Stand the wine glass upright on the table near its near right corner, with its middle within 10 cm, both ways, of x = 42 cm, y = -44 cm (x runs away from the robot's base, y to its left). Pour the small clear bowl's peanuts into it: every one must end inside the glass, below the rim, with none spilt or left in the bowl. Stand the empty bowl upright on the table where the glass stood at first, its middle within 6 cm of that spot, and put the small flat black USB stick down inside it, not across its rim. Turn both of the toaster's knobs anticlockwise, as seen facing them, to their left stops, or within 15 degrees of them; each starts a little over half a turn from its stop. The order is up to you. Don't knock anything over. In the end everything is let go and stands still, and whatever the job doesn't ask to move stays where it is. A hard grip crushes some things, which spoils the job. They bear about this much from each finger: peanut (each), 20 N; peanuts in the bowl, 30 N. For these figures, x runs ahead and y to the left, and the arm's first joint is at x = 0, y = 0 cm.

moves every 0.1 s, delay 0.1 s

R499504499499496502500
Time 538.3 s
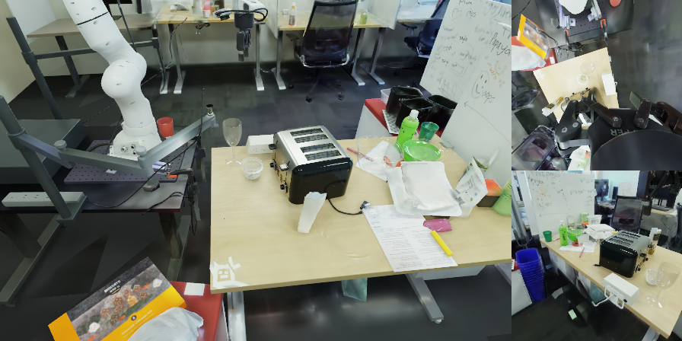C540 R486613547497599483516517597087e376529518

R497507498498492504500
R495513496496485508500
R493517494494480510500
R491520493492477512500
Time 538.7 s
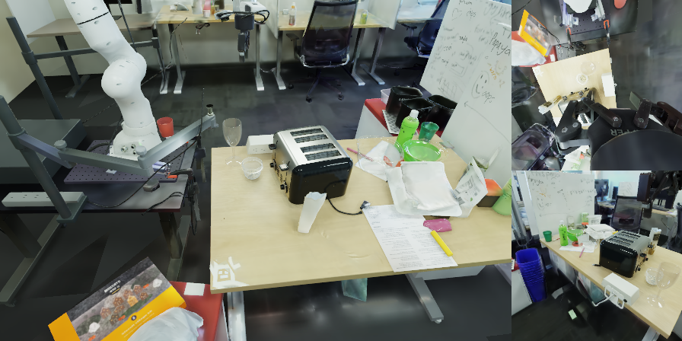C540 R486615547495598482508519598087e378529518

R490521492492475513500
R490520492492475514500
R490519491492475514500
R490519491491475513500
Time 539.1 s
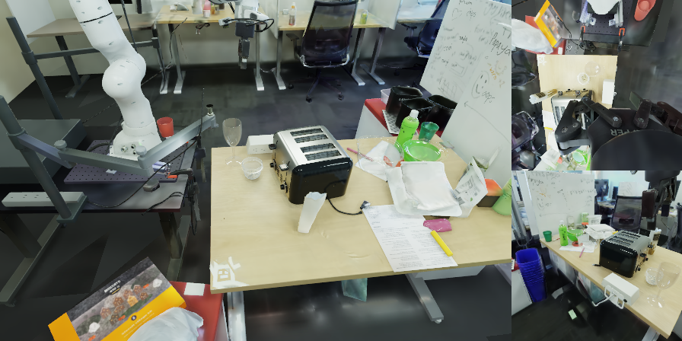C540 R483622546489596473482524595087e383529519

R491518491491474513500
R490518491491474513500
R490518491492474514500
R490518490492475514500
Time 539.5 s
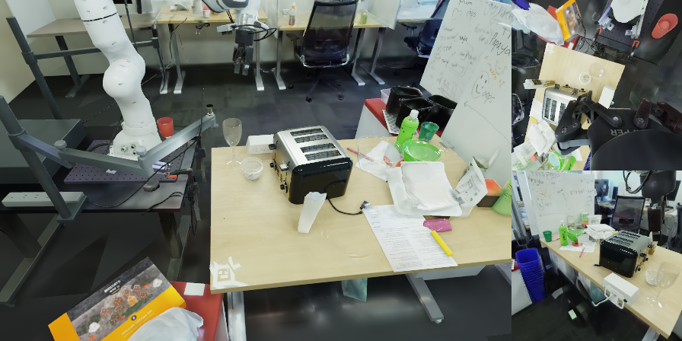C540 R481628544486592463455527585087e388530520

R490517490491475514500
R490517490491475513500
R490517491491474513500
R490517491492474513500
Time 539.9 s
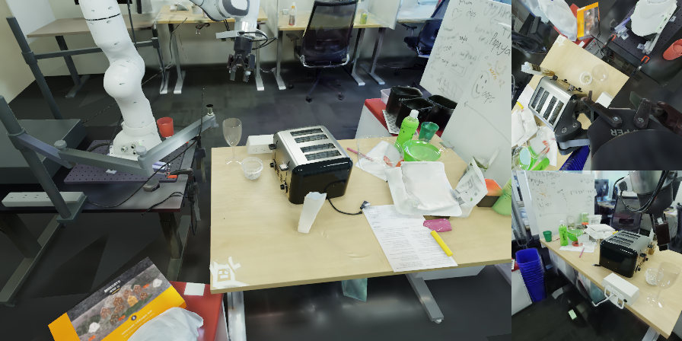C540 R479634542485587453432525569087e392530521

R491517490492474513500
R492517490492475513500
R493517490492475512500
R493518491492474512500
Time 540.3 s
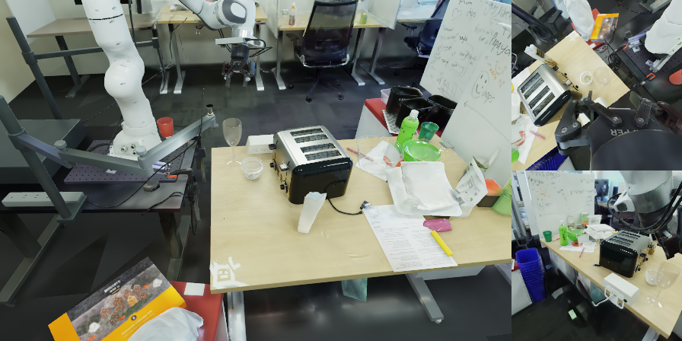C540 R477640540487582444414519548087e394531522

R493519492492474512500
R494521491493474512500
R495524489493474512500
R497526485495477510500
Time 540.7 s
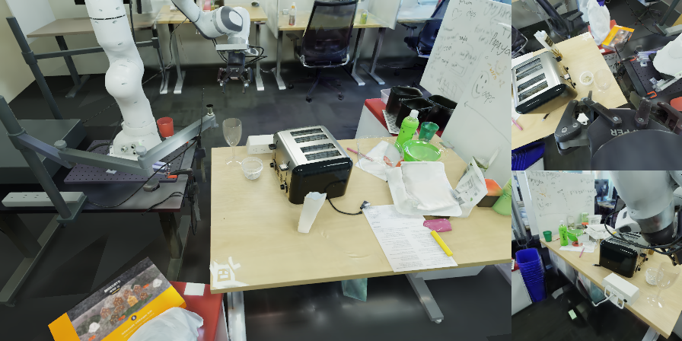C540 R474645538491576436404511527087e396532523

R498526482496481508500
R499524482497485506500
R499520484498488504500
R501514486499491503500
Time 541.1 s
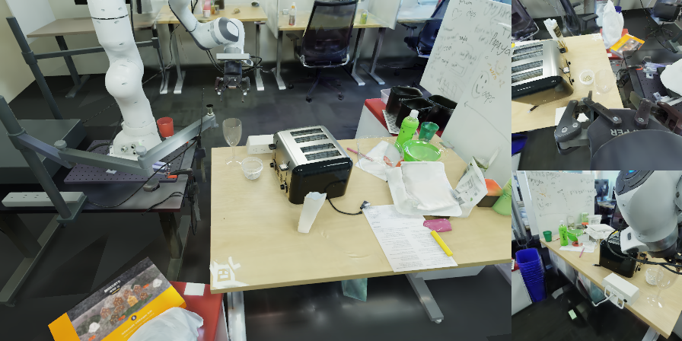C540 R473654534497571430400502506087e398532524

R502511487499494501500
R503508488500496500500
R503508489
R503508490
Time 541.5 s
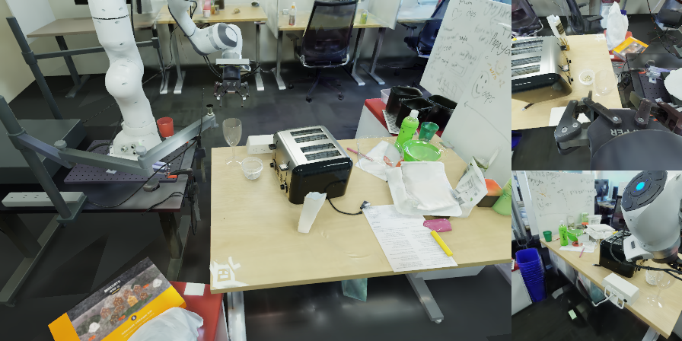C540 R472657531500570429400500501087e399532524

R504508489
R504508489500498500500
R504506491
R503504493
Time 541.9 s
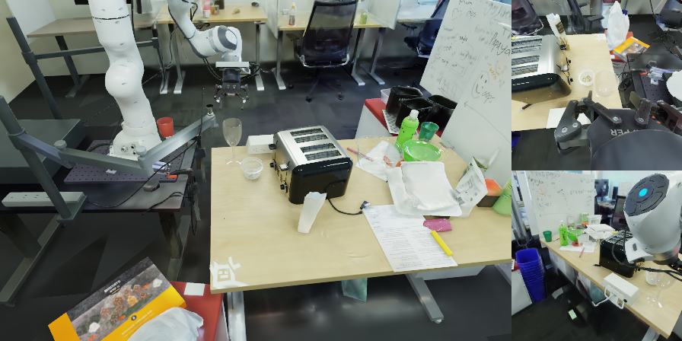C540 R472659529500570429400499500087e400532524

R503503496
R503501496
R504501496
R504501496
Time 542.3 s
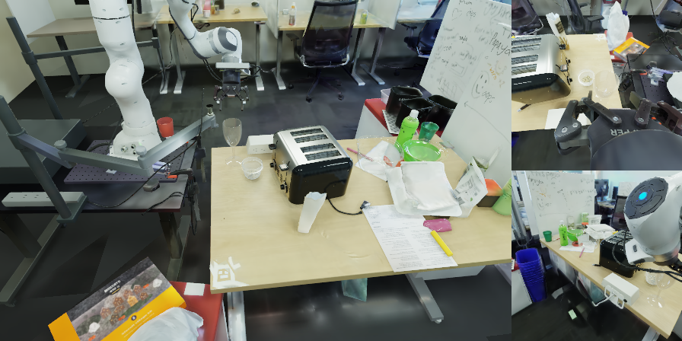C540 R472660528500570429400499499087e400532523

R503501496
R501500497
hold
hold
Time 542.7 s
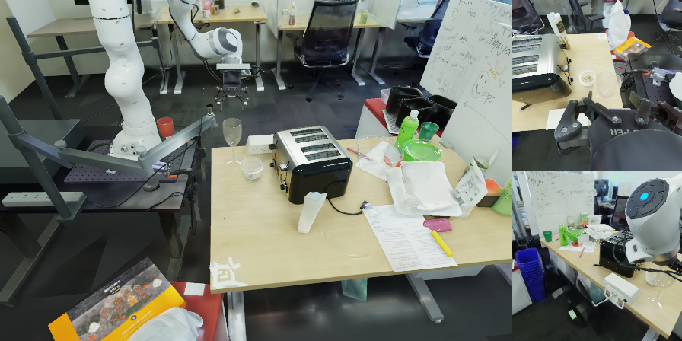C540 R473661527501570429400500499087e400532523

R500498500
R500498500
R500498500
R500498500
R500498500
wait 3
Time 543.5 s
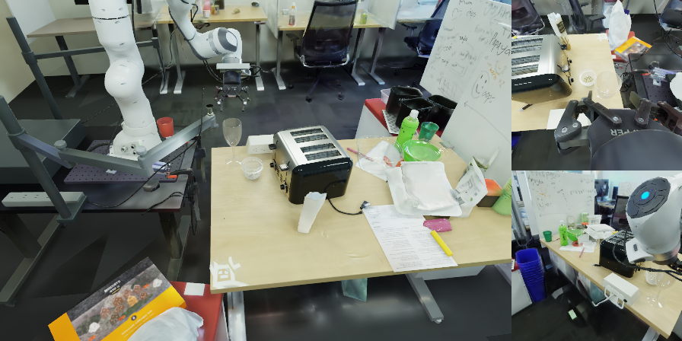C540 R473660527501570429400500498087e400532523

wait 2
R500507492
R500514484
R501522473
R502528466
R501529468
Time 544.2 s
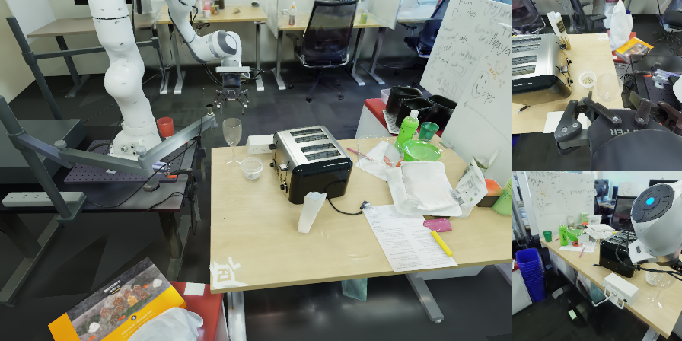C540 R473662524502570429400500497087e400532523

R501529474
R501526482
R501523486
R501517492
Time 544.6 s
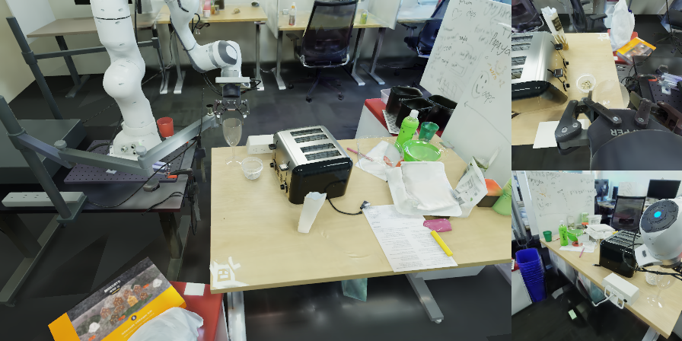C540 R473669514502570429400499497087e403533521

R502512496
R502509500
R502507501
R502506501500502499460
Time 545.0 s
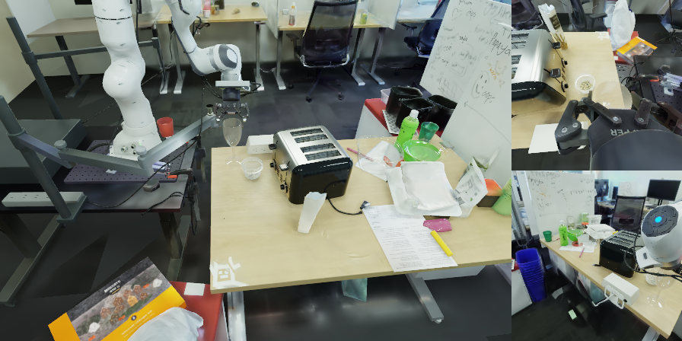C540 R473672512501570429400499497087e405533521

R502506501500502499460
R502506501500502499460
R502505501500502499460
R502505501500502499460
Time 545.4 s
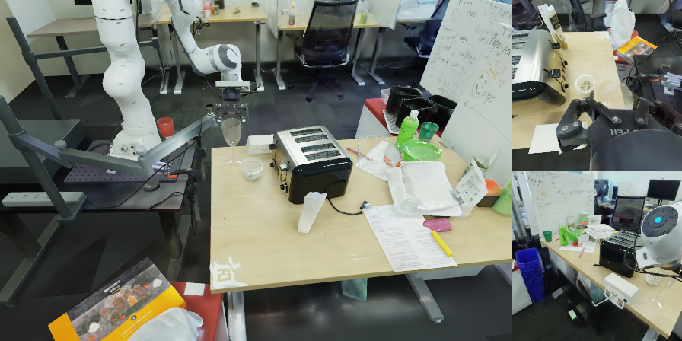C540 R473672512502570429400499497081e405533521

R502505501500502499460
R502505501
R502505501
R502505501
R502505501
R502497501
R502488501
R502477501
R502467501
R500463500
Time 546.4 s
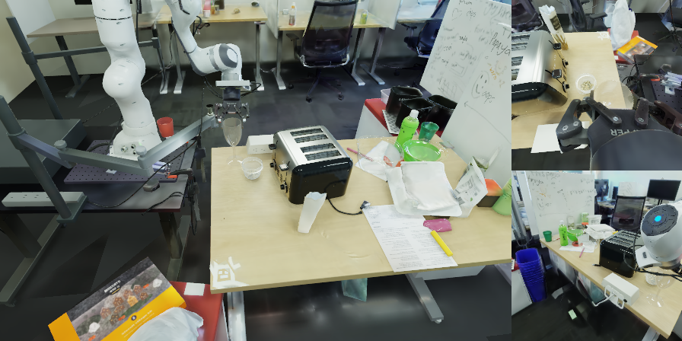C540 R474671513502571429400500497081e404533520

R497462499
R495469498
R493477498
R491484499499500503490
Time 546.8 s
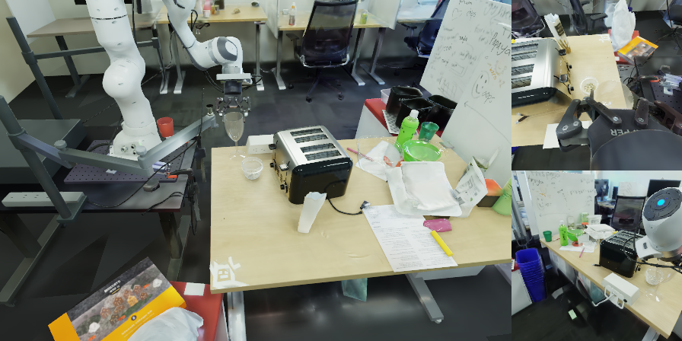C540 R476664513503571430400503498081e399532520

R490488499499500504490
R490489499499501503490
R492490499
R495492500
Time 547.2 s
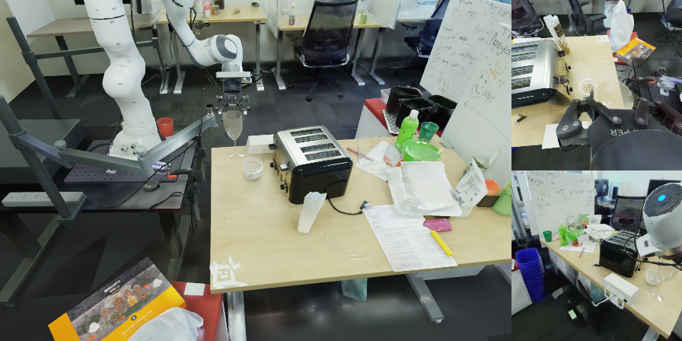C540 R475663512502571430400501498081e397531520

R497495500
R499498500
hold
hold
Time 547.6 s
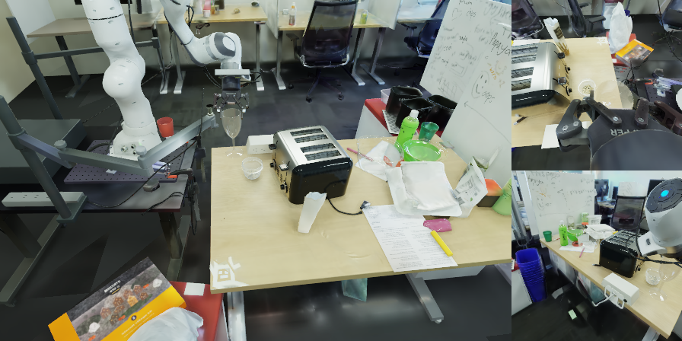C540 R474660512501571429400500498081e394531520

R501502501
R501502501
R501502501
R501502501
R501502501
R501502501
R501502501
R498493491
R495484482500502501490
R492472463500503500490
R491461447500505500490
R493462441500505499490
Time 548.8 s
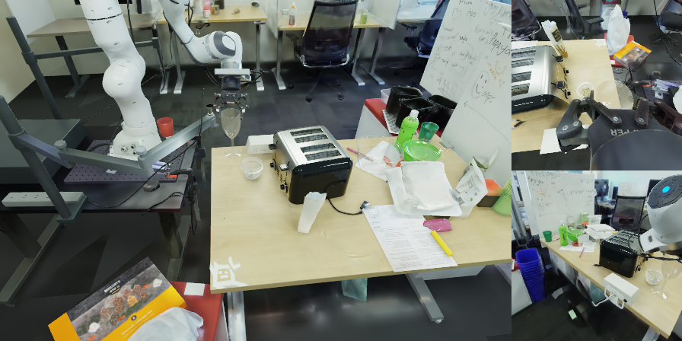C540 R473657507499570429400499501081e392530519

R494466442501504499490
R496473447501503499490
R498482462
R503488463500501498490
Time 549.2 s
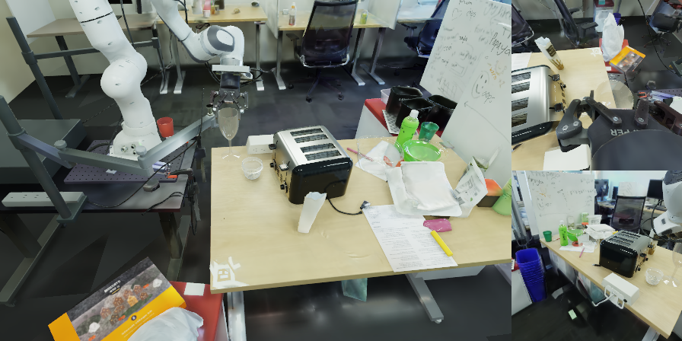C540 R472648491493571430400498507081e383529516

R508491460
R512492453499500498490
R511494461
R515496460500500498490
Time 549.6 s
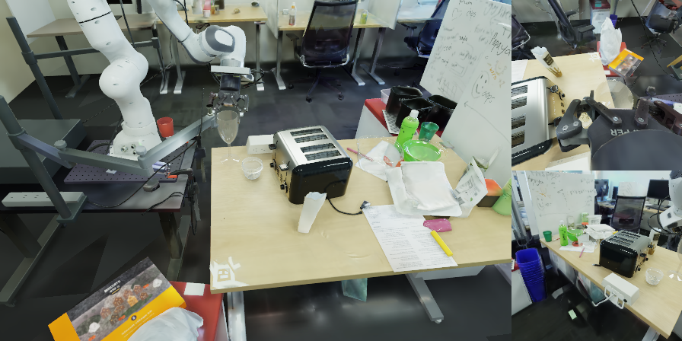C540 R472646481491570430401498511081e381529515

R519498459500500498490
R523499454
R521501463500500499490
R523504462
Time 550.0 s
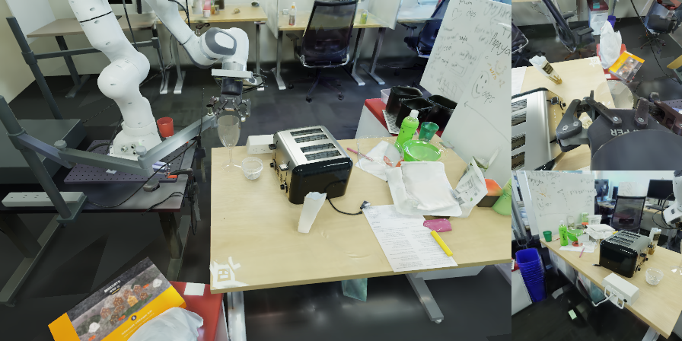C540 R474644469490570430401499513081e383529514

R526507460500500499490
R529508455500500499490
R525508462
R526509461500500499490
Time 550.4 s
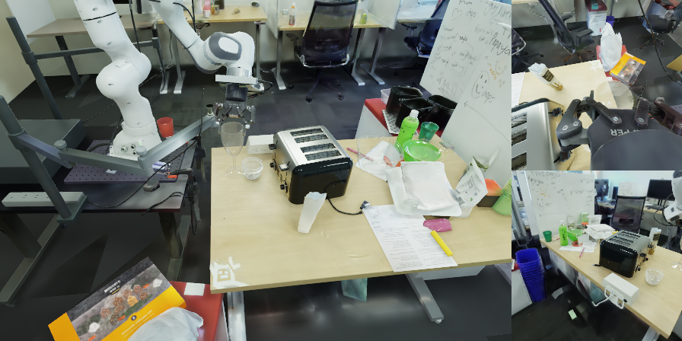C540 R478645459488570430401499516081e388529511

R527510459500500499490
R530510455500500499490
R526509462
R526510460500500499490
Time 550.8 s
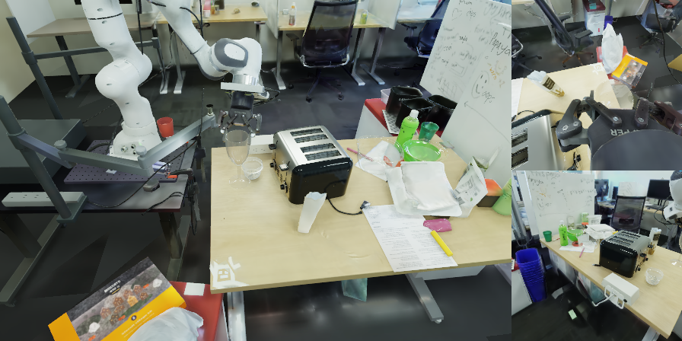C540 R483647449486571431402499519081e396530508

R527511458
R529512454500500499490
R525510461
R526511460
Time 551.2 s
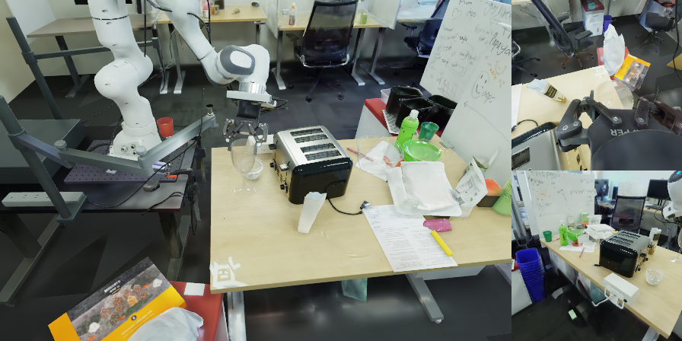C540 R488649438484571431402499522081e403532505

R528512458499499499490
R530512453499500499490
R525510460
R526513459
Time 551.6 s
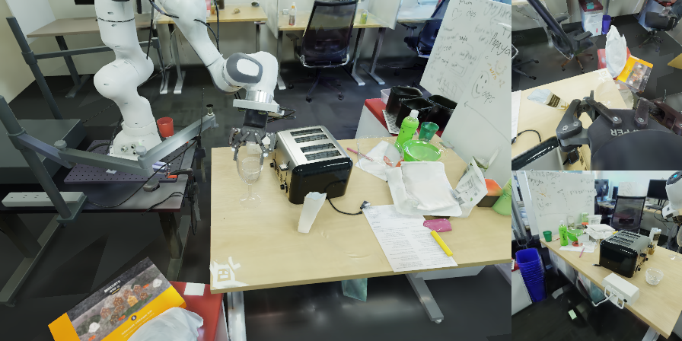C540 R493651428482571432403499524081e411535501

R526515457499499499490
R528516453499500499490
R523513462
R521523467
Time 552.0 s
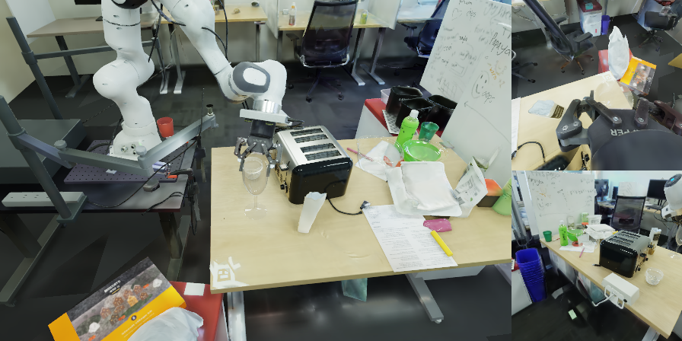C540 R498654418481571432404499527081e418539496

R519531474
R517534477
R514534482
R511530486
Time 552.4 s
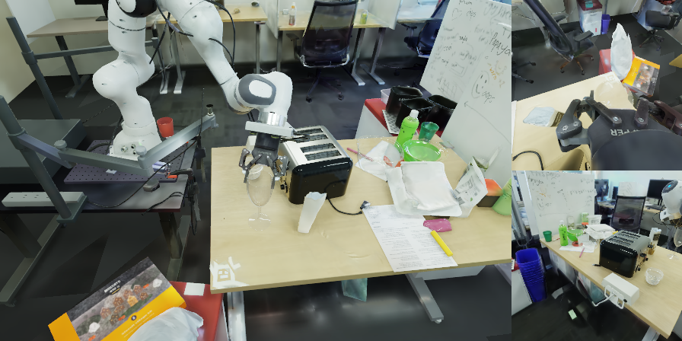C540 R501661412480571433404498527081e424544493

R509525489
R508520491
R507514492
R507512492
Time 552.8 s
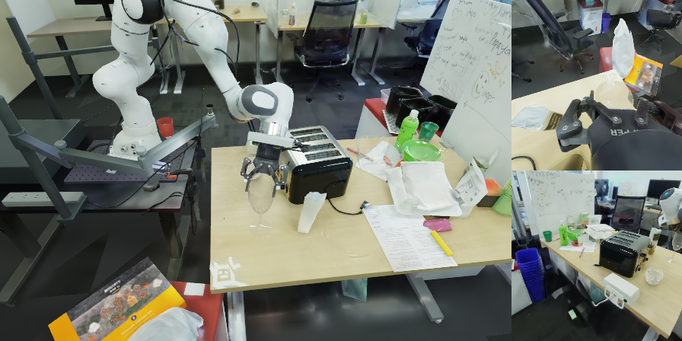C540 R502668411479571433404497527081e428548491

R506512492
R506513492
R506514492
R506514493
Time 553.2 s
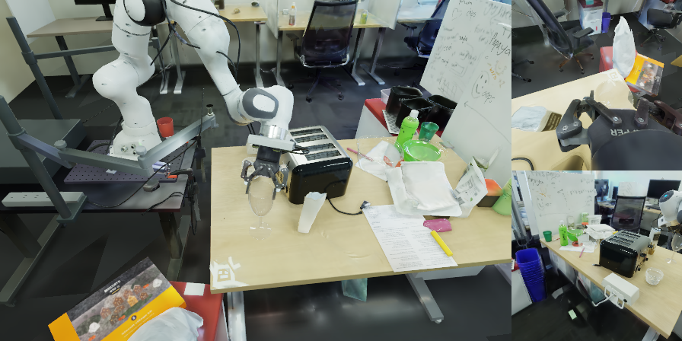C540 R502670411479571433404498527081e430549490

R506511493
R506508493
R505507493
R505507493
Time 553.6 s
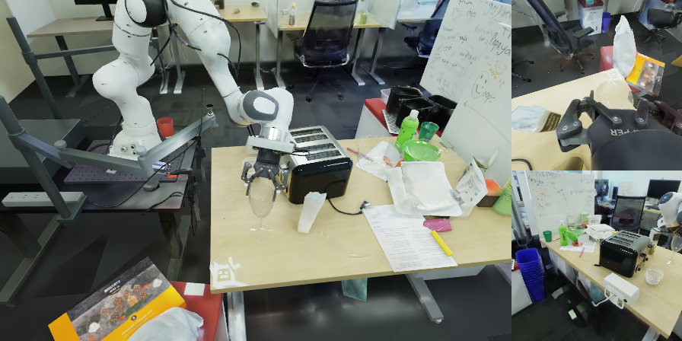C540 R502671411480571432404498527081e430549490

R504507494
R503507497
R502507499501500499514
R501508500501501499507
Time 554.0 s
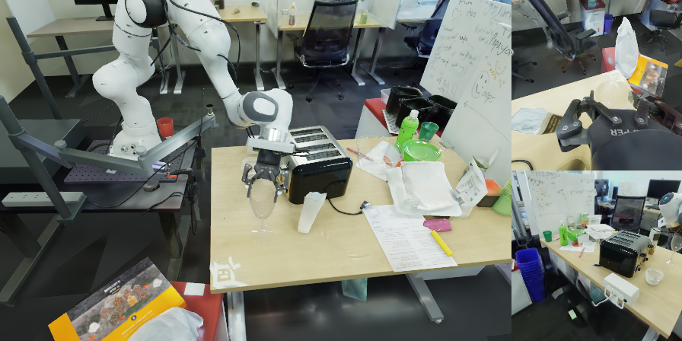C540 R503671409482570431403499525081e431550489

R501508501501501499507
R500505501
R500498500
R500491500
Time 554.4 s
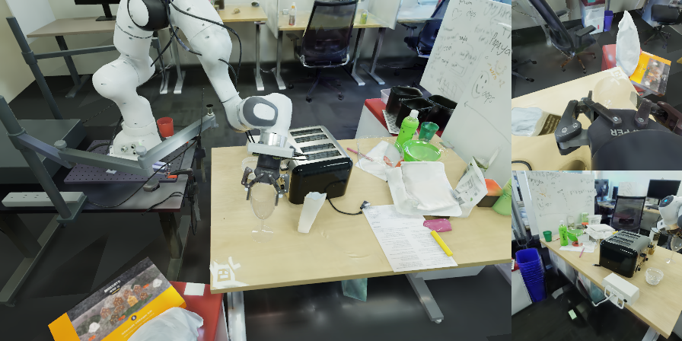C540 R503676409482571432403500526087e432551488

R500489500
R498490501
R496492502
R495493503
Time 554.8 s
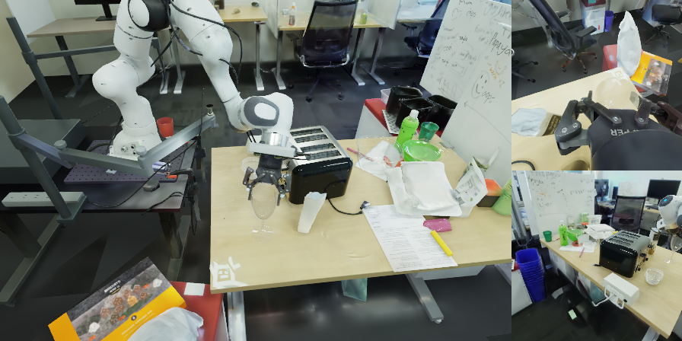C540 R505675408483571432403502526087e432552488

R494495503
R494497503
R495499504
R496500503
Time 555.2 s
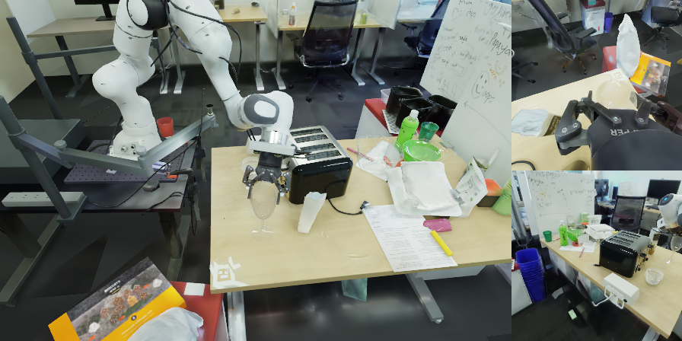C540 R504673408482570431403501526087e432551489

R498501502
R499501501
hold
hold
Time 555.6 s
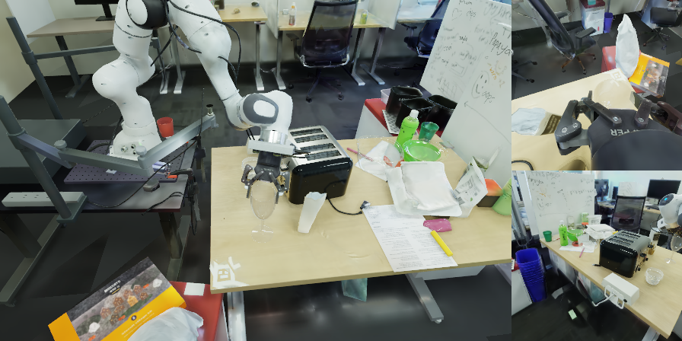C540 R503673409482570431403500526087e431550489

hold
R502494507
R504488513
R505481519
R506477522
R506472532500498500500
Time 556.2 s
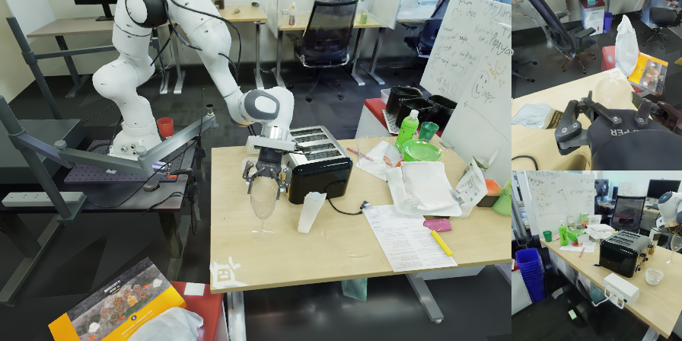C540 R504670412482571432403500526087e430549490

R505469540500497500500
R500479546500493500493
R495490549500489500493
R490500549500487500494
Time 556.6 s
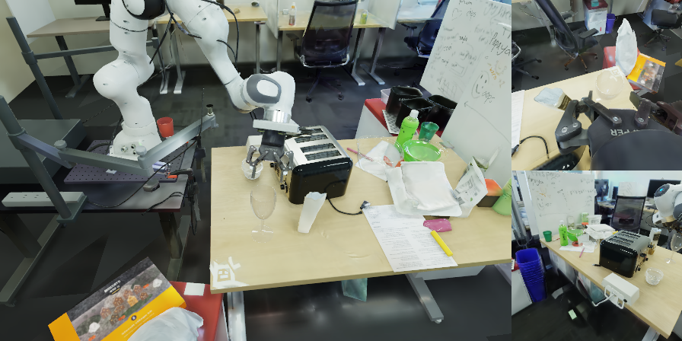C540 R507663422484571431403500523086e427545495

R488506546500484500493
R490509545500483498493
R492511545500482497493
R495507532500487496500
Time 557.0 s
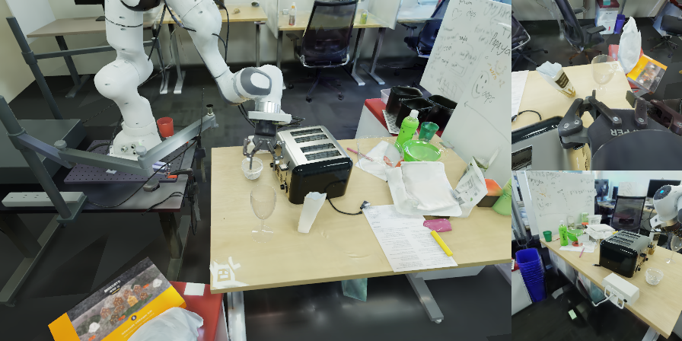C540 R504664437491571430401496510073e421541500

R496507533500487496494
R498507535501486496494
R498509542501484496495
R499507532501488496500
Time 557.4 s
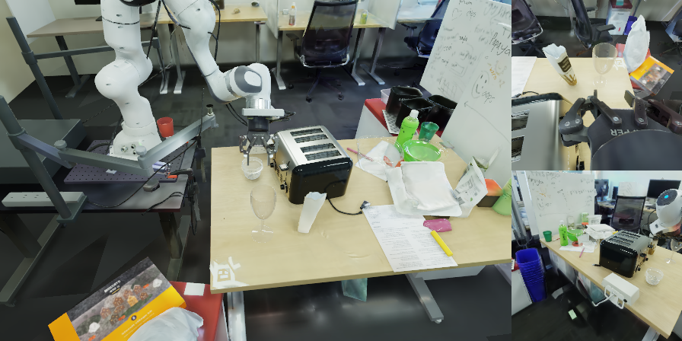C540 R501667449501570429400496494067e416538503

R498507535501488496493
R498508537501486496493
R498510543501484496495
R499507534502488496500
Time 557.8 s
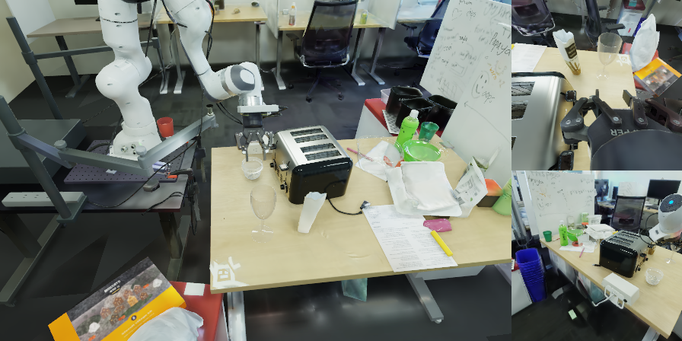C540 R499670459510570430402496482060e414536505

R498507536502487496494
R499507538502486496494
R498509544502484496494
R499507535503488496500
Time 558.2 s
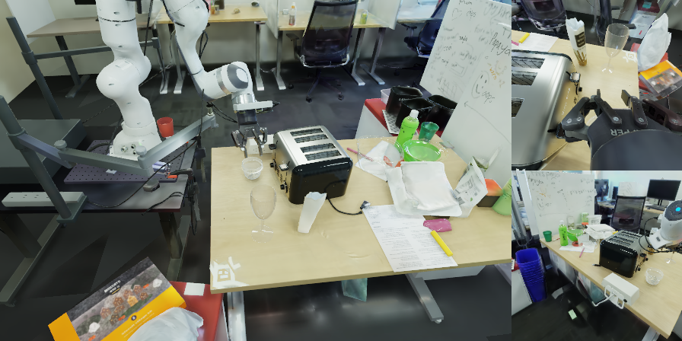C540 R497673470519570431405496469054e412535508

R499507538503488496493
R499508540503486496493
R498510546503484497495
R499508537503488497500
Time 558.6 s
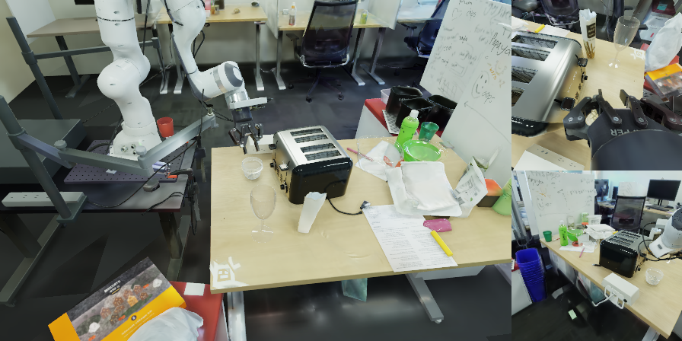C540 R495675480528570434410496457047e410535510

R499509538503487497486
R500510541503486497486
R499512546503484497486
R499510537504488498495
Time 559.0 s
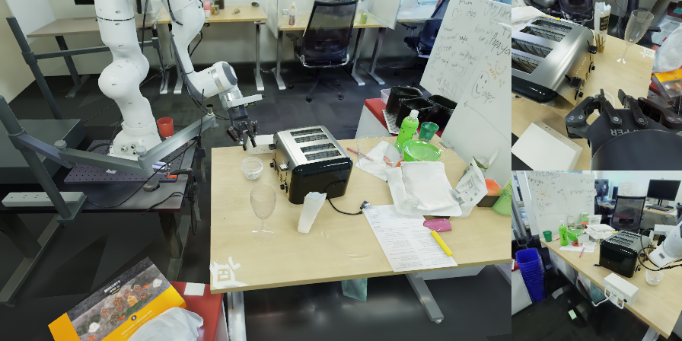C540 R493678491537570438416496445036e410534512

R502514534504488498500
R505516529504489498500
R506519528504489498500
R505521527505491499500
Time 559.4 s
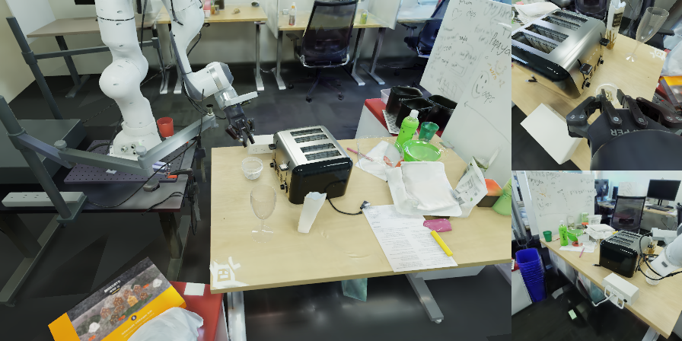C540 R493680499545569443423497436033e410535514

R505521525505492500500
R505517520505494500500
R508516515504496500500
R510516512504497499500
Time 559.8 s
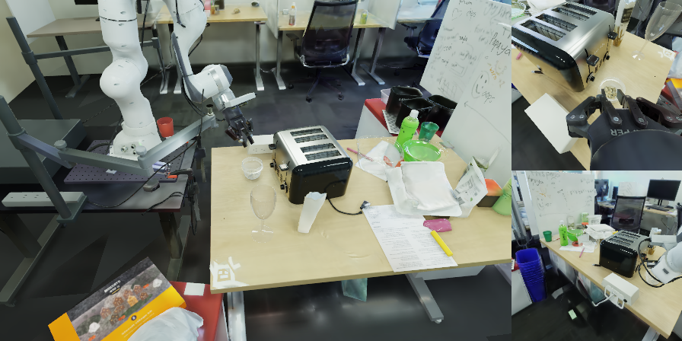C540 R492684503548569446428496431033e413536514

R512516510504497499500
R513517509504497499500
R513518507504498499500
R513517506504498499500
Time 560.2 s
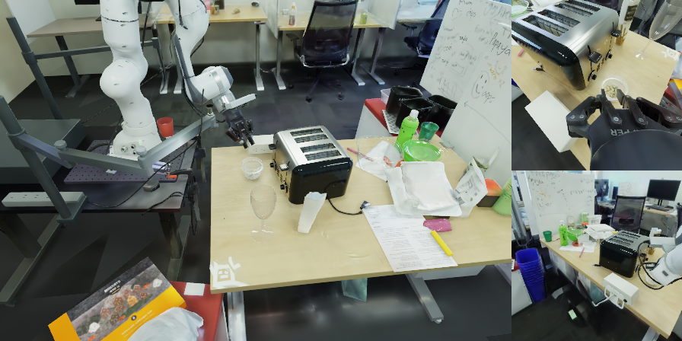C540 R493686504550569448430497429033e415537514

R512514505504499499500
R510512504504499499500
R509510503504500499500
R508509503504500499500
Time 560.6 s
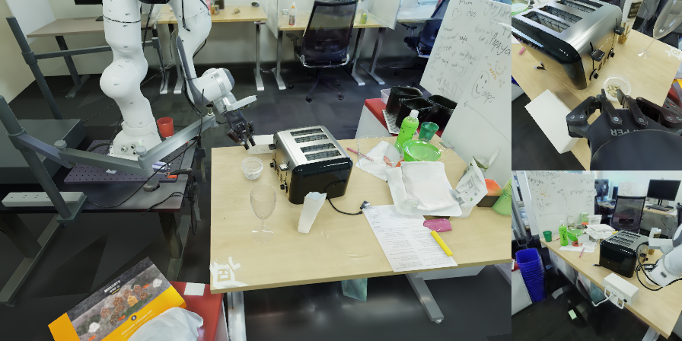C540 R494688505550570449430497428033e417538514

R508508503503500499500
R508508503503500499500
R506508503503500500500
R504507503
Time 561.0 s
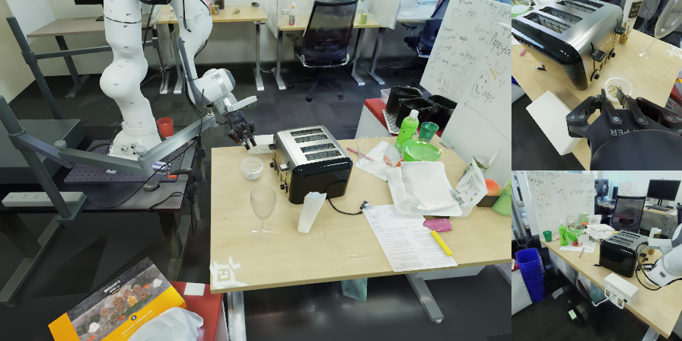C540 R495688505551569449430498428033e418538514

R502505503
R501502502
hold
R499498501
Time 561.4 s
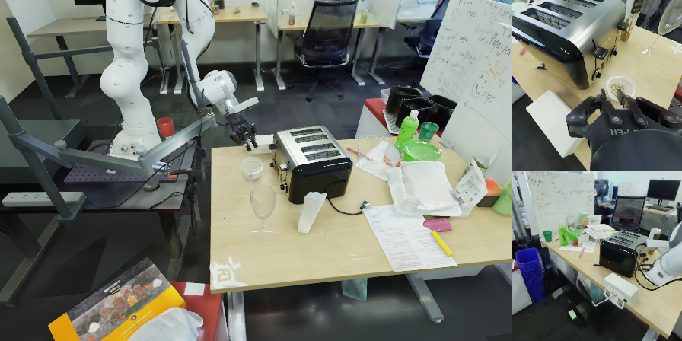C540 R496690505550571450430499428033e420540514

R499498500
R499498500
R499497500
R499497500
R499497500
R499497500
R499497500
R504505493
R509513486
R515522480
R520531476
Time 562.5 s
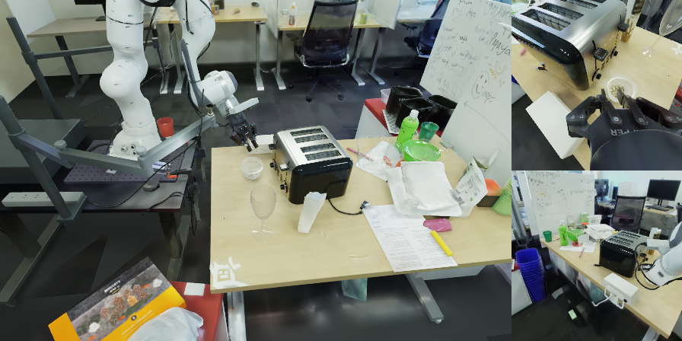C540 R497690504551570451431500428033e421540514

R520535478
R519535482
R514528490
R509521496
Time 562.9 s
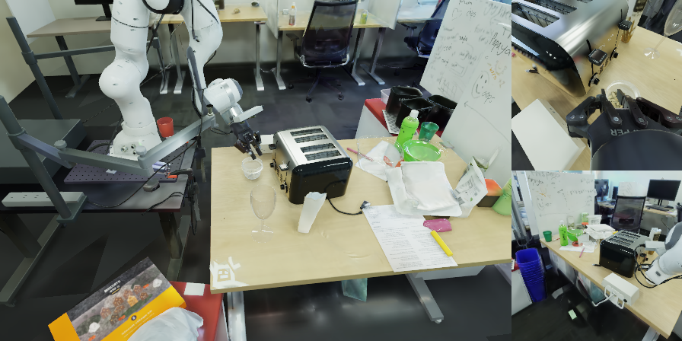C540 R502696497551570450431499428033e428544511

R506514500
R504510500
R503508500501500500466
R502507500501500500466
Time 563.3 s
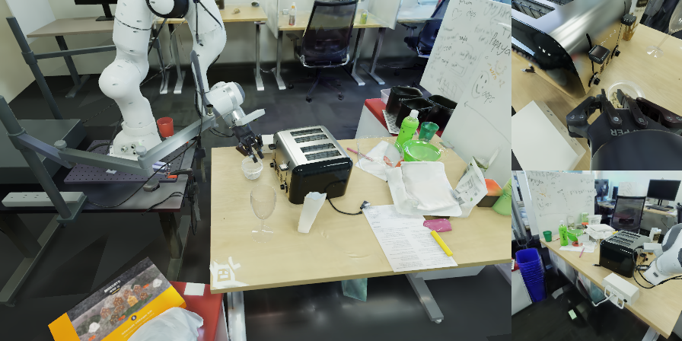C540 R503699497551571450431499428032e431546511

R502507500501500500469
R501506500500500500479
R501504500500500500488
R500502500500500500495
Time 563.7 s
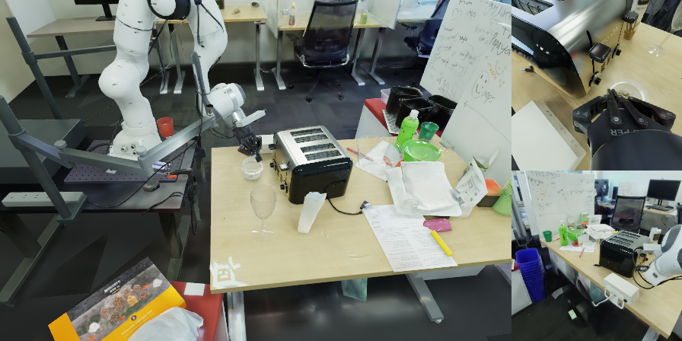C540 R504700497551571451431500428005e432547510

R499502500500500500495
R499502500500500500495
R499502500
R499502500
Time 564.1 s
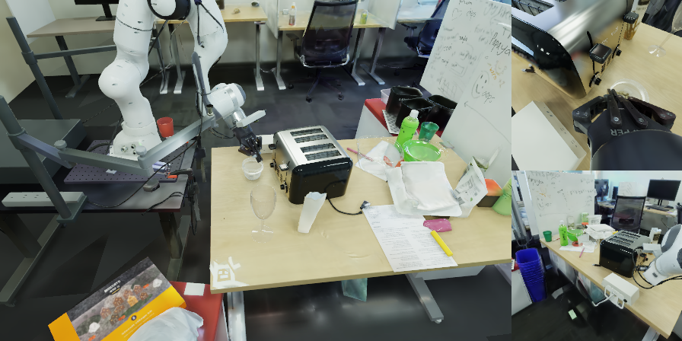C540 R504700497551571451431500428005e432547510

R499502500
R499502500
R499494500
R499485500
R499474500
R498463500
R498458500
R497456499
R495463499
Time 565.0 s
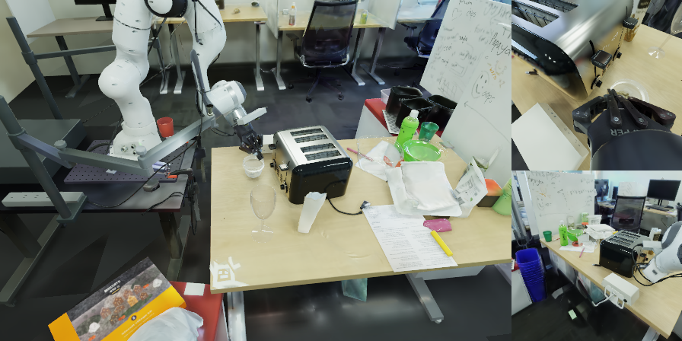C540 R505697497551571452431501428005e430546510

R493472499
R493479499
R493483499
R494484499
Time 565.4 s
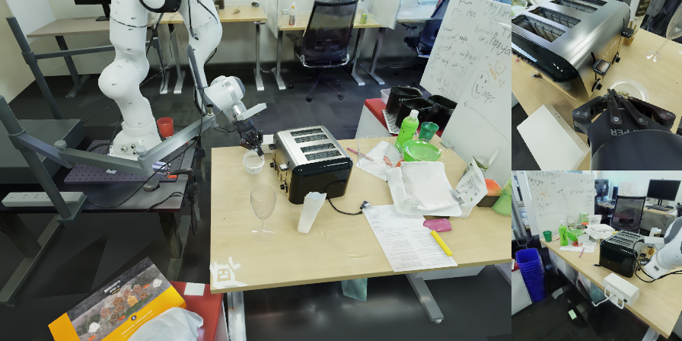C540 R505692497552571452431501428005e425542510

R495483499
R496483499
R498485499
R499490499
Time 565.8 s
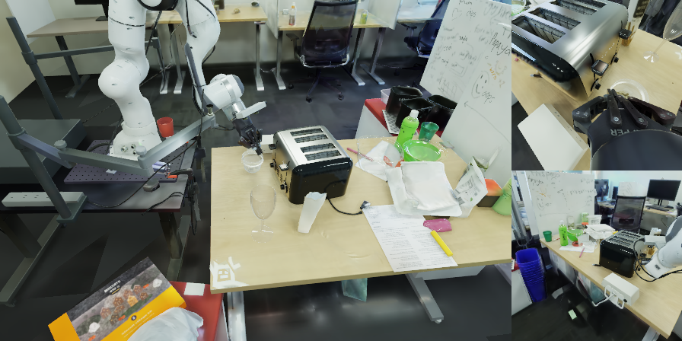C540 R504690497551571451431500428005e423541510

R500496499
hold
R501503499
R501504499
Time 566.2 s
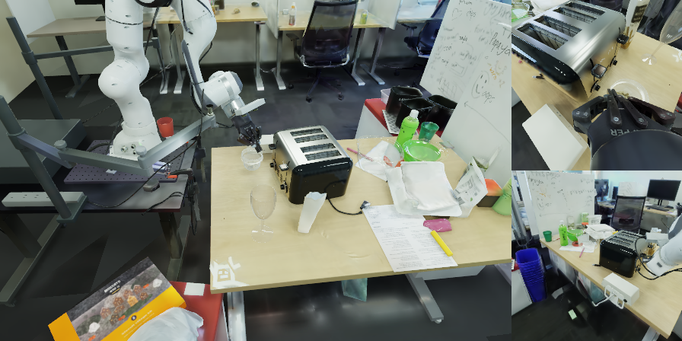C540 R503687497551570451431500428005e421539511

R501504499
R501504500
R502504501
R502504501
R502503501
R502502501
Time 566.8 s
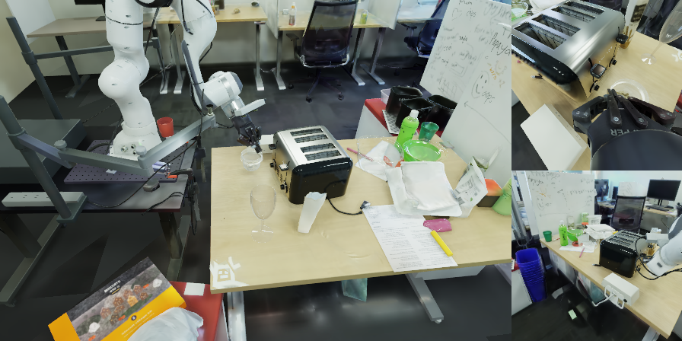C540 R503688497551571451431500428005e421540511

R503501501
R503500501
R503500501
hold
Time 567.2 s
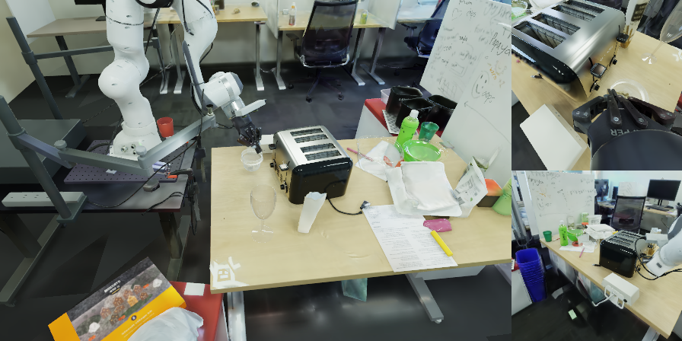C540 R503688497551571451431500428005e421540510

hold
hold
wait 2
R499495494500505498495
R498490486501509497495
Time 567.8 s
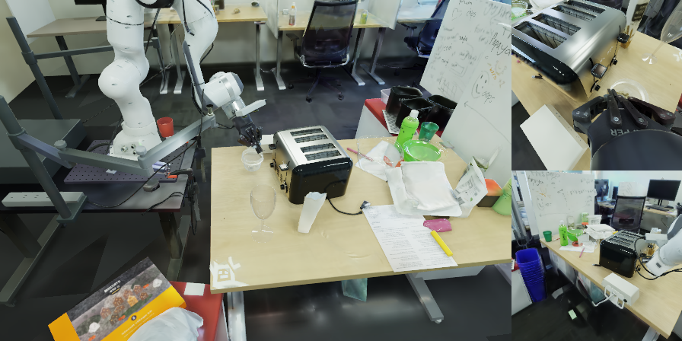C540 R504688497551571451431500428005e422540510

R497481475501516494495
R496473466501521491495
R494465459501525488495
R493461456501527487495
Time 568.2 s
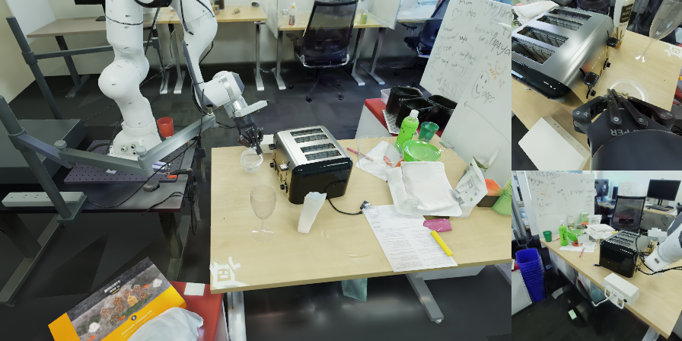C540 R504685491546570446421504439005e420539510

R490460454500528487495
R488460453500528487495
R486461454500528487495
R486462454500528488495
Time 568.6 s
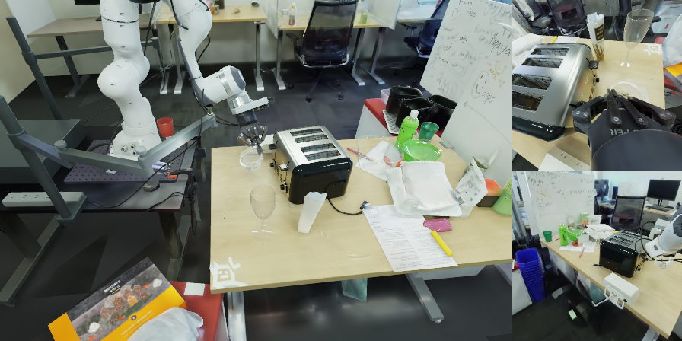C540 R504676479538567436409515462005e415537509

R485462454500528488495
R486462455500528488495
R487463455500528488495
R488463455500528488495
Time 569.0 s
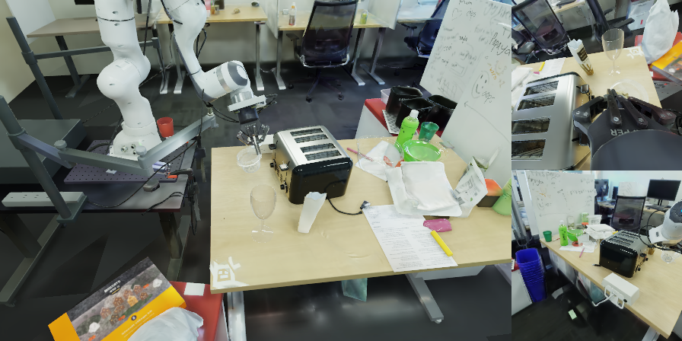C540 R502667466526565429404526488005e410534508

R488464455500528488495
R488464455499528489495
R487465456499529489495
R487465457500529489495
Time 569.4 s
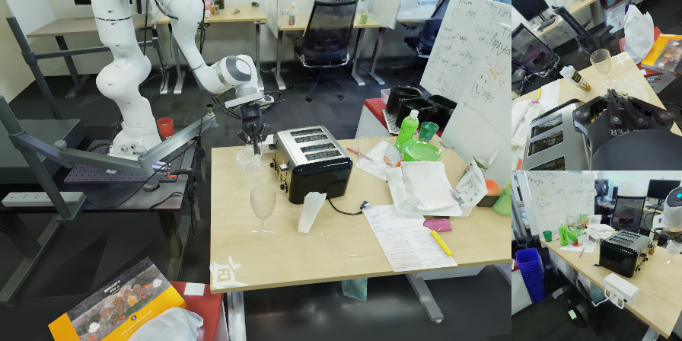C540 R500658454514565425408536514005e407533507

R488466458500529489495
R488466458500529489495
R488468458500529490495
R488470459500529490495
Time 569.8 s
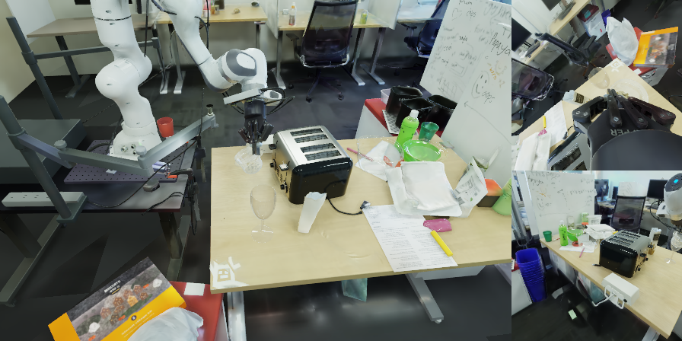C540 R499649442500566425420545539005e405533505

R490473461500529490495
R491477462500529491495
R493481463500529491495
R495485463501529492495
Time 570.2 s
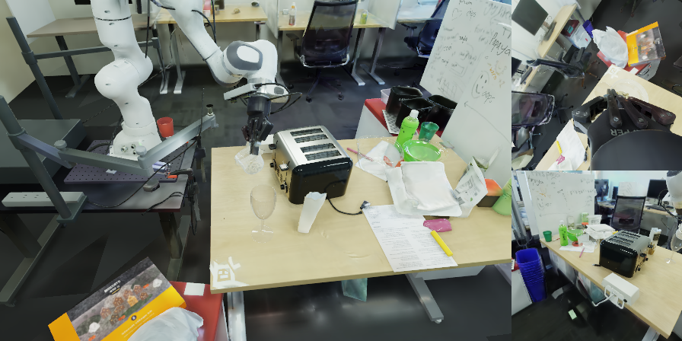C540 R497640430488568428438552559005e406533503

R497489464501530492495
R499491464501530492495
R501494466501530493495
R502496467501530493495
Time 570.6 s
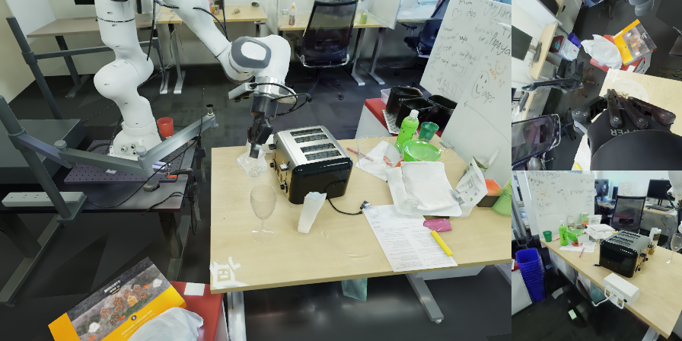C540 R497635420477572434462556574005e411536500

R503499469501530493495
R504502470501530493495
R506505471502530494495
R507507472502531494495
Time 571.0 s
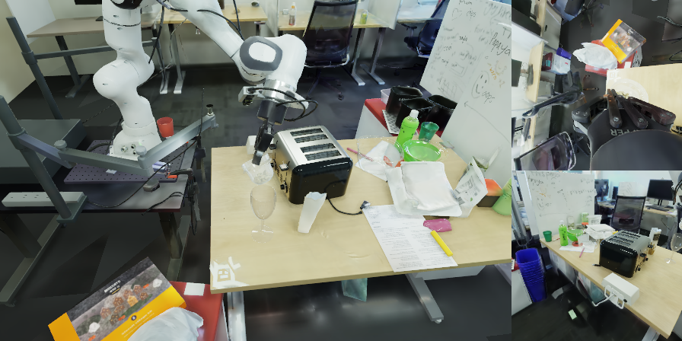C540 R498634410468576444489556582005e418540495

R508508472502531494495
R509509473502531494495
R509510474502530494495
R508509477502528494495
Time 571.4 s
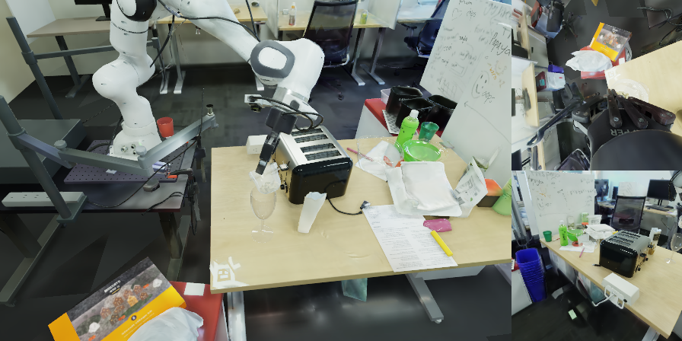C540 R501635402461581455517554582005e427547489

R506508482502522496495
R503508489497519495495
R501508494492517493495
R496507503487513492495
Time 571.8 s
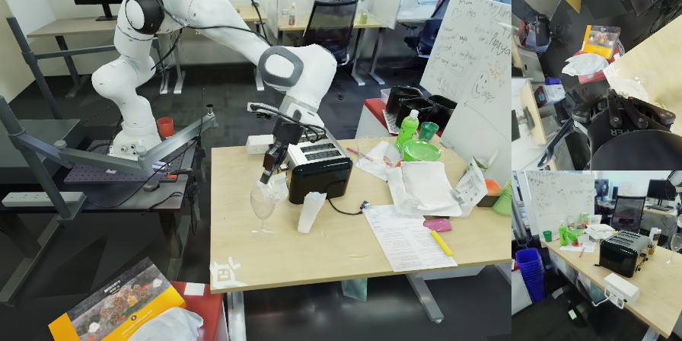C540 R504637396460583462537552577005e433553485

R494506507484508492495
R490505509486505495495
R485503513486503495495
R482501513486502495495
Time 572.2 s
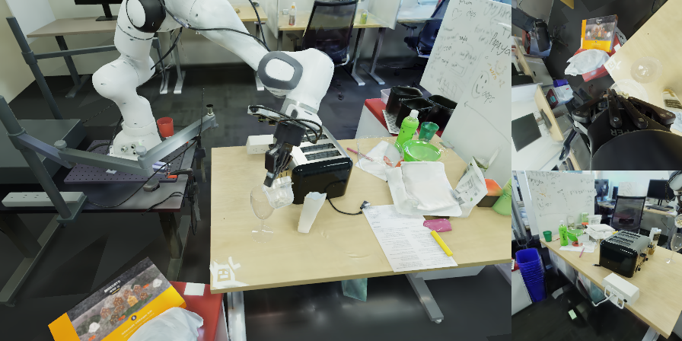C540 R507639395463582456547557567005e433553486

R481500512486501495495
R480500512488501496495
R481500512488501496495
R482500509492501497495
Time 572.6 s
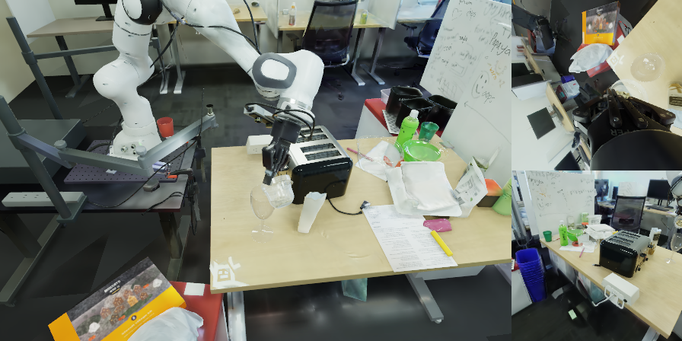C540 R506640397468577445552563558005e429548490

R484499507495501499495
R485499505497501500495
R487498503
R488498503
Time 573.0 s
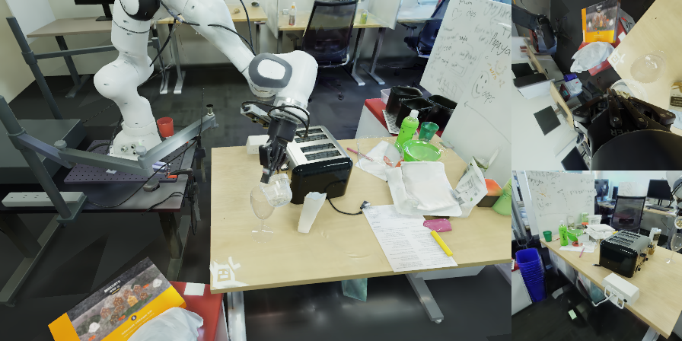C540 R505640399469575442553564555005e427546492

R488498503
R490499503
R493499503
R496499502
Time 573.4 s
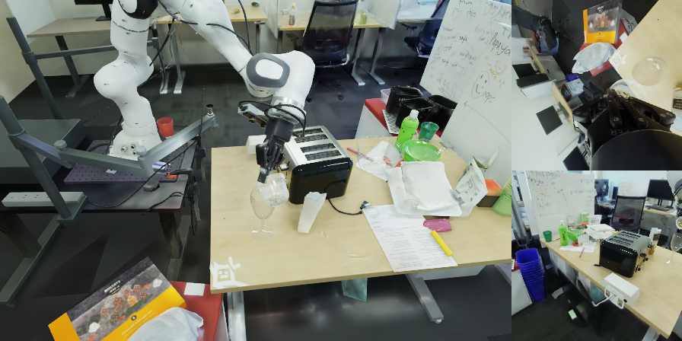C540 R502640399469574441553566554005e426545492

hold
hold
R502500499
R502500498
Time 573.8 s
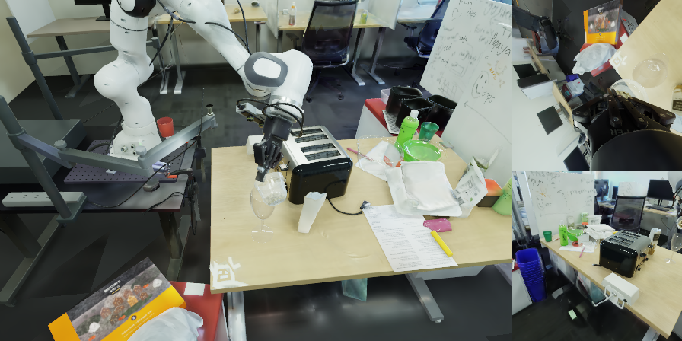C540 R501640400469574440553566554005e425544493

R502500499
R502500499
R502500499
R502500499
R502500499
R502500499
R501504503496500498495
R500507507492500497495
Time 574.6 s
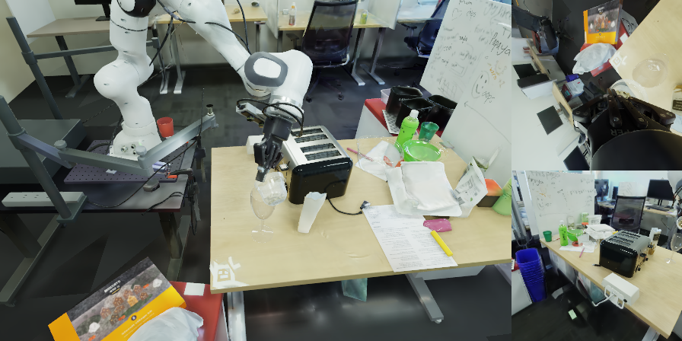C540 R501639400469574440553566553005e425544493

R498510513488500495495
R494513517486500494495
R491511518486500493495
R489507516486500492495
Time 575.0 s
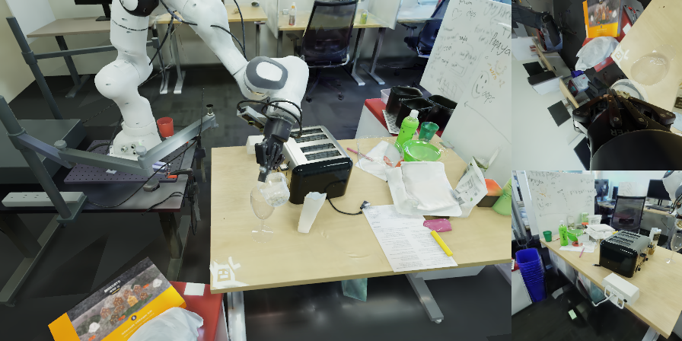C540 R503642402472567431556570545005e425544495

R488502513488500493495
R488500511490500494495
R489499509492500495495
R490498508492500495495
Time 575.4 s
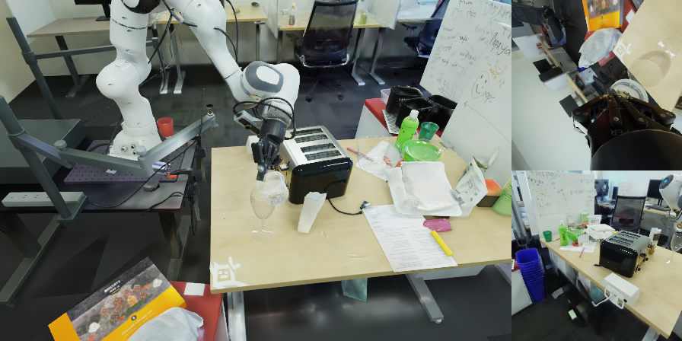C540 R502644405476559423560571536005e425543498

R490498507493500495495
R490499507493500496495
R490499508493500496495
R491499507493500496495
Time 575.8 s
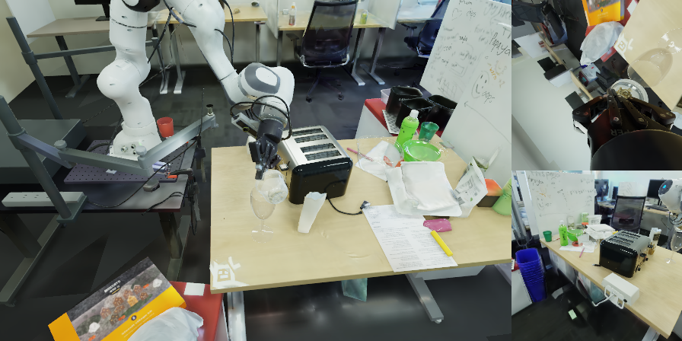C540 R501644407479553418564571529005e424542499

R491498507493501497495
R490497507492501497495
R489496507492501497495
R488496506491502497495
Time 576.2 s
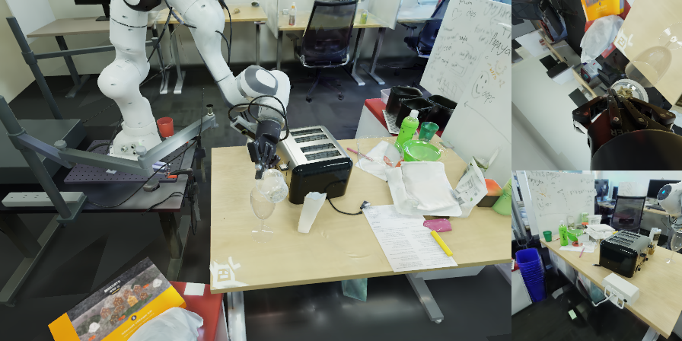C540 R501645408482548414567570525005e424542501

R488496506491502498495
R489495506491502498495
R489496506491502498495
R490496505491502498495
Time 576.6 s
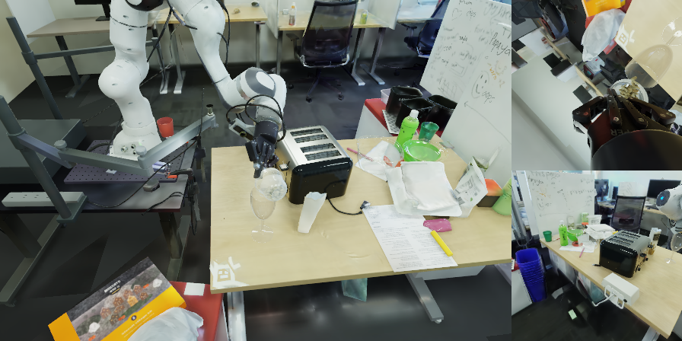C540 R500646410484542411570569520005e424542502

R490497505490502498495
R490498504490502498495
R491499504490501498495
R491500504489501498495
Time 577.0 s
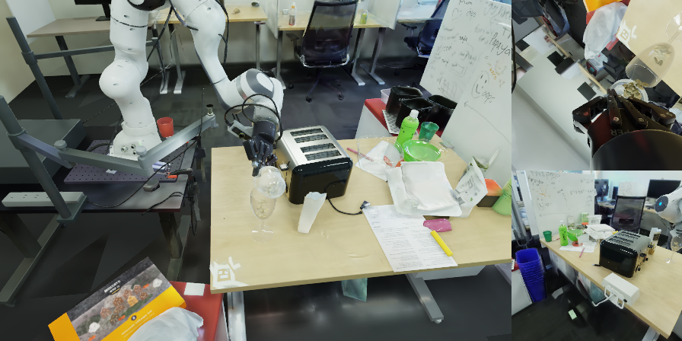C540 R499646412485536408572568515005e425543503

R491500504488502497495
R491500505488502497495
R492501505487502496495
R492501505486501496495
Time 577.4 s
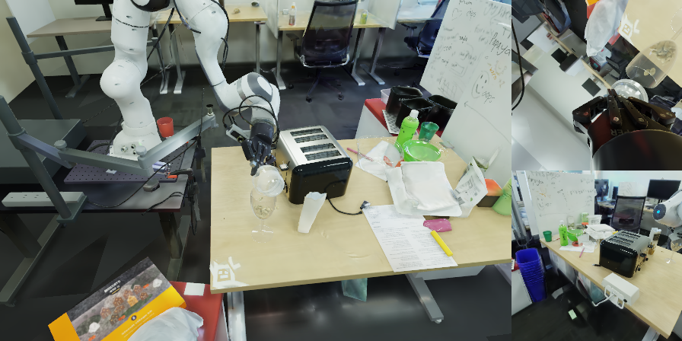C540 R498646413486528405575565508005e427544505

R492502506484501496495
R492502507483502495495
R492502507483502495495
R493503507483501495495
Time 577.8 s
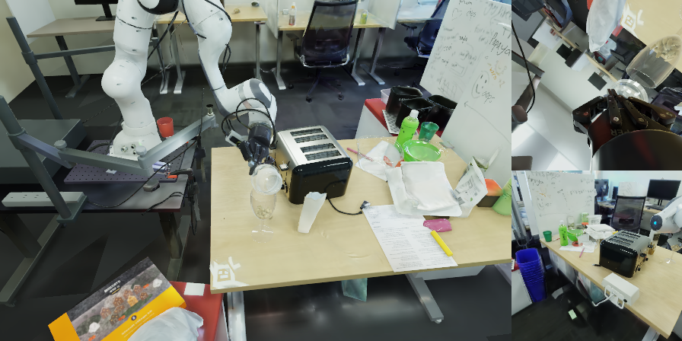C540 R496647415487516402579561500005e431546507

R495502505486501496495
R495502504485501496495
R495501504485501496495
R496500504485501496495
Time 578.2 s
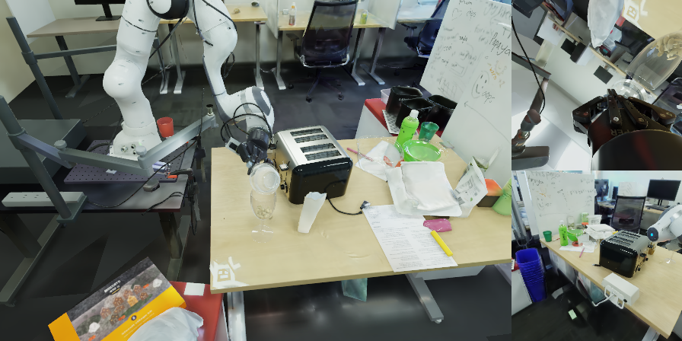C540 R495649418487504401582556492005e436551510

R498500502489501498495
R500499501493501499495
R501497499495501500495
R500495498496501500495
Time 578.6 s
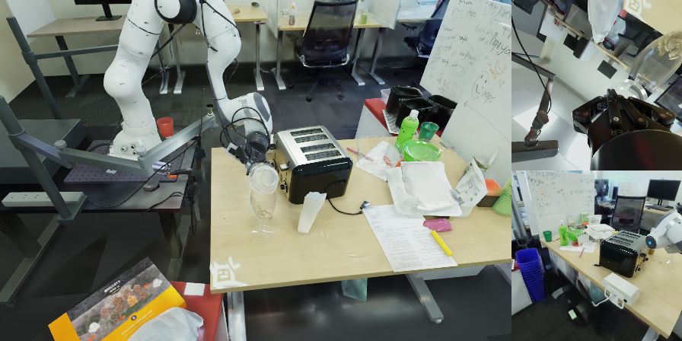C540 R494650419488497401584552488005e439554512

R499494498497502501495
R499495499497502501495
R499497499
hold
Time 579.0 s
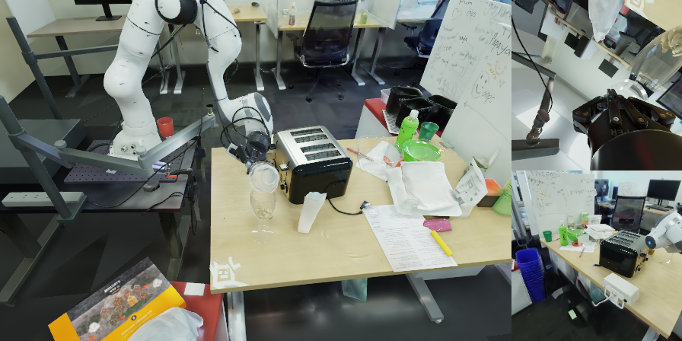C540 R494649418487494401584552486005e440555512

hold
hold
hold
hold
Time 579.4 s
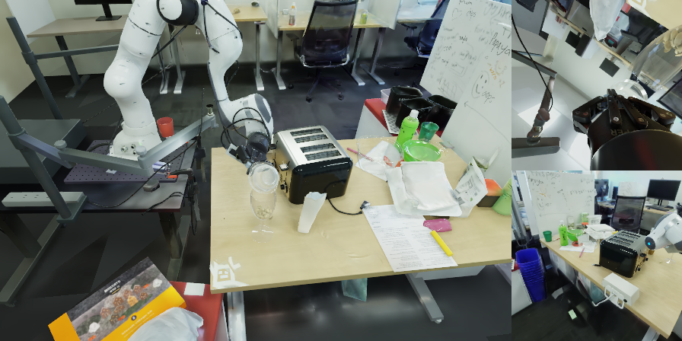C540 R494649418487493401584552485005e440555512

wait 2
R500498499505500502495
R501496496509500504495
R502492492517500507495
R503489488524500508495
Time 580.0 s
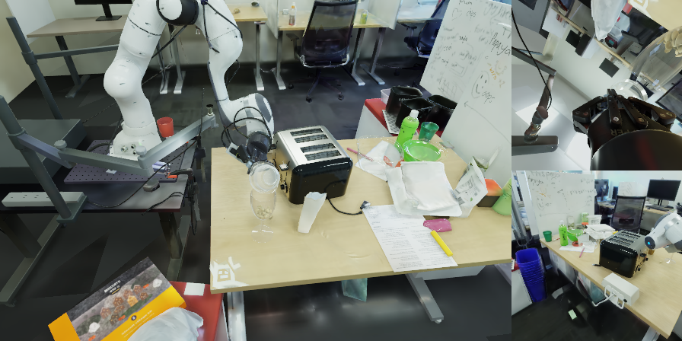C540 R495648418487494401582556486005e439554511

R502485485528501509495
R501482485530501509495
R501480486531500509495
R503479487531499509495
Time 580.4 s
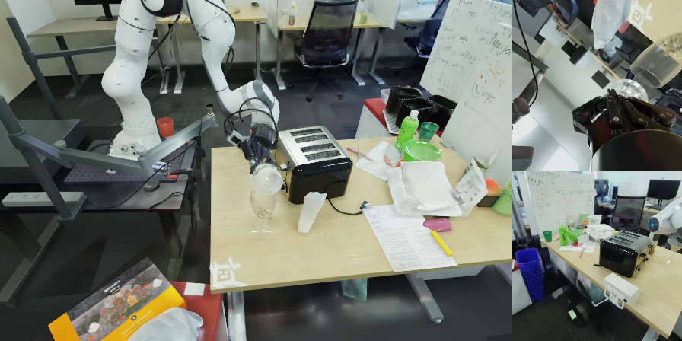C540 R497644414484515403575566498005e431547507

R504478487530499509495
R505478487530498509495
R505482495528496510495
R505486502526495511495
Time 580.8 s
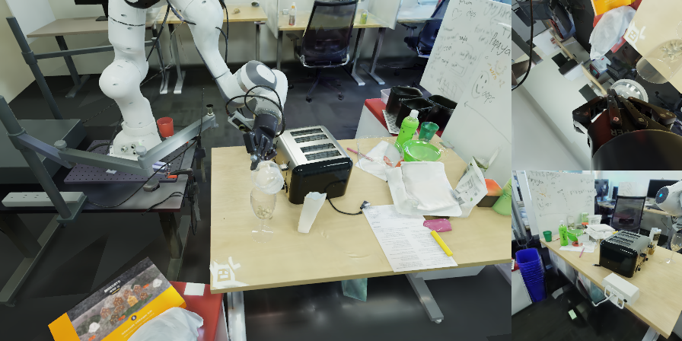C540 R498637409479540411567572517005e422541503

R502495520522491513495
R500503535519488515495
R499507533513489511495
R494510538511489511495
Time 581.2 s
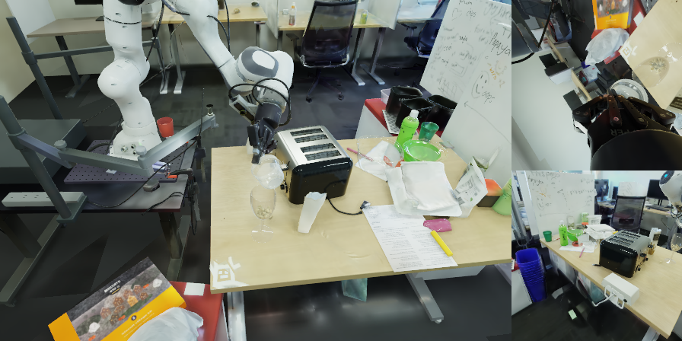C540 R499635414477555420554576536005e417538502

R489510541510488512495
R487508538509490511495
R486506542509489512495
R485505544509489513495
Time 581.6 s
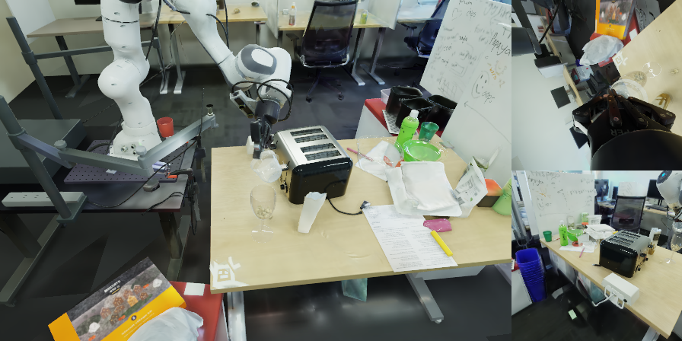C540 R499639424479559422539578549005e415537504

R485504540508490512495
R485506541509490513495
R484508543509489514495
R485507537508490512495
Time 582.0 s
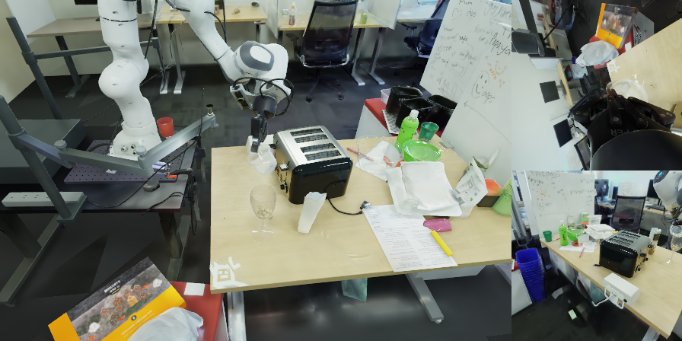C540 R497642436478563425522578559005e412536506

R485508539508490512495
R485510541509489514495
R486508535508491512495
R486510537508490512495
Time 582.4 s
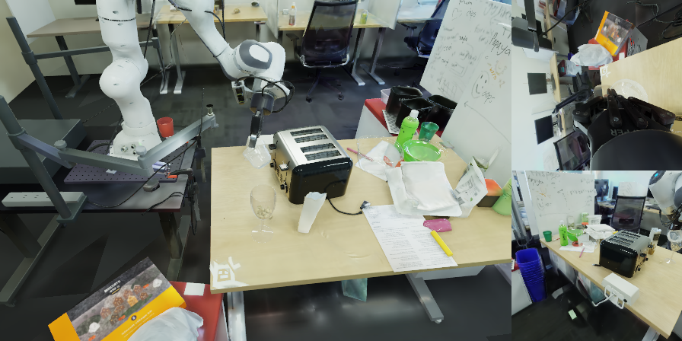C540 R495646448477566428504574567005e411535508

R485512538509490513495
R486511533508491512495
R486512535508491513495
R487514537508490514495
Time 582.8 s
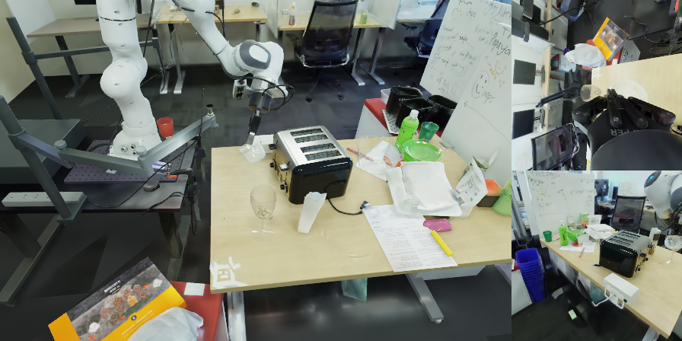C540 R492650459475568431486568572005e411535510

R488514532507491512495
R489517534507491513495
R489521535508491514495
R491519531507492513495
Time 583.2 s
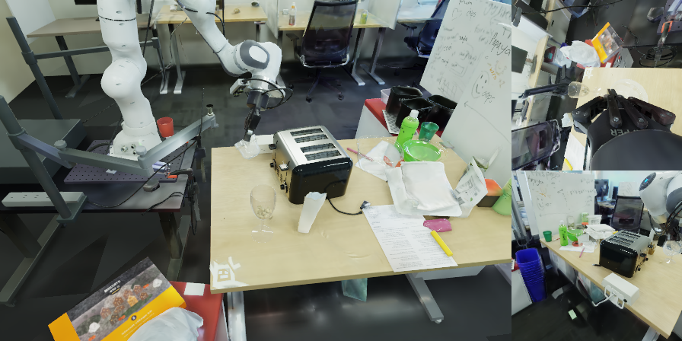C540 R490654468473570433472560574005e412535511

R491521532508491513495
R491523533508491514495
R493520529507492513495
R493521531507492513495
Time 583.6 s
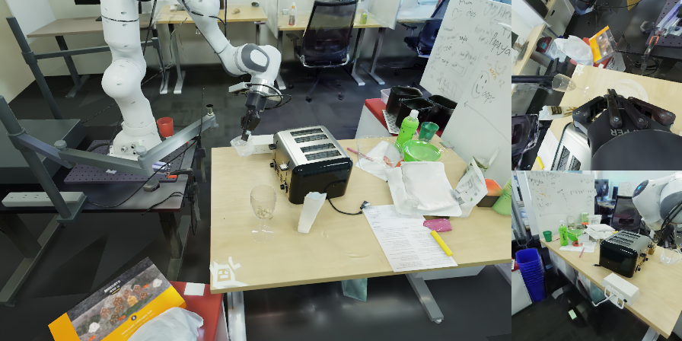C540 R487661480469571437454547575005e416537514

R494523534508491514495
R496520530507492513495
R496521532507492513495
R496523533507492514495
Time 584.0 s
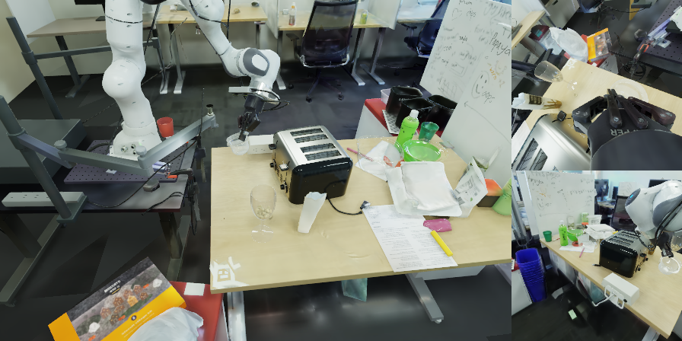C540 R484668490465571439440533573005e420539516

R497520529506493513495
R497522531507492513495
R497525532507492514495
R498523530507493513495
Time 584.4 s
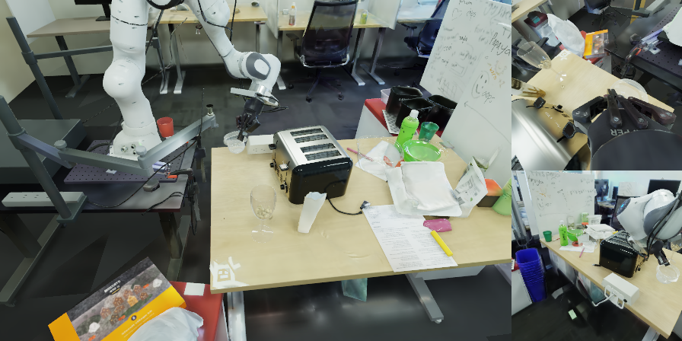C540 R482675500461571441429518568005e425543518

R499530525505494511495
R501534519504495508495
R501536514503497507495
R502527509502499504495
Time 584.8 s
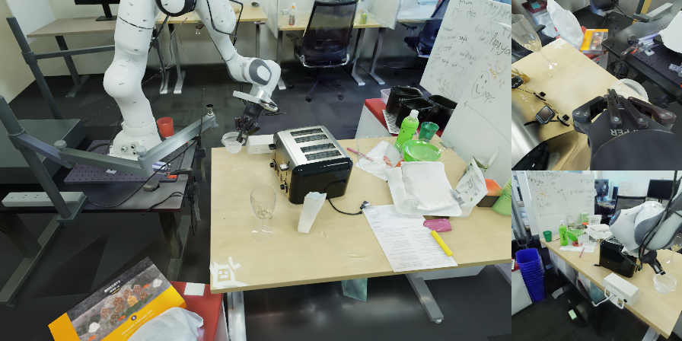C540 R480683508457569442423506563005e432548520

R504525505
R506522502
R506521501
R507520501
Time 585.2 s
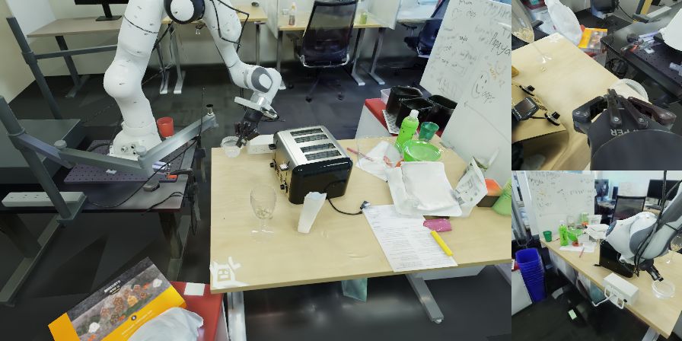C540 R479690509455568442422501562005e437553521

R507517500500501497495
R507515499500501496495
R508514498500501496495
R508514498500501495495
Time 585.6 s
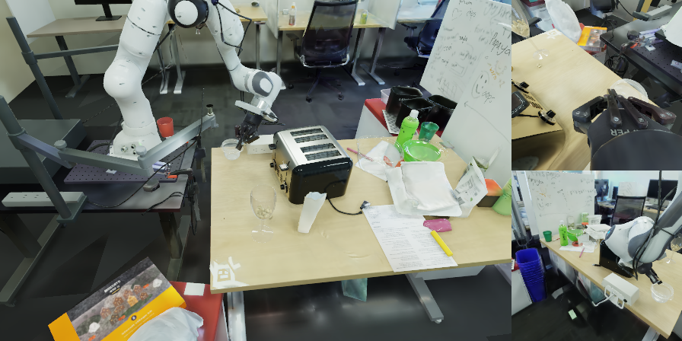C540 R479694510454567442422499562005e440555521

R508514497499501495495
R507515497499501495495
R507512496499501495495
R508509496499501495495
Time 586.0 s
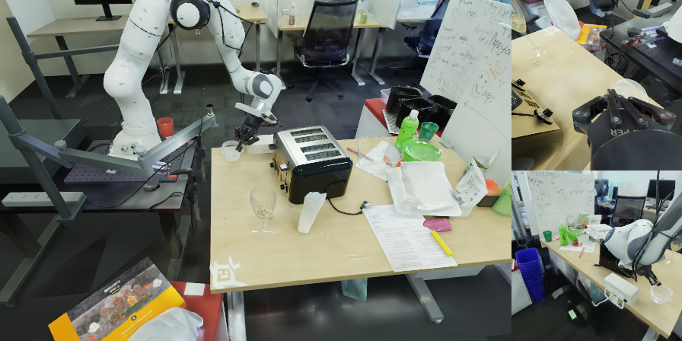C540 R479697510454568443422499562005e441557521

R508506496498501495495
R509505496498501495495
R508504496498501495495
R508504496498501495495
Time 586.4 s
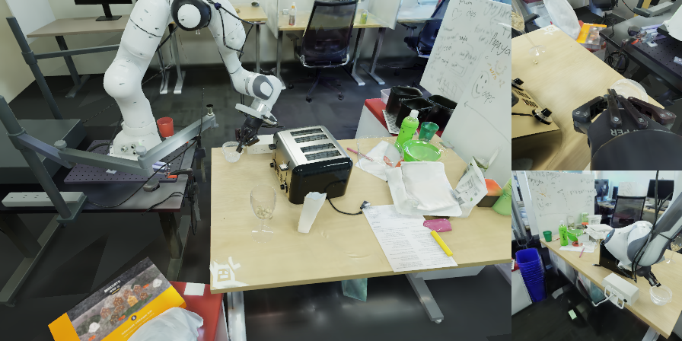C540 R479698510453568443422499563005e441557521

R506504496498500496495
R504503497499500497529
R502502499499499498529
R501500499500499499528
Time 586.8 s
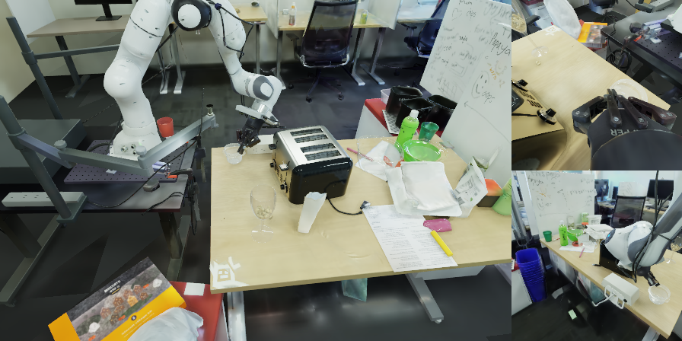C540 R481699509456569443423503563010e442558521

R499500500500500500519
R499499500500500500509
hold
hold
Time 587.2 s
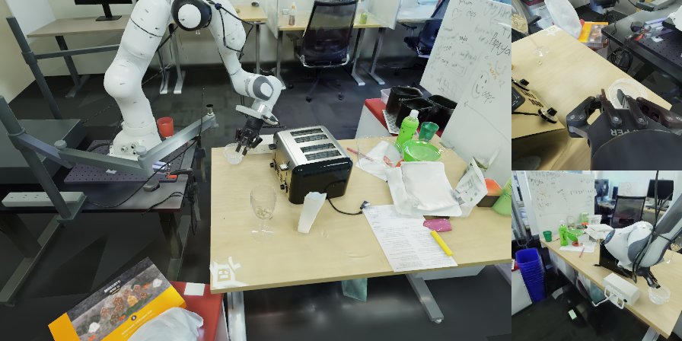C540 R481699509456569442422503563034e441558522

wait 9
R499485500
R499471500
R502458503500504498500
R504447507501508497500
R506456514501516494491
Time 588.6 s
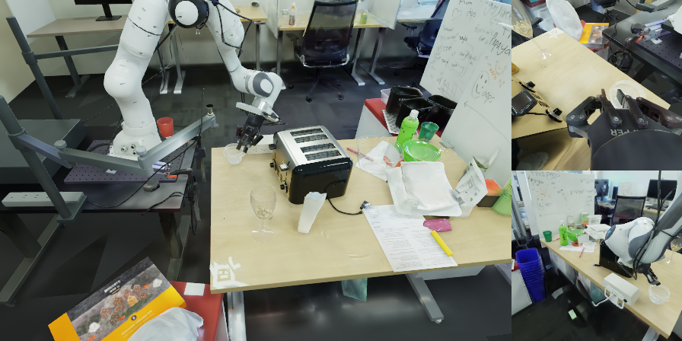C540 R483694509457570442423506564033e439555521

R509468519502521492491
R511481521502525491493
R514490521502527491500
R516494520502528491500
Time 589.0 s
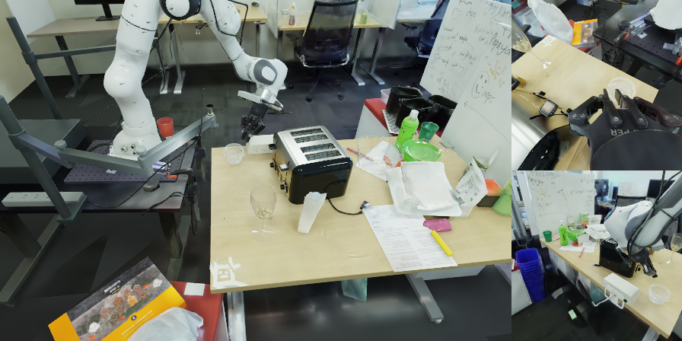C540 R486685514456575451437512576024e434550521

R518495521502528491500
R519496522502528490500
R520497523502528490500
R521498522502528489500
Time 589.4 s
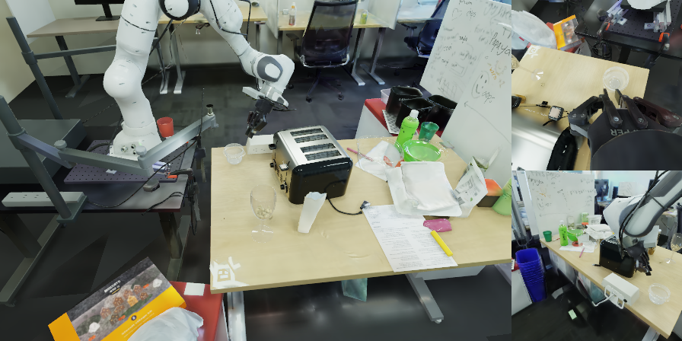C540 R490683519454580462457518589024e434550520

R521499521502527489500
R521499520502527489500
R520499519502528489500
R519498517501528489500
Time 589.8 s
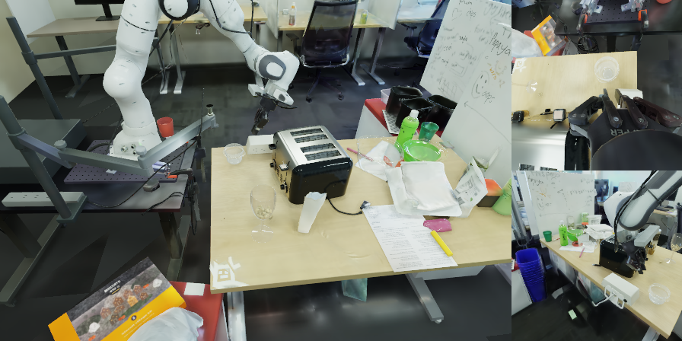C540 R497682525456586475488522597024e434550519

R518497516501528489500
R517497515500528489500
R516497514500528489500
R514497513500528489500
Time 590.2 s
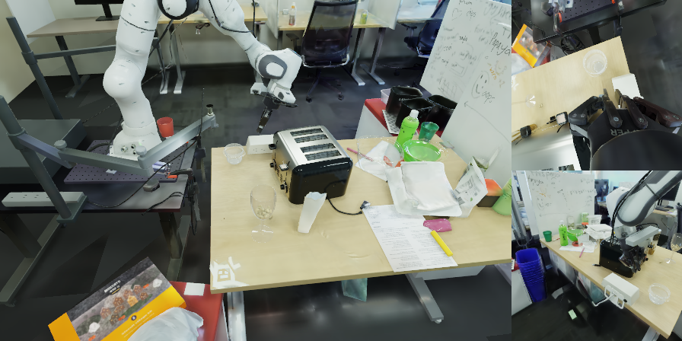C540 R502682529462591485517523596024e434549518

R512498512500527490500
R510498510500527490500
R509498510499527490500
R508498509499528490500
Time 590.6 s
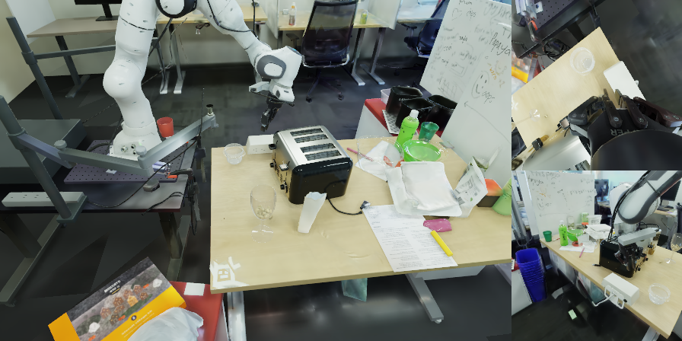C540 R508682531470595492544521587024e433548518

R507498509498528491500
R507498509498528491500
R507498509498527491500
R508499509499527491500
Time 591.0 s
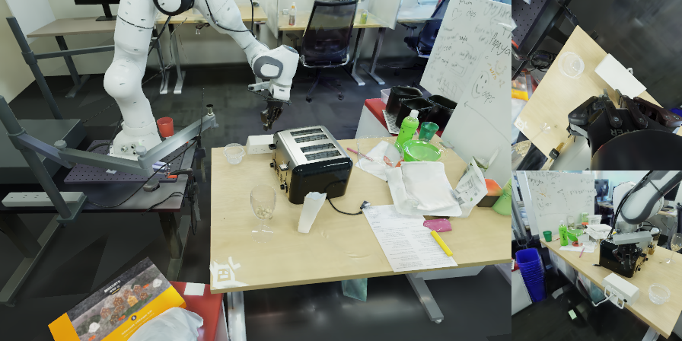C540 R511682533479598495568518571024e431547519

R508499509499527491500
R509500508498528491500
R510500508498528491500
R512500508498528491500
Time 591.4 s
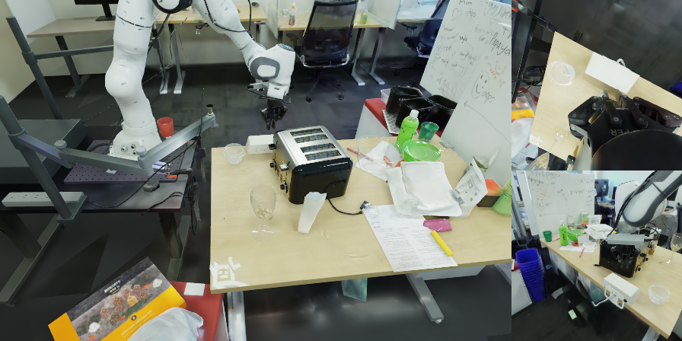C540 R515683535488599497586512550024e429546520

R513500508498527492500
R514501507498527492500
R516502507497527492500
R518504506497527492500
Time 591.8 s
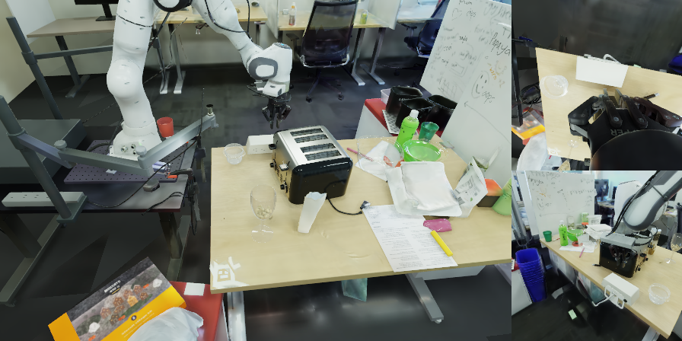C540 R520682537497600496597504524024e429546522

R520506506496527493500
R523508505495527493500
R527510505495526493500
R532511505494526493500
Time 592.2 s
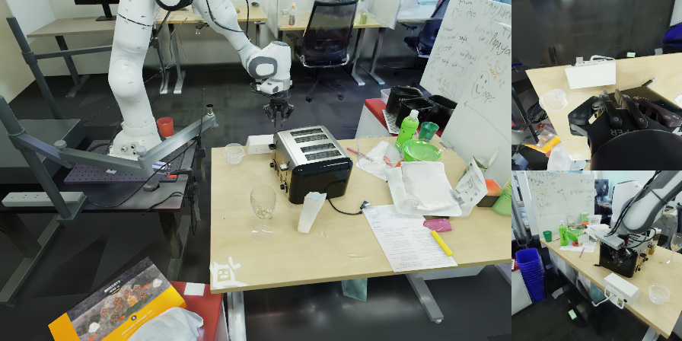C540 R525682538504600492600496496024e429547526

R535512506494526493500
R537512506494527493500
R538513506494527494500
R538513505494527494500
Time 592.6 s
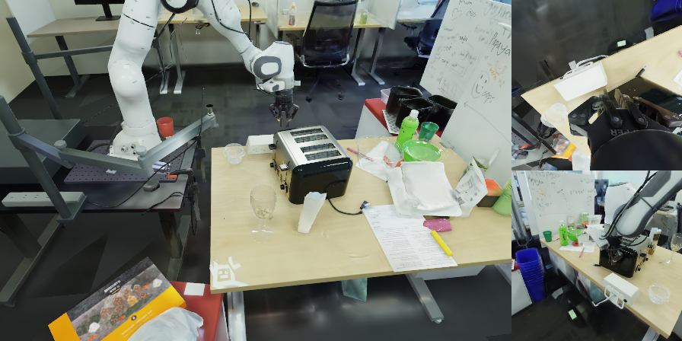C540 R532683540509599486594487469024e432551531

R537513505494527495500
R539518503493527496500
R541522502493527496500
R540530499494520498500
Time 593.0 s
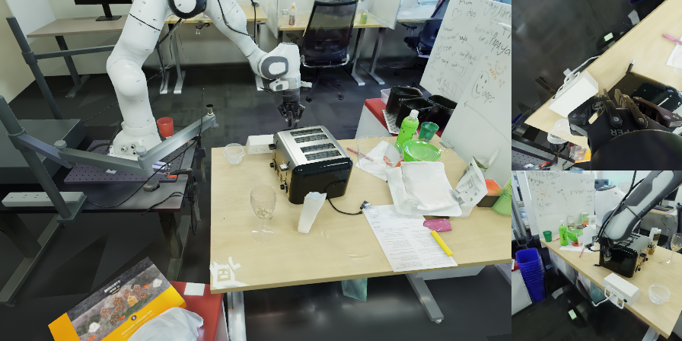C540 R542685542512597480581479445024e436558537

R536535497496513499500
R530537496497508501500e526548517
R524534496498506502500e521544515
R519529498499504502500
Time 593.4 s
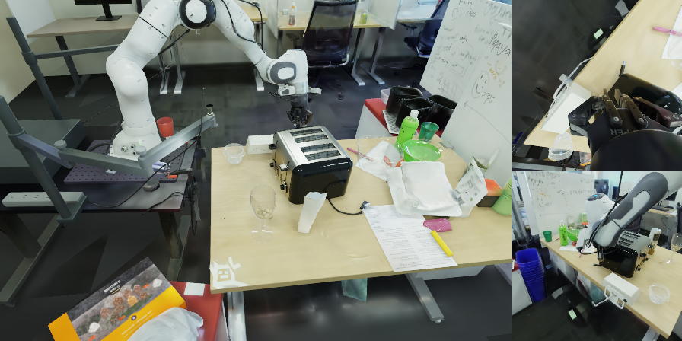C540 R552692540513596474571473435024e442568542

R513521502499502503500
R509518504500501503500
R507516503500501504500
R506516502501501504500e507522508
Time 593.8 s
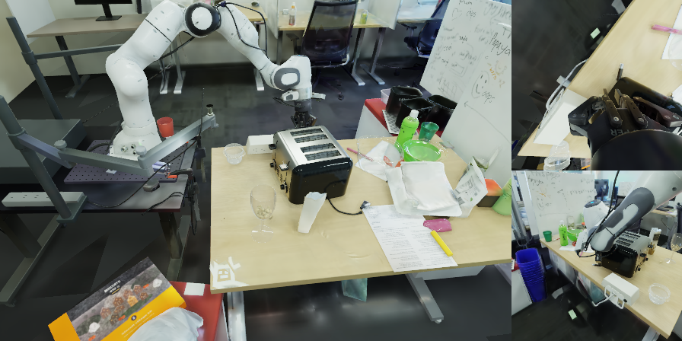C540 R556697539513595473570471434024e446574544

R505516501501501504500e507522508
R505517501501500504500
R504518502500499504500
R502516503500499504500
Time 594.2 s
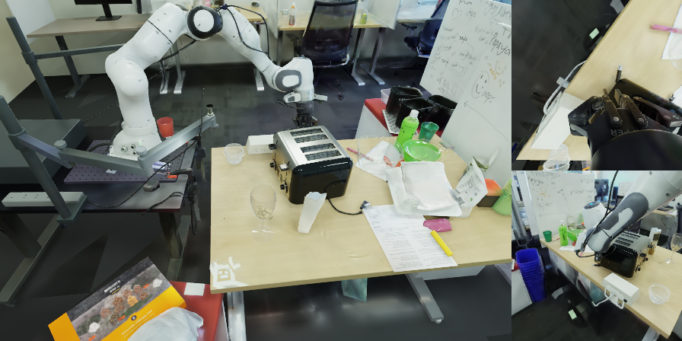C540 R558699538513595473568471433024e447578545

R501514503500499504500
R499511504501499504500
R498510504501499505500
R497509504501499505500
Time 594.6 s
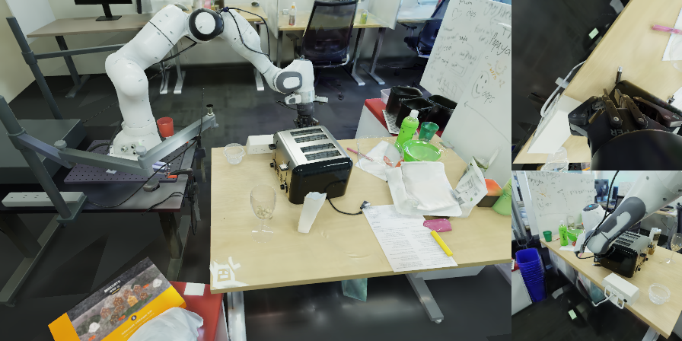C540 R559700538514595472569471433024e447580546

R497509504501499505500
R499508503501500503500
R500506501
R500504500
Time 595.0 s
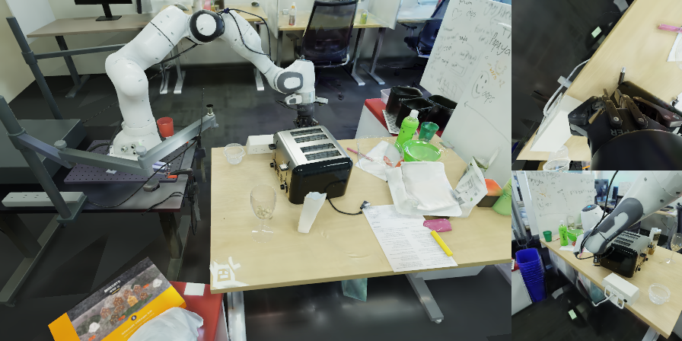C540 R558702539511596473570474433024e448581546

hold
hold
R500498499
R500498499
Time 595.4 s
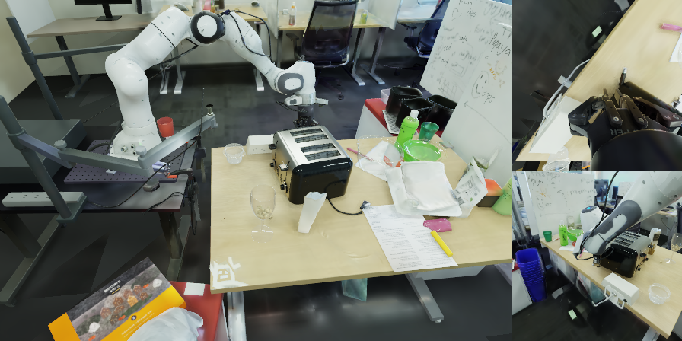C540 R559703539510596473570474433024e448583546

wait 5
R498499501
R508500499
R518501497
R528503495
R534507494
R532511495
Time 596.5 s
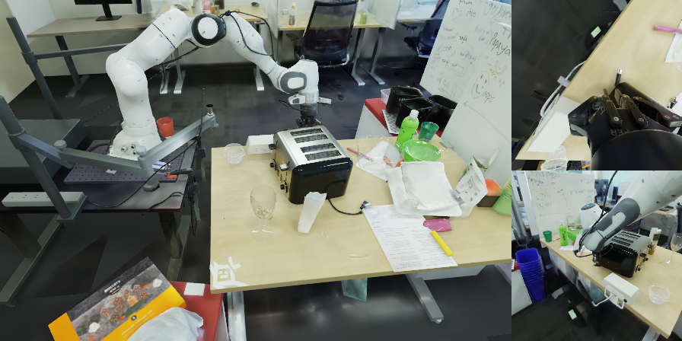C540 R562701538510596473570474433024e450584544

R528516496
R523518498
R520518499
R517516500
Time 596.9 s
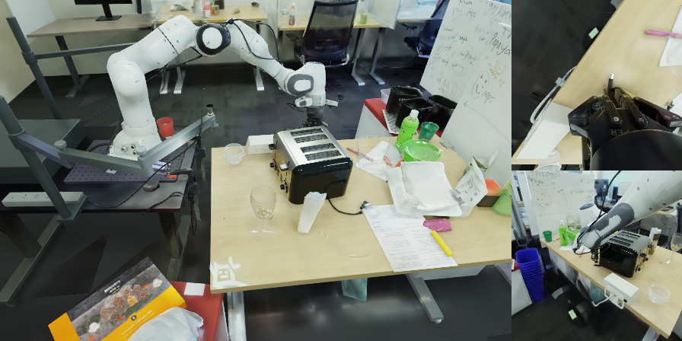C540 R569703535509596473569474433024e454591541

R513512501
R511511501
R509511500
R509512500
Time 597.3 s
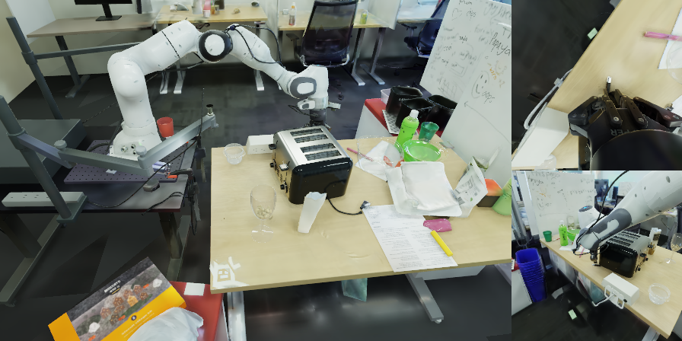C540 R572705534510596473569474433024e456597539

R508514499e504523499
R507513500e503521500
R506510500
R505507500
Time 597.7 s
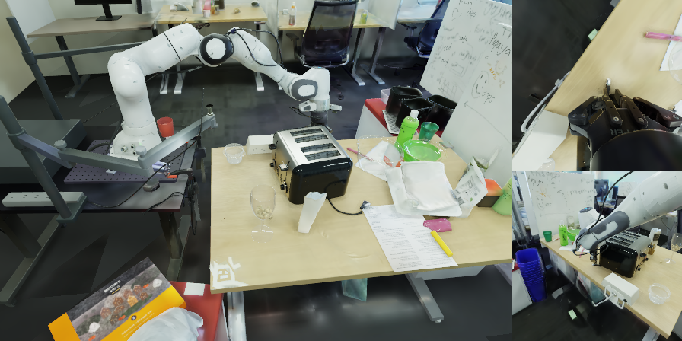C540 R573707534509596475569475432024e456600539

R504505501
R503504501
R502504500
R501503500
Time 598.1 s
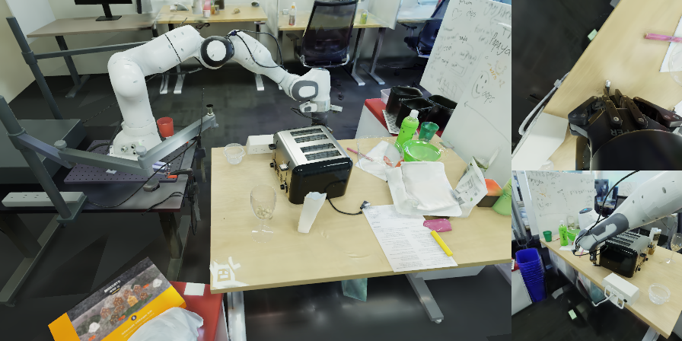C540 R574708534510596474570475433024e457602538

R500502500
hold
hold
hold
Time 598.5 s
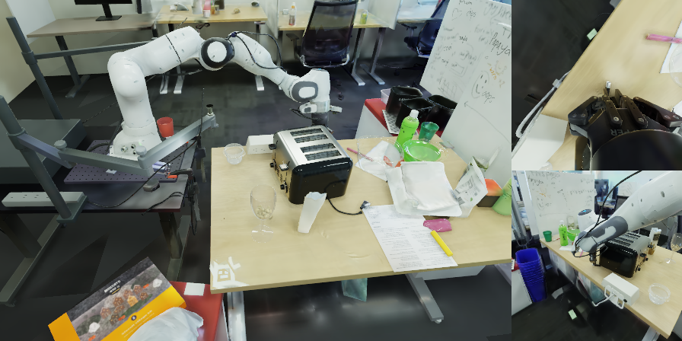C540 R574709534510596473570474434024e457603539

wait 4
R499506499
R500513498
R500517497
R502519497
R504515498
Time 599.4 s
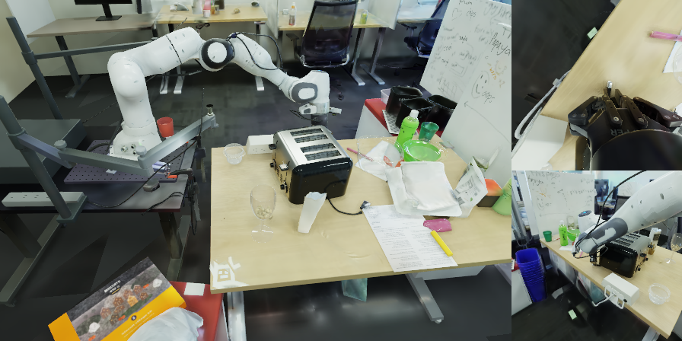C540 R573712534509596473570474434024e457604539

R506509499
R506506499
R506504500
R505504500501502499475
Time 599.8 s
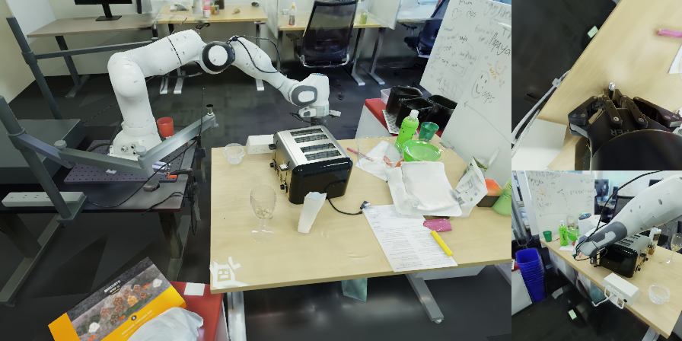C540 R573714533509596472570474434024e457607538

R504504500501502499475
R503503500501501499478
R502503500501501500488
R501503500501501500490
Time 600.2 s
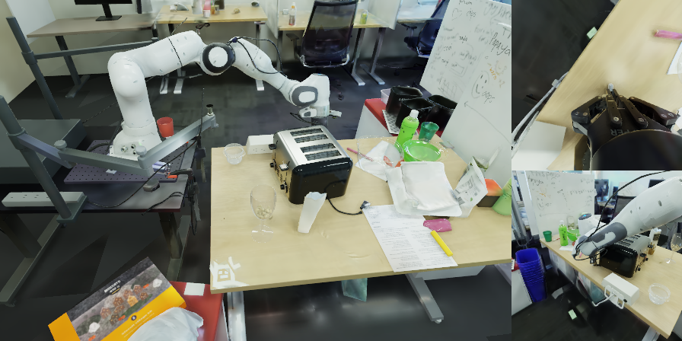C540 R574714533510596473570474433009e457608538

R500503500501501500490
R500503501501501500490
R499503501
R499503501
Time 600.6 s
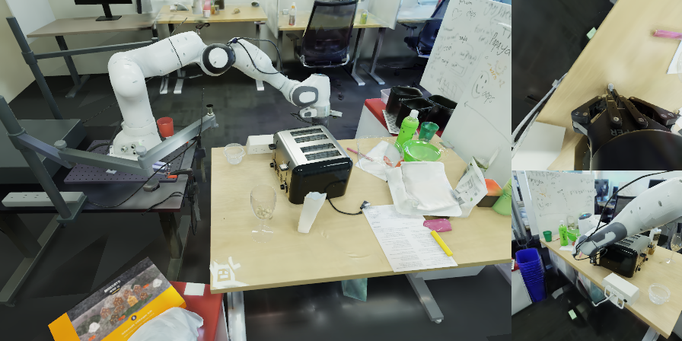C540 R575714533510596473569474433009e457608537

R499503501
R499503501
R498502506
R496501510
R494498515
R491495518
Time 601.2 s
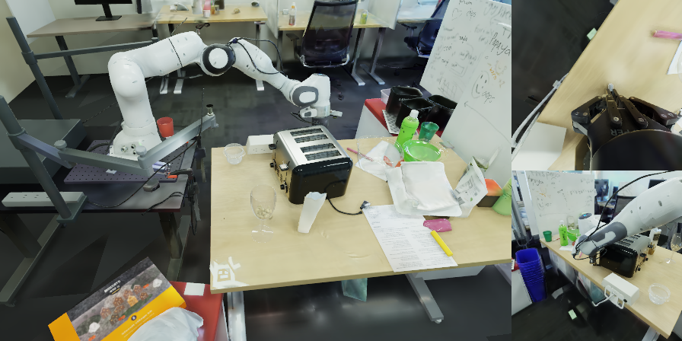C540 R575714534510596474569475432009e457608538

R486485518
R481475516
R477466512
R475458507e481444526
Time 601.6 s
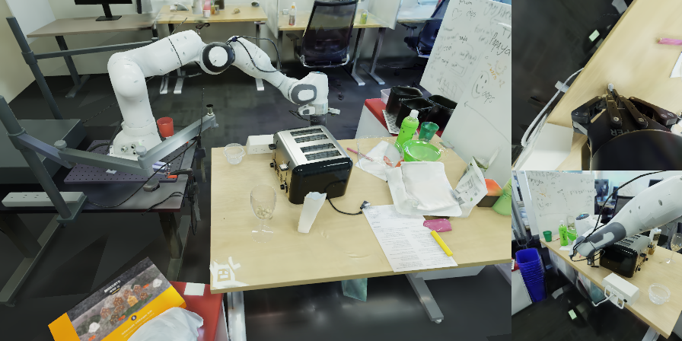C540 R573714539509596474569475432009e456606540

R478458502e480446524
R479462499
R483472496
R487480494
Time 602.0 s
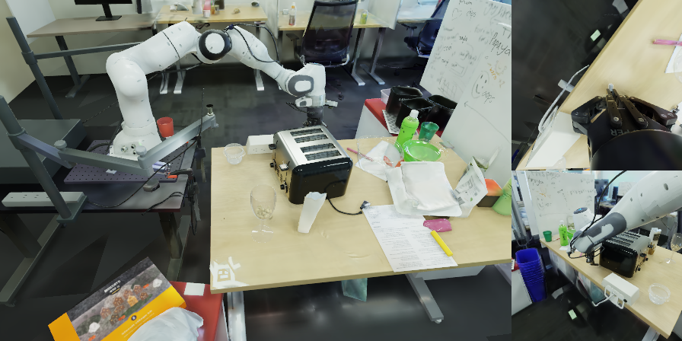C540 R569706543508596473568475431009e454598545

R491485492
R493487492
R495487494
R496486495
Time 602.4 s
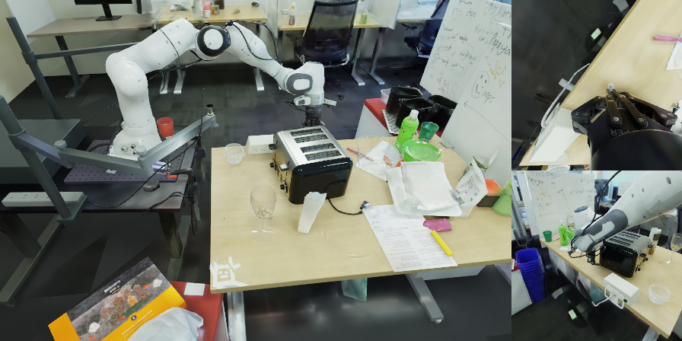C540 R568705542508596473568475431009e452595546

R493488495
R490495494
R489503492
R491509492
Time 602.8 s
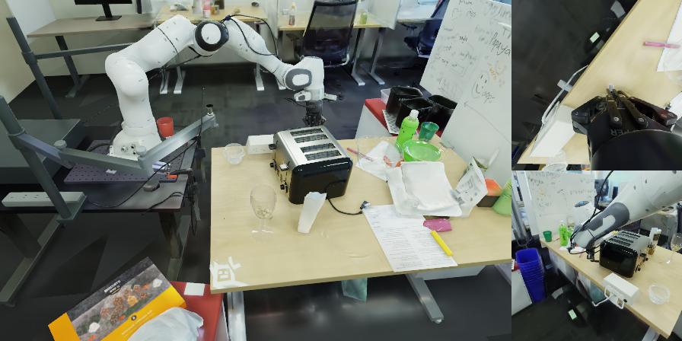C540 R568699543511596474569474433009e451591547

R495510493
R499507496
R502503500
R504501502
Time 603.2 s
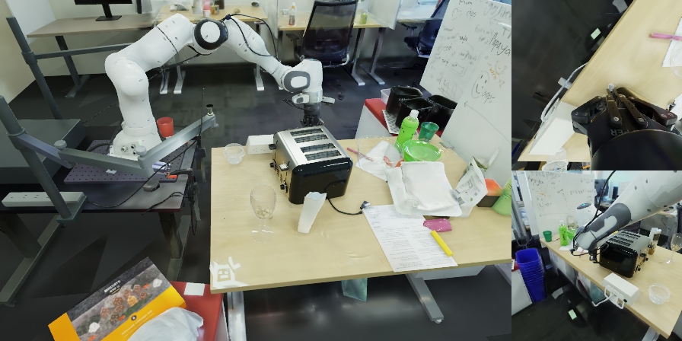C540 R565701540509596473569475432009e450590547

R504500502
R504500502
R504500502
R504501501
R503502500
R502502500
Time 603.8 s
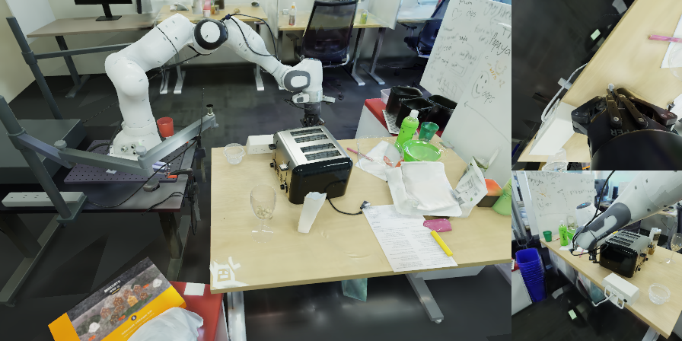C540 R566701541510596474569475433009e450590547

R501503499
R501502498
R501501498
hold
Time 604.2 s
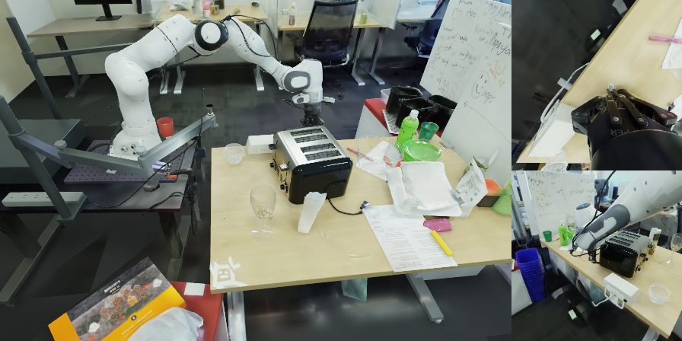C540 R566702541510596473570474433009e451591547

hold
hold
R498499500
R498499501
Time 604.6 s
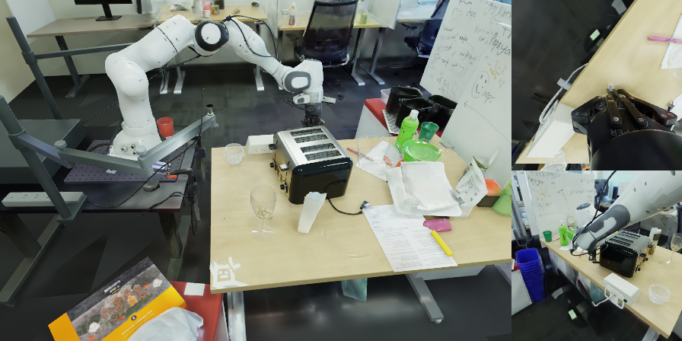C540 R567702541510596473569474433009e451591547

R498500501
R486496498500499501490
R475493495500498501490
R461488492500496502490
R451482491500494501490
R446479491501493501490
R441478491501493502490
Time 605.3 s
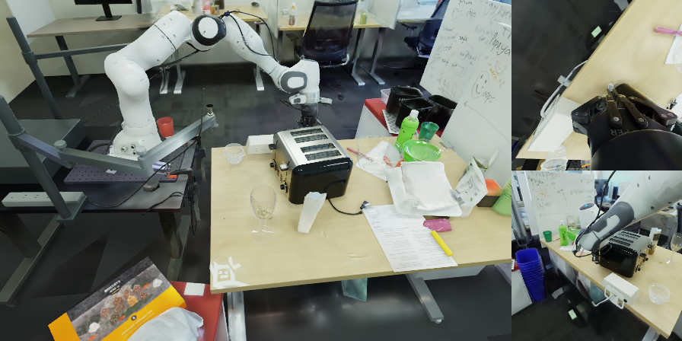C540 R562701539509596473570475433009e449587548

R438478490501492502490
R437479489501492502490
R436480488502491502490
R435481487502491502490
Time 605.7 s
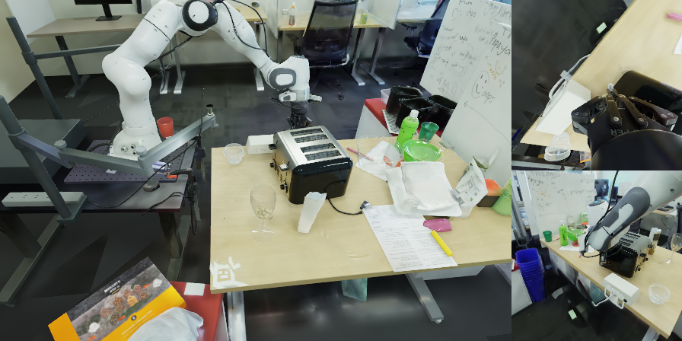C540 R548697536508596474574477437009e441572550

R436481487502490501490
R436482487502490501490
R436483489503489501490
R436484490503489501490
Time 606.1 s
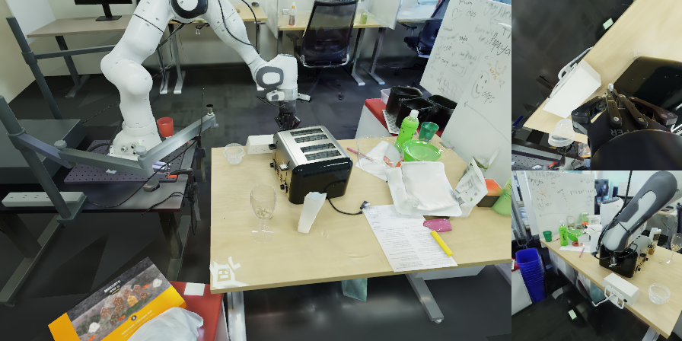C540 R533694532507597476578480440009e434561548

R436484490504488502490
R437485490505488502490
R438486490505488501490
R439487490506488501490
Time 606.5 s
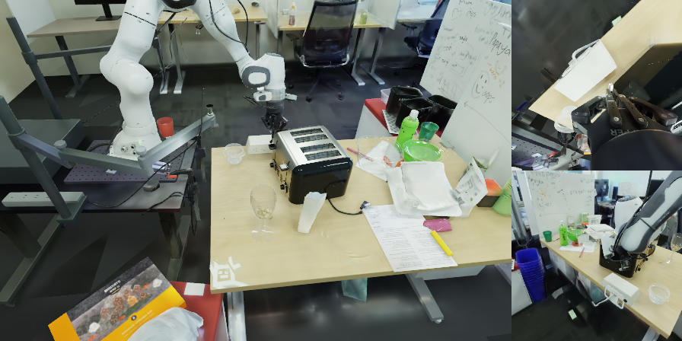C540 R519692528505598480582484446009e427552543

R438488491506487501490
R439489492506487501490
R439490492507486501490
R440491492508486501490
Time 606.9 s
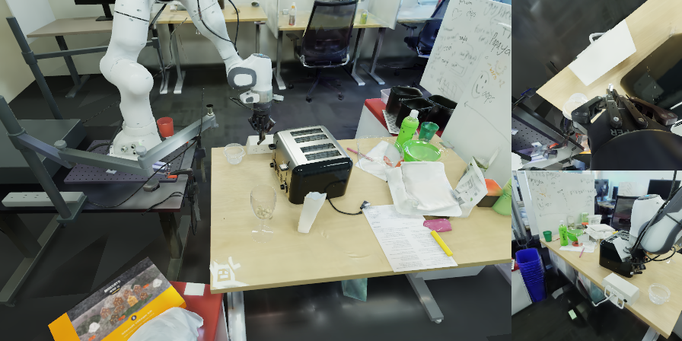C540 R506691524504599483586489451009e421545537

R441492492508486501490
R456492495507489500490
R461493496507490500490
R465494497507490499490
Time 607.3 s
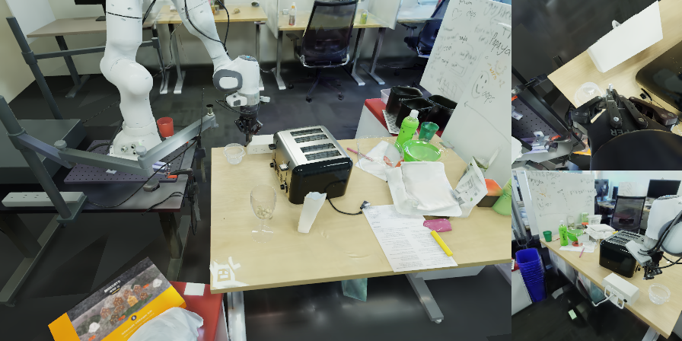C540 R490690521501599490591495459009e414539529

R467495497506490499490
R469496498506491499490
R473496501506492499490
R479495503505493498490
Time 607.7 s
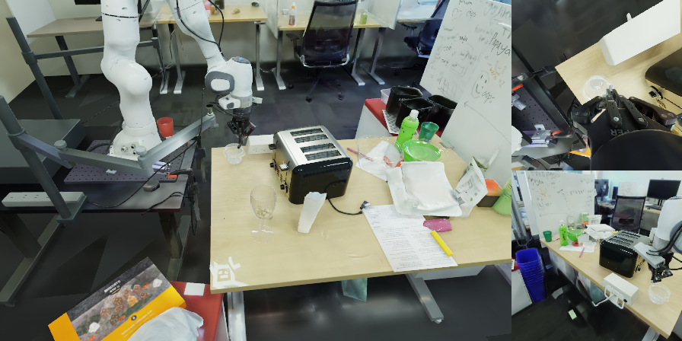C540 R482691518499600493593499464009e411536524

R483495503505494498490
R484496503505495498490
R485497503505495498490
R485497502504495498490
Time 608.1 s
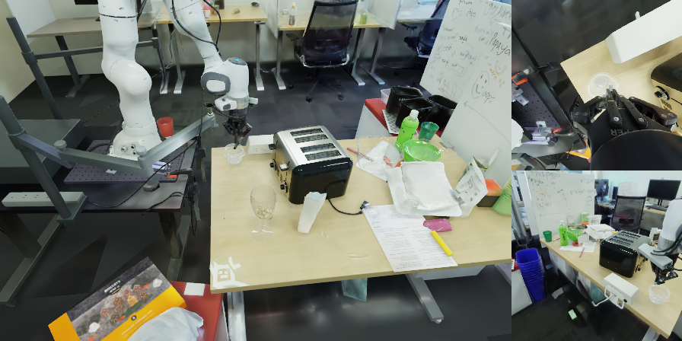C540 R479691517498600495594500467009e409535522

R485497502504495497491
R486496503504495497490
R489496504504496497491
R491495504503496497491
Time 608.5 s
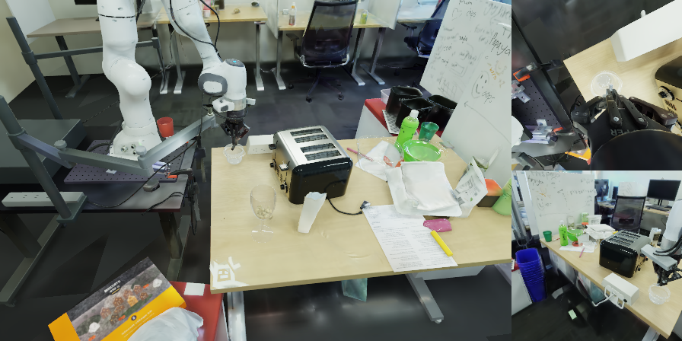C540 R476691517497600497595502469009e409535521

R494495504503497497490
R494496504502497497490
R494496504502497497491
R494496504502497497491
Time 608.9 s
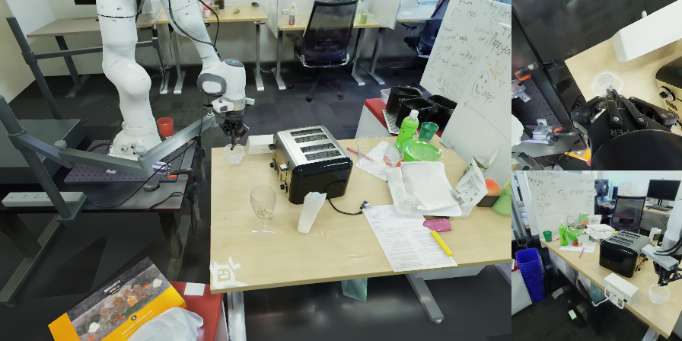C540 R475691517498600498595502470009e408534520

R494496504502497498491
R496496502
R498497501
hold
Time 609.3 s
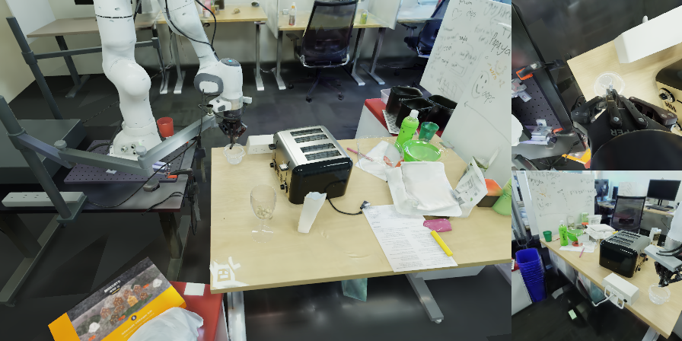C540 R474690518499600500596500472009e406534519

hold
R501501499
R501502499
R501502499
R501502498
R501502498
R501502498
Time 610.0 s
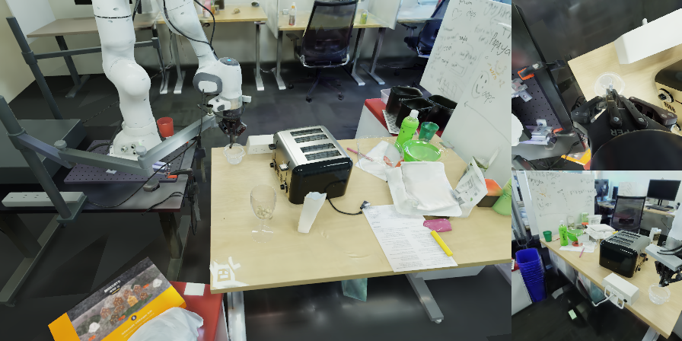C540 R474690518500600501596500473009e405533518

R501502498
R502512499
R502522499
R503531500
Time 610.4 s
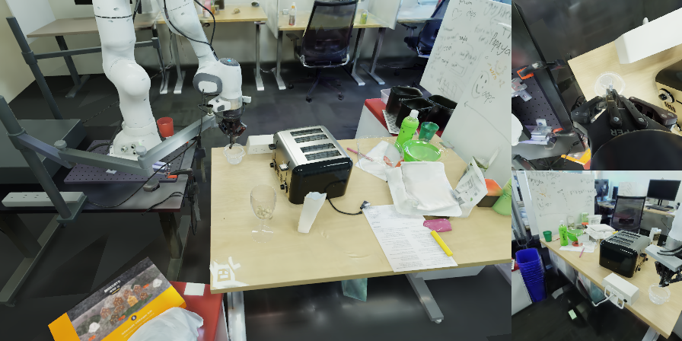C540 R474690518500600500596500473009e406534519

R503535499
R504532499
R505529499
R506524499
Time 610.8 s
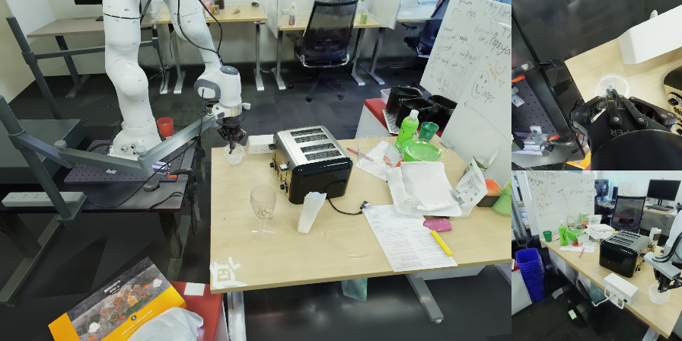C540 R473699518500600500596500473009e414538524

R506520500
R505516500
R504513501
R504512501
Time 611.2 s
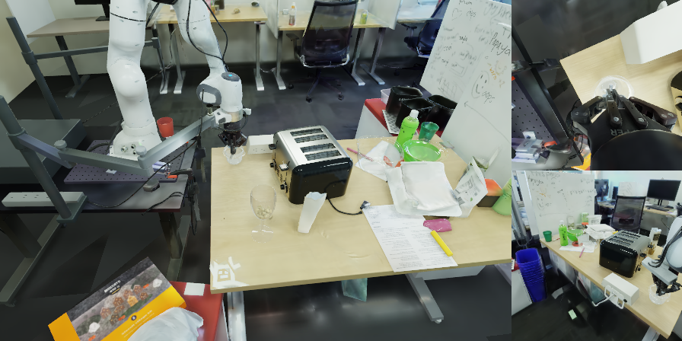C540 R473704518499600499596501473009e421541526

R504512502
R503512502
R503510501
R503507501
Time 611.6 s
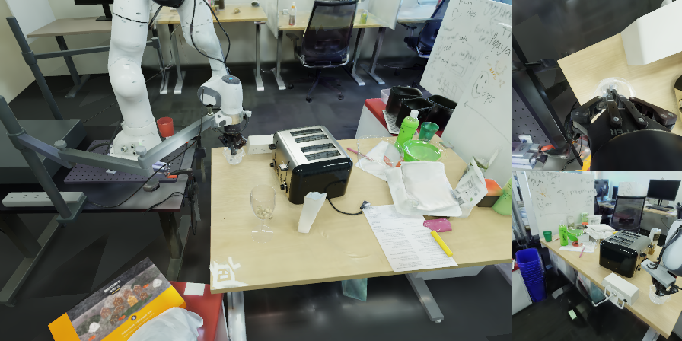C540 R474707518499600499596501473009e424543527

R503504501
R503502501501501499514
R502502502
R502501502
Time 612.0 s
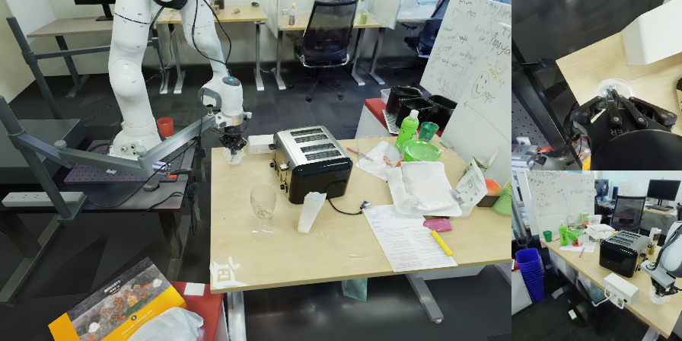C540 R474708518499600499596500473013e425544527

R502501501500501500492
R501501501500500500485
R500501501500500500488
hold
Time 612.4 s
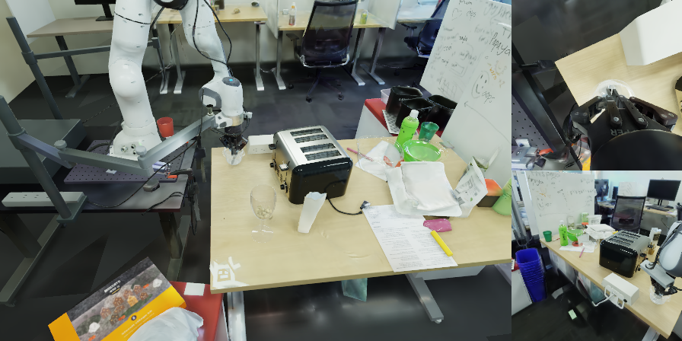C540 R474708518500600500596500472009e425544527

hold
hold
hold
hold
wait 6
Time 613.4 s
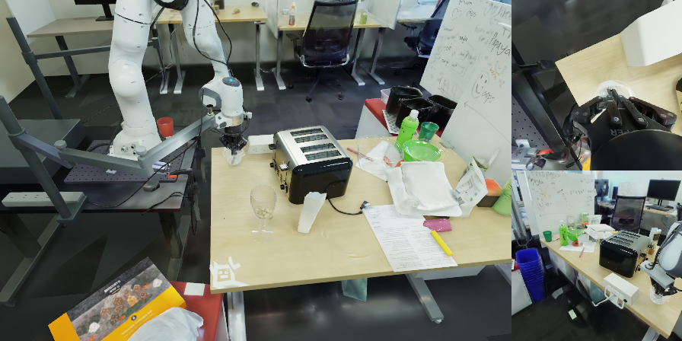C540 R474709518500600500596500473008e425544527

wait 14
R500486499
R500473499
R498454500
R494439505
R490433504503497502500
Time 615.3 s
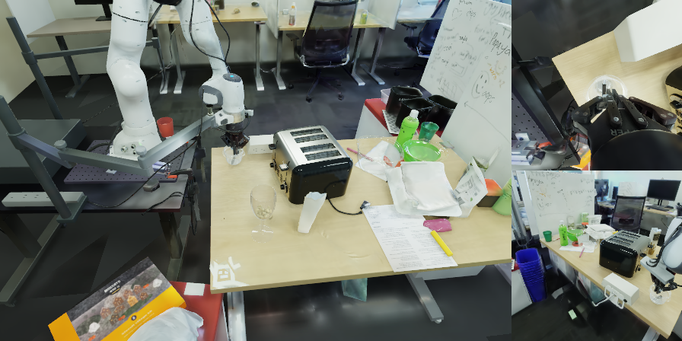C540 R477703515501600496596498473008e420541527

R486433503504495502500
R484455496503488501505
R486475489501482500505
R488493483499477500506
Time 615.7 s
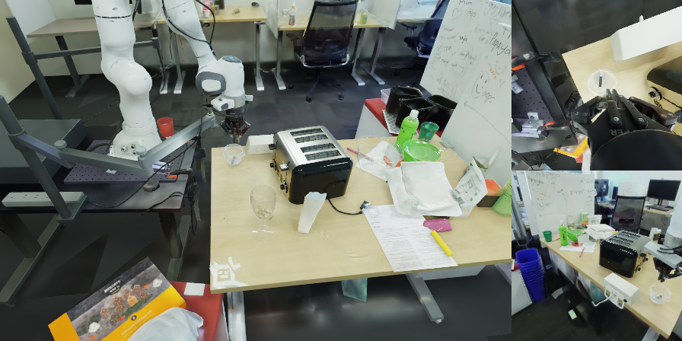C540 R477687514503600497598497481011e404533517

R491503479497473501500
R497506475496472500500
R501507472495471498500
R502508469494471498516
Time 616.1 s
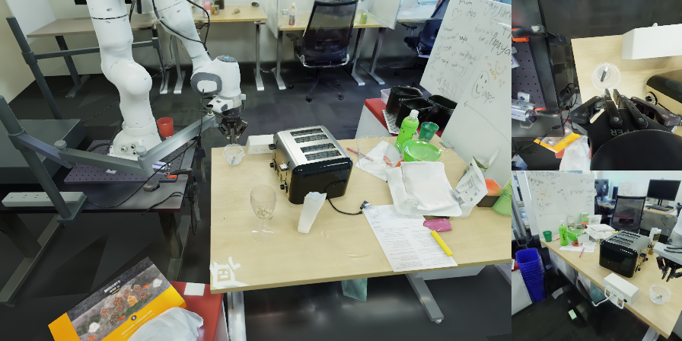C540 R475686510504600497600497505016e402532513

R501509467494470498516
R501509467494470498513
R502509468494470498500
R502509470494471498500
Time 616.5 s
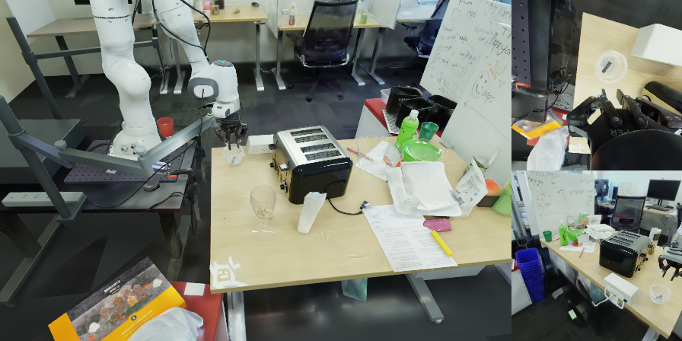C540 R476688503508599494594495534032e404533513

R502509472494471498500
R502508474495471499500
R501508475496471500500
R502506476496471501500
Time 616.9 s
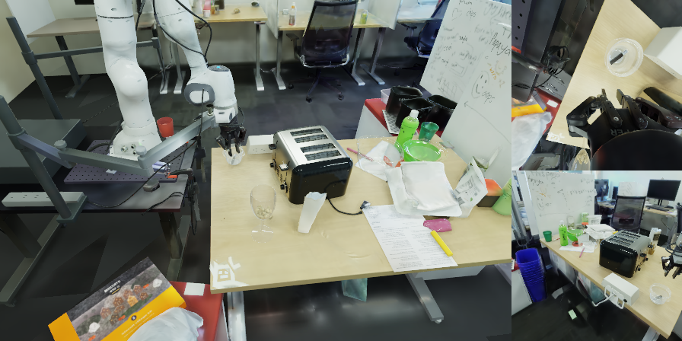C540 R476690496512599492580495559032e408534513

R502504477496471501500
R503502480497471502500
R503501482497471503500
R504499483498471504500
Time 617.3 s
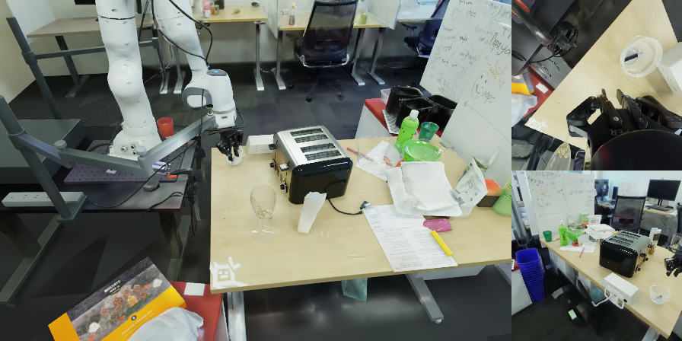C540 R476691490513599492560498580032e409534510

R505497485498471505500
R504495487498472507500
R503493489499472508500
R503490492499472510500
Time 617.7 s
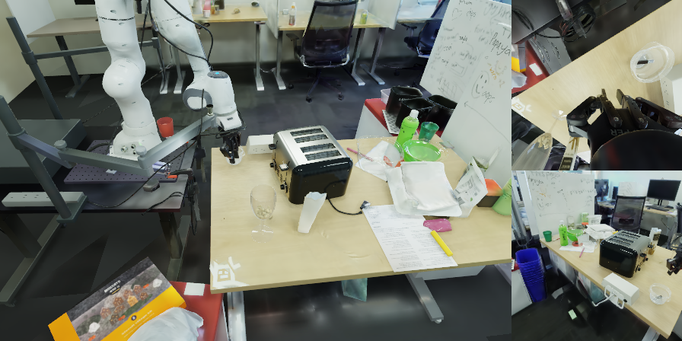C540 R477691487513599493539502592032e410534508

R502486494499472511500
R502483495499472512500
R502481496499472512500
R502482494498472512500
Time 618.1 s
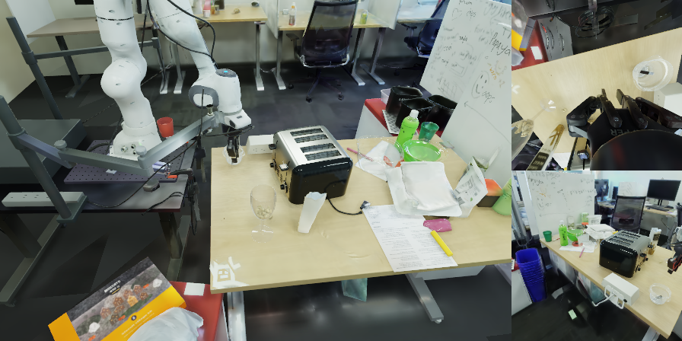C540 R478689486504600495509505599032e408534507

R501483492497473512500
R502485489495473512500
R502487487494473512500
R503489485493472511500
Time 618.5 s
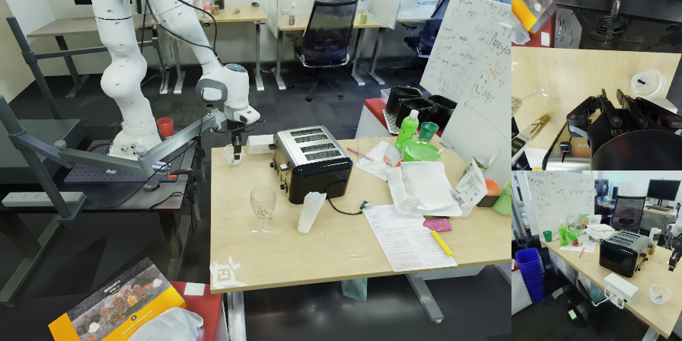C540 R479685485496600492482507598032e407533507

R504491483492472511500
R505494482491473511500
R507496481490473510500
R509500480489473510500
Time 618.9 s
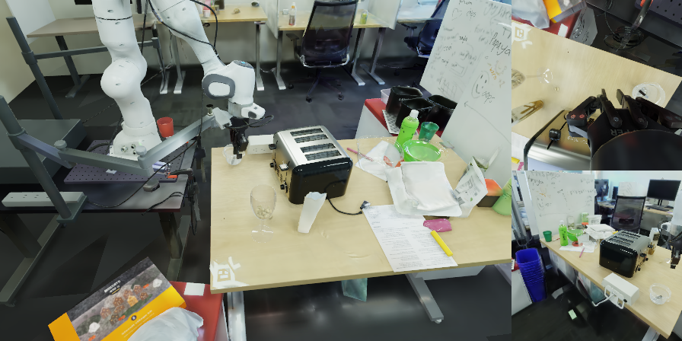C540 R480682482491598484456511589032e407534507

R510502479488473510500
R510504477488474510500
R511504475487474509500
R512505472486474508500
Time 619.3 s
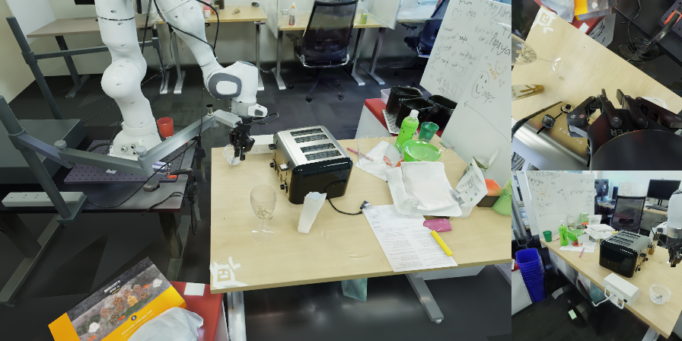C540 R483683479491595472434515573032e410535508

R513506471485474508500
R514507470485474507500
R515507471486474506500
R516508471486474505500
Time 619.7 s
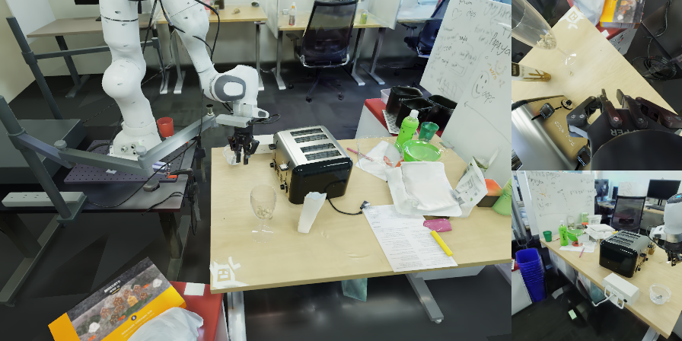C540 R485684473494590458416518551032e414536508

R517508472486474505500
R518509474487475504500
R519510475487475503500
R519510475487475503500
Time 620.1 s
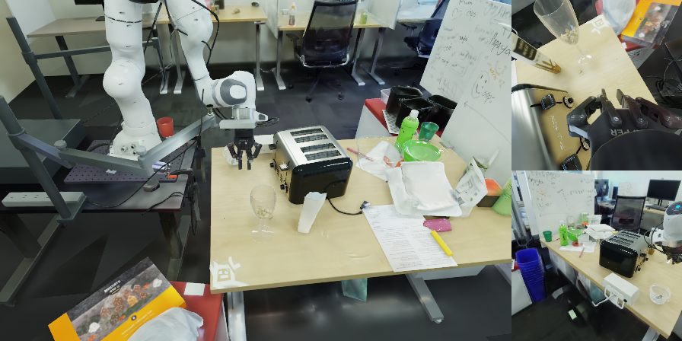C540 R489686466502584446405518525032e419539509

R519510475487475503500
R519510476488475503500
R519510476488475503500e521513496
R519510476488475503500e520514495
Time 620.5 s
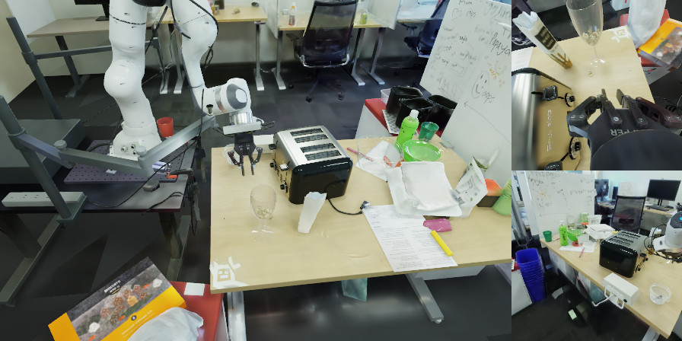C540 R492688460514577438401516497032e423541509

R519511476488475503500
R518511475488476503500
R518511474488476503500
R518510472488476503500
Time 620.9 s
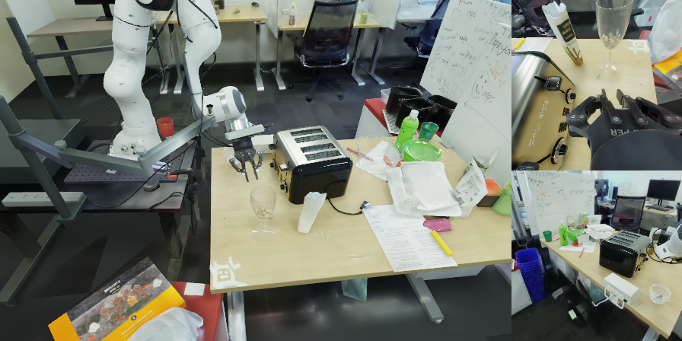C540 R496691455528570435405510470032e428544509

R519510471487476503500
R519516470489481501500
R519521472492486500500
R519525475494490500500
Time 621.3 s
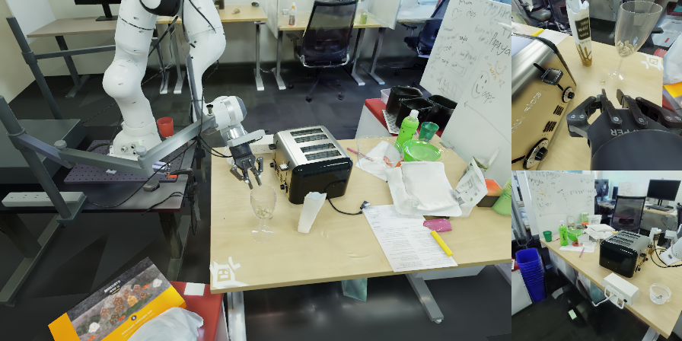C540 R500694448540565435414502449032e433548507

R518524479496493500500
R517522482497494499500
R514516487498496498500
R512513489499497498500
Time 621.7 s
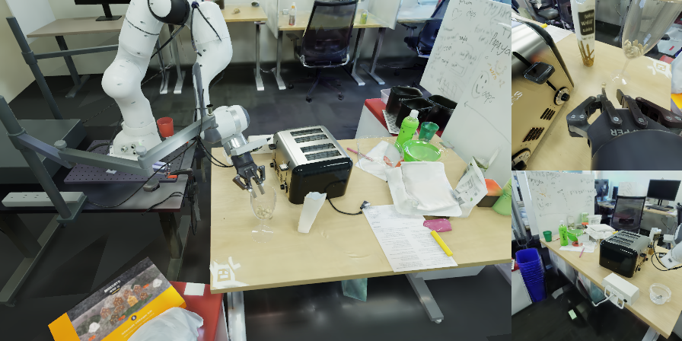C540 R503699444544563436418499443032e439553506

R511511490
R511510490
R510511490
R509512490
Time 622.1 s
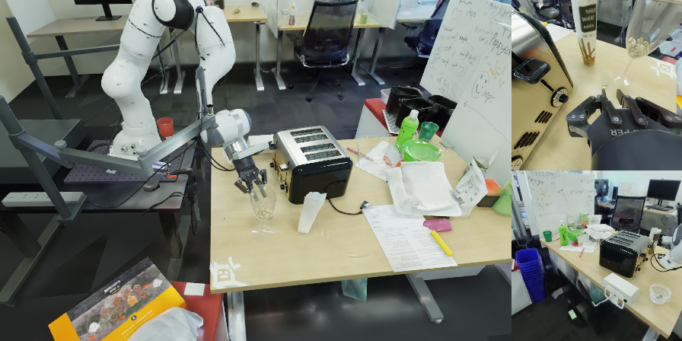C540 R504702442544563436419498442032e441556506

R509512490
R508510491
R507508492
R506506494
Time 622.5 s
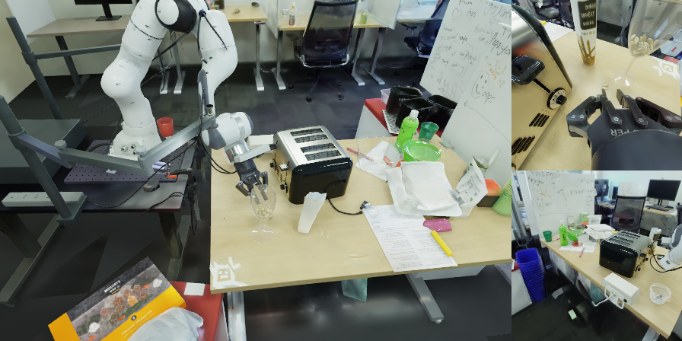C540 R505704441544563436419498442032e443558505

R505504495
R505503495
R505503495
R504503495
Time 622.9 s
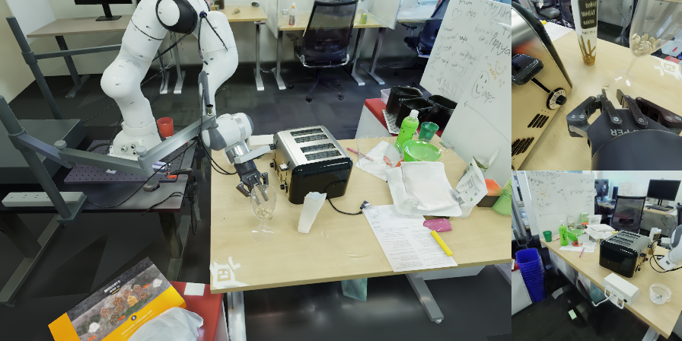C540 R506705441545562436419499442032e443559504

R502502496
R501502498
hold
hold
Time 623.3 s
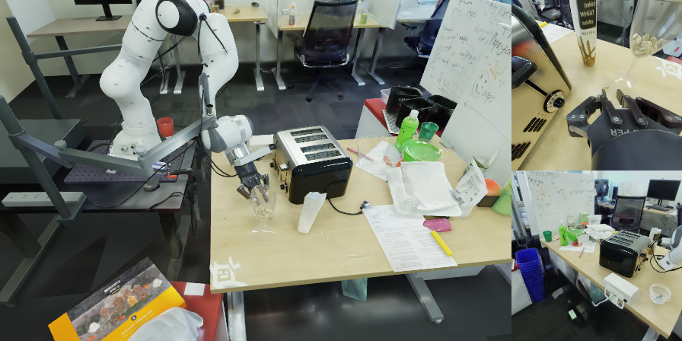C540 R507705439546562436419500441032e444560503

hold
hold
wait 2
R505504494500500500492
R509509489500500500492
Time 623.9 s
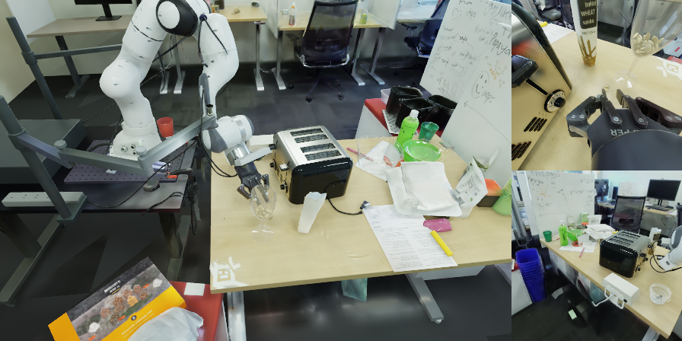C540 R507706439546562436419500441031e444560503

R509509489500500500494
R509513487
R509515488
R509515490
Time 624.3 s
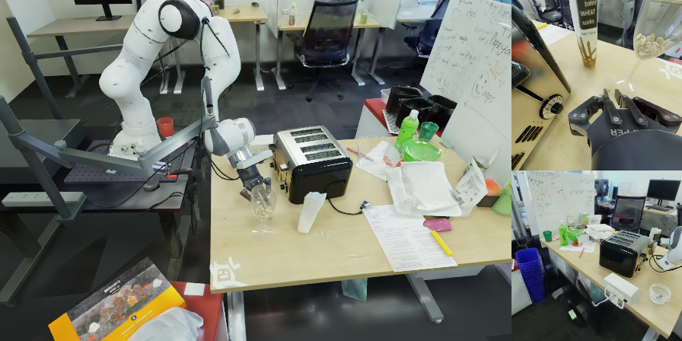C540 R509707436547561436419500441023e446562502

R508514491
R507513493
R506512494
R505511495
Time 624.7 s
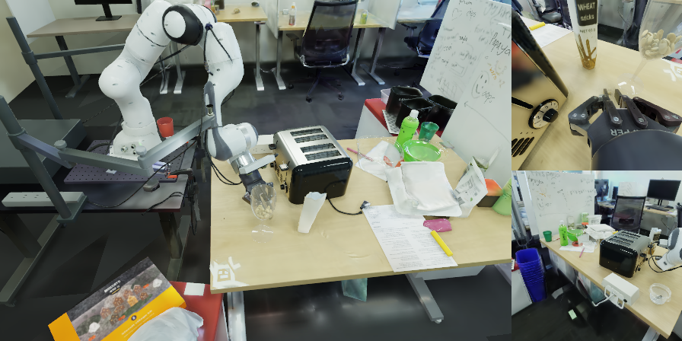C540 R512710433547560435419500441023e448566500

R504511495
R504511496
R502509498
R501507499
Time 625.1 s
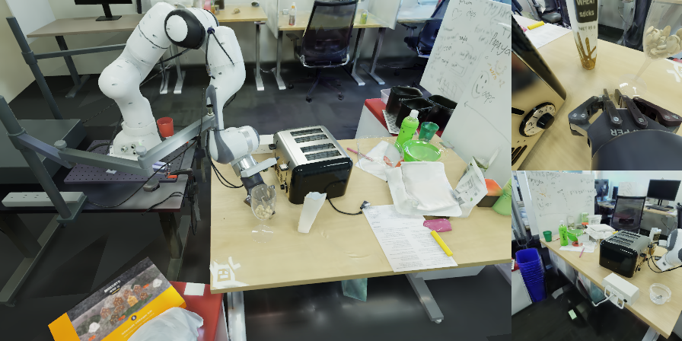C540 R513712431547560435419500441023e449568499

R500505501
R500504501
R499503502
R499503502
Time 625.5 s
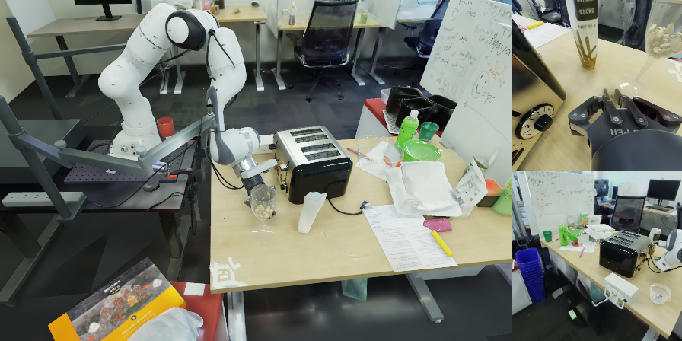C540 R514713431547560435419500441023e450569499

R499503501
R499502501
hold
hold
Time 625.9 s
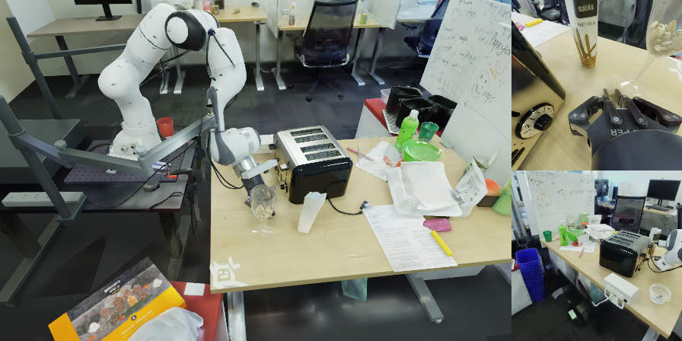C540 R513713431546562436419500441023e450569498

hold
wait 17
R500500499500500500494
R500500499500500500494
R500500499500500500495
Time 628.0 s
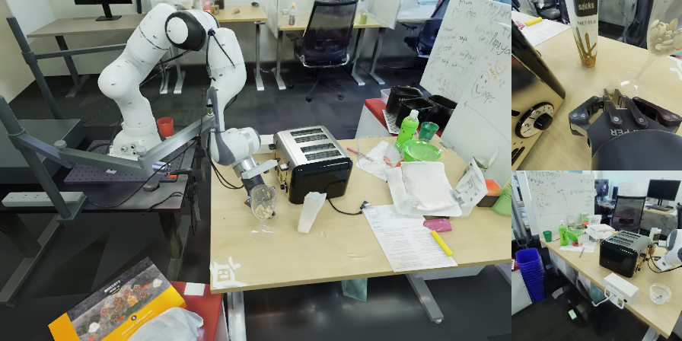C540 R513714432546562437419500441020e450569498

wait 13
R500498501
R500497501
R500495501
R500494501
R500494501
R500494501
R500495502
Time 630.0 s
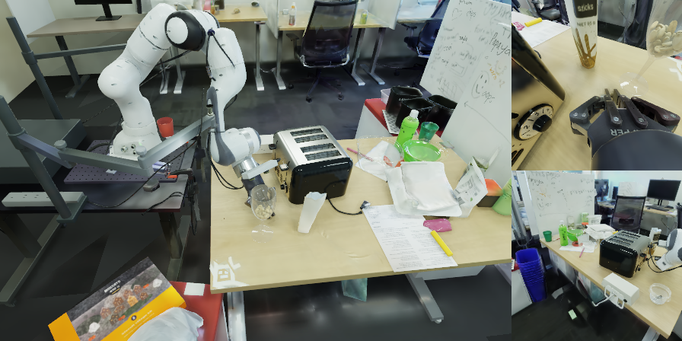C540 R513713431546562436419500441017e450569498

R500495502
R499495502
R499495502
R499496502
R498497502
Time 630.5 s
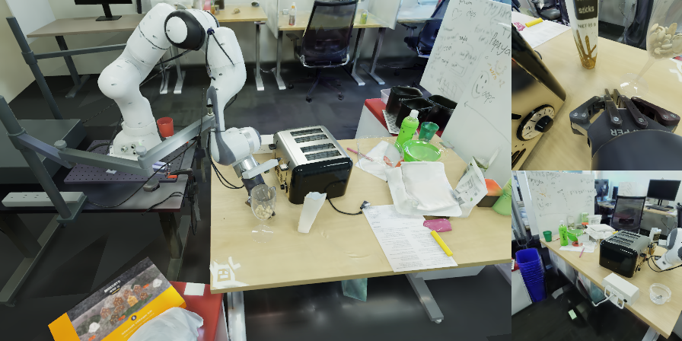C540 R514713431546562437419500441017e450569498

R497499502
R497500501
R498500501
hold
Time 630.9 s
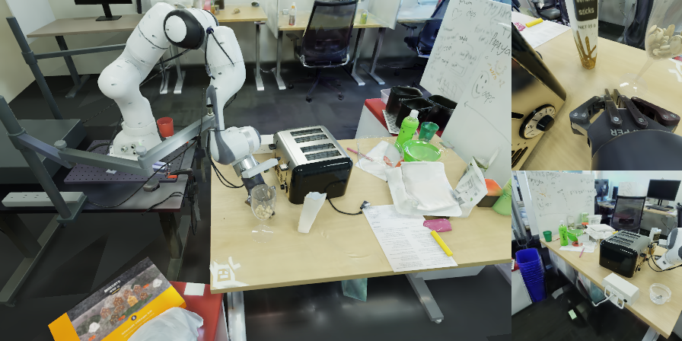C540 R513712431546562437419500441017e449568498

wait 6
R500502499
R500504499
R500505499
R500506499
R501506499
R501506499
R501506499
R501505499
R501504499
R501502499
R501501499
R501499499
hold
hold
hold
hold
hold
R501499500499501500508
R501500500499501500508
R501500500500500500506
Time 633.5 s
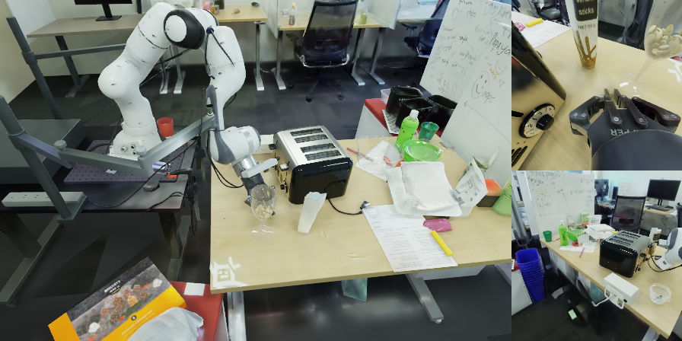C540 R513712431546562437419500441022e449568498

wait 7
R500504500
R500507500
R500507500
R500506500
R501505500500500500491
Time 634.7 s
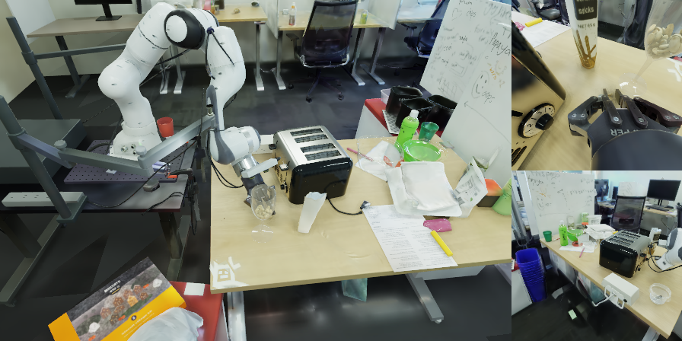C540 R513712431546562436419499441025e449568498

R502504500500500499491
R502503500500500499493
R502503500
R502503500
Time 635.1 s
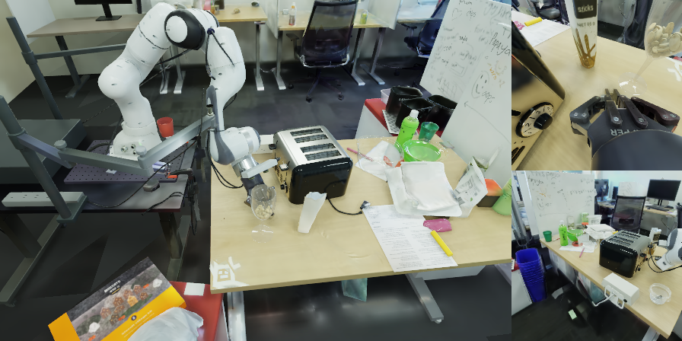C540 R513713431546562436419499441016e449569498

R503503501
R503502501
R502501501
hold
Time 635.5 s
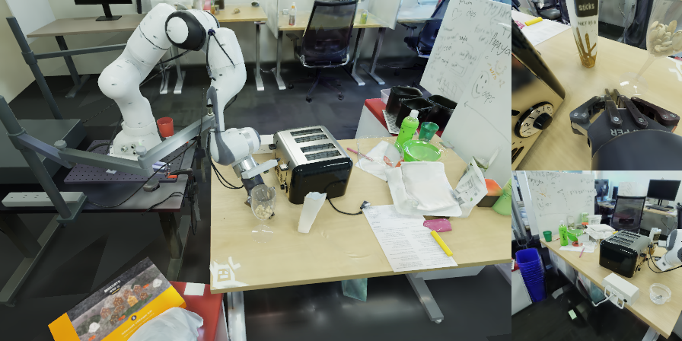C540 R513713431546562436419499441016e450569499

hold
hold
hold
R498497501
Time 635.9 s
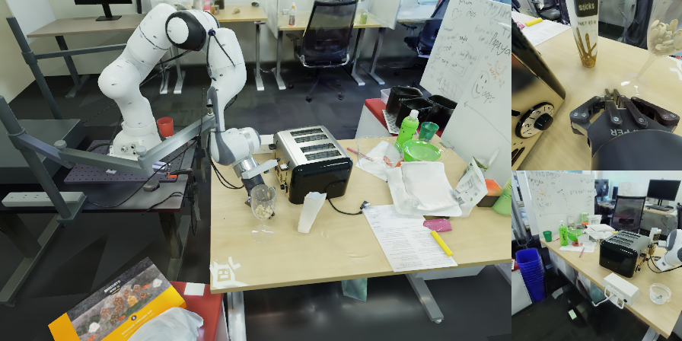C540 R513714432546562436419500441016e450569499

R497495503
R495493505
R494491507
R494490507
R494490506
R495490506
R495490505
R495491505
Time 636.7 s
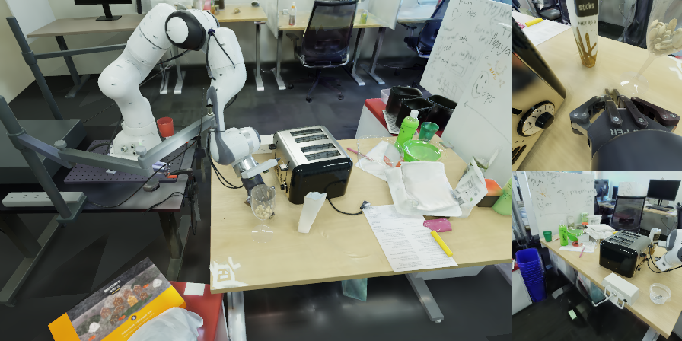C540 R513713432546562436419500441016e450569499

R495491505
R496492505
R498493504
R499496502
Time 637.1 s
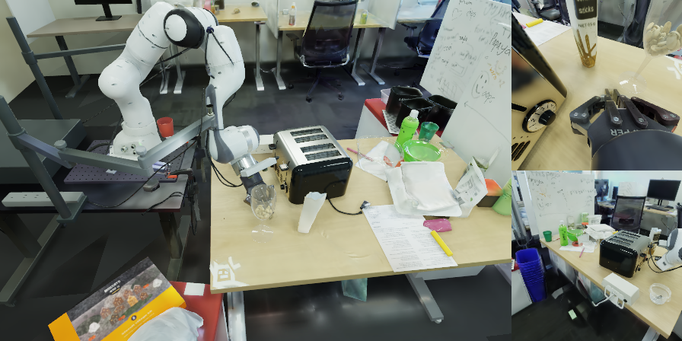C540 R512712433546562437419500441016e449567499

hold
R499500498
R500501497
R500501497
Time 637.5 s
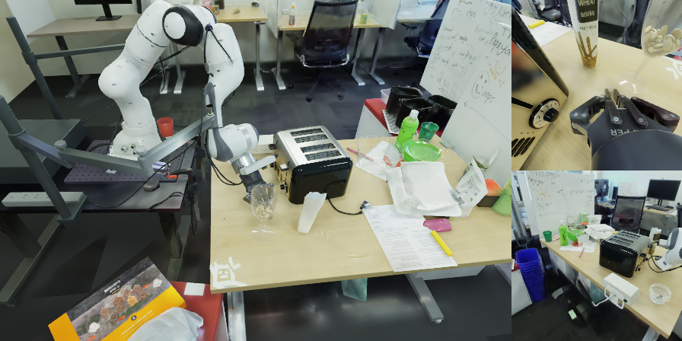C540 R512711434547562437419501441016e448566499

R501501498
R501502498
R501502499
R501502499
R501502500
R501502500
R501502500500500501509
R501502500500500501509
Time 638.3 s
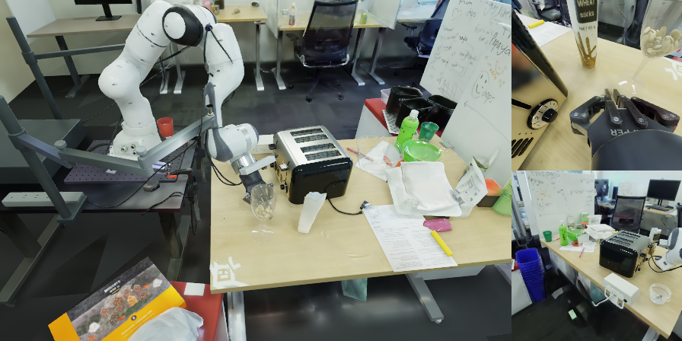C540 R512711433547561436419500441017e448566499

R501502499500500500507
R501502499
R500503499
R500502500
hold
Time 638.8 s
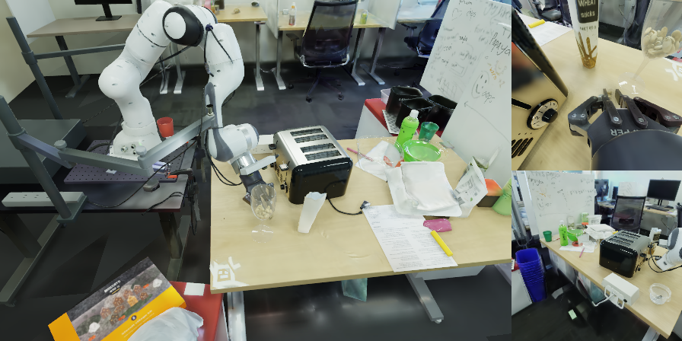C540 R512711433547561436420499441025e448566500

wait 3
R501503498
R503505496
R504507494
R504509493
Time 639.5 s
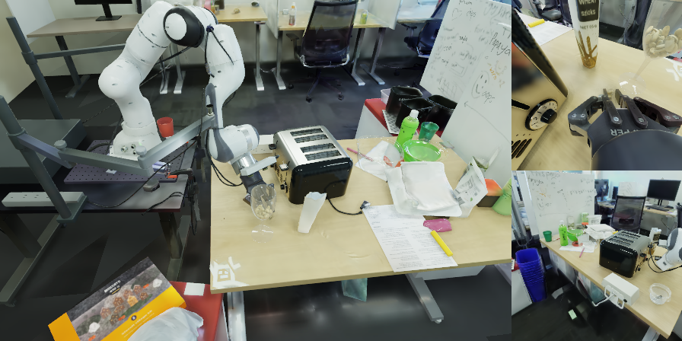C540 R512711433547561436420499440025e449567500

R503508494
R501506496
R500503497501501500490
R499502497501501500490
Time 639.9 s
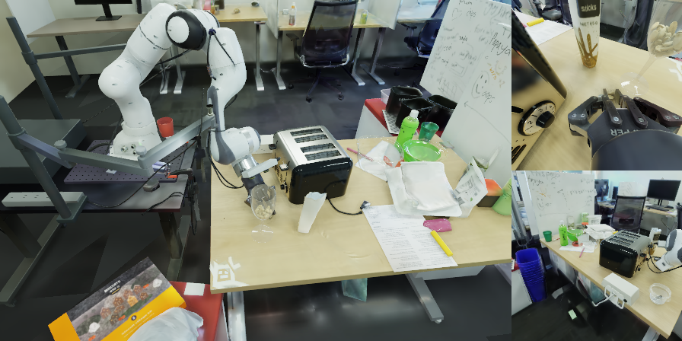C540 R513713432547561436420499440024e450569499

R499501498501501500493
R499501498
R499501498
hold
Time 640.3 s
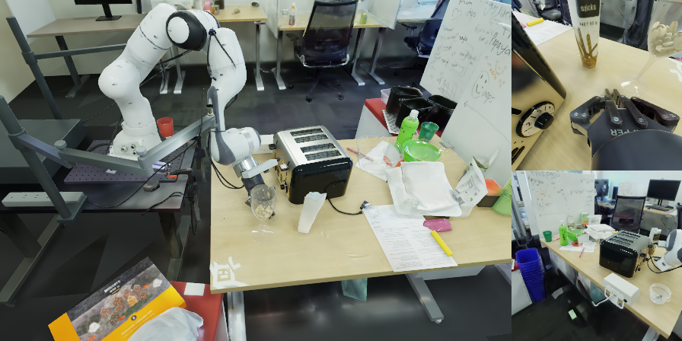C540 R514713432547561436420499441016e450569499

hold
R500501502
R500501503
R500501502
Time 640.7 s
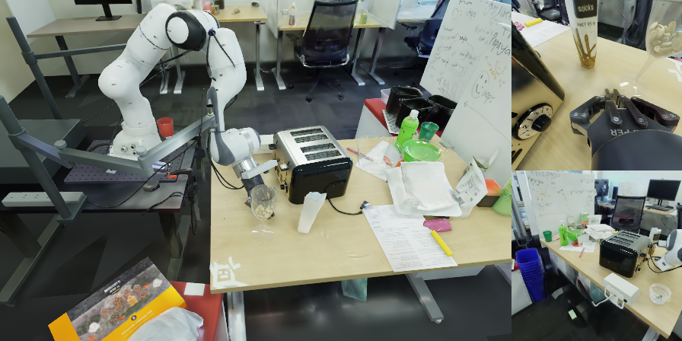C540 R513713431546561436419499441016e450569499

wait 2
R498497502
R497495504
R496492506
R495490507
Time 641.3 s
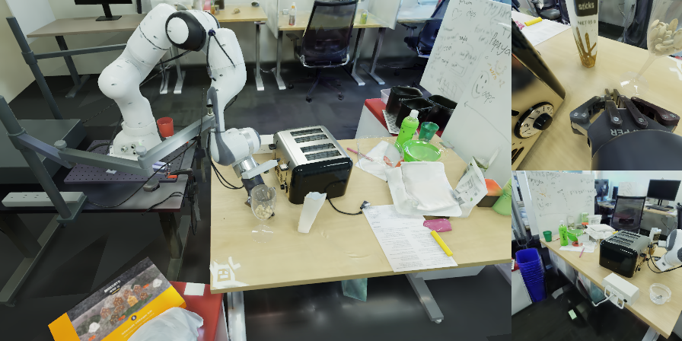C540 R513714432546562436419499441016e450570498

R495490507
R495489506
R495490505
R495490505
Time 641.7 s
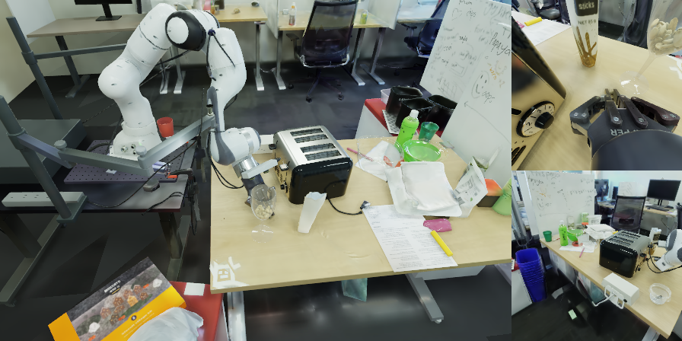C540 R513714432546562436419500441016e450569499

R495490505
R495490505
R496491504
R498492503
R499495501
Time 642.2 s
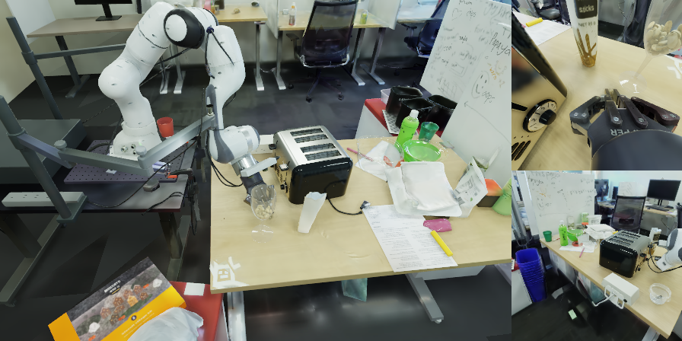C540 R512712433546562437419500441016e449568499

R499498499
R500500497
R500501497
R501501497
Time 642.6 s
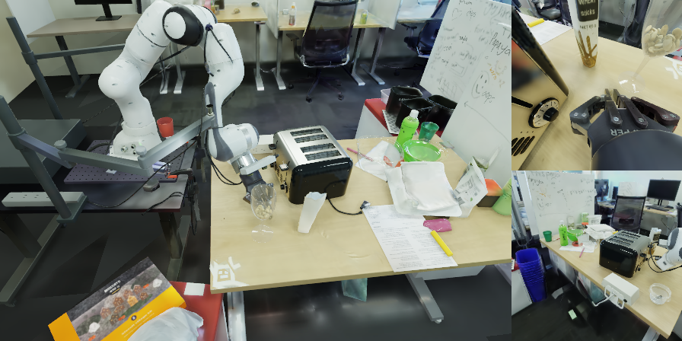C540 R512711434546562437419500441016e448566500

R501501498
R502501498
R501502499
R501502499
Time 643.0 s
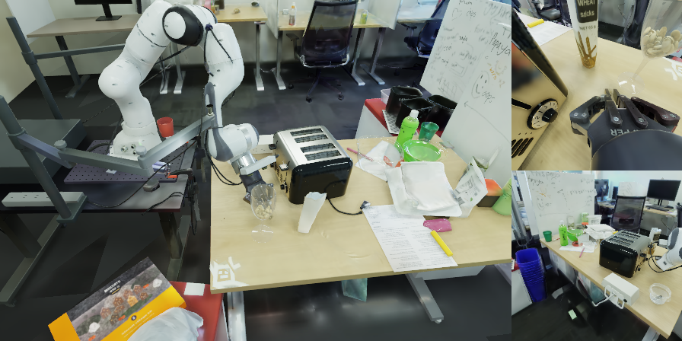C540 R512711433546562436419499441016e448566500

R501502500
R501503500
R502505498500500500508
R503508496501500500508
R505509494501500500506
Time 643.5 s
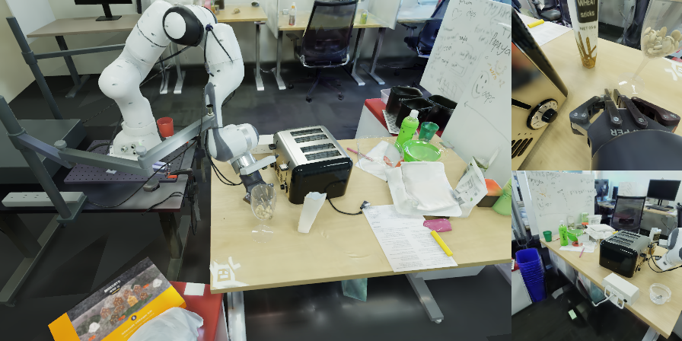C540 R512711433546561436419499441021e448567500

R507510492
R507508493
R505507494
R504505495
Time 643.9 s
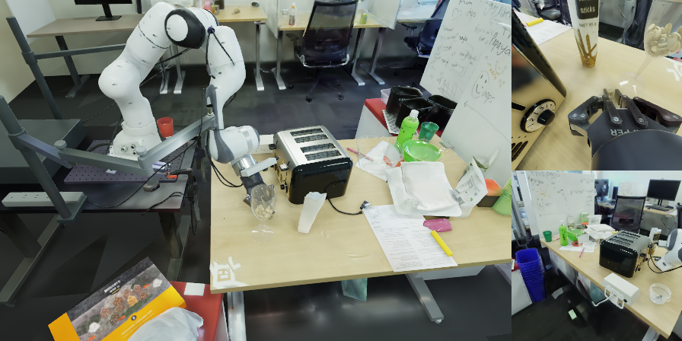C540 R512713433546561436420498441024e449568500

R503504496502501499492
R503503496502501499492
R503502496502501499493
R502503497
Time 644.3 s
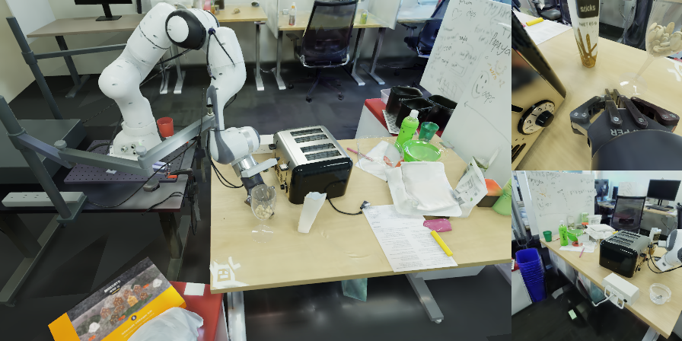C540 R513713432546561436419498441015e450569499

R501503499
R501503502
R501503504
R500502504
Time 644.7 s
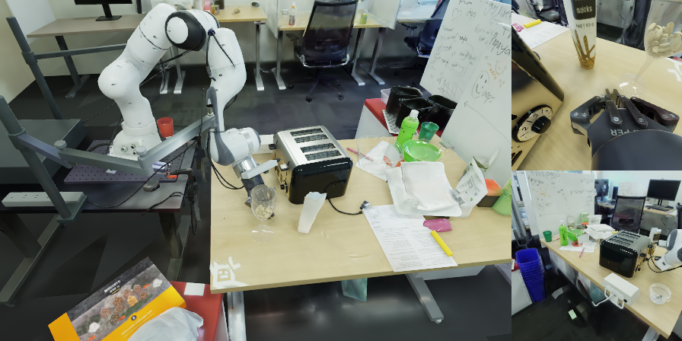C540 R513713431546561435419500442015e450569498

R500501503
hold
R499497502
R498495503
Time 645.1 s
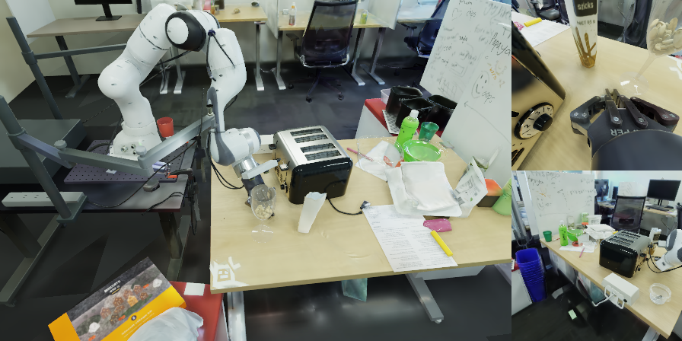C540 R513714432546562436419500442015e450569498

R497494504
R496492505
R496492505
R496492504
R496492504
R496492504
R496492504
R496492504
R497492504
R498493503
R499494503
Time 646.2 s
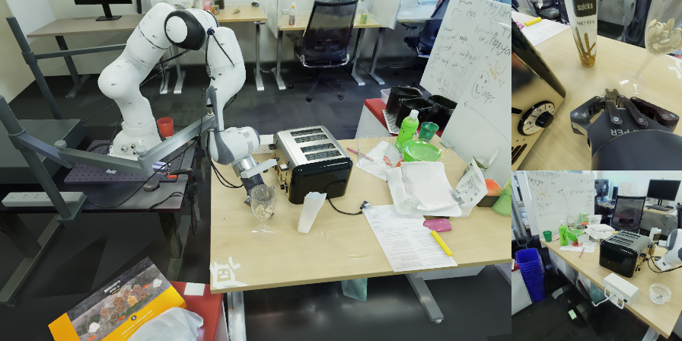C540 R512713432546562437419500442015e449568498

R500497501
hold
R500500498
R500501497
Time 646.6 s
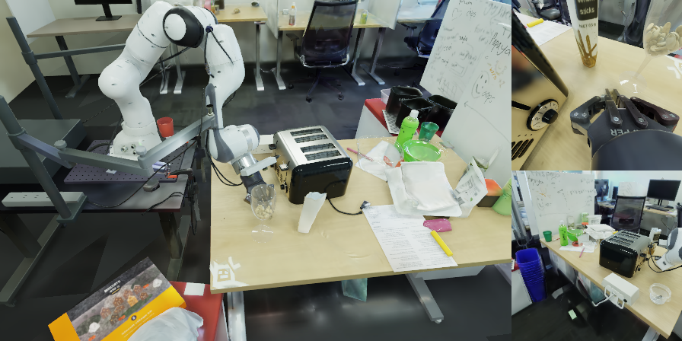C540 R512712434546562437419501441015e448567499

R500501497
R501501497
R501501498
R501501499
R501501499
R501502499
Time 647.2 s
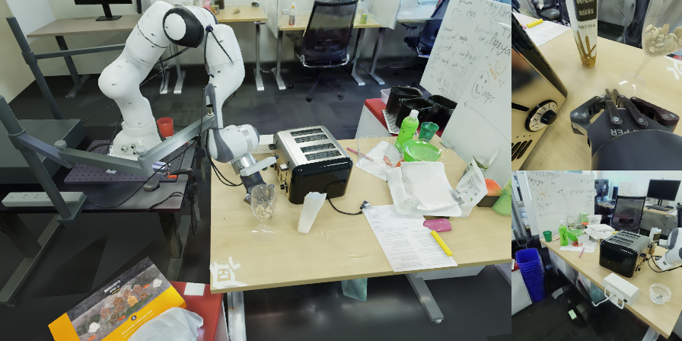C540 R512711433546562437419500441015e448567499

R500502499
R500502499
R500502499
hold
hold
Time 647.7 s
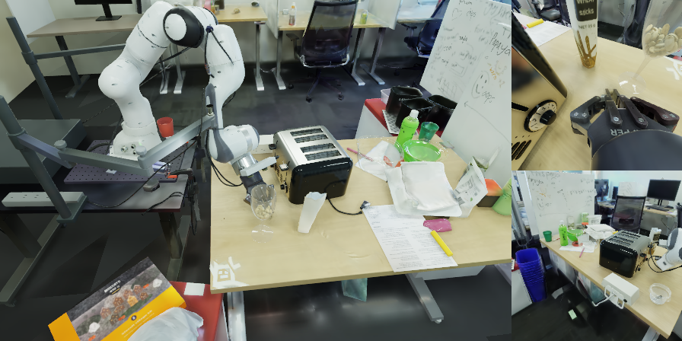C540 R512712433546562436419500441015e449567499

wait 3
R503503498500500500509
R504506496500500500509
R505508494500500500507
R504507495
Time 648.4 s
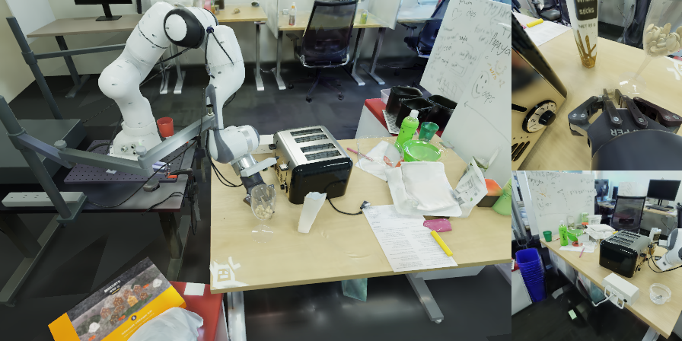C540 R512712433546562436419500441024e449568499

R503506496
R502504497
R501502498501500500489
R500501498501500500489
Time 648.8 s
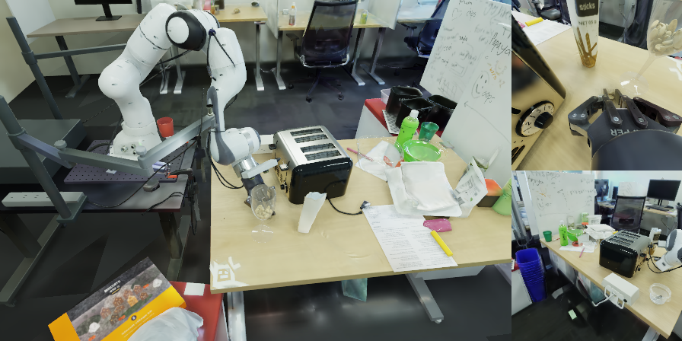C540 R513714432546561436419499441023e450569499

R500501498501501500492
hold
hold
hold
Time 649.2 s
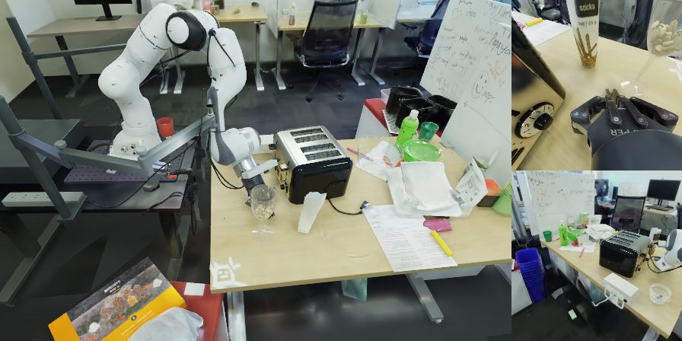C540 R513713431546561436419499441013e450570499

hold
R500502502
R500501503
R500501503
R499499504
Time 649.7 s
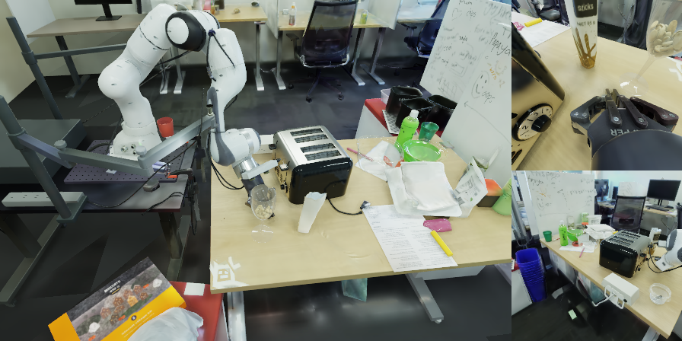C540 R513714431546561436419499441013e450570498

R497497504
R496495505
R495493506
R495493505
R495493505
R495493505
R495493505
R495493505
R496493504
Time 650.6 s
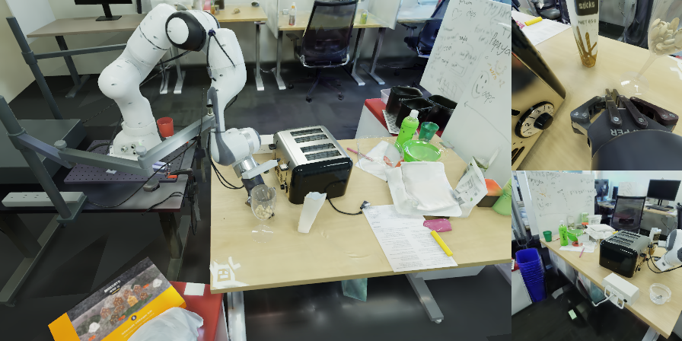C540 R513714432546562436419500441013e450569498

R497494503
R498495502
R499497501
hold
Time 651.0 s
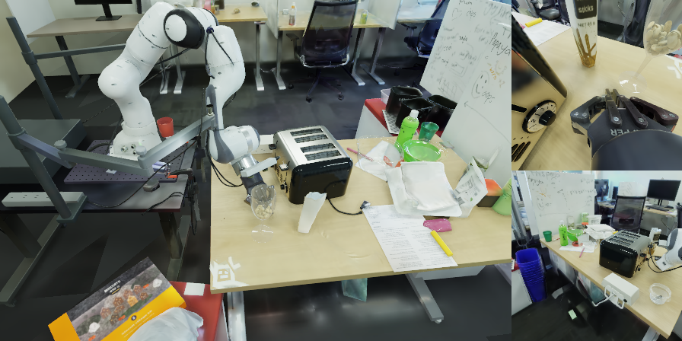C540 R512712433546562437419501442013e449568499

hold
R501501498
R501501497
R501501497
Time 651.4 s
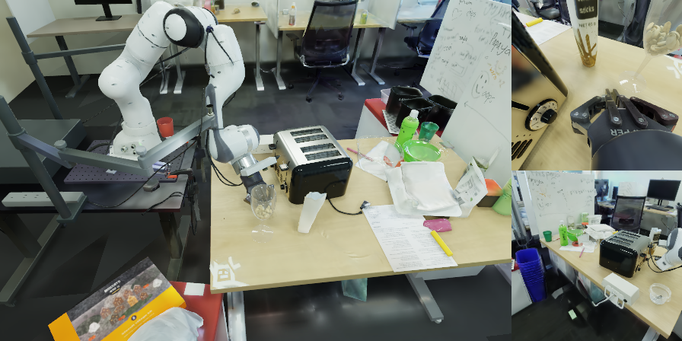C540 R512712433546562437419500442013e449567499

R501501498
R501501498
R501501499
R501502499
R499495502
R497489506
R494482509
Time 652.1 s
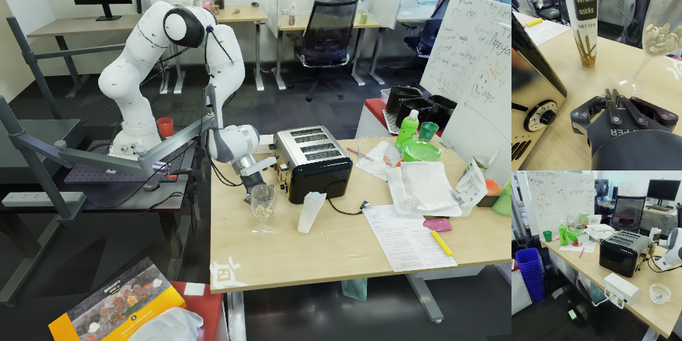C540 R512712433546562436419500442013e448567499

R491475512
R490474512
R490474510
R492481507
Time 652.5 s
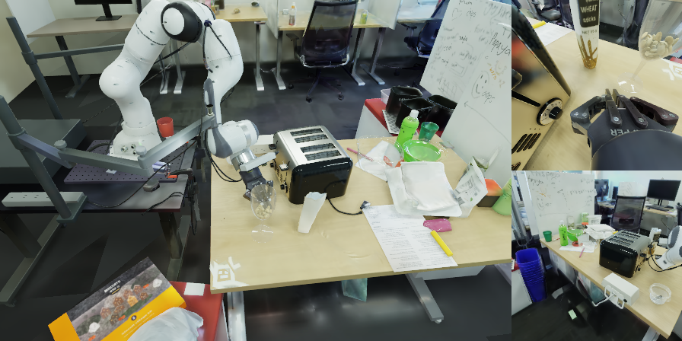C540 R511707436546562436419499441013e447564501

R493487504
R494492503
R495495502
R497495502
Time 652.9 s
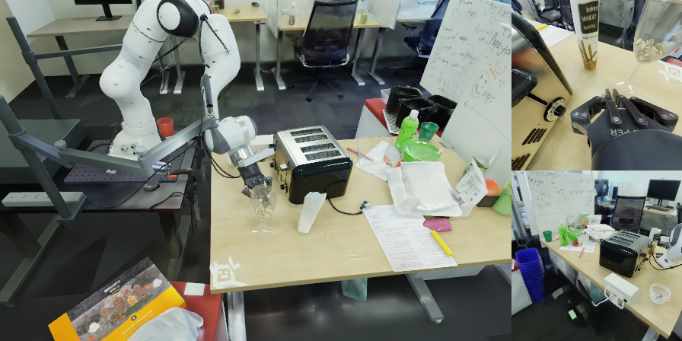C540 R510705437546562436419500441013e445561502

R498495502
R498495501
R499496501
R499498501
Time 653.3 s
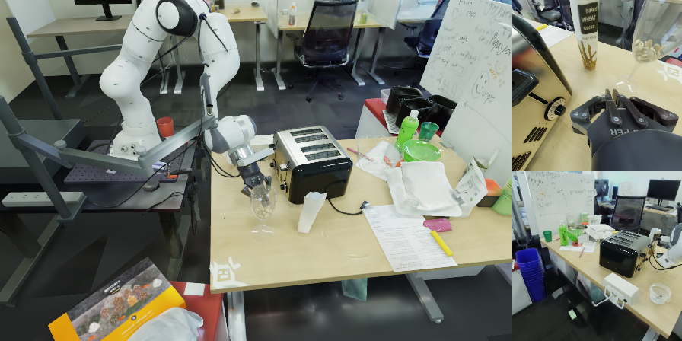C540 R509704437546562436419500442013e444560502

hold
hold
hold
hold
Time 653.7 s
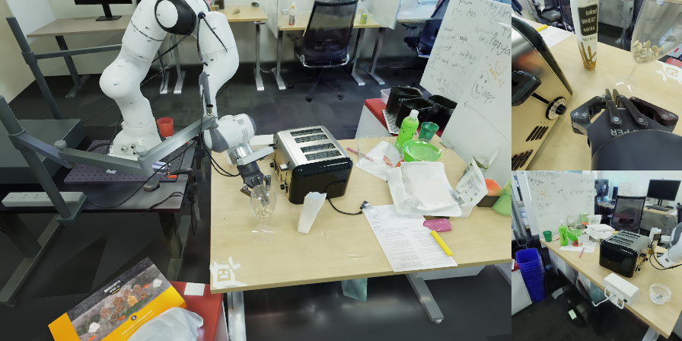C540 R509703437546562436419500442013e443559502

hold
R501501500500499500531
R501501500500499500531
R501501499500499500528
R501501499500500500519
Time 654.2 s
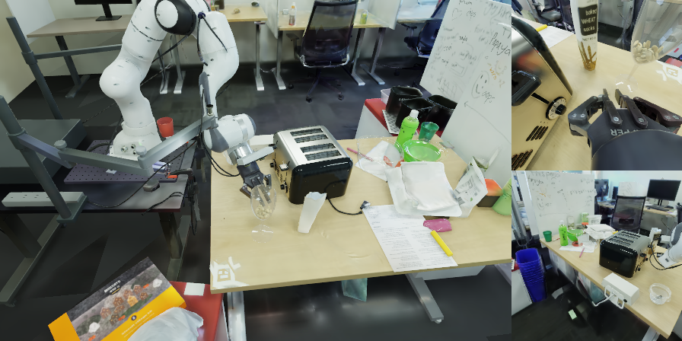C540 R509703437546562436419500442029e443559502

R501501499500500500510
hold
hold
hold
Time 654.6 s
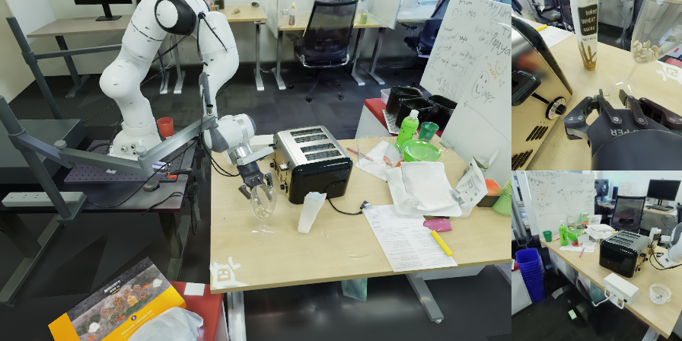C540 R509703437546562436419500442044e443559502

hold
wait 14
R501508500500499500486
R502516498500499500486
R503516498500499500488
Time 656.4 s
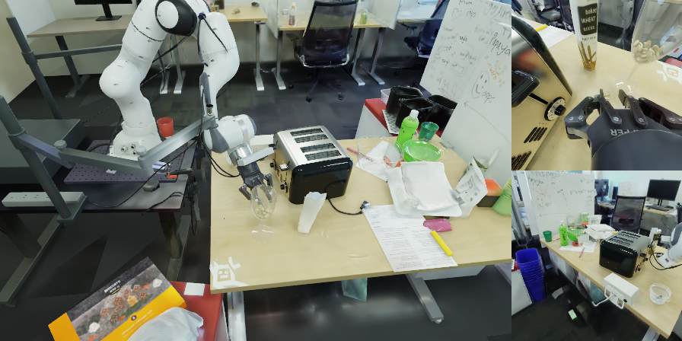C540 R509704437546562436419499441037e444560502

R504518497
R506517497
R506516497
R506514496
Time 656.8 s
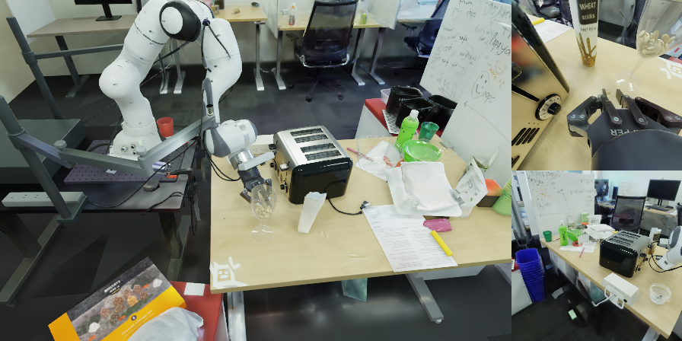C540 R509709436545563436419498441030e447564501

R506512496
R506509496
R506508496500500497500
R506508496500500497500
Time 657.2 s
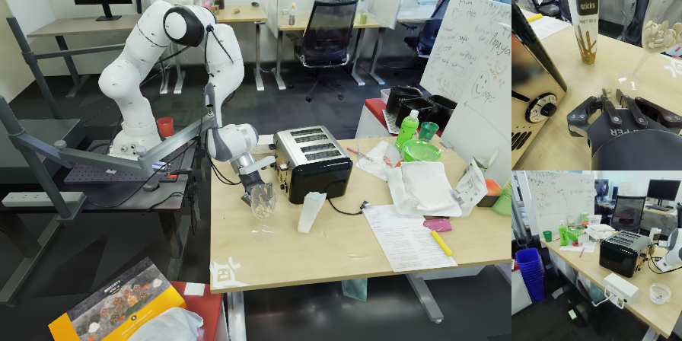C540 R510713435545563436419498441030e449567500

R506507497500500497500
R505504498
R504502499
R503501500
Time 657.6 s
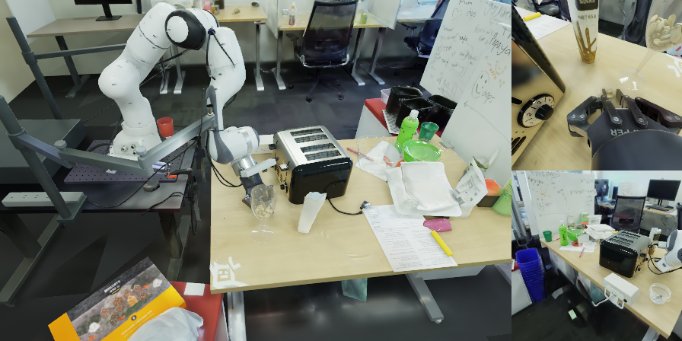C540 R511714434545563436419498441030e450569499

R502500500
R502500500
hold
hold
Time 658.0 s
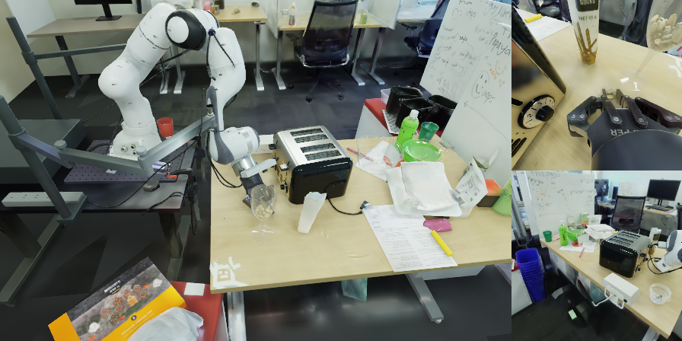C540 R512714434546562437419499441030e450569499

hold
hold
hold
hold
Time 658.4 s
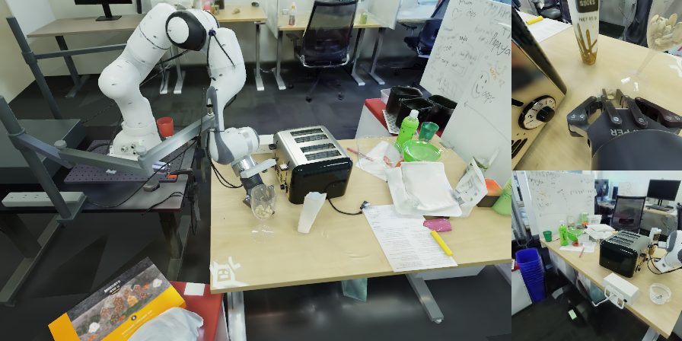C540 R512714434546562436419500441030e450569499

R499501501
R499502501
R499502501
R499503501
R499503501500501500491
R499503501500501500491
R498503501500501500493
R498503501
R498503501
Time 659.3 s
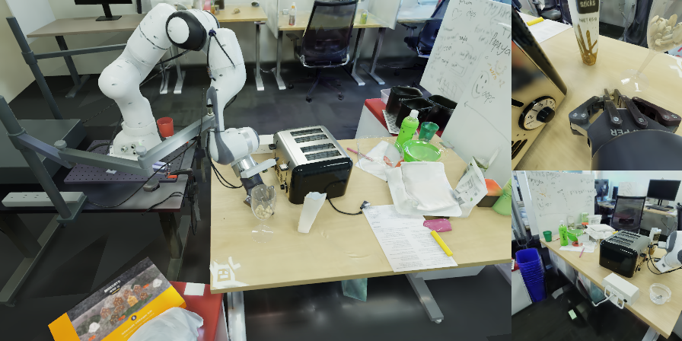C540 R512714434547561436419500441020e450569499

R498503501
R498503501
R498503501
R498503501
R498503501
R498503501
R498503501
R498503501
R498503501
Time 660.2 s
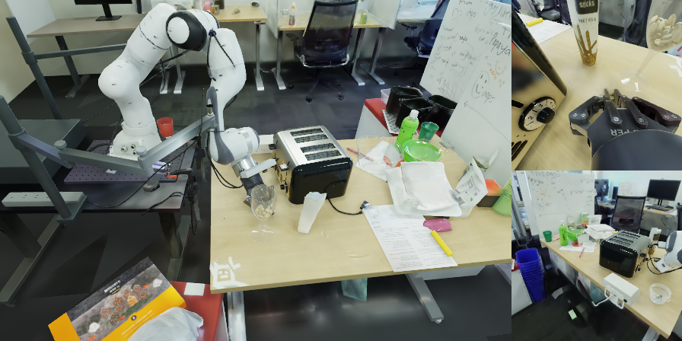C540 R512714433547561436419500442020e450569499

R498503501
R498503501
R498503501
R498503501
R498503501
R498503501
R498503501
R498503501
R498503501
R498503501
R498503501
R498502501
R498500501
R498500501500500501494
R498500501500500501494
R498500501500499501495
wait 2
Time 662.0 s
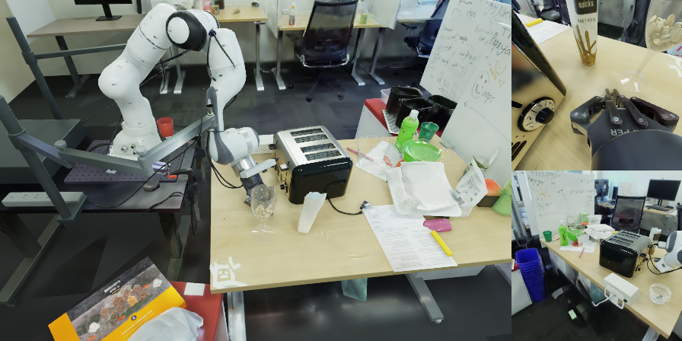C540 R512714433546561436419500442014e450569499

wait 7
R499496502
R498493503
R496490506
R494487508
R495487507
R497487505
R500487502
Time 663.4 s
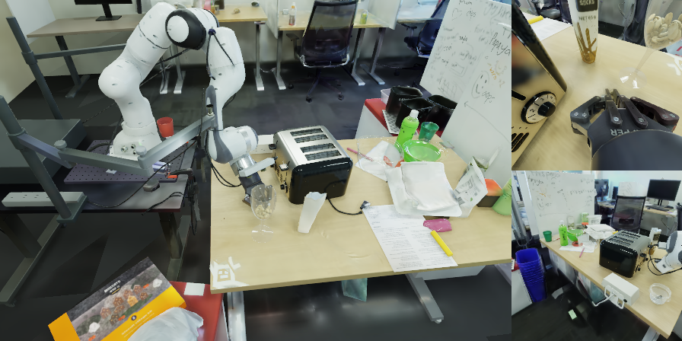C540 R511714435546562436419500441014e449568500

R502487500
R502487499
R503487499
R503487498
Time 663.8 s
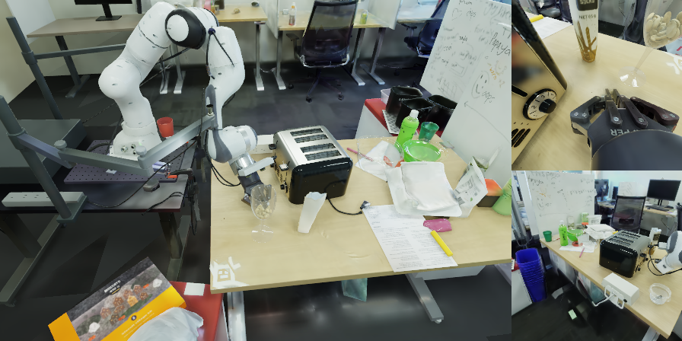C540 R510714436546562436419499441014e449568500

R503488498
R502490498
R501494498
hold
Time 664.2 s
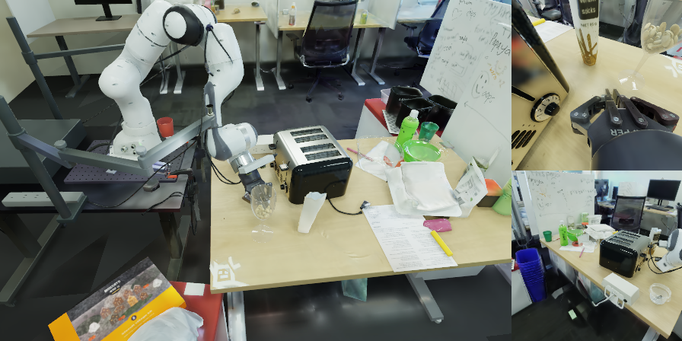C540 R511711436547561436419500441014e448566500

hold
R500503500
R500503500
R501503500
R501502499
R501502499
R501502499
R501502499
R501502499
R501502499500501500525
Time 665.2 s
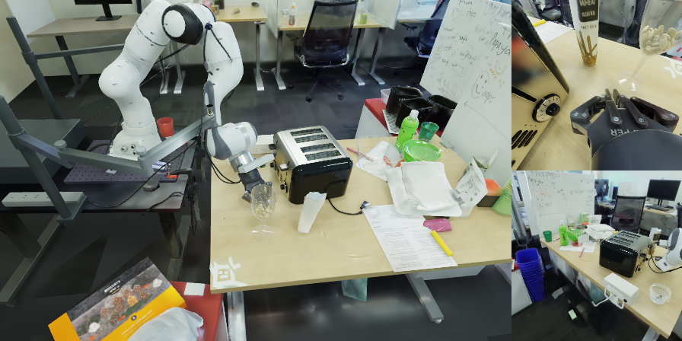C540 R510710436547561436419500441014e448565500

R501502499500501500525
R501502499500501500523
R502502499500501500513
R502501499
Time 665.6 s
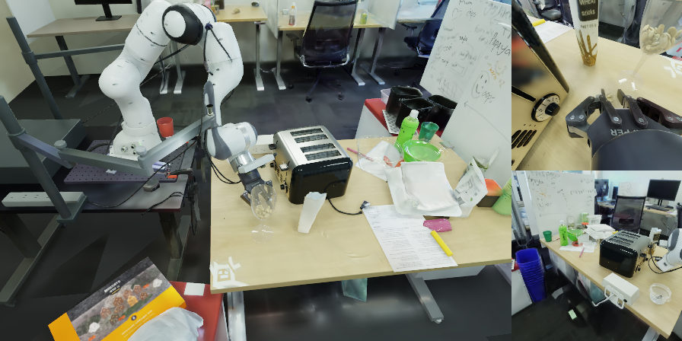C540 R510711436546561436419500441038e448565500

hold
hold
hold
hold
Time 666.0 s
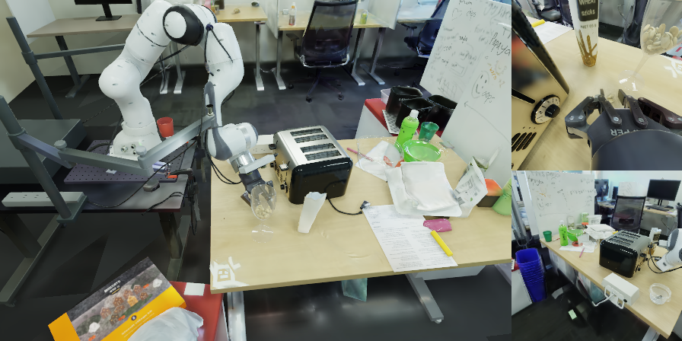C540 R511711435546561436419500441039e448566500

hold
hold
hold
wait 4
R499502501500500500483
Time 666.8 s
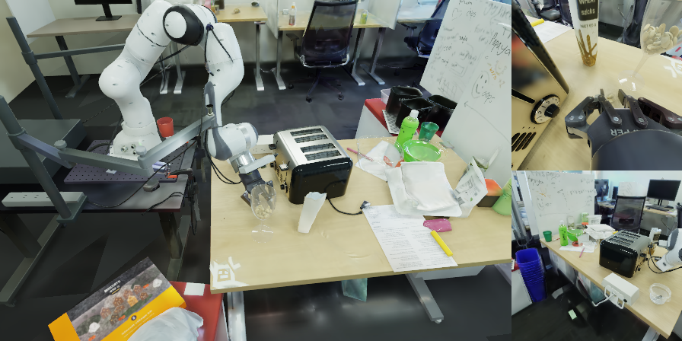C540 R511711435546562436419500442039e448566501

R498505502500500500483
R497508502500500500486
R498510502
R499511502
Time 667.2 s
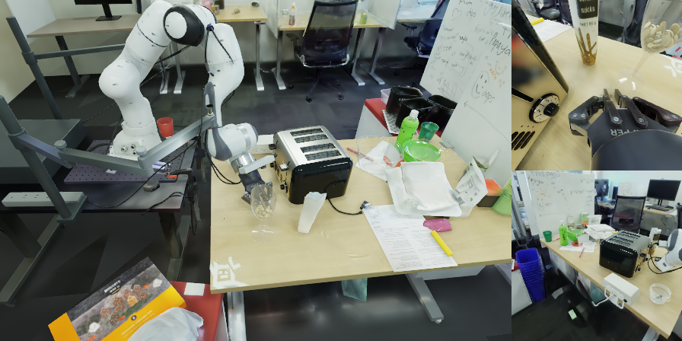C540 R510712436546562436419499441022e448566501

R500508502
R501505501
R502503501
R503502501
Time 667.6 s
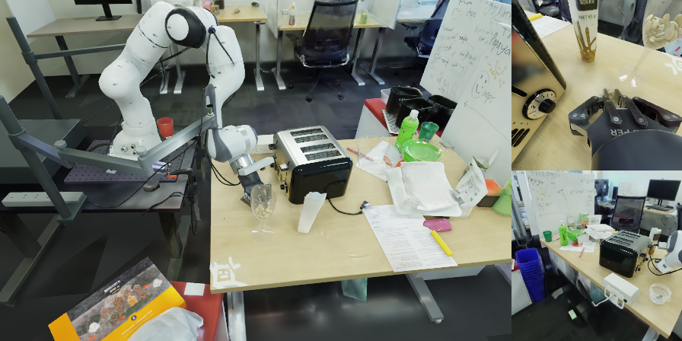C540 R509714436545562436419498441022e449568501

R502502501
R502502501
R502502501
hold
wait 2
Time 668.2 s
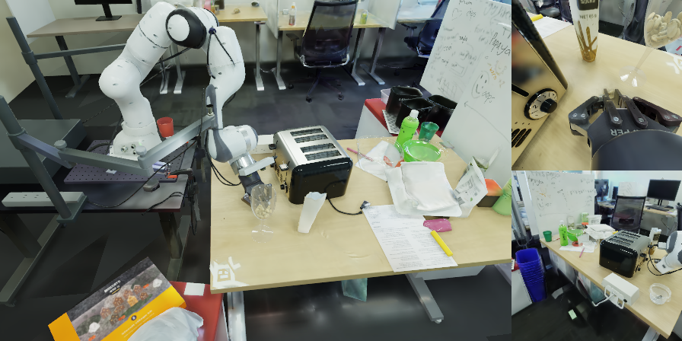C540 R510714436546562436419499441022e450568501

hold
hold
hold
hold
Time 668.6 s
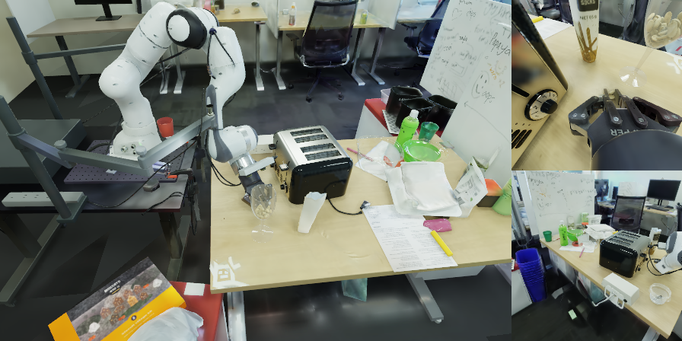C540 R510714436546561436419500442022e450568501

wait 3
R499500500501499501491
R499500500501499501491
R499500500501499501493
R499500501
R499500502
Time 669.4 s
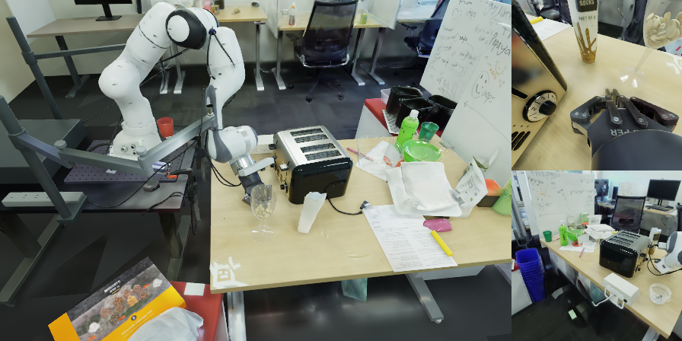C540 R510714436546561436419500442013e450568500

R499500502
R499500502
R499500502
R499500502
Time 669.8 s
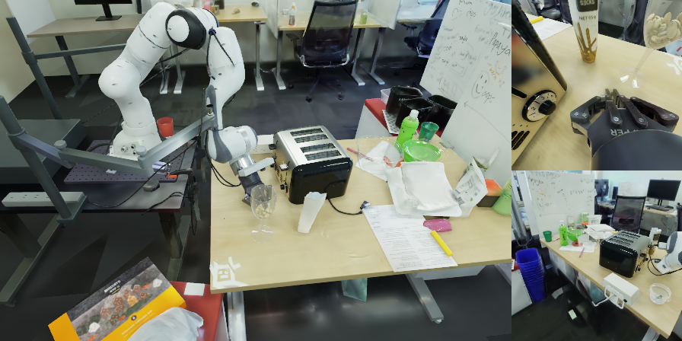C540 R510714435546561436419500441014e450568500

R499500502
R499500502
R499500502
hold
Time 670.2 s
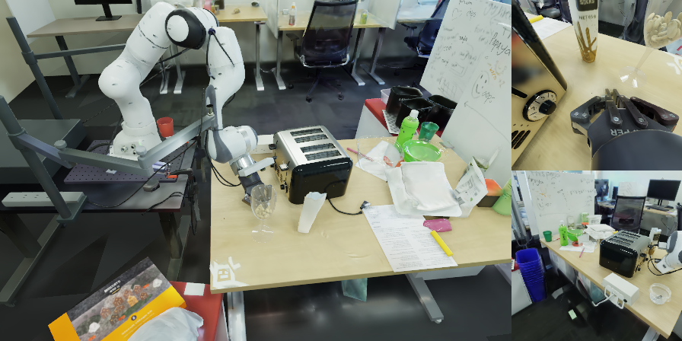C540 R510714436546562436419500441014e449568500

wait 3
R499497501
R499494501
R499491501
R500488500
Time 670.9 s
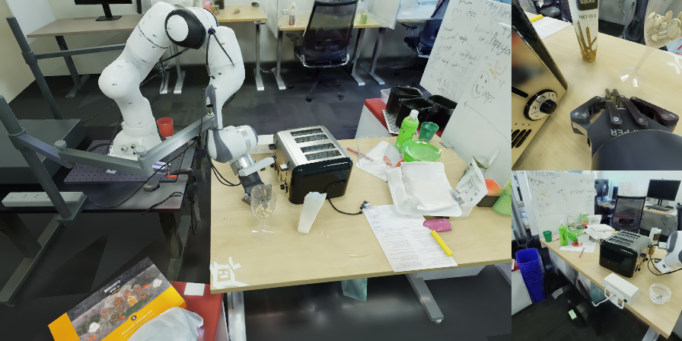C540 R510714436546563437419500441014e449568500

R500488499
R501488497
R502488496497500499500
R502489496497500499500
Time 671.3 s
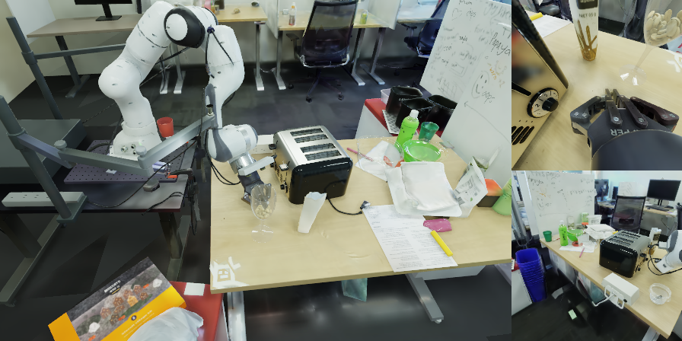C540 R510714437545564438419500441014e449567500

R502489496497500499500
R502489496497500499500
R502490496497500499500
R501492496
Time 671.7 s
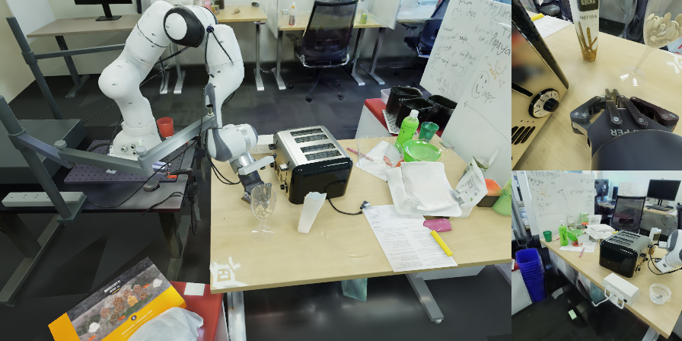C540 R510713437546564438419500441014e448567500

R501495497
R500498499
hold
hold
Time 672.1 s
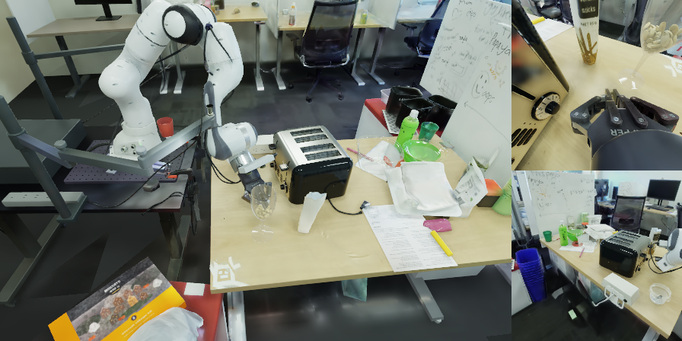C540 R510711436546562437420499441014e448565500

hold
hold
hold
hold
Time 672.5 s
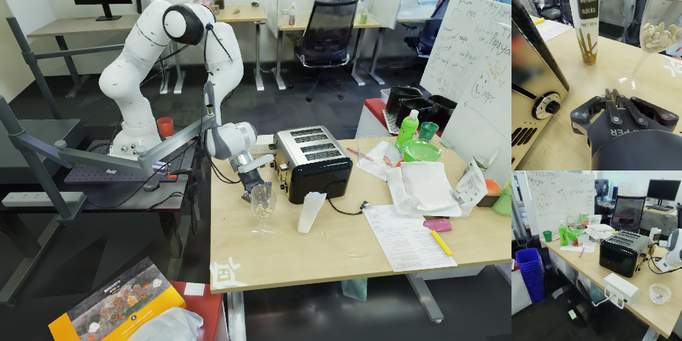C540 R510711436546562436419499441014e448565501

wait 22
R499488501
R498476502
R492458503501503500500
R486442506502506500500
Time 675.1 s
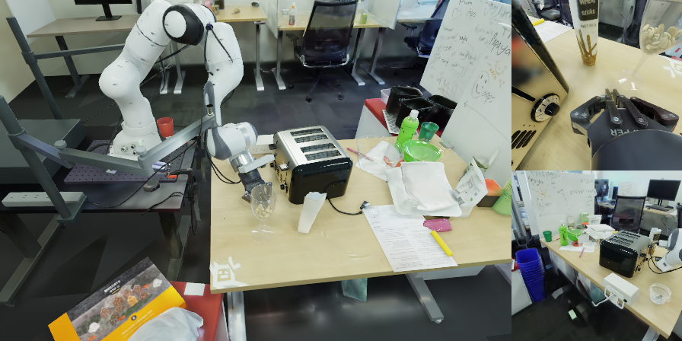C540 R510710435546561435419499442014e447564501

R475428509503511500500
R468420512505515499500
R461417515506518499500
R467439515505513499500
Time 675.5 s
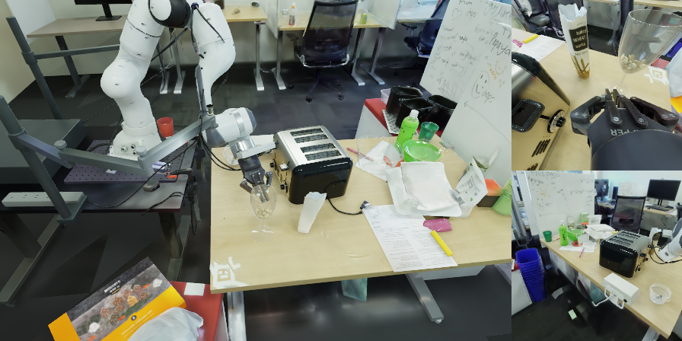C540 R507693434537561430412500453014e438553504

R465441516505513500500
R464440514506515500500
R463432510505518500500
R469423503505519499500
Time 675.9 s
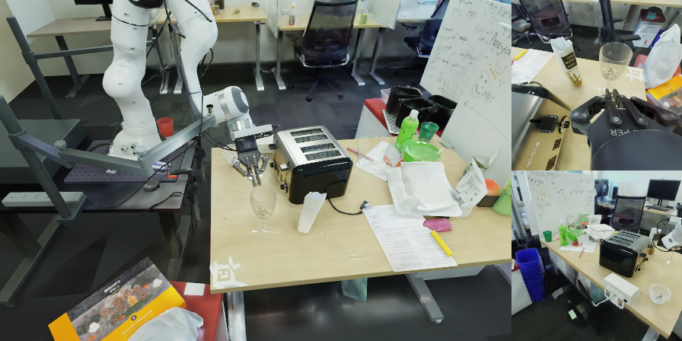C540 R500678435527564428406502466014e425542505

R474420498505520498500
R490442489504515499500
R506466482503509499500
R519487476502505500500
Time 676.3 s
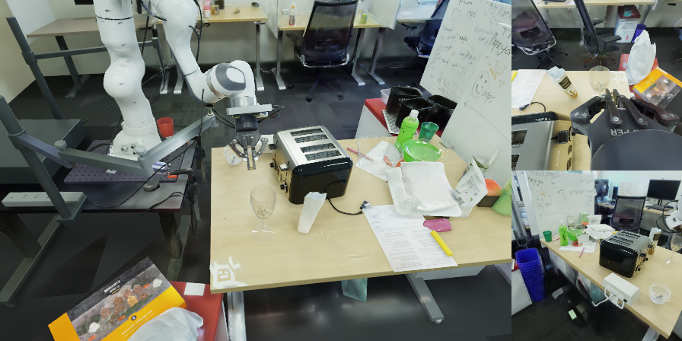C540 R496655432512567426401504488014e407534504

R519498480
R523504476505505501500
R523508474509506501500
R524507473510506500500
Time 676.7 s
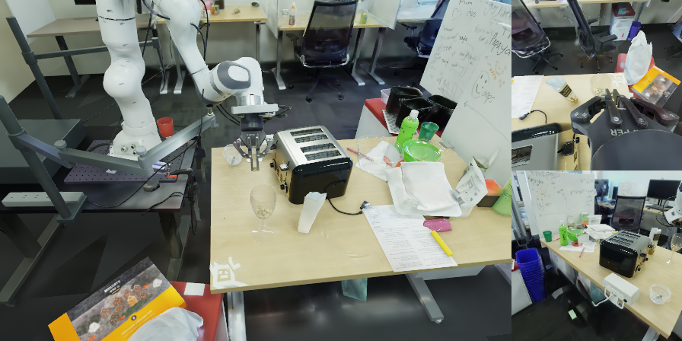C540 R498653427507568427400504494014e409534504

R520505472512508500500
R516505475513509499500
R513503481512508499500
R512502484511507499500
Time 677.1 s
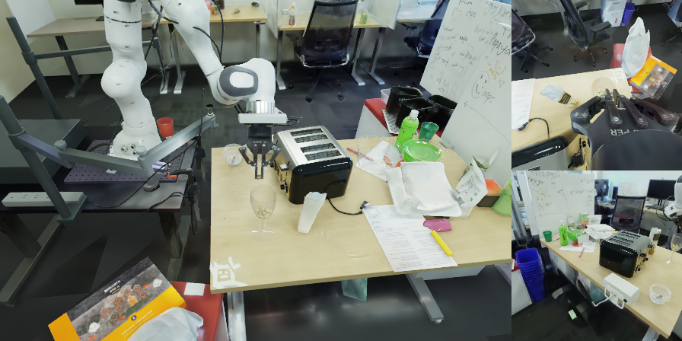C540 R502655419497578438400502507014e416538502

R510502488509506499500
R508501489508506500500
R506500490507506501500
R505499492506504501500
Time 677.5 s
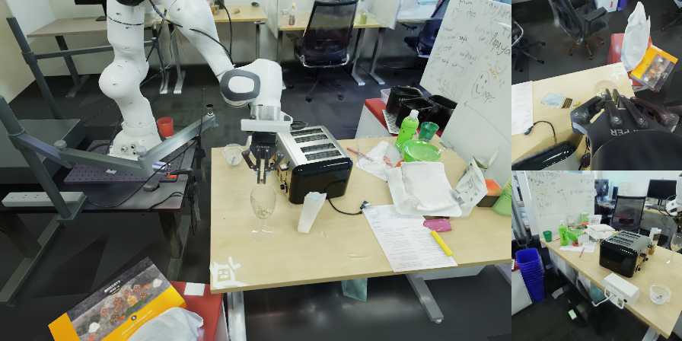C540 R503656415494584447401502514014e419540499

R505499492506504501500
R504499492506505501500
R504499493504504501500
R504498495502502501500
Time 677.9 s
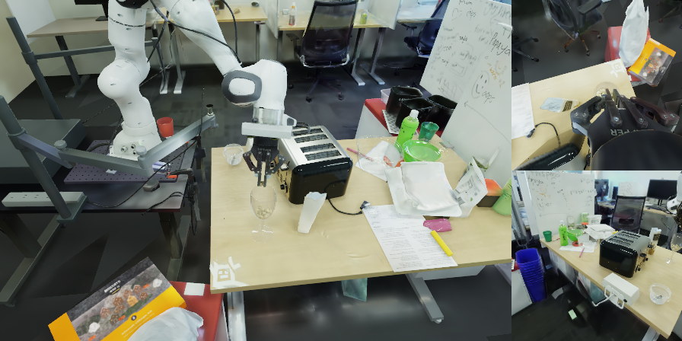C540 R503657413491588453402501520014e421541498

R504498498
R504498500
R503498500
R503498499
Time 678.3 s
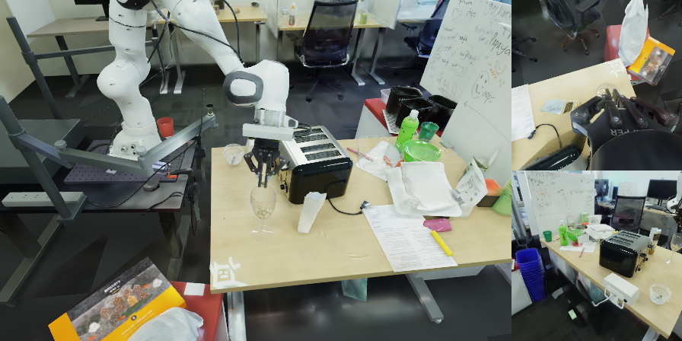C540 R504657412491588454402500521014e422542497

R502498499
R501499499
hold
hold
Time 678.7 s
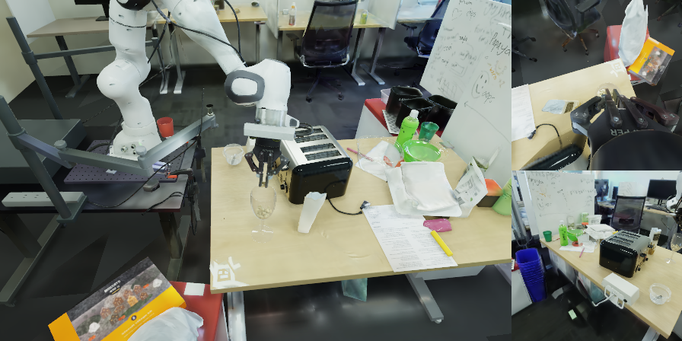C540 R505656412490588454402500521014e422542497

hold
R500506502504500499500
R500512503508500498500
R500519502511500498500
R500522500511500497500
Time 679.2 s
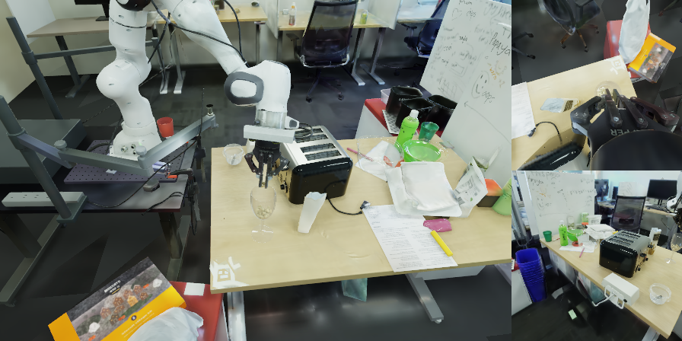C540 R504658413490591459402499521014e422542496

R501518499507499497500
R503517497504499498500
R505515497
R506514497
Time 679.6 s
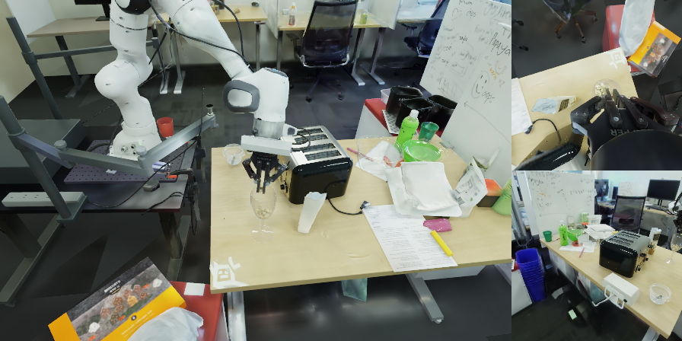C540 R503664413490594467402497522014e424544493

R506511496499499497500
R505510495499499497500
R504509495499499497500
R504509495499499497500
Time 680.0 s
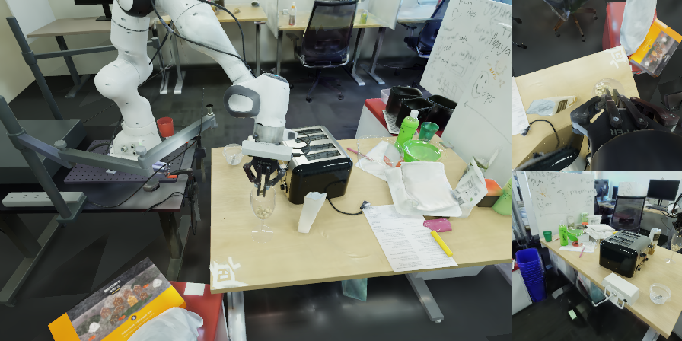C540 R503667413490594467402497521014e426545492

R504510495499499497500
R504508496499499497500
R504506497499499497500
R505503497499499497500
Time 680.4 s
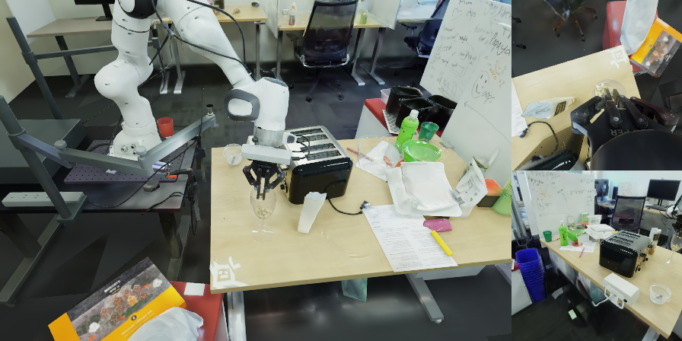C540 R503670412490594467402497521014e427546492

R505501498499499497508
R505500498499499497508
R504500498499500497506
R503501498
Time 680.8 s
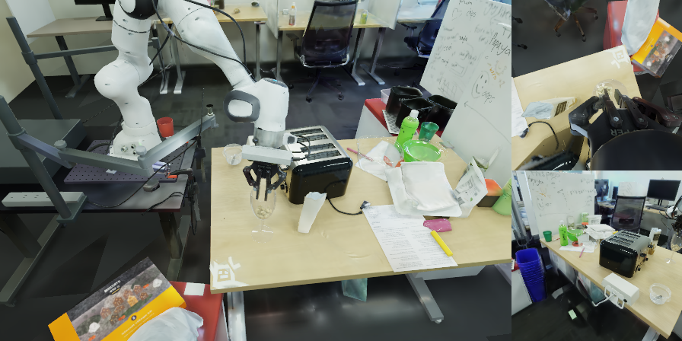C540 R504670412491594467402498521022e427546491

hold
hold
hold
R498500501
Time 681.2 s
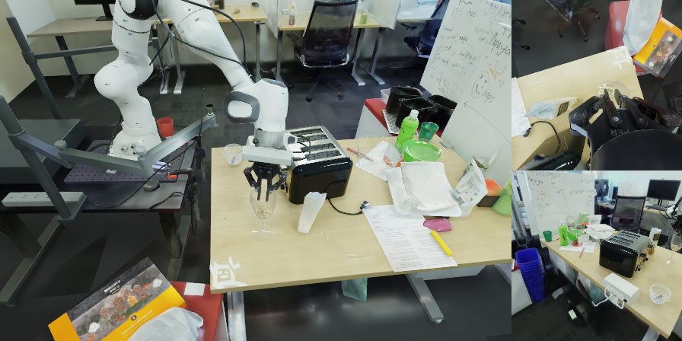C540 R504670411492594467402499520022e427547491

R498500501
R498499501
R498499501
hold
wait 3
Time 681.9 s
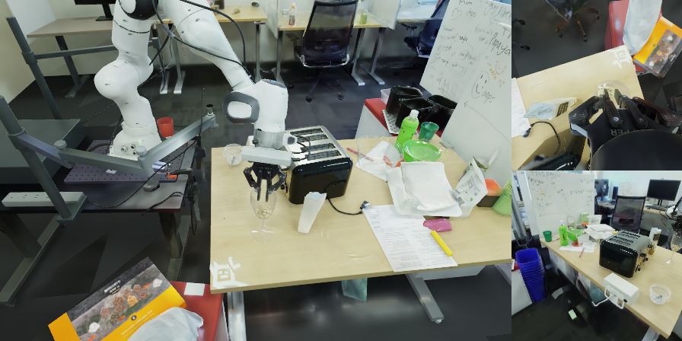C540 R504670411492594467402500521022e427547491

R499498501
R499498501
R500498501
R500498501
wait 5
R500489501
R500477500
R501465507502500500500
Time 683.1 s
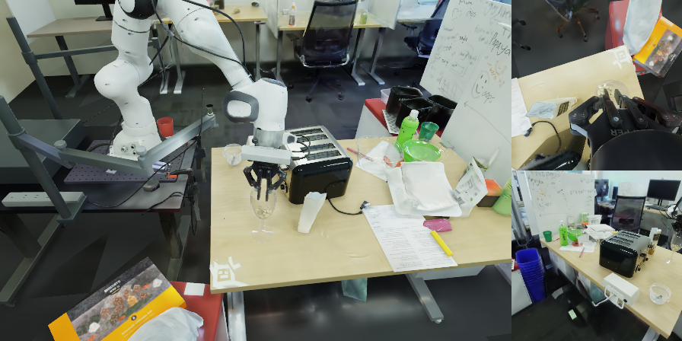C540 R505669411493594467402500521022e426546492

R501457515504500501500
R504471529507500501500
R508489540509500501500
R509505544510499501500
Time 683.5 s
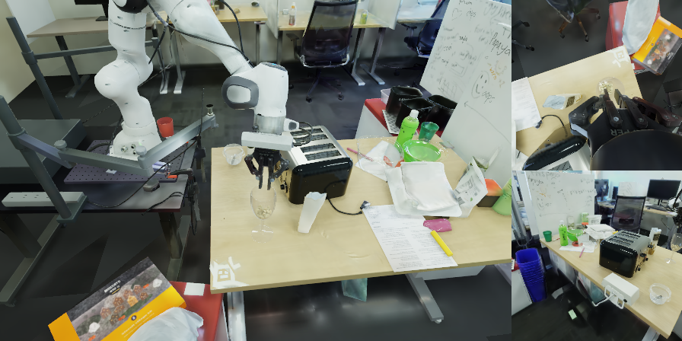C540 R506659415495595469403502522022e422542494

R512511544509500497519
R512509540507500493519
R513503533505501490517
R510499525503501491507
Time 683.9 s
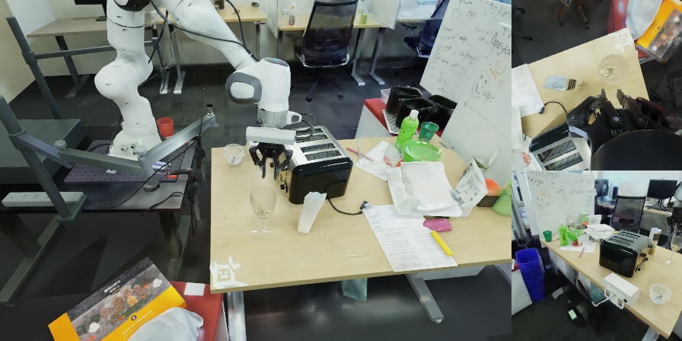C540 R510661428499597476403504523037e420541495

R508496520502502490500
R508495517501502490500
R508495515501502490500
R507496514501502492500
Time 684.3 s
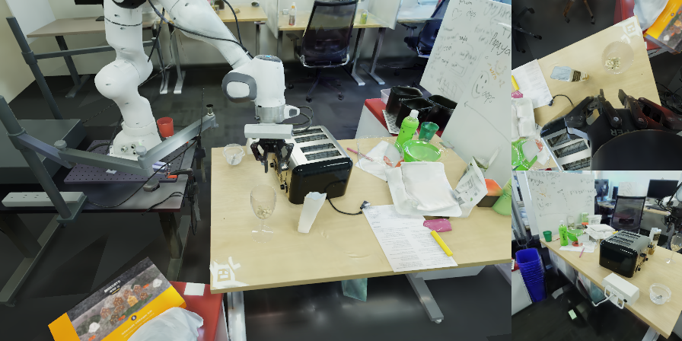C540 R513661434508597477404513524040e418539497

R507496513501502493500
R506497510501502495500
R506497509501501494500
R507497508500501494500
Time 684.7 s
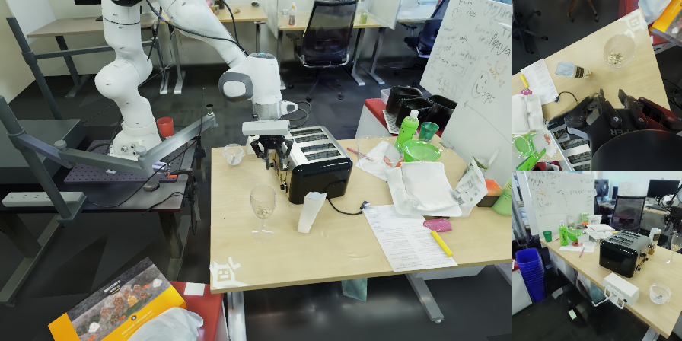C540 R515660437514596477405520525040e416538498

R507497508500501494500
R505498507500501495500
R503498505501501497500
R502499503
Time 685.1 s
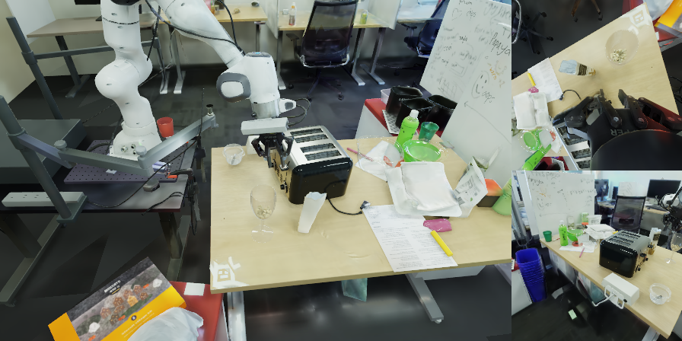C540 R516659439519596477407524526040e415538498

R502499501
R503499501
R503499501
R502499500
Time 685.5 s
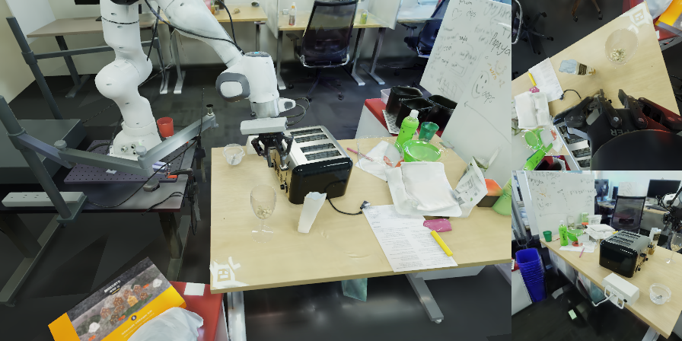C540 R516659439519595477407525526040e414537498

hold
hold
R501500498
R501500498
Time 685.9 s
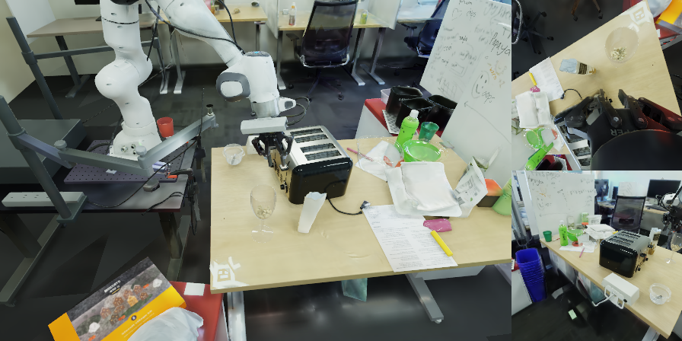C540 R517659440520596478407525527040e414537499

hold
hold
hold
R500501499e501501500
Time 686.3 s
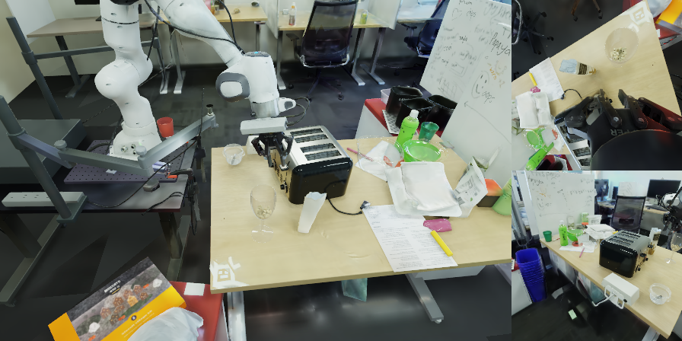C540 R516659439520596478407525527040e414537498

R498504500501503500500e502501500
R495509501504508501500e504502500
R490516503507514501500e506503499
R484524505510521502500e509504499
R478532508512527504500e512506499
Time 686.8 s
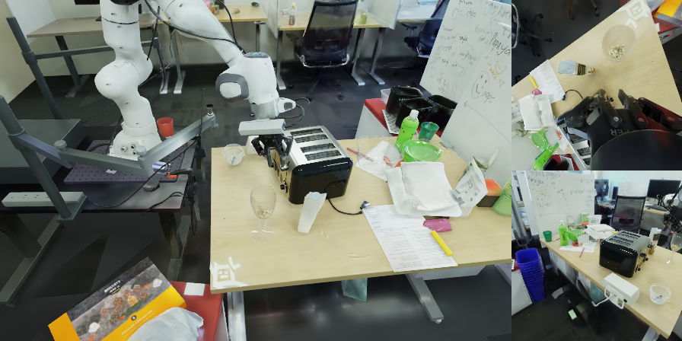C540 R516660440520596480410525535040e415538498

R474537511515532505500e515507499
R472540514517537506500e517509499
R471542519518541507500e518510500
R470543523519545509500e520511501
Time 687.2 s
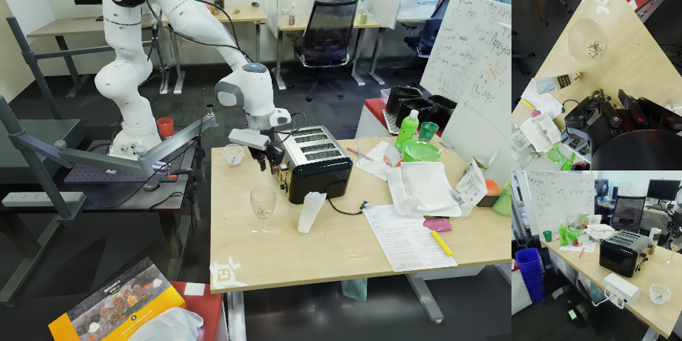C540 R509670443513599491426516565040e417539497

R470544528520549510500e521512502
R470544531521552511500e522513502
R471543534521555513500e523514503
R472541536522558514500e524515504
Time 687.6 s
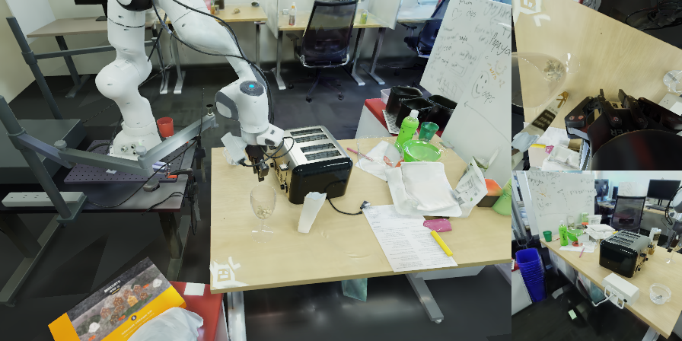C540 R500682451506599509467493594040e422542497

R475538538522560516500e524516505
R479536540523562517500e524516505
R484533540523563518500e525517506
R488530539524563519500e525518507
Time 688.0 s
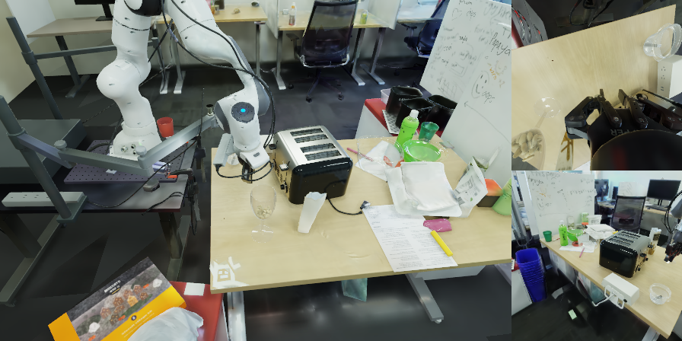C540 R494693463506595531529469591040e428546497

R493527537525563520500e525519508
R499523534526562521500e525520508
R505521529526562521500e524520509
R510518524527561521500e524521510
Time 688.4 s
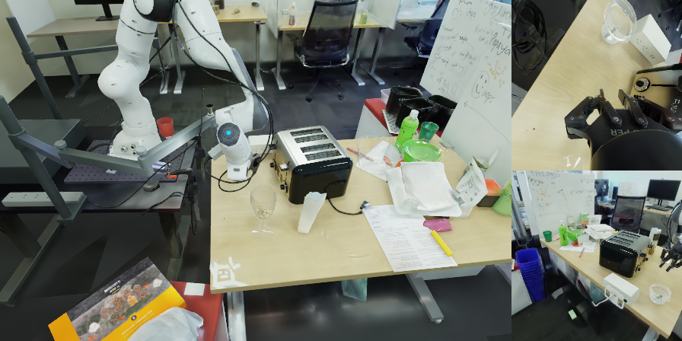C540 R493700474517586548581460542040e434550498

R514516518527559520500e523521511
R518514512528557518500e522521511
R520512506528555517500e521521512
R522510499528553515500e520521512
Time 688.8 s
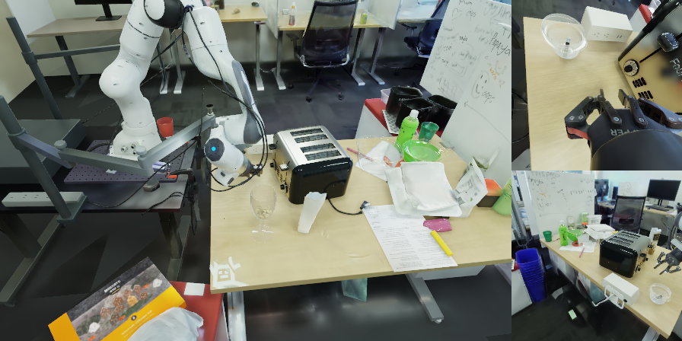C540 R498704480537575554593472476040e440556500

R523507493528550513500e519521513
R523505488528547511500e518521514
R523503484528544508500e517520514
R522501480526541506500e516520514
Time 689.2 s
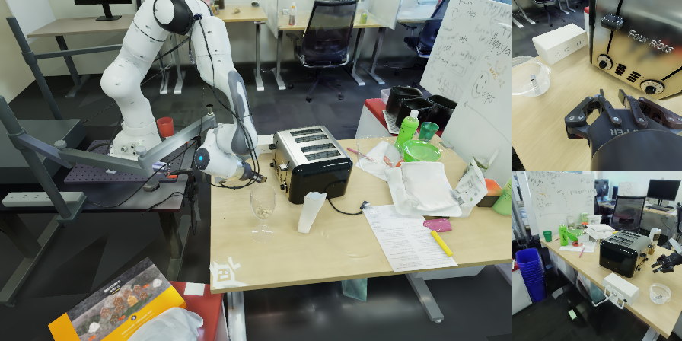C540 R506706477558565548567494426040e444561502

R520500478525538504500e515519514
R518498477524534503500e514518514
R515497477522530501500e513517514
R513496477520526500500e512516513
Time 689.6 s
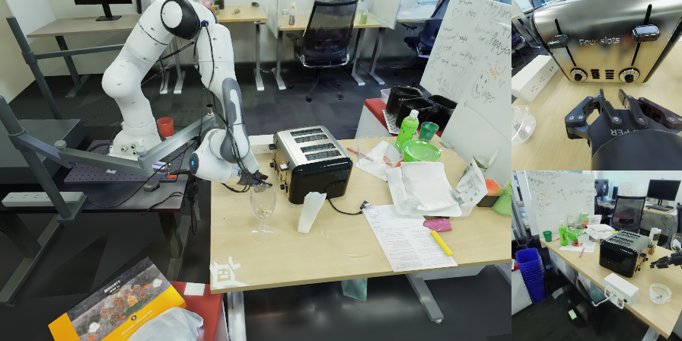C540 R513705469574557535532516407040e448565504

R511495479518522499500e510515512
R509495482515518498500e509514512
R507495485513514498500e508512511
R505496490510510498500e507510511
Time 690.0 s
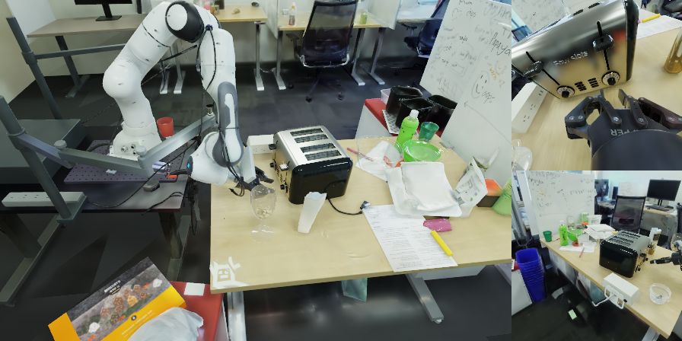C540 R517704462583550524509530405040e450568505

R503497495508506499500e506508510
R502498499505503499500e504506509
R501498502504501500500
R501498504503499500500
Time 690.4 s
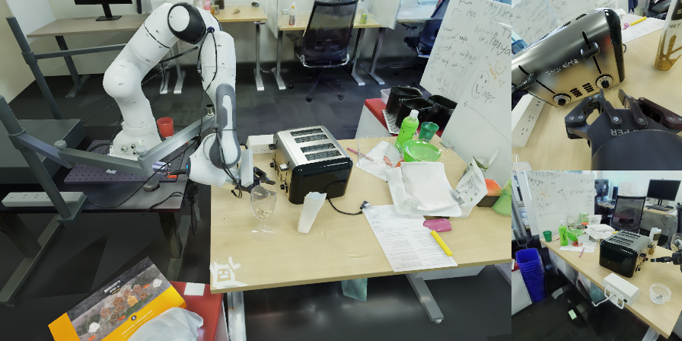C540 R518704459585548520502536407040e451569505

R501498505
R501498505
R500499504
R499501503
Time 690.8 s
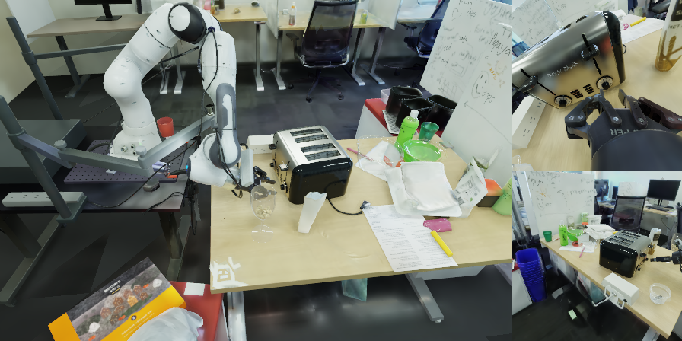C540 R518703459586547521502537407040e451570506

R498501502
R498501501
hold
hold
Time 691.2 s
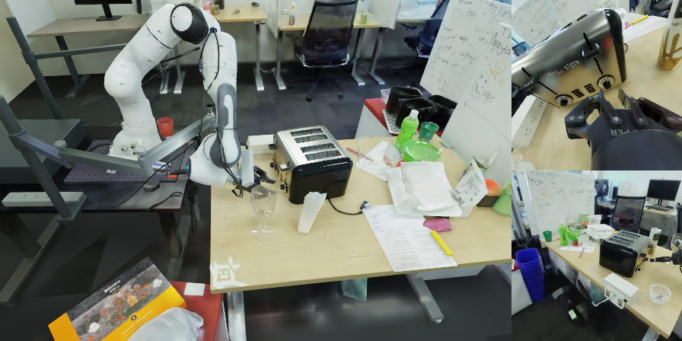C540 R518703460585547522503538407040e452571508

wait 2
R511502503
R522505506
R527507507
R529510507
R521512502
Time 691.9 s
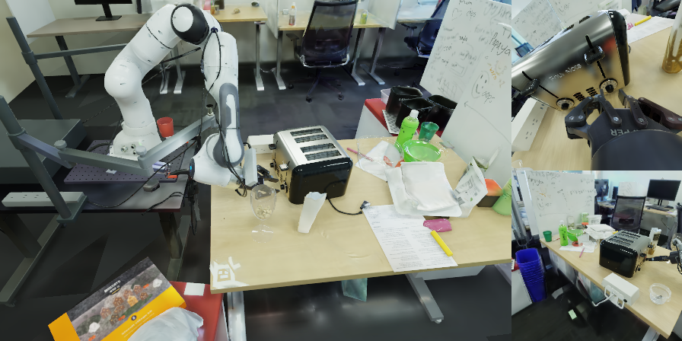C540 R521703461586546524505539408040e452571508

R514511498499503502500
R510509496498504502460
R509508496498504501460
R508506496478492496462
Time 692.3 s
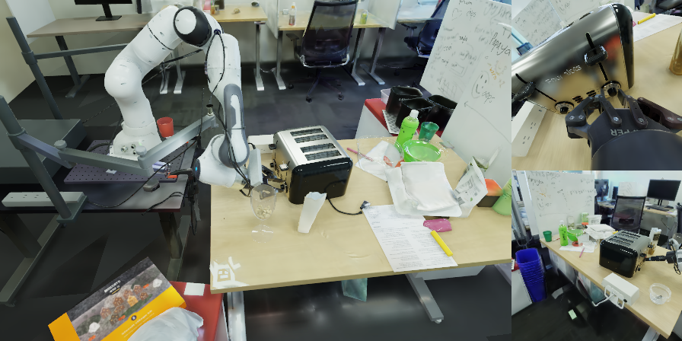C540 R525704463585546525505539408033e453573509

R508506498458481490472
R508505501441471486478
R508505501434466483479
R508505500451475487479
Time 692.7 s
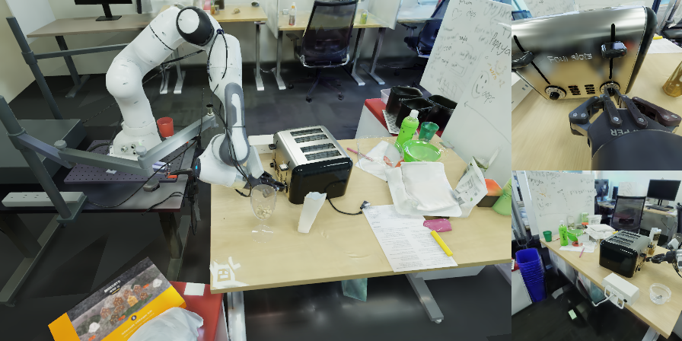C540 R525704462585547523525501403021e454575513

R508505500470485492490
R505505500485493495520
R503505499491496497520
R503505499515509503520
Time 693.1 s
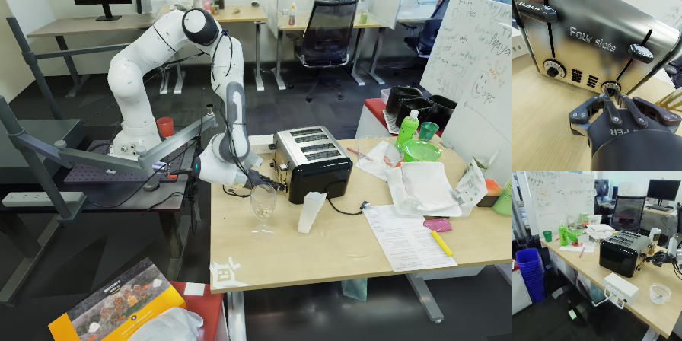C540 R525704462585548522539471413024e455578519

R503505498537521509513
R503503498554531513500
R504501497562536515500
R507496495545527511500
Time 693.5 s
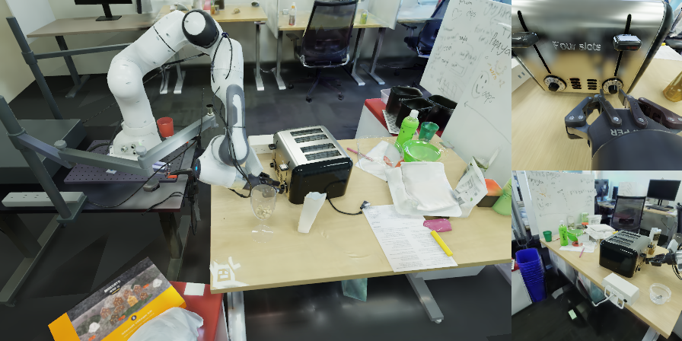C540 R524707463585548523522507403041e455578517

R509493496526516506500
R510492497511508503460
R510495500505504502460
R508498501482492497462
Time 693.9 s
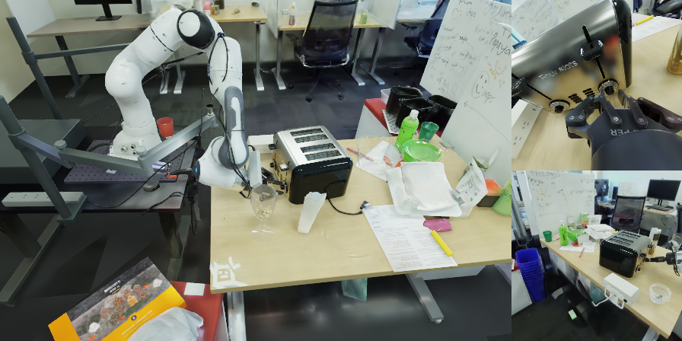C540 R525706462586546523505536407038e454576511

R506499500460480491472
R506499498442471486476
R506499498434466484477
R507499499451476487478
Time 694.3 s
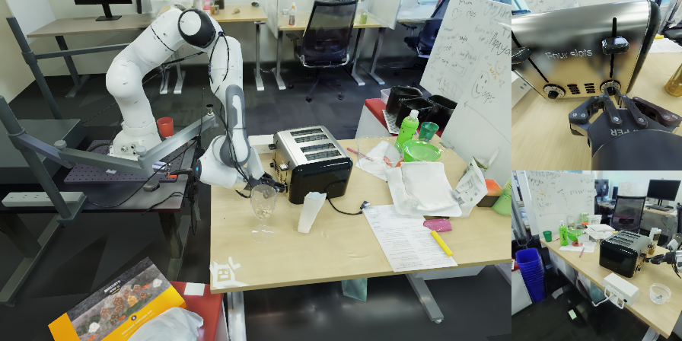C540 R525706462585547523526501403022e454576513

R507499501471485492490
R504500501485493495519
R501500500492496496519
R501500501515509502518
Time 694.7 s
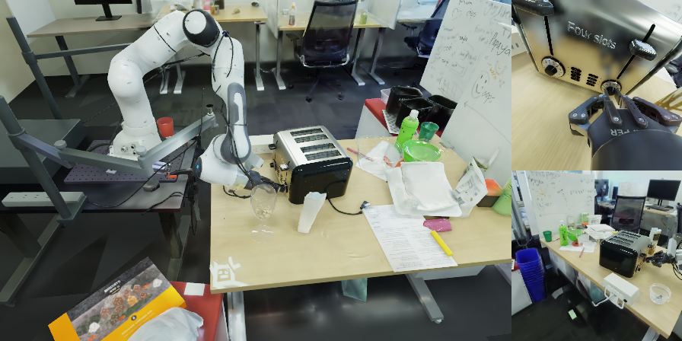C540 R525705462585548522539471413025e455579519

R500500500537521508512
R500500499554531513500
R502498498562536515500
R505495496545527511500
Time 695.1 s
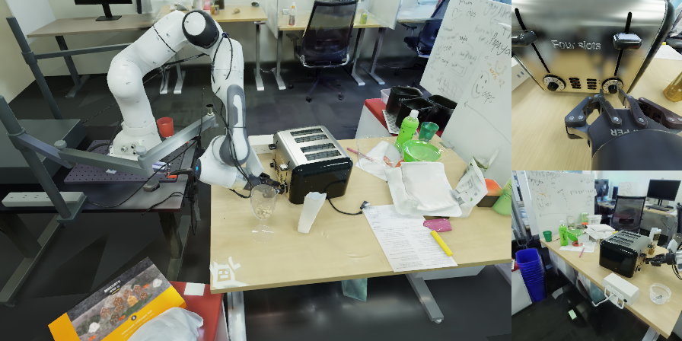C540 R524707463585548523523507403041e455578516

R509492496526517506500
R510492497512508503460
R510495500505504502460
R508498501481492496462
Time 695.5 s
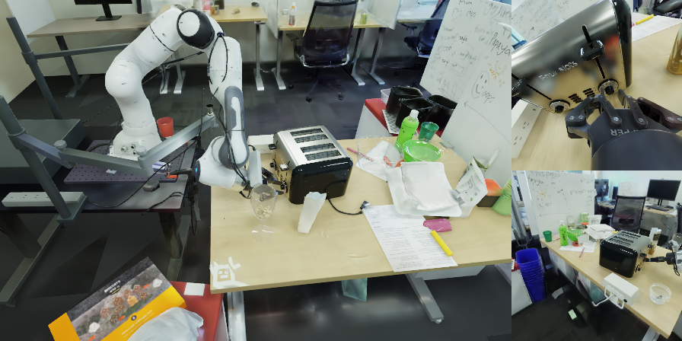C540 R525706462586546523505537407033e454575511

R506499500459480491472
R506499498443471486476
R506499499435467484477
R506499500452476487478
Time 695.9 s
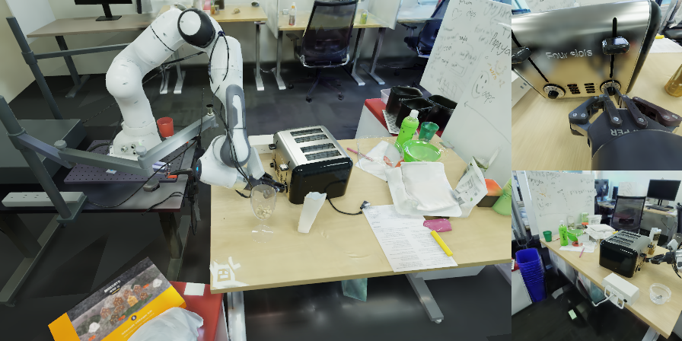C540 R525706462585548523526501403022e454576513

R506499501471485491490
R504500501485492494519
R501500501492496496519
R501500501515509502518
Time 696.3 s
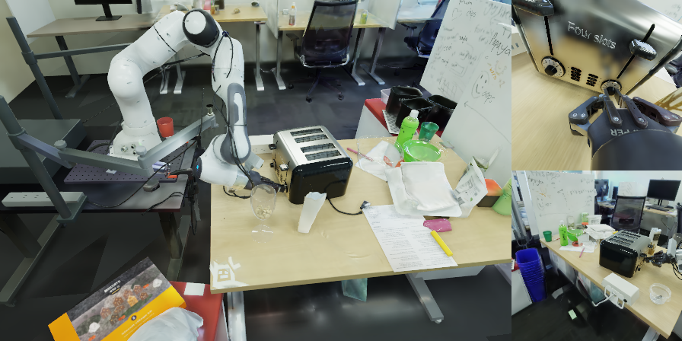C540 R525706462585548522539471413025e455579519

R500500500537522508512
R501500499554531513500
R501498498562536515500
R505495496545527511500
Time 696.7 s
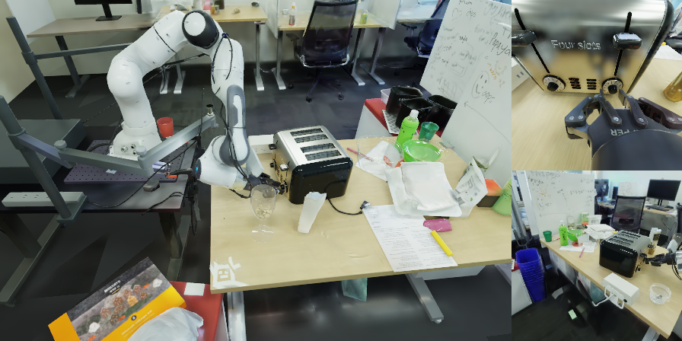C540 R524707463585548523522507403041e455578516

R509491496526517506500
R510492498511508503460
R510495501505504502460
R508498501482491497462
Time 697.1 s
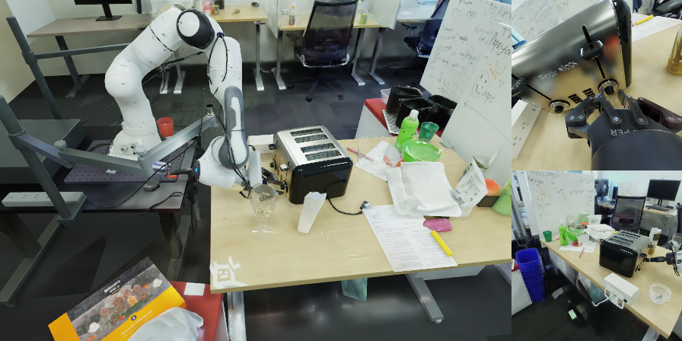C540 R525706462586546523505537407033e454575510

R506499500460480491472
R505499498442471487476
R505499498434466484477
R506499499452475487478
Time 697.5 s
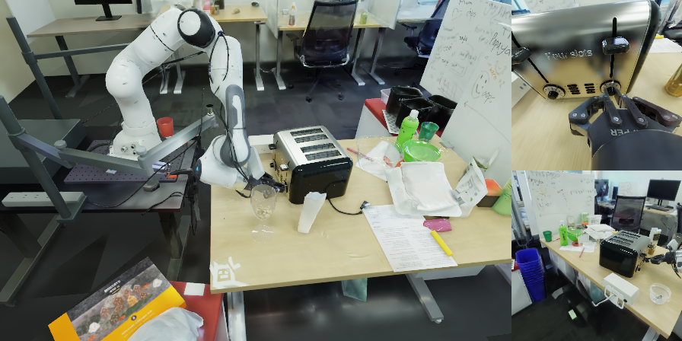C540 R525706462585548523526501403022e454576513

R506499501471485491490
R503499501485493495519
R500499501492496496518
R500500501515509502518
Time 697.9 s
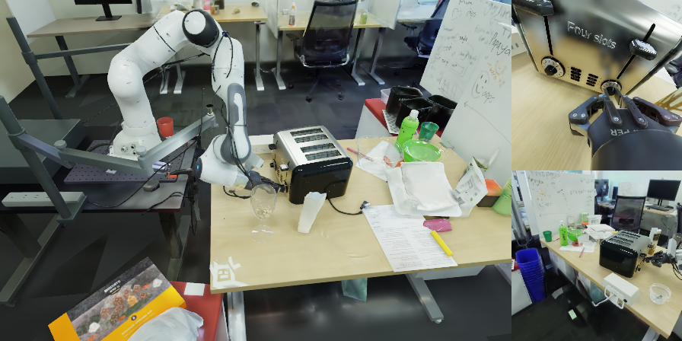C540 R525706462585548522539471413026e455579518

R500500500537521508512
R500500499554531513500
R501498498563536515500
R505495496545527511500
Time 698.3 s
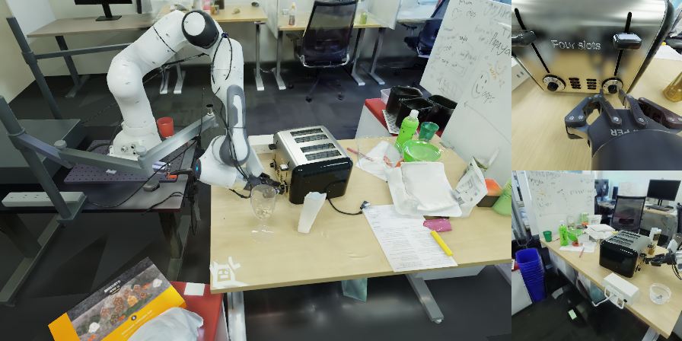C540 R524707463585548523523507403041e455578516

R509492496526517506500
R510492498511508503460
R510495501505504502460
R508498501482492497462
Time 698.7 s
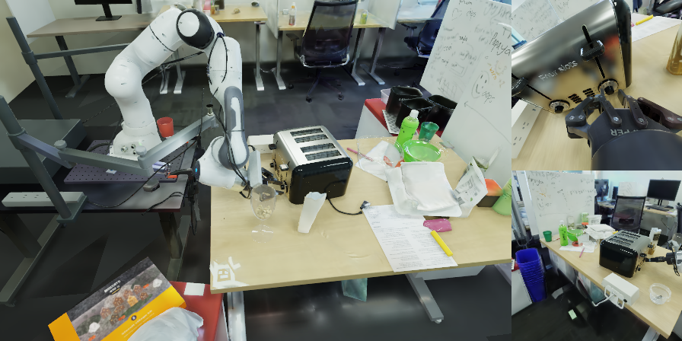C540 R525706462586546523505537407033e454575510

R506499500460480491472
R505499498443472487477
R506499499436467484478
R506499500453476488478
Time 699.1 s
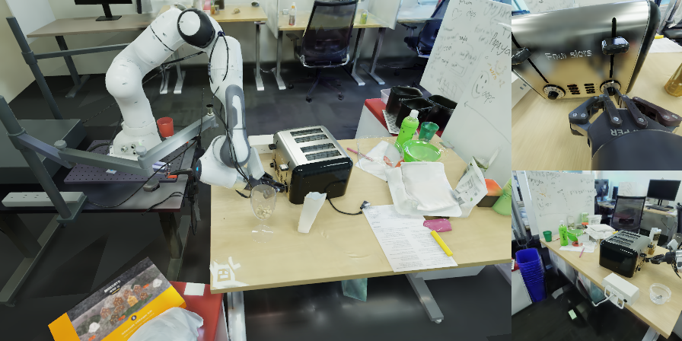C540 R525706462585547523525501403022e454576513

R506500501471485492490
R503500501485493495519
R500500500491496496518
R500500500493497496518
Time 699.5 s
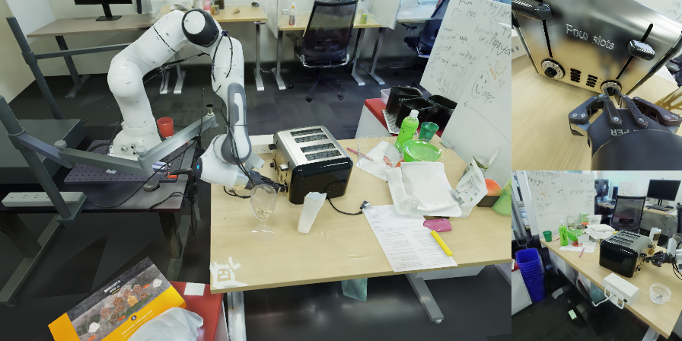C540 R526705462585548522539473412025e455578518

R499501500495499497512
R499501499496500498500
R500501498497500498500
R501501498497501498500e500499498
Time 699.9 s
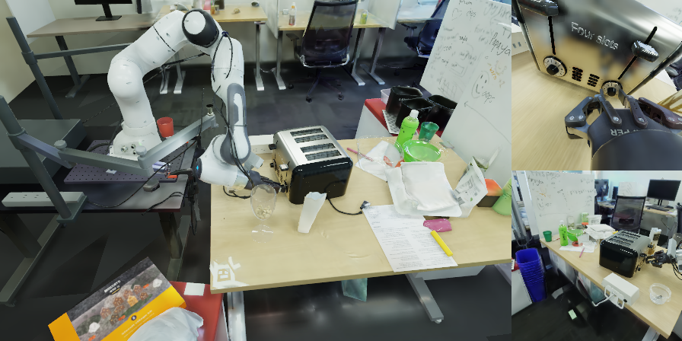C540 R525705462585548523540470414041e455578518

R501501498
hold
hold
hold
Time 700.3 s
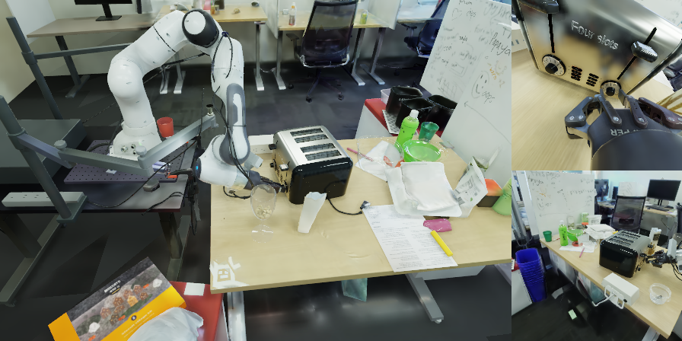C540 R525705462586547522540467414041e455578518

hold
hold
hold
R500500498
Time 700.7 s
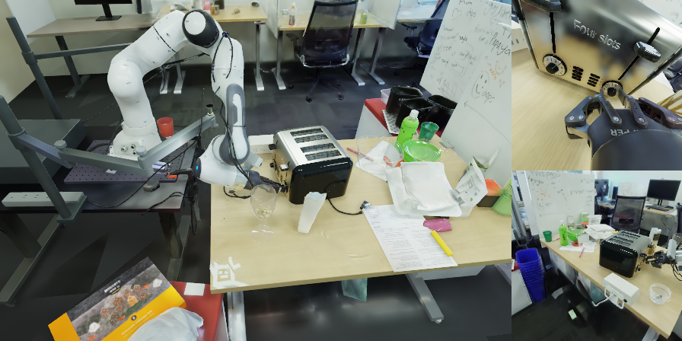C540 R525706462586547522540467414041e455579518

R500500498
hold
hold
hold
hold
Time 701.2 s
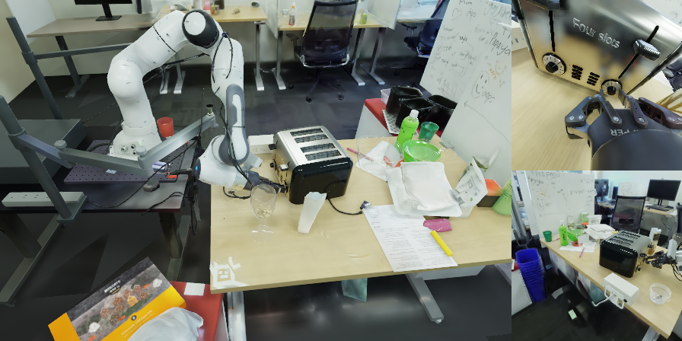C540 R525706462586547521539467414041e455579518

R502498500
R502498500
R502498500
R501498501
hold
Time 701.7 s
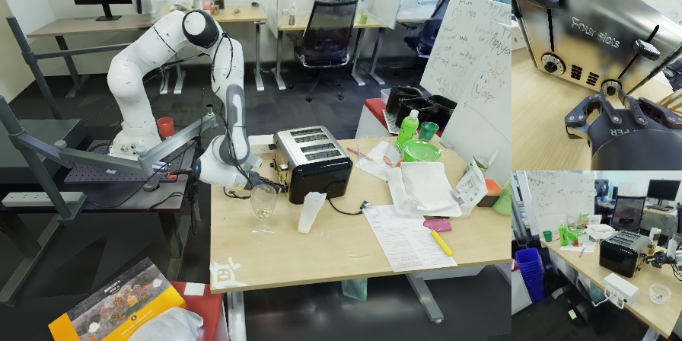C540 R525706461586547521539467414041e455579518

hold
hold
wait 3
R487499503503501500500
R475498507506503500500
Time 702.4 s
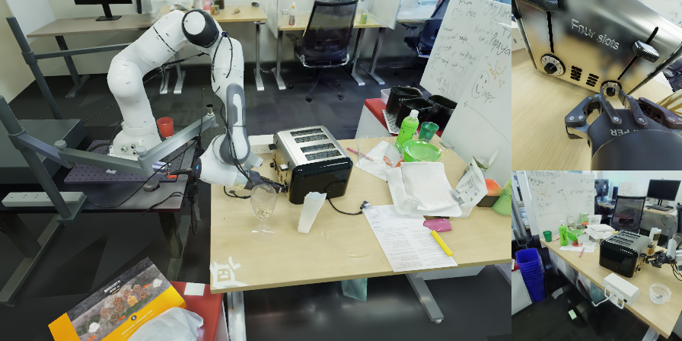C540 R526706462586547521539467414041e455578517

R466498517511506499500
R462496527515509498500
R467494529516510497500
R472492532519512497500
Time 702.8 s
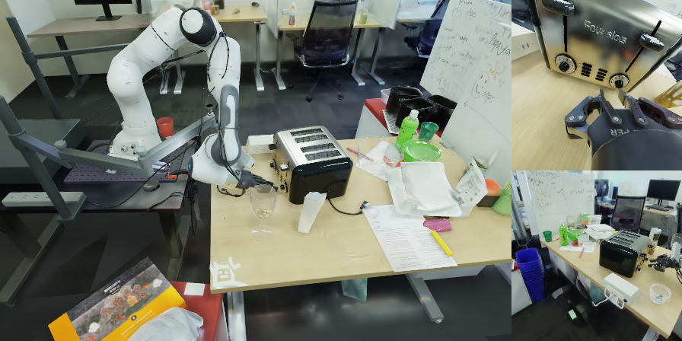C540 R517707466586547520535475410041e454575517

R476491533522512498500
R481489532525512500500e488478489
R485489530527512502500e487477486
R491487526528512503500
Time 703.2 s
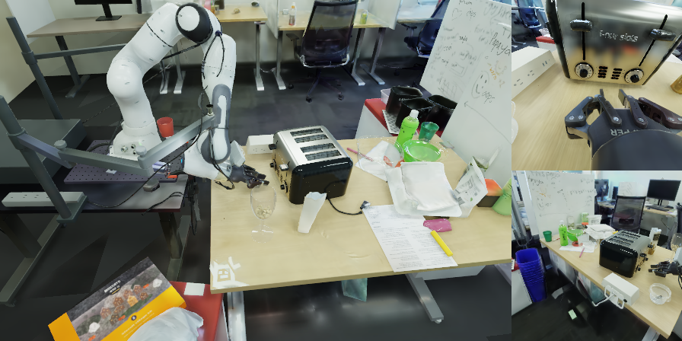C540 R510708477587544520526494403041e451571516

R494487523528512504500
R496490522527511506500
R497493521525509507500
R497495516521507507500
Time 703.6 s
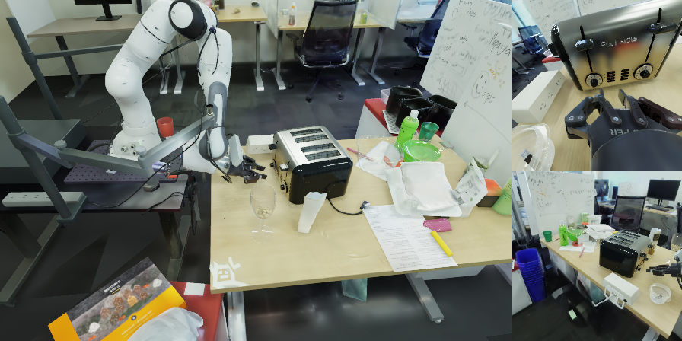C540 R509705485588542522515520403041e448565512

R497496513518505506500
R496498510516504506500
R496499509514504505500
R496500508514503505500
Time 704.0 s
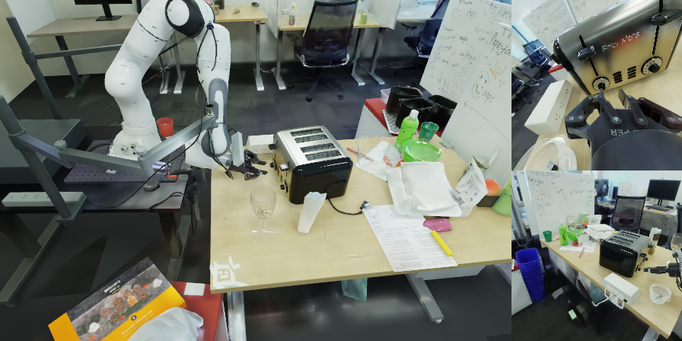C540 R510703490587542525509537407041e446563512

R495500506511503504500e497496492
R495501506511502505500e497496492
R496500506511503505500
R496500504509502504500
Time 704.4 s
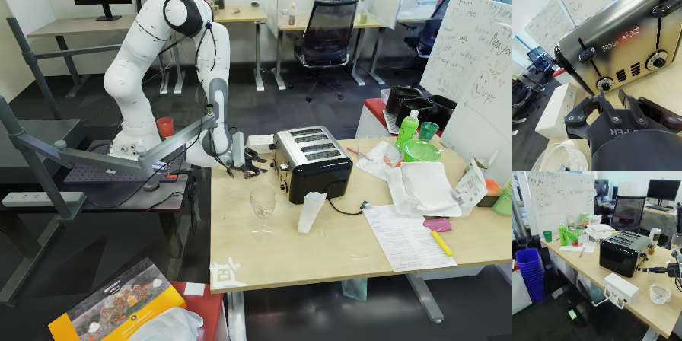C540 R510703492587542527505545411041e446561510

R496501502507501503500
R495502501505501503500
R494503499504501503500
R494503499503500502500
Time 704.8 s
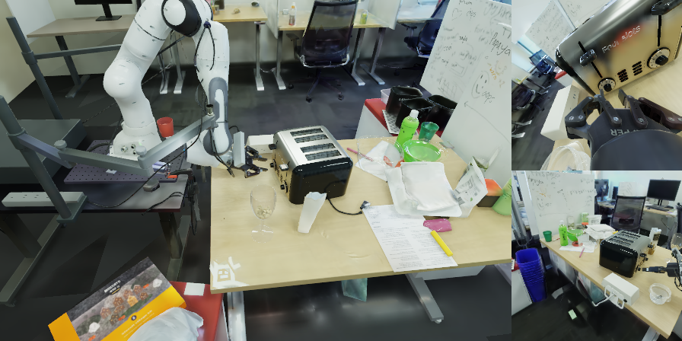C540 R510702493587541527504549413041e445561509

R495503499503500502500
R495503499
R497502499
R498502499
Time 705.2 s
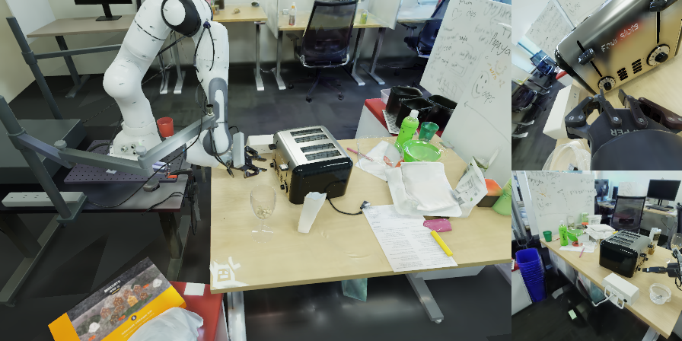C540 R509703494586542528503551414041e445561509

hold
hold
hold
hold
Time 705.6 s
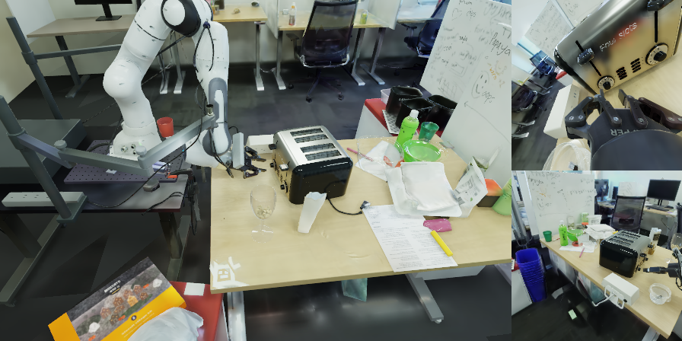C540 R509703493586542528502552415041e445561509

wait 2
R511503504
R521506507
R527508508
R528510509
R521511506
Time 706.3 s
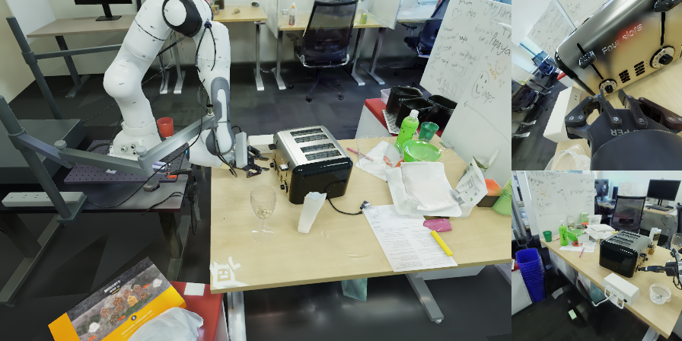C540 R513702495586541530504552415041e445561510

R514510502499503501500
R510509500499503501460
R508508499499503501460
R507507499478493494462
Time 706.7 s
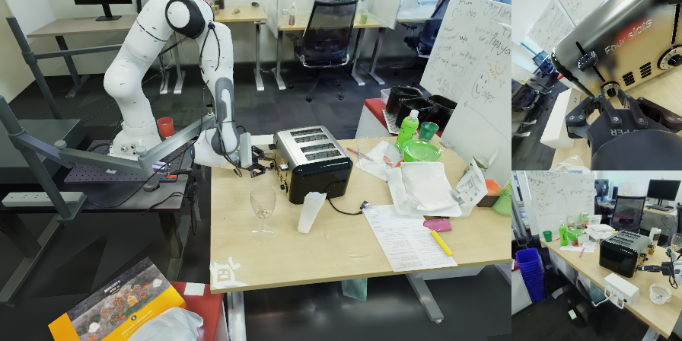C540 R516704496586541530505552415033e447563511

R507506499458483487472
R507505501442474481478
R507505501434470478478e506512532
R507505501451478483479e505511523
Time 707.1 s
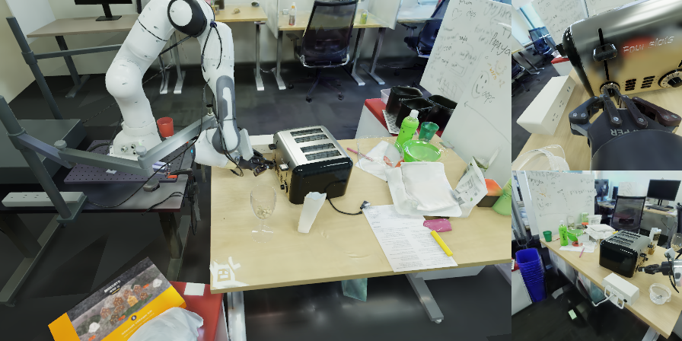C540 R516704496585543530525516405021e447563515

R507505501470487489490
R505505500485494494520
R502505499492497496520
R502505499515509503520
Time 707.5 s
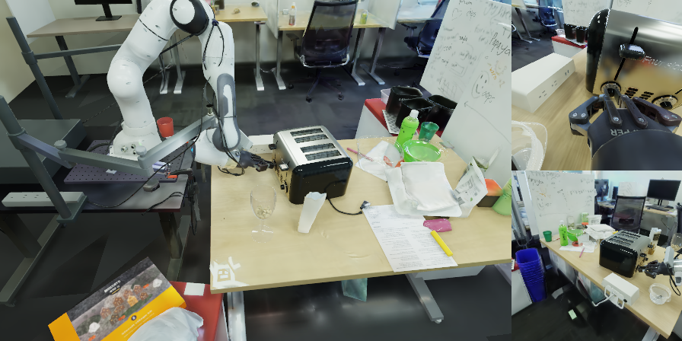C540 R516704496585544529539484409024e447564519

R502504499537520511513
R503503499554529516500
R504501497563533519500
R506498496546524514500
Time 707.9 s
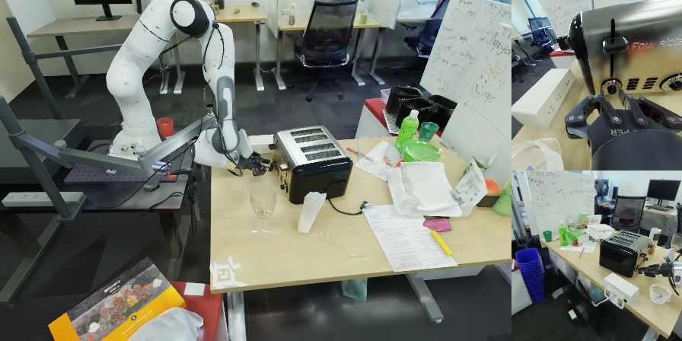C540 R515706496585543529521522405041e448565516

R508495497527515508500
R510494499512507504460
R510495503505503502460e495493489
R508496504481491494462e497496499
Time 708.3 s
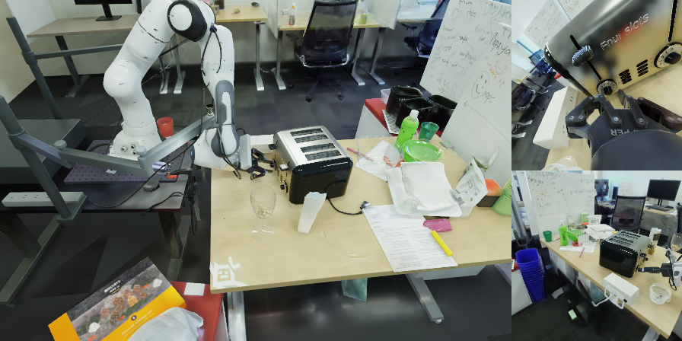C540 R516706495586542529504551414033e448564511

R507497499459482487471
R506498496443474481477
R507497497435470479477
R507497499452478484478
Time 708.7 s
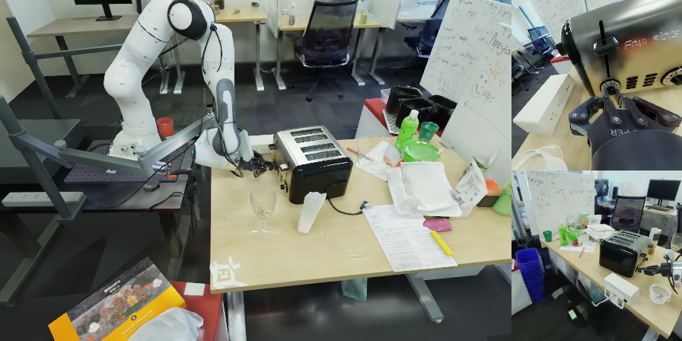C540 R516706496585543530526515404022e448564512

R507497500471488489490
R504497500485494493519
R501497500492497495519
R501497500515509502519
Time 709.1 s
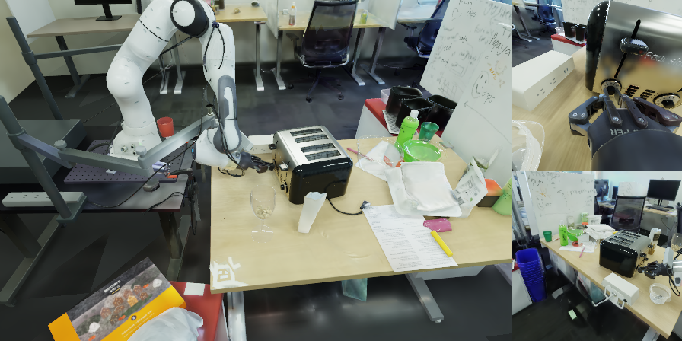C540 R516706495585545529539484409025e448565517

R501498500538520510512
R501498500555529516500e496493466
R502497499563533518500
R505494498546524513500
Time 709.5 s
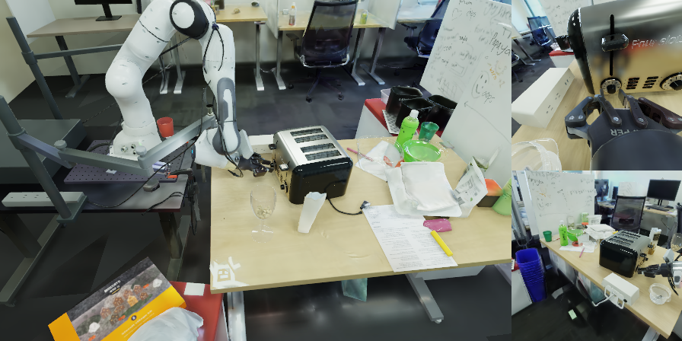C540 R515707496585544529521522405040e448565514

R508493497527515508500
R509493499512507504460
R509495503505503502460
R507496504482491495462
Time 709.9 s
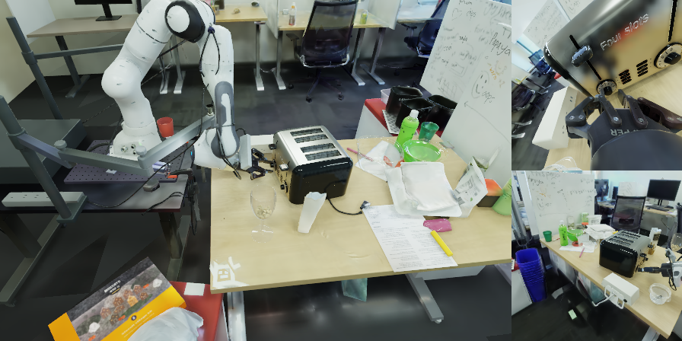C540 R516706495586542529504550414033e447564508

R506497500460482488472e500499513
R506498497443475482477e501502521
R506498498434470478477
R506498499451478483478
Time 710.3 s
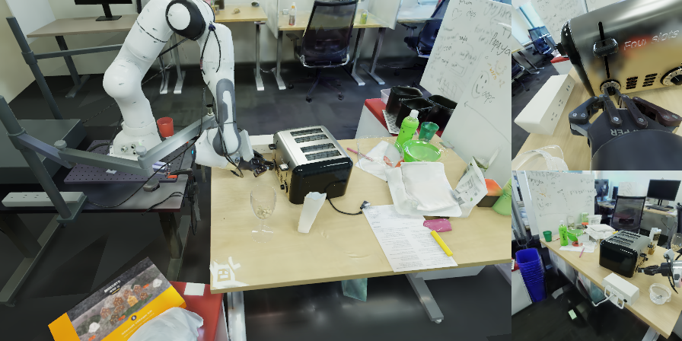C540 R516706496585543530525516405022e447563510

R506498500471488489490
R503498501486494493519
R501498500492497495519
R501498500515509502519
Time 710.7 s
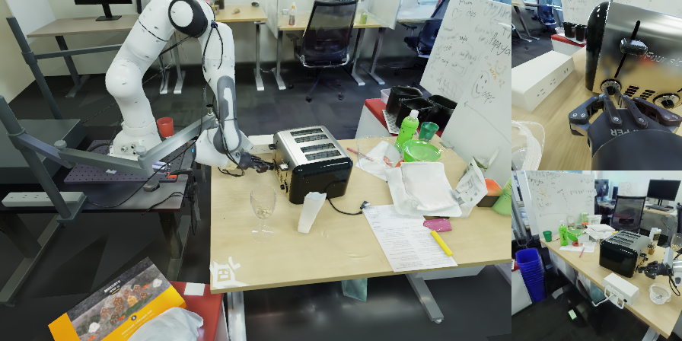C540 R516706495585544529539484409025e447564514

R500498500537520510512
R500498500555529516500
R501497499563533519500
R504495498546524513500
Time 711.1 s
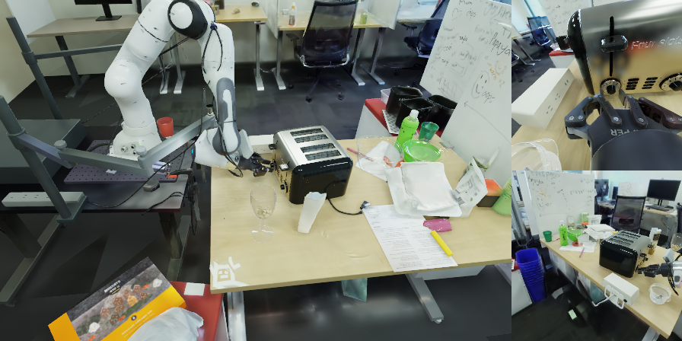C540 R516706496585544529521521405041e447564512

R507493498527515507500
R508494500512507503460
R509495503506503502460
R507496503482491495462
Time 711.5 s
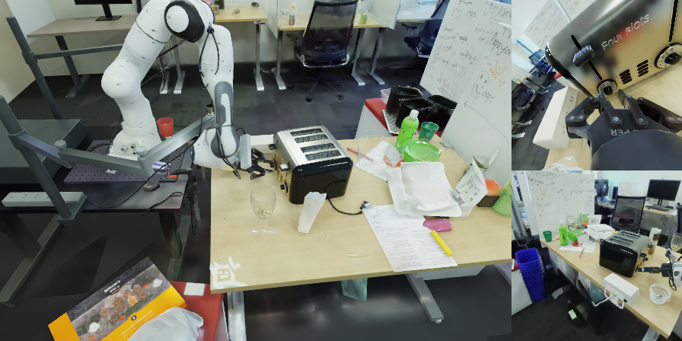C540 R516706495586542529504550414033e447563507

R506497500460482488471
R506498497442474482477
R506497498434470478478
R507497499452478483478e502503519
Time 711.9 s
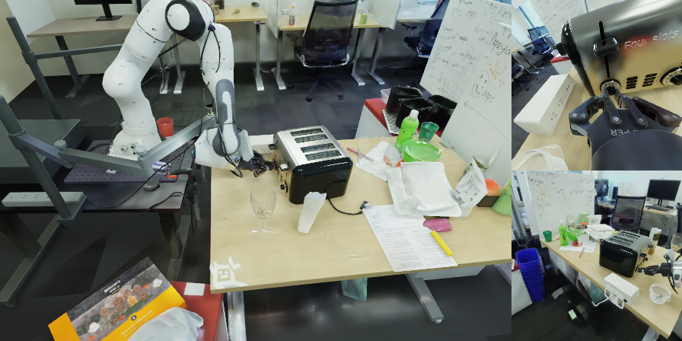C540 R516706496585543529525515404022e447563510

R507497501471487489490e501502511
R504497501486494493519
R501497500492497495519
R501497501516509503519
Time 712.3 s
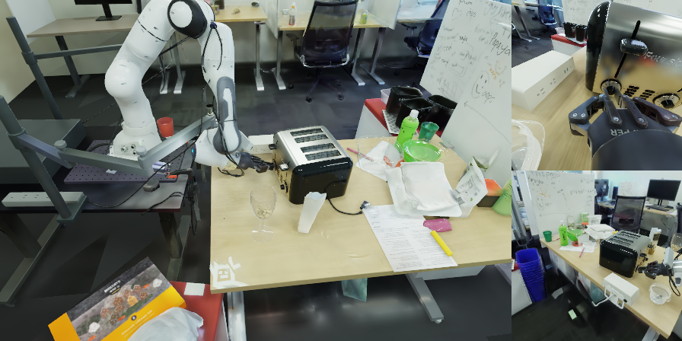C540 R516706495585544529539484409025e447564513

R501498500538520510512
R501498500555529516500
R502496499563533519500
R504494498546524513500
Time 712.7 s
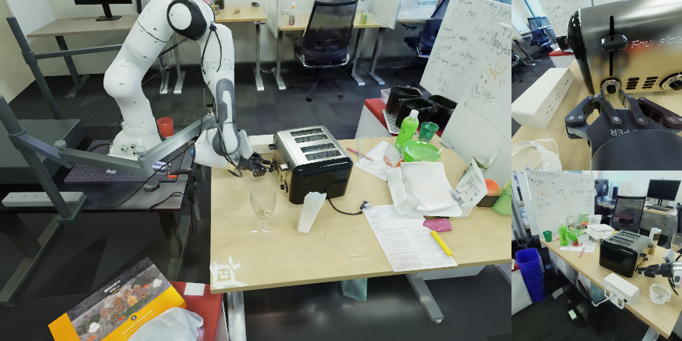C540 R515707496585544529521522405040e447564510

R507493498527514508500
R508494499512507504460
R509495502505503502460
R508496503484493495462
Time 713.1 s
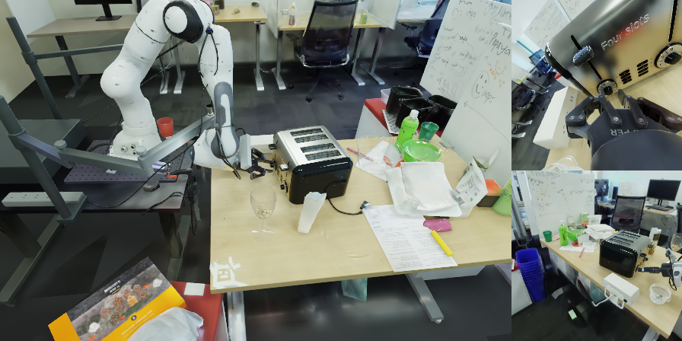C540 R516706495586542529504551414033e447563505

R506497500465484489472
R506498498449477484477
R506498498442474481478
R506498499457481485479
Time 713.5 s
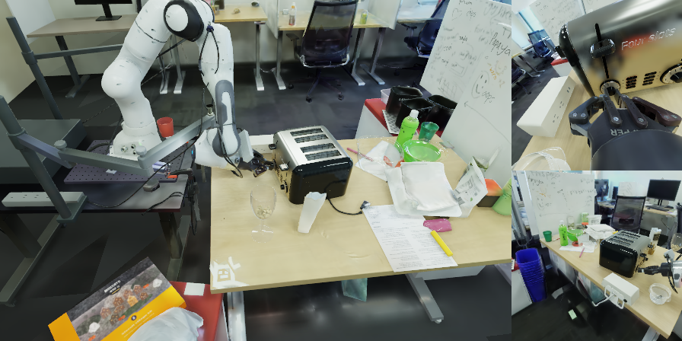C540 R516705496585543530523520405021e447563507

R506498500474489490479
R503498500486495494519
R500498499492498495519
R500498500494499496519
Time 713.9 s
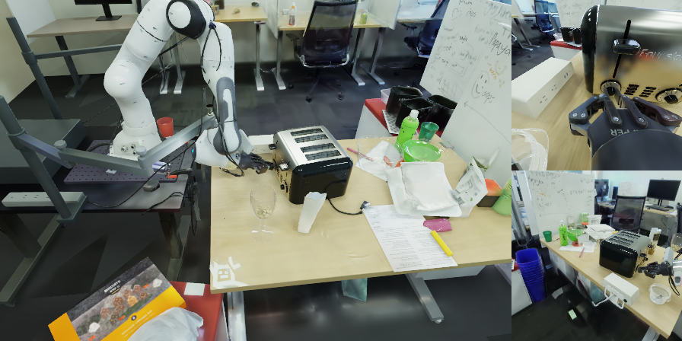C540 R516705496585544529535494407025e447563511

R500498500496500497513
R500499500497500497500e500500498
R501498500498501497500e500500498
R501498500498501497500
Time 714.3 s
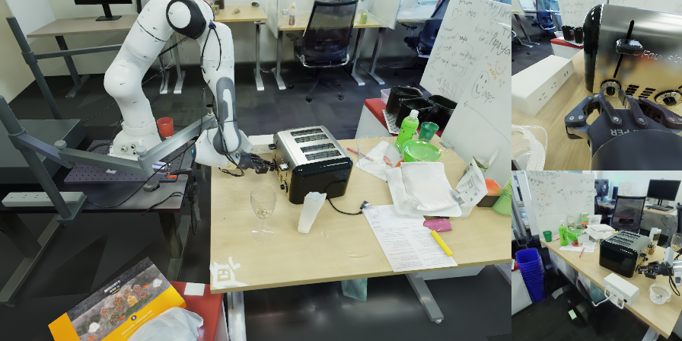C540 R516705496585544529537491407041e447563511

R501498500498501497500
hold
hold
hold
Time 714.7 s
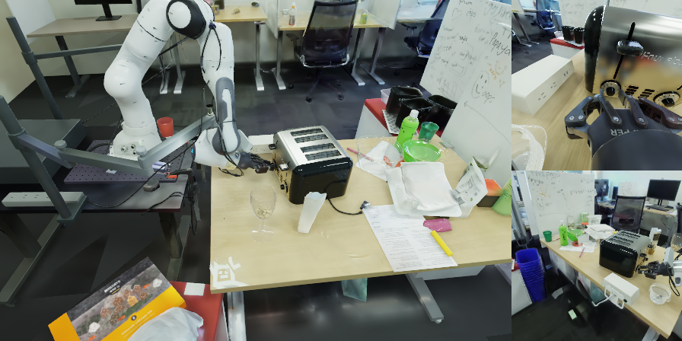C540 R516705496586543528536489408041e447563512

hold
hold
hold
hold
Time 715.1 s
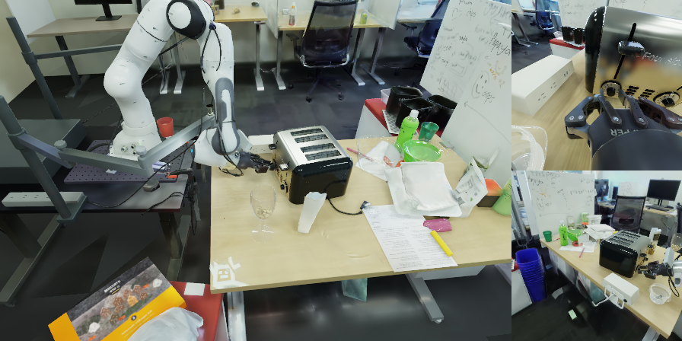C540 R516705496586542528536488407041e447563511

hold
hold
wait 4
R493496498500500500507
R485491496500500500507
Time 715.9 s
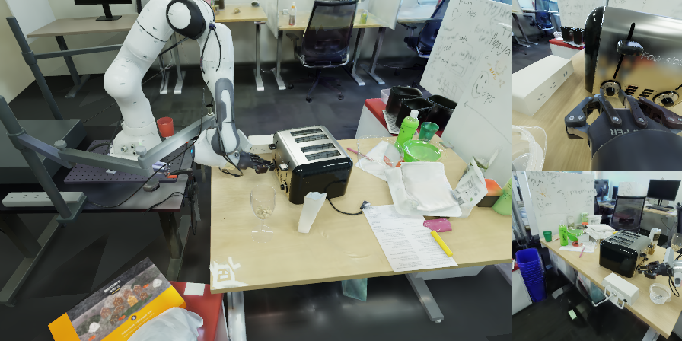C540 R516705496586542528535488407041e447563511

R479479494500500500533
R475466494500500500527
R477462496501499500537
R480461498501499500528
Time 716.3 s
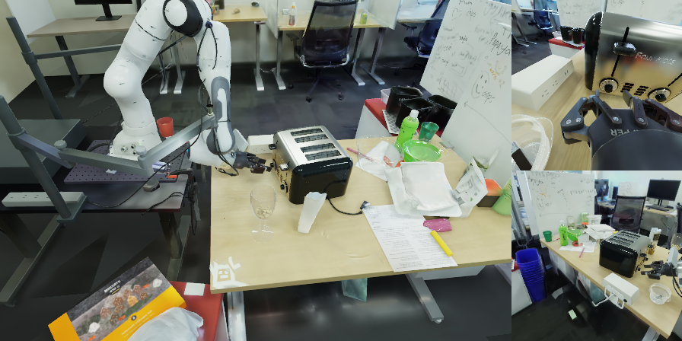C540 R512702494587542527534488407064e445560510

R486472501501498501519
R489482502500498501510
R492491502
R494497501500498503500
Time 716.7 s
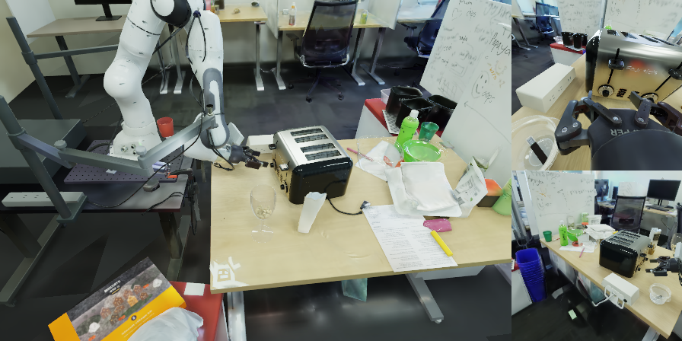C540 R509695493587540527534488407087e439554509

R494499501499498503500
R495499500499499503500
R496498500
R498497500
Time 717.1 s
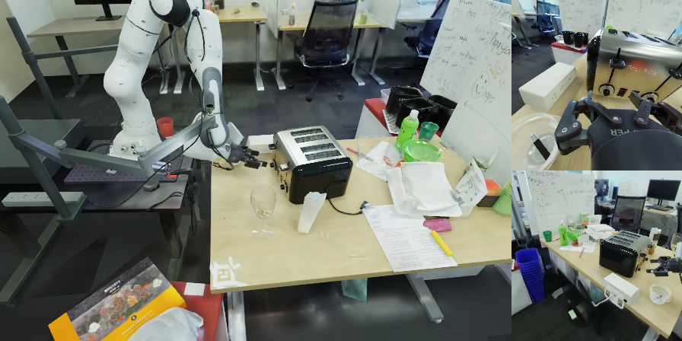C540 R508694493587542527535488407087e438553509

R499497501
R500499502
R500500502
R500502502
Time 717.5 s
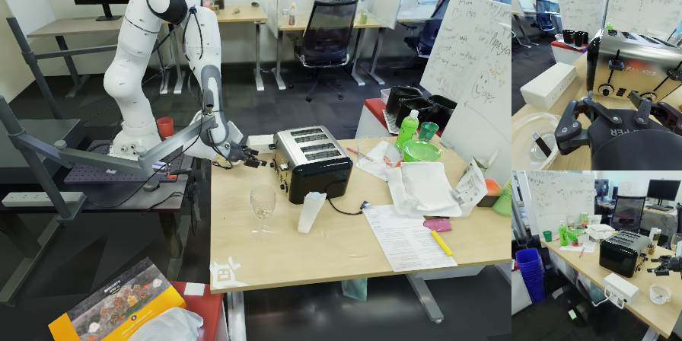C540 R508693493586542527535488407087e437552509

R500502501
hold
R501502499
R501502499
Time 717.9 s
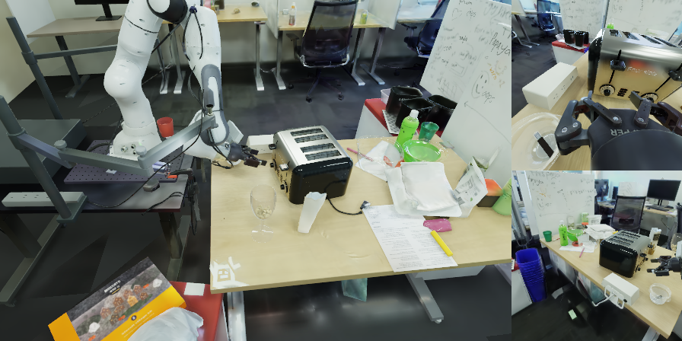C540 R508693494586543528536488407087e437552509

R501502499
R501502499
R501502499
R501502499
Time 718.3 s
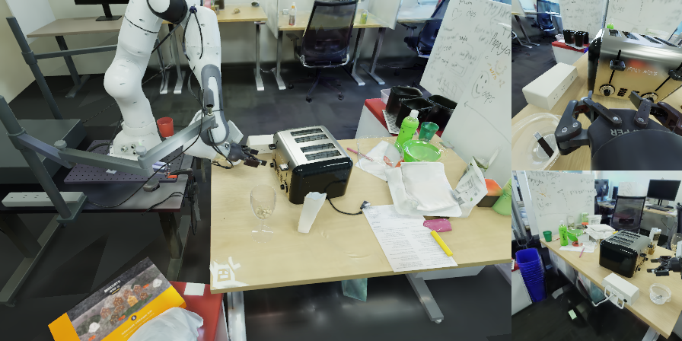C540 R508693494586543528536488407087e437552509

R501502499
R501502499
R501502499
R501501499
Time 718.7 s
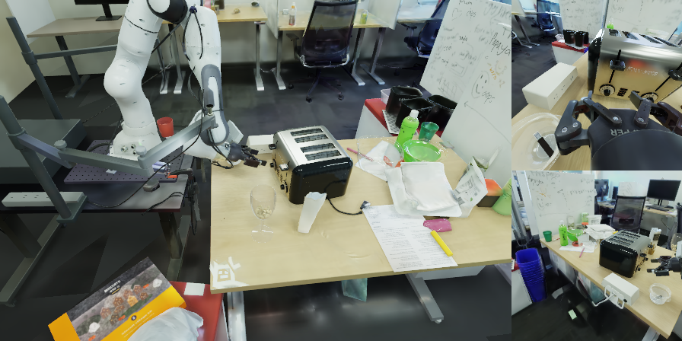C540 R508693494586543528536488407087e437552509

R501501499
R502501499
R502500499
hold
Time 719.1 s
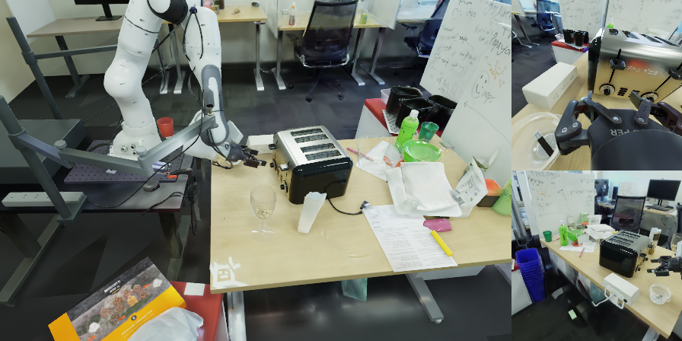C540 R508694494586543528536488407087e437552509

done
